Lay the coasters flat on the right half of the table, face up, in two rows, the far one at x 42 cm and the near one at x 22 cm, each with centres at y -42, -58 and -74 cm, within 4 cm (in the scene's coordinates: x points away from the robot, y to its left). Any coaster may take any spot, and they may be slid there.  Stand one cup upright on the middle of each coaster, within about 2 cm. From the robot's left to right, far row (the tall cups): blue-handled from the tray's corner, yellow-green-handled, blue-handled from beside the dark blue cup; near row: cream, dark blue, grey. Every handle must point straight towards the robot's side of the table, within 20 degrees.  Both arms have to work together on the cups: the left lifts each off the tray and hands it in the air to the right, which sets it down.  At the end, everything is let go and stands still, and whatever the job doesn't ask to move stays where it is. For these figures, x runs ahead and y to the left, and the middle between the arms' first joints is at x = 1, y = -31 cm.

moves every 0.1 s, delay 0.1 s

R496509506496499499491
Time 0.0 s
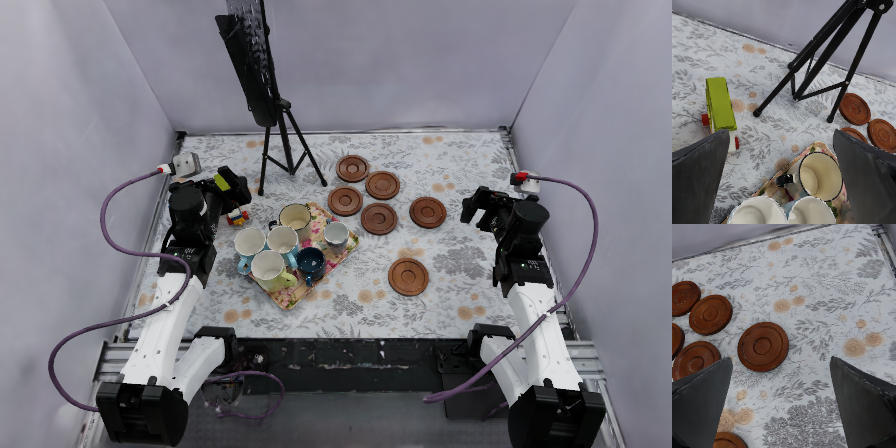C559 R583685381502527596598520493083 L432670386496518598594467510083

R491518513492497498491
R488526519489496496484
R485525522489495495490
R487519523490496494484
R488511524493496493489
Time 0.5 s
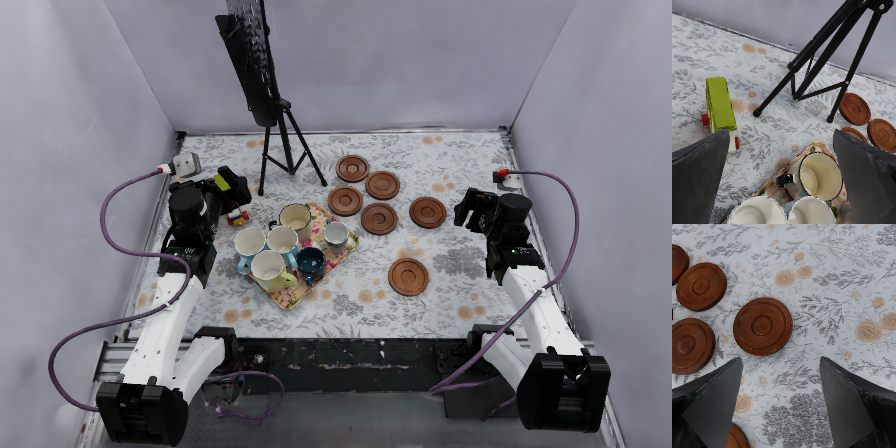C559 R578699385497544590598517495063 L432670386496518598594467510083

R488510526493496493483
R488515526492496493489
R488517526491496493484
R488518525491496493490
R487518525491496493484
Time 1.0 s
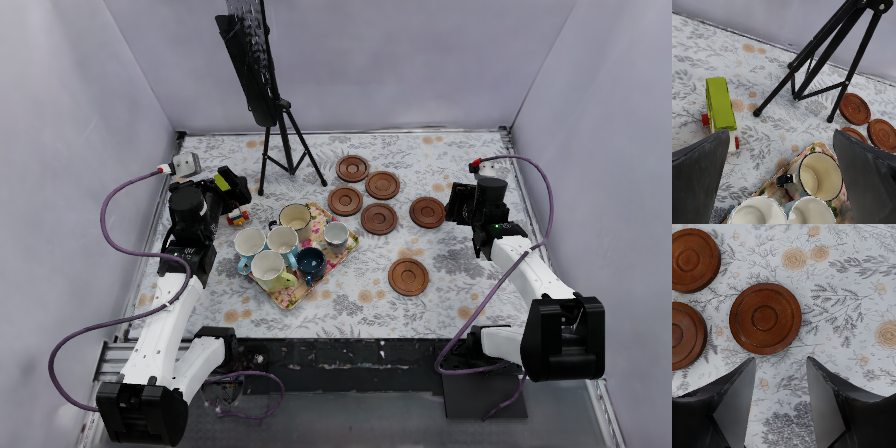C559 R574707392494556583599512499041 L432670386496518598594467510083

R487520524490495494489
R487521523490495494483
R487521523489495494489
R490513516493497495493
R491512514493497495491
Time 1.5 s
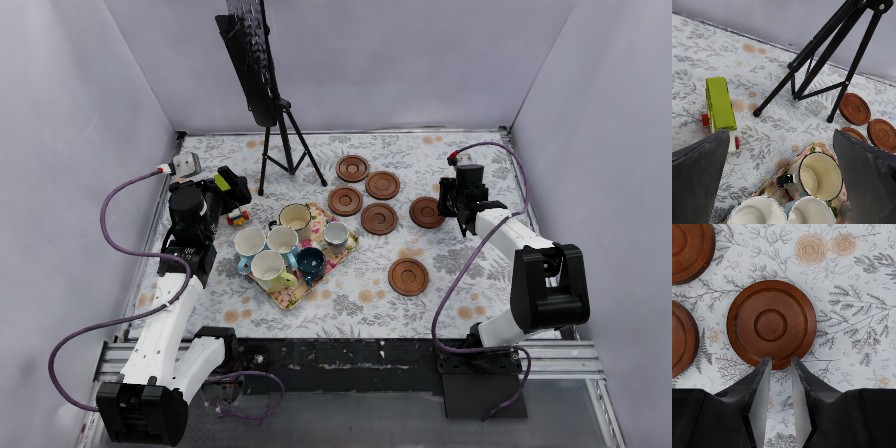C559 R568719402493569572600506504019 L432670386496518598594467510083

R493511512494497495491
R492511514494497495493
R494509511495497496500
R494508508496497496491
R496505508497498496491
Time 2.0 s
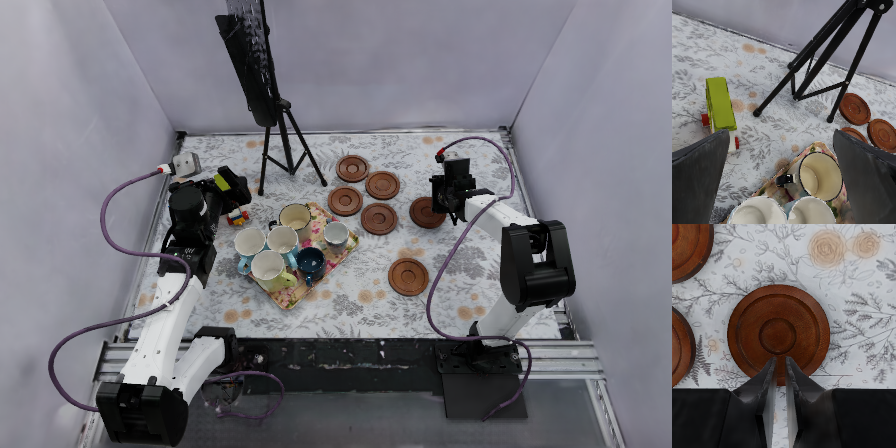C559 R566724405493575566600504506004 L432670386496518598594467510083

R495504509497498496500
R495505509497498497500
R495504508497498497500
R496505507497498497500
R495504507497498497500
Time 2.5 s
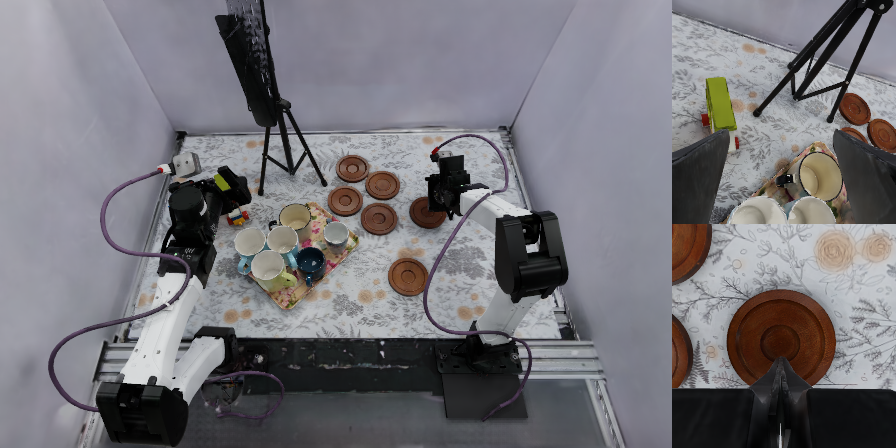C559 R564726407493577563600502508000 L432671386496518598594467510083

R496502505498498497500
R497500504499499497500
R499498503
R499497503
R499497504
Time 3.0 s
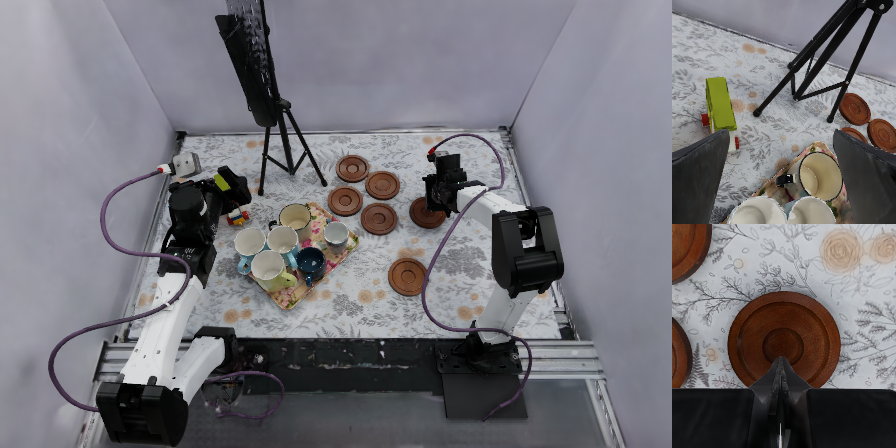C559 R564728407494579561600502508000 L432671386496518598594467510083

R499497504
R499497503
hold
hold
hold
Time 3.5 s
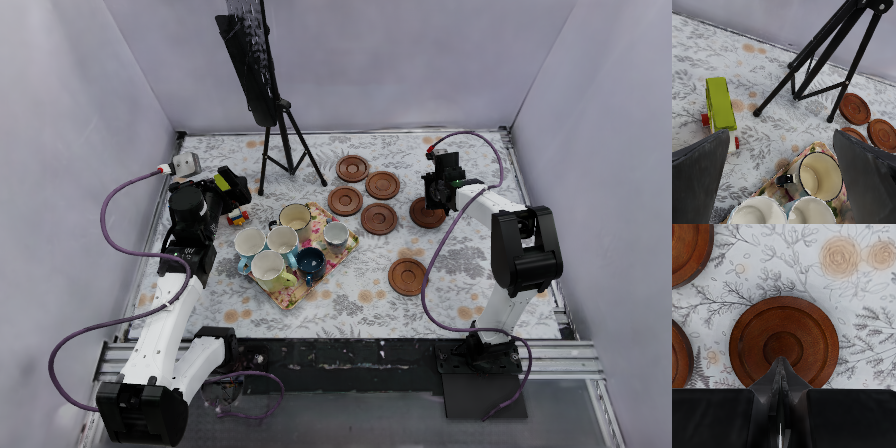C559 R563727408495579562600500509000 L432671386496518598594467510083

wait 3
R500510500
R501520499
R501524499
R502525497
R502519497
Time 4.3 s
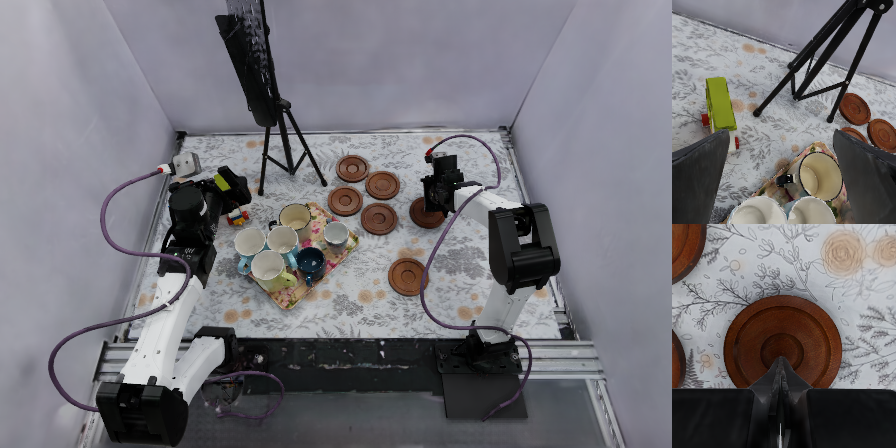C559 R564732408495580560600499509000 L432671386496518598594467510083

R501513499
R501511500
R501512499
R502513498
R502513497
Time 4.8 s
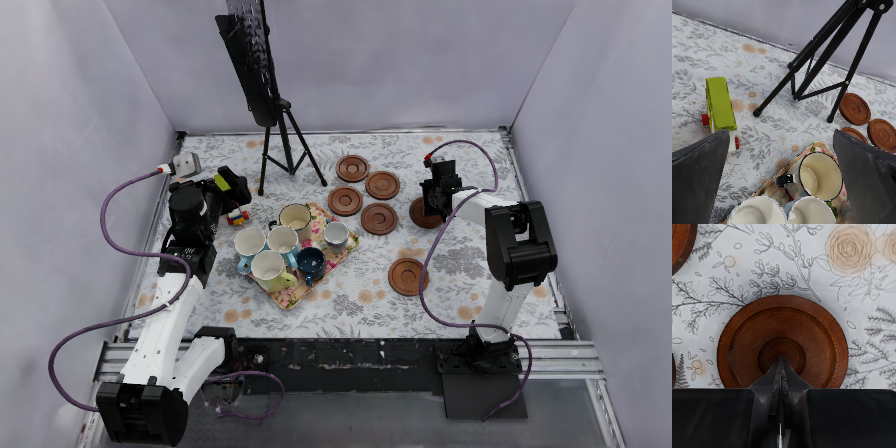C559 R564735408495579561600499509000 L432671386496518598594467510083

R505513493500500501500
R508513490499501501500
R515513480498502501500
R521515469496503501500
R528515460494504501500
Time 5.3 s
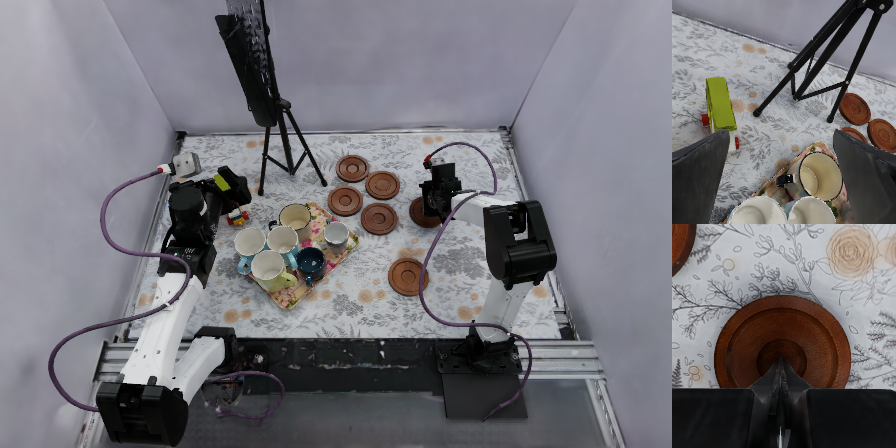C559 R564736408494576565600500509000 L432671386496518598594467510083

R533516453492505500500
R533516450491505500500
R531517449490504500500
R531517449490504500500
R530517449490504500500
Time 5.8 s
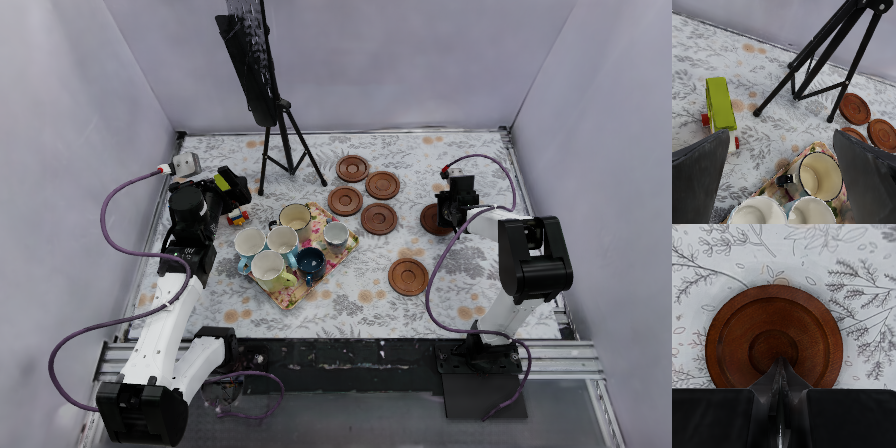C559 R575736398498576564600500503000 L432671386496518598594467510083

R529517447490505500500
R528517446489505500500
R527517446489505501500
R527517447489505501500
R526517446489505502500
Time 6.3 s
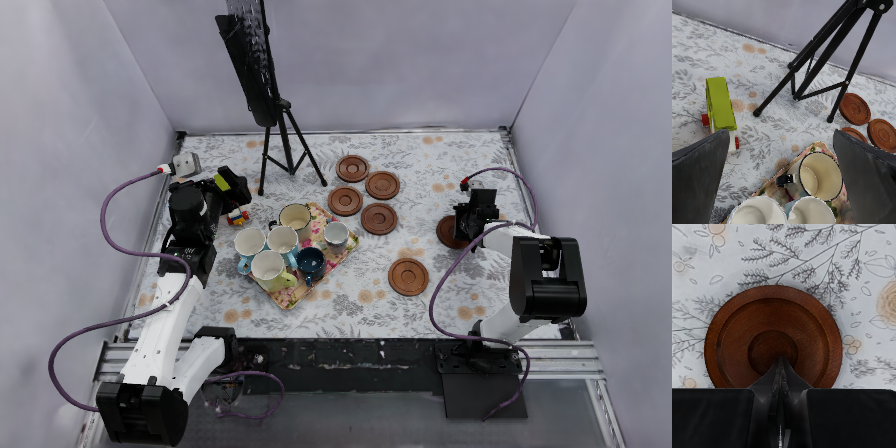C559 R586736387503578563600500495000 L432671386496518598594467510083

R524517446490506502500
R523518445490506502500
R522517446490506502500
R522517446489506502500
R521518447489507503500
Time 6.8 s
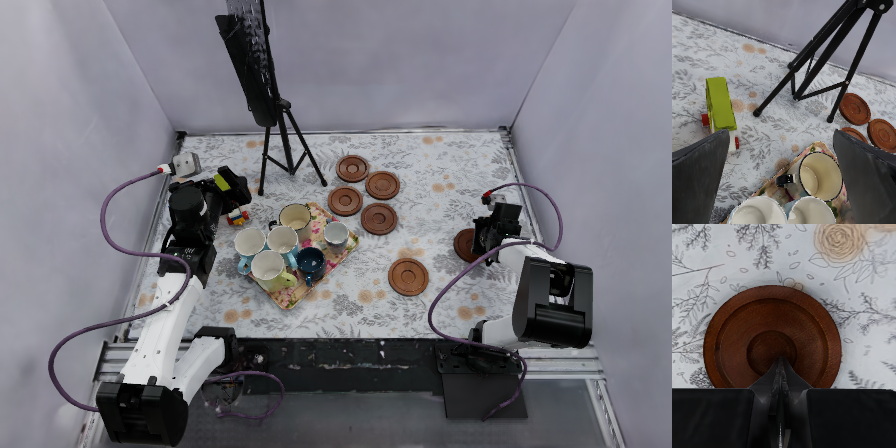C559 R597736375509579561599499486000 L432671386496518598594467510083

R519518447490507503500
R518518447491507504500
R517518447491507504500
R516518447490508504500
R514518448491507505500
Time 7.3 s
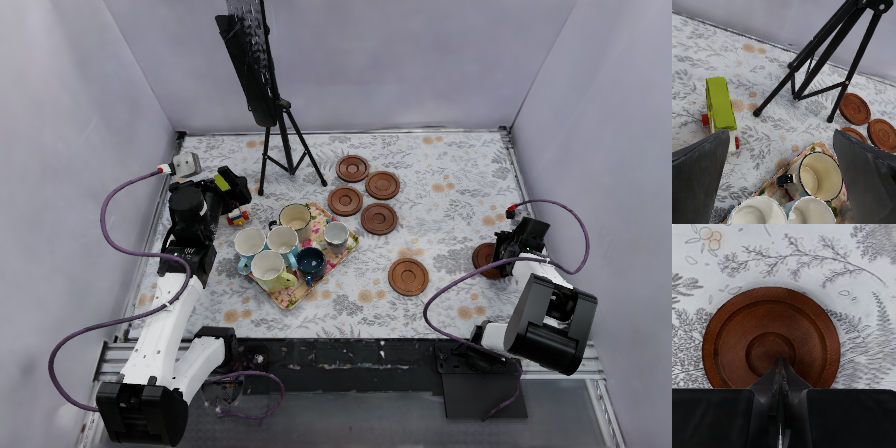C559 R609736364516580558597499474000 L432671386496518598594467510083

R512518449491507505500
R507518455492506505500
R500518461492505505500
R493512470492502506500
R489506475492501506500
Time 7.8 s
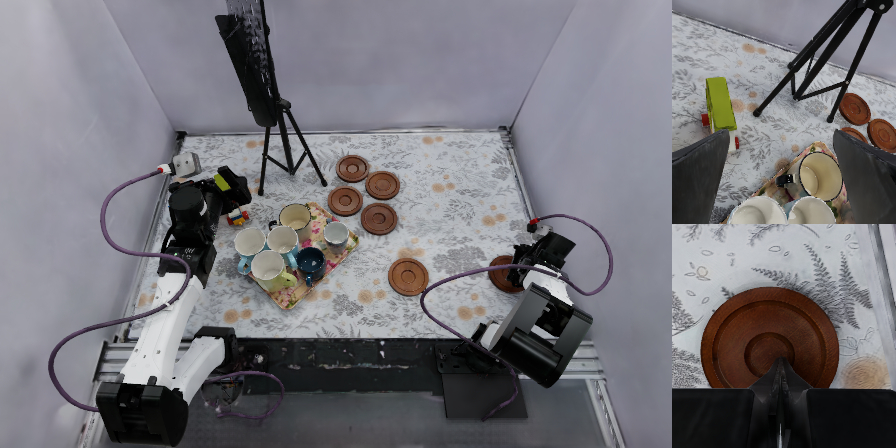C559 R616736355521581555594499466000 L432671386496518598594467510083

R488500478493500506500
R489494482494500505500
R491477487496501504500
R494462492
R484463496500498501500
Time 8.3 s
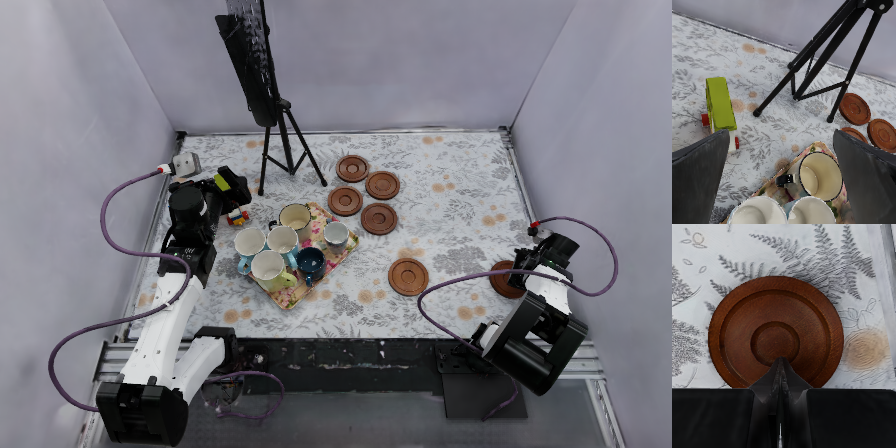C559 R614733350519585550594500466000 L432671386496518598594467510083

R472475495499494502500
R459494492497491504500
R455503493497491505500
R457504495498492504500
R458506495498493504500
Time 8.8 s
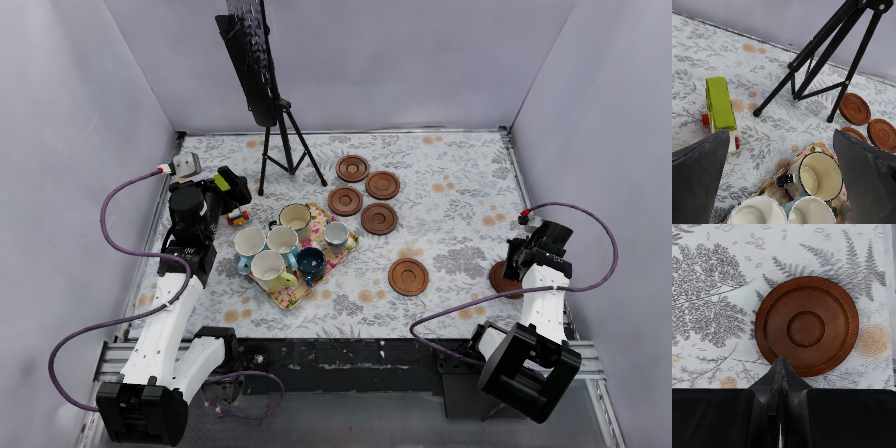C559 R603722353513583554598498480000 L432671386496518598594467510083

R458509494498494504500
R460511493497494504500
R461511493498495503500
R462510494498495503500
R463509494498495502500
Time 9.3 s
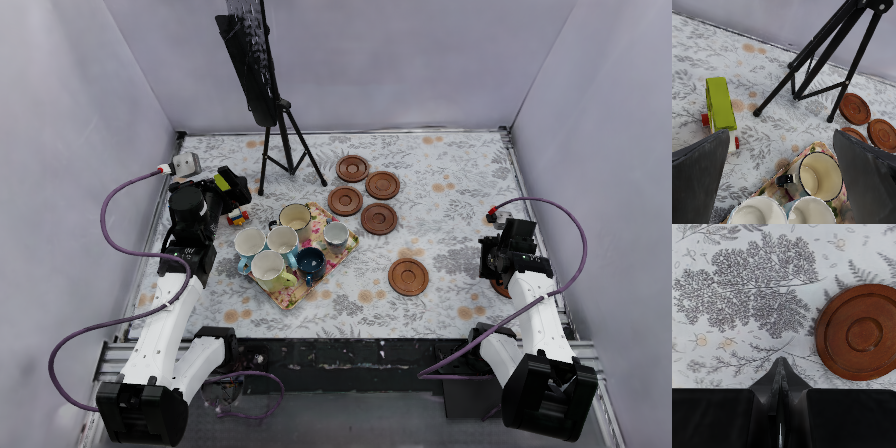C559 R587723354503584555600499496000 L432671386496518598594467510083

R464509495498495502500
R465509495498496502500
R466509496498496502500
R466509498498496502500
R466508500499496502500
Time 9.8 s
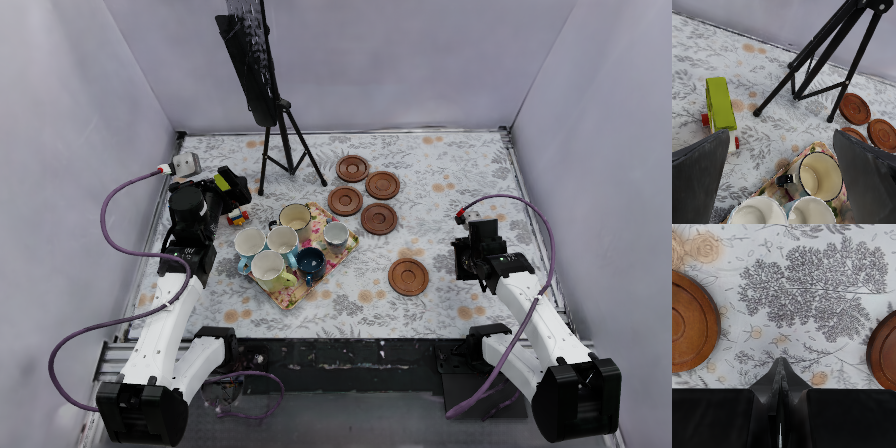C559 R572724353495585552599499512000 L432671386496518598594467510083

R466505503501496502500
R465501507503495502500
R465498509503495502500
R464496511504495503500
R474495511504499503500
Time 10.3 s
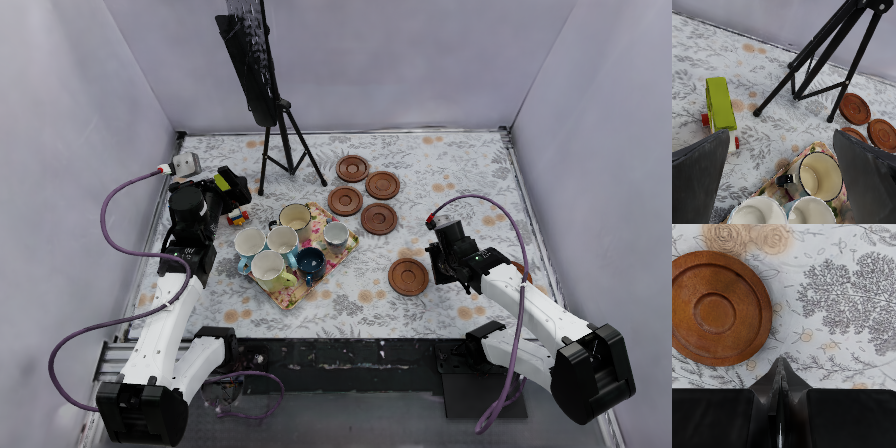C559 R559726352490587549597498524000 L432671386496518598594467510083

R477496510504499503500
R479496509504499503500
R477497509503498503500
R482497508503499503500
R485496508503500503500
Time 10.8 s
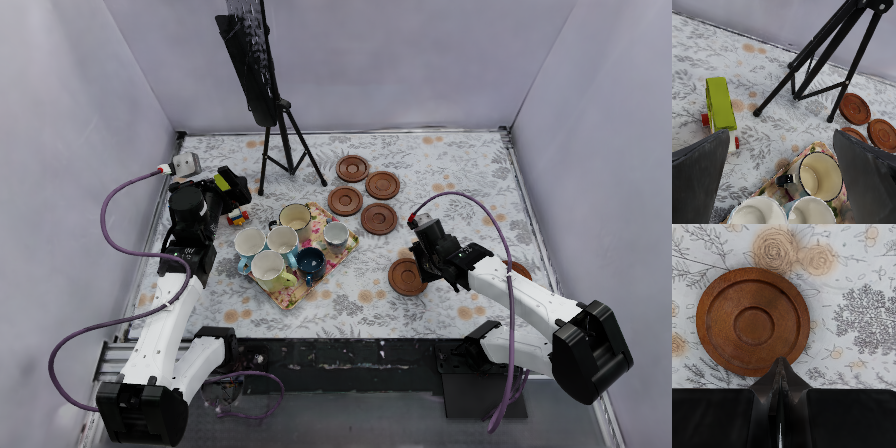C559 R550726354485586549595498532000 L432671386496518598594467510083

R487496507503500503500
R487496506503500503500
R487497506503500503500
R488497506503500503500
R488497506502500503500
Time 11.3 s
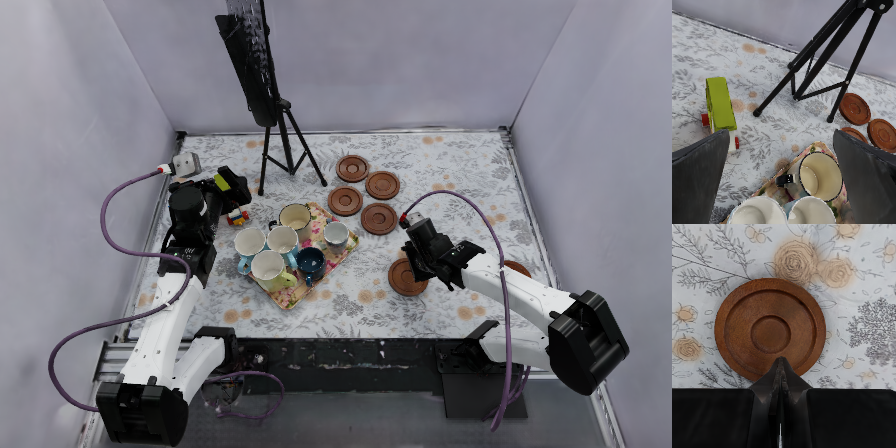C559 R546726354483586549593498536000 L432671386496518598594467510083

R488497506502501503500
R491497506502501503500
R494497505502502503500
R497497504502502503500
R497497504502503503500
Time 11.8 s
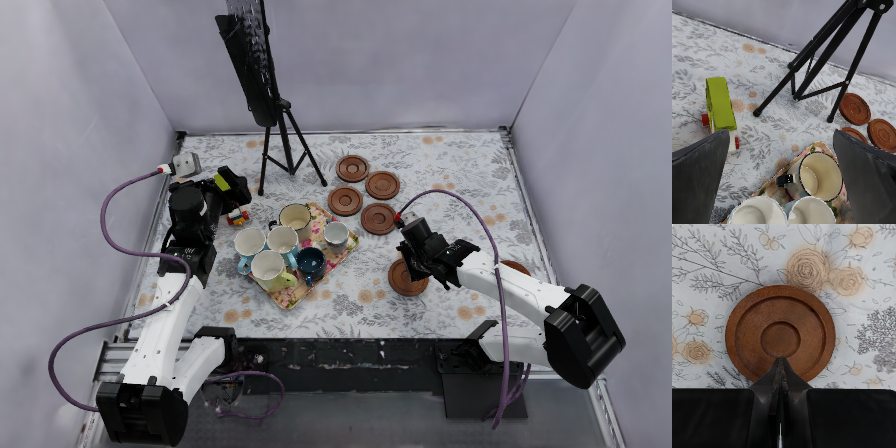C559 R544726355482586548593498537000 L432671386496518598594467510083

R497497504502503503500
R497497504502503503500
R498497504502502502500
R498498503
R499498501
hold
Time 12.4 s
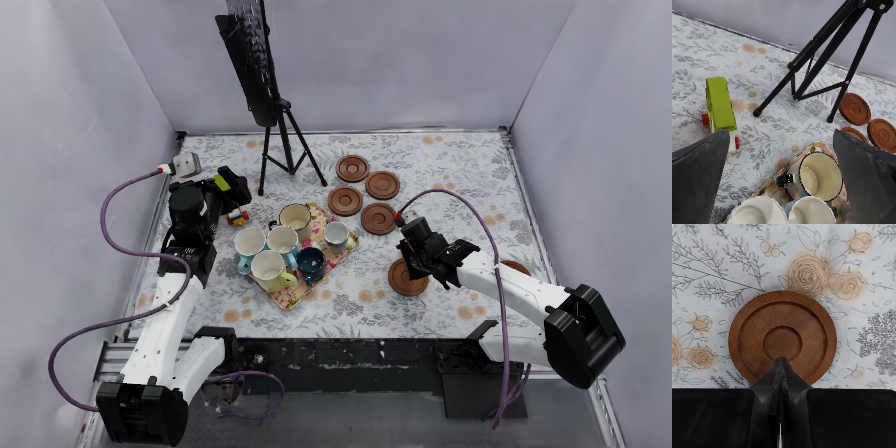C559 R543726356482585550594500535000 L432671386496518598594467510083

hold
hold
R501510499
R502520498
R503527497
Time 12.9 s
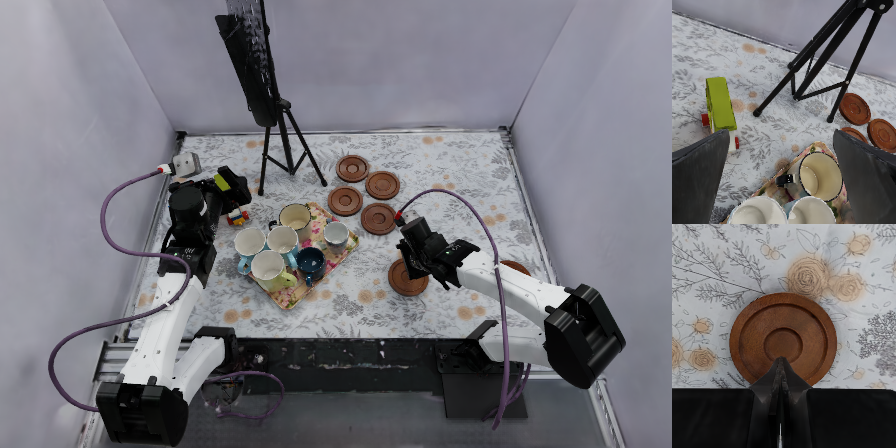C559 R542726356481583552594500535000 L432671386496518598594467510083

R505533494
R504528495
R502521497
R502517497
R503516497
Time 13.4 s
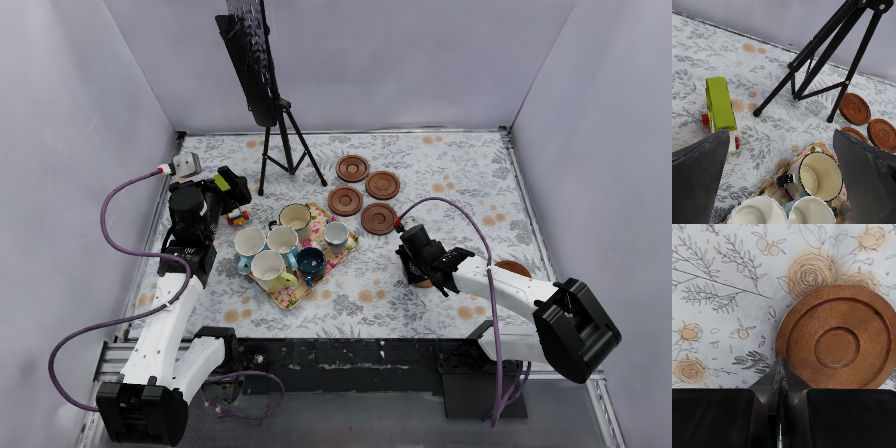C559 R542732356480583552594500535000 L432671386496518598594467510083

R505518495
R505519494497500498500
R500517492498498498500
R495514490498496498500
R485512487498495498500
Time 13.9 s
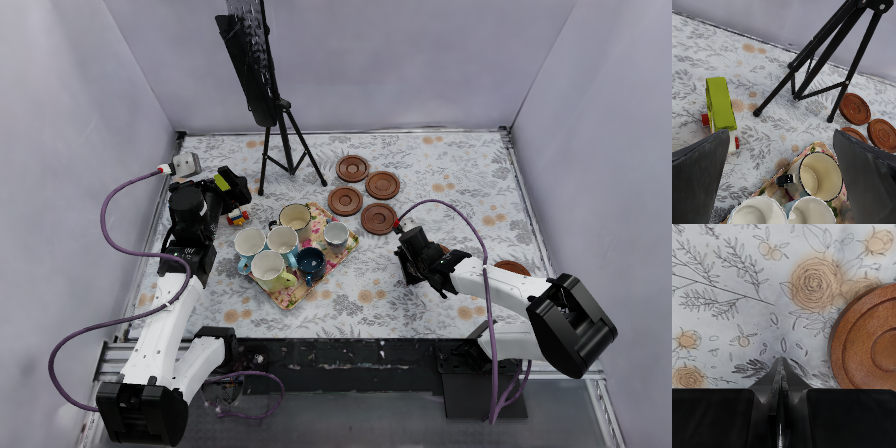C559 R541735356479583552593500537000 L432671386496518598594467510083

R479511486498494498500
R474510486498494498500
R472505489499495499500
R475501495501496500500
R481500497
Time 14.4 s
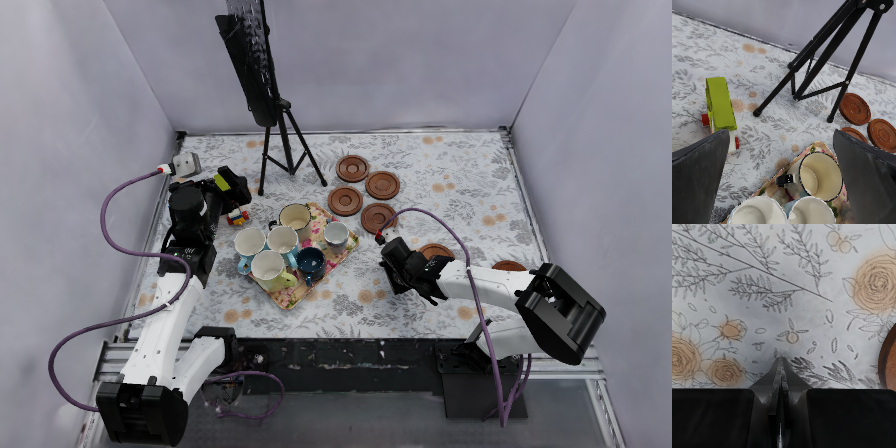C559 R531737351475584549589500546000 L432671386496518598594467510083

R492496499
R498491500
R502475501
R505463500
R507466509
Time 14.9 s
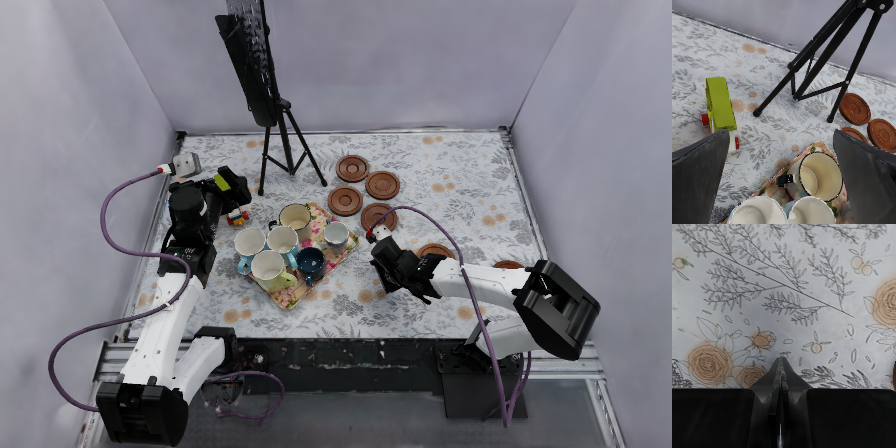C559 R526731352473582551589500547000 L432671386496518598594467510083

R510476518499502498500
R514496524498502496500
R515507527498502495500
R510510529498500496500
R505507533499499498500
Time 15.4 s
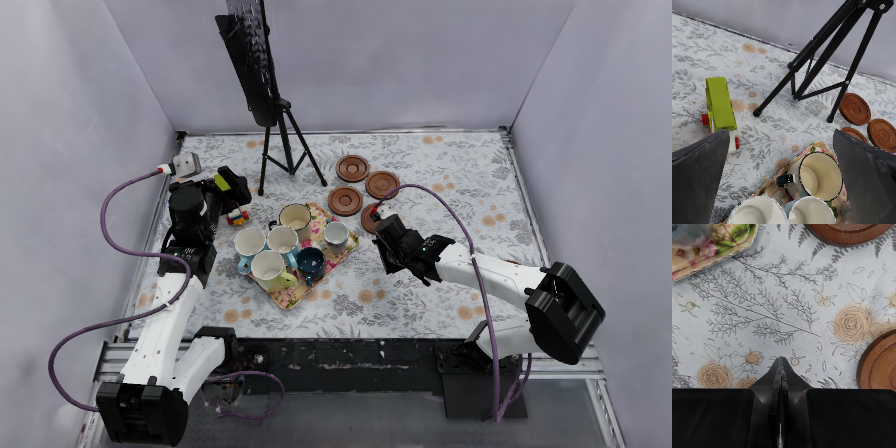C559 R528724362477581554591499541000 L432671386496518598594467510083

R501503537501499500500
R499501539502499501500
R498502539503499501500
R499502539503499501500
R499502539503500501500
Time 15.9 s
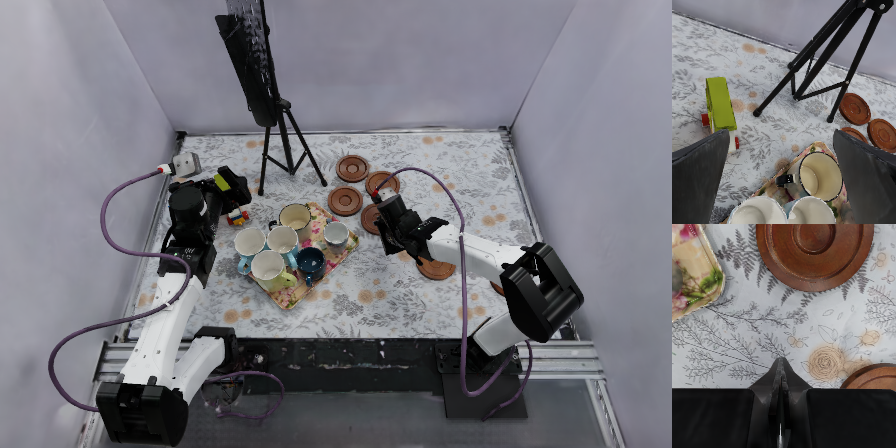C559 R529724377479579557593499537000 L432671386496518598594467510083

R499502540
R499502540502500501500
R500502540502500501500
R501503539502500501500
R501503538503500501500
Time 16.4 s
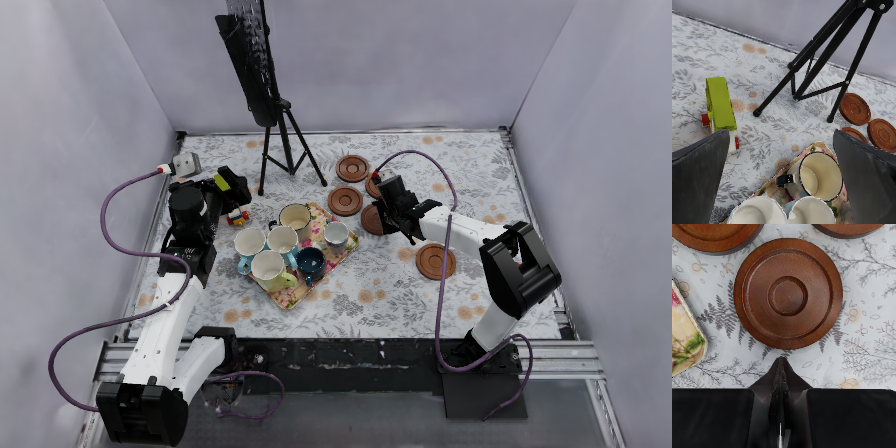C559 R529724392480577561595499532000 L432671386496518598594467510083

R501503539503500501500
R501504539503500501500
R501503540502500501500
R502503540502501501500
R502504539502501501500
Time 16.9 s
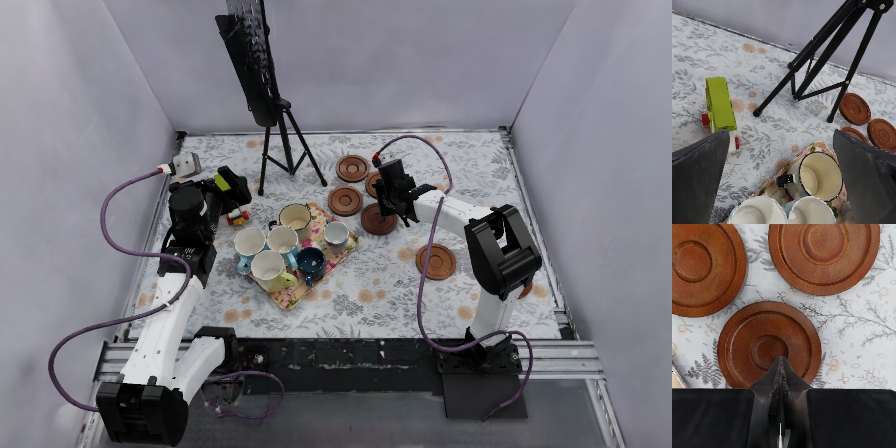C559 R529724407482574565596499528000 L432671386496518598594467510083

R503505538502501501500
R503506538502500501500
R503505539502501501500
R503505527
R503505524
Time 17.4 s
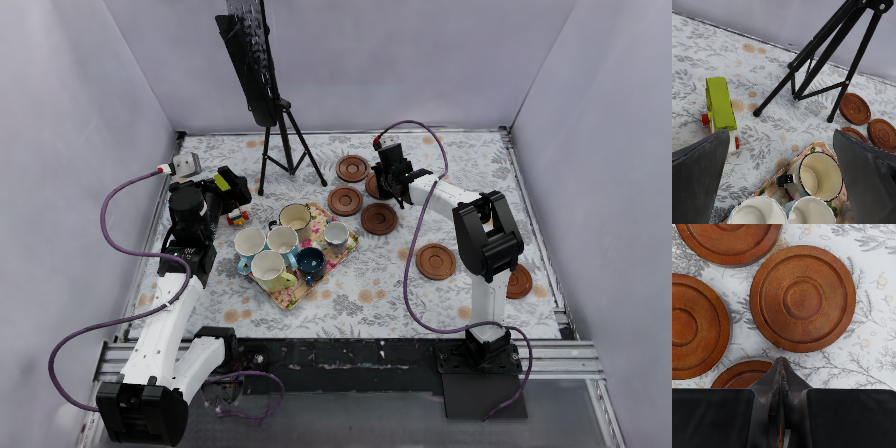C559 R529724422484570569597500523000 L432671386496518598594467510083

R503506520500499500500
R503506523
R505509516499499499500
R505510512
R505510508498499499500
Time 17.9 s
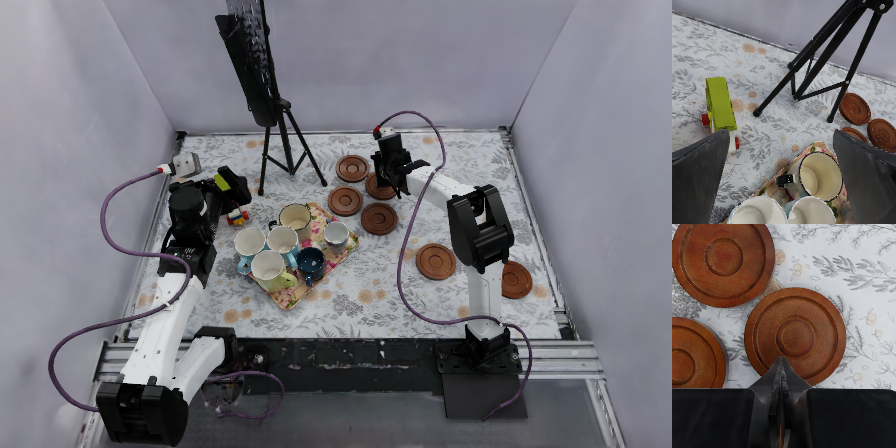C559 R529723429484568571598500522000 L432671386496518598594467510083

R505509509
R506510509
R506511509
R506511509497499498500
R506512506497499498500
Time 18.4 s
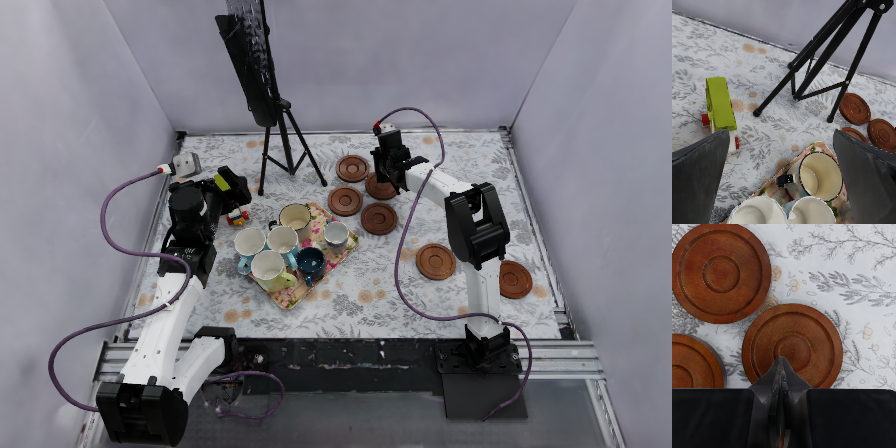C559 R528723434484567573598501521000 L432671386496518598594467510083

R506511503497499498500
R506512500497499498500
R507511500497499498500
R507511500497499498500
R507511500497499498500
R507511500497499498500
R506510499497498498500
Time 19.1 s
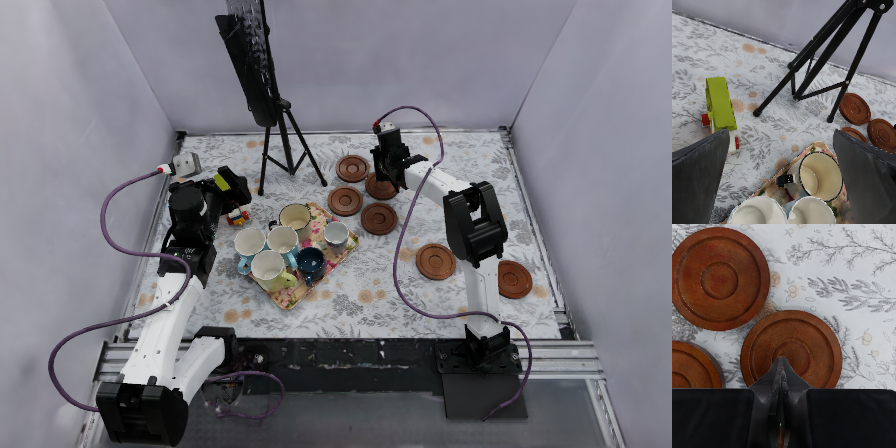C559 R529723435484567573598500521000 L432671386496518598594467510083

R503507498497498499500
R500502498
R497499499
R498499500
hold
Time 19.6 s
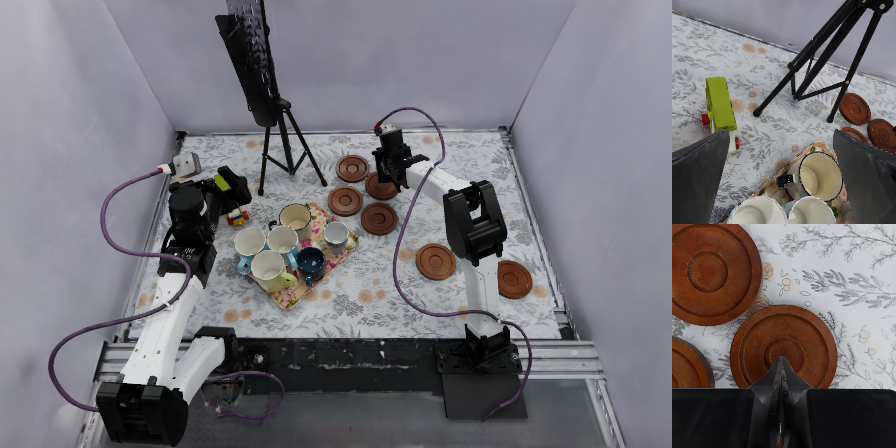C559 R530725435484569570598500522000 L432671386496518598594467510083

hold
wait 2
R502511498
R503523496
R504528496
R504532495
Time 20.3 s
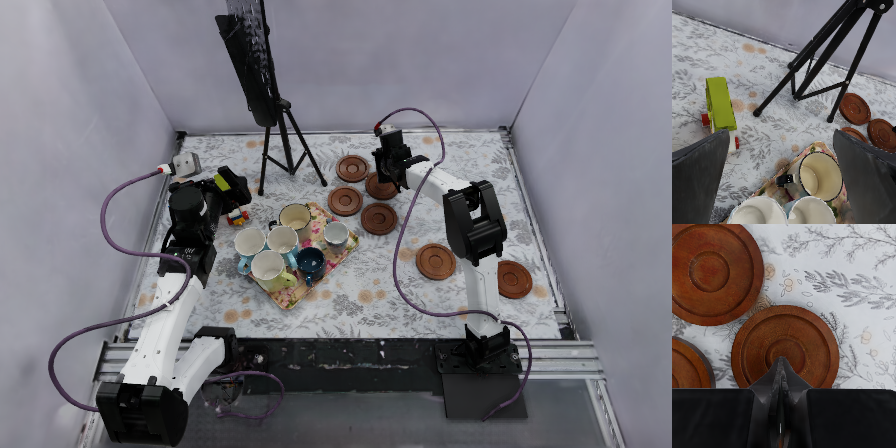C559 R530728434484570570597500522000 L432671386496518598594467510083

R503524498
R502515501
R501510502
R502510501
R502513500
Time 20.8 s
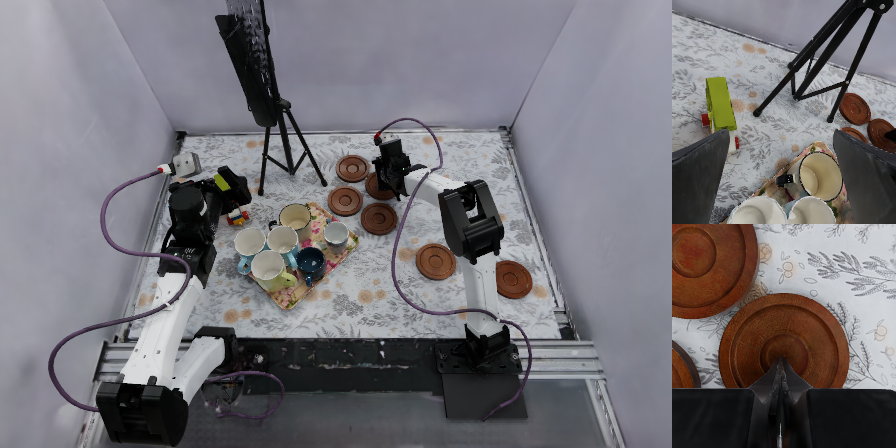C559 R531734433484570570597500522000 L432671386496518598594467510083

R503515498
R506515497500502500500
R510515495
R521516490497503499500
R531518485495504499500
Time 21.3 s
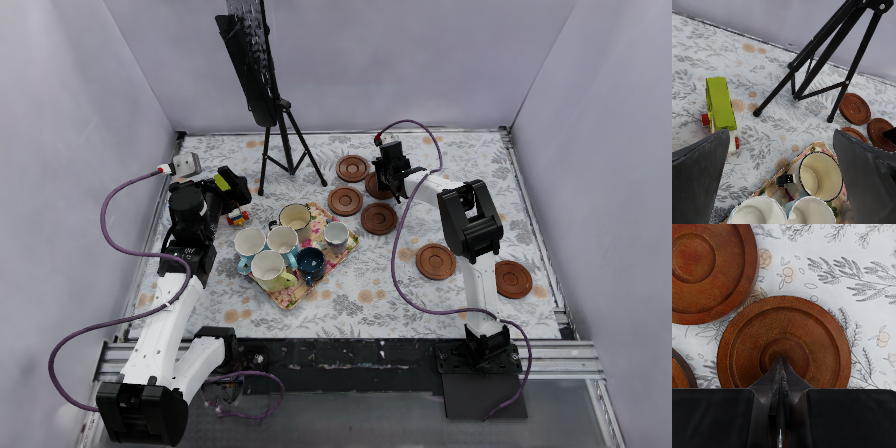C559 R531735435483567573598501522000 L432671386496518598594467510083

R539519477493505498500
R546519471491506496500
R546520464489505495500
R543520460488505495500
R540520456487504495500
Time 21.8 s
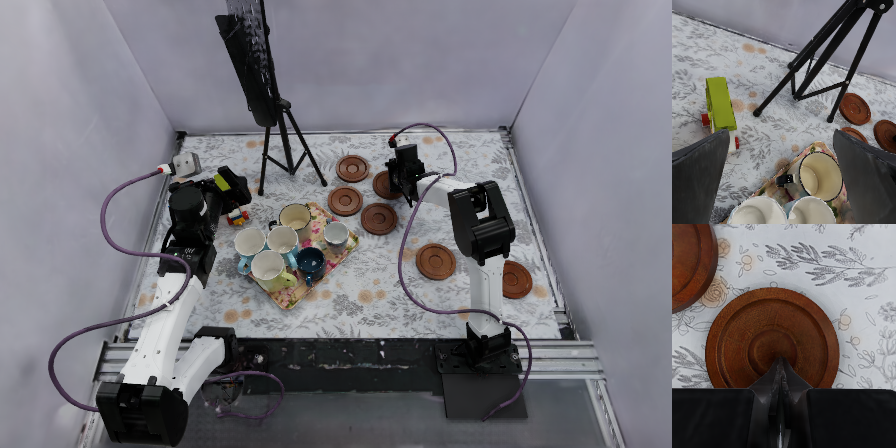C559 R542735432485567573598502518000 L432671386496518598594467510083

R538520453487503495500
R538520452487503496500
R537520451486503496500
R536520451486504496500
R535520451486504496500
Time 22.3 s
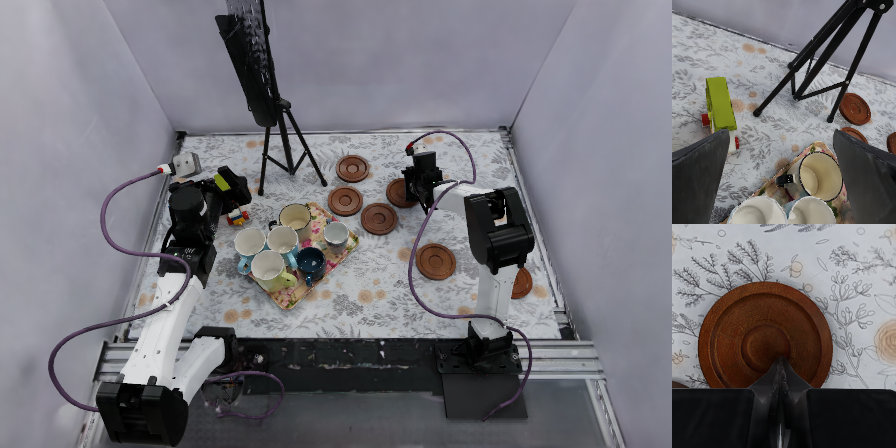C559 R552735423489570571599502514000 L432671386496518598594467510083

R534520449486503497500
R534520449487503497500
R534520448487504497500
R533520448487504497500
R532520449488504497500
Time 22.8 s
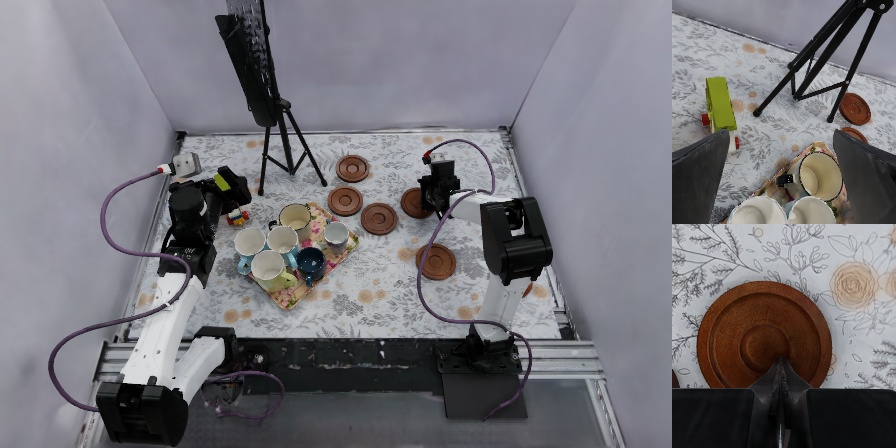C559 R564735413493573568600502509000 L432671386496518598594467510083

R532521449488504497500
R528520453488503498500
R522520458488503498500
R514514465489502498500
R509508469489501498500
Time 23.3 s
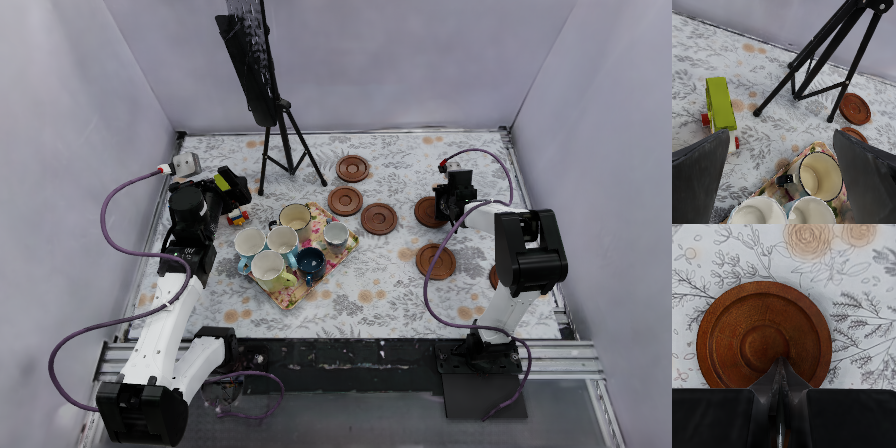C559 R572735405495574567600502505000 L432671386496518598594467510083

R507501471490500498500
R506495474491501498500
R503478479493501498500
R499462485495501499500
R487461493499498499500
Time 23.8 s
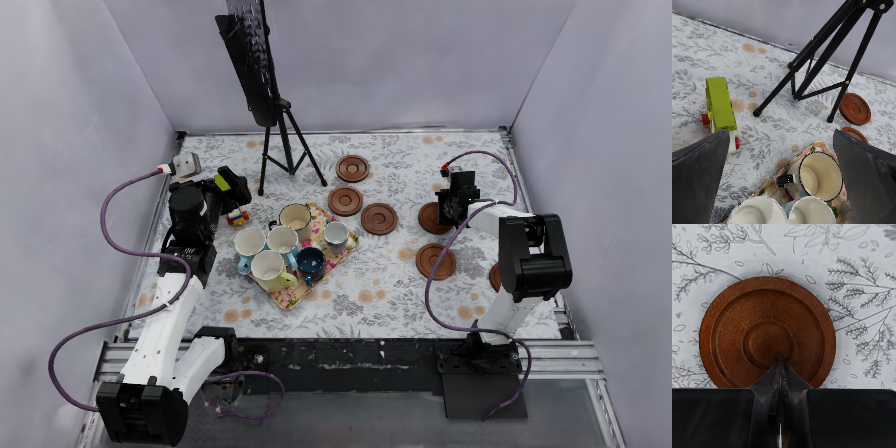C559 R573733399496581559600501505000 L432671386496518598594467510083

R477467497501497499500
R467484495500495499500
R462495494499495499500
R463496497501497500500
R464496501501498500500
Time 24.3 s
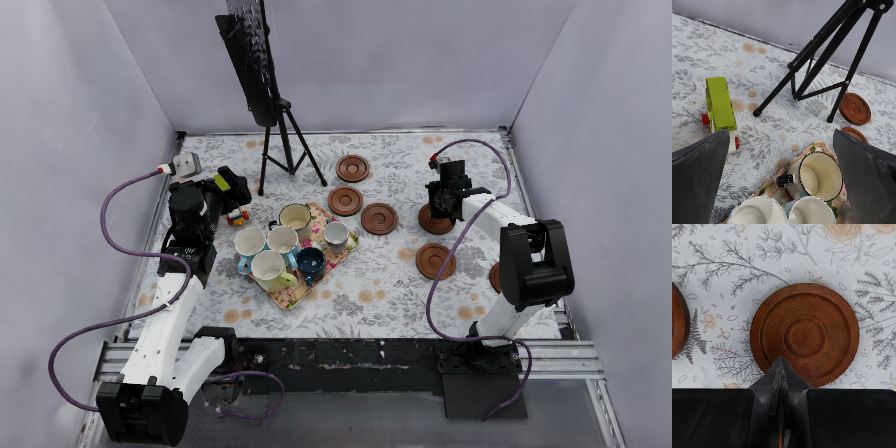C559 R562725399492580560599500514000 L432671386496518598594467510083

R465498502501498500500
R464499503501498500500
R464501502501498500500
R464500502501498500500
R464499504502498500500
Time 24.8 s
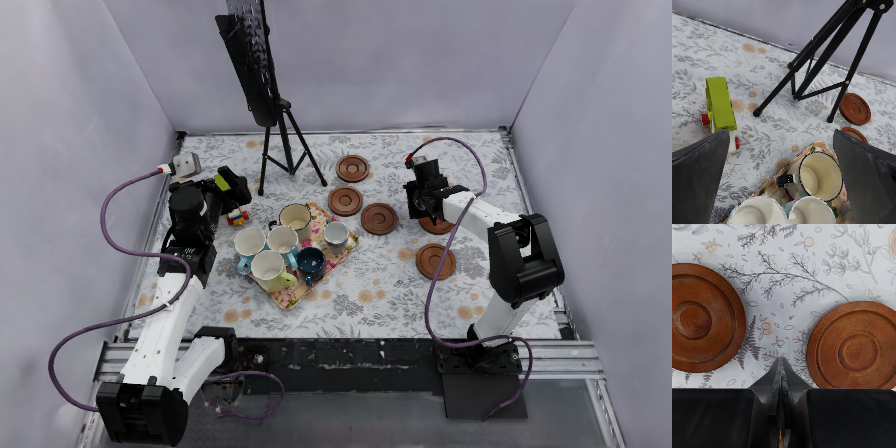C559 R547725400487579560598500522000 L432671386496518598594467510083

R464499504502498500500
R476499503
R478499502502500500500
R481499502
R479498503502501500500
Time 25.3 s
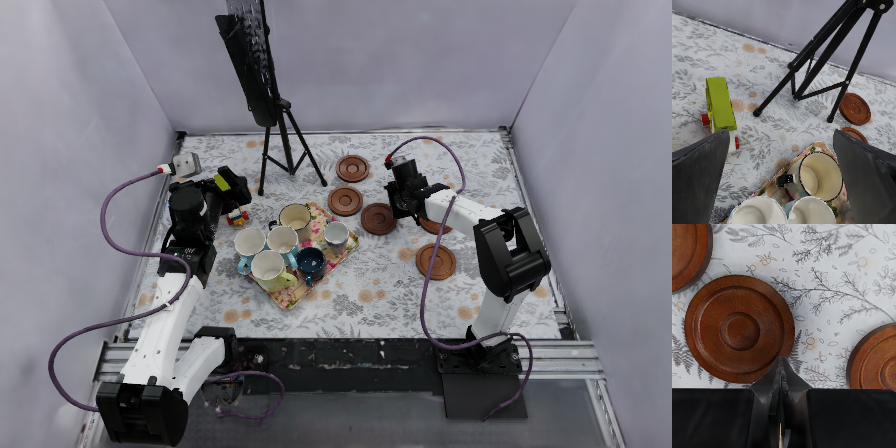C559 R536726401484579559596500527000 L432671386496518598594467510083

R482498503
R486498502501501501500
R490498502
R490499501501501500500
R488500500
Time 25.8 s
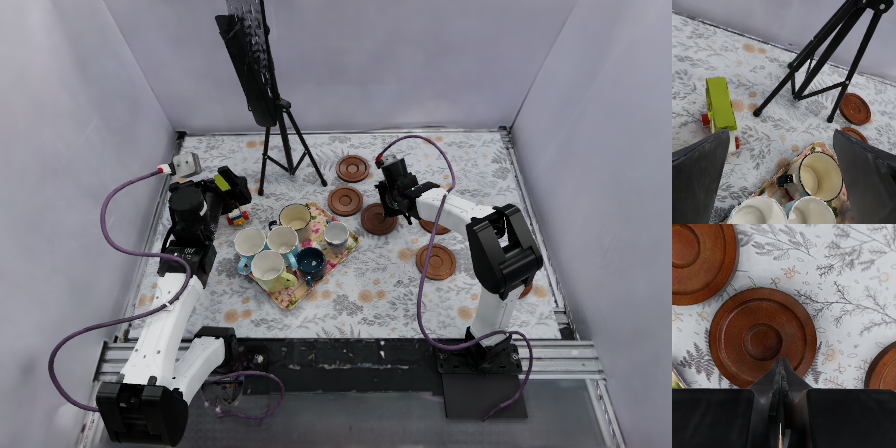C559 R530725402482578560596500529000 L432671386496518598594467510083

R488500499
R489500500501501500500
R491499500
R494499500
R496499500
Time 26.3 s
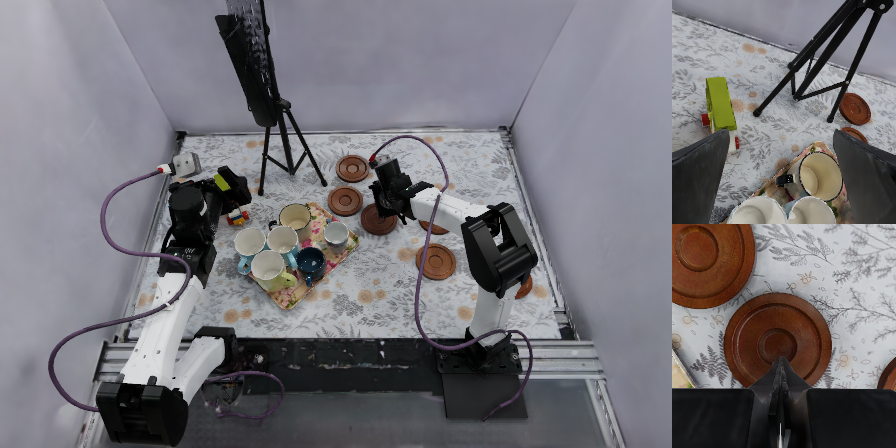C559 R527726402481578560595500531000 L432671386496518598594467510083

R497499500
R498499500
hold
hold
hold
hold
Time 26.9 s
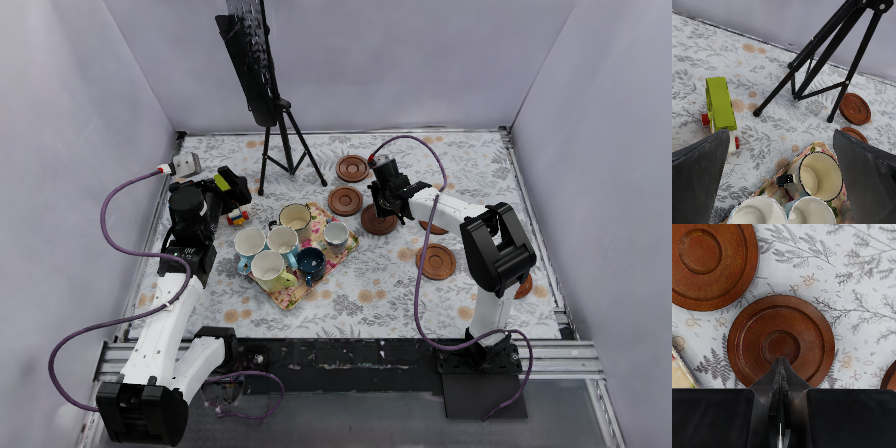C559 R526726402481578560596500530000 L432671386496518598594467510083

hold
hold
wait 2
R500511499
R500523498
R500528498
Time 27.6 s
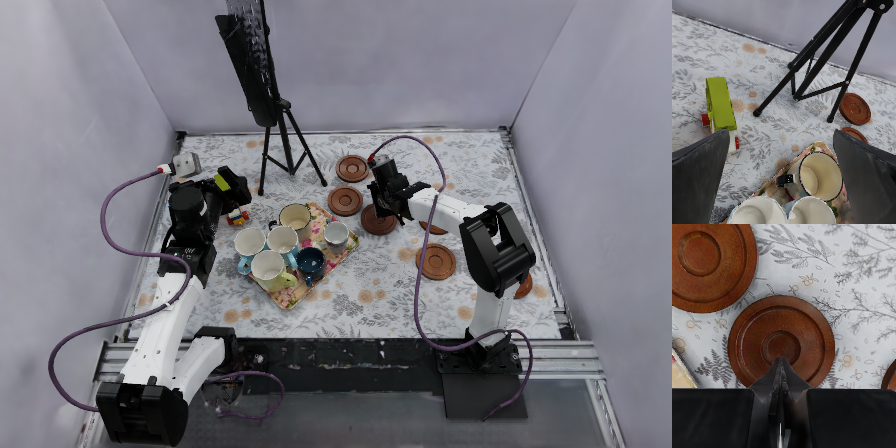C559 R526726403482577561596500528000 L432671386496518598594467510083

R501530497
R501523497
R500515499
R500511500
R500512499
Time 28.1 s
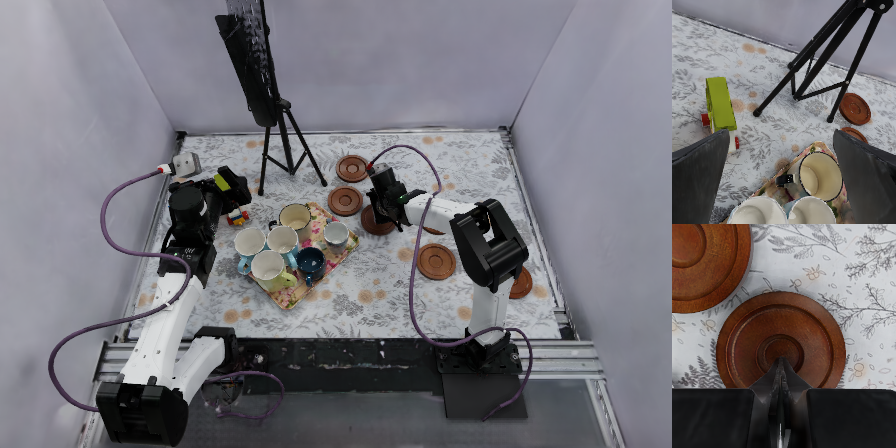C559 R526734402482578560596500528000 L432671386496518598594467510083

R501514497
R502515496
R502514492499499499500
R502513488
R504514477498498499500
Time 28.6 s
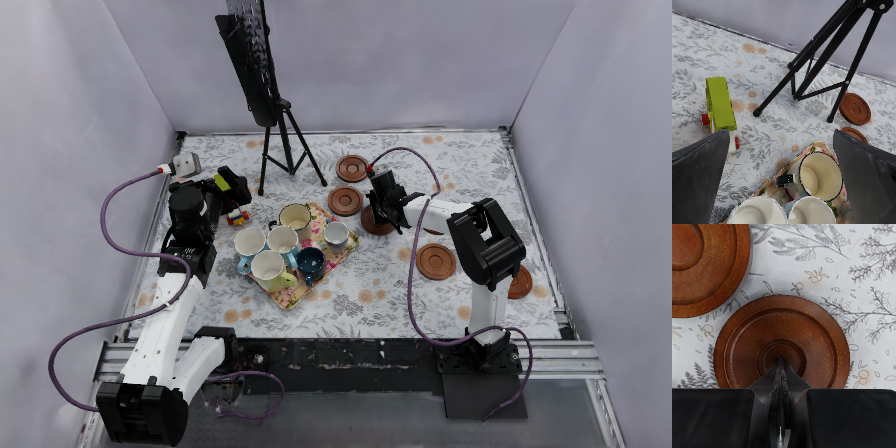C559 R526736403482577562596499528000 L432671386496518598594467510083

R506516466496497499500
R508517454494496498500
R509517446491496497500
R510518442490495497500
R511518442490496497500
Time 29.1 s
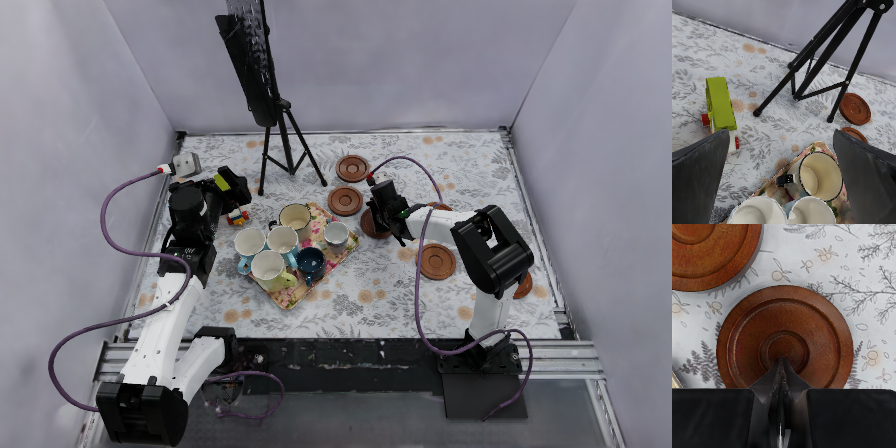C559 R525736395480574564595499530000 L432671386496518598594467510083

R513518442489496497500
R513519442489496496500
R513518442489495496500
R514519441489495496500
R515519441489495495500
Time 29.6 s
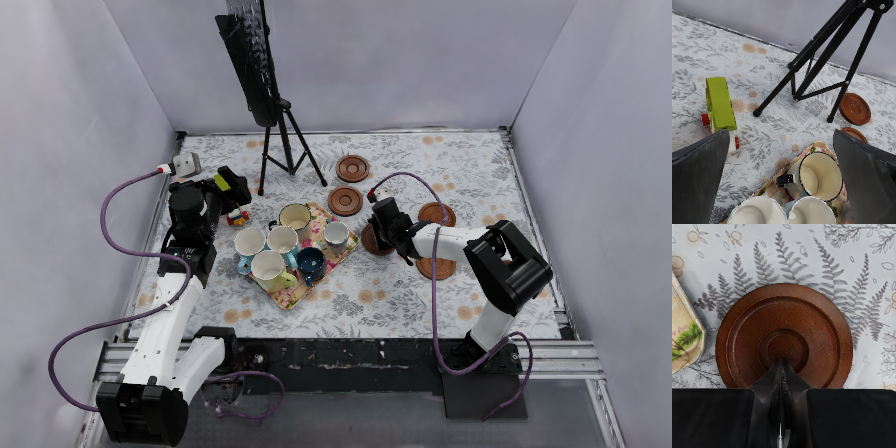C559 R526736382478575562594500534000 L432671386496518598594467510083

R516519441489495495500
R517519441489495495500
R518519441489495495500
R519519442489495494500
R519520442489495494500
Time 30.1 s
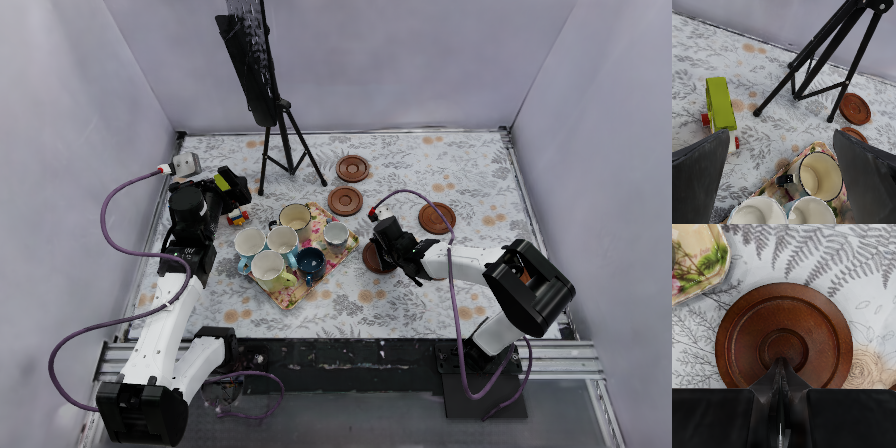C559 R527736366474577558592501540000 L432671386496518598594467510083

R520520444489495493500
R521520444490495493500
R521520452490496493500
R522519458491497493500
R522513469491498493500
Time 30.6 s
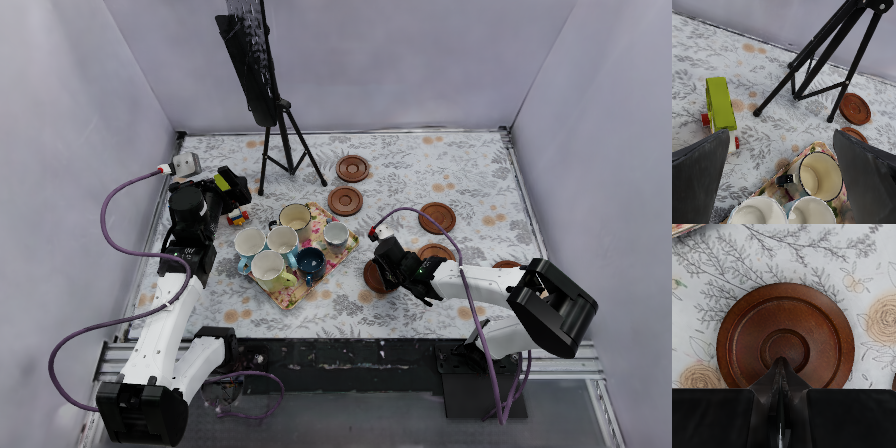C559 R527736354471578555589501546000 L432671386496518598594467510083

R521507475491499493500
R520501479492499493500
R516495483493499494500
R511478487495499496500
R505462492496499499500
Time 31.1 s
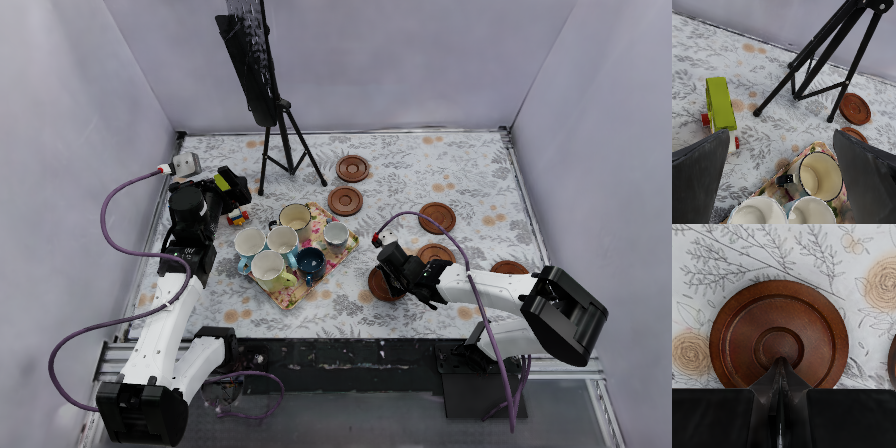C559 R531735349476583550589498546000 L432671386496518598594467510083

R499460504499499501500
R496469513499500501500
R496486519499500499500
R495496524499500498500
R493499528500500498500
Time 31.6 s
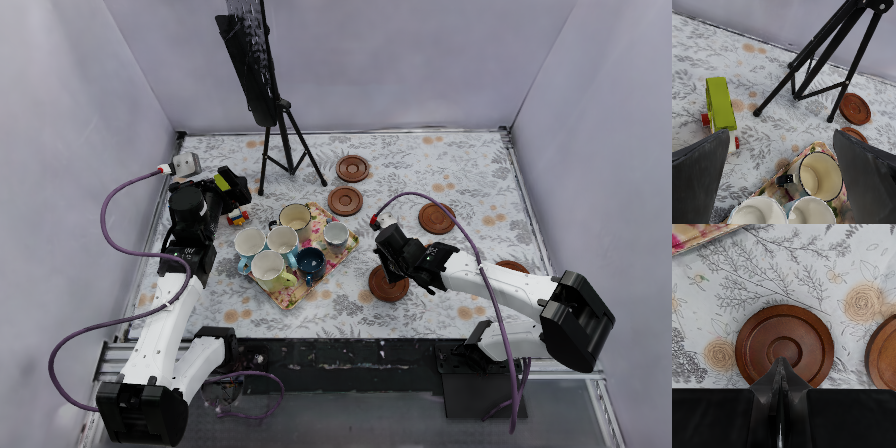C559 R527722355475581552590500544000 L432671386496518598594467510083

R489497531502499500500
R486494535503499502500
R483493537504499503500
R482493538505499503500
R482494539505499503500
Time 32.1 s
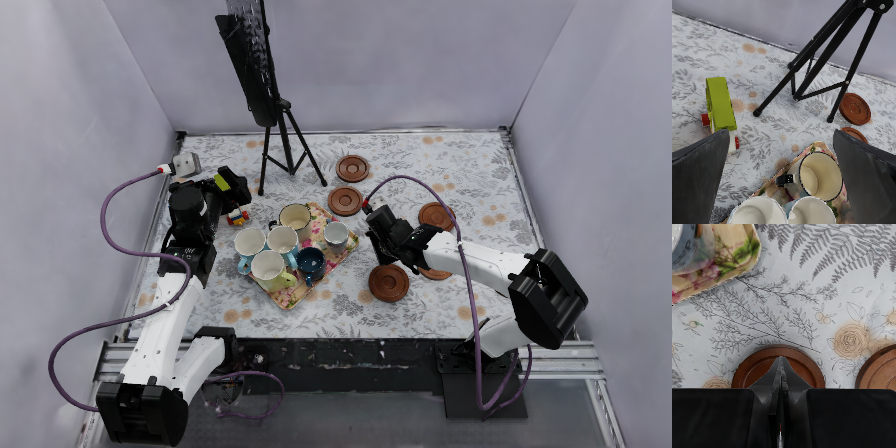C559 R523722368478581554591498541000 L432671386496518598594467510083

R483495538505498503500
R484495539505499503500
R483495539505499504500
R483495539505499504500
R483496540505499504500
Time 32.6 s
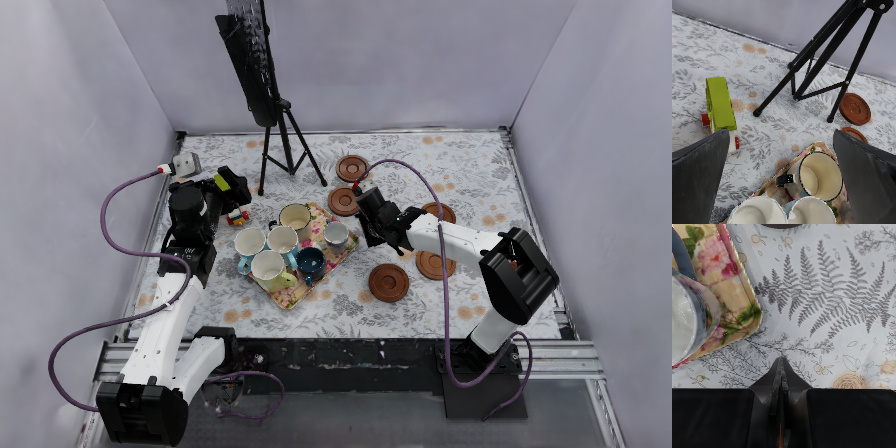C559 R517722380477579557592498539000 L432671386496518598594467510083

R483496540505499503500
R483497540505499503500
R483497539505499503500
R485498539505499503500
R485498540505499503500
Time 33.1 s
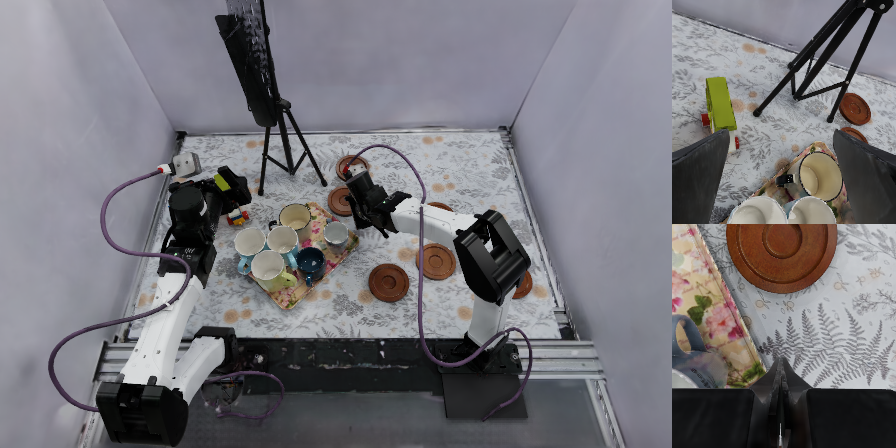C559 R511723394477576561593499537000 L432671386496518598594467510083

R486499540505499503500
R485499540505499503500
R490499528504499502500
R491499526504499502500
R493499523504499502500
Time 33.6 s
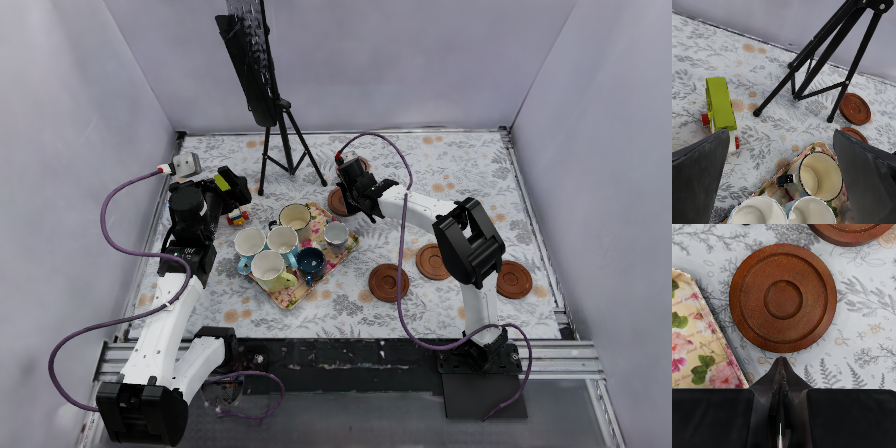C559 R505724407477573564594499535000 L432671386496518598594467510083

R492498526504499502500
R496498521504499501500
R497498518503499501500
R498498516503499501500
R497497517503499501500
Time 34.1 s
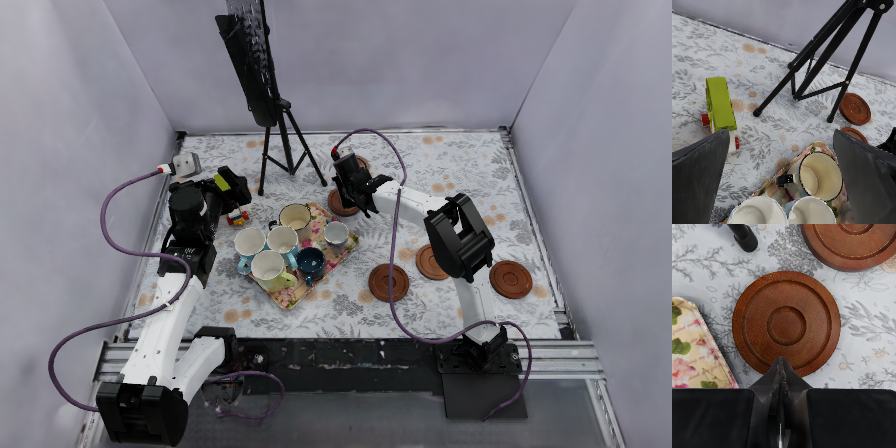C559 R501725413476571566594500535000 L432671386496518598594467510083

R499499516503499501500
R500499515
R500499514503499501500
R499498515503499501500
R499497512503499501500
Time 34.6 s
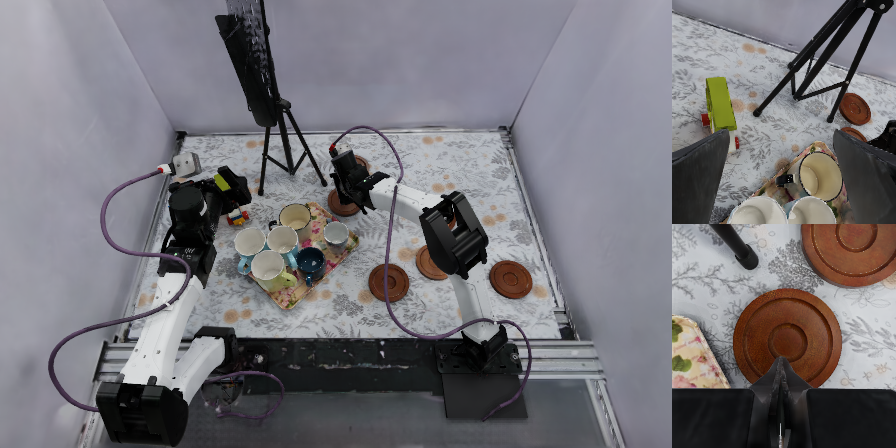C559 R500726416476571567594500534000 L432671386496518598594467510083

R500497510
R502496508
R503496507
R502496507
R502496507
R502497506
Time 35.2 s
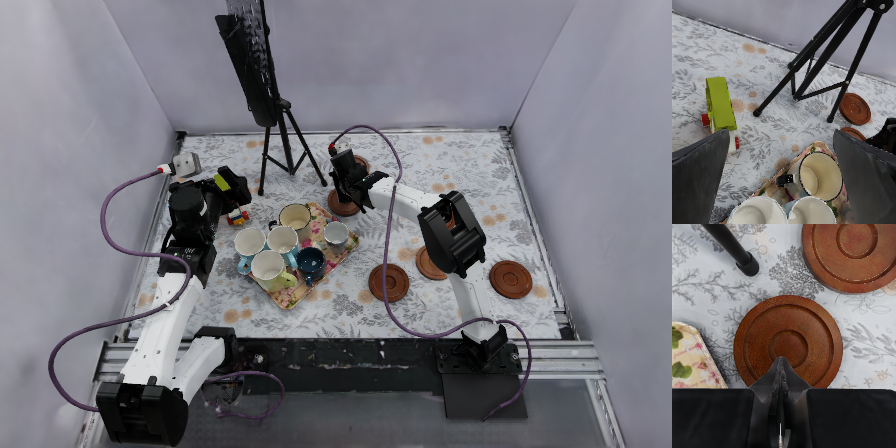C559 R500726418476570567594500534000 L432671386496518598594467510083

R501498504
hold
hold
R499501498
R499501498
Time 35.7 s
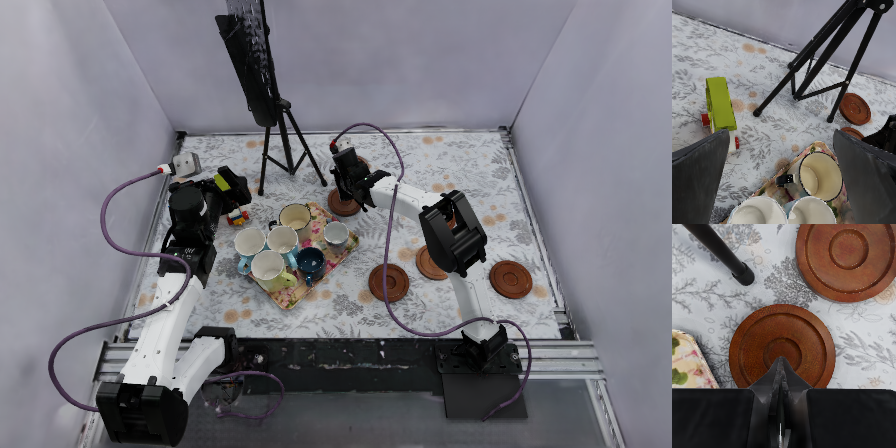C559 R500725419475568569594499535000 L432671386496518598594467510083

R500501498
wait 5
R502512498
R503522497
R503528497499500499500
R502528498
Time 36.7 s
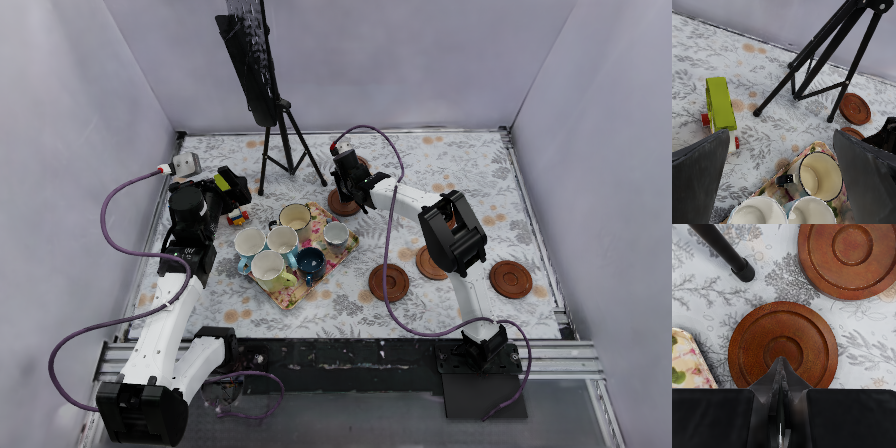C559 R501729418475569568594499535000 L432671386496518598594467510083

R500522500
R500517500
R500514501
R500512501
R501514500
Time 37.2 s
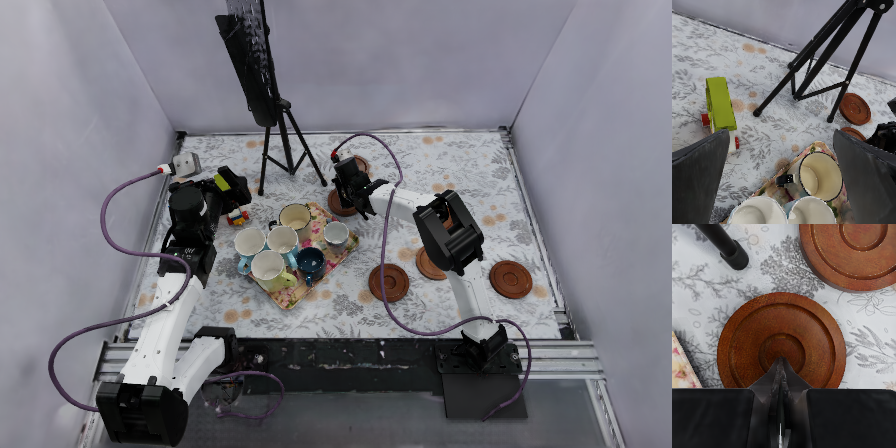C559 R501733418475569568594500535000 L432671386496518598594467510083

R501516499
R505516497498501499500
R508515495
R518513489497501499500
R528515483495502498500
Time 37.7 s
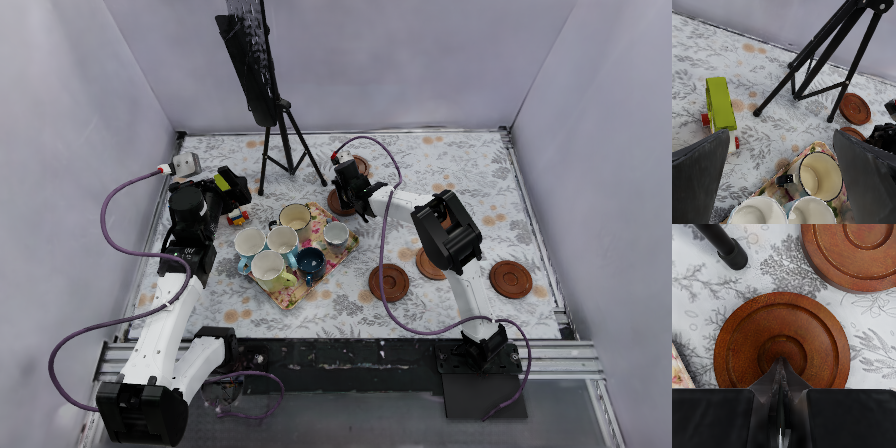C559 R501735419474567569594500535000 L432671386496518598594467510083

R538516476492503496500
R545516472490503494500
R546517470489503494500
R546517468488503493500
R545517467488503493500
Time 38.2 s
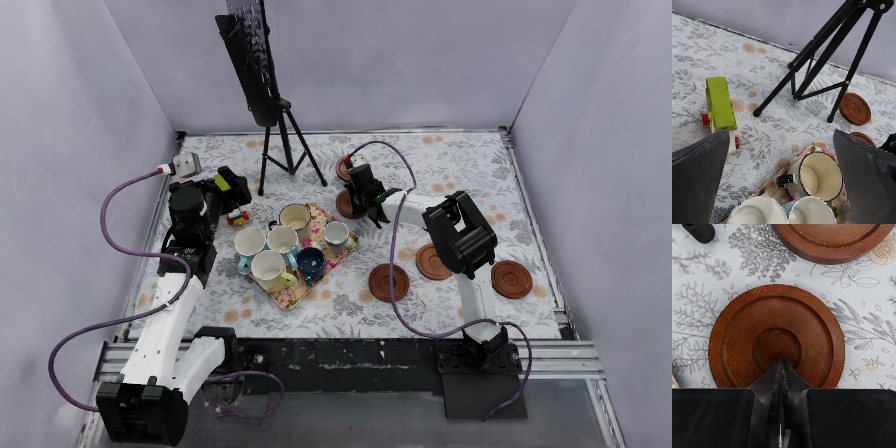C559 R511735414475568569595502532000 L432671386496518598594467510083

R545517466488503493500
R546517465488503493500
R546517464488503493500
R545517464488503493500
R544517464488502494500
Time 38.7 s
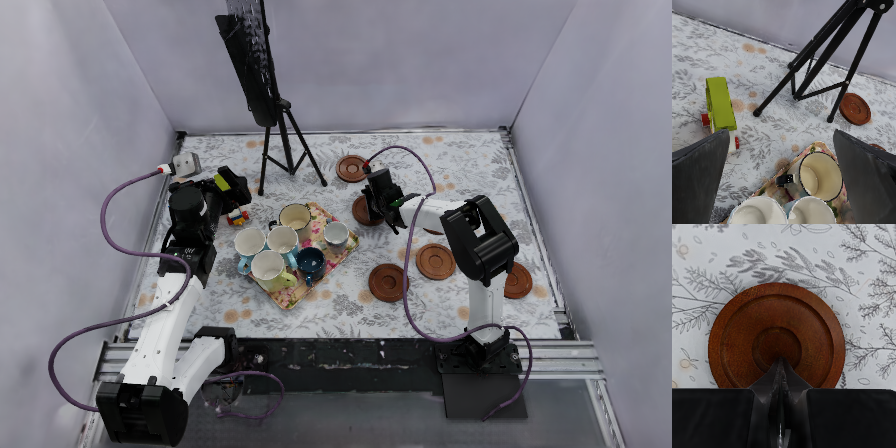C559 R524735407479571567596502528000 L432671386496518598594467510083

R538517468489502494500
R532517471489502494500
R523511476490501494500
R517505478491500495500
R515496479491500495500
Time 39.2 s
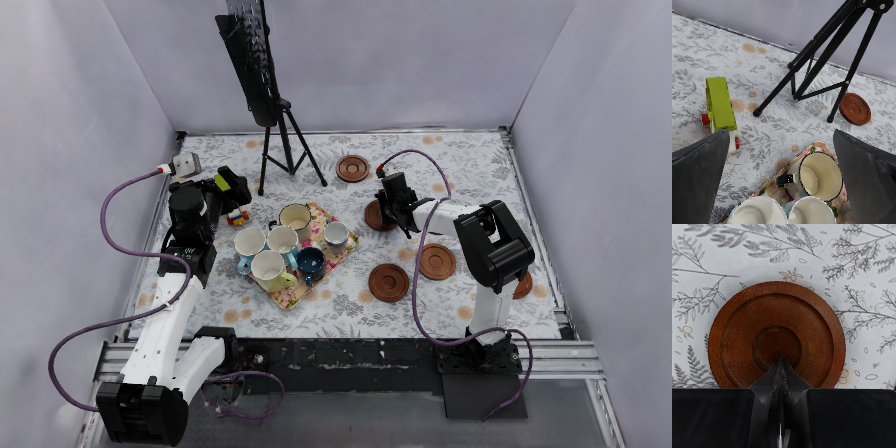C559 R531736403481574565596502526000 L432671386496518598594467510083

R513488481492500495500
R509473488494500496500
R503458498497500498500
R495458514501500500500
R490466524504500501500
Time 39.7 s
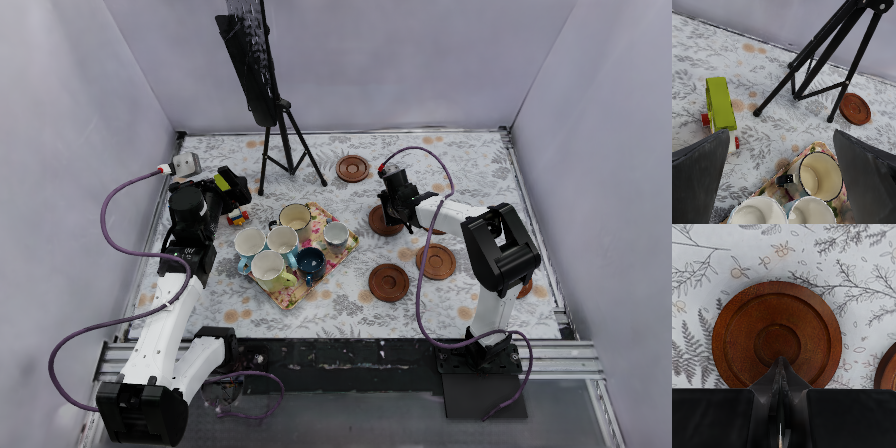C559 R532729401483578560596500526000 L432671386496518598594467510083

R488482528504500500500
R487495529503500500500
R486504530502500499500
R486505531502500499500
R484499535504500500500
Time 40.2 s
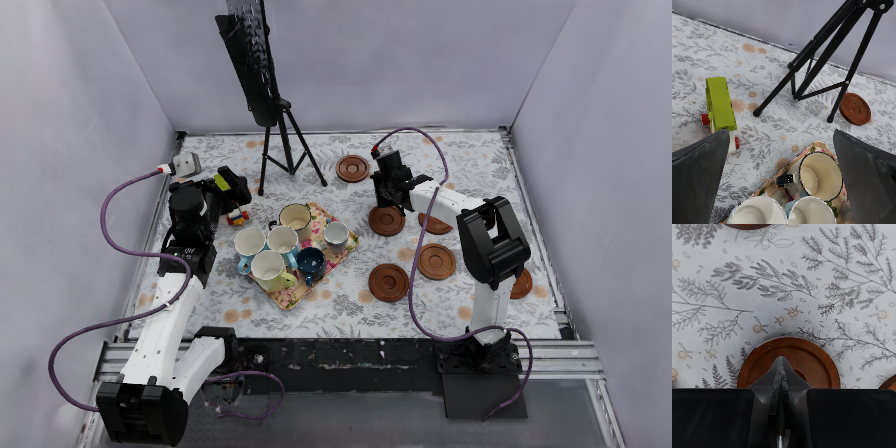C559 R527725412481575564596501527000 L432671386496518598594467510083

R483495537506500500500
R483495537506501500500
R483496536506501500500
R484496538506501500500
R485497537506501500500
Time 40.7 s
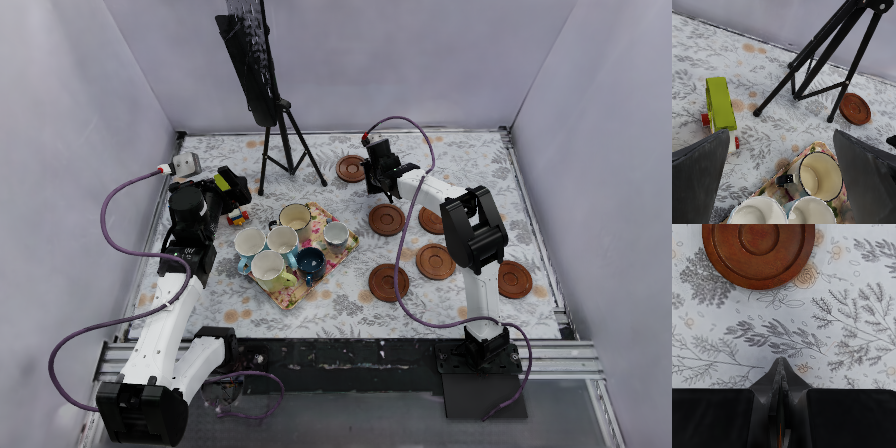C559 R520725427480570568596502527000 L432671386496518598594467510083

R484496537506501500500
R485497536506501499500
R490498525504501499500
R492499521503501498500
R493500517502501498500
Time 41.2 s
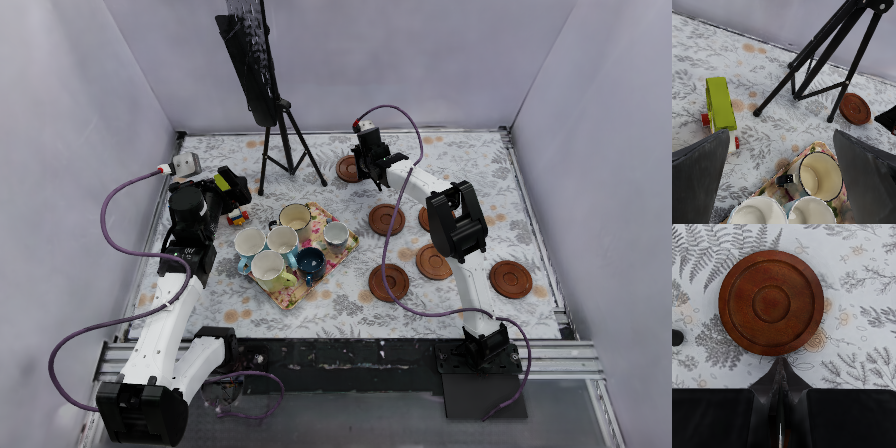C559 R514725439478565573596502527000 L432671386496518598594467510083

R492499520503501498500
R494501514
R496503510
R496502508500501498500
R496501509
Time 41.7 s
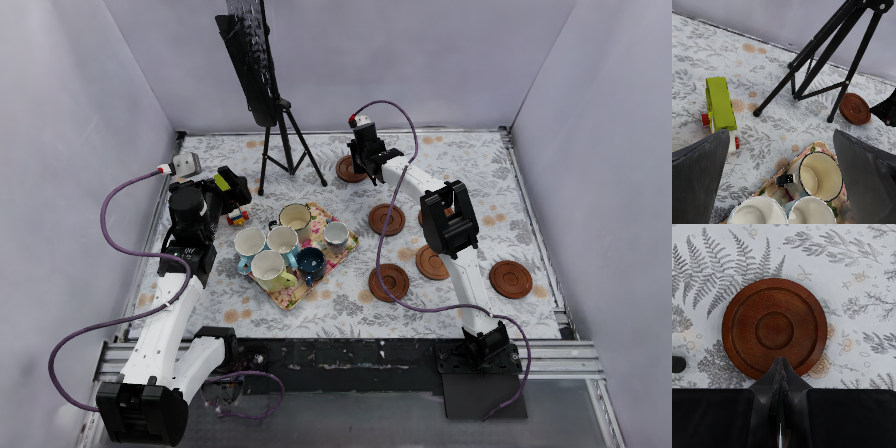C559 R511725445478563575596501527000 L432671386496518598594467510083

R496501508501501498500
R496502508
R496502507
R496501507501501498500
R498502504
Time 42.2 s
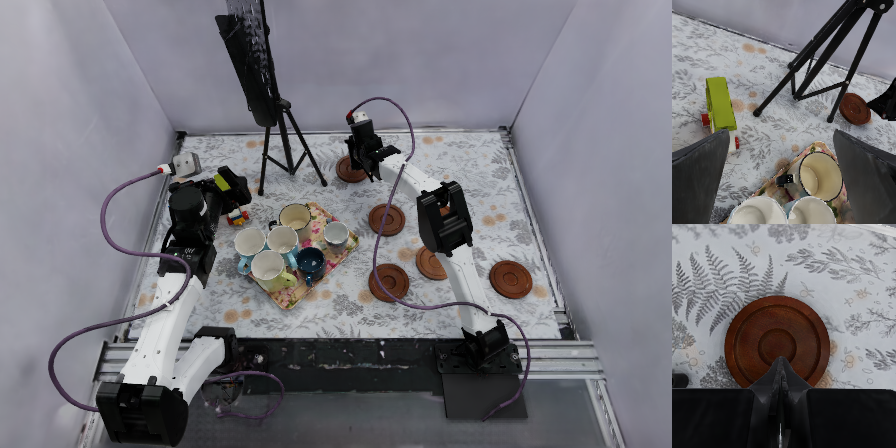C559 R509724449478561576596502527000 L432671386496518598594467510083

R499502501
hold
hold
hold
hold
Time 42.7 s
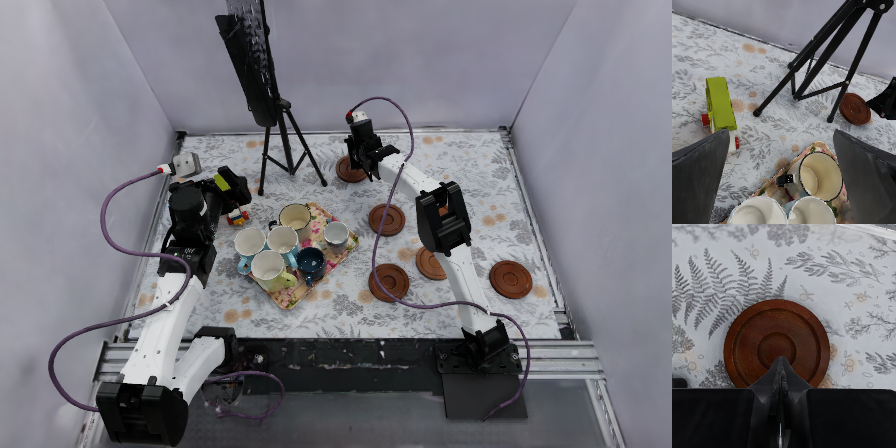C559 R509725450479561576596501527000 L432671386496518598594467510083

hold
R499501499
hold
hold
hold
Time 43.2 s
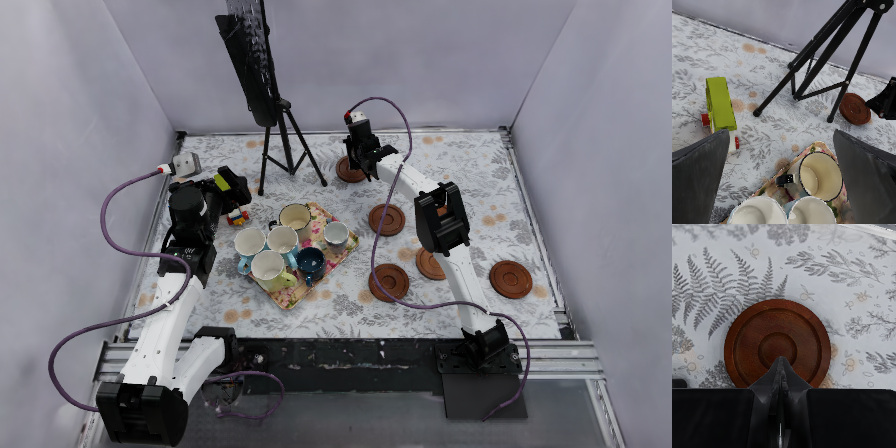C559 R509725449480562576596499526000 L432671386496518598594467510083

hold
R498510501
R497521503
R496527503
R495529503
R496521502
R496514502
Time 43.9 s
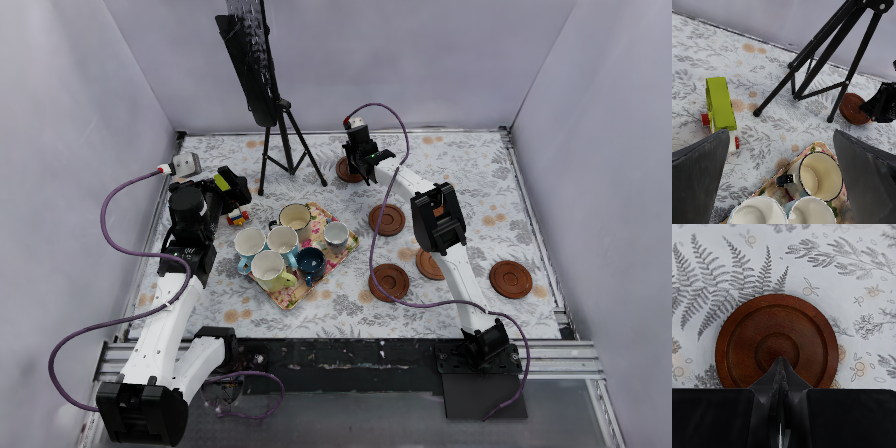C559 R509732450480563575596499526000 L432671386496518598594467510083

R497511501
R498512501
R499514499
R499516499
R504516497
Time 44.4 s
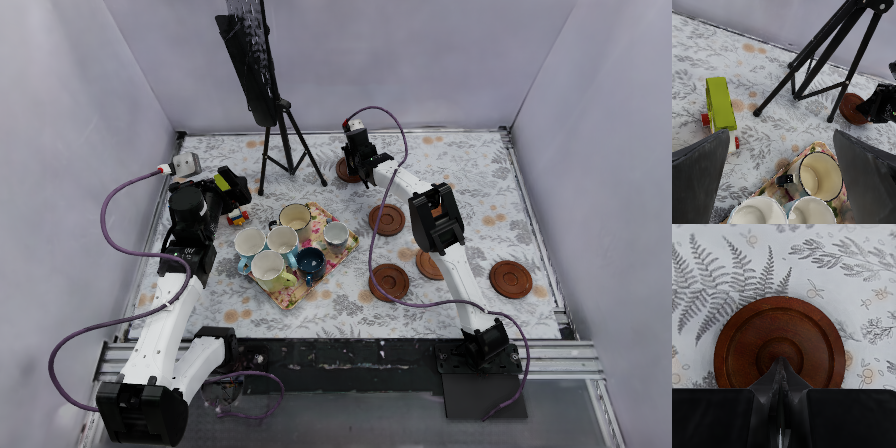C559 R508734451480562576596499526000 L432671386496518598594467510083

R508515496
R519514493499501500500
R532516488496502498500
R540516483493503497500
R548517481490504497500
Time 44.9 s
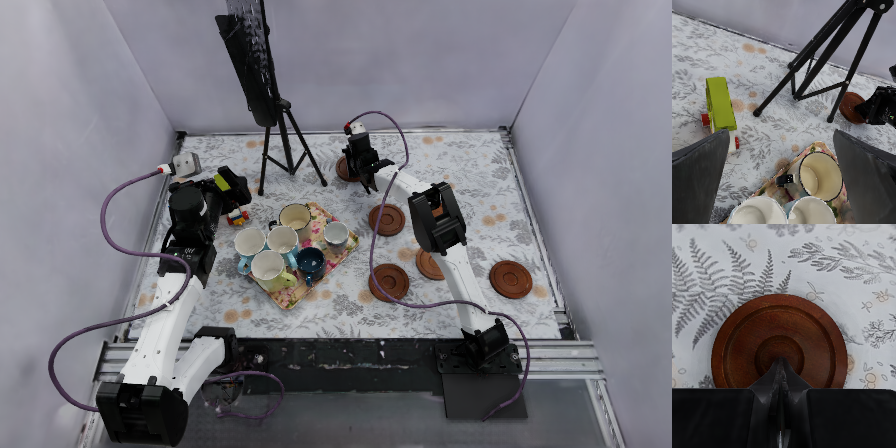C559 R509735451479557579597500526000 L432671386496518598594467510083

R554517481489504497500
R555517480489504497500
R554517479490504497500
R551517477490503497500
R549517476490503497500
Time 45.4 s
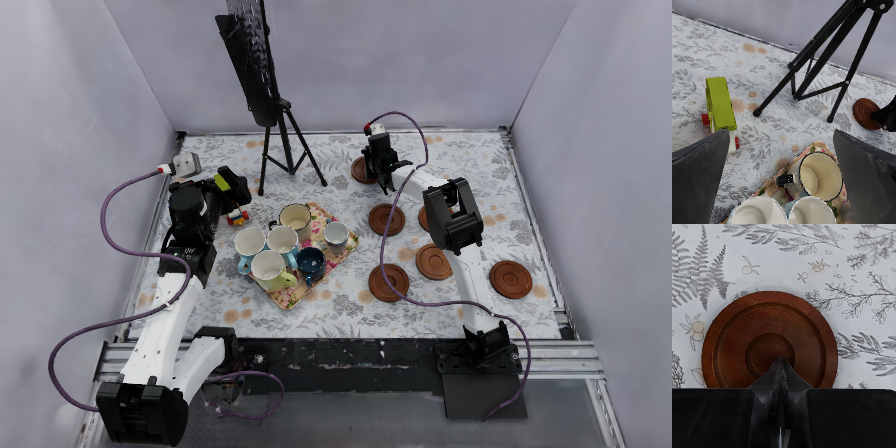C559 R526735448484560578598500520000 L432671386496518598594467510083

R549517476489503497500
R549517476489504497500
R550517475489504497500
R550517473489504498500
R550517472489504498500
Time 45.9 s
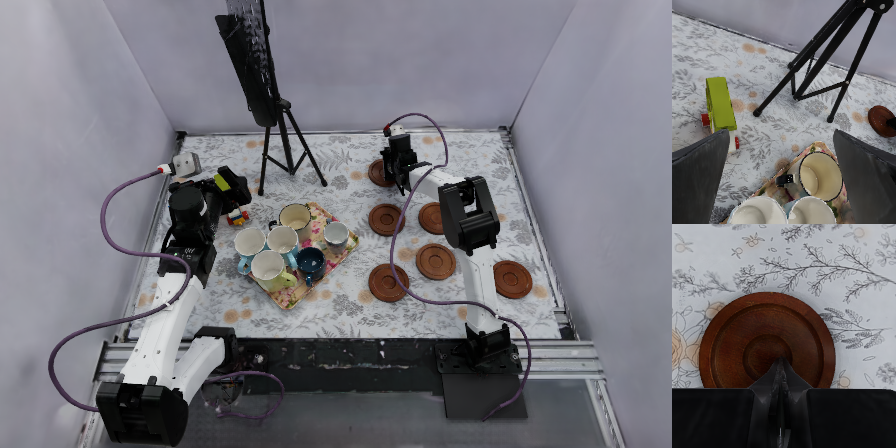C559 R540735446488562577599500515000 L432671386496518598594467510083

R549516472489504498500
R548516473489504498500
R547516472489504498500
R547516471489504499500
R548516470489504499500
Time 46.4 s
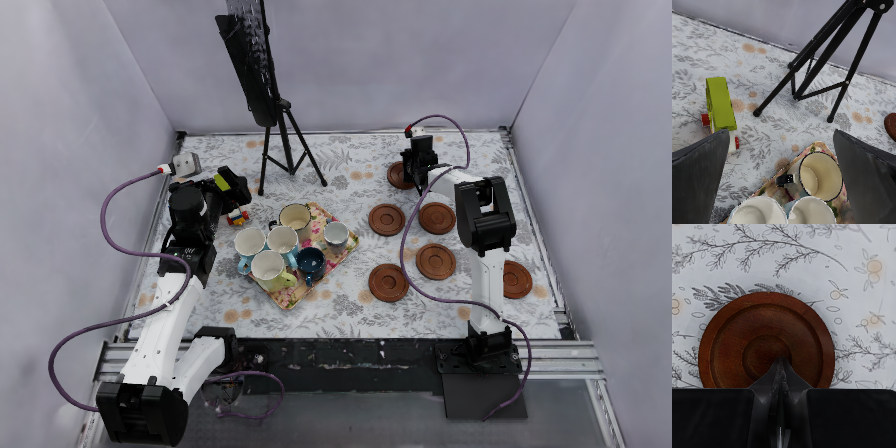C559 R555735443493565576600499510000 L432671386496518598594467510083

R547516470490504499500
R546516470490504499500
R545516470490504499500
R544516470490504500500
R545516469490504500500
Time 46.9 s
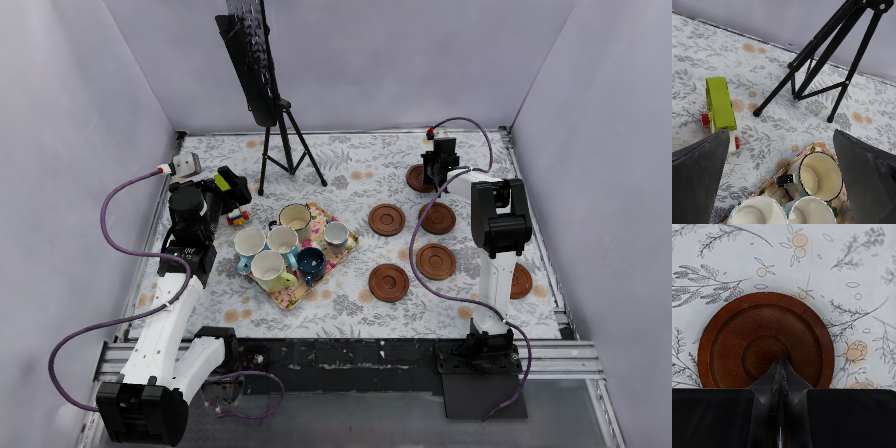C559 R570735440498566575600499504000 L432671386496518598594467510083

R545516469490504500500
R544516468490504500500
R541516466490505501500
R539516463490505501500
R536516458489504501500
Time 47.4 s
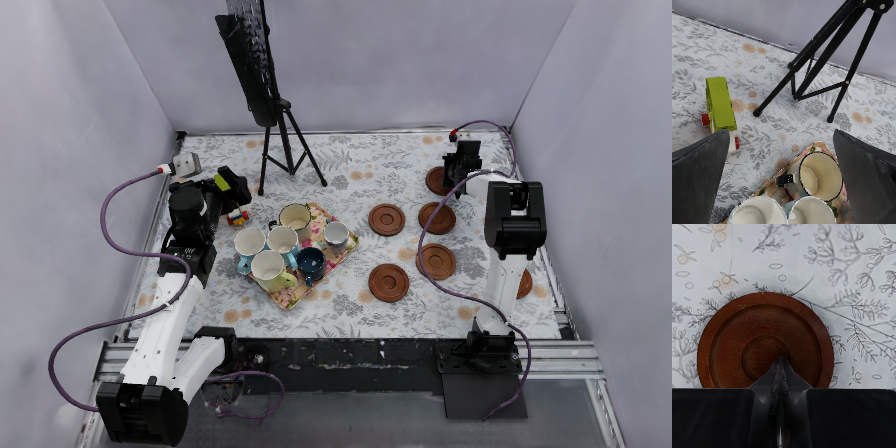C559 R586735436503567574600499497000 L432671386496518598594467510083

R533516454488504501500
R529517449487503501500
R526517446487503502500
R524517444487503502500
R522517444487503503500
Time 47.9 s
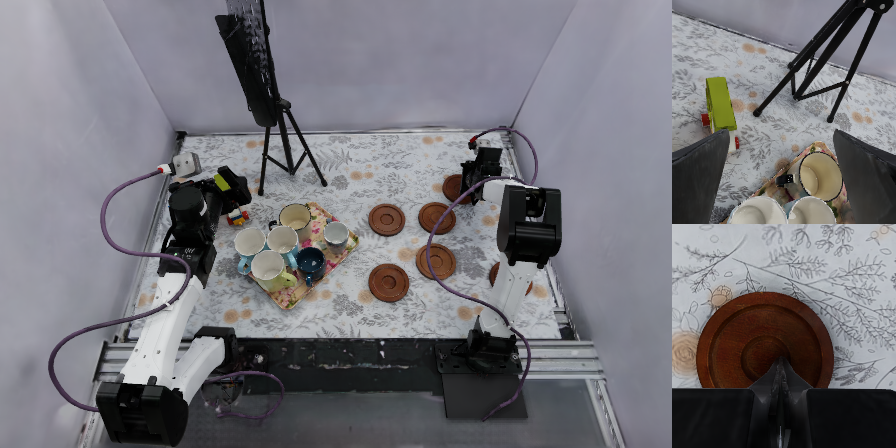C559 R597735426507570571600499491000 L432671386496518598594467510083

R521517444488503503500
R521517444488503503500
R520517443488504503500
R520517444489504503500
R519517444489504504500
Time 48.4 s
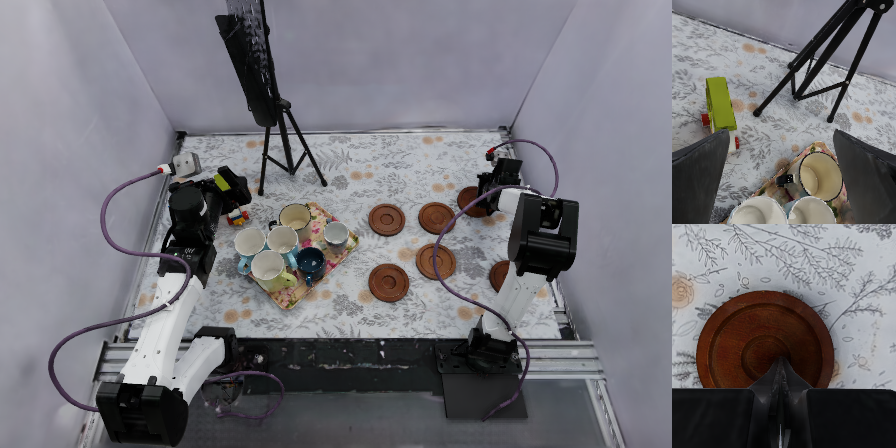C559 R607736414511573567599498486000 L432671386496518598594467510083

R518517444490504504500
R513516451490503504500
R508516456490503504500
R501510466491501503500
R497505471491500503500
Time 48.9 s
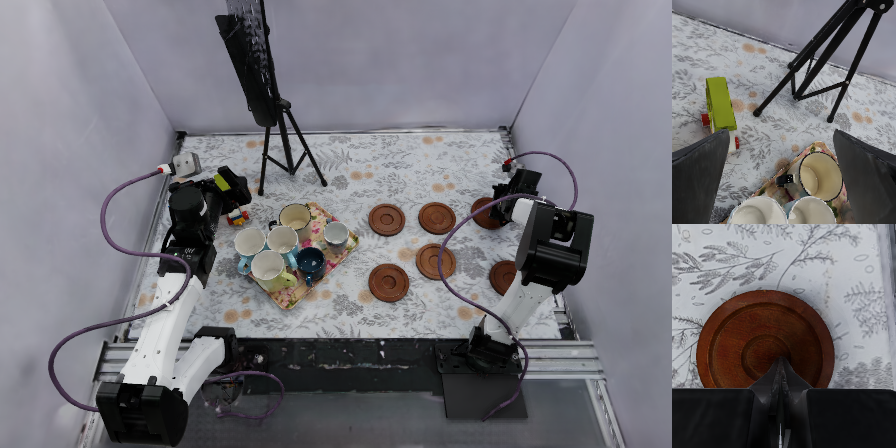C559 R614736405514575565598498481000 L432671386496518598594467510083

R495497473492500504500
R495490476493500504500
R494474479495500503500
R494459484497500502500
R486459484500498501500
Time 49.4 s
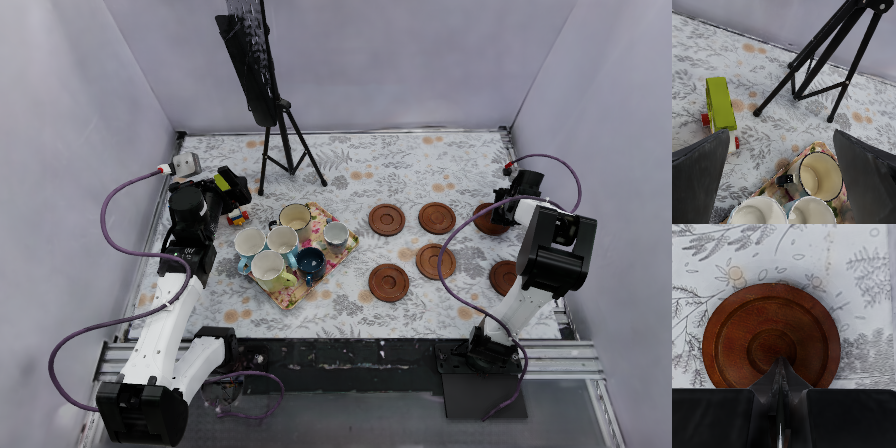C559 R613733399512581558598499482000 L432671386496518598594467510083

R477467482501496501500
R470484474499495501500
R463498470496493502500
R462505467495493502500
R464504469496494502500
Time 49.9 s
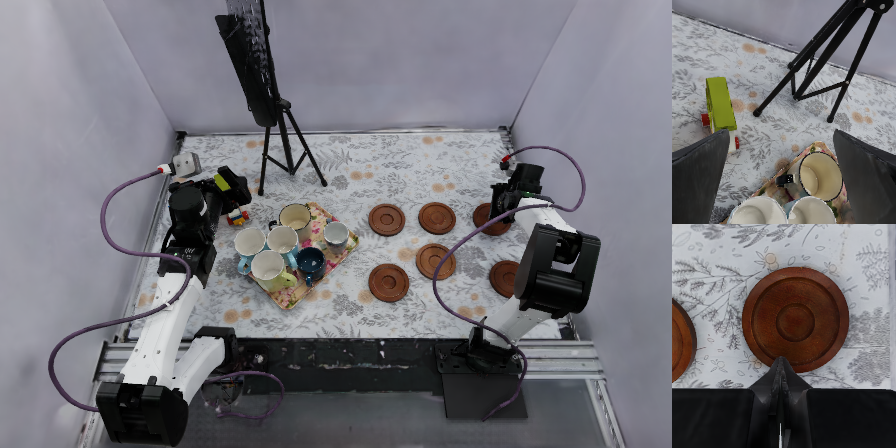C559 R604725394508580559599499488000 L432671386496518598594467510083

R466501470498494502500
R466500472499495502500
R466501472499495502500
R466502471498496502500
R466502471498496502500
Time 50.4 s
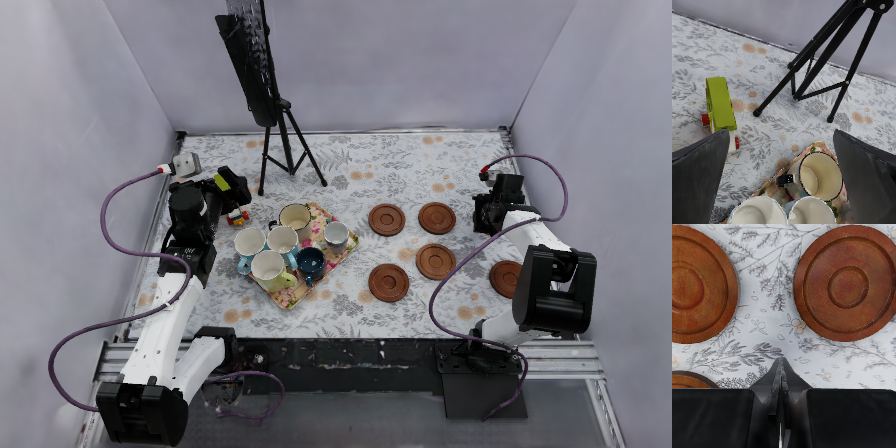C559 R591725386503581558600498499000 L432671386496518598594467510083

R468503471497496502500
R468503470497497502500
R469504470497497502500
R468506469497497502500
R470506469497497502500
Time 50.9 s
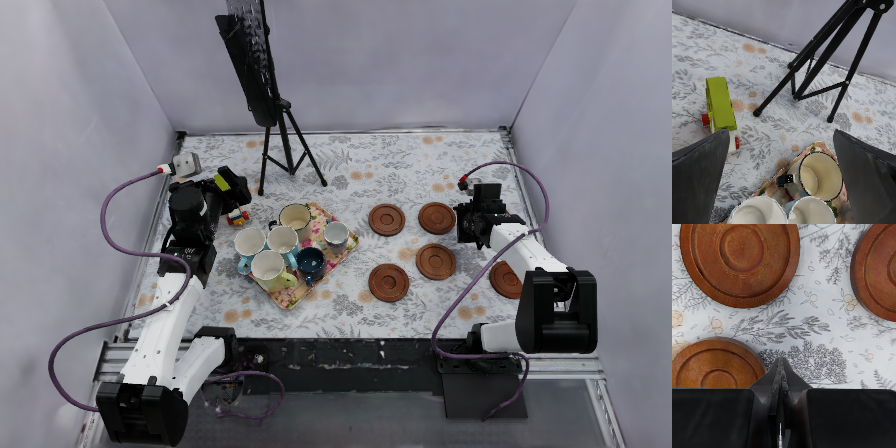C559 R579724379498582557600497507000 L432671386496518598594467510083

R480506476497500502500
R483505477497500502500
R485506479497501502500
R484506478497500502500
R488506480497500502500
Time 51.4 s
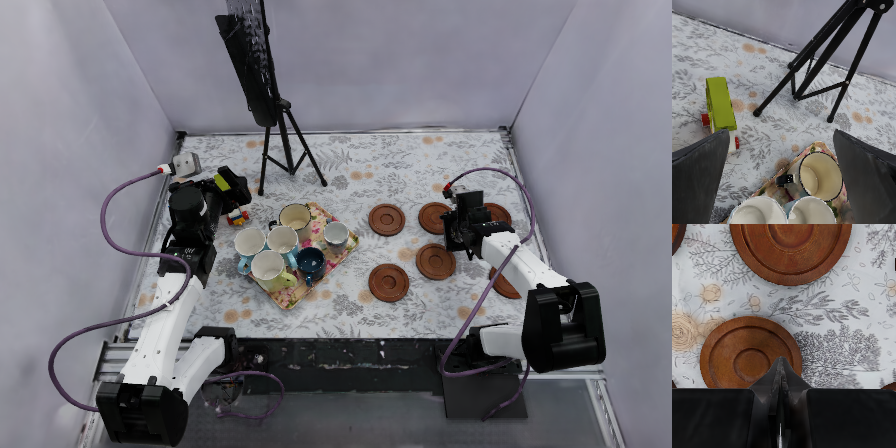C559 R569724373494583556599498514000 L432671386496518598594467510083

R492505482497501502500
R493506483497502502500
R492506483498501501500
R492506484
R493506484498501501500
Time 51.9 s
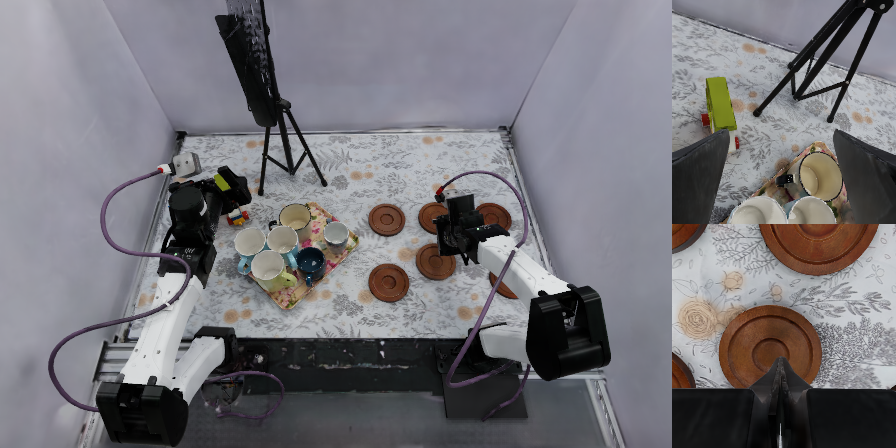C559 R565724370493583555599498516000 L432671386496518598594467510083

R494506485498501501500
R496506486498501502500
R498506487498502502500
R500505488498502502500
R501505489498502501500
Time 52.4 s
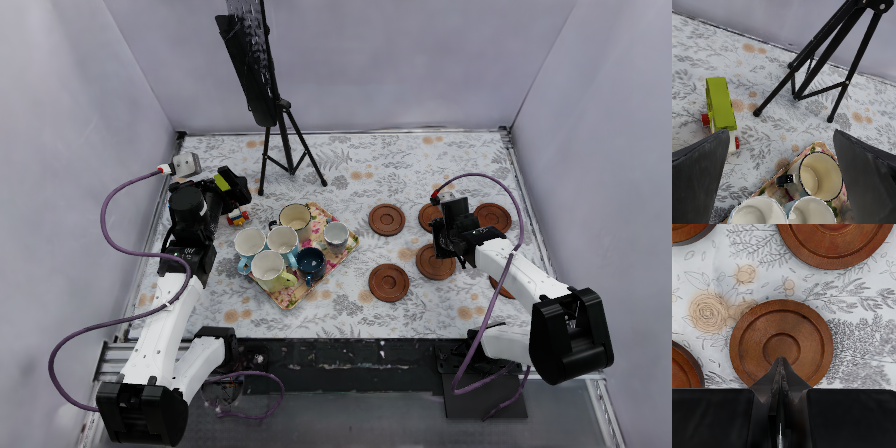C559 R563724369492583555599498517000 L432671386496518598594467510083

R501505489498502501500
R501505490498502501500
R501505490498502501500
R501504492
R500503495
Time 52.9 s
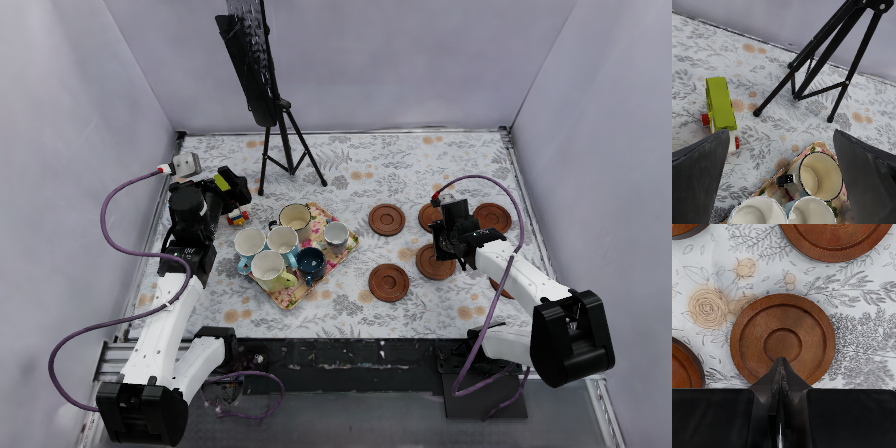C559 R564725367492584554599499516000 L432671386496518598594467510083

R500502498
hold
hold
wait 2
R501511500
R502521501
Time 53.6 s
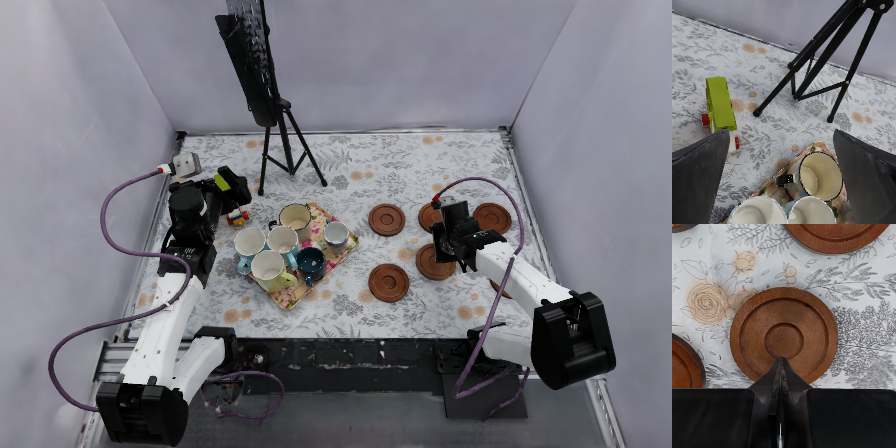C559 R564726366493584553599499515000 L432671386496518598594467510083

R502526502
R501524506
R499516510503500501500
R499510512504500501500
R499506511504500501500
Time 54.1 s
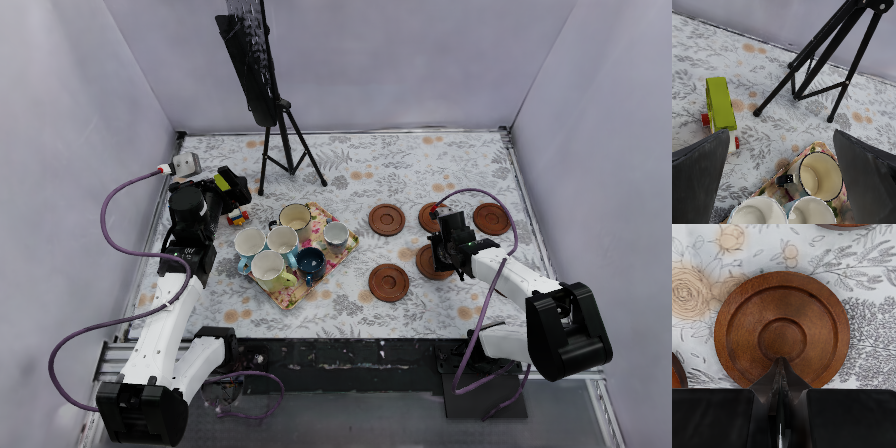C559 R564735364493586551599499515000 L432671386496518598594467510083

R499506510504500501500
R500508508
R500509507
R502509502
R504511495499500500500
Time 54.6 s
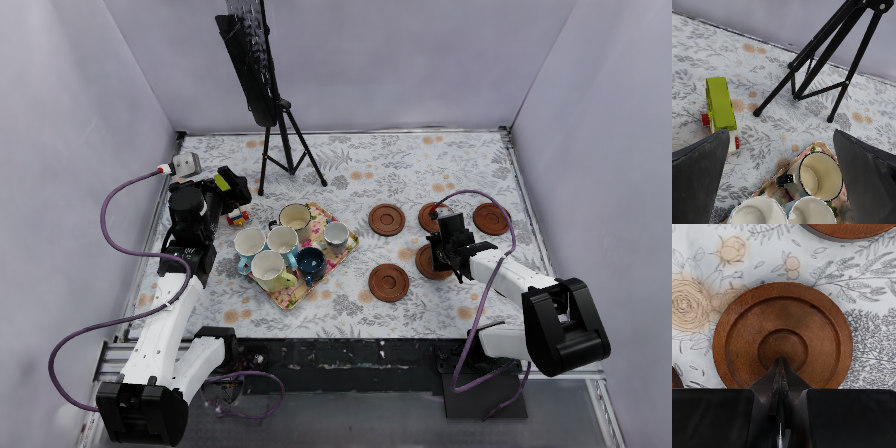C559 R564736366492583555599499515000 L432671386496518598594467510083

R508513482 L502506493495498500495
R512515470495501499500 L503512487490496500495
R515517460493501499500 L506520479484494501491
R518518453491501498500 L505521473481492500494
R517519456489501498500 L503522470479490500490
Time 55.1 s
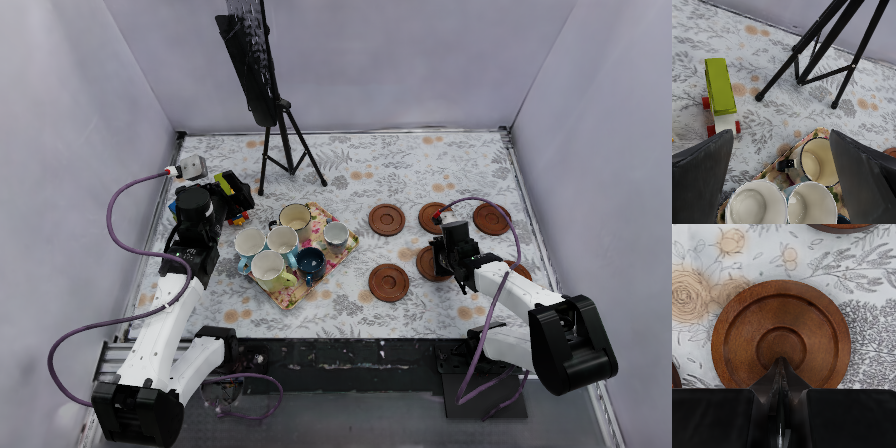C559 R565736362491580559599500515000 L435675383495527596594469513075

R514519459488501498500 L500525468478488501494
R511514467487500497500 L499528466476487501491
R508508472487500498500 L499531466475487502494
R507503476488500498500 L497530465475486502490
R506497480489500498500 L497532465475486502494
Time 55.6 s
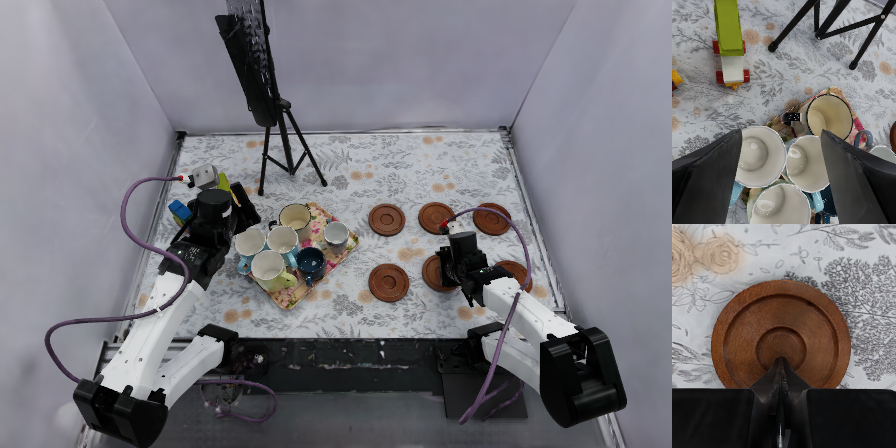C559 R568736355493581558599500513000 L439682371487551585592475529061

R504485485491499498500 L497532464475486502490
R502472491494499499500 L497530463475486503494
R497458496499499500500 L496526465477487503490
R493451498502499501500 L496523466479488503494
R492458496502500501500 L494519470483489503500
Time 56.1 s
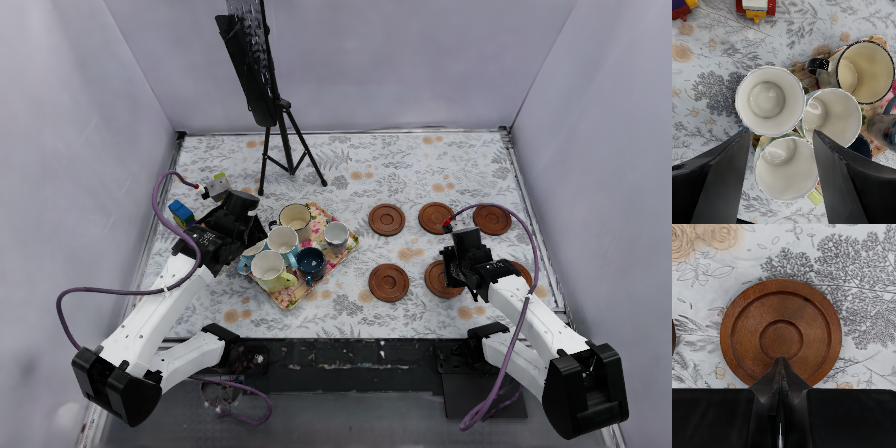C559 R569726352493584554599499513000 L442694361478573565589487544046

R490463493503500501500 L495516471484490503494
R490469493503501500500 L495512474486491503494
R490470494505502500500 L496511477487491504500
R492472498505503500500 L496510480488493504500
R494476500505504500500 L496507482490494503500
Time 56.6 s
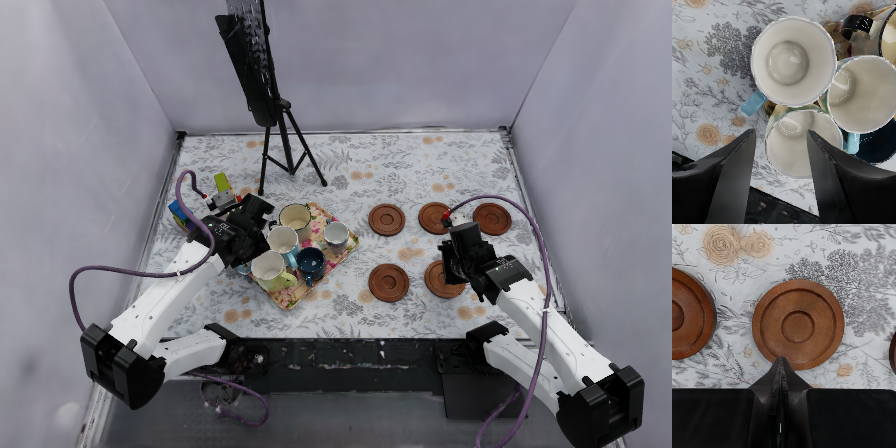C559 R564716350491581558599499516000 L442700355473582551585496552040

R496479501504504500500 L495505484492495503500
R496481502504503501500 L496503485493496502500
R497481503504503501500 L498503486493497502500
R497481504505502501500 L498503487493497502500
R496481504505502501500 L499503488493497502500
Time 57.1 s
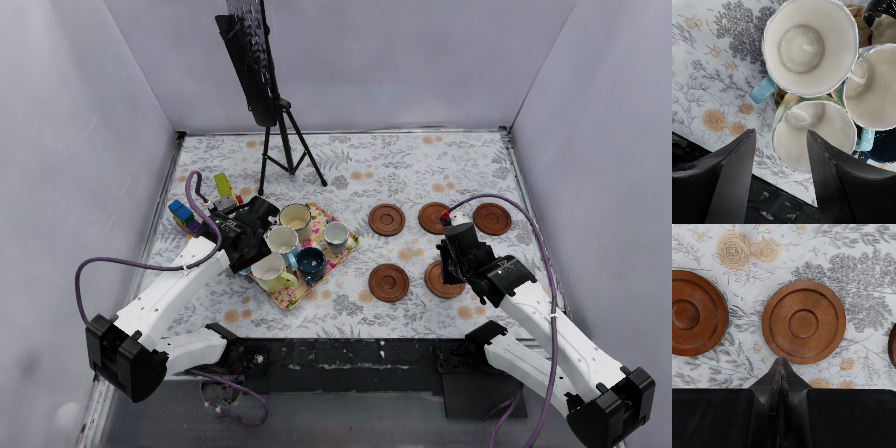C559 R562711349492579561599499514000 L442702352470585543583501556040

R496482504505501501500 L499502488493497502500
R496483504504502501500 L498501488494498502500
R498485504503502500500 L498500489495498501500
R498487504503502500500 L497499490496499501500
R499490504 L497499491496499501500
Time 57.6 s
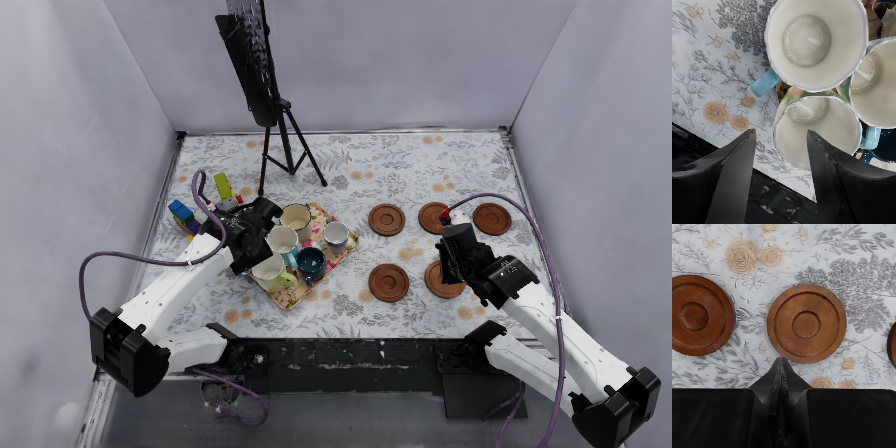C559 R561708348492577563599499514000 L443703350469586540582503557040

R500491505 L497499491497499502500
R500491505 L496499492497499502500
R500491505 L497498493497499502500
R500493505 L497498496
R500496503 L498499498
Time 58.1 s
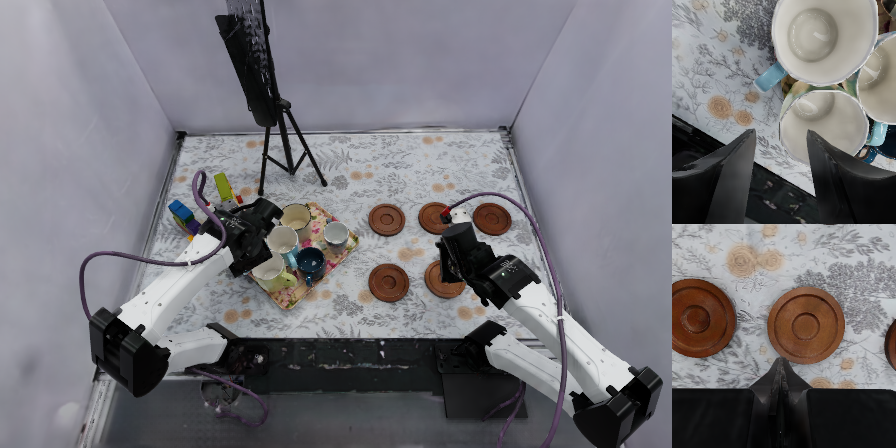C559 R560706349492576565599499513000 L442703349468587538582505558040

hold
hold
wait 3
L502510499
L504521498
L504529498
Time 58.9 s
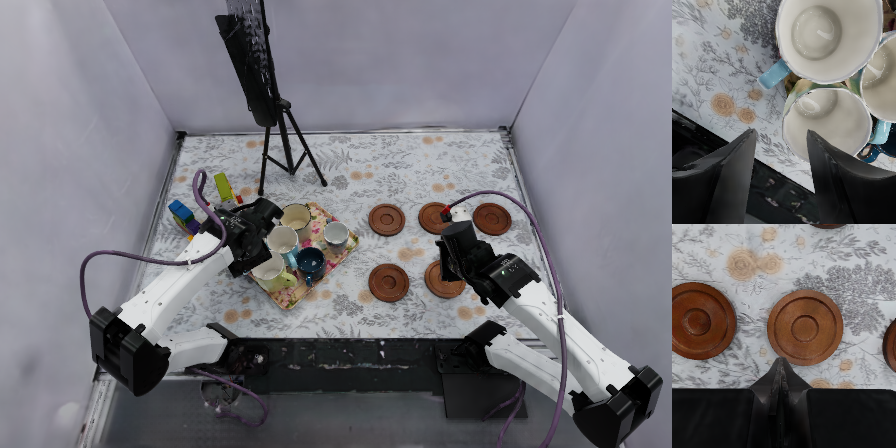C559 R560706349493576565599498513000 L442703348468587537582506558040

L502534499
L500532503
L500530505503500499500
L500522505503500499500
L500513505503500499500
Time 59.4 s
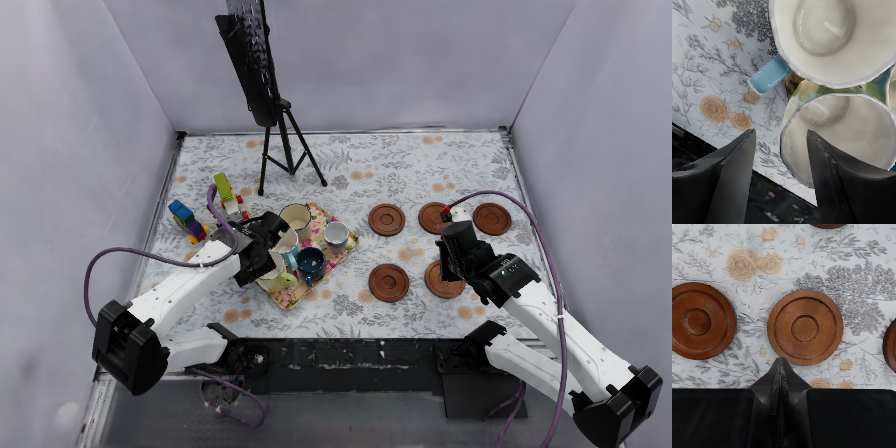C559 R560706349493576565599498513000 L443715346467588535582507557040

L500505505
L499504503
L498504501
L497504499
L497503499
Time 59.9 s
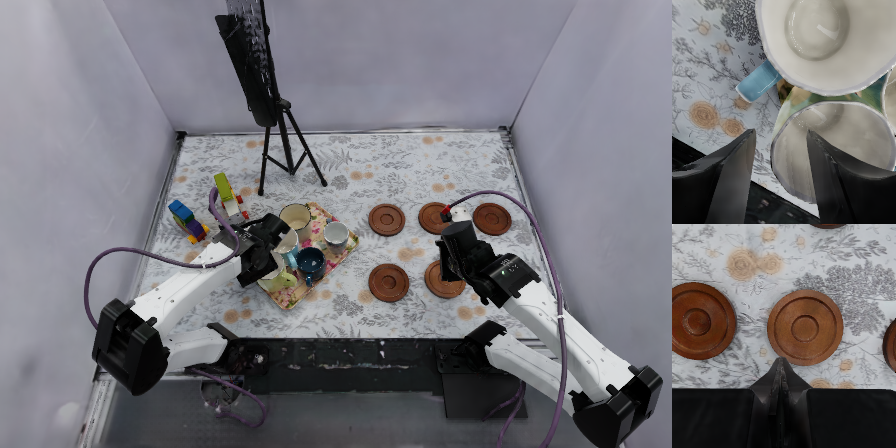C559 R560706349493576565599498513000 L443717348469587537582505557040

L498501500
L499499501501500501460
L499499500500500501460
L498499500500500501474
L499499500500500501494
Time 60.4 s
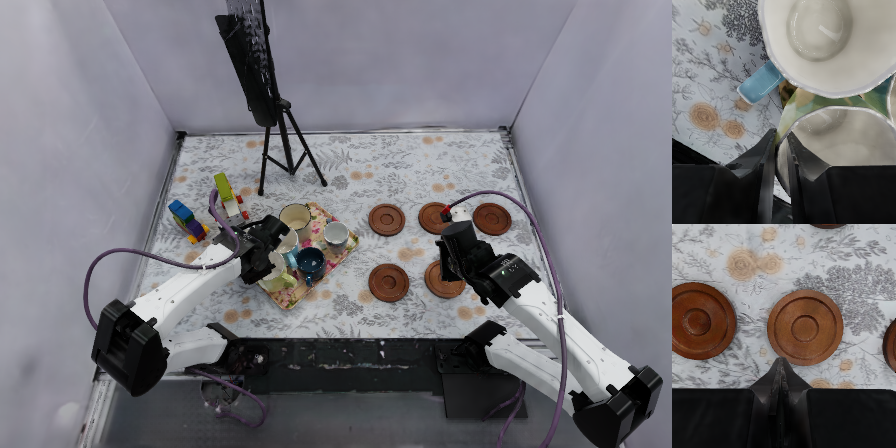C559 R560706349493576565599498513000 L443717348468587538582505557007

L499499500500500500494
L499499500500500500494
L501491502
L502483504
L502470500
L503458497
L504451492
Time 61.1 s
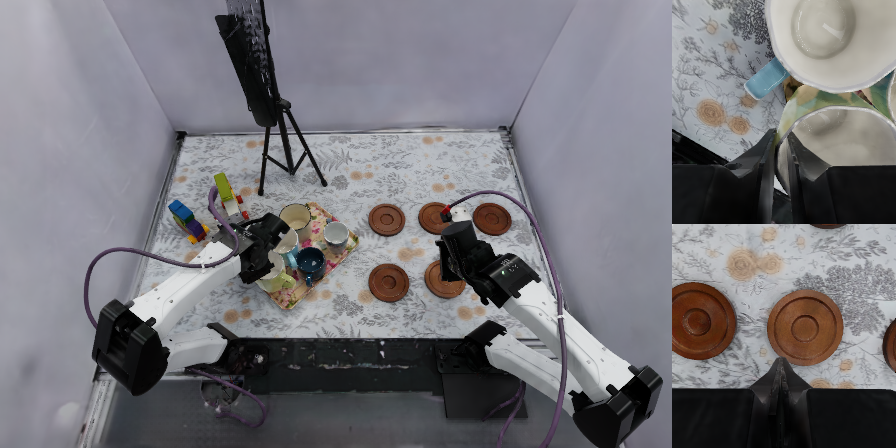C559 R560706349493576565599498513000 L443712347467587536582507557007

L502449487
L505450485501500499494
L507450487501500499494
L514456495502503500494
L519462501501505500494
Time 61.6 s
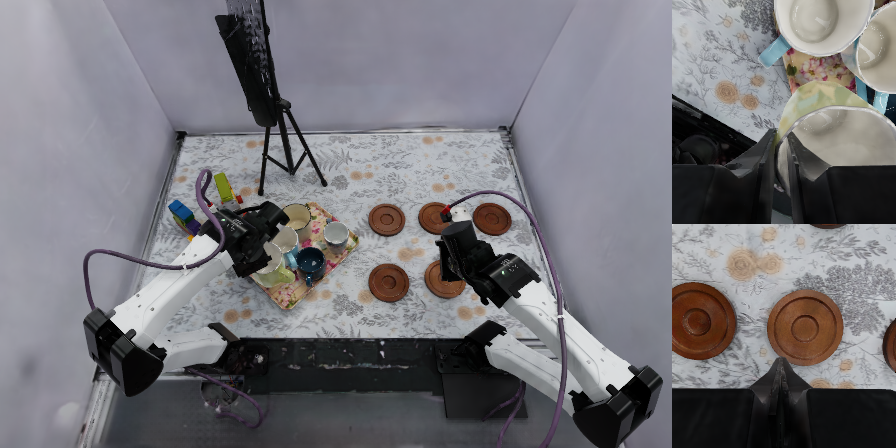C559 R560706349493576565599498513000 L446695343470587538585506553007

L524469507501508500494
L527471510501509500494
L531474512502511499494
L533476513501513499494
L535481515501513499494
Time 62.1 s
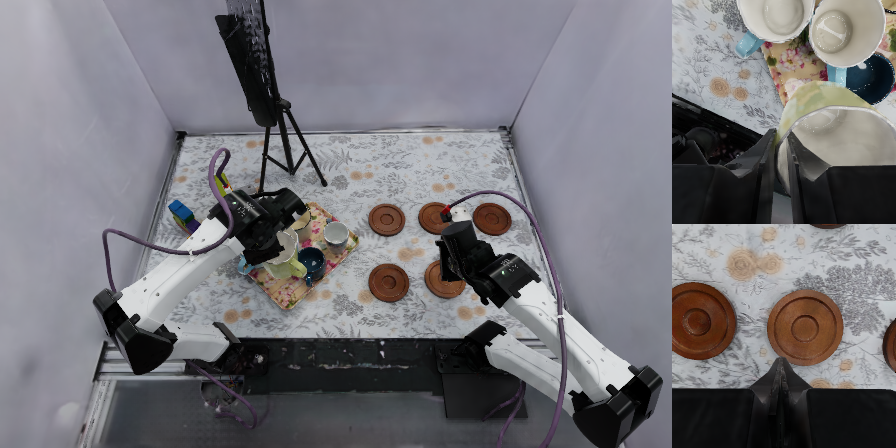C559 R560706349493576565599498513000 L456686347474587542590507542007

L537484515501513498494
R495499499501499501514 L539488515501513498494
R491497498502498501506 L541490515502512497494
R483494496505497502508 L543492516502512496494
R477491495507496502500 L545494517502512495494
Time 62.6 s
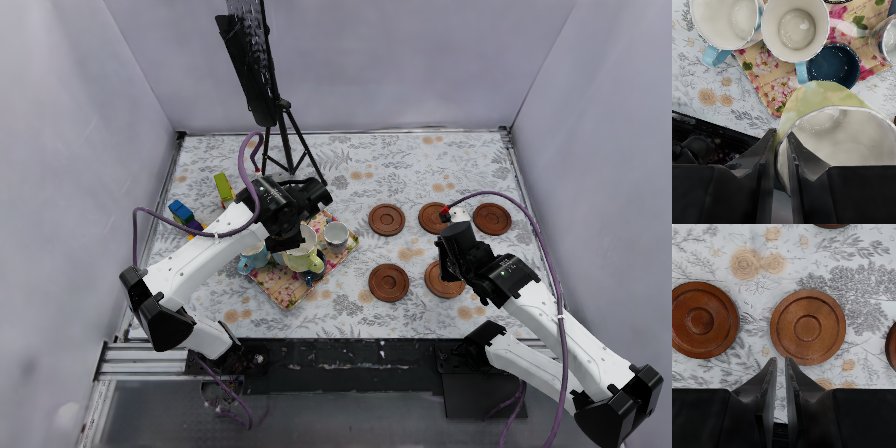C559 R559706349492576565599499514007 L466684351477587543595511529007

R474489495509497502510 L546496518502513494494
R474486497511498503508 L547498518502513494494
R474486498512500503511 L548501517502514493494
R474486499512500504506 L549503516502514493494
R474486500512501504510 L549505516502515492494
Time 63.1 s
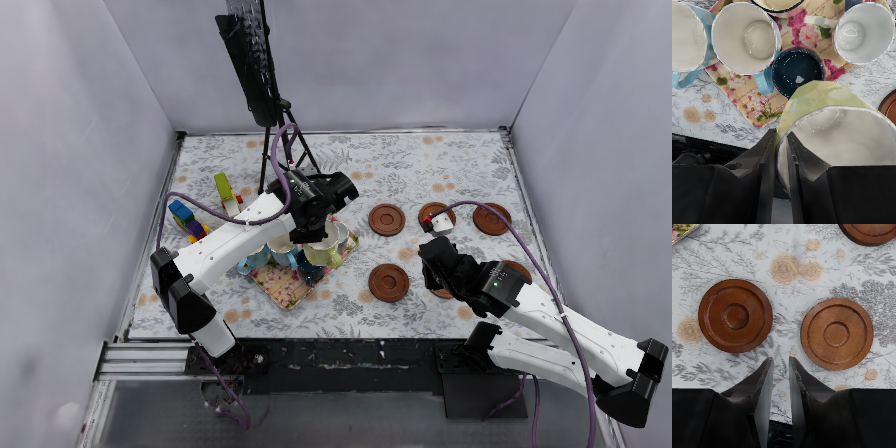C559 R547703344482569571597499525019 L479687358482587546598513514007

R475485500512501504507 L549506516502515492494
R474484500512501504511 L549508516502515491494
R474484500513500504507 L549510515502515491494
R474484500513500505510 L549512515502515491494
R475485500512500505506 L547513514501514491494
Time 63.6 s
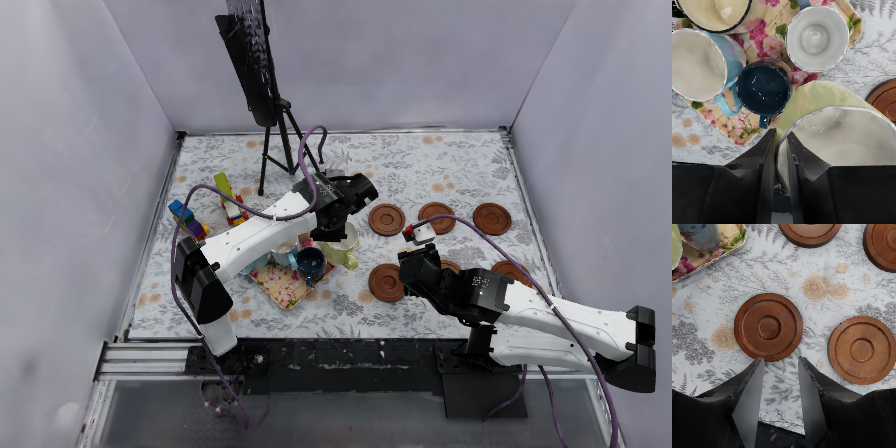C559 R535699342476560577595498531033 L491694363490587548599513498007

R483487502510501504505 L539509510501511492494
R484488502509502504507 L535508508501510492494
R486488502508501503507 L532507506501510492494
R485489500508500503500 L531507506501509492494
R488491501507500502500 L528508504500508493494
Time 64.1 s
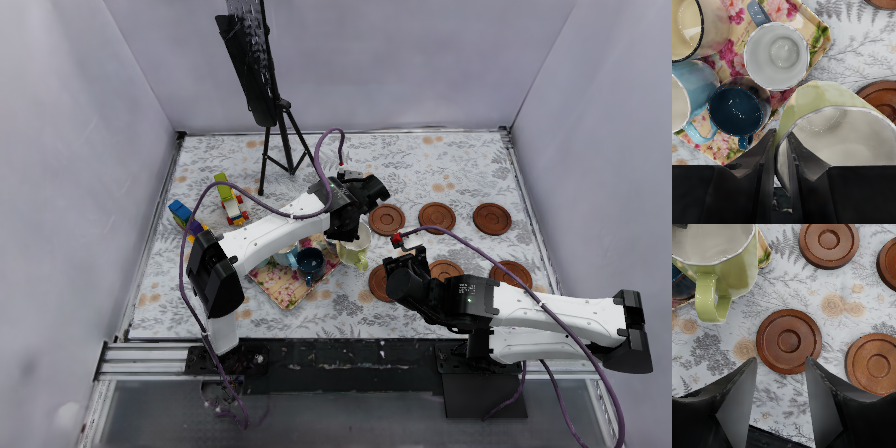C559 R528696341472552581594498533043 L498699366496587549599511488007

R490492501507501502506 L523506502500506494494
R491492501506501502506 L520502500500505494494
R491492501506501502500 L517499499500503493494
R491492501505500502500 L516498499500503493494
R492492500505500502500 L516498498500502493494
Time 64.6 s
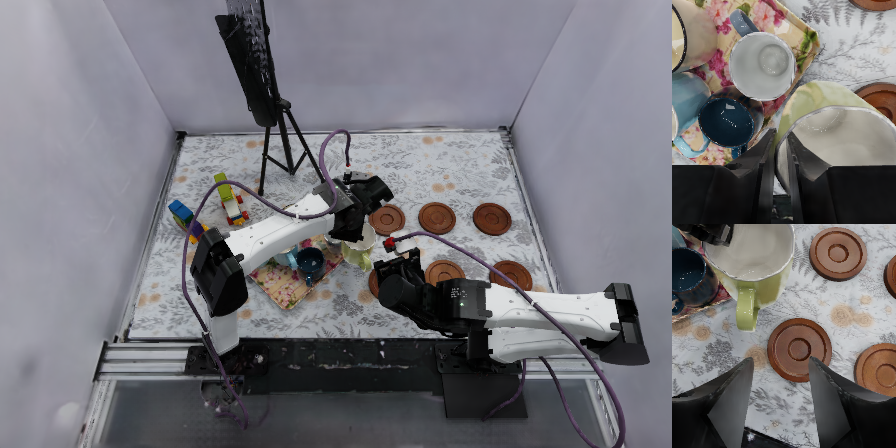C559 R524695340470548583594498535048 L500701367498587549598511485007

R492493500505500502500 L515498498500502494494
R494494500505500501500 L514497499500502494494
R497495501504501500500 L510497499500501495494
R499496502503501500500 L506498500500500497494
R500497502503501500500 L503498501
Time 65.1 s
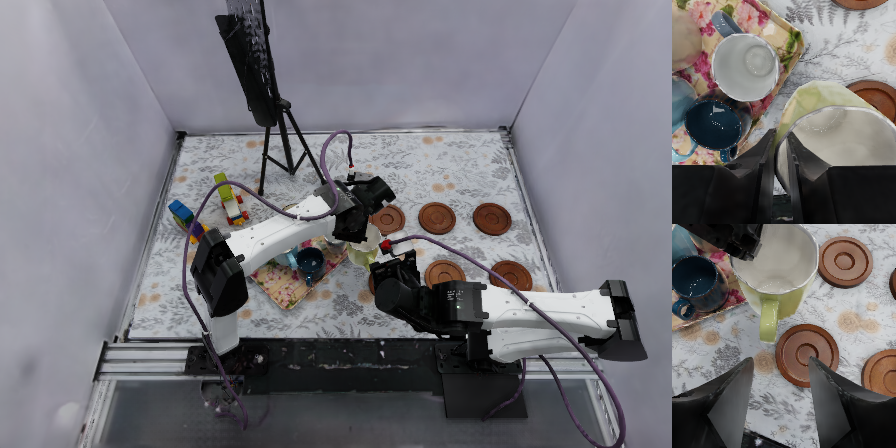C559 R522694340469546583593499536048 L504701367503587548598506483007

R501497502 L501498501
R501498502 L500498501
R502499501
L500498501
hold
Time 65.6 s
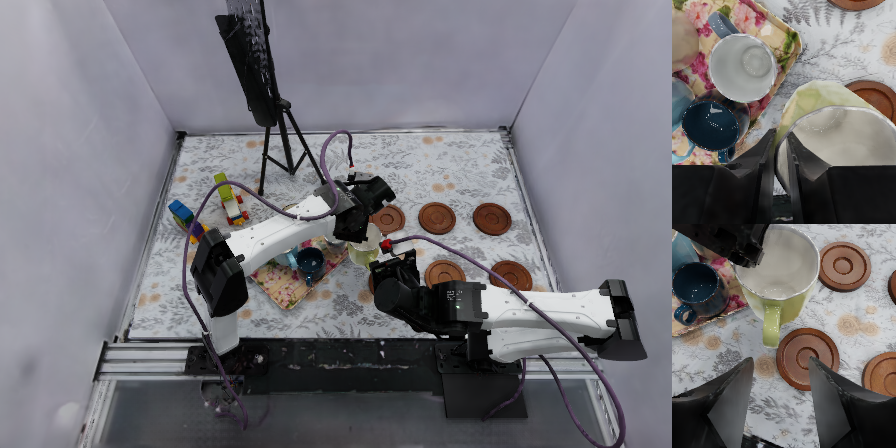C559 R522693340469544585594499534048 L504701367504587548598506483007

R502501500 L500498501
R502502500 L500498501
R501502500 L500498501
R501502500
R501502500
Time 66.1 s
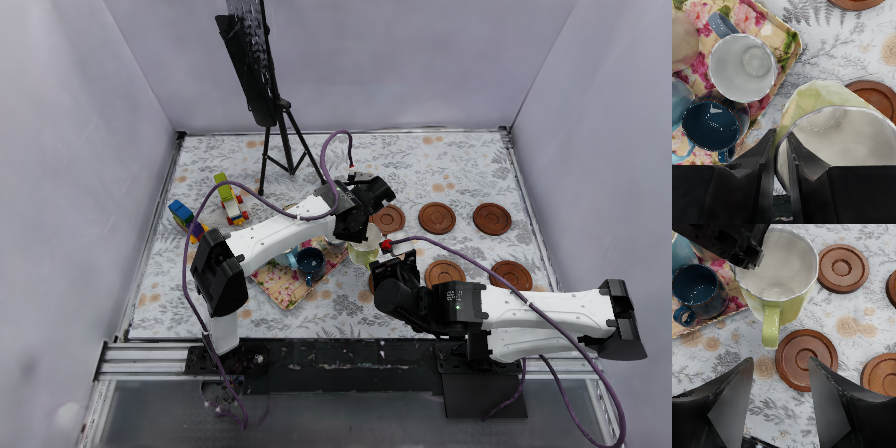C559 R522692341469543585594499534048 L504701367504587548598505483007

R496508505499503499500
R490515510499506499500
R486520515499508499500
R485522517499509500500
R488518519500507503500
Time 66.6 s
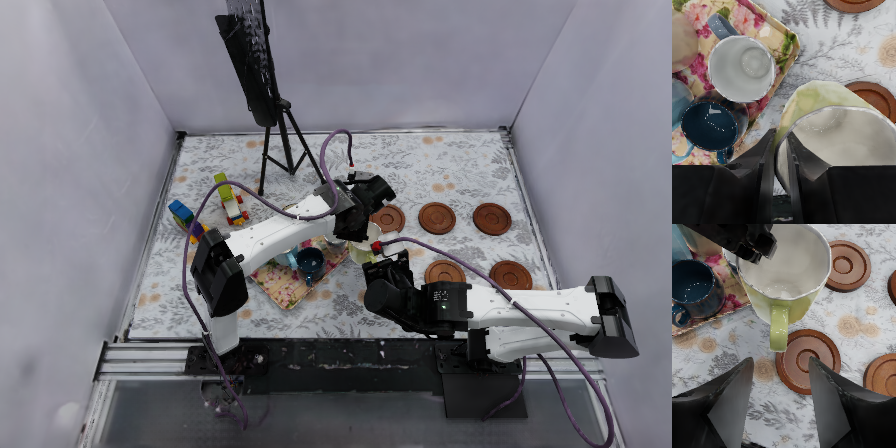C559 R519698343474545586595494531048 L504701367504587549598505483007

R491515519500505504500
R493515519500503504500
R492516519
R491513512
R492509506
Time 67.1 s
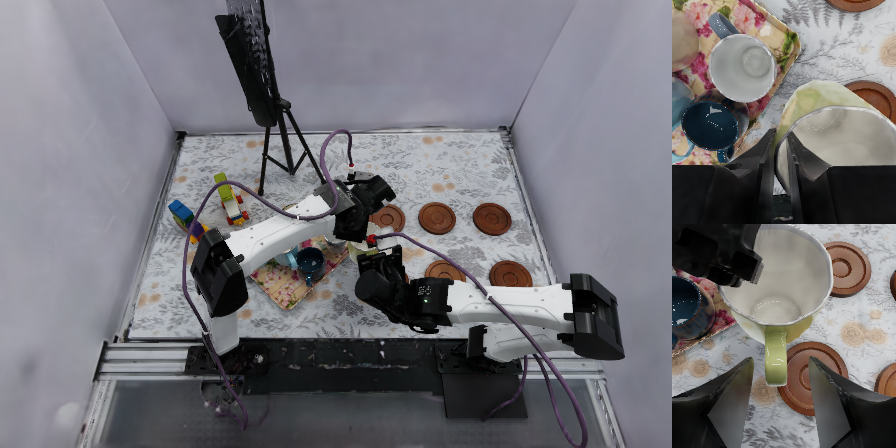C559 R517703350479543588597496525048 L504701367504587549598505483007

R492505501498498501500
R495504500
R496506500
R497506500
R497505500
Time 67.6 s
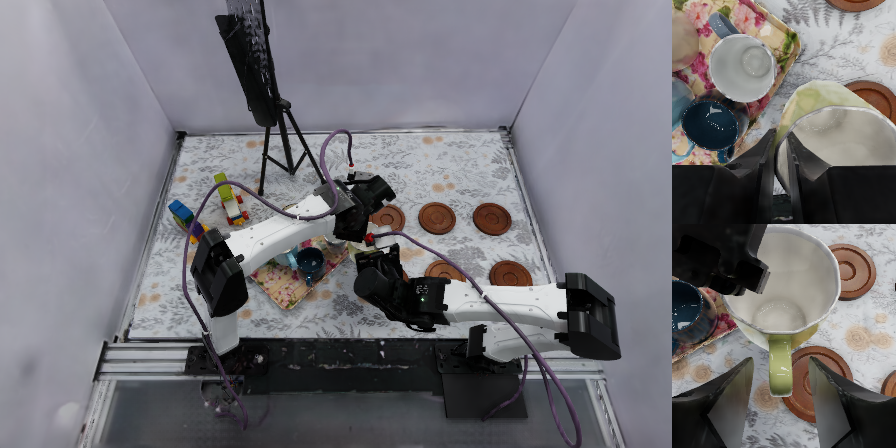C559 R516703350478543587597497526048 L504701367504587549598505483007

R498503500
R499501500499499500460
R499500500500499500460
R500499501500500501464
R499498500501500501487 L502500500
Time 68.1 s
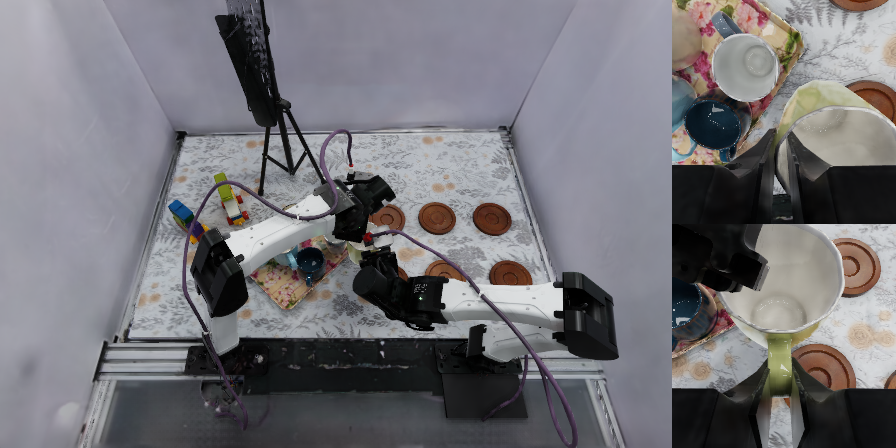C559 R516704350477545587596498526014 L504701367503587549598506483007

R499499500501500500487 L502500500
R499499499501499500487 L502500500
L502500500500501499525
L502500500500501499525
L502500500500501499522
R500494502501502502490 L499503497
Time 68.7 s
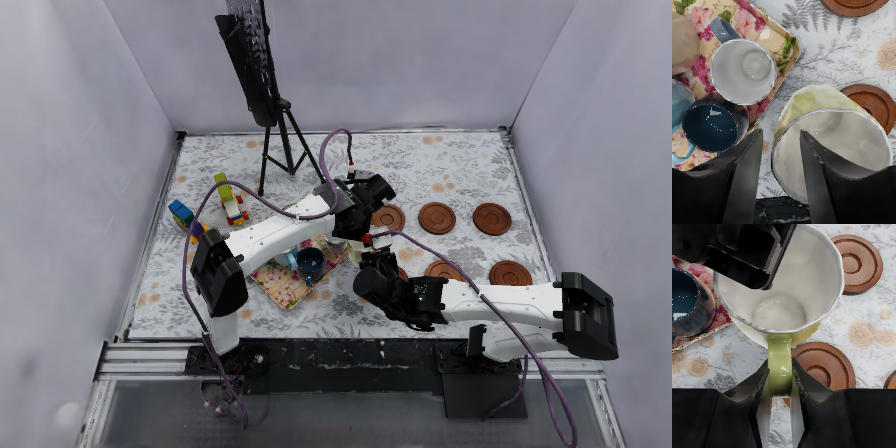C559 R516706350477546586596496528014 L505700368505586550599504484031

R499493503502502503490 L497504496
R499493503502502503490 L496504496498501502500
R499493503502502503490 L496504496498501502500
R499495503502502503490 L498492498498501502500
R499497503502502503490 L500479500
R499498502502502502490 L500464501
R500501502 L498458501
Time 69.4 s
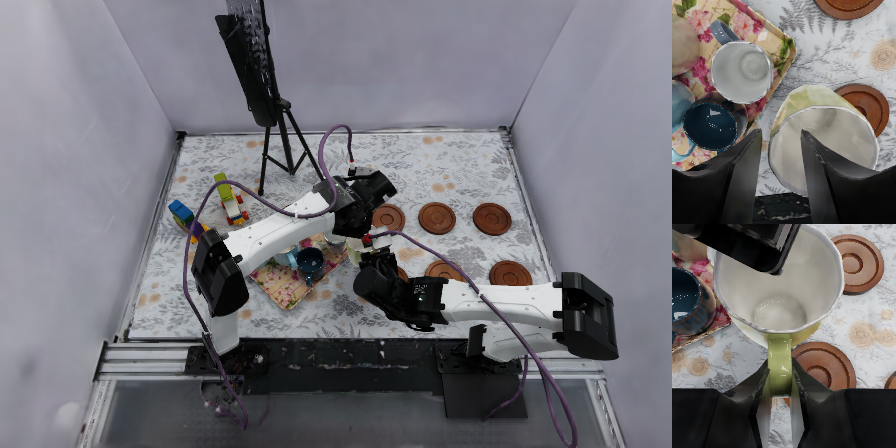C559 R516706350476545586596497528014 L507693369507586551599502483031

R501502502 L492472497497500505500
R502503502 L480483497496505507500
R502505502 L470491498495510508500
R513504509501503500490 L462498501496516507500
R522501516501505500490 L456497504497520504500
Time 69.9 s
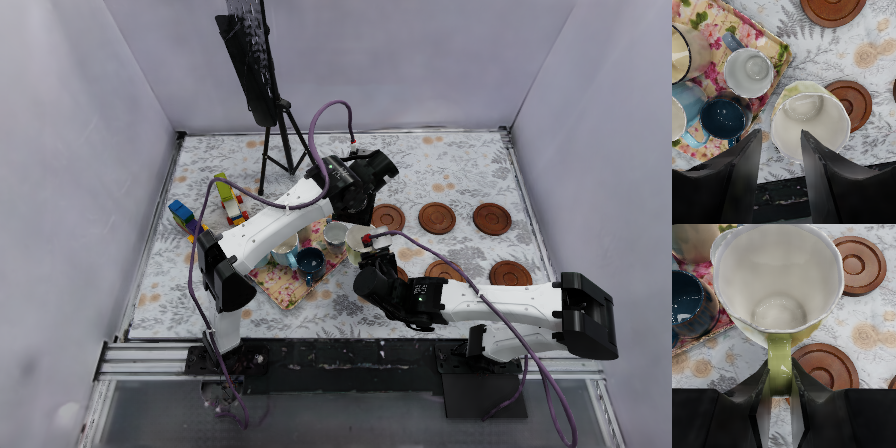C559 R515706350476545586596498528014 L503684370508587549597504478031

R530498521501505500490 L455499497499524502500
R533494523501505501490 L462499495501526499500
R530492521501502502490 L469504491502529499500
R527495520500501502490 L473508491502530499500
R526498520500500501490 L474511493502530499500
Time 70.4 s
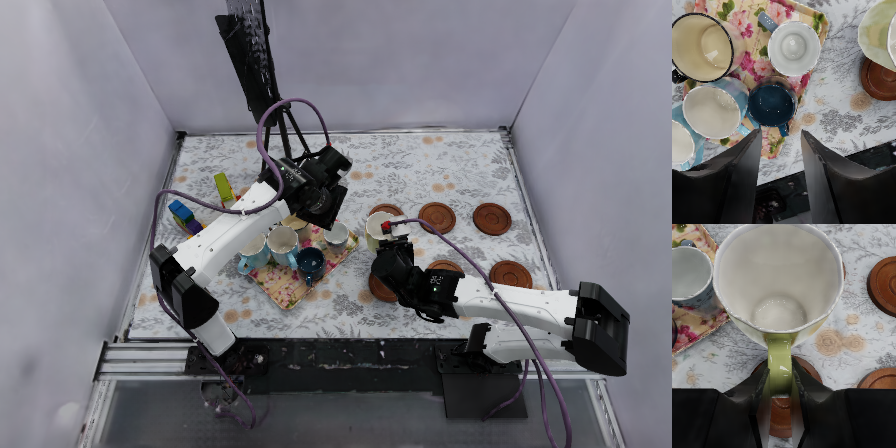C559 R529705360486544589598497517014 L485685366518588544589505454031

R525499519500499501490 L473512495501530498500
R523499519500498502490 L472513499501530498500
R522498520500498502490 L472513501502529498500
R520498521501498503490 L472514502502528498500
R519498521501497503490 L473515503502528498500
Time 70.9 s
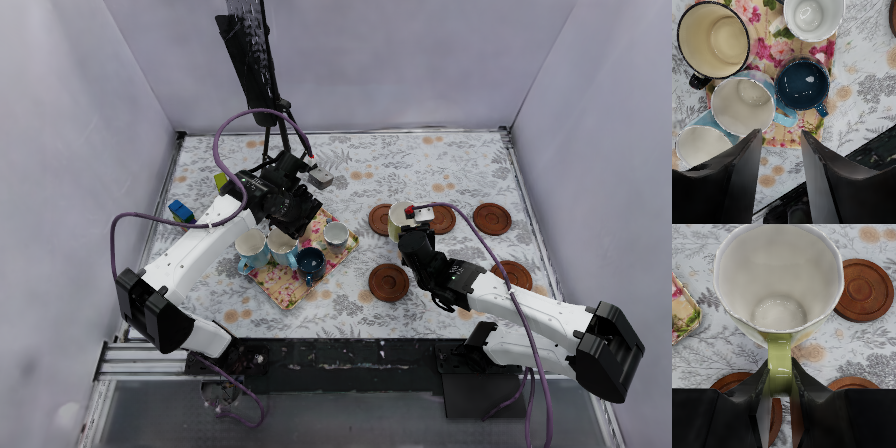C559 R543707368494546589599495509014 L471690365529589536573504431031

R519499521501497504490 L473514505502528498500
R518498521502496504490 L473515506501529498500
R517497522503496504490 L474515507501531497500
R515497523504496504490 L474516507500532497500
R515498524504496504490 L474519507499532498505
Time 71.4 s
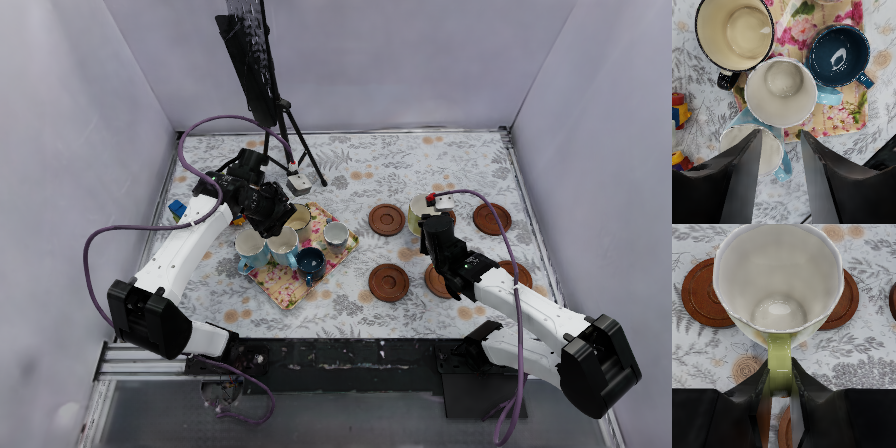C559 R557709376500548588600495502014 L457694370539587530553506415031

R514499526504496504490 L476523507497532498505
R505499519504494504490 L486517503497525498500
R503499518504494504490 L490512504498524497500
R500497517505493504490 L493505506500522496500
R502497519505494504490 L491503508500520496500
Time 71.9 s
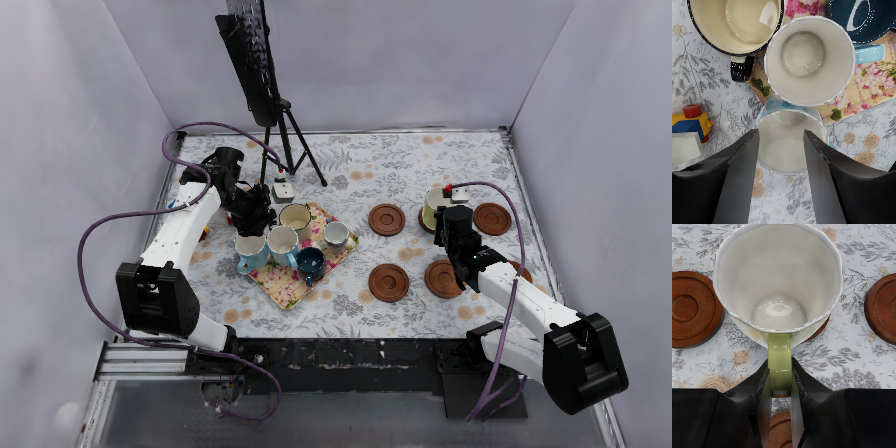C559 R565711381503549587600496499014 L449700373543589518531504405035

R500496516505495503490 L492504505498515496500
R498495514505495503490 L496504502498513496500
R496494513505494503490 L499502501498511495500
R497494513505495504490 L499502501498509495500
R498494513505495504490 L499502501497508495500
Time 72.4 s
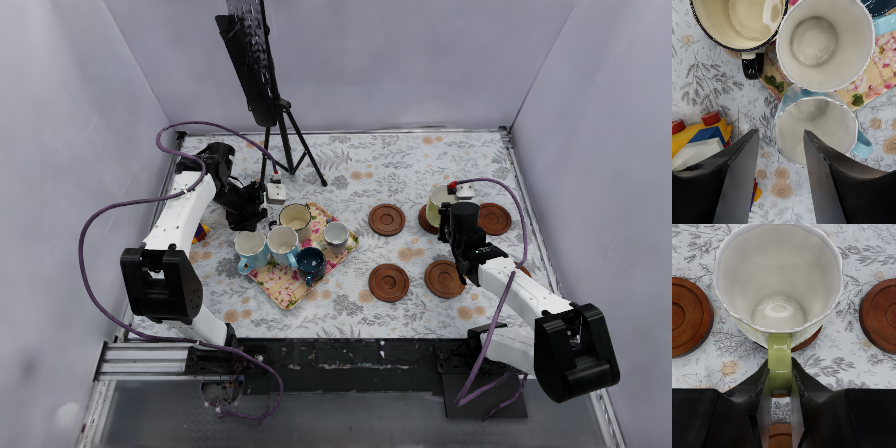C559 R569713385504549587600496498014 L444702376545588513517505402035

R497493513506495503490 L499503501497508496500
R496493513506495503490 L500502501497507496500
R496492513506495503490 L499502500497507496500
R494492511506495503490 L501501498497505495500
R493491509506495503490 L502501497497504495500
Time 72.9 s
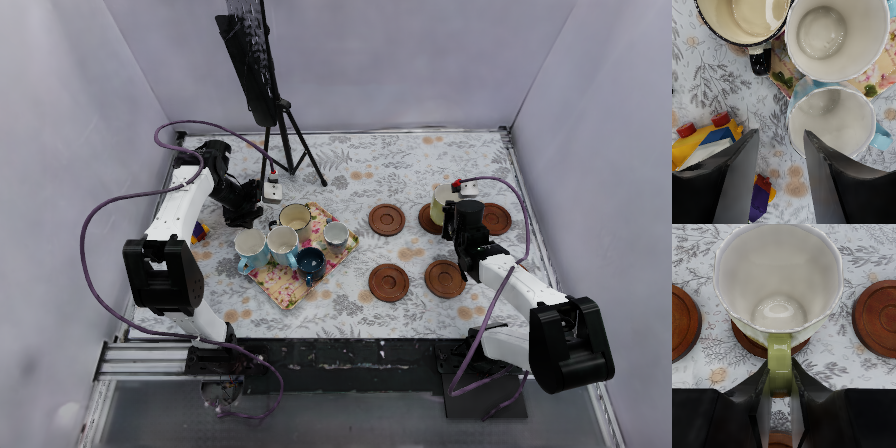C559 R572715387505550587600496496014 L442703379546588510509506401035

R491490508506494503490 L504500495497503495500
R490491508506494503490 L505500495496502495500
R491491507505494503490 L505500495496501495500
R491491507505495503490 L505500496496501495500
R492492506504495503490 L504500496497501496500
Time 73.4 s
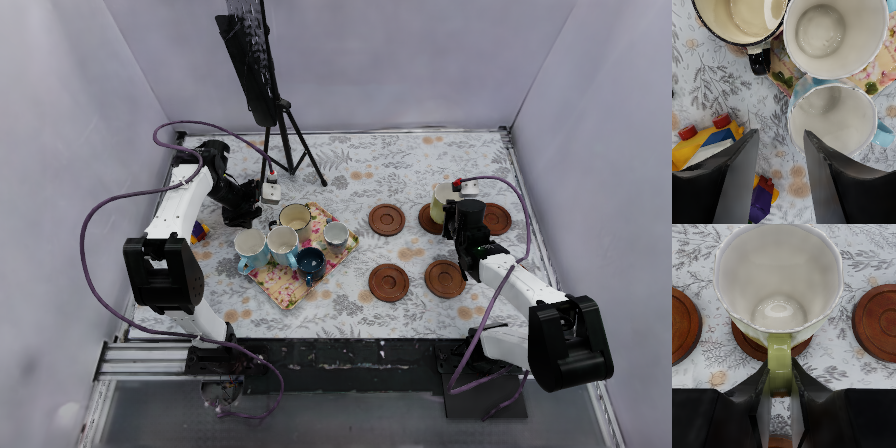C559 R571714388503548588600497498014 L442703379547588508508505400035

R494494505504497502490 L503500497498501497500
R496497503502498502490 L502499498
R498499501
hold
hold
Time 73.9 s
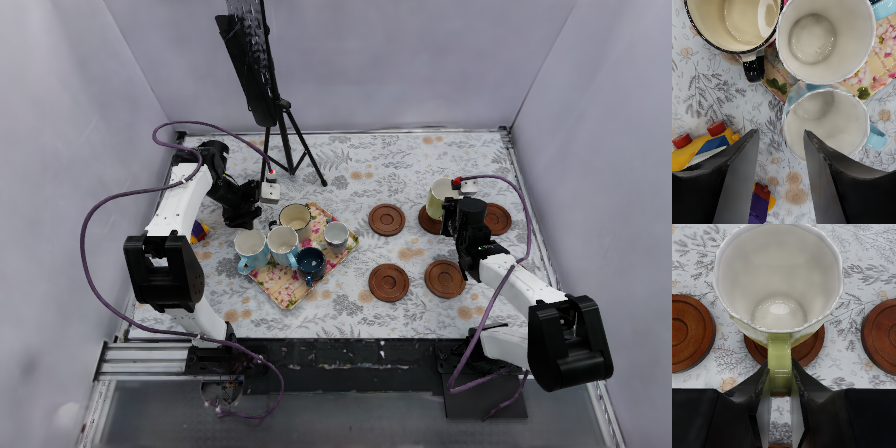C559 R569712389499545589600500502014 L443703378550586506507503400035

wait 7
R502509499 L497511498
R502517497 L495521495
R502519498 L495530495
R501515499 L497534496
R500505503503500500490 L499529502
R500504503503500500490 L500528506503500501500
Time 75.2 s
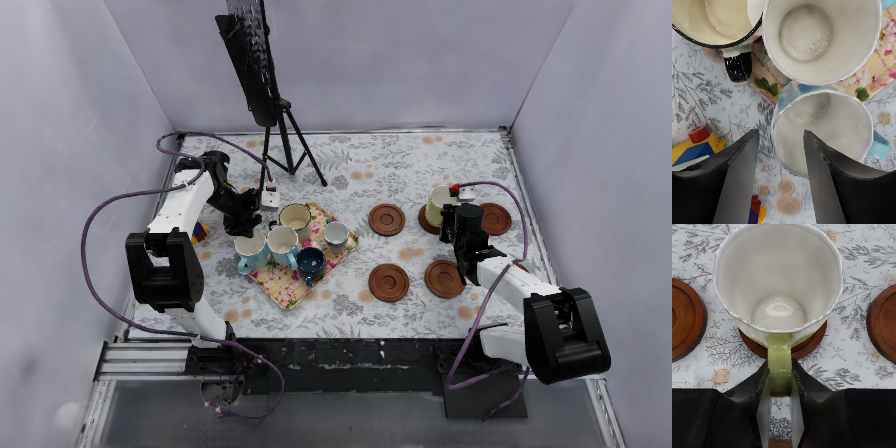C559 R570718388499547588600499501014 L442712376550586504508500400035

R500503502 L500520506503500501500
R500503501 L499515504
R500503500 L500510501
R501503500 L500508498
R501503500 L500508496
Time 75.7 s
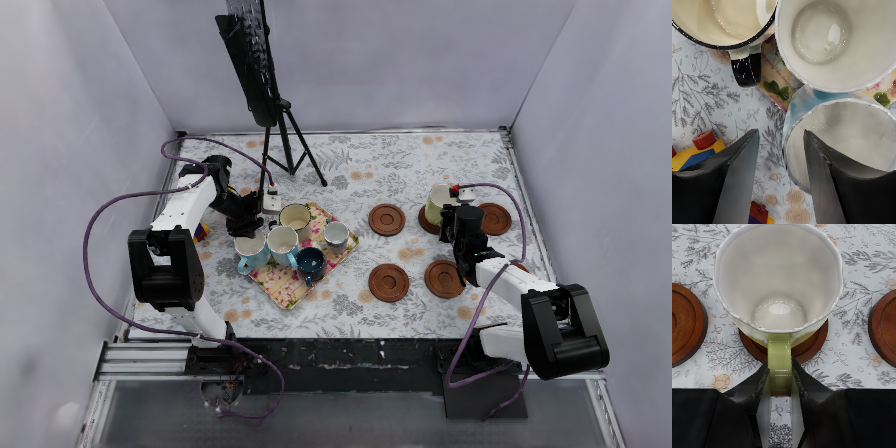C559 R570719388499545589600500501014 L442715379550586507508504400035

R501503499 L500508495
R501502499 L500507495
R501502499 L500503498
R500502499499500500536 L499501499500500501464
R500502499499500500536 L499500500500500501464
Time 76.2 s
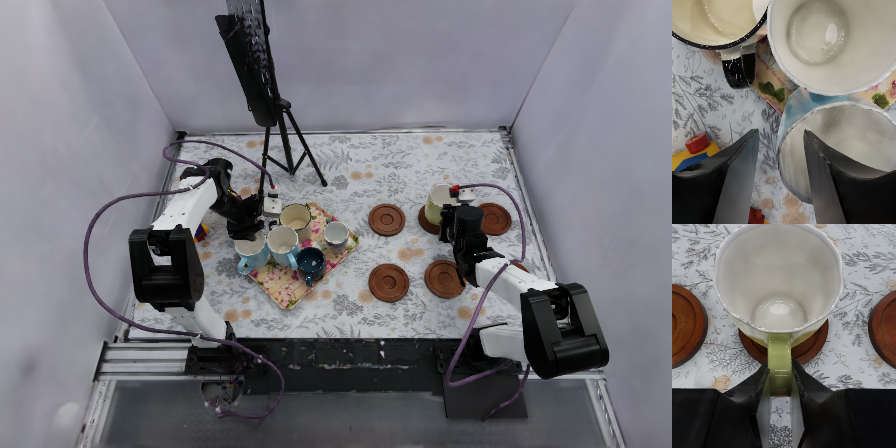C559 R570719389499544590600500501016 L442717377550586506508502400023

R500503498499500500532 L499500500500500501477
R501507496497500499500 L499500499500500501495
R501509495496500499500 L499500499500500501494
R501509495496500499500 L499500499500500501494
R501509495496500499500
R501500492496498499500 L499492503
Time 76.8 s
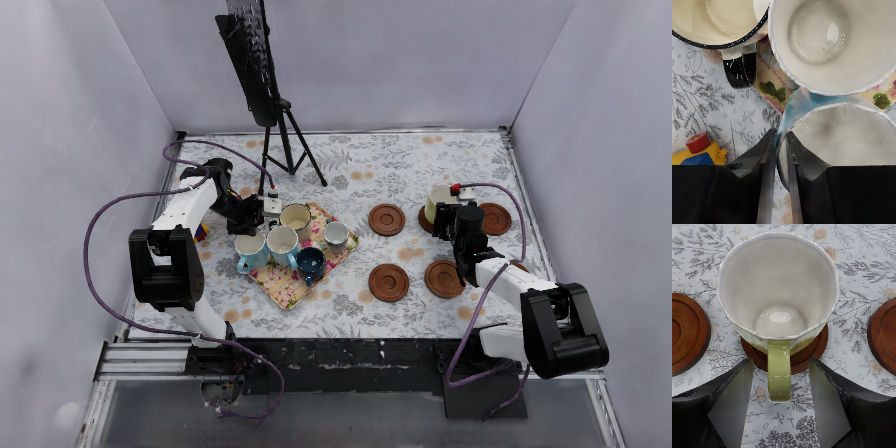C559 R570717390499542591600500501048 L442717378550586506508502400006

R501491490495496499500 L498484507
R499476480496492499500 L496470509
R495461474498487499500 L494456510
R486457471498484499500 L493446508
R479464470496483499500 L493444501
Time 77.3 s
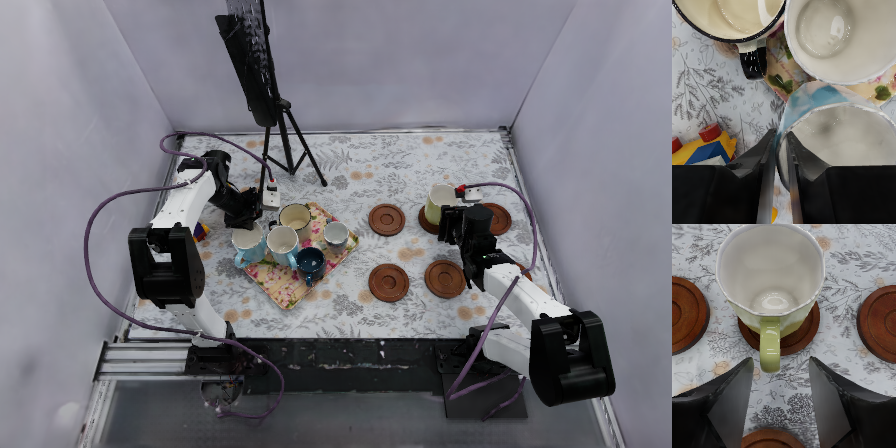C559 R571709383495544590600499506048 L440708381548588508507505400006

R471479470493484498500 L493446493498500498494
R467488470492485498500 L494448487496501498494
R462488471493485498500 L499456477496496497494
R464484474495487499500 L504464468496491497494
R467479476497488499500 L510474459497487497494
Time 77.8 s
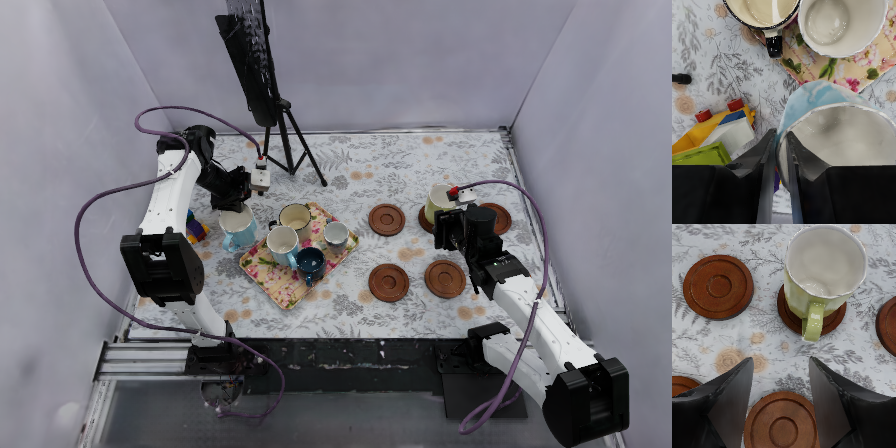C559 R560703373480550584597498525048 L438693380547588509509505401006

R469478477497490500500 L513475454498484497494
R470478477497491500500 L518478455499482497494
R470478477497492500500 L524481461500482497494
R471478477498492500500 L530486470500480497494
R472478477498493501500 L533488478501479497494
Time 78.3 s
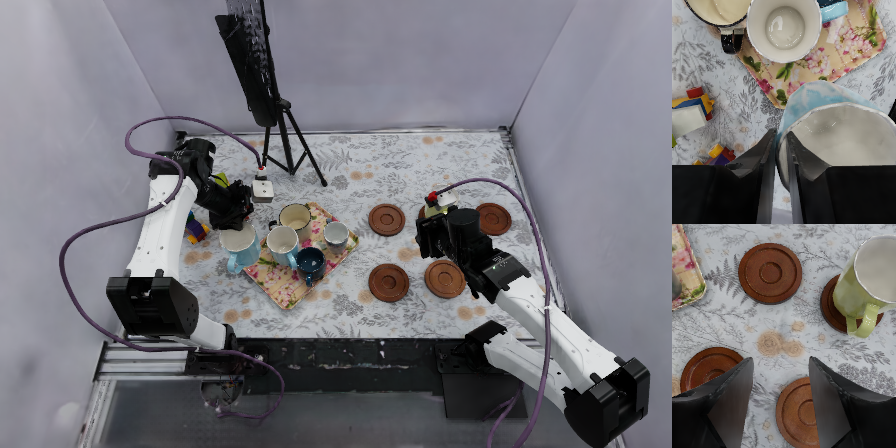C559 R547697365468554578592496540048 L443688363545588514526502404006

R472478477498493501500 L537489489502477497494
R472477478497493501500 L538490496502476497494
R472478478497493501500 L539491504503475497494
R472480479496493500500 L540493509503474497494
R472482478497493500500 L540493513504474496494
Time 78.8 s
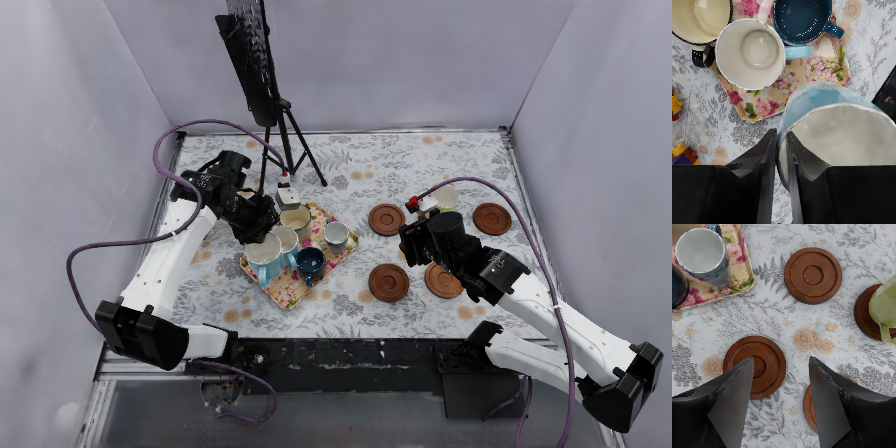C559 R535690356459555572586497551048 L457688357539590521545501411006

R471481478497493500500 L541492516505475496494
R471480478497493500500 L541493520505476495494
R472480478497493500500 L543494522505478496494
R473480479497493500500 L544491525506479495494
R474481479497493500500 L546486527507479494494
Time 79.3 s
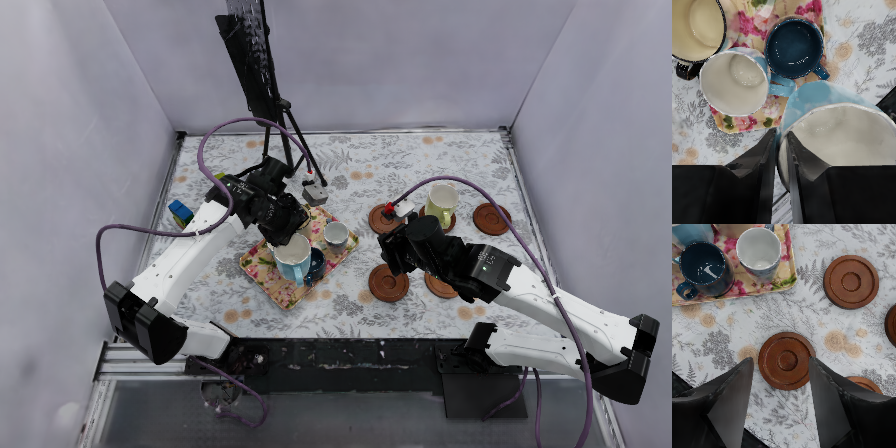C559 R523684348451558564578497562048 L470691358529592526562502422006

R483485486498496500500 L547481529509479492494
R491490492 L548480530510479492494
R499494497 L536481525509484492494
R500494498 L534481523508485492494
R499493498 L531481521508486492494
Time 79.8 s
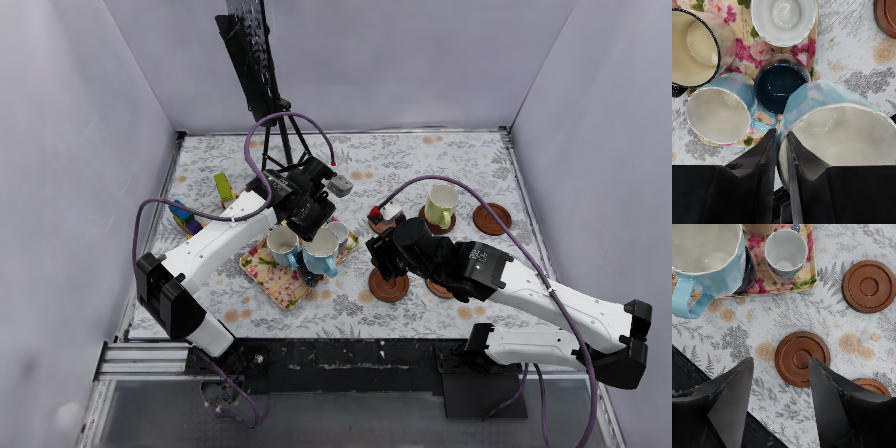C559 R519683345449560562576497565048 L483693363523592532575504434007

R498493498 L533480520508487493494
R498493498 L529481516508490493494
R498495499 L525482515507491493494
R499498499 L521481515507491493494
L521480515507492493494
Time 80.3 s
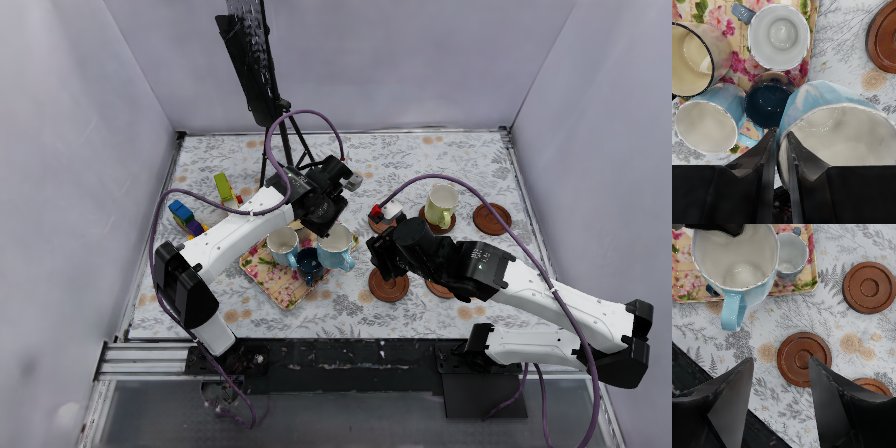C559 R519681345449559562576498565048 L489693366519591536582506443007

L521481514507493493494
L520482512506494493494
L520482512506494493494
L520482512506494493494
L517481511507495494494
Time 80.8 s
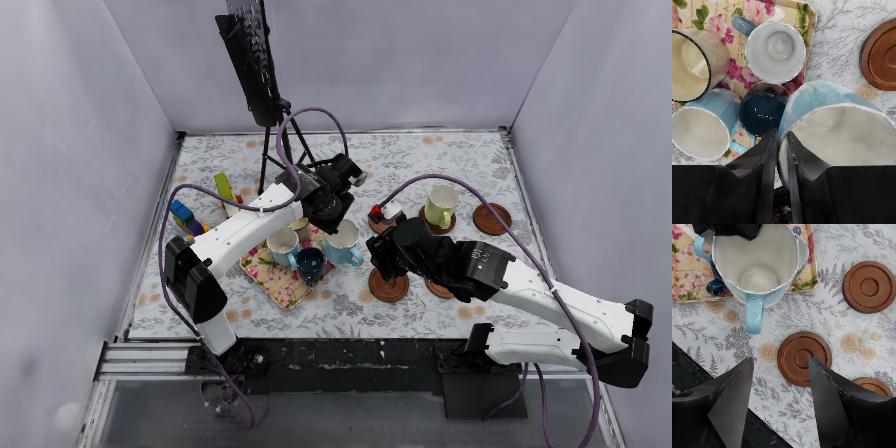C559 R519681344449560562576498565048 L493693367517591538585506448007

L514481509506497494494
L511481509506498494494
L511481509506498494494
L511481509506498494494
L511481509506498493494
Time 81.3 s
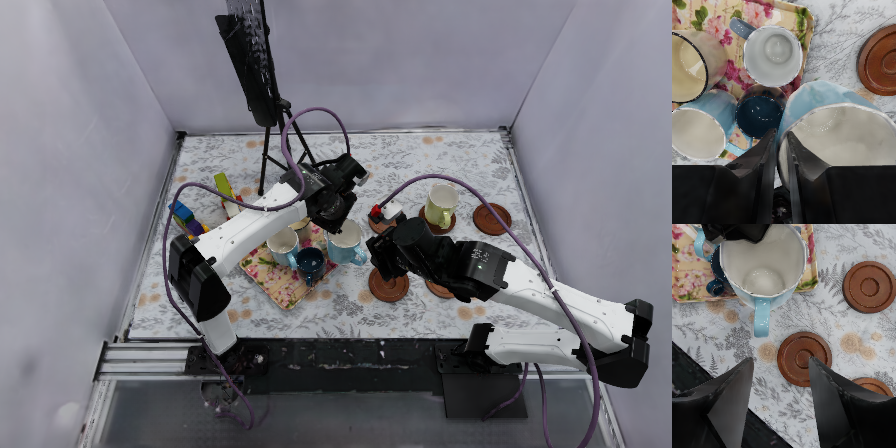C559 R519681344449560562576498565048 L494693367516591539586506449007

L510483509506499494494
L508489506504499495494
L506493504503500497494
L504495503503500497494
L503496502
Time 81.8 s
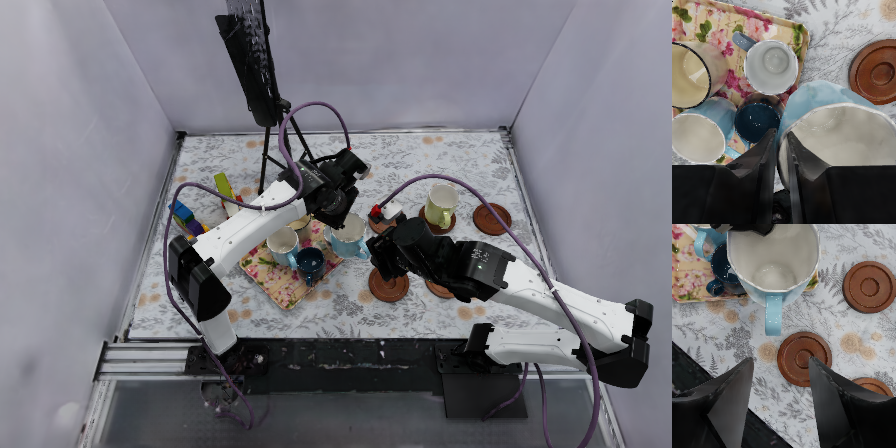C559 R519681344449560562576498565048 L496689369520588542587505450007

L501497502
hold
L498499499
L498499498
L498500498
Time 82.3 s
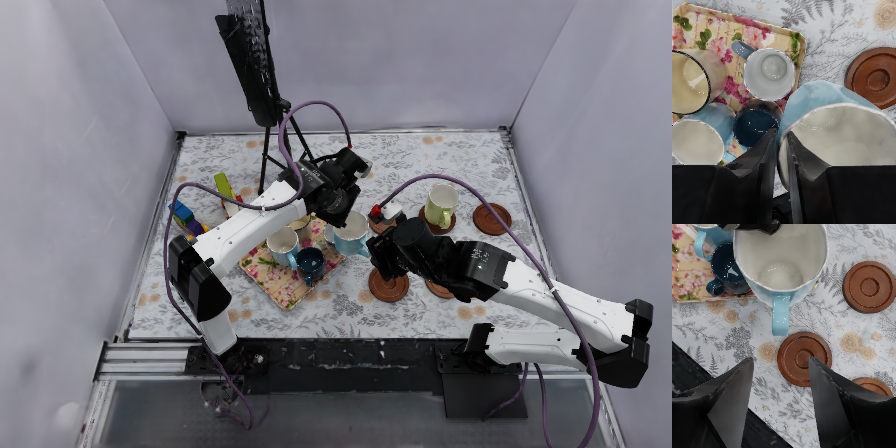C559 R519681344449560562576498565048 L497688370521587544587504450007

L497500498
L498500498
L498502498
L498503499
L499504499
L500502500
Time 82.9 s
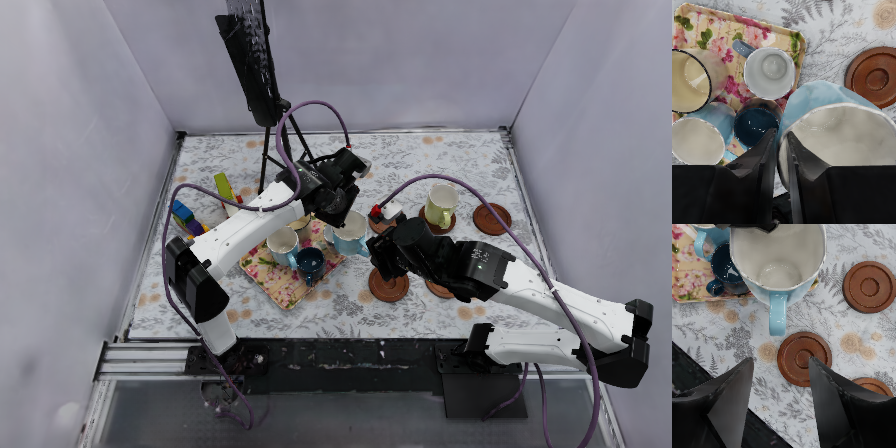C559 R519681344449560562576498565048 L497688370521587544587504450006

L500502500
hold
R493507507
R485514514
R480519519
R479522520
R483524519
R484523518
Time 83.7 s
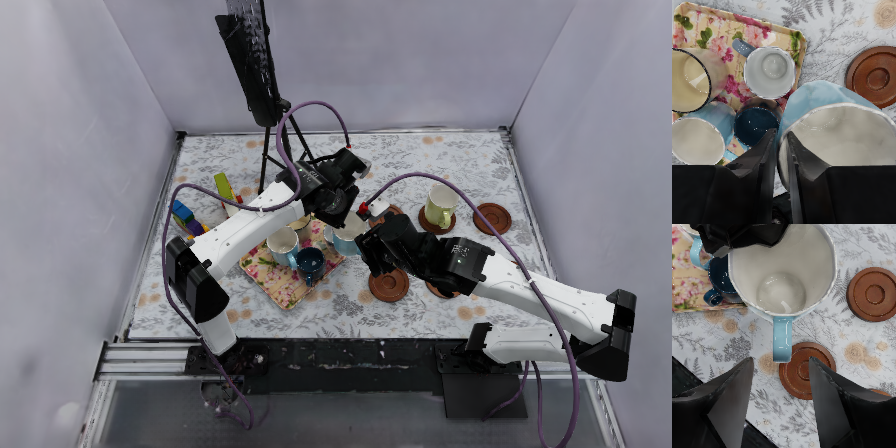C559 R514685349450561562577498564048 L497688370521587544587504450006

R488516512
R492510507
R496505503
R499505502
R501507501
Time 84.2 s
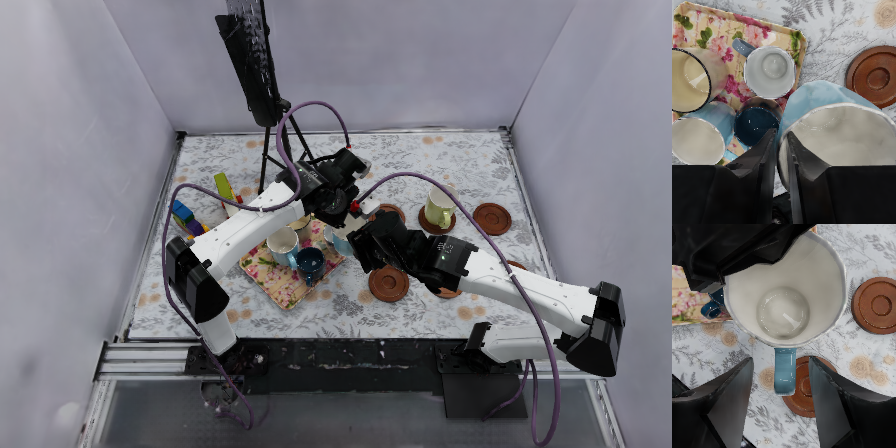C559 R510689352449559562576498565048 L497688370521587544587504450006

R502507500
R501504499
hold
R500498500500500501460
R501499500500501501460
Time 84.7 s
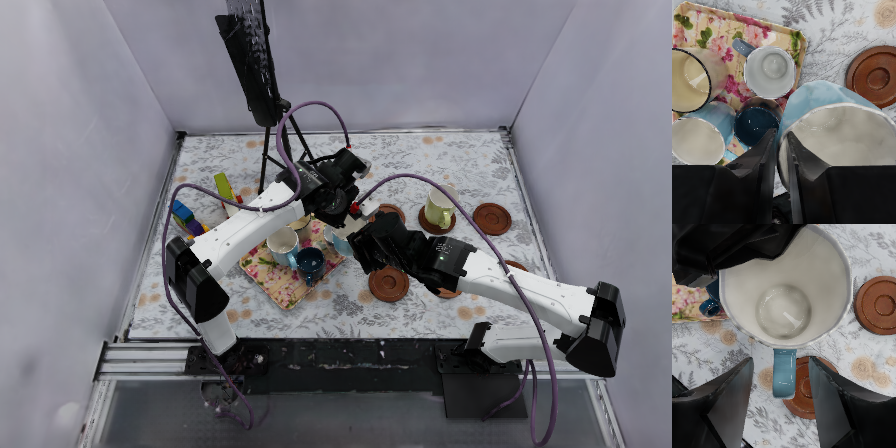C559 R510691352448560561576499565037 L497688370521587544587504450006

R501499500500501501464
R500498499500500501486
R500498499500500501486
R500498499500500501486
R500498499 L501500501500500500526
R500499499 L501500501500500500526
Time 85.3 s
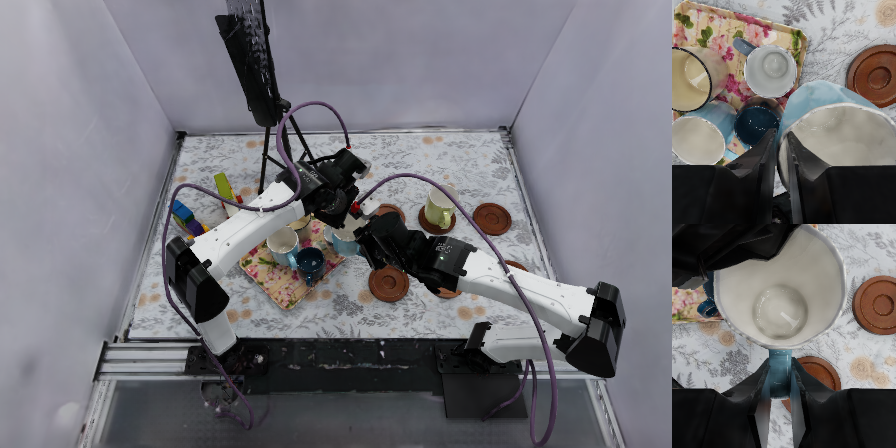C559 R510691353449560562576498565015 L497688369521587544587504450008

L500500501500500500523
R498492502 L498501498
R496488504503501504490 L497502497
R496488504503501504490 L497502497
R496488504503501504490 L497502497
R496490504503501504490 L499489499
R496492504502501504490 L501477502
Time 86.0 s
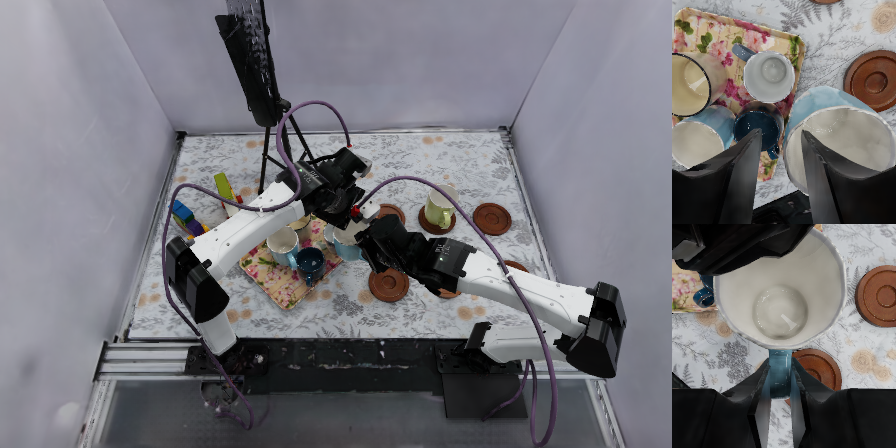C559 R512693352450562560575498566015 L497688370522587545587504450031

R496495504502501503490 L501463503
R497499503 L498458502
R498501502 L492470497497500503500
R499503503 L480480496495499505500
R500505502 L470489495494497506500
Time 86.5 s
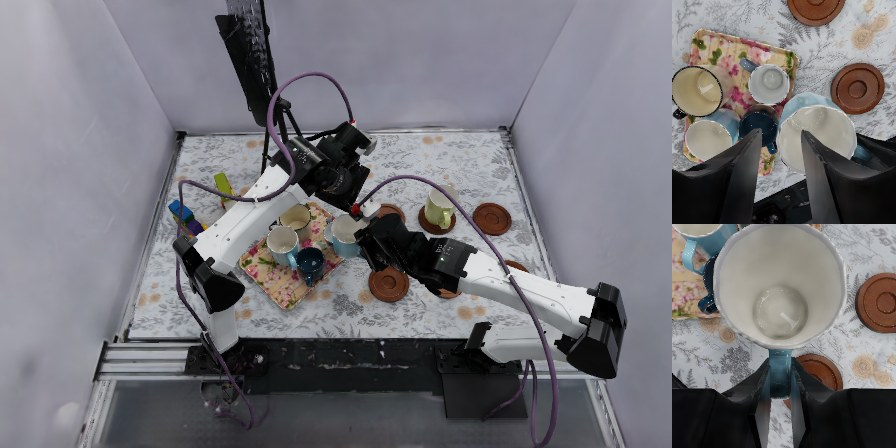C559 R510692352448560561575499566015 L500671372525584547587502450031

R510509505500505500490 L461497497495496505500
R520513508500509500490 L456501500496495503500
R529516513500513500490 L457510499497496502500
R533516517500516500490 L459512498499496500500
R532515521501517500490 L467516500501497499500
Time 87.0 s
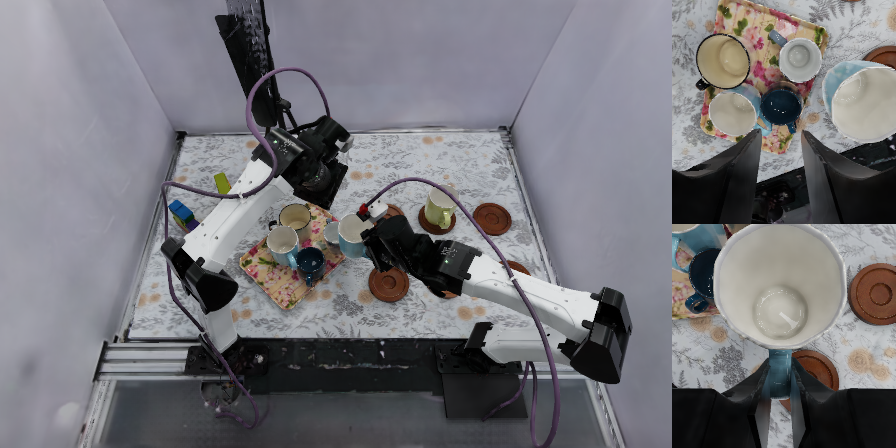C559 R517695354453560564581500559015 L484674372515589544591506458031

R530516523501517500490 L473520504502497497500
R528517525501518500490 L477523508503497497500
R526517526501518499490 L478524510503497497500
R523517528501518500490 L478523510503497497500
R521518531501518500490 L478522510504497496500
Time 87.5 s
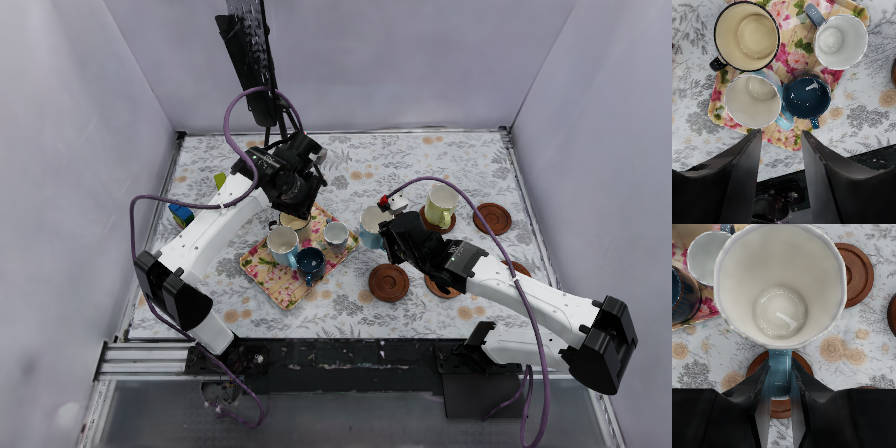C559 R527699363466559573591500542015 L472684372511589544593506465031

R519523533500518499490 L477523509504497496500
R517526534499518498490 L477524508504497497500
R514525534499518498490 L477523509504497497500
R512523535499518498490 L478524509503497497500
R508515526500514499490 L485515508503498497500
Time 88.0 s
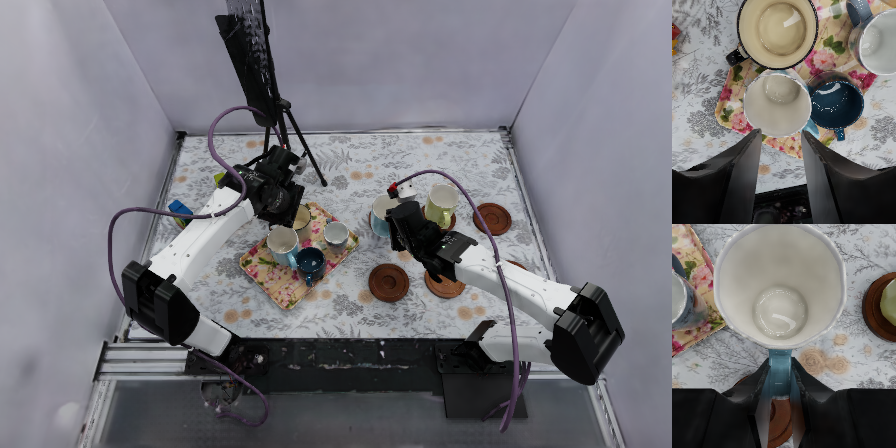C559 R532706374481561577597499524015 L462695373508589545596506472031

R505510526501513500490 L487514507503499497500
R502502526503512501490 L489512507504500497500
R501500529504512501490 L486514505503499497500
R502501524503511500490 L489510504502499498500
R503502520502510499490 L492508504503500498505
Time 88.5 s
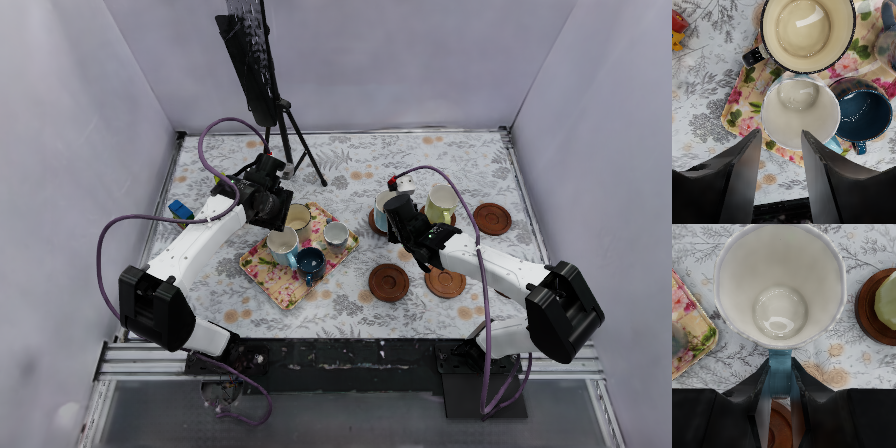C559 R533710381490561579599499513015 L456701374506589546597505477031

R503502517502509499490 L494507504502501498505
R503502517502508499490 L492509502
R503503516502508499490 L492508502502500498500
R504503515501508498490 L493508502
R503503515501508498490 L494507501
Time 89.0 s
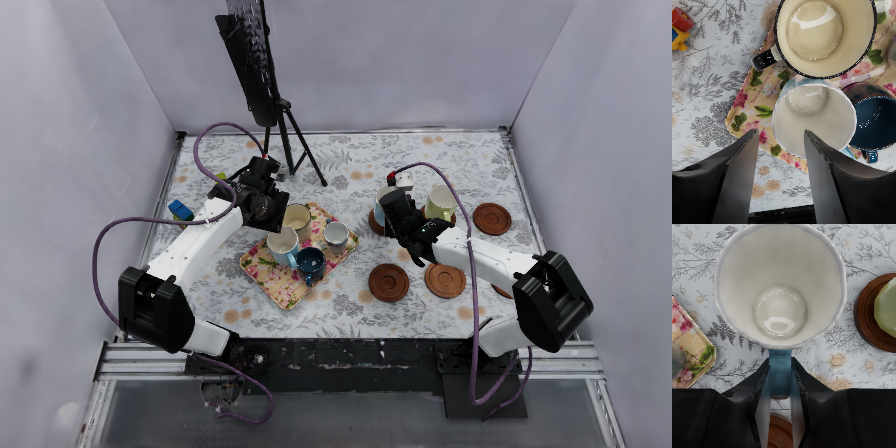C559 R532711385494561579600500508015 L453704375506588546597505478036

R504503515501508498490 L494506502502500498500
R505503512501507498490 L496504502
R506502509501506498490 L497503501
R505501507501505498490
R505501506501505498490
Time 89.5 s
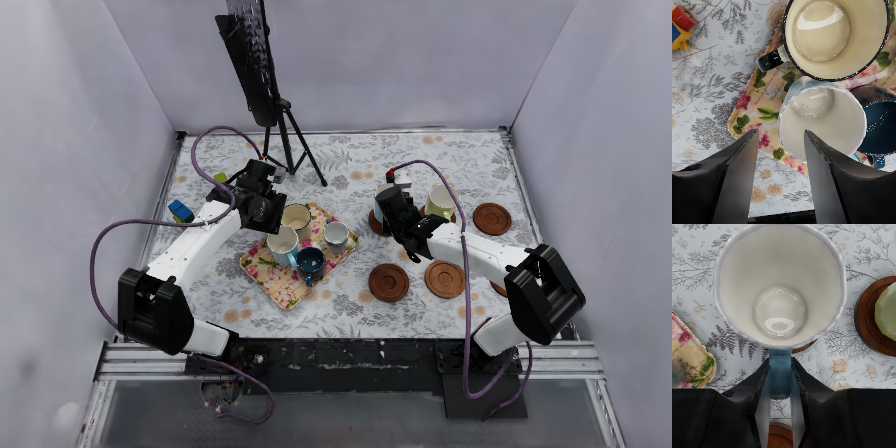C559 R532712387496561580600500505015 L452705376506588547598505479036

R505501506501504498490
R505501506501504498490
R504501505501504498490
R503501504501503499490
R502501502
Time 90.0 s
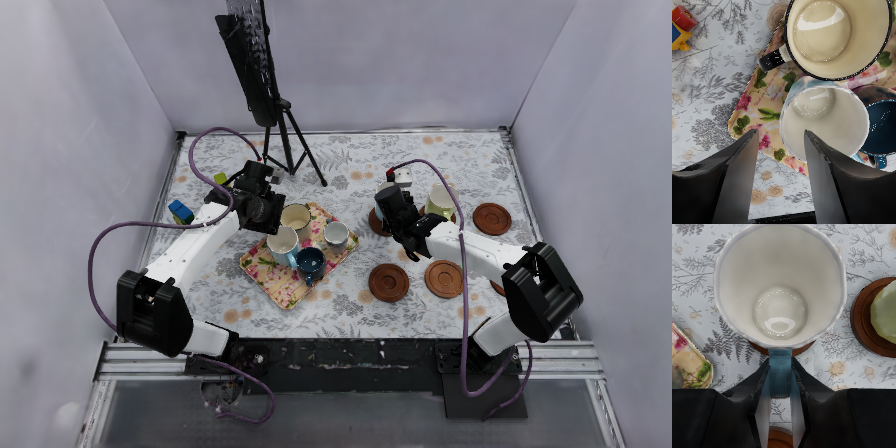C559 R533712388500560580600498502015 L452705375507588548598504479036

hold
hold
hold
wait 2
R501509499 L500510498
R501517498 L500520497
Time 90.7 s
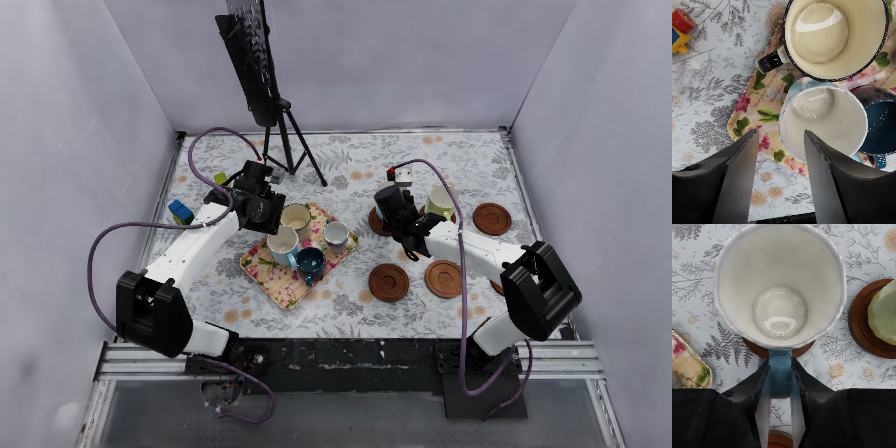C559 R533712389500559581600499501015 L452706376508587548597503478036

R501521498 L499527498
R502524496 L500527501
R503522495497499498490 L501523507
R502518496 L501522509
R502514496 L501515509
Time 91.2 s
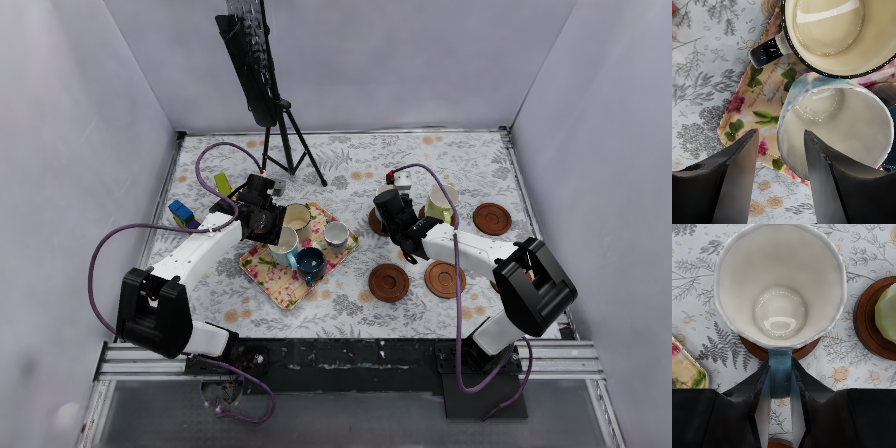C559 R533716389500559581600499501015 L451716373507588547598504478036

R502512495 L502509508
R503512494 L502505506
R503511494 L502504504
R503511494498499498490 L501505502
R503511494497499498490 L501505501
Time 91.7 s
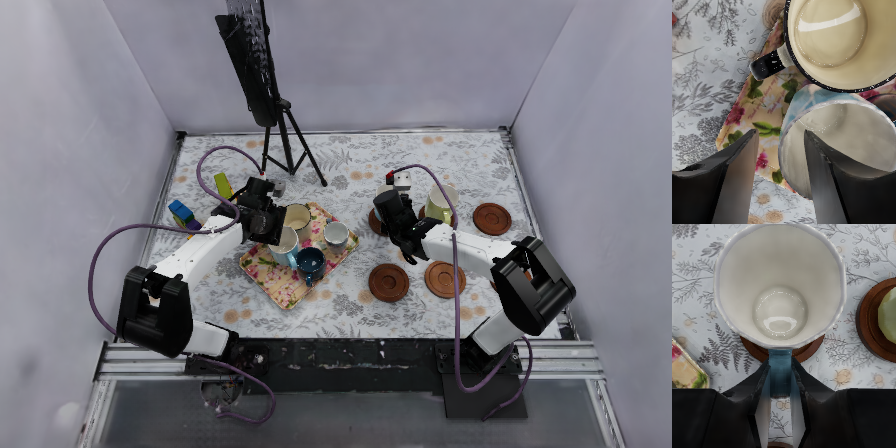C559 R533716390500558582600500501015 L451718375508587549598503478036

R503510494497499498490 L500505500
R501506496 L500503500
R501506496498499499535 L500501500499501501464
R501506496498499499535 L500500500499501500464
R502506496498499499531 L500500500500500500477
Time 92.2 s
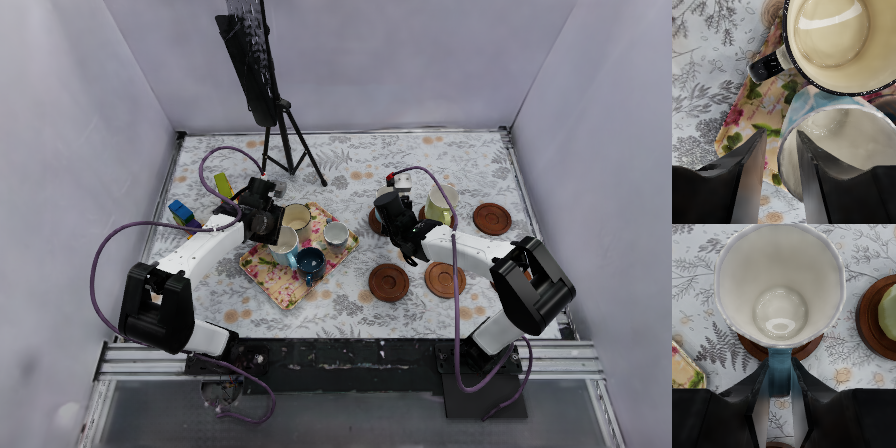C559 R532717390499557582600500501046 L451719375508588548597503477007

R503508494497499498500 L500499500500500500494
R503508494496499497500 L499499500500499501494
R502506495497499498500 L499499500500499501494
R502505496497499498500
R501496494498498498500 L500492504
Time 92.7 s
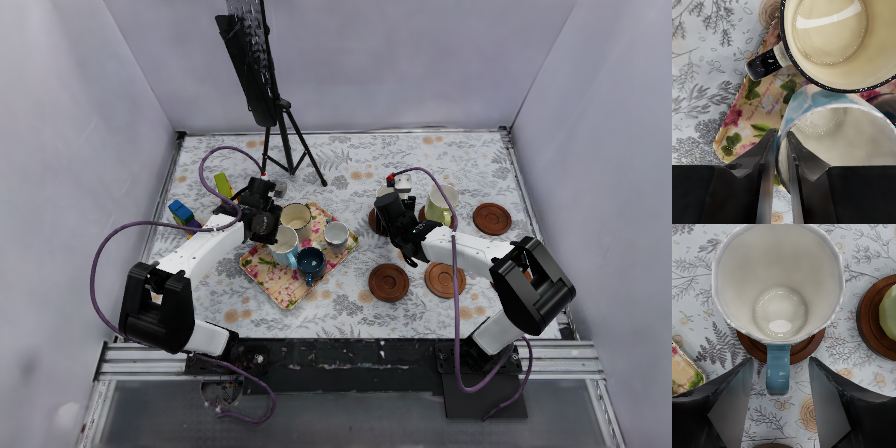C559 R533718389500558582600500501048 L451719375508588548597503477007

R501487492499497499500 L501484507
R499475483500495500500 L499471506
R498462476502493501500 L497459505
R494457470503491502500 L495448503
R490462465503490501500 L493443502504500499494
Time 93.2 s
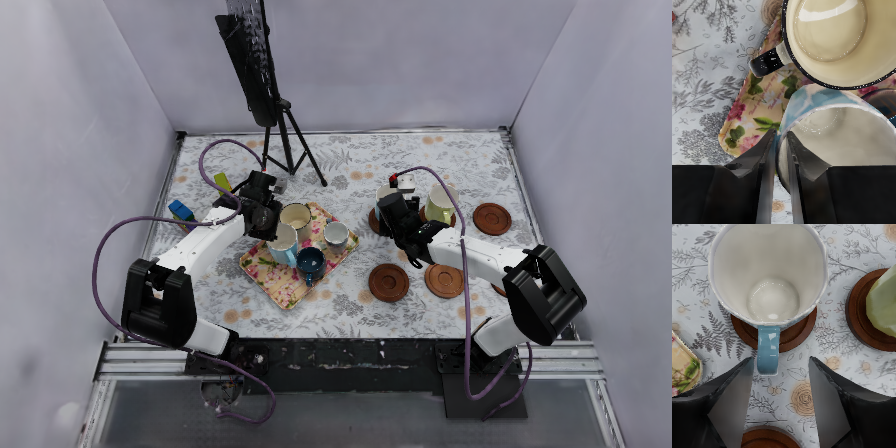C559 R534710384497557582600499504048 L451713376507589544597504478007

R487473465501491500500 L499443498504501499494
R487481465500492498500 L505443494504501499494
R487483467500494498500 L517452492504502498494
R488480469501495499500 L526461491504502498494
R487476471503496501500 L534469490503502498494
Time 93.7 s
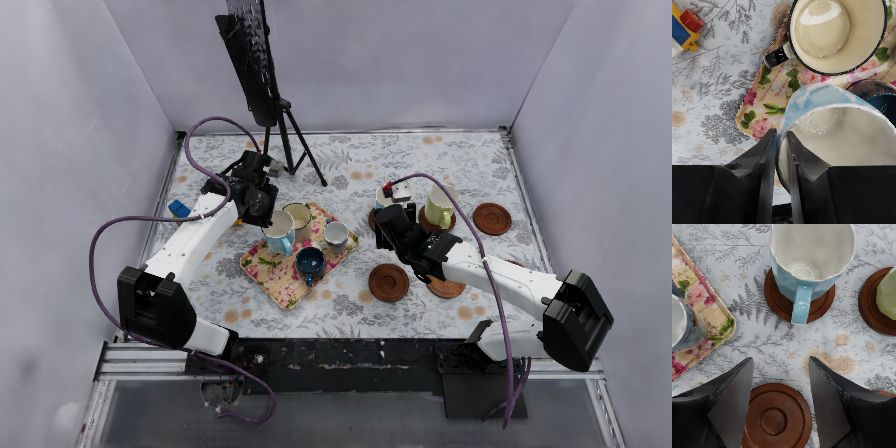C559 R528704371487558581598497517048 L453699376507589545597505475007

R486471472504497502500 L536473492503501498494
R485469473504498503500 L536475496503499498494
R485469473504498504500 L536478497504498498494
R487470473504498504500 L536479497504497498494
R488471473504498503500 L536478497504498497494
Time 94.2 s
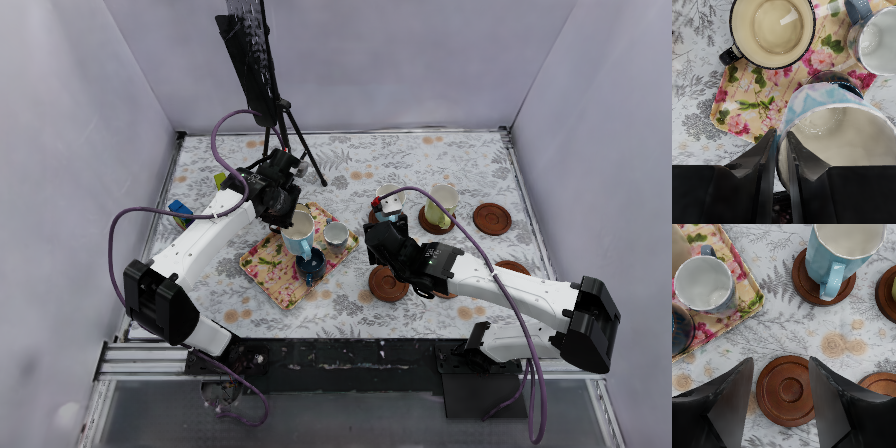C559 R521697359480556581596497526048 L467695372509590543595505469007

R488470473504498503500 L536477498504498497494
R488469473504498503500 L536477498504498497494
R489470473504499503500 L537479497504498497494
R489471474504499503500 L537480496504498497494
R494477483503501503500 L525483498504497497494
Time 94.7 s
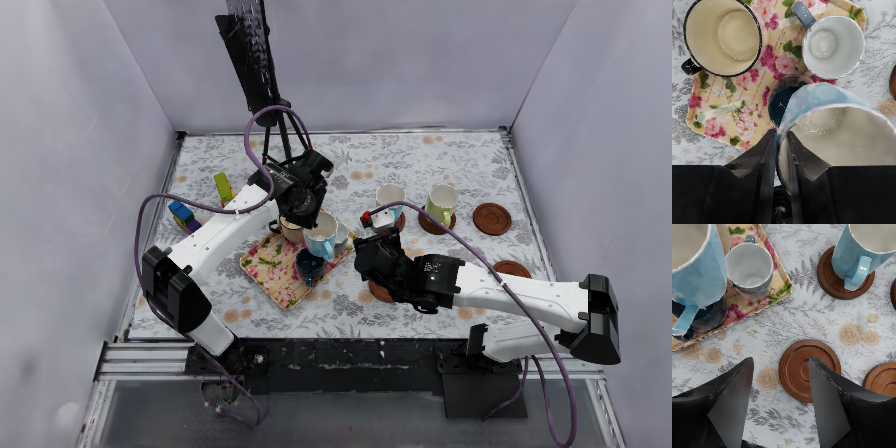C559 R515689347473553580594497534048 L481692370511590543594505465007

R496481486502501502500 L522484499504497497494
R497485488502501501500 L519485500504496497494
R494484486 L521485500505497497494
R494486489 L520485500505498497494
R498489495 L516487500505498497494
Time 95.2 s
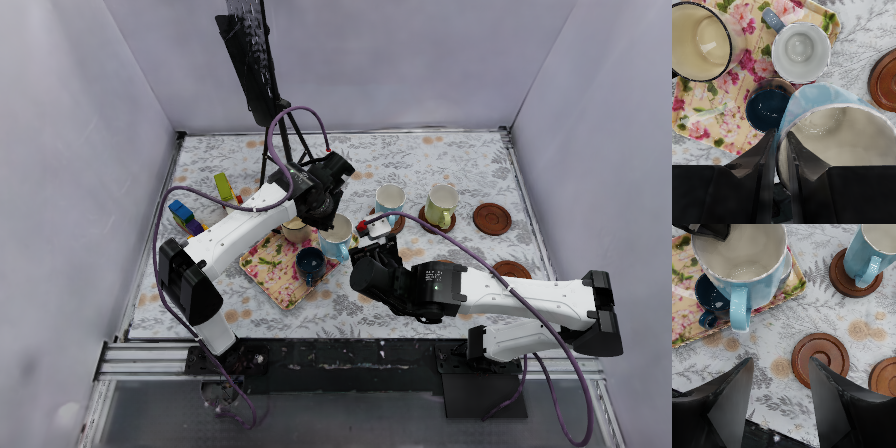C559 R512685341470552580593498537048 L489692368510590542593506465007

R501493500502502501500 L513487502505497496494
R501493501502502501500 L513488503505497496494
R500493501502502502500 L514488503505498496494
R500493501502502502500 L515488503505498496494
R500493501 L516487503505498495494
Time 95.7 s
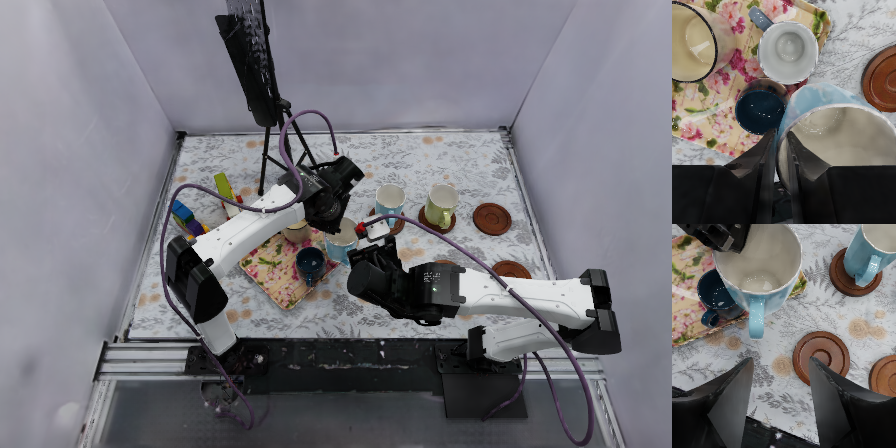C559 R512685341471551581594497535048 L492694367509590542593507464007

R499494500 L515485504506498495494
R499495500 L512484504506498495494
R499498500 L510483505506498495494
L509483506506498495494
L508483506506498495494
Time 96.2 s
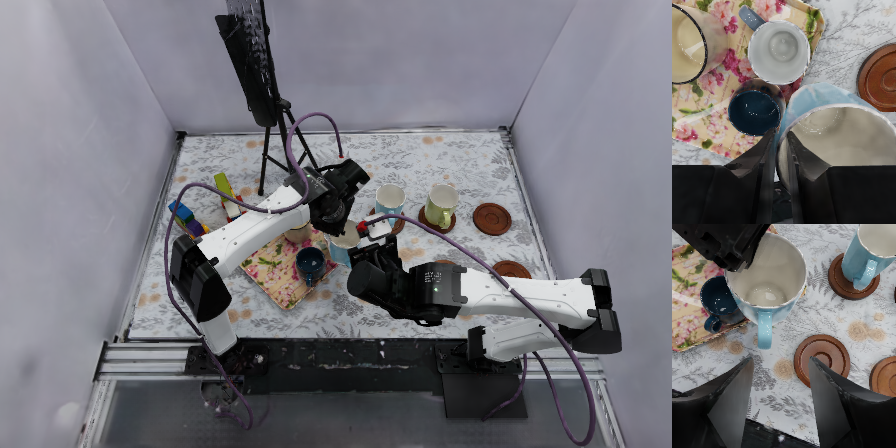C559 R512683341471550582594498534048 L493695367510591541593507464007

L508483506506498495494
L507485505505498495494
L505489504504498496494
L503493502503499497494
L501495501
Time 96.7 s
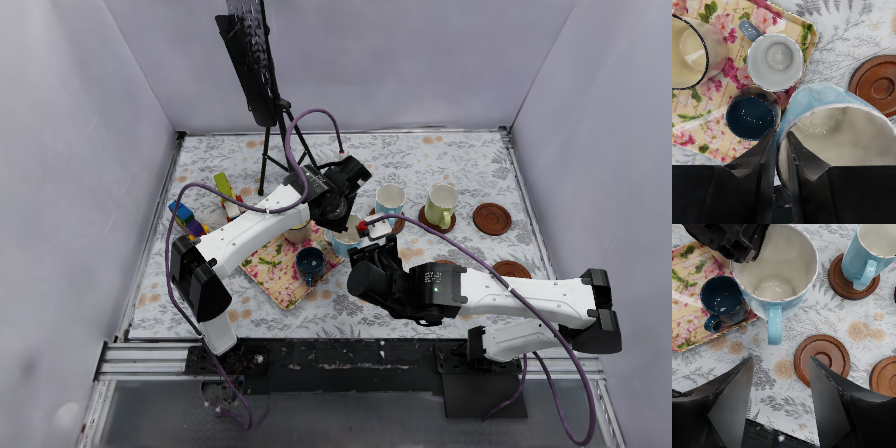C559 R512683341471550582594498534048 L495692368512588545594505466007

L500496500
L499496500
L499497499
L498497499
L498498499
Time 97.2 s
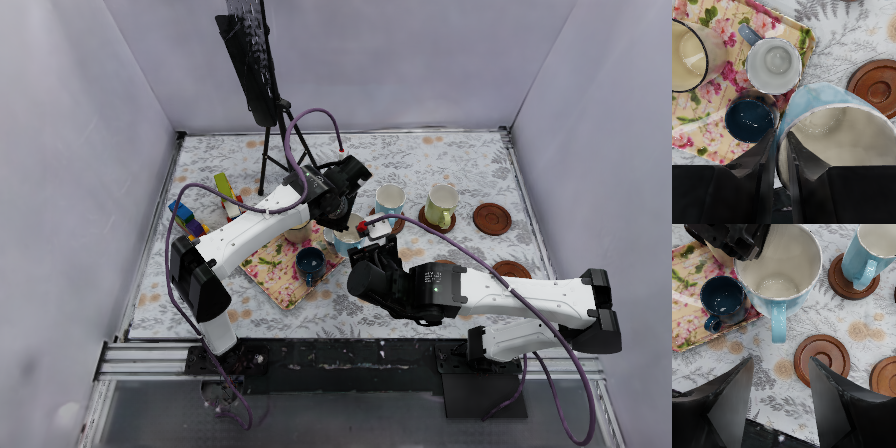C559 R512683341471550582594498534048 L496691369513588547594504466007

hold
L499502499
L499504499
L499504499
L499504499
R496508508500498499500 L499504499
R492516516 L499503499
R489522521 L499503499
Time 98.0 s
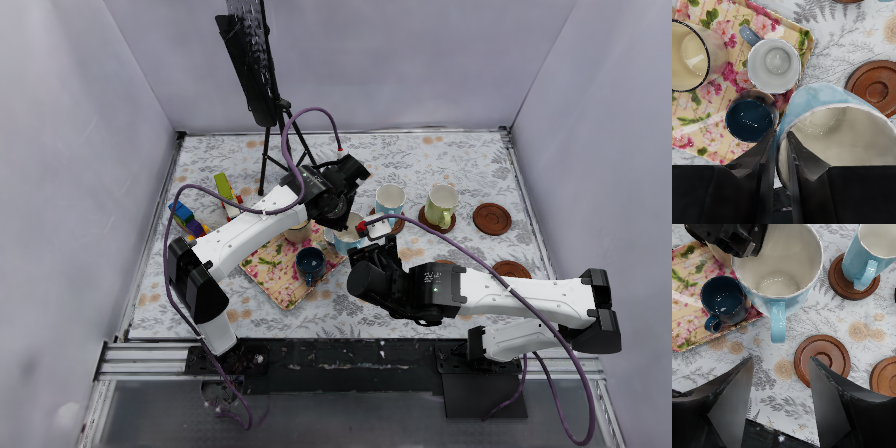C559 R511683342471549582594498535048 L496690368513587547594504466007

R488525522499497500500 L500502500
R485522519499496501500 L500502500
R484519518500496502500
R487513512500496502500
R490508507500496502500
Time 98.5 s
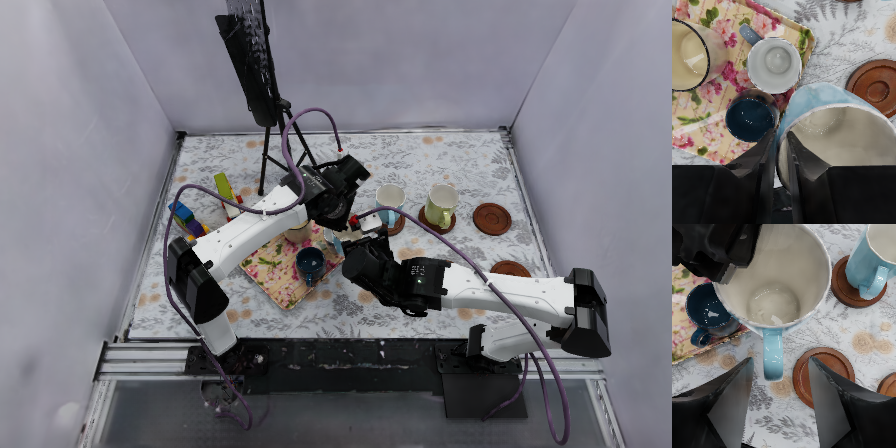C559 R509692350472551582594496534048 L495690368513587547594504466007

R493503502500497502500
R495501501500497502500
R497502501
R498503501
R499503500
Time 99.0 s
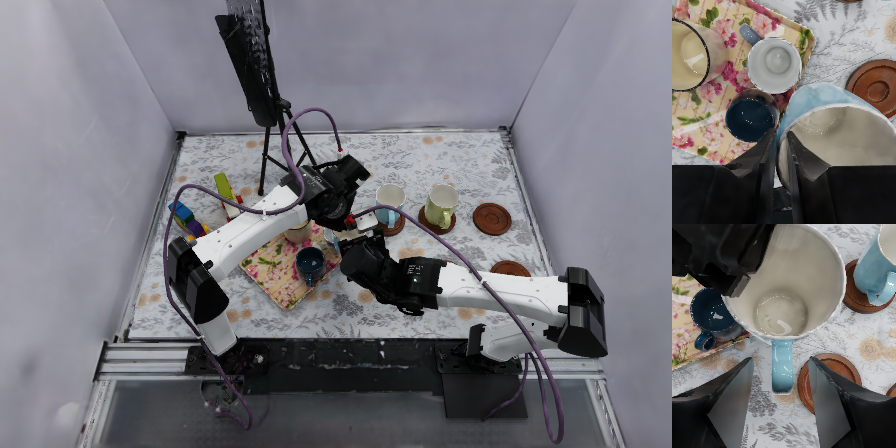C559 R507693351470551581593498536048 L495690368513587547594504466007

hold
R500499500500500501460
R500498500500500501460
R501498500500500501464
R500498499500500500487
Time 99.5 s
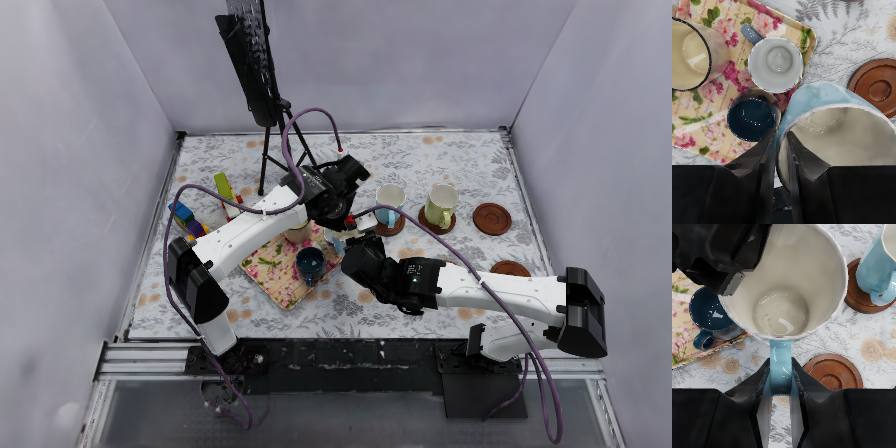C559 R507694351470551581593498536013 L495690368513587547594505466007

R500498499501499500488
R500498499501499500488
L501501499499500500525
L500501499499500500525
L501501499499500500522
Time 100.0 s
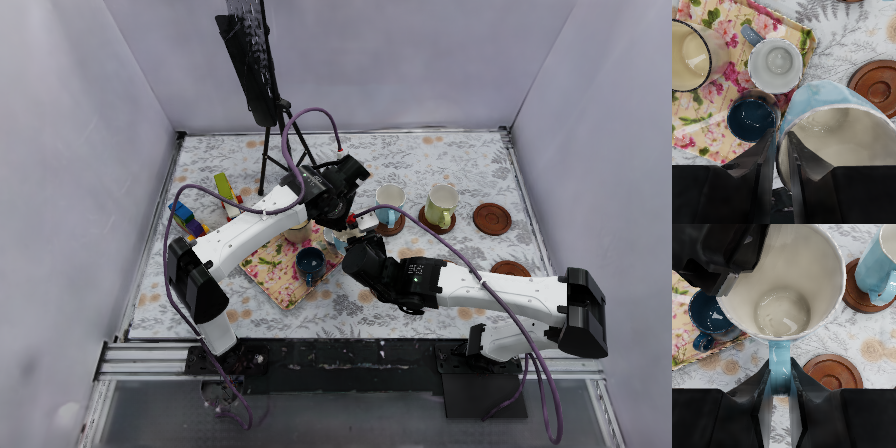C559 R508695351469552580593497537012 L495690369513587547594504466029

R499494501 L500502499
R498492502502502503490
R498493502502502503490
R498493502501502503490
R498494502501502503490 L501489501
R498496502501502503490 L503477503
R498498502502502503490 L501463503
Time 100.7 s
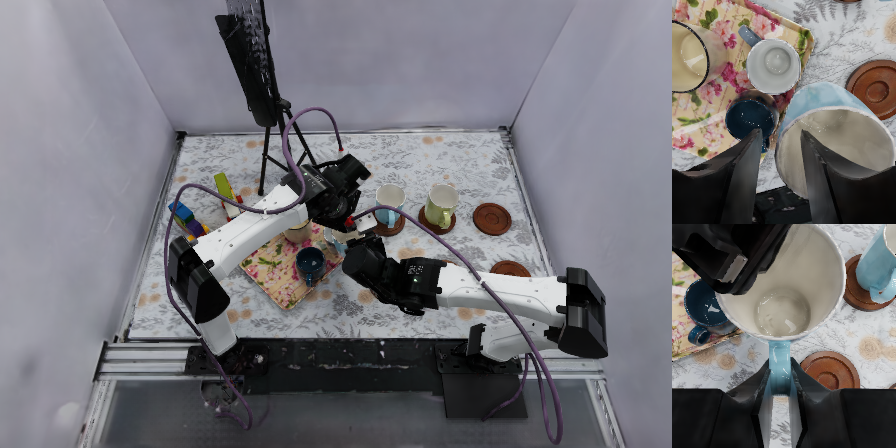C559 R508695350469552579592496538012 L497688370514587547594503466030

R498500502502502503490 L496457500
R498500502501502503490 L490469495497500503500
R499502503501502502490 L479478494496500505500
R500503503501502502490 L470486494495500506500
R511501507501503502490 L461493498495499506500
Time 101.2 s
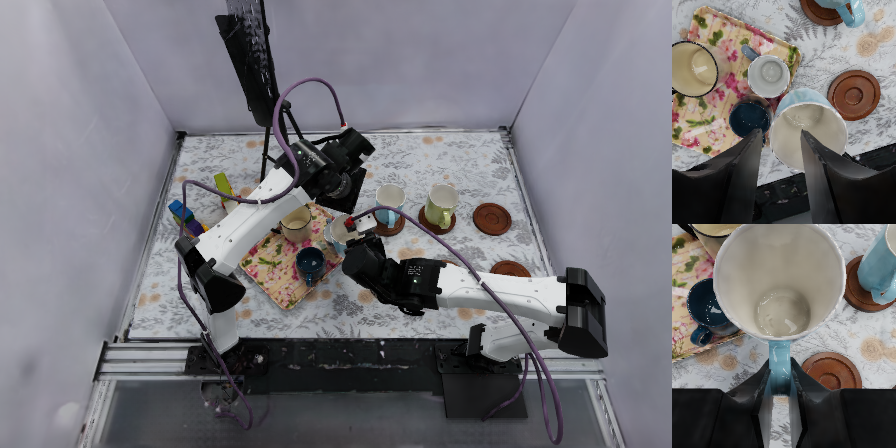C559 R507695350469552580592497538012 L498674371517585549594501466030

R522498510501504501490 L457497503497499504500
R532494514501505501490 L468508502498500504500
R536489515501505502490 L480513499499502502500
R537491514500503501490 L495513500
R537496511499501498490 L503515503502503499500
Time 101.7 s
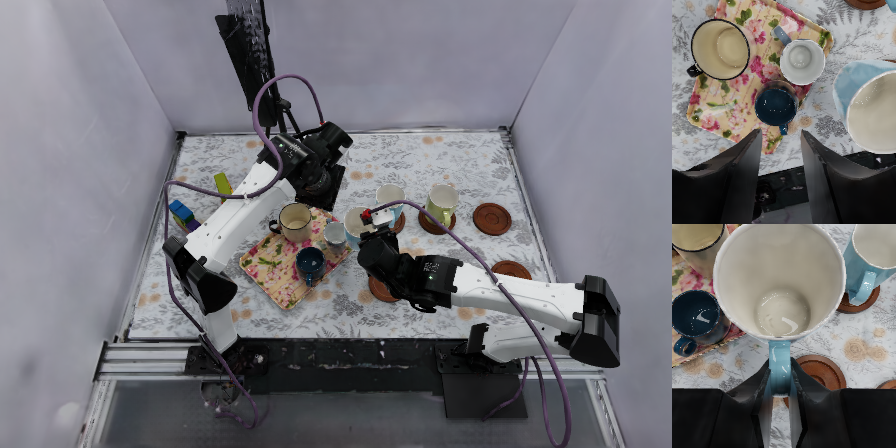C559 R516692354472549583595499533012 L487677372511589545595504470030

R536500510498500497490 L507515505502502499500
R535500509497500497490 L508515505503501499500
R534500509497500497490 L510515505503501498500
R533500509497499497490 L511518504
R532500509497499498490 L511518503
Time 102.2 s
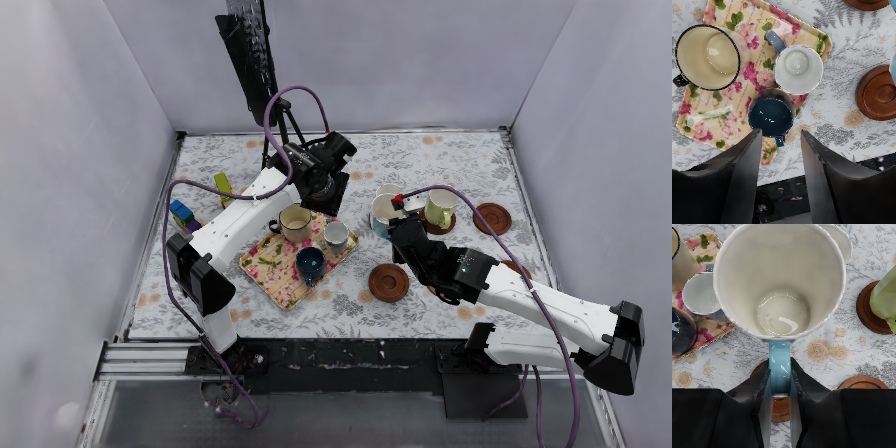C559 R531688360477548585596500526012 L490684374511589544595504469031

R532501508497498498490 L512518504
R530500508497497498490 L512520504502499499500
R529500508497497498490 L512521505
R527499508497496499490 L512523505
R526499509498496499490 L511526506
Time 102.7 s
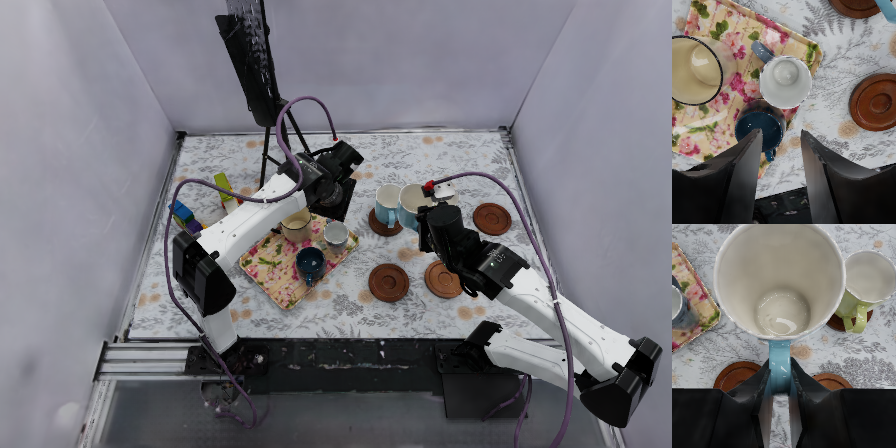C559 R548685365484550585598498520012 L495691375514588545595502468031

R525498509498496500490 L511527506501498501505
R524496510499495501490 L510526506501498501505
R523496510499495501490 L510526506
R523495511500494502490 L509526506
R521494512500494502490 L509526505502498502500
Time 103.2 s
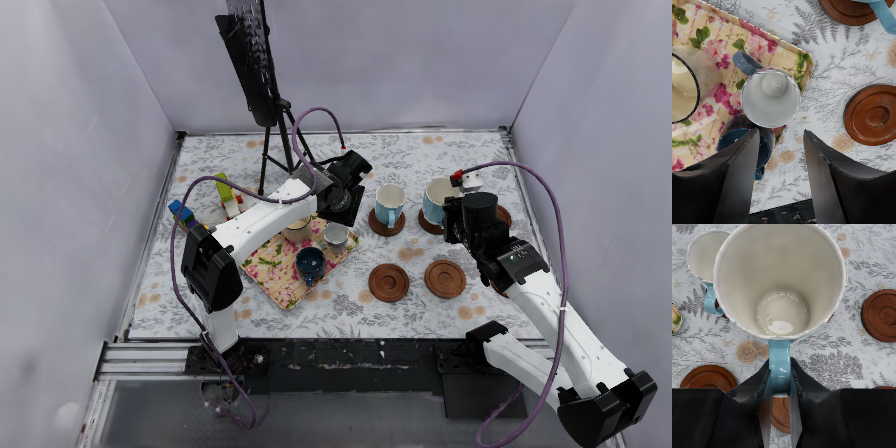C559 R563686370490553584599498513012 L499700377514588545595501468035

R521493513501494502490 L509526505502498502500
R520493514502493502490 L509525505502497502500
R520493516503493503490 L508524506501497501500
R520494518503493503490 L504518505501498502500
R519493520504493503490 L500512503501498502500
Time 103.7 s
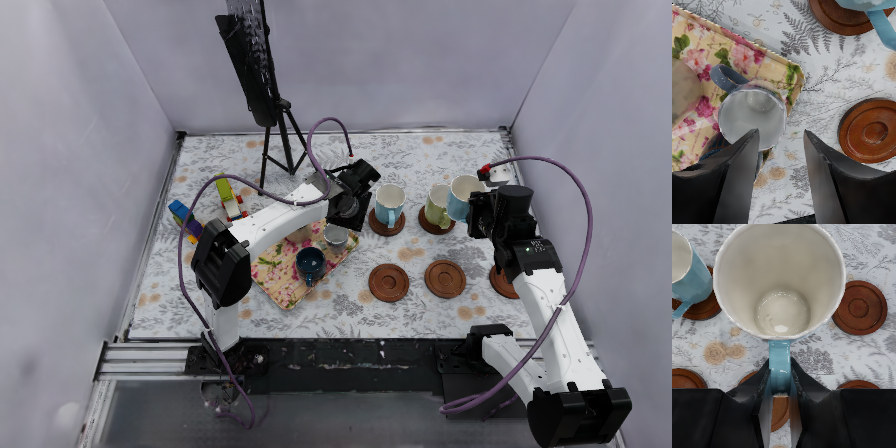C559 R578687372495555583600498508012 L504708379514588545595501469035

R519492523505492503490 L497508501
R520490524507492502490 L496505500
R521489526508493502490 L496505499
R521488526509493502490 L495506499501499503500
R521490527510493502490 L495505499
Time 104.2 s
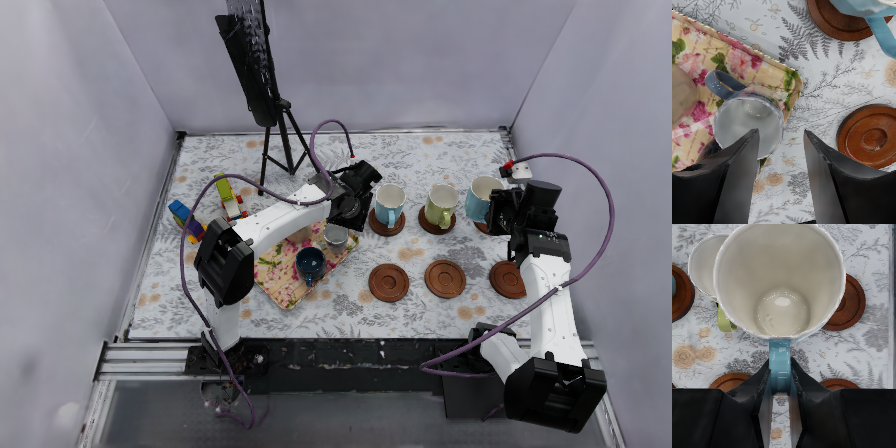C559 R590692376497558581600500504012 L504709379513588545595501470035

R521493527510493501490 L497502499
R520496526510494501490
R519502525510494501490
R518509523509494501490
R516517521507494501490
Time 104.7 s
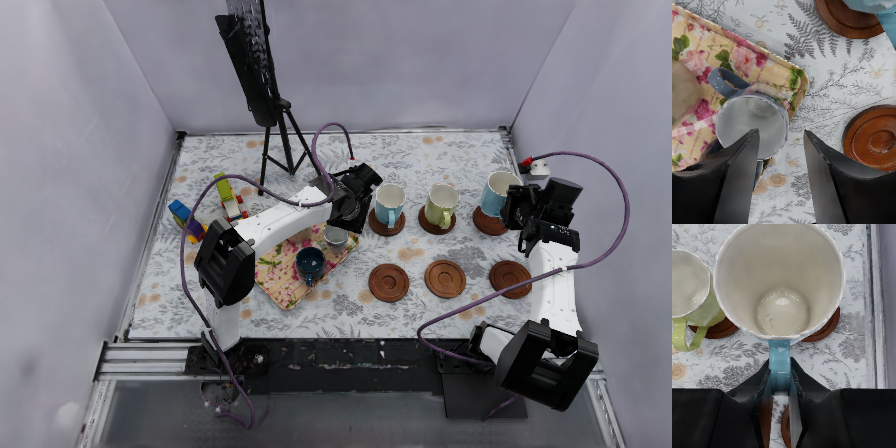C559 R602695382500556583600500500012 L503710379511588546595504470035

R513523519506494501490
R511524519507495501490
R505513516508494501490
R504510515508494501490
R503507515509494501490
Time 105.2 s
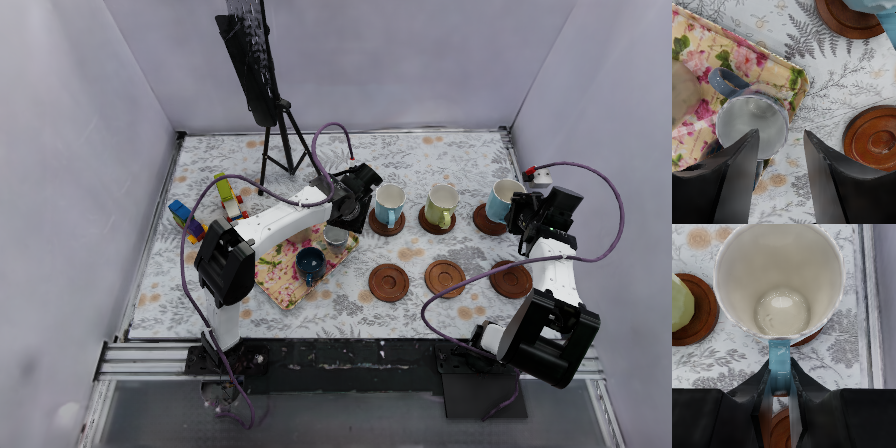C559 R608706384502557582600500497012 L503710379511588546595504470035

R503510515508494501490
R500509512507494502490
R498507511506494502490
R498503511507494502490
R498503511507494502490
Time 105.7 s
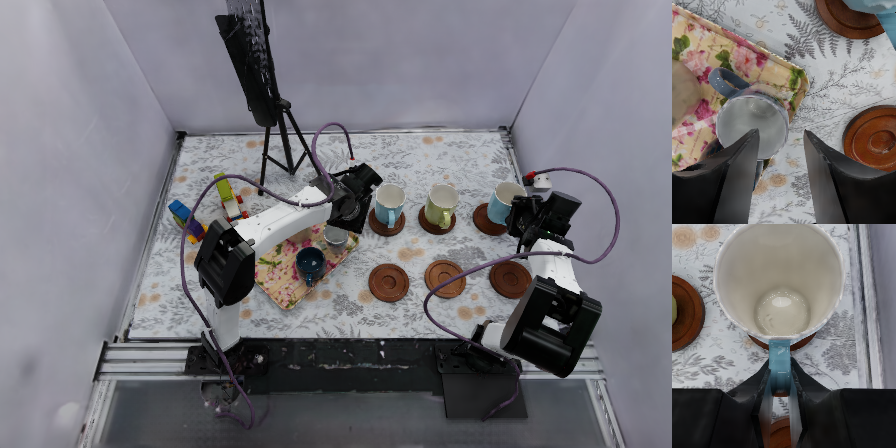C559 R611711386504556583600499496012 L503710379511588546595504470035

R498505510506494502490
R497506509505494502490
R497505509506494502490
R497504508506494502490
R496502507506494502490
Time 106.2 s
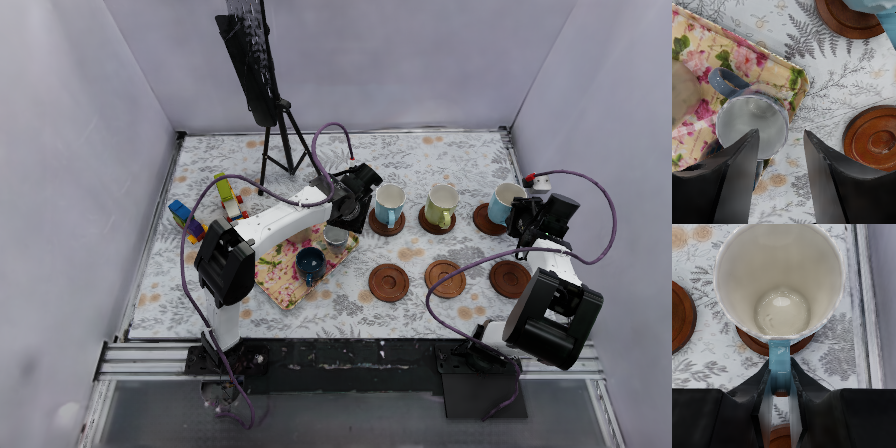C559 R612715386504555583600499495012 L503710379511588546595504470035

R495499507505494502490
R494497508505494502490
R494497507505494502490
R494497507505494503490
R493497507505494503490
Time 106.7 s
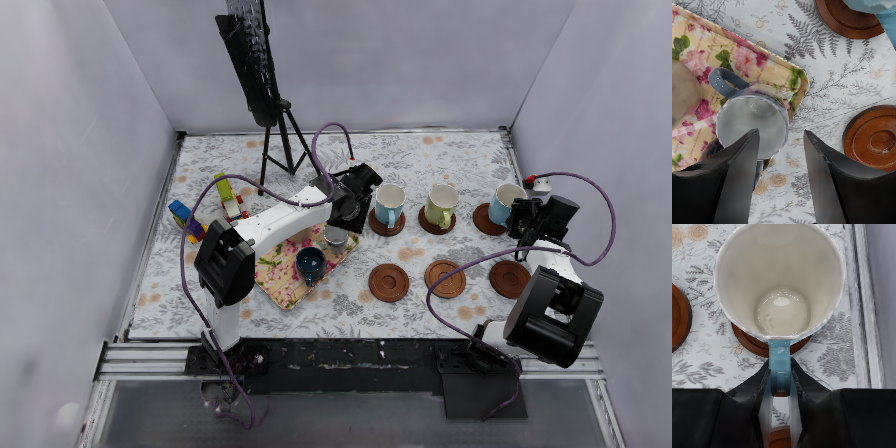C559 R613715387505554584600499495012 L503710379511588546595504470035

R493498506504494503490
R493498504503495502490
R494499502502496502490
R496499501501497501490
R498500500
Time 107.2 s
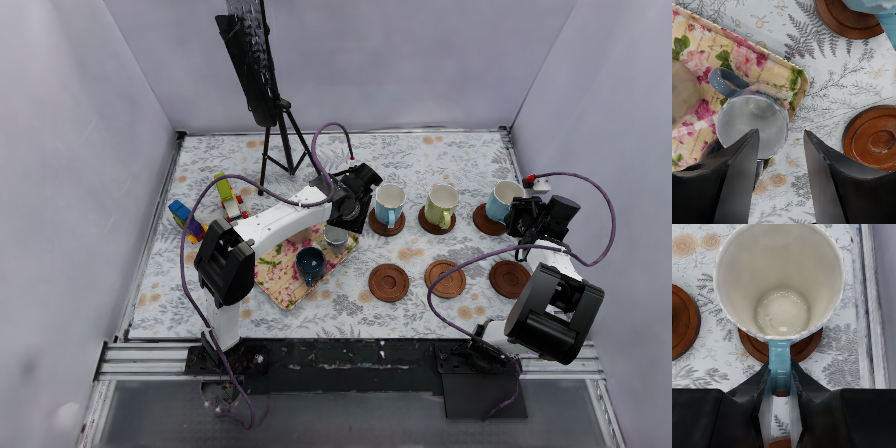C559 R611714388499551586600501500012 L503710379511588546595503470035

hold
hold
hold
hold
R505507499 L499510497500505499500
R510514498 L499520494500509499500
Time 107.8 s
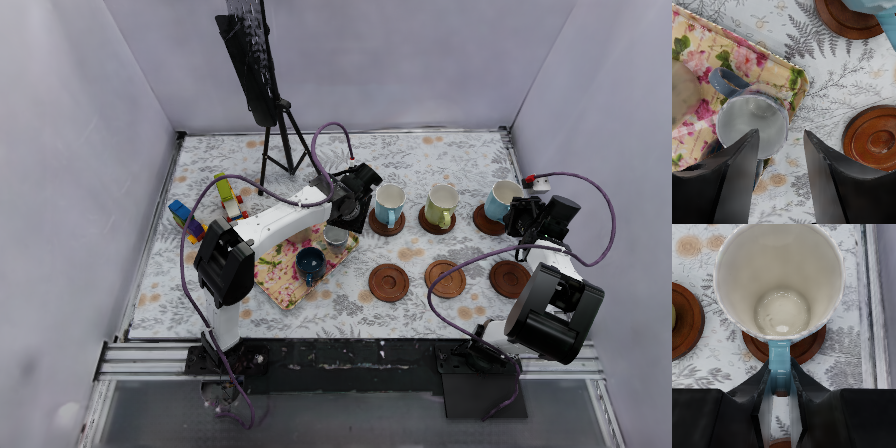C559 R611714388498551586600501501012 L503710379511588546595503470035

R509517498 L500528494500510499500
R505517499 L504529498501510499500
R500512501 L508528504502508498500
R499507503 L509528506502506498500
R499504502 L509520506502504499500
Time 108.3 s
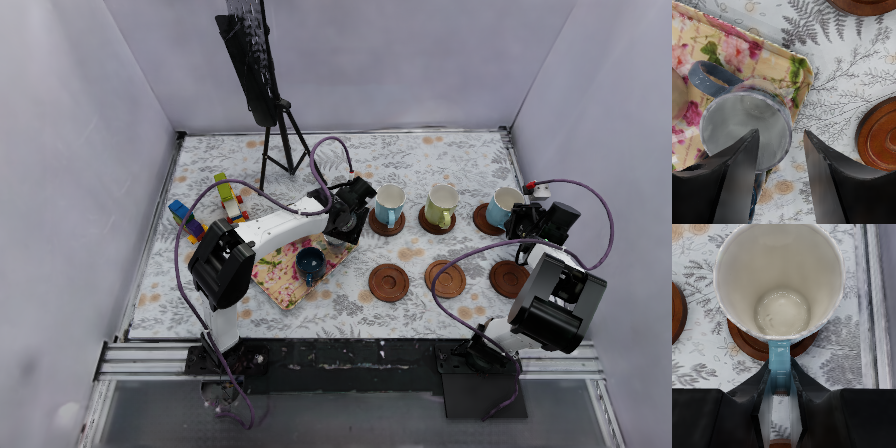C559 R614720388499551586600501500012 L502720376515589544593503464035

R498504500 L507514506502503499500
R498504499 L505511504
R498504499 L503513502500503501500
R498504499 L501513501499503502500
R498504498 L501513500499503502500
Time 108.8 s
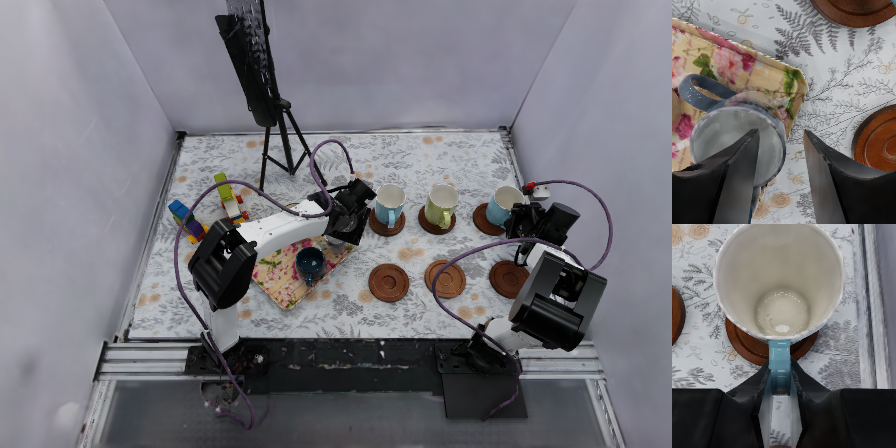C559 R614720388499550586600501501012 L503720377518587546593501463035

R497504498 L501512500499502502500
R498504498 L500511499498502502500
R498504498499500501537 L500507499499501502464
R499504498499501501537 L500502499499501501464
R498504497498501501533 L500499500500500500477
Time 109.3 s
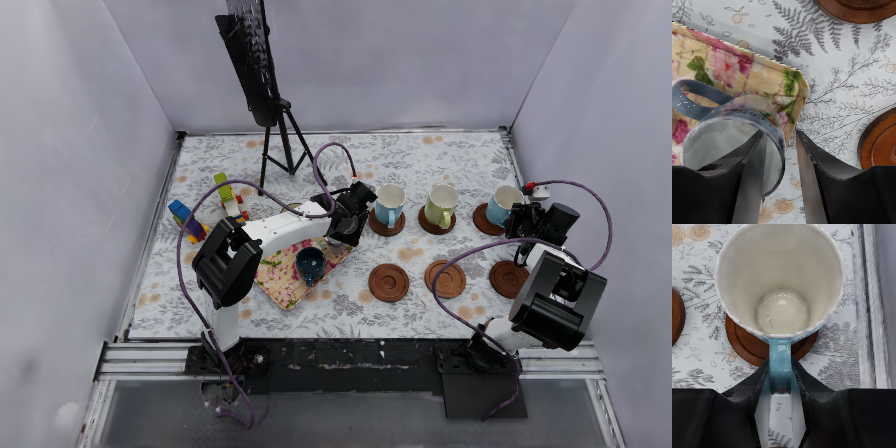C559 R614720389499548588600500501045 L504723377517588545592502461007

R498507495497501502500 L500499500500500500493
R499507494496501502500 L500499500500500500493
R499507495496501502500 L500499500500500500493
R498506496497501502500
R498496494498496502500 L503491503
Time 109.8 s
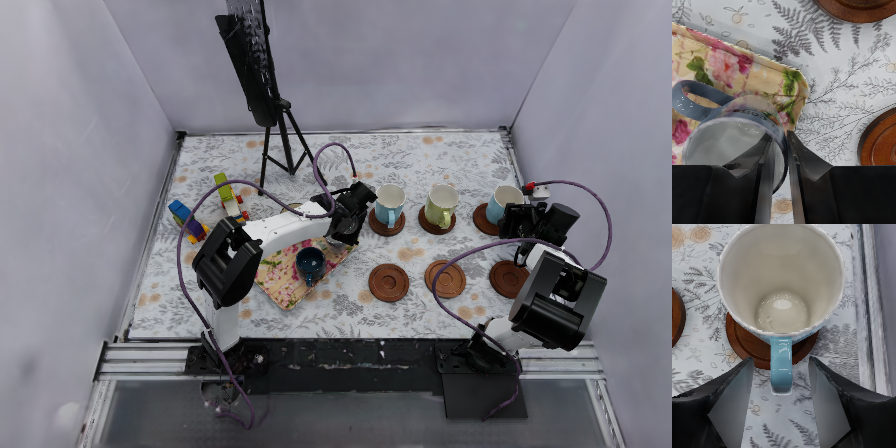C559 R614721388499549587600500501048 L504723377517588545592502461008

R500487492498492501500 L505483506
R498474485500485501500 L505471506
R499459481503479499500 L506458506
R490451480505473499500 L501456502502504499493
R480454479504470500500 L496461497502508499493
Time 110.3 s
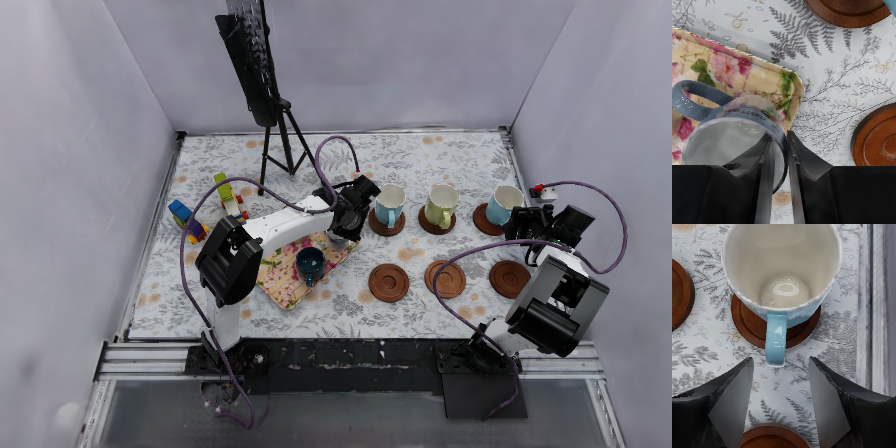C559 R615716383490552585599503510048 L505718378517588544592502460008

R466463483502468501500 L491472491501515500493
R458469484501469503500 L489473489501521499493
R453473487501470503500 L489473488503525497493
R452474488502471503500 L487478487503527497493
R450477489502472503500 L488482489503528497493
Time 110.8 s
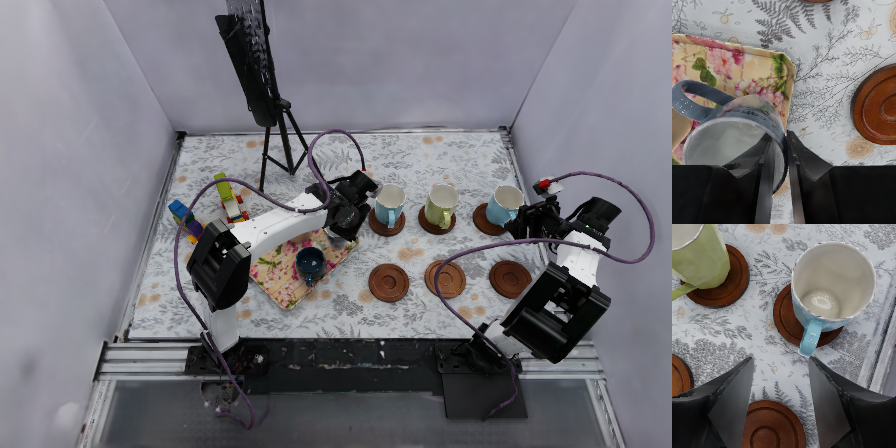C559 R607704378462550577590503543048 L503713372525590536580502439008

R448480490502473503500 L492483491503528496493
R449484490502474503500 L497482492504529495493
R451486490502476504500 L500482490504529495493
R452487490502475504500 L502482488504529494493
R453488491503475504500 L503482487504529494493
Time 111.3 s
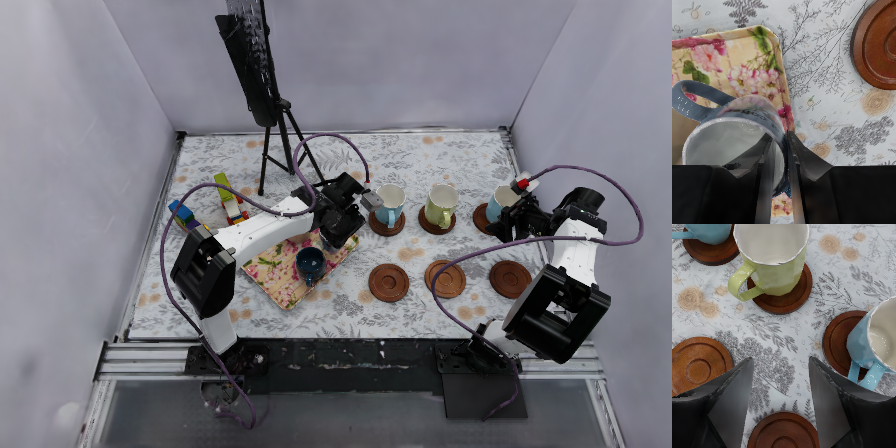C559 R590700375441550563574503567048 L500713367535590525555501417008

R453489491503474504500 L503483485503529495493
R452491491502475505500 L503483485503529495493
R453491491502476505500 L504484484502529496493
R453491491502477505500 L505484483502530496493
R455491491502478505500 L507484484501530496493
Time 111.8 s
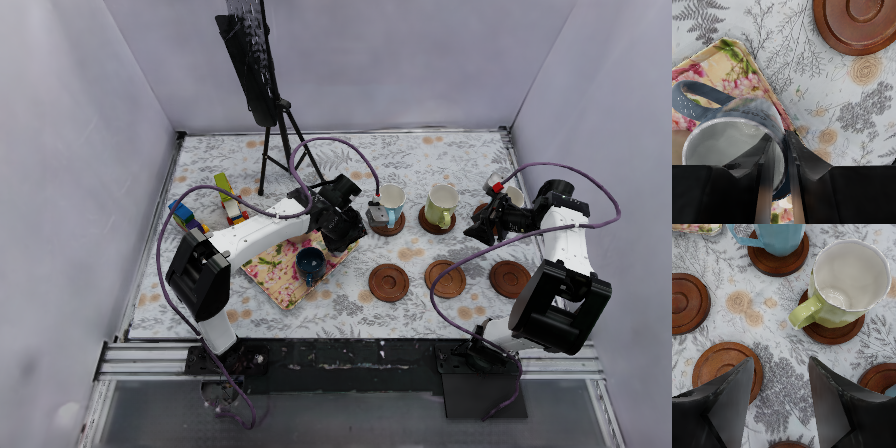C559 R574700373424549543551503586048 L501712362543590511525500403008

R455491491502479505500 L509483485501530495493
R456491492501480505500 L514481486501530495493
R456492492501480505500 L518482487501531494493
R456492492501479506500 L520485487500531495493
R456493492501479506500 L520488486499531496493
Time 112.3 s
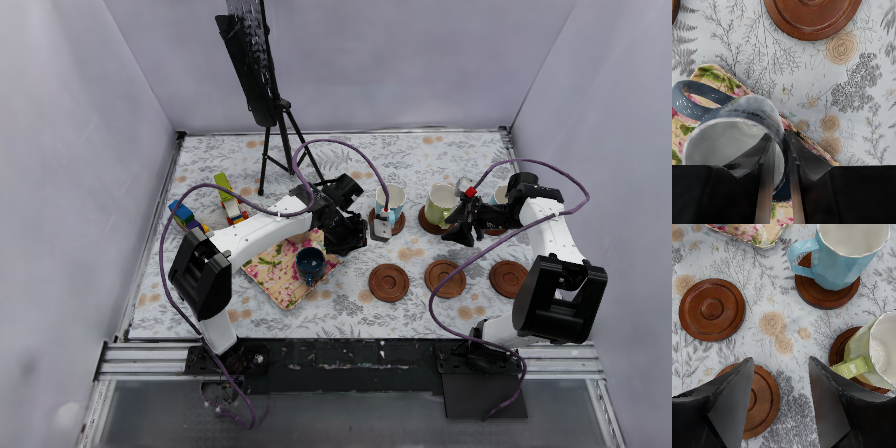C559 R560701370416549524529502596048 L504710358545589498495501400008

R456493491500479506500 L520488486499531496493
R457492491500479506500 L520487486499530496493
R469491493500485505500 L515487488499523496493
R472491494500487505500 L512488489498518496493
R475491494499488505500 L509489490498515496493
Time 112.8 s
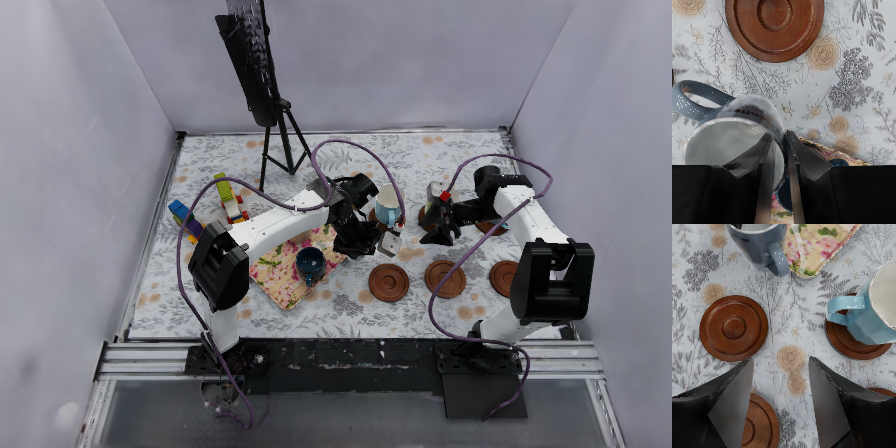C559 R546702368412548503504501600048 L510710355542589483462501408008

R474491494499488505500 L509488491498513496493
R477492494499490505500 L509488492498511496493
R481492493498492505500 L508488493498507496493
R483490494498493505500 L506488494498505496493
R484490495498493505500 L505488494497503497493
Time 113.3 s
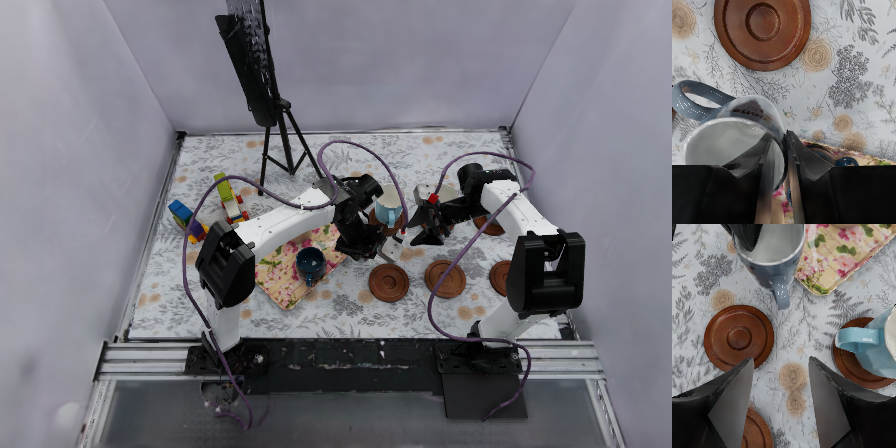C559 R539702367412547492492501600048 L511710354540589479452501412008

R484491495498493505500 L505488495497502497493
R484491495498493505500 L506488495497501496493
R484491495498494505500 L505490496498501496493
R486491495498495505500 L502494496
R490490495497497505500 L501495498
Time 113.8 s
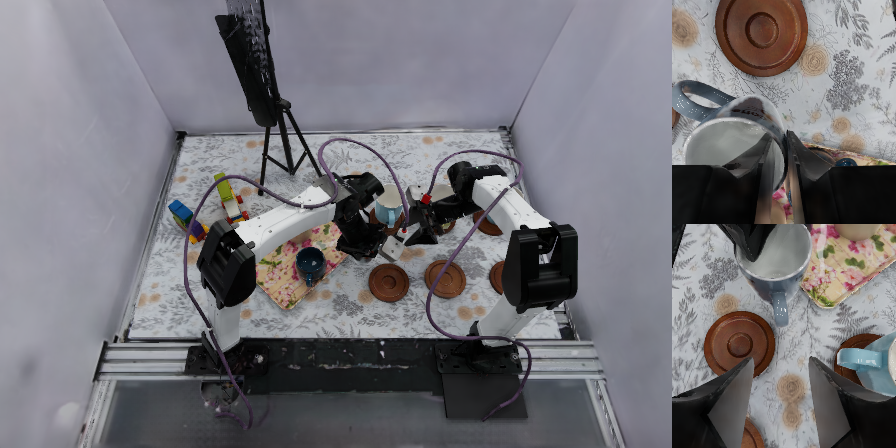C559 R535703366413547486485500599048 L512708353542588476451499413008

R492490496497498505500 L501496499
R493490497497498505500 L500496500
R493490497497498505500 L500497501
R493490497497499505500 L500497501
R494492497498499504500 L500497501
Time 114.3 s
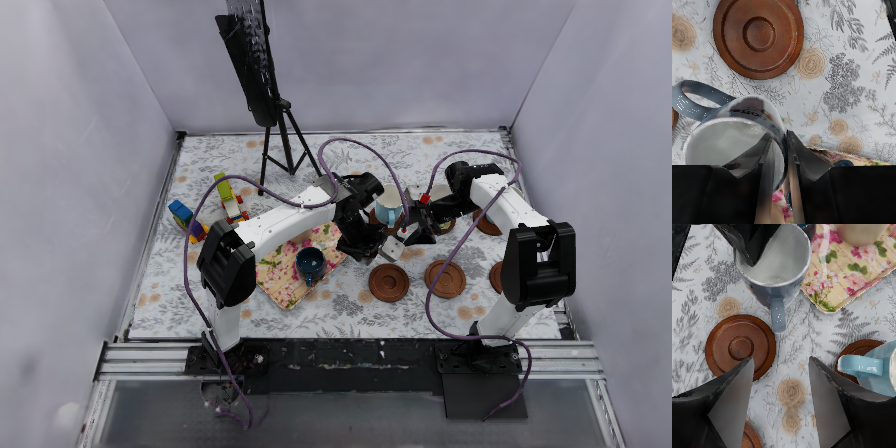C559 R534701366412545485483501599048 L512708353542587475451499413008

R496494496498499503500 L500497501
R498497498 L500497501
L500497501
L500497501
hold
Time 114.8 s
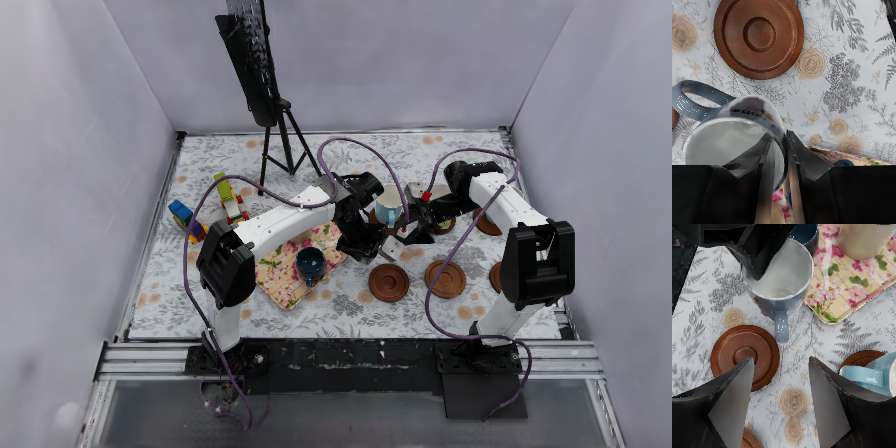C559 R533700365411542483482502598048 L512707353543587475451500413008

hold
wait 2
R493510499501497499500
R486518497501493499500
R481524496501493499500
R480527496501496499500
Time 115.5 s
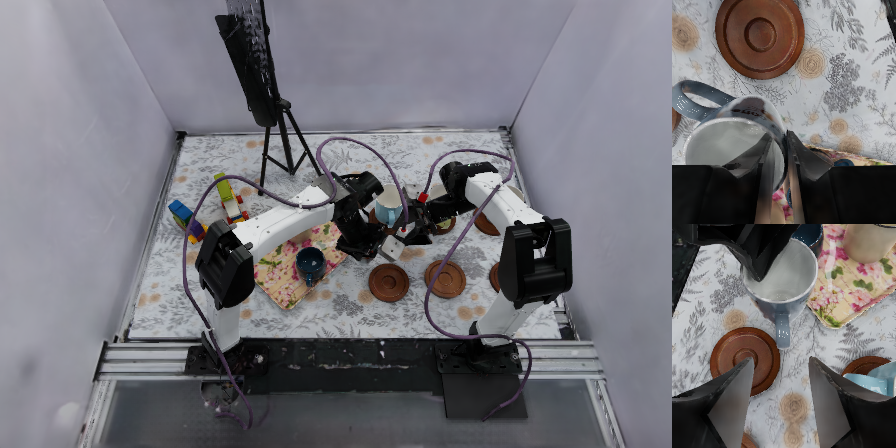C559 R530703364412542478477502597048 L512707353543587476451500413008

R482525496
R482523497
R488514501
R493505504503502500500
R499499506503502500500
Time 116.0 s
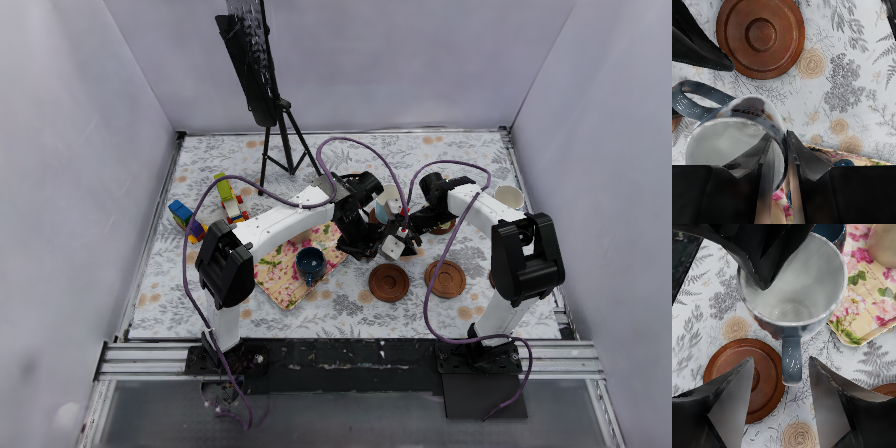C559 R524711362413542475474504597048 L513707353543587476451500413008

R501498504503502500500
R501498502
R501498502
R501498500
R502498499
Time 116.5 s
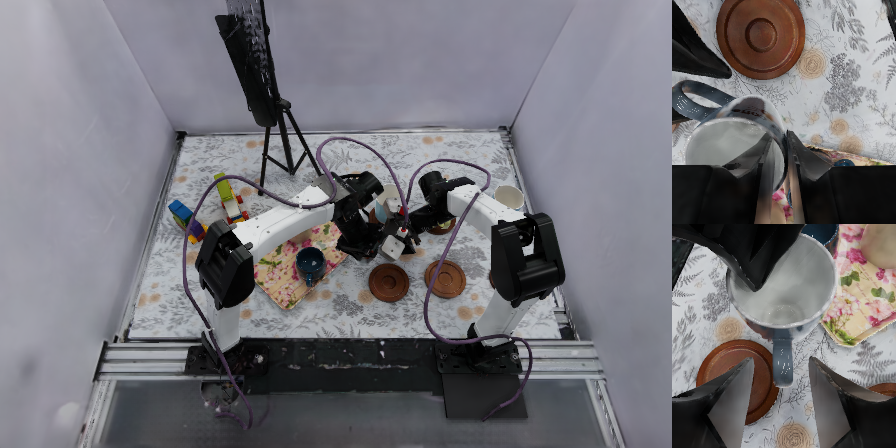C559 R523711363412542477475503597048 L513707353543587476451500413008

R502499499501501499460
R502500500500500499460
R501502500500500499464
R502502499499500499488
R501502499499500499489
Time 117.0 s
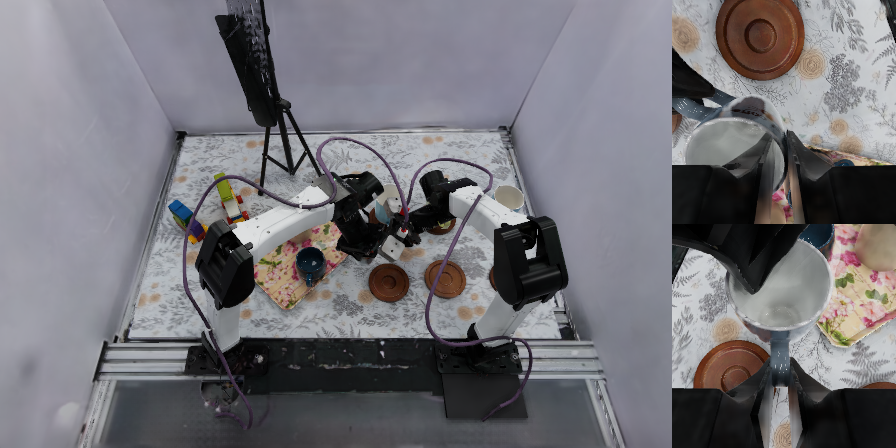C559 R523710363412542478476500597012 L513707353543587475450500413008

R501502499499500499489
R501502499 L500501501500500501525
R501502499 L499501501500500501525
R501502499 L499501501500500501522
L498504499
R498499500 L497505498
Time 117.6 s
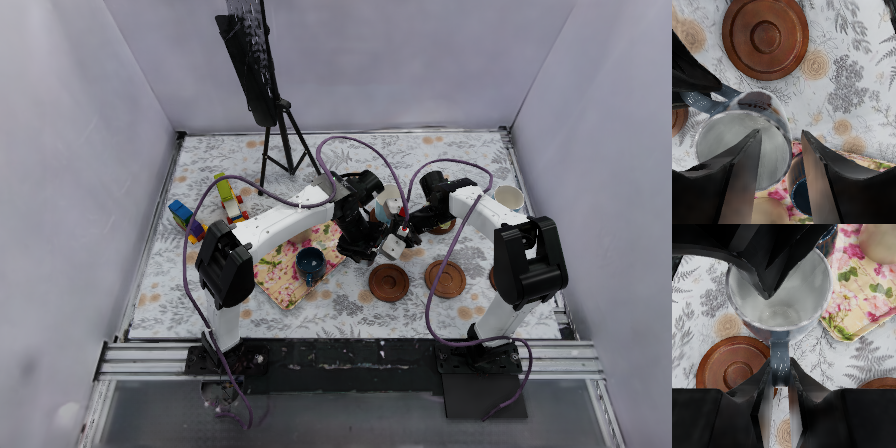C559 R524711363413545478476502597012 L513706353544587477450502413031

R498498500 L497504498
R498498500 L497504498
R498500500 L500493499
R498502500 L502481501
R498504500 L502467500
R498505500 L499461497
R498505500 L496473494497500503500
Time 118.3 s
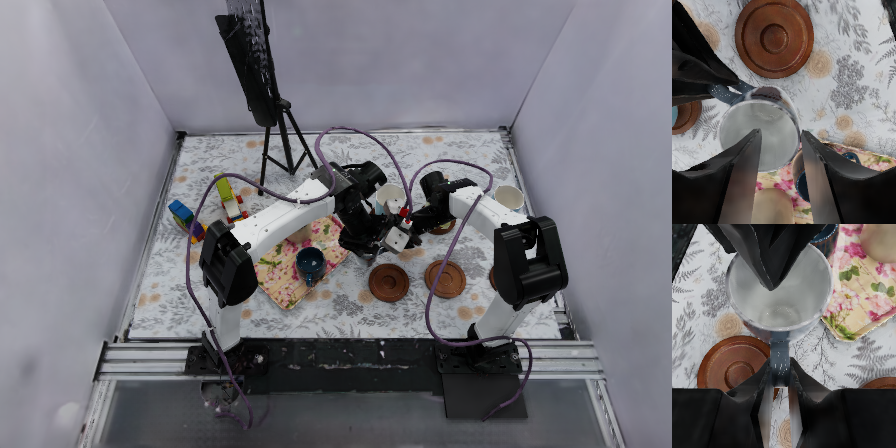C559 R524711362413545478476502597013 L515698355545587478450504413032

R498505501 L486479489498498504500
R497504503 L477487485497495506500
R507502501501505502490 L468493483499492506500
R516500498501511502490 L462493482501489504500
R526497495501517502490 L459500488503487503500
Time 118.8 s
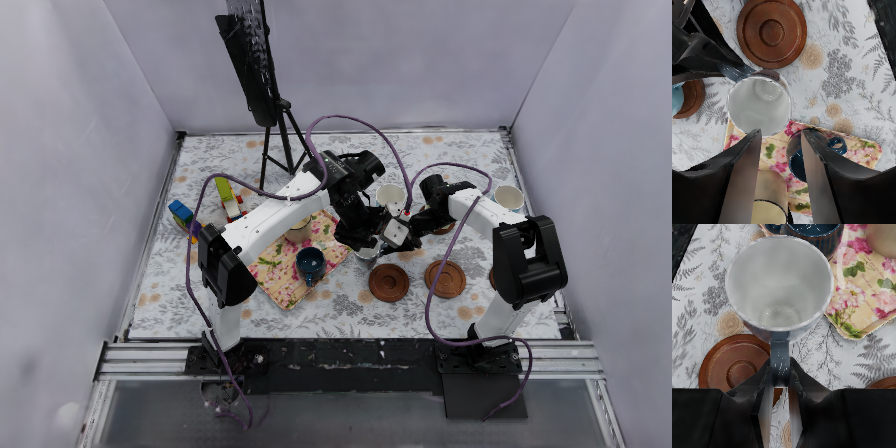C559 R526715360413545478478506597013 L508690351543588480454502411032

R531487498504521502490 L464506499506486502500
R532483503506522502490 L472517512506486502500
R532486503505522501490 L477526521506485502500
R533492501503522501490 L481529525506486501500
R534495500503522500490 L482528526507486500500
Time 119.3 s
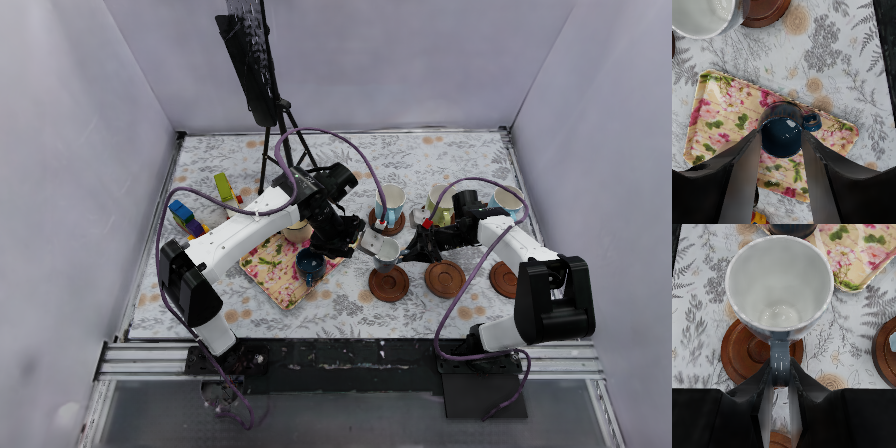C559 R539712356410543503506505600013 L496696352541591491467505406032

R535495499503523499490 L482525526508487500500
R536495500503523499490 L483523526509487499500
R537497499503523499490 L483523525509487499500
R538499499502522499490 L482524525508487500500
R537501496501522499490 L482524526508486500500
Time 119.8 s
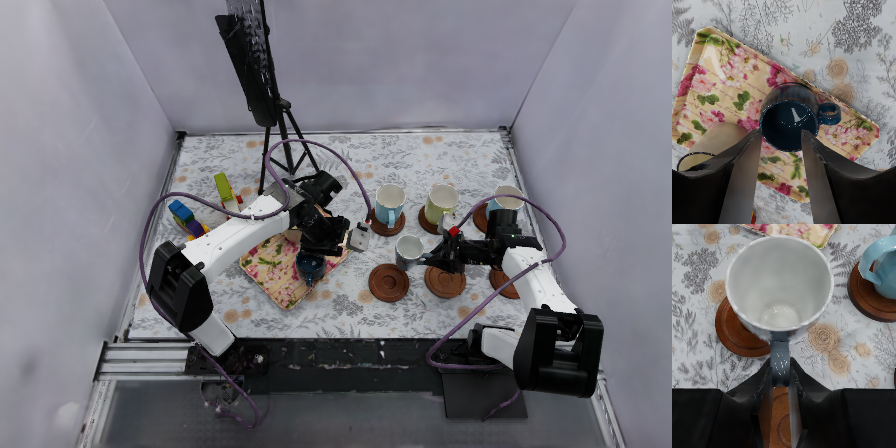C559 R553711354415543531535502593012 L488706359539592503480511403032

R536501493500521499490 L482524526509486500500
R536502491500521498490 L481524525508487500505
R536502491500520498490 L482523524509487499505
R536503491500519499490 L488514520507490498500
R535504490500519499490 L494507513506493498500
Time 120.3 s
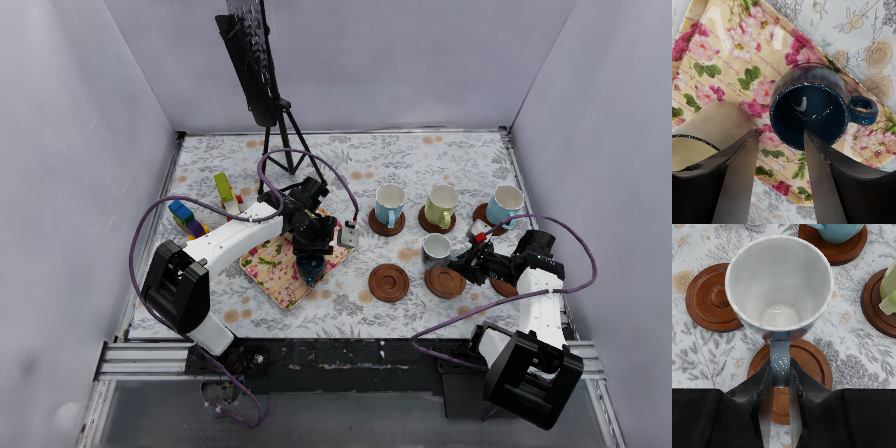C559 R568711352429543555563503578012 L481716366536592514493517402036

R534504489500519499490 L500500509504496498500
R533503488501518499490 L500499505503497498500
R532503489502518499490 L499500502502498499500
R532503489502517499490 L499500501
R532504490502517499490 L498501501
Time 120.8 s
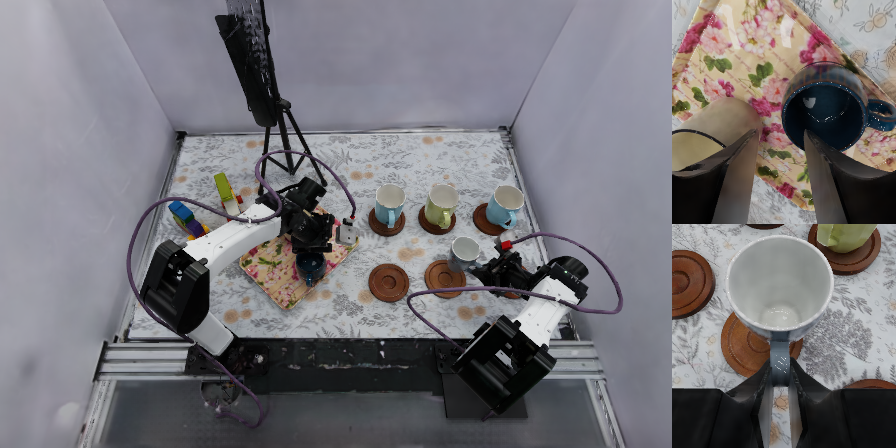C559 R584713348449544574583502556012 L481716368537591518495521402036

R532504490501517500490 L498501500
R532504491501518500490
R532505491501518500490
R533506491502519500490
R534507492501518500490
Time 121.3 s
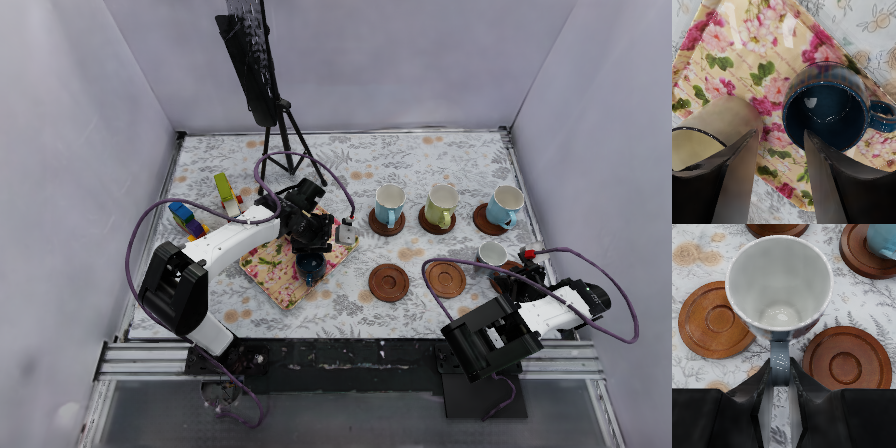C559 R597715344471544585595503531012 L481716368537591518496521402036

R525505495502513499490
R524503497502511498490
R522503497501511499490
R523503497501512500490
R521503498501510499490
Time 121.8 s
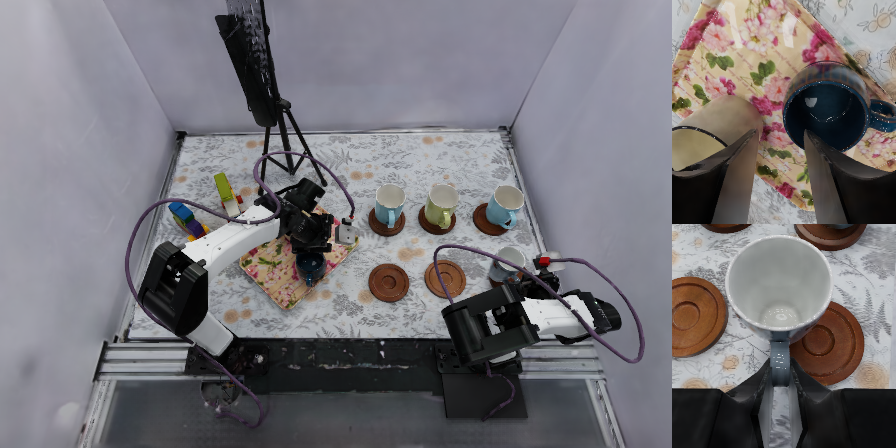C559 R605717342485544589599502515012 L480716368537591519496521402036

R518503498501509499490
R516502498501508499490
R516502498501507499490
R516501498501507499490
R515501498501506499490
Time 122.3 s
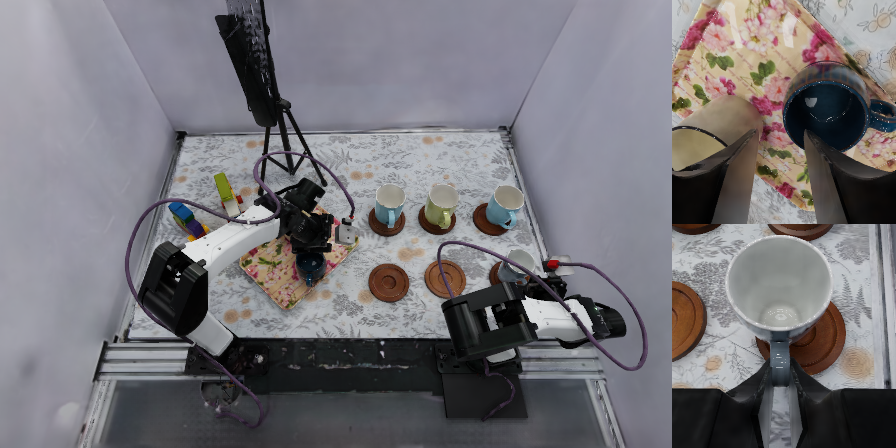C559 R610718341493544590600502506012 L480716368537591519496521402036

R514502498500506499490
R511501499500505499490
R508501500500503499490
R507500500
R506500500
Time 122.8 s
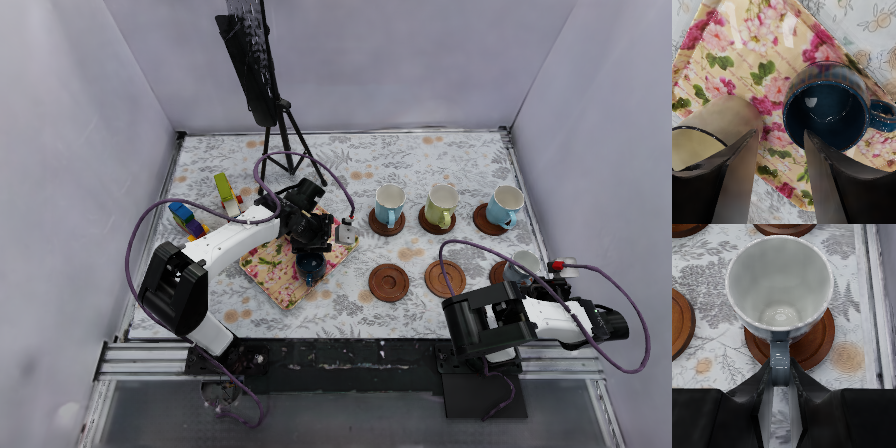C559 R612719340497543590600503502012 L480716368537591519496521402036

R506500500
R506500500
R505500500
R503500499
R502501499
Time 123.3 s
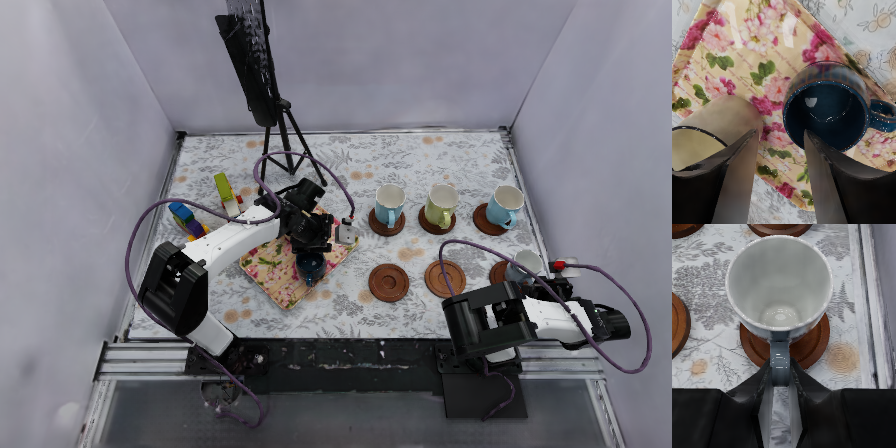C559 R613718341498543590600502501012 L480716368537591519496521402036

hold
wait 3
R501508500 L499511498500502500500
R503515501 L499522496500503500500
R503517501 L500529499500503500500
R504514501 L504528506501503498500
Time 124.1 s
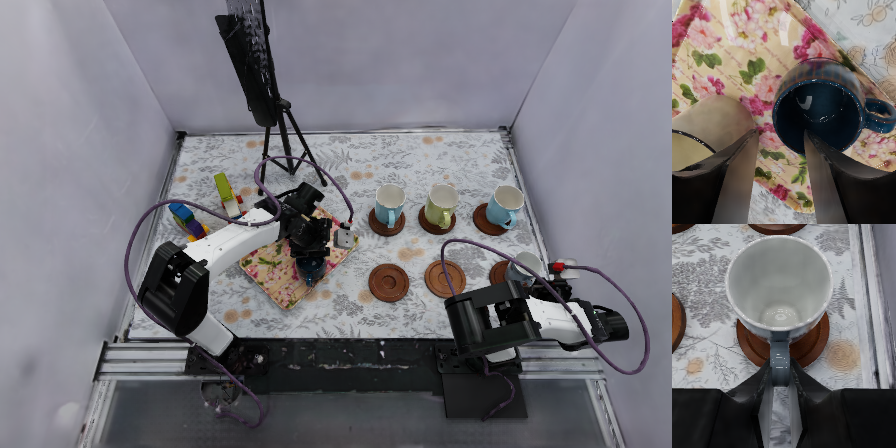C559 R613722340498544590600504501012 L478722365534593516495518402036

R505509501 L509524514503503497500
R504508501 L510527517502503497500
R502506501 L510522513501503498500
R501504500 L509514509501502497500
R500503500 L509506506501502497500
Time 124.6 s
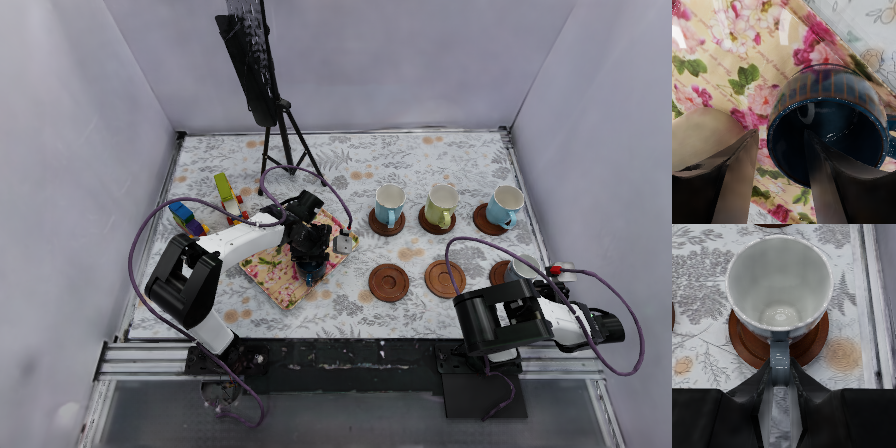C559 R615724341499543590600501501012 L479729369535592517495520402036

R499503499 L508504504501502497500
R499503499 L507504503500502498500
R499503499 L506504502
R499503499 L505504501
R499503499 L504504500
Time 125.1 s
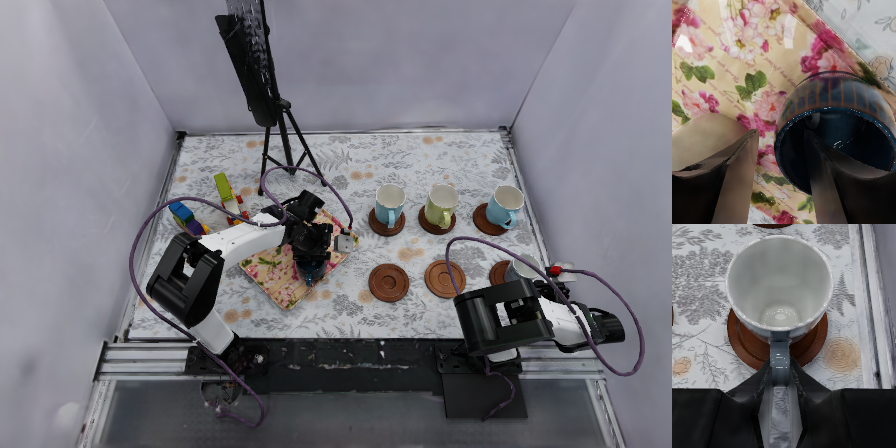C559 R615724341499543590600501501012 L480729370537591518494521403036

R499503499499501501537 L502502500499501499464
R499503499499501501537 L502500500500501499464
R499502499499501501532 L501499500500500500477
L500499499500500500493
L500499499499500500493
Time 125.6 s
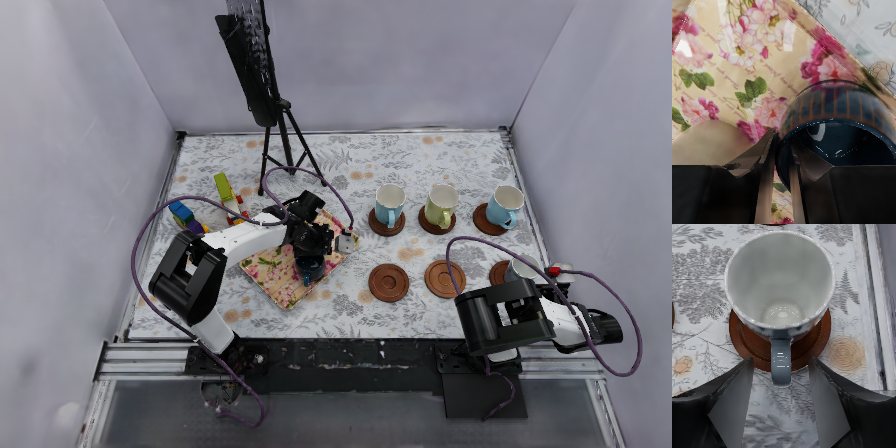C559 R614725341498543590600502501048 L480730370538591517493521403008

L500499499499500500493
hold
R501490499500498499500 L502492502
R501481497500497499500 L504484505
R501465496500494498500 L505471506
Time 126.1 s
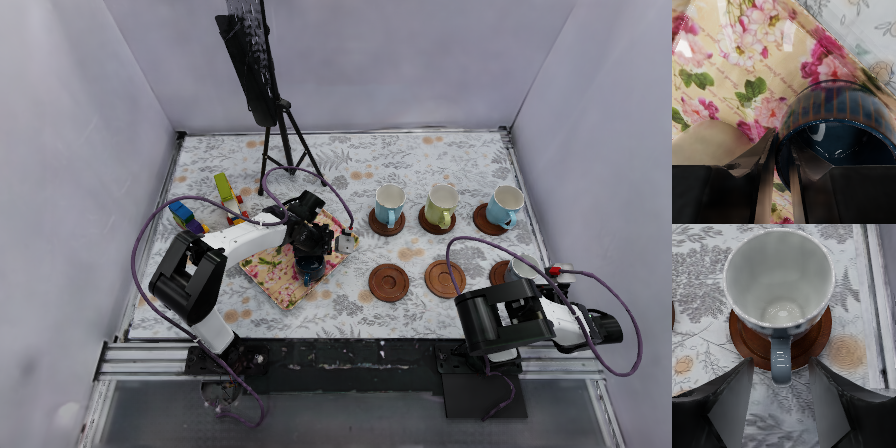C559 R614724340498544590600503500048 L480730370537592516493520402008

R500454497500492499500 L506459508
R491451501500489500500 L513457506502495499493
R482453506500488503500 L518461503502490499493
R473462513500488505500 L525471499501484499493
R469468519500489505500 L531478499502479500493
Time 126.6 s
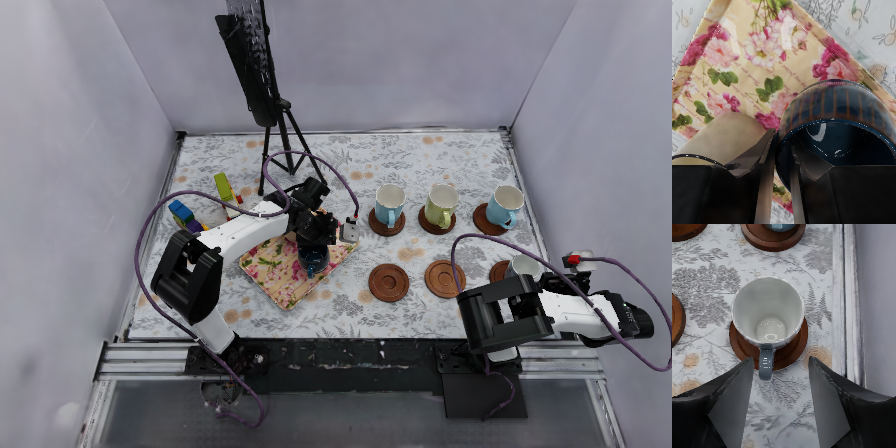C559 R617707341492544589600498510048 L485719371537591517497519402008

R467473522500491504500 L535485502502474501493
R470474523499493503500 L535489504502471501493
R474475523499495503500 L535488507503469501493
R478475524499495502500 L535486507504468500493
R479477523499496502500 L535484508505468499493
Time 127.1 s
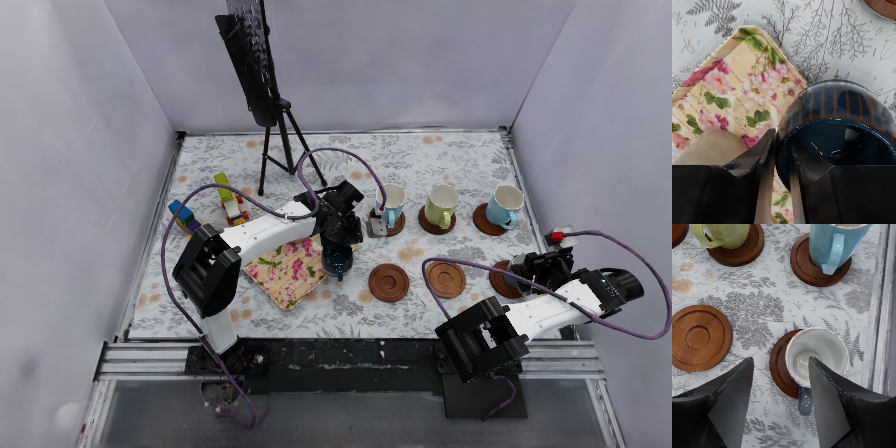C559 R603699349478545587597500524048 L500718369529593523520517404008

R479477523499496501500 L535484507506468499493
R477479521500497500500 L534484506505468499493
R476480519500497499500 L534485506505468500493
R474482517501497499500 L531485506505470500493
R473484515501497499500 L527485505506472500493
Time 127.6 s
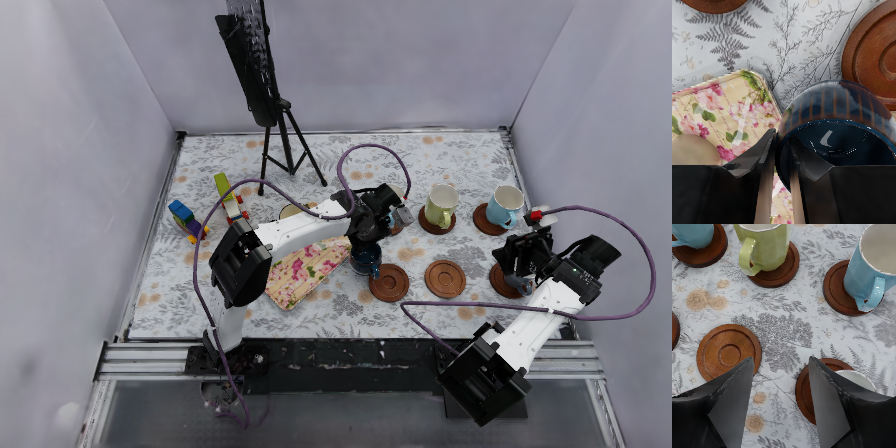C559 R590694356468547583594502535048 L515717369520593531548518414008

R472487514501498499500 L514486504506479500493
R471490512501498499500 L504486504506485500493
R470493510500499499500 L498485505506490500493
R470497509500499499500 L498485508506493500493
R471499508500500499500 L501484509506494499493
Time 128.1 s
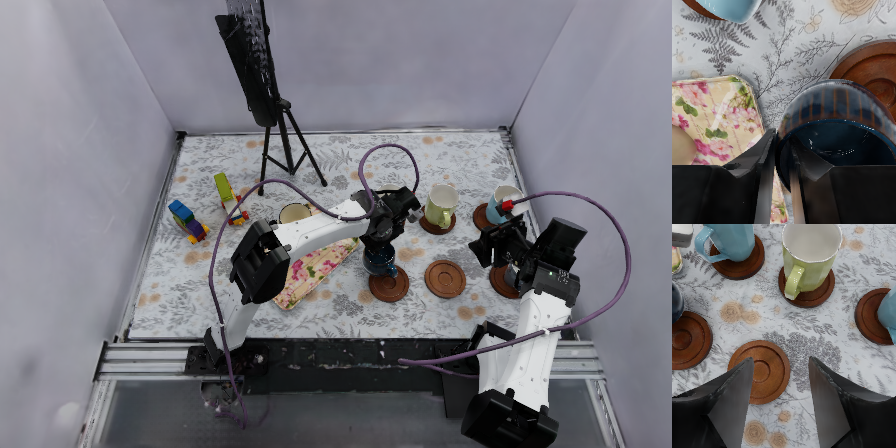C559 R575691358460547578589502545048 L518718368513594532559519422008

R471500508501500499500 L502484509507495498493
R472500506501500499500 L503486509506496498493
R472501506502500499500 L501492505504498499493
R473503503502500499500 L502493503503499499493
R473504502503500499500 L502495501
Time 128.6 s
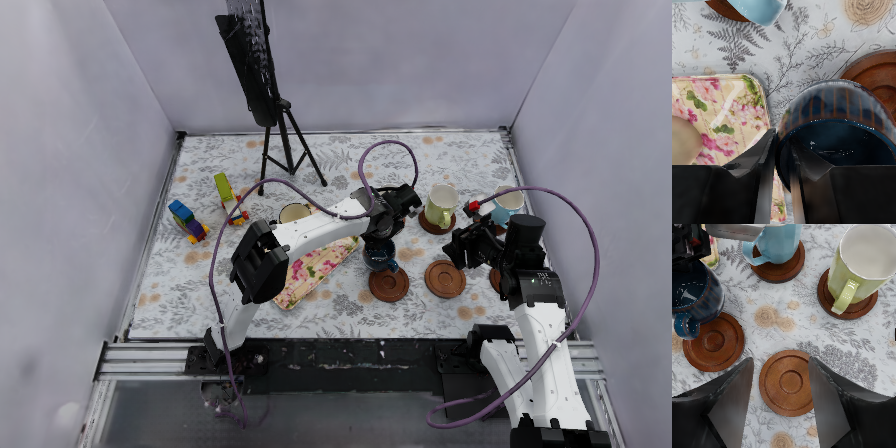C559 R560694357453551572585503553048 L518715370512592538563522425008

R474505499504500499500 L502496500
R474506498504500500500 L502497500
R475507496505500500500 L502497500
R476508495505500500500 L501497500
R486503500505502501500 L501498500
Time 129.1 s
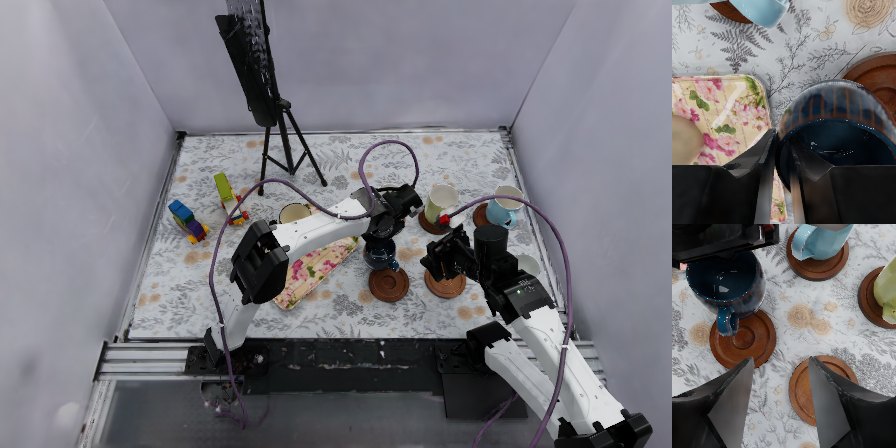C559 R547700351447553566579502561048 L519715370512592538563523426008

R488501501505502501500 L501498500
R489500502505503502500 L501498500
R487502499505501501500
R489500500505501502500
R492497503505502502500
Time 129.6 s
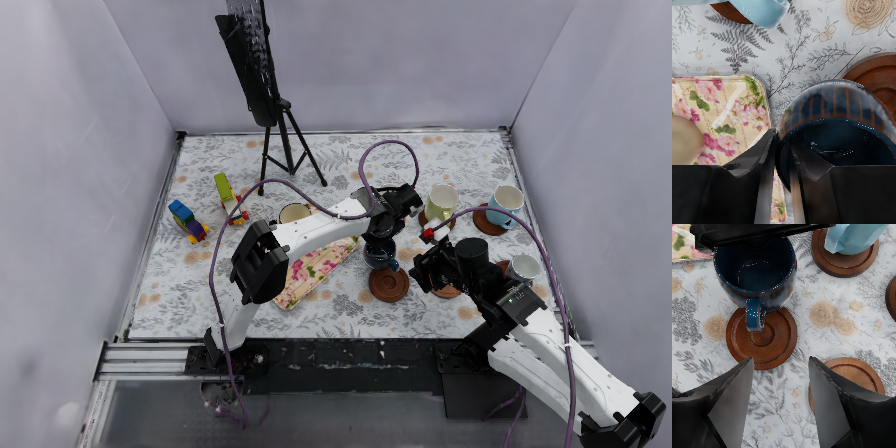C559 R542704347445554564577501564048 L519715370512592538563523426008

R493496504505503502500 L501498500
R491497503505501502500
R491497503505501502500
R492497504505501502500
R492496503505501502500
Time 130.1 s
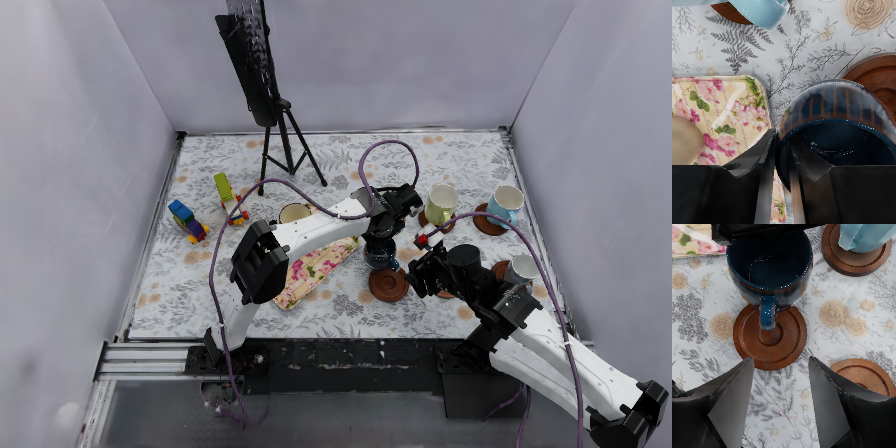C559 R540706345445553564576501565048 L519715370512591538563523426008

R492496503505501502500
R494496504505502502500
R496494506504502502500
R497493507504503502500
R497492507504502502500
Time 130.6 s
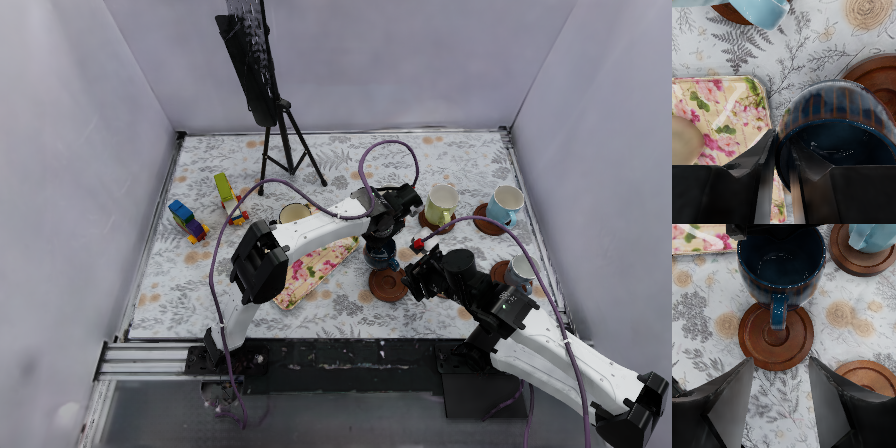C559 R538707344444553564575501566048 L519714370513591539563523426008

R497491507505502503500
R497491507505501503500
R497492506504501502500
R498496504
R499499502
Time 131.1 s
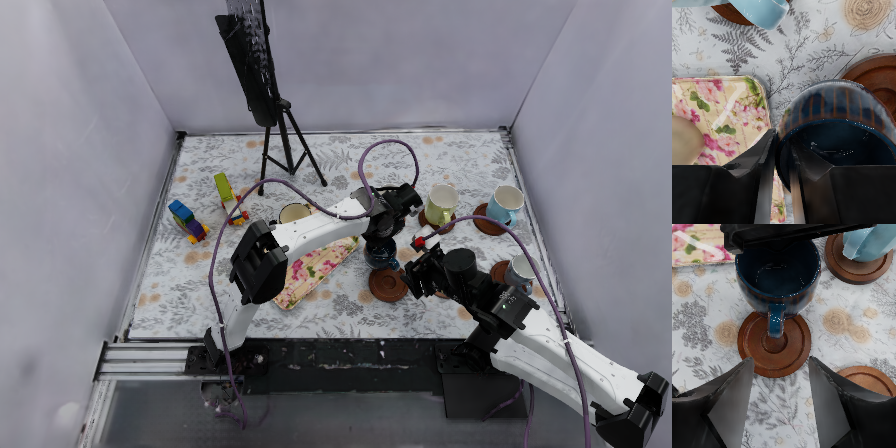C559 R538705346444550566576500564048 L519714370513591538563522426008

hold
hold
hold
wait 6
R495509502500502500500
R489517505500504500500
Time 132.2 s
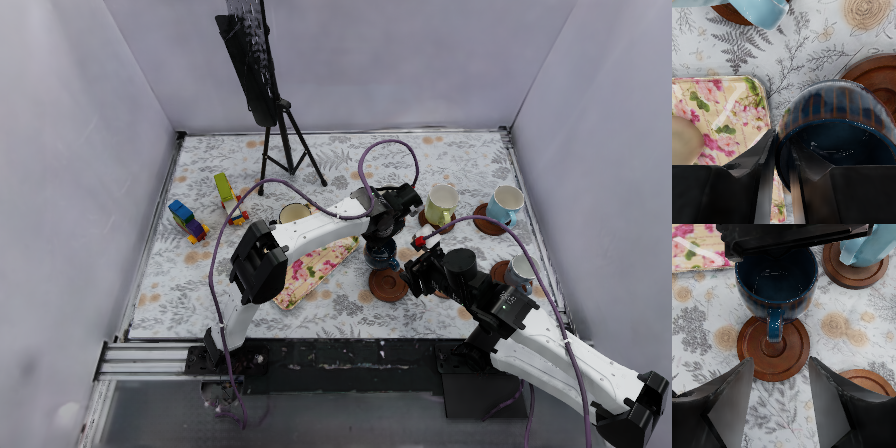C559 R537704346444549567577500564048 L519714370513591538563522426008

R486520509500504500500
R486518515500505501500
R487510520502505504500
R486506522503503505500
R489500517504503505500
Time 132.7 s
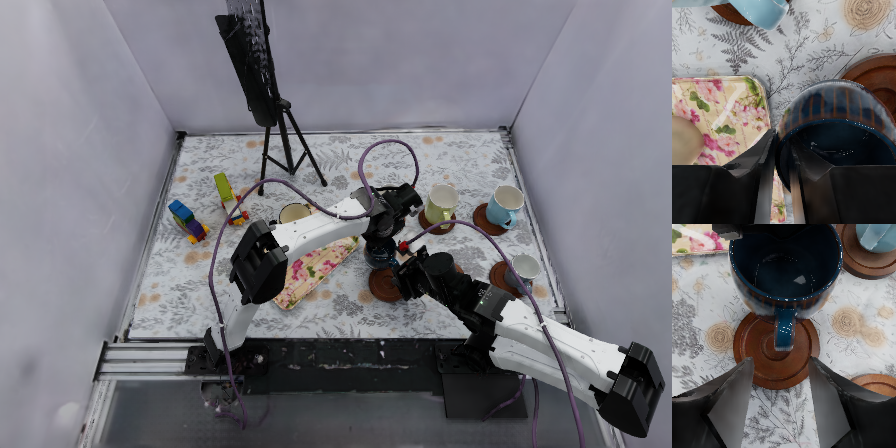C559 R533716348448554566577498564048 L519714370513591538563522426008

R492493513504502506500
R494490508504501505500
R497492506502501504500
R499495504501501503500
R500496503
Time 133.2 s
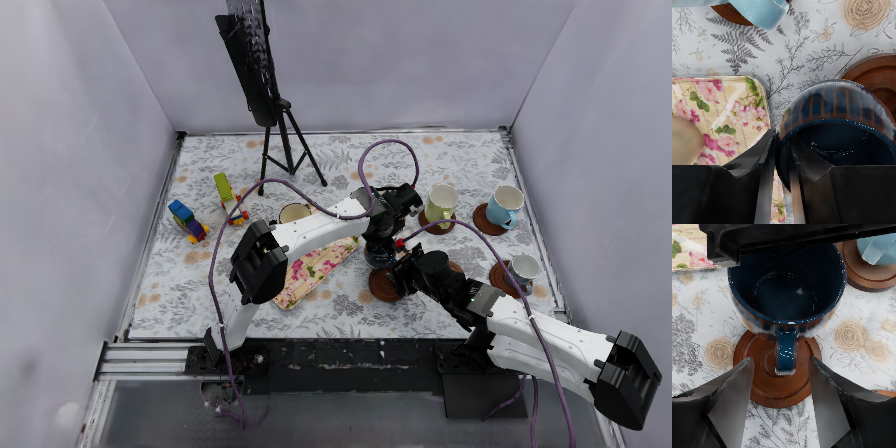C559 R531715351446551568578499563048 L519714370513591538563522426008

R500497502
R499498501
R499499500500500501460
R499499500500500501460
R499500499500500500464
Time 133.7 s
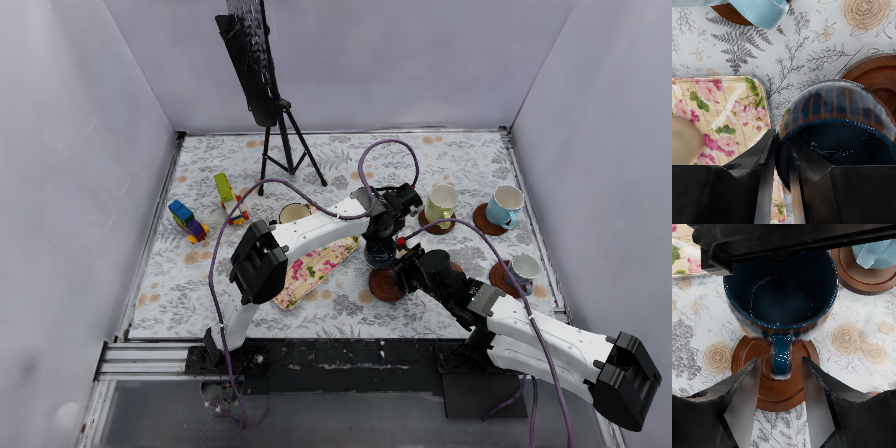C559 R531714352447549569579499562013 L519714370513591538563522425008

R499500499500500500488
R499500499500500500488
R500500500500500500488
L500500500500500500524
L500500500500500500524
L500501500500500500522
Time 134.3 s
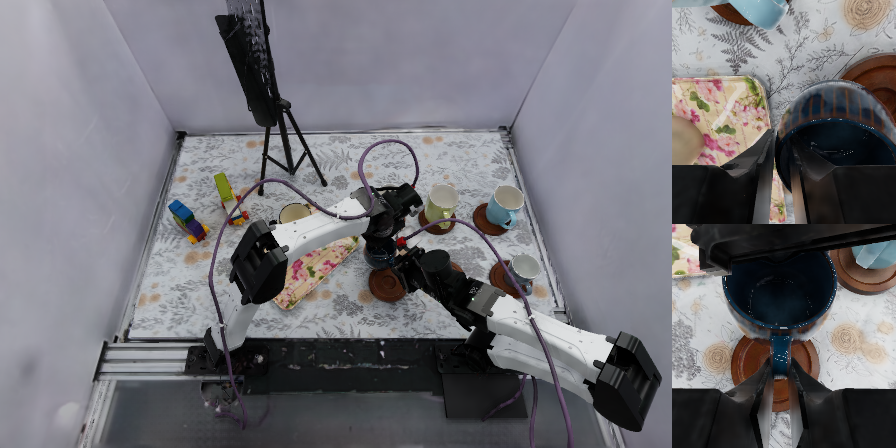C559 R532716351447551568578499562013 L519714371514591539563522426029

R498495502 L498502499
R497492504502500502490 L498504499
R497491504502500503490 L497505498
R496491504502500503490 L497505498
R496493503502500502490 L500493500
R496495503502500502490 L502480502
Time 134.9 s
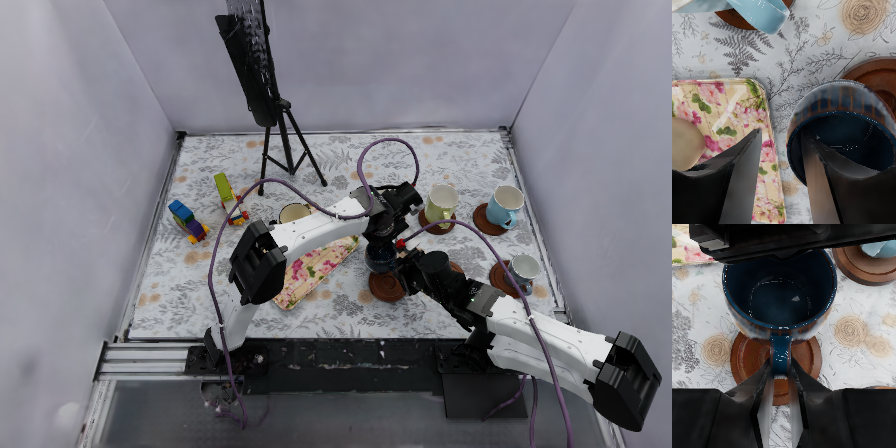C559 R532717350447552567578499562013 L519713371515591539563522426031

R497497503502500502490 L502466503
R497498504502500502490 L499464501498500503500
R498499503502501502490 L492485497495500507500
R498501502 L479499495493502509500
R499503501 L470506495491503510500
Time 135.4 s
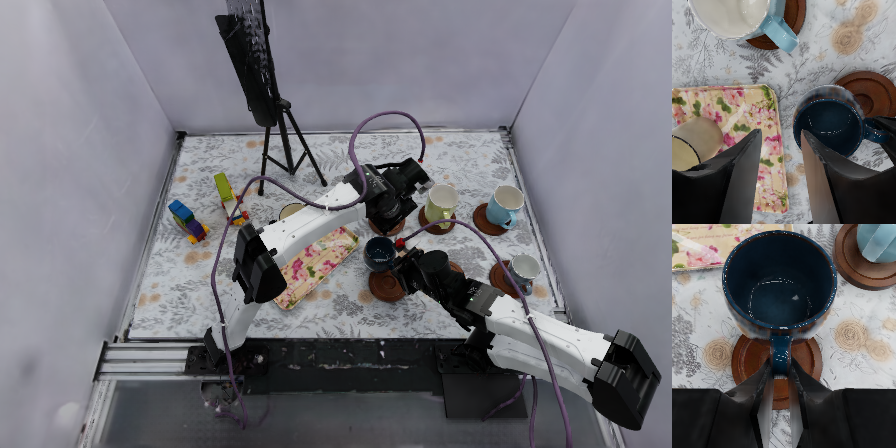C559 R531716351446551567578499562013 L523694373522587544565521427031

R510505499501506501490 L462509498491506508500
R521507496500511500490 L455508501491507505500
R531507493500517500490 L451509502492508502500
R538506491499521499490 L458507505493509498500
R543510490497524497490 L465512507494510496500
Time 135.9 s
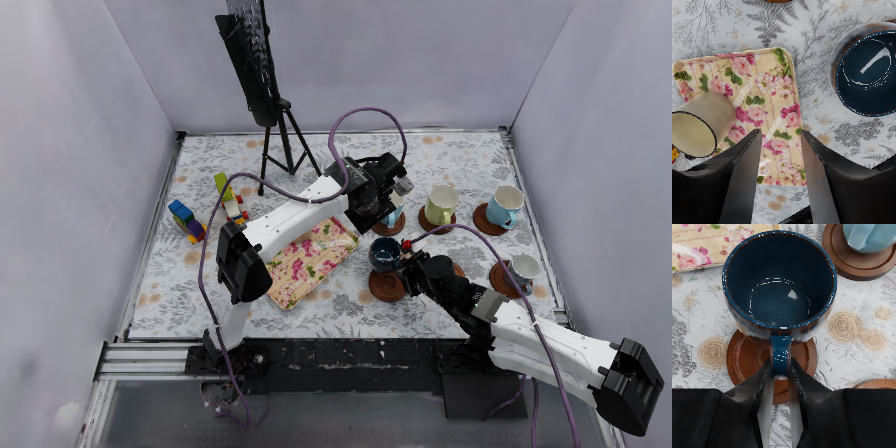C559 R535716349451548573584502555013 L506695372518592534559518421031

R548516490495526495490 L470517509494511496500
R551520489495527494490 L470522509493511497500
R553521488495528493490 L471522509493511497500
R555520488495528493490 L470521509494511496500
R556519489495529493490 L470520508494512496500
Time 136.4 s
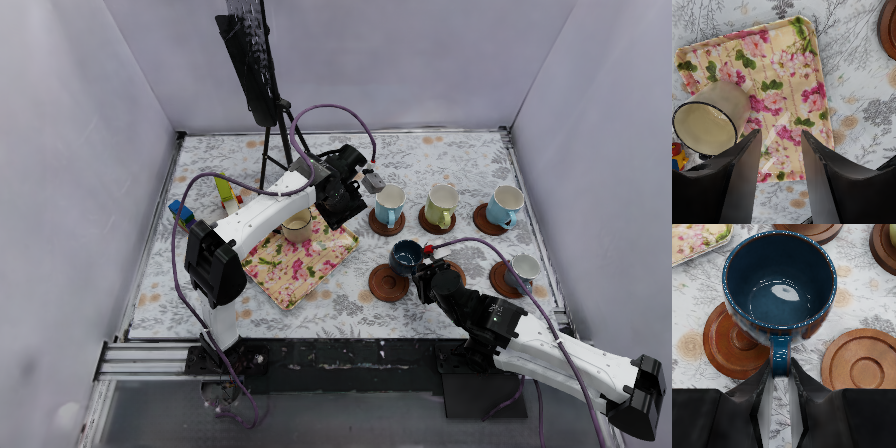C559 R547717345470550581595505532013 L493700376524594526552510415031

R558518489496529492490 L469520507494512495500
R557515489497529492490 L470519507493512495500
R546510492499522492490 L480516503494510496500
R542506494500520493490 L483516501494510497505
R538501496501518493490 L485516499495509497505
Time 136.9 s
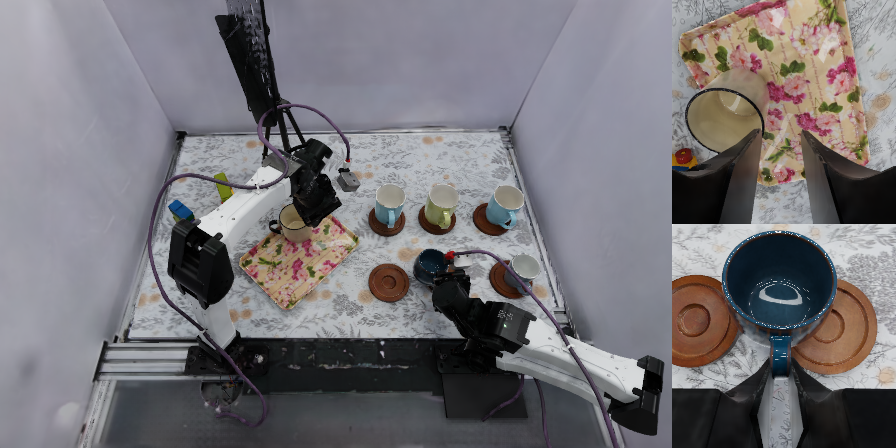C559 R560722342491555583600505508013 L481704380529594520545504411032

R535500496501516493490 L483517498494509497500
R530498498502513493490 L485514499494506497500
R525496499503510493490 L487512499495505497500
R521494501503507493490 L491512496495505498500
R519493501504506493490 L491513495494505498500
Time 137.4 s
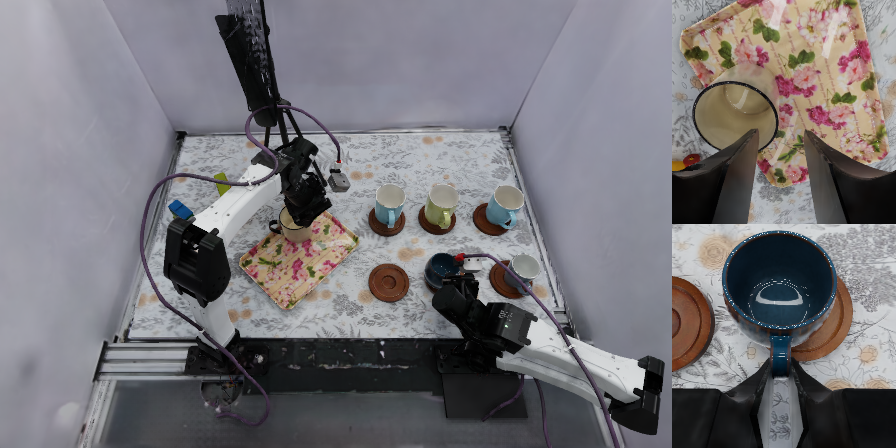C559 R565724340499557582600505498013 L477706382533593515539502408036

R517493502504505493490 L490512495494504498500
R517493502504505492490 L489513495494504498500
R517493502504504492490 L489514494493503499500
R516494502503504493490 L490515493493503499500
R513496501503503494490 L493513492493503499500
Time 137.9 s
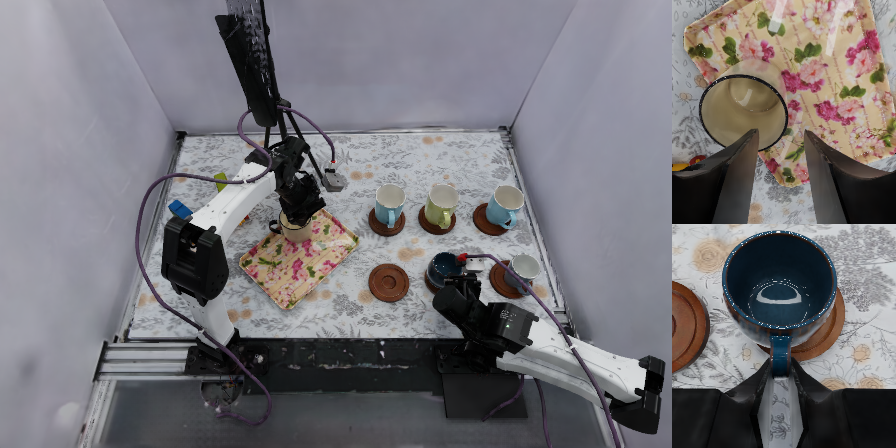C559 R566722340502556583600503495013 L473707383534593515536501407036

R510498501502502495490 L495513491493502499500
R506499501501501496490 L496513490493502499500
R502499501 L497514490492501500500
L497513490492501500500
L497513490493500500500
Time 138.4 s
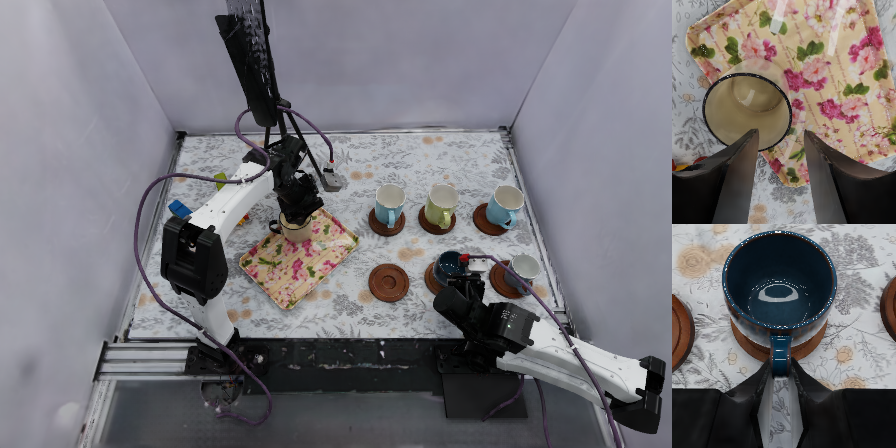C559 R569722340506554584600499493013 L473707384535593514535501406036

L497513491493500500500
L497512493494500500500
L499507496496500500500
L500505498
L500503499
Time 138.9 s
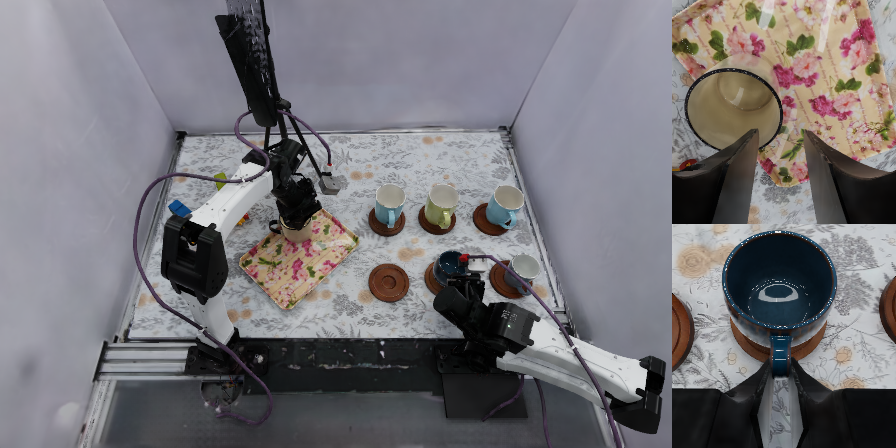C559 R569722340506554584600498494013 L472710381536593509535495406036

hold
hold
hold
hold
R498507500498501502490 L500510501
R498515500497502502490 L500521502
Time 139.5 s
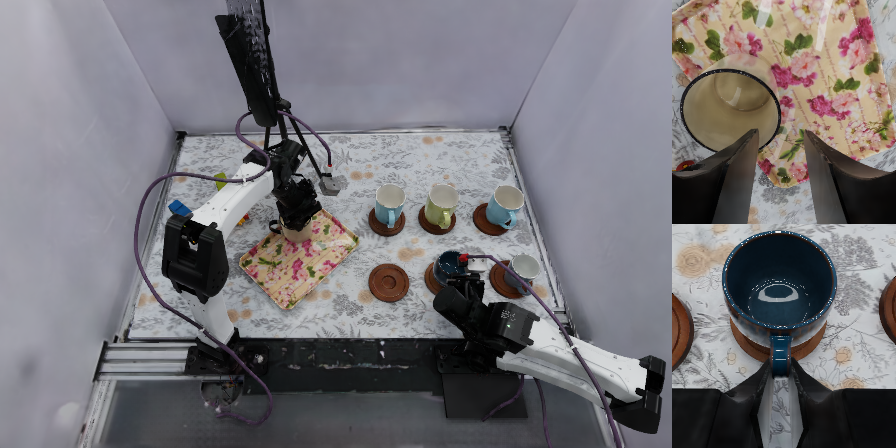C559 R569722341506554584600498494013 L472710381536593508535494406036

R498518499496502502490 L501528503
R499521498496501501490 L503529507
R499522496496499500490 L505525510505500499500
R499521496496499500490 L506523511505500498500
R499518496497499501490 L506514511505500498500
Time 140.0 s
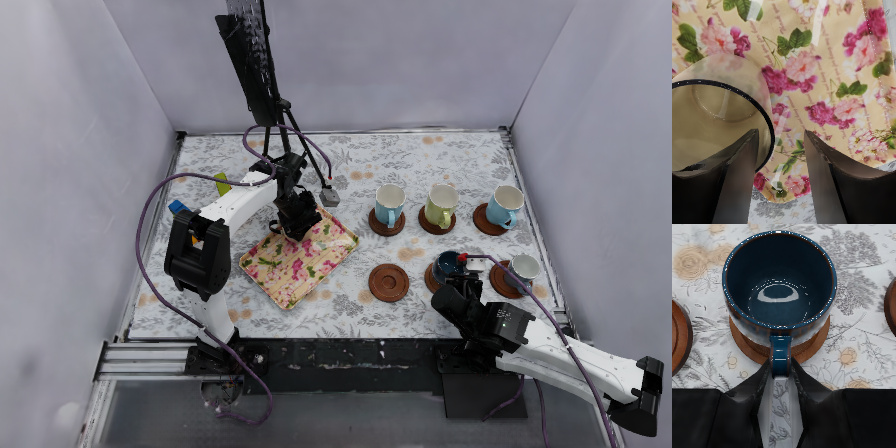C559 R569724341507555583600499492013 L471722379534594504535492407036

R500515496497499501490 L505507511505500499500
R500513496497499500490 L505500510505500499500
R500512496497499500490 L504498508504500499500
R500512496497500500490 L502498506504500499500
R501512496497500500490 L502498505503500499500
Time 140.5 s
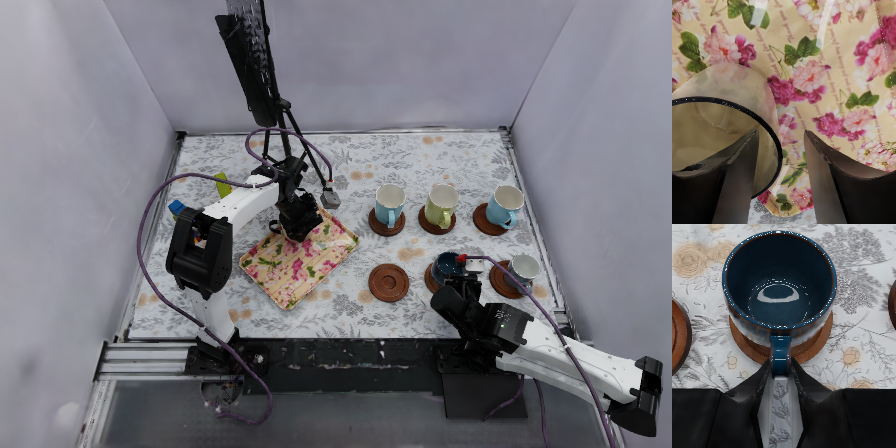C559 R568725341507555583600500492013 L472724380535593506535493406036

R501511496497500500490 L502499504
R501508497 L501498504
R499504498498500501536 L501498503502500500464
R500503498498500501536 L500498501501500500464
R500503498498499500532 L500498500501500500477
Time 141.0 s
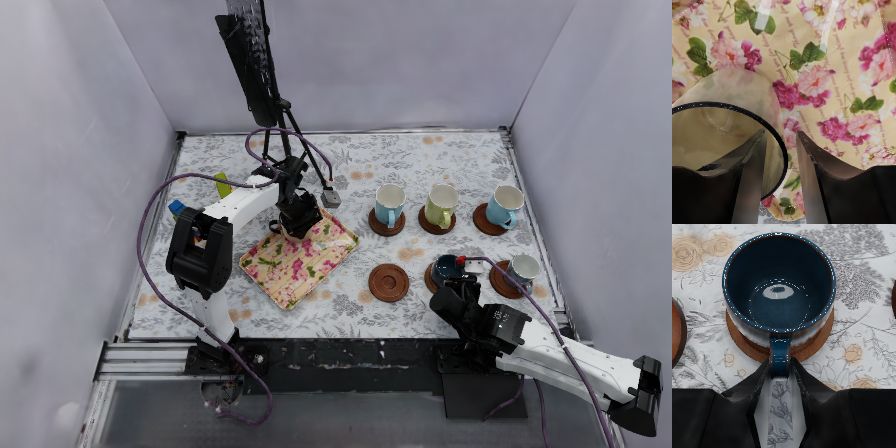C559 R568727341507555583600501491045 L472724382536593508534495406007

R502504497 L500498499500499500493
R502504497 L500498499500499500493
R502504497 L500498499500499500493
R502504498
R503494496 L501491502
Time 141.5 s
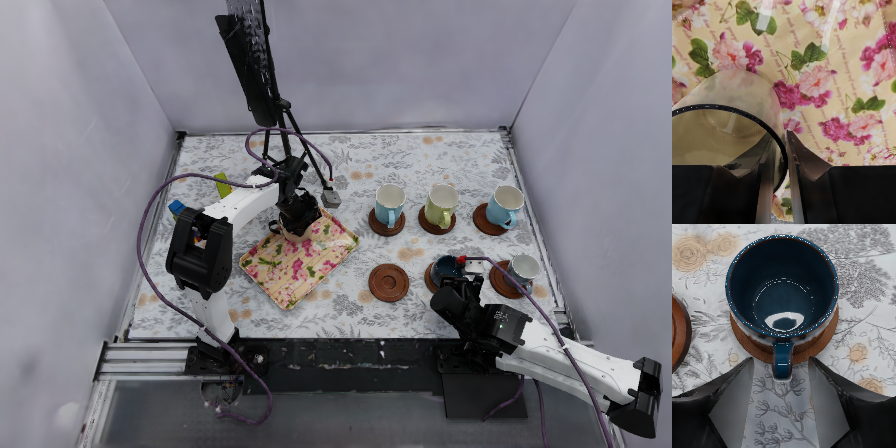C559 R568727341506556582600502492047 L472724382536593508534495406007

R503485495500498498500 L503484505
R502468495501496498500 L504473506
R499452497502495500500 L504463507
R492449502503495501500 L506462508502497500493
R486456505503494499500 L506467503501494500493
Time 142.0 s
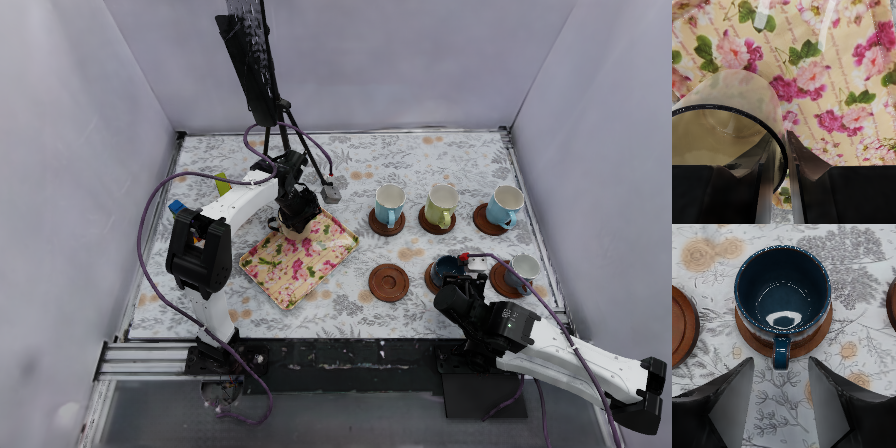C559 R567717340502556583600503495047 L473717383536593508535495407007

R477473509501493497500 L505476498500488501493
R470483512501493496500 L504480497501483501493
R463486515502493499500 L504480500503479500493
R457483517504493503500 L504479502505476500493
R452480517505492506500 L504480502506474500493
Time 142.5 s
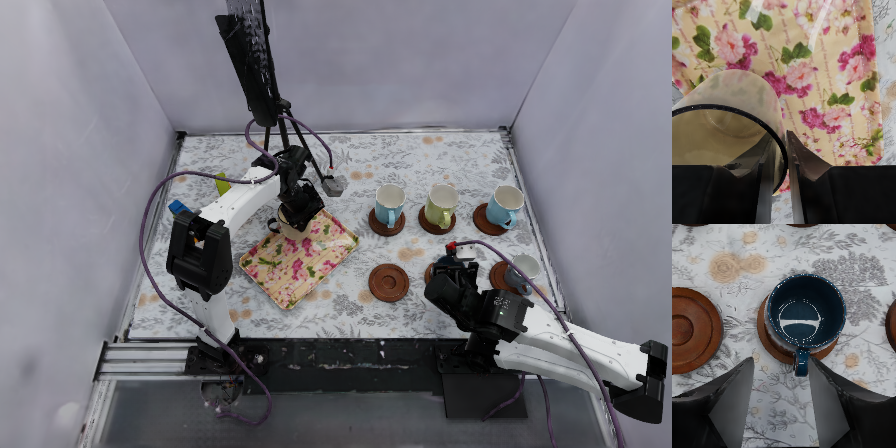C559 R560714343502558582600494502047 L474714380532594510551492414007

R450479516506493507500 L504483502506473500493
R449479514505493507500 L504486502505472500493
R448479512505493507500 L504487502505472500493
R449479511505494507500 L504487503506471500493
R450479509505495507500 L505487503507471500493
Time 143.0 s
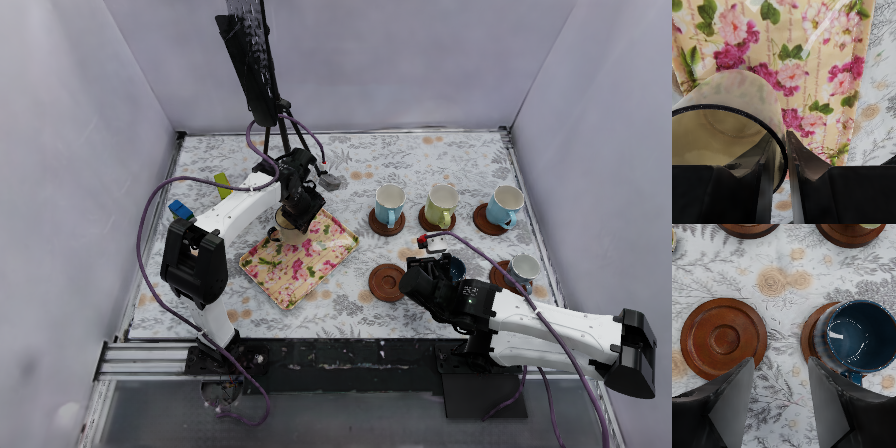C559 R545713347495558582599494510047 L475712377525595518574493433007

R450478508506495507500 L505487503507471500493
R451478507506496507500 L505487504507471500493
R452479507506497506500 L503487504507471500493
R453479507506497506500 L502488504507471500493
R453479507506498506500 L502488503507471500493
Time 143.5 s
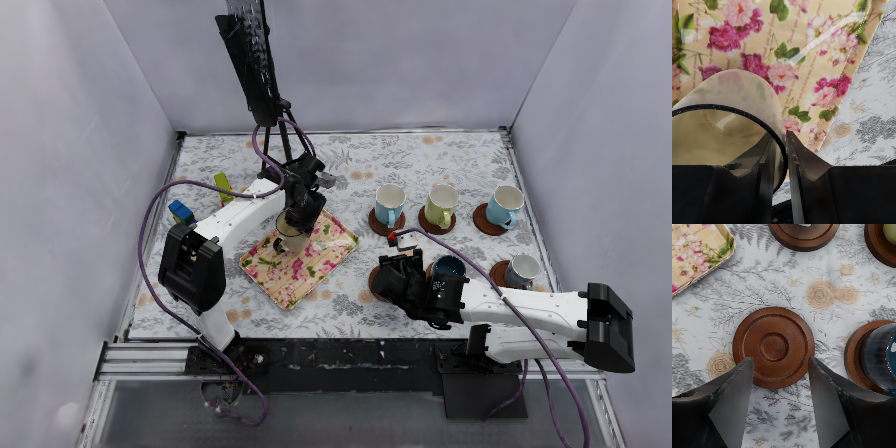C559 R529711347488557581598494518047 L478712374517595525591495459007

R453479506506498507500 L502487503507471500493
R453479504506498506500 L502488502507471501493
R453479503506497506500 L501488501506471501493
R454479501506497506500 L499488500505470502493
R454480500506498506500 L498488499505470502493
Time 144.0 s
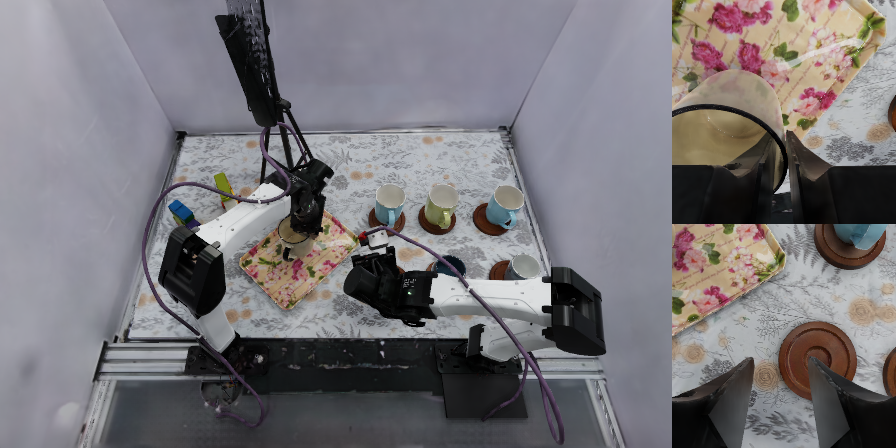C559 R514708347482556581597495524047 L480711372508595530599495488007

R455480499506498505500 L498487499505470502493
R454481498506497505500 L499486501506471502493
R456481496505497505500 L499485501506471502493
R456481494505497505500 L500485503506471502493
R467482496505499505500 L499485506506478502493
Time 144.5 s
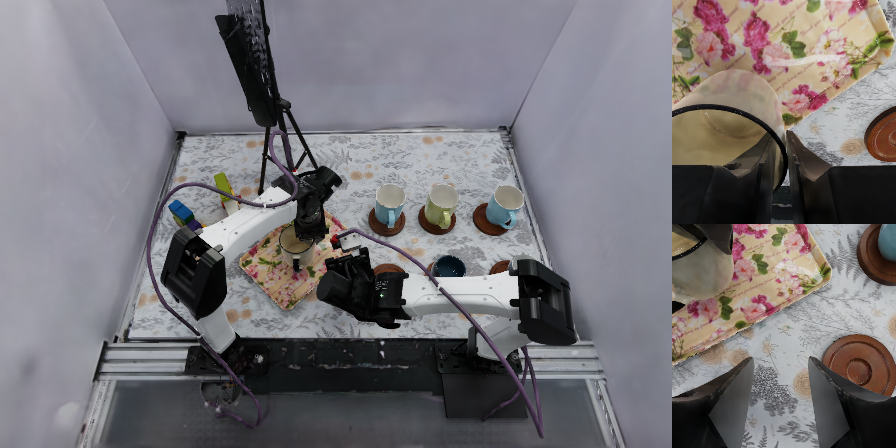C559 R498706345476554581595496530047 L481711368497595531598497519007

R471484496505499504500 L498488506506480503493
R475485496505500504500 L497491505505482504493
R473484496505500504500 L498492504504482504493
R478485496504500504500 L498492505504486504493
R482486497504500503500 L497492506504489504493
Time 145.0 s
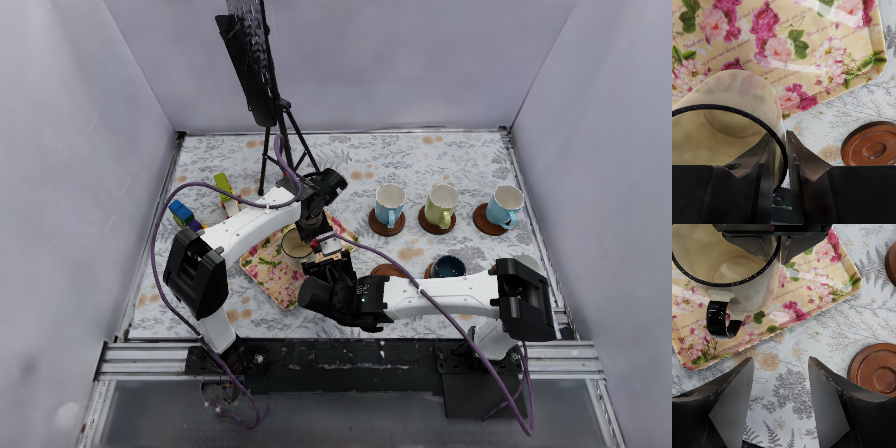C559 R489705343473552581594497534047 L482710367491595530592496539007

R485487498504501503500 L496492507504491504493
R484487497504501503500 L497492507504492504493
R485489497504500502500 L497492507504493504493
R486489497503501502500 L498493506504494505493
R487489497503501502500 L497493506504494505493
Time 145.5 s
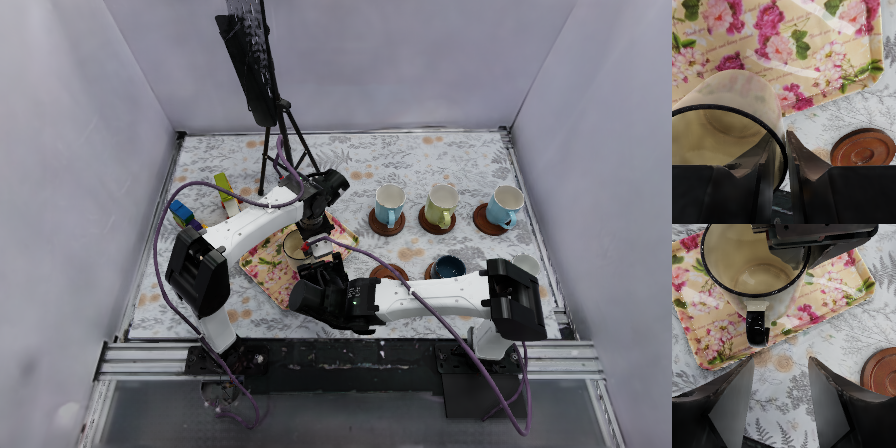C559 R486704342471552581594497535047 L482709367489595530589496546007

R486488497504501502500 L497493506504494505493
R490489498504501502500 L496493507504496504493
R493490499503501502500 L496493507504497504493
R495490500503502502500 L496493508504498504493
R496490501503502502500 L496493508504499504493
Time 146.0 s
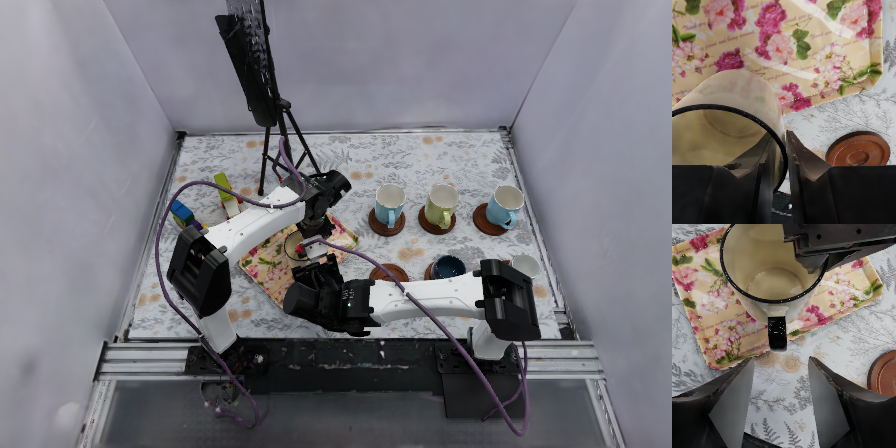C559 R483704341471551581593497536047 L482709367487595530587496550007

R496489501503502502500 L497493507503499504493
R495490501503502502500 L497496504502500503493
R496491500503502502500 L498499501
R498495500 L498501499
hold
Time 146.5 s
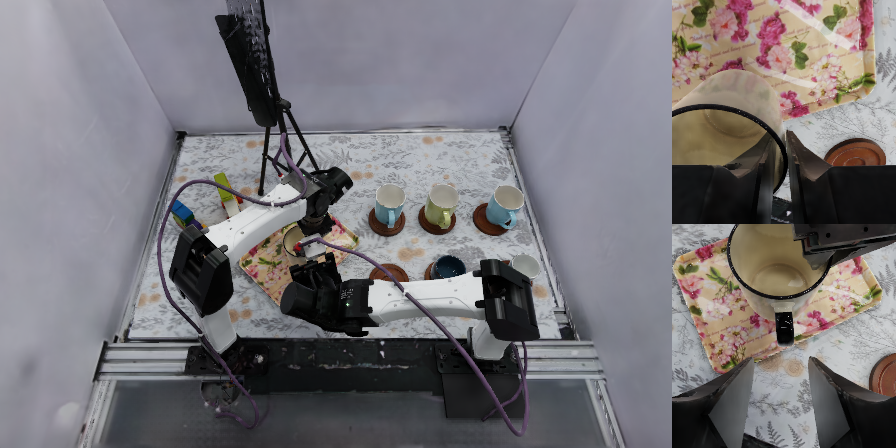C559 R482701341471549582594498535047 L482707369484593533586497550007

hold
hold
hold
hold
R499509503499495500500
R499518506500491500500
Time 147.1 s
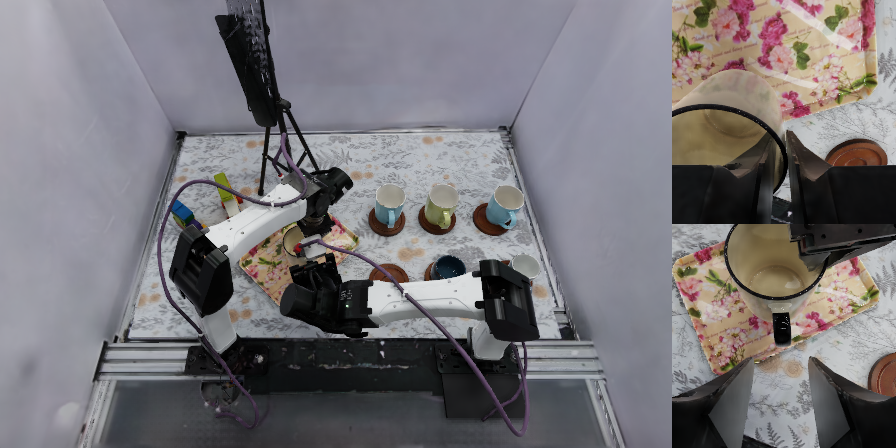C559 R482701341471548583594498534047 L481707369484593533586498550007

R497524511499491500500
R495523513499493501500
R488513516499495504500
R485514516499495504500
R490516510499495501500
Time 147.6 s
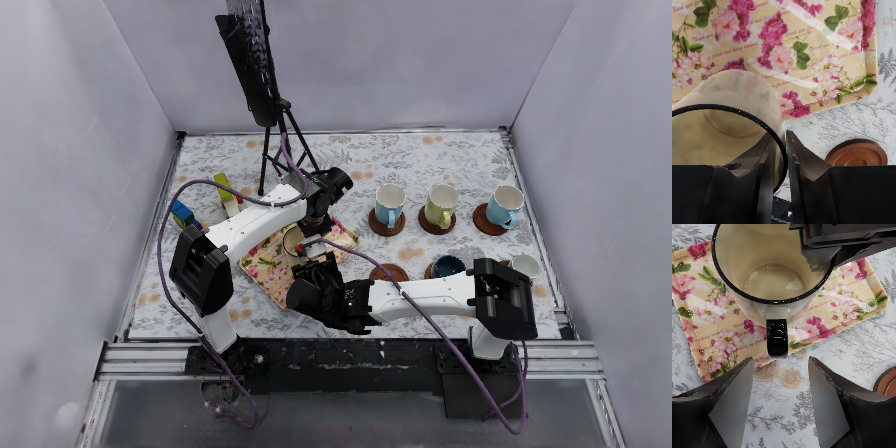C559 R481708346468547582593498538047 L481707369484593533586498550007

R494514505498495500500
R496508501498496501500
R497506499498496501500
R499506500498497500500
R500507500498497500500
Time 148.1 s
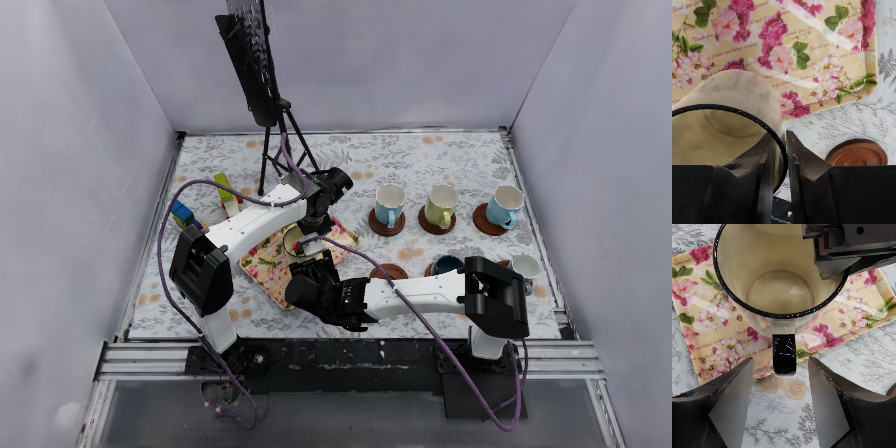C559 R479710347466548581592498539047 L481707369484593533586498550007

R500506500499497500500
R500504500
R499500499500499500460
R498497500500499501460
R499497500500500501465
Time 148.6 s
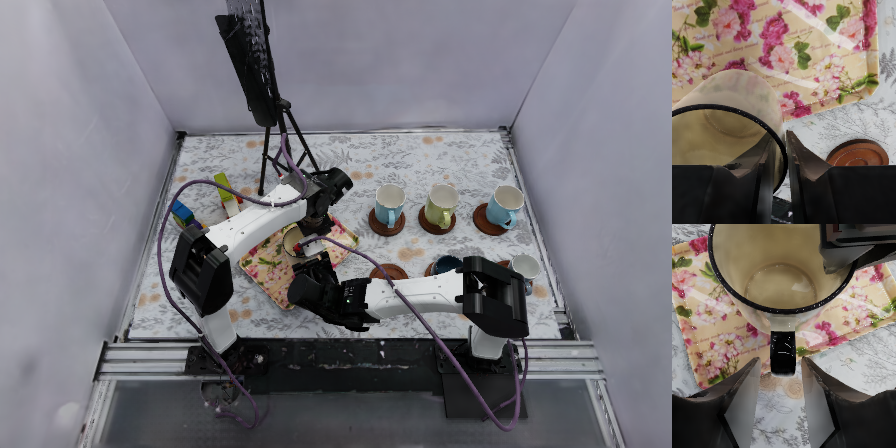C559 R480713347465549580591498542014 L481708368483593532587499550007

R499497500500500501488
R499497500500500501488
R499497500500500501488
R499496500 L501499500500499500525
R499497500 L501500500500499500525
R499497500 L501499500500499500522
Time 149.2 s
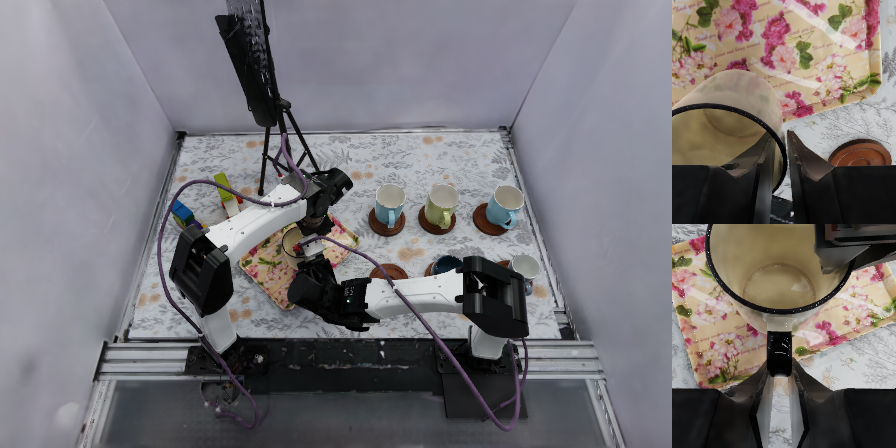C559 R480713346464551578590498543014 L481708368483593532587499550030

R500494502
R500493503502502502490
R500493503502502502490 L502499501
R500494503502502501490 L502499501
R500495503502502501490 L503488504
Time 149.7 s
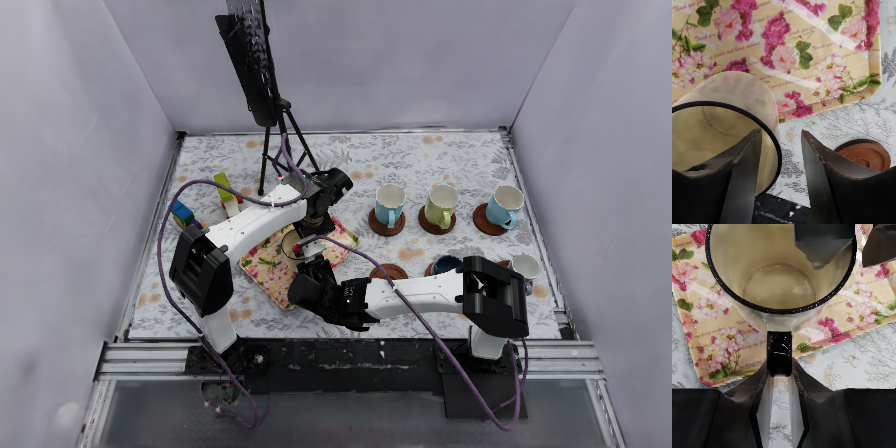C559 R480713346464551578590498543014 L481708368483593532586498550031

R500497503502502501490 L505476506
R500499503502502501490 L506463507
R500501503502502501490 L503458503
R499501502 L499470499
R499503502 L488477496497500503500
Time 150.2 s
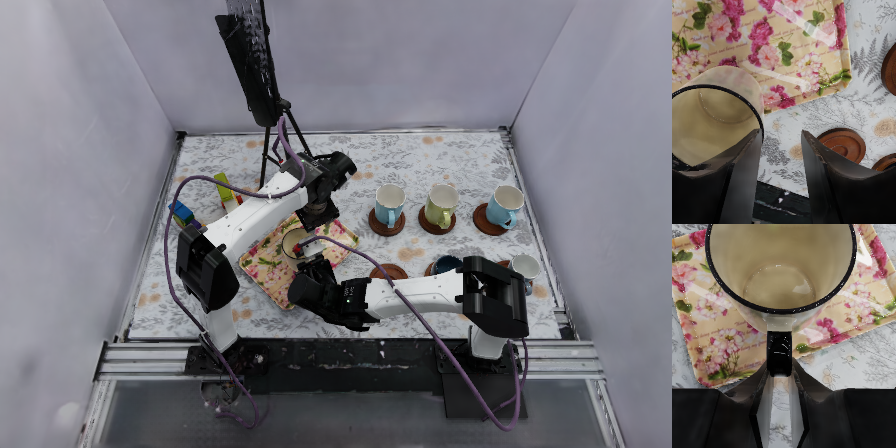C559 R480713346464551578590498543014 L485693372486592536586493550031

R499504502 L478484496496500504500
R510506499502504501490 L468490499496500503500
R522508496502507501490 L462493502497501502500
R533508494502509501490 L457496498
R538501493502511503490 L457496491499503501500
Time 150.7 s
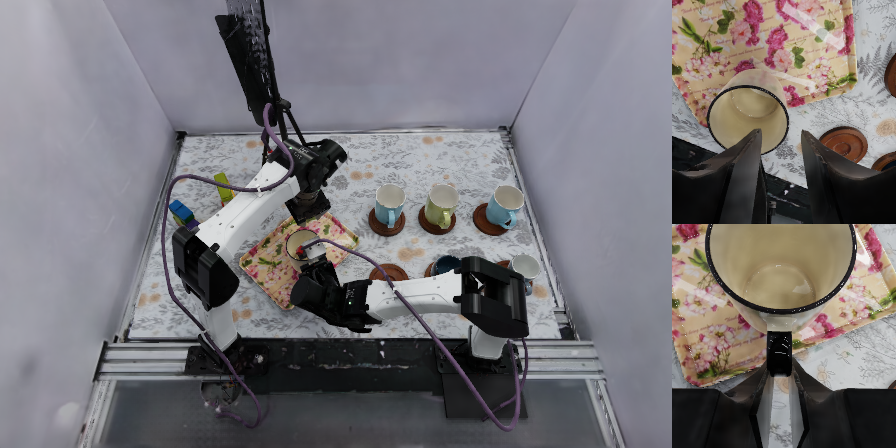C559 R485718346469552580592494540014 L475690372482593531585499553031

R537493491502511505490 L462496486500504500500
R537491491503512505490 L466497485501504499500
R539495491502513504490 L478500491501504499500
R543500491502513501490 L488501496501503499500
R545503491502513500490 L497502502501503499500
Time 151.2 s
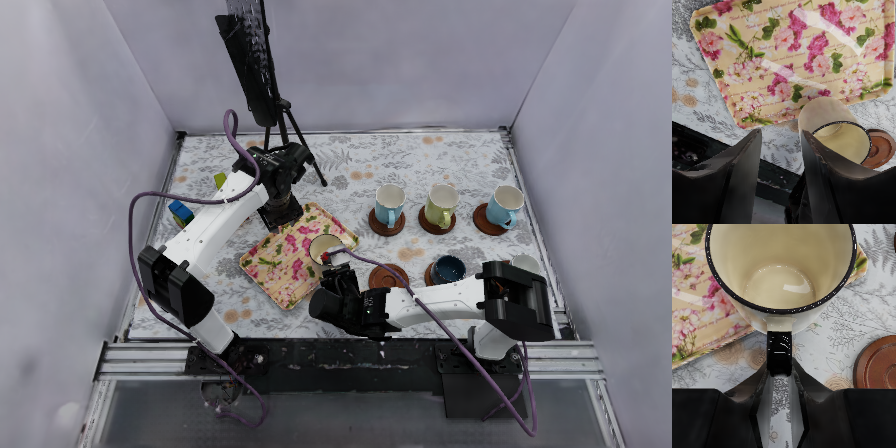C559 R497718342475551582595499530014 L463688366482593531585499552031

R546503492503513500490 L499504502
R547503492503513500490 L498504502
R548502493503513499490 L498504501
R549502493504513499490 L498503501
R549502493504513498490 L498500501
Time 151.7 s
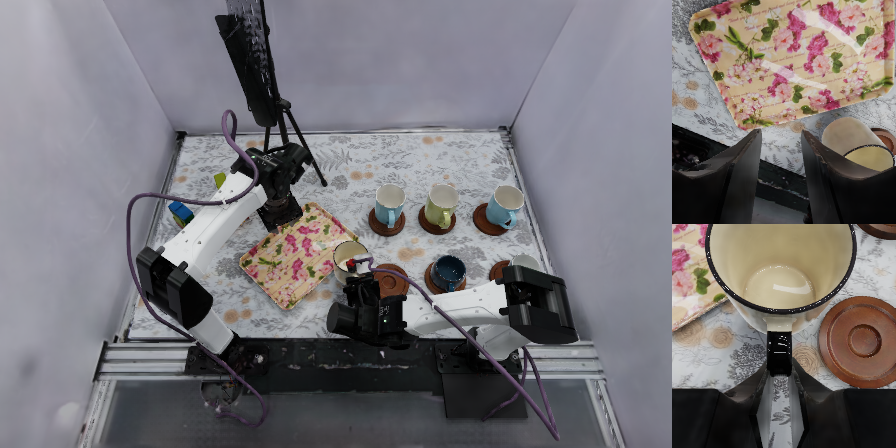C559 R510719338484552584598501519014 L463690367483593531586499551031

R539501496505511497490
R538501498505510496490 L499498500
R537501499506509496490
R537500499506509496490
R533499500506507495490
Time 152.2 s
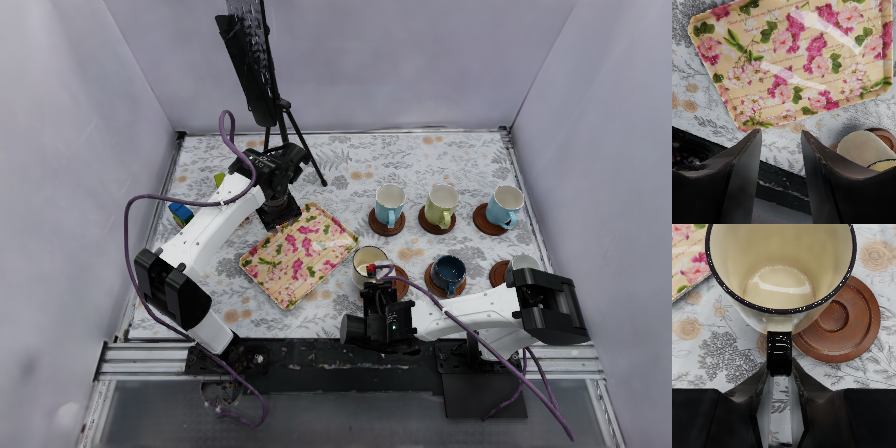C559 R520721335491553585600503509014 L463689367484593532587498550031

R529497502506506495490
R528497502506505494490
R528497502507504494490
R527497502507504494490
R527497503507504493490
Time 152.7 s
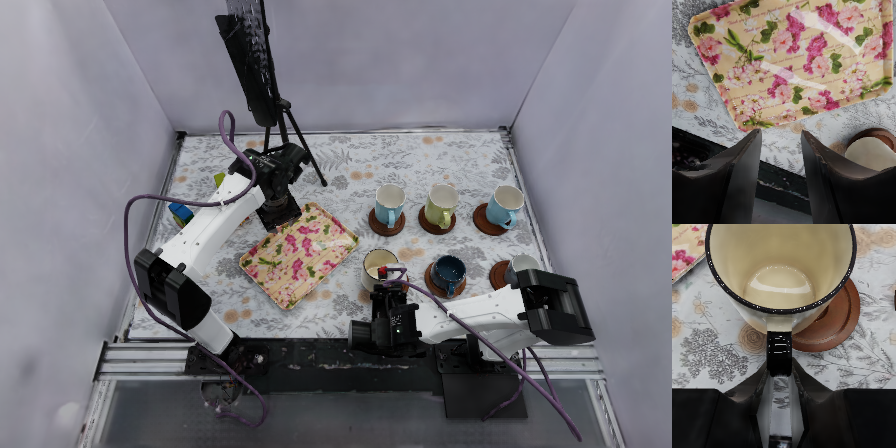C559 R524722334494553585600504504014 L463689367484593532587498550031

R526496503507504493490
R526496503507503493490
R523496504507502493490
R521495505507502493490
R518494506507501493490
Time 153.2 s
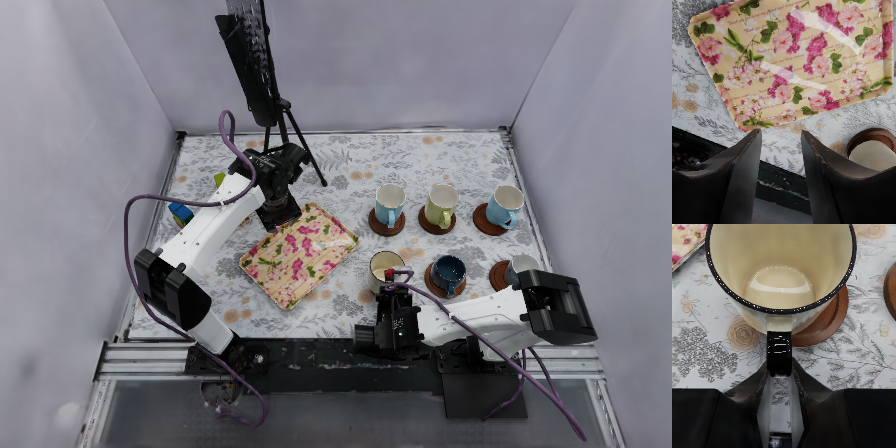C559 R527722333497553584600505500014 L463689367484593532587498550031

R517494506507501492490
R516494506507500492490
R516495506507500492490
R515495505507500493490
R513496504505500494490
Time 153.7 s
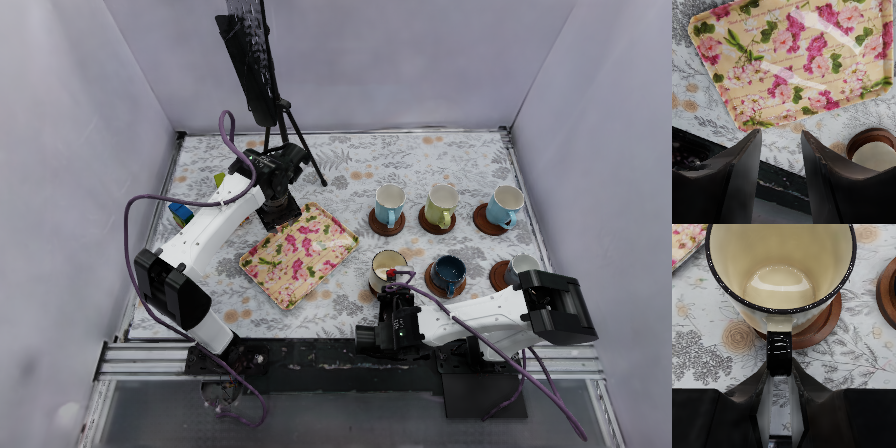C559 R528722334498551586600503500014 L463689367484593532587498550031

R509497503504500496490
R505498502502500497490
R502499501
hold
hold
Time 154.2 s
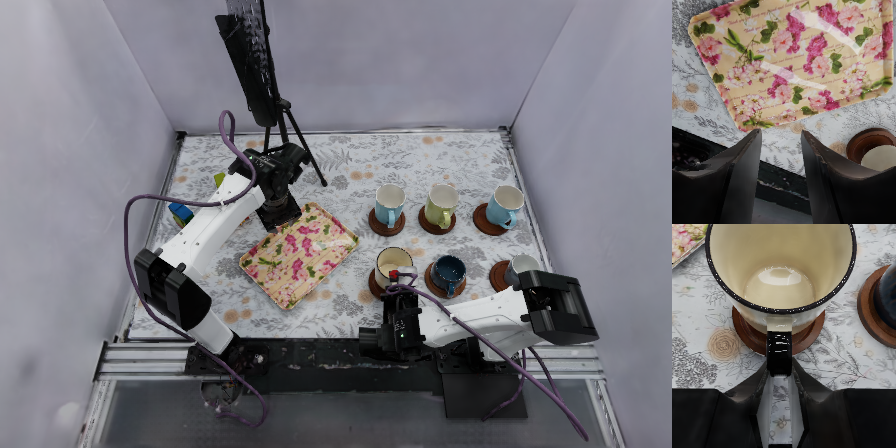C559 R531720335501547588600498500014 L463689367484593532587498550031

R498501499
R498501499
R498501499
R498501499
R498501499
R498501499
R498501499
R498509498
R498517496
R499520496
R500519497
R501516499
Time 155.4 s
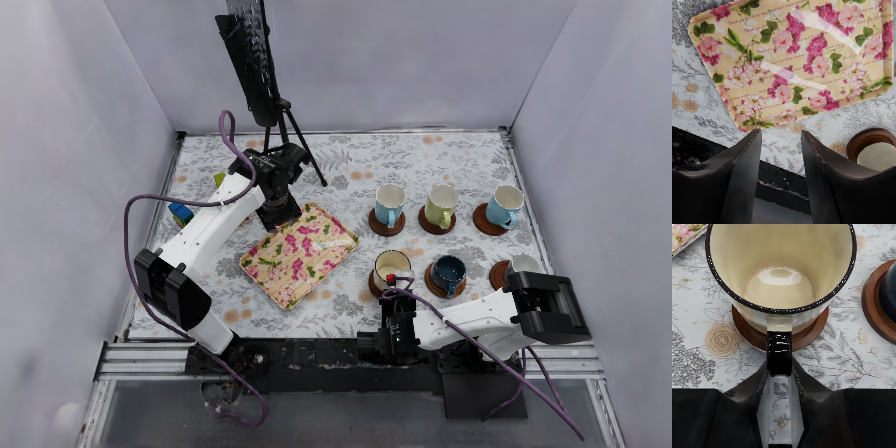C559 R531724334501547588600497501014 L463689367484593532587498550031

R500514500
R501511500
R501509500
R502506500
R502505500
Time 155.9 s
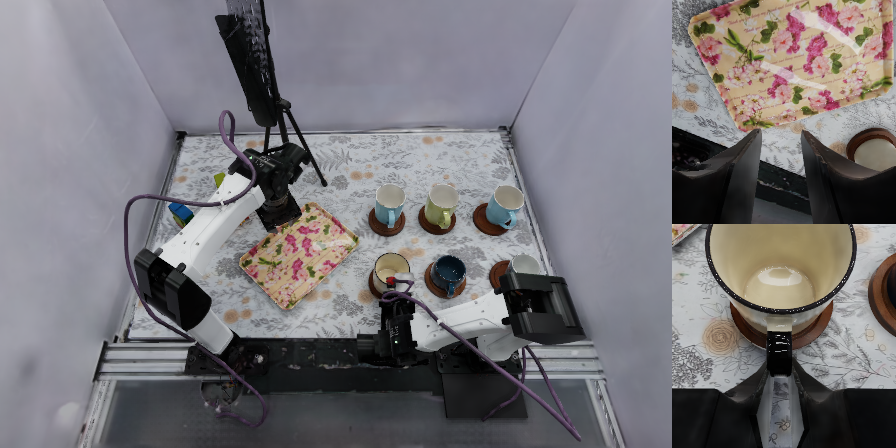C559 R530727334500547588600499501014 L463689367484593532587498550031

R503505500
R503505500
R503505500
R502503500
R501502500499501501536
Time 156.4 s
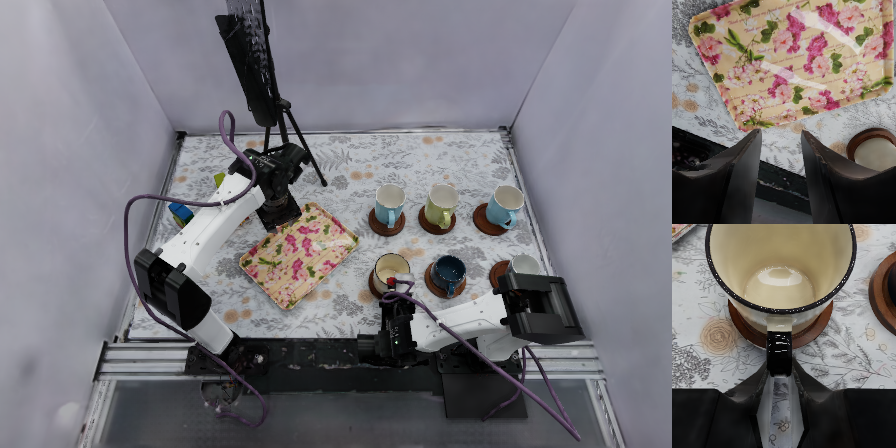C559 R531728334500547588600498501014 L463689367484593532587498550031

R500501499499501501536
R501501499499501501532
R501503498
R501504497497500499500
R501504497497500499500
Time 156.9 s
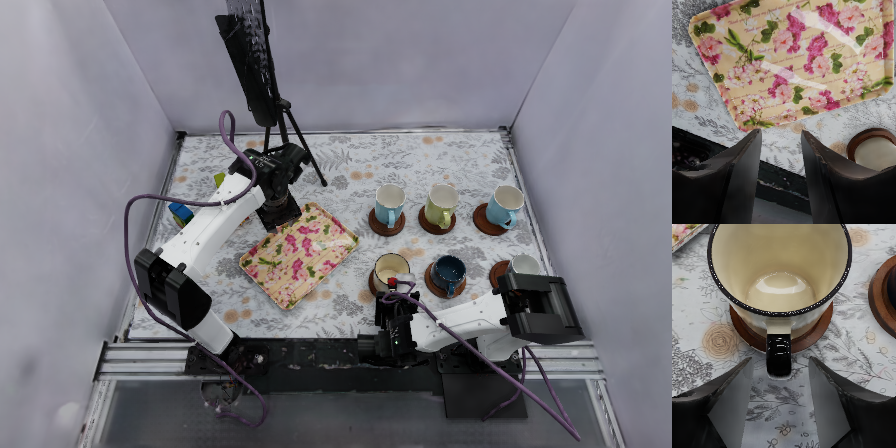C559 R531727334500545589600499500048 L463689367484593532587498550031

R501504497497500499500
R501496496496500499500
R501488494494500499500
R501475493492500499500
R499462494491500501500
R500453495490500500500
R504450495490499498500
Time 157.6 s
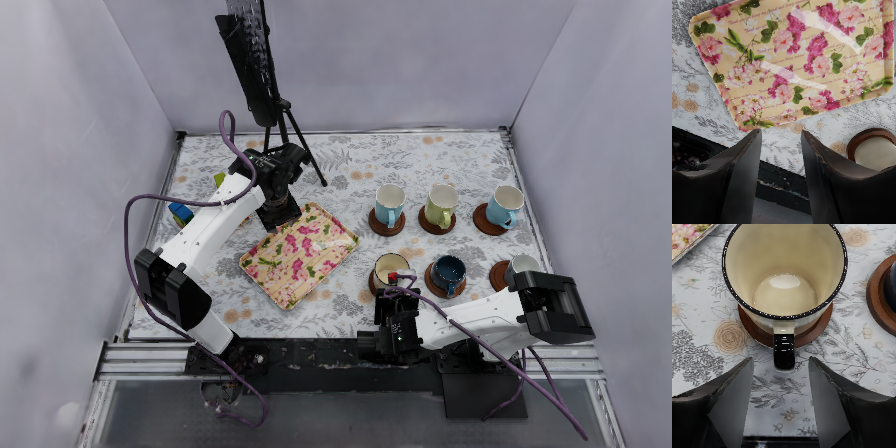C559 R529718333499551586600503500048 L463689367484593532587498550031

R507447496488499495500
R509444495487498494500
R510446496487498493500
R511451495488497493500
R512471494491497492500
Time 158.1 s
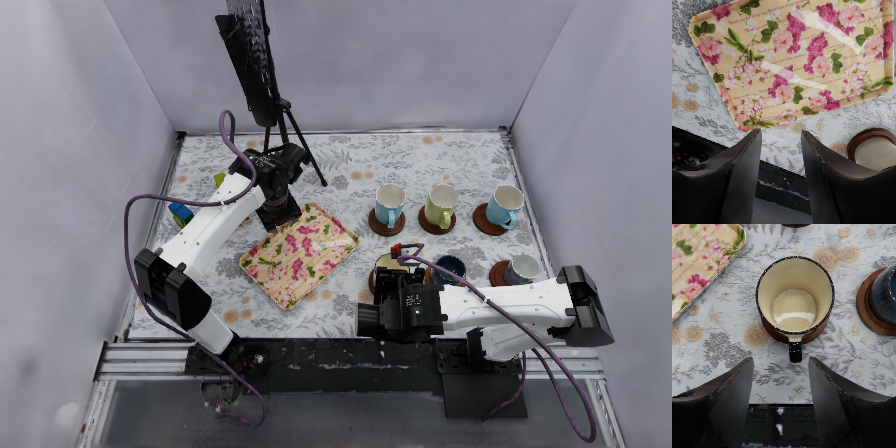C559 R527699333498560580600505498048 L463689367484593532587498550031

R511486494493497493500
R510497495495497494500
R506498496496498496500
R503497497497498498500
R502497498
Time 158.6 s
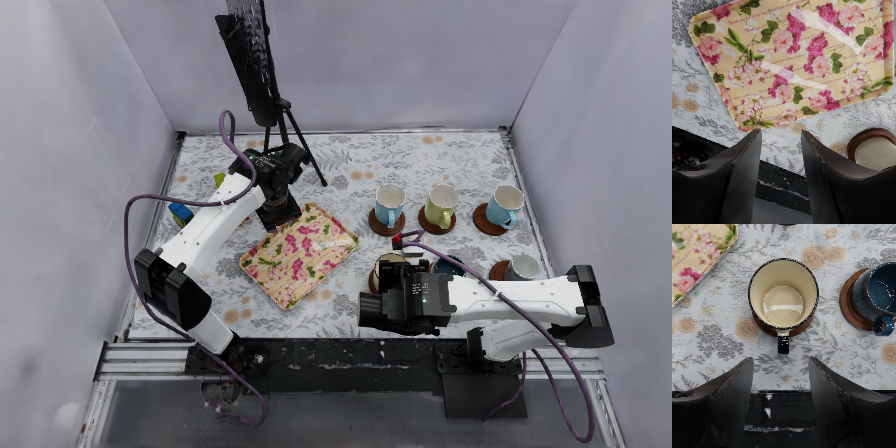C559 R530694332501564577600499499048 L463689367484593532587498550031

R501496499
R500497499
R500497499
R499498500
hold
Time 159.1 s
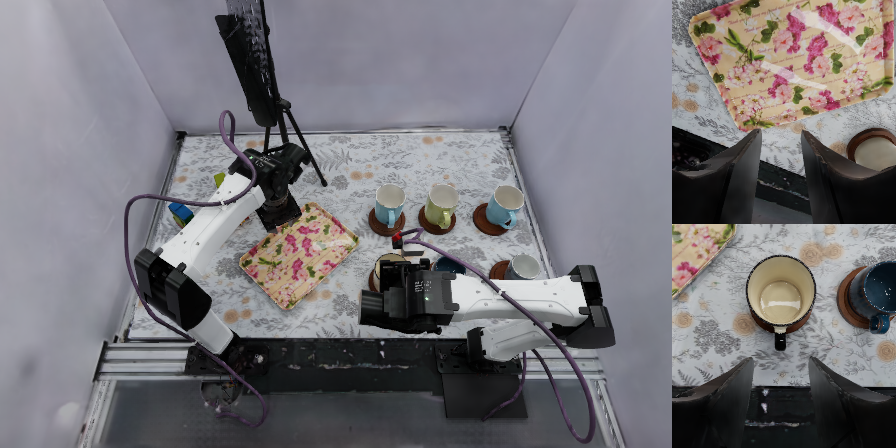C559 R530693331501565576600498501048 L463689367484593532587498550031

hold
hold
hold
hold
hold
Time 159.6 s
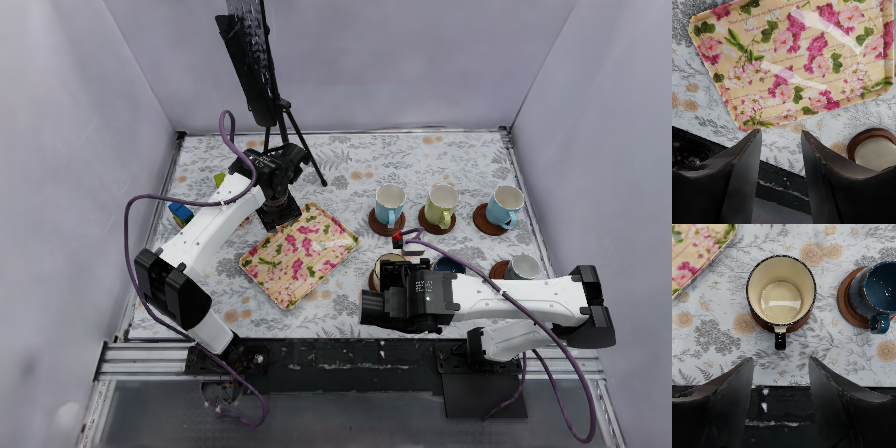C559 R530693331500566576600498501048 L463689367484593532587498550031

hold
hold
hold
hold
hold
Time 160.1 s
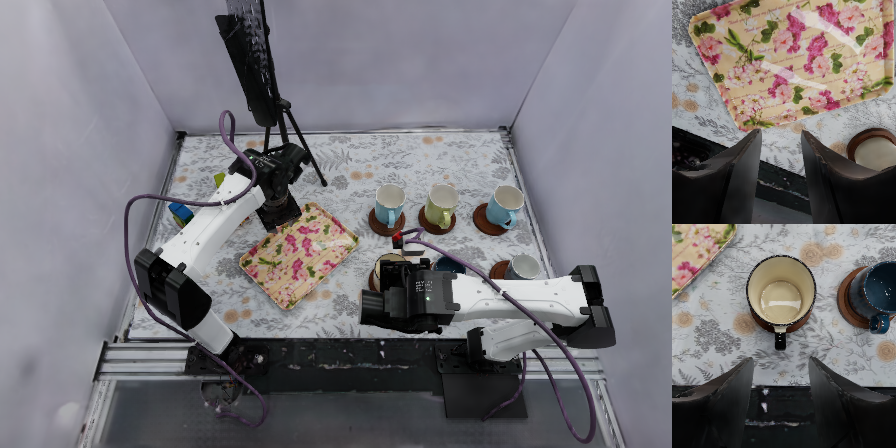C559 R530693331500566576600498501048 L463689367484593532587498550031

hold
hold
hold
hold
hold
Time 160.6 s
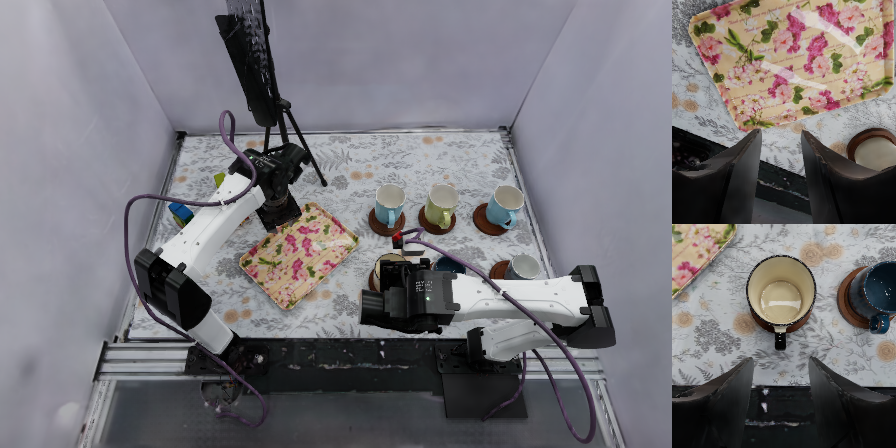C559 R530693331500566576600498501048 L463689367484593532587498550031

done
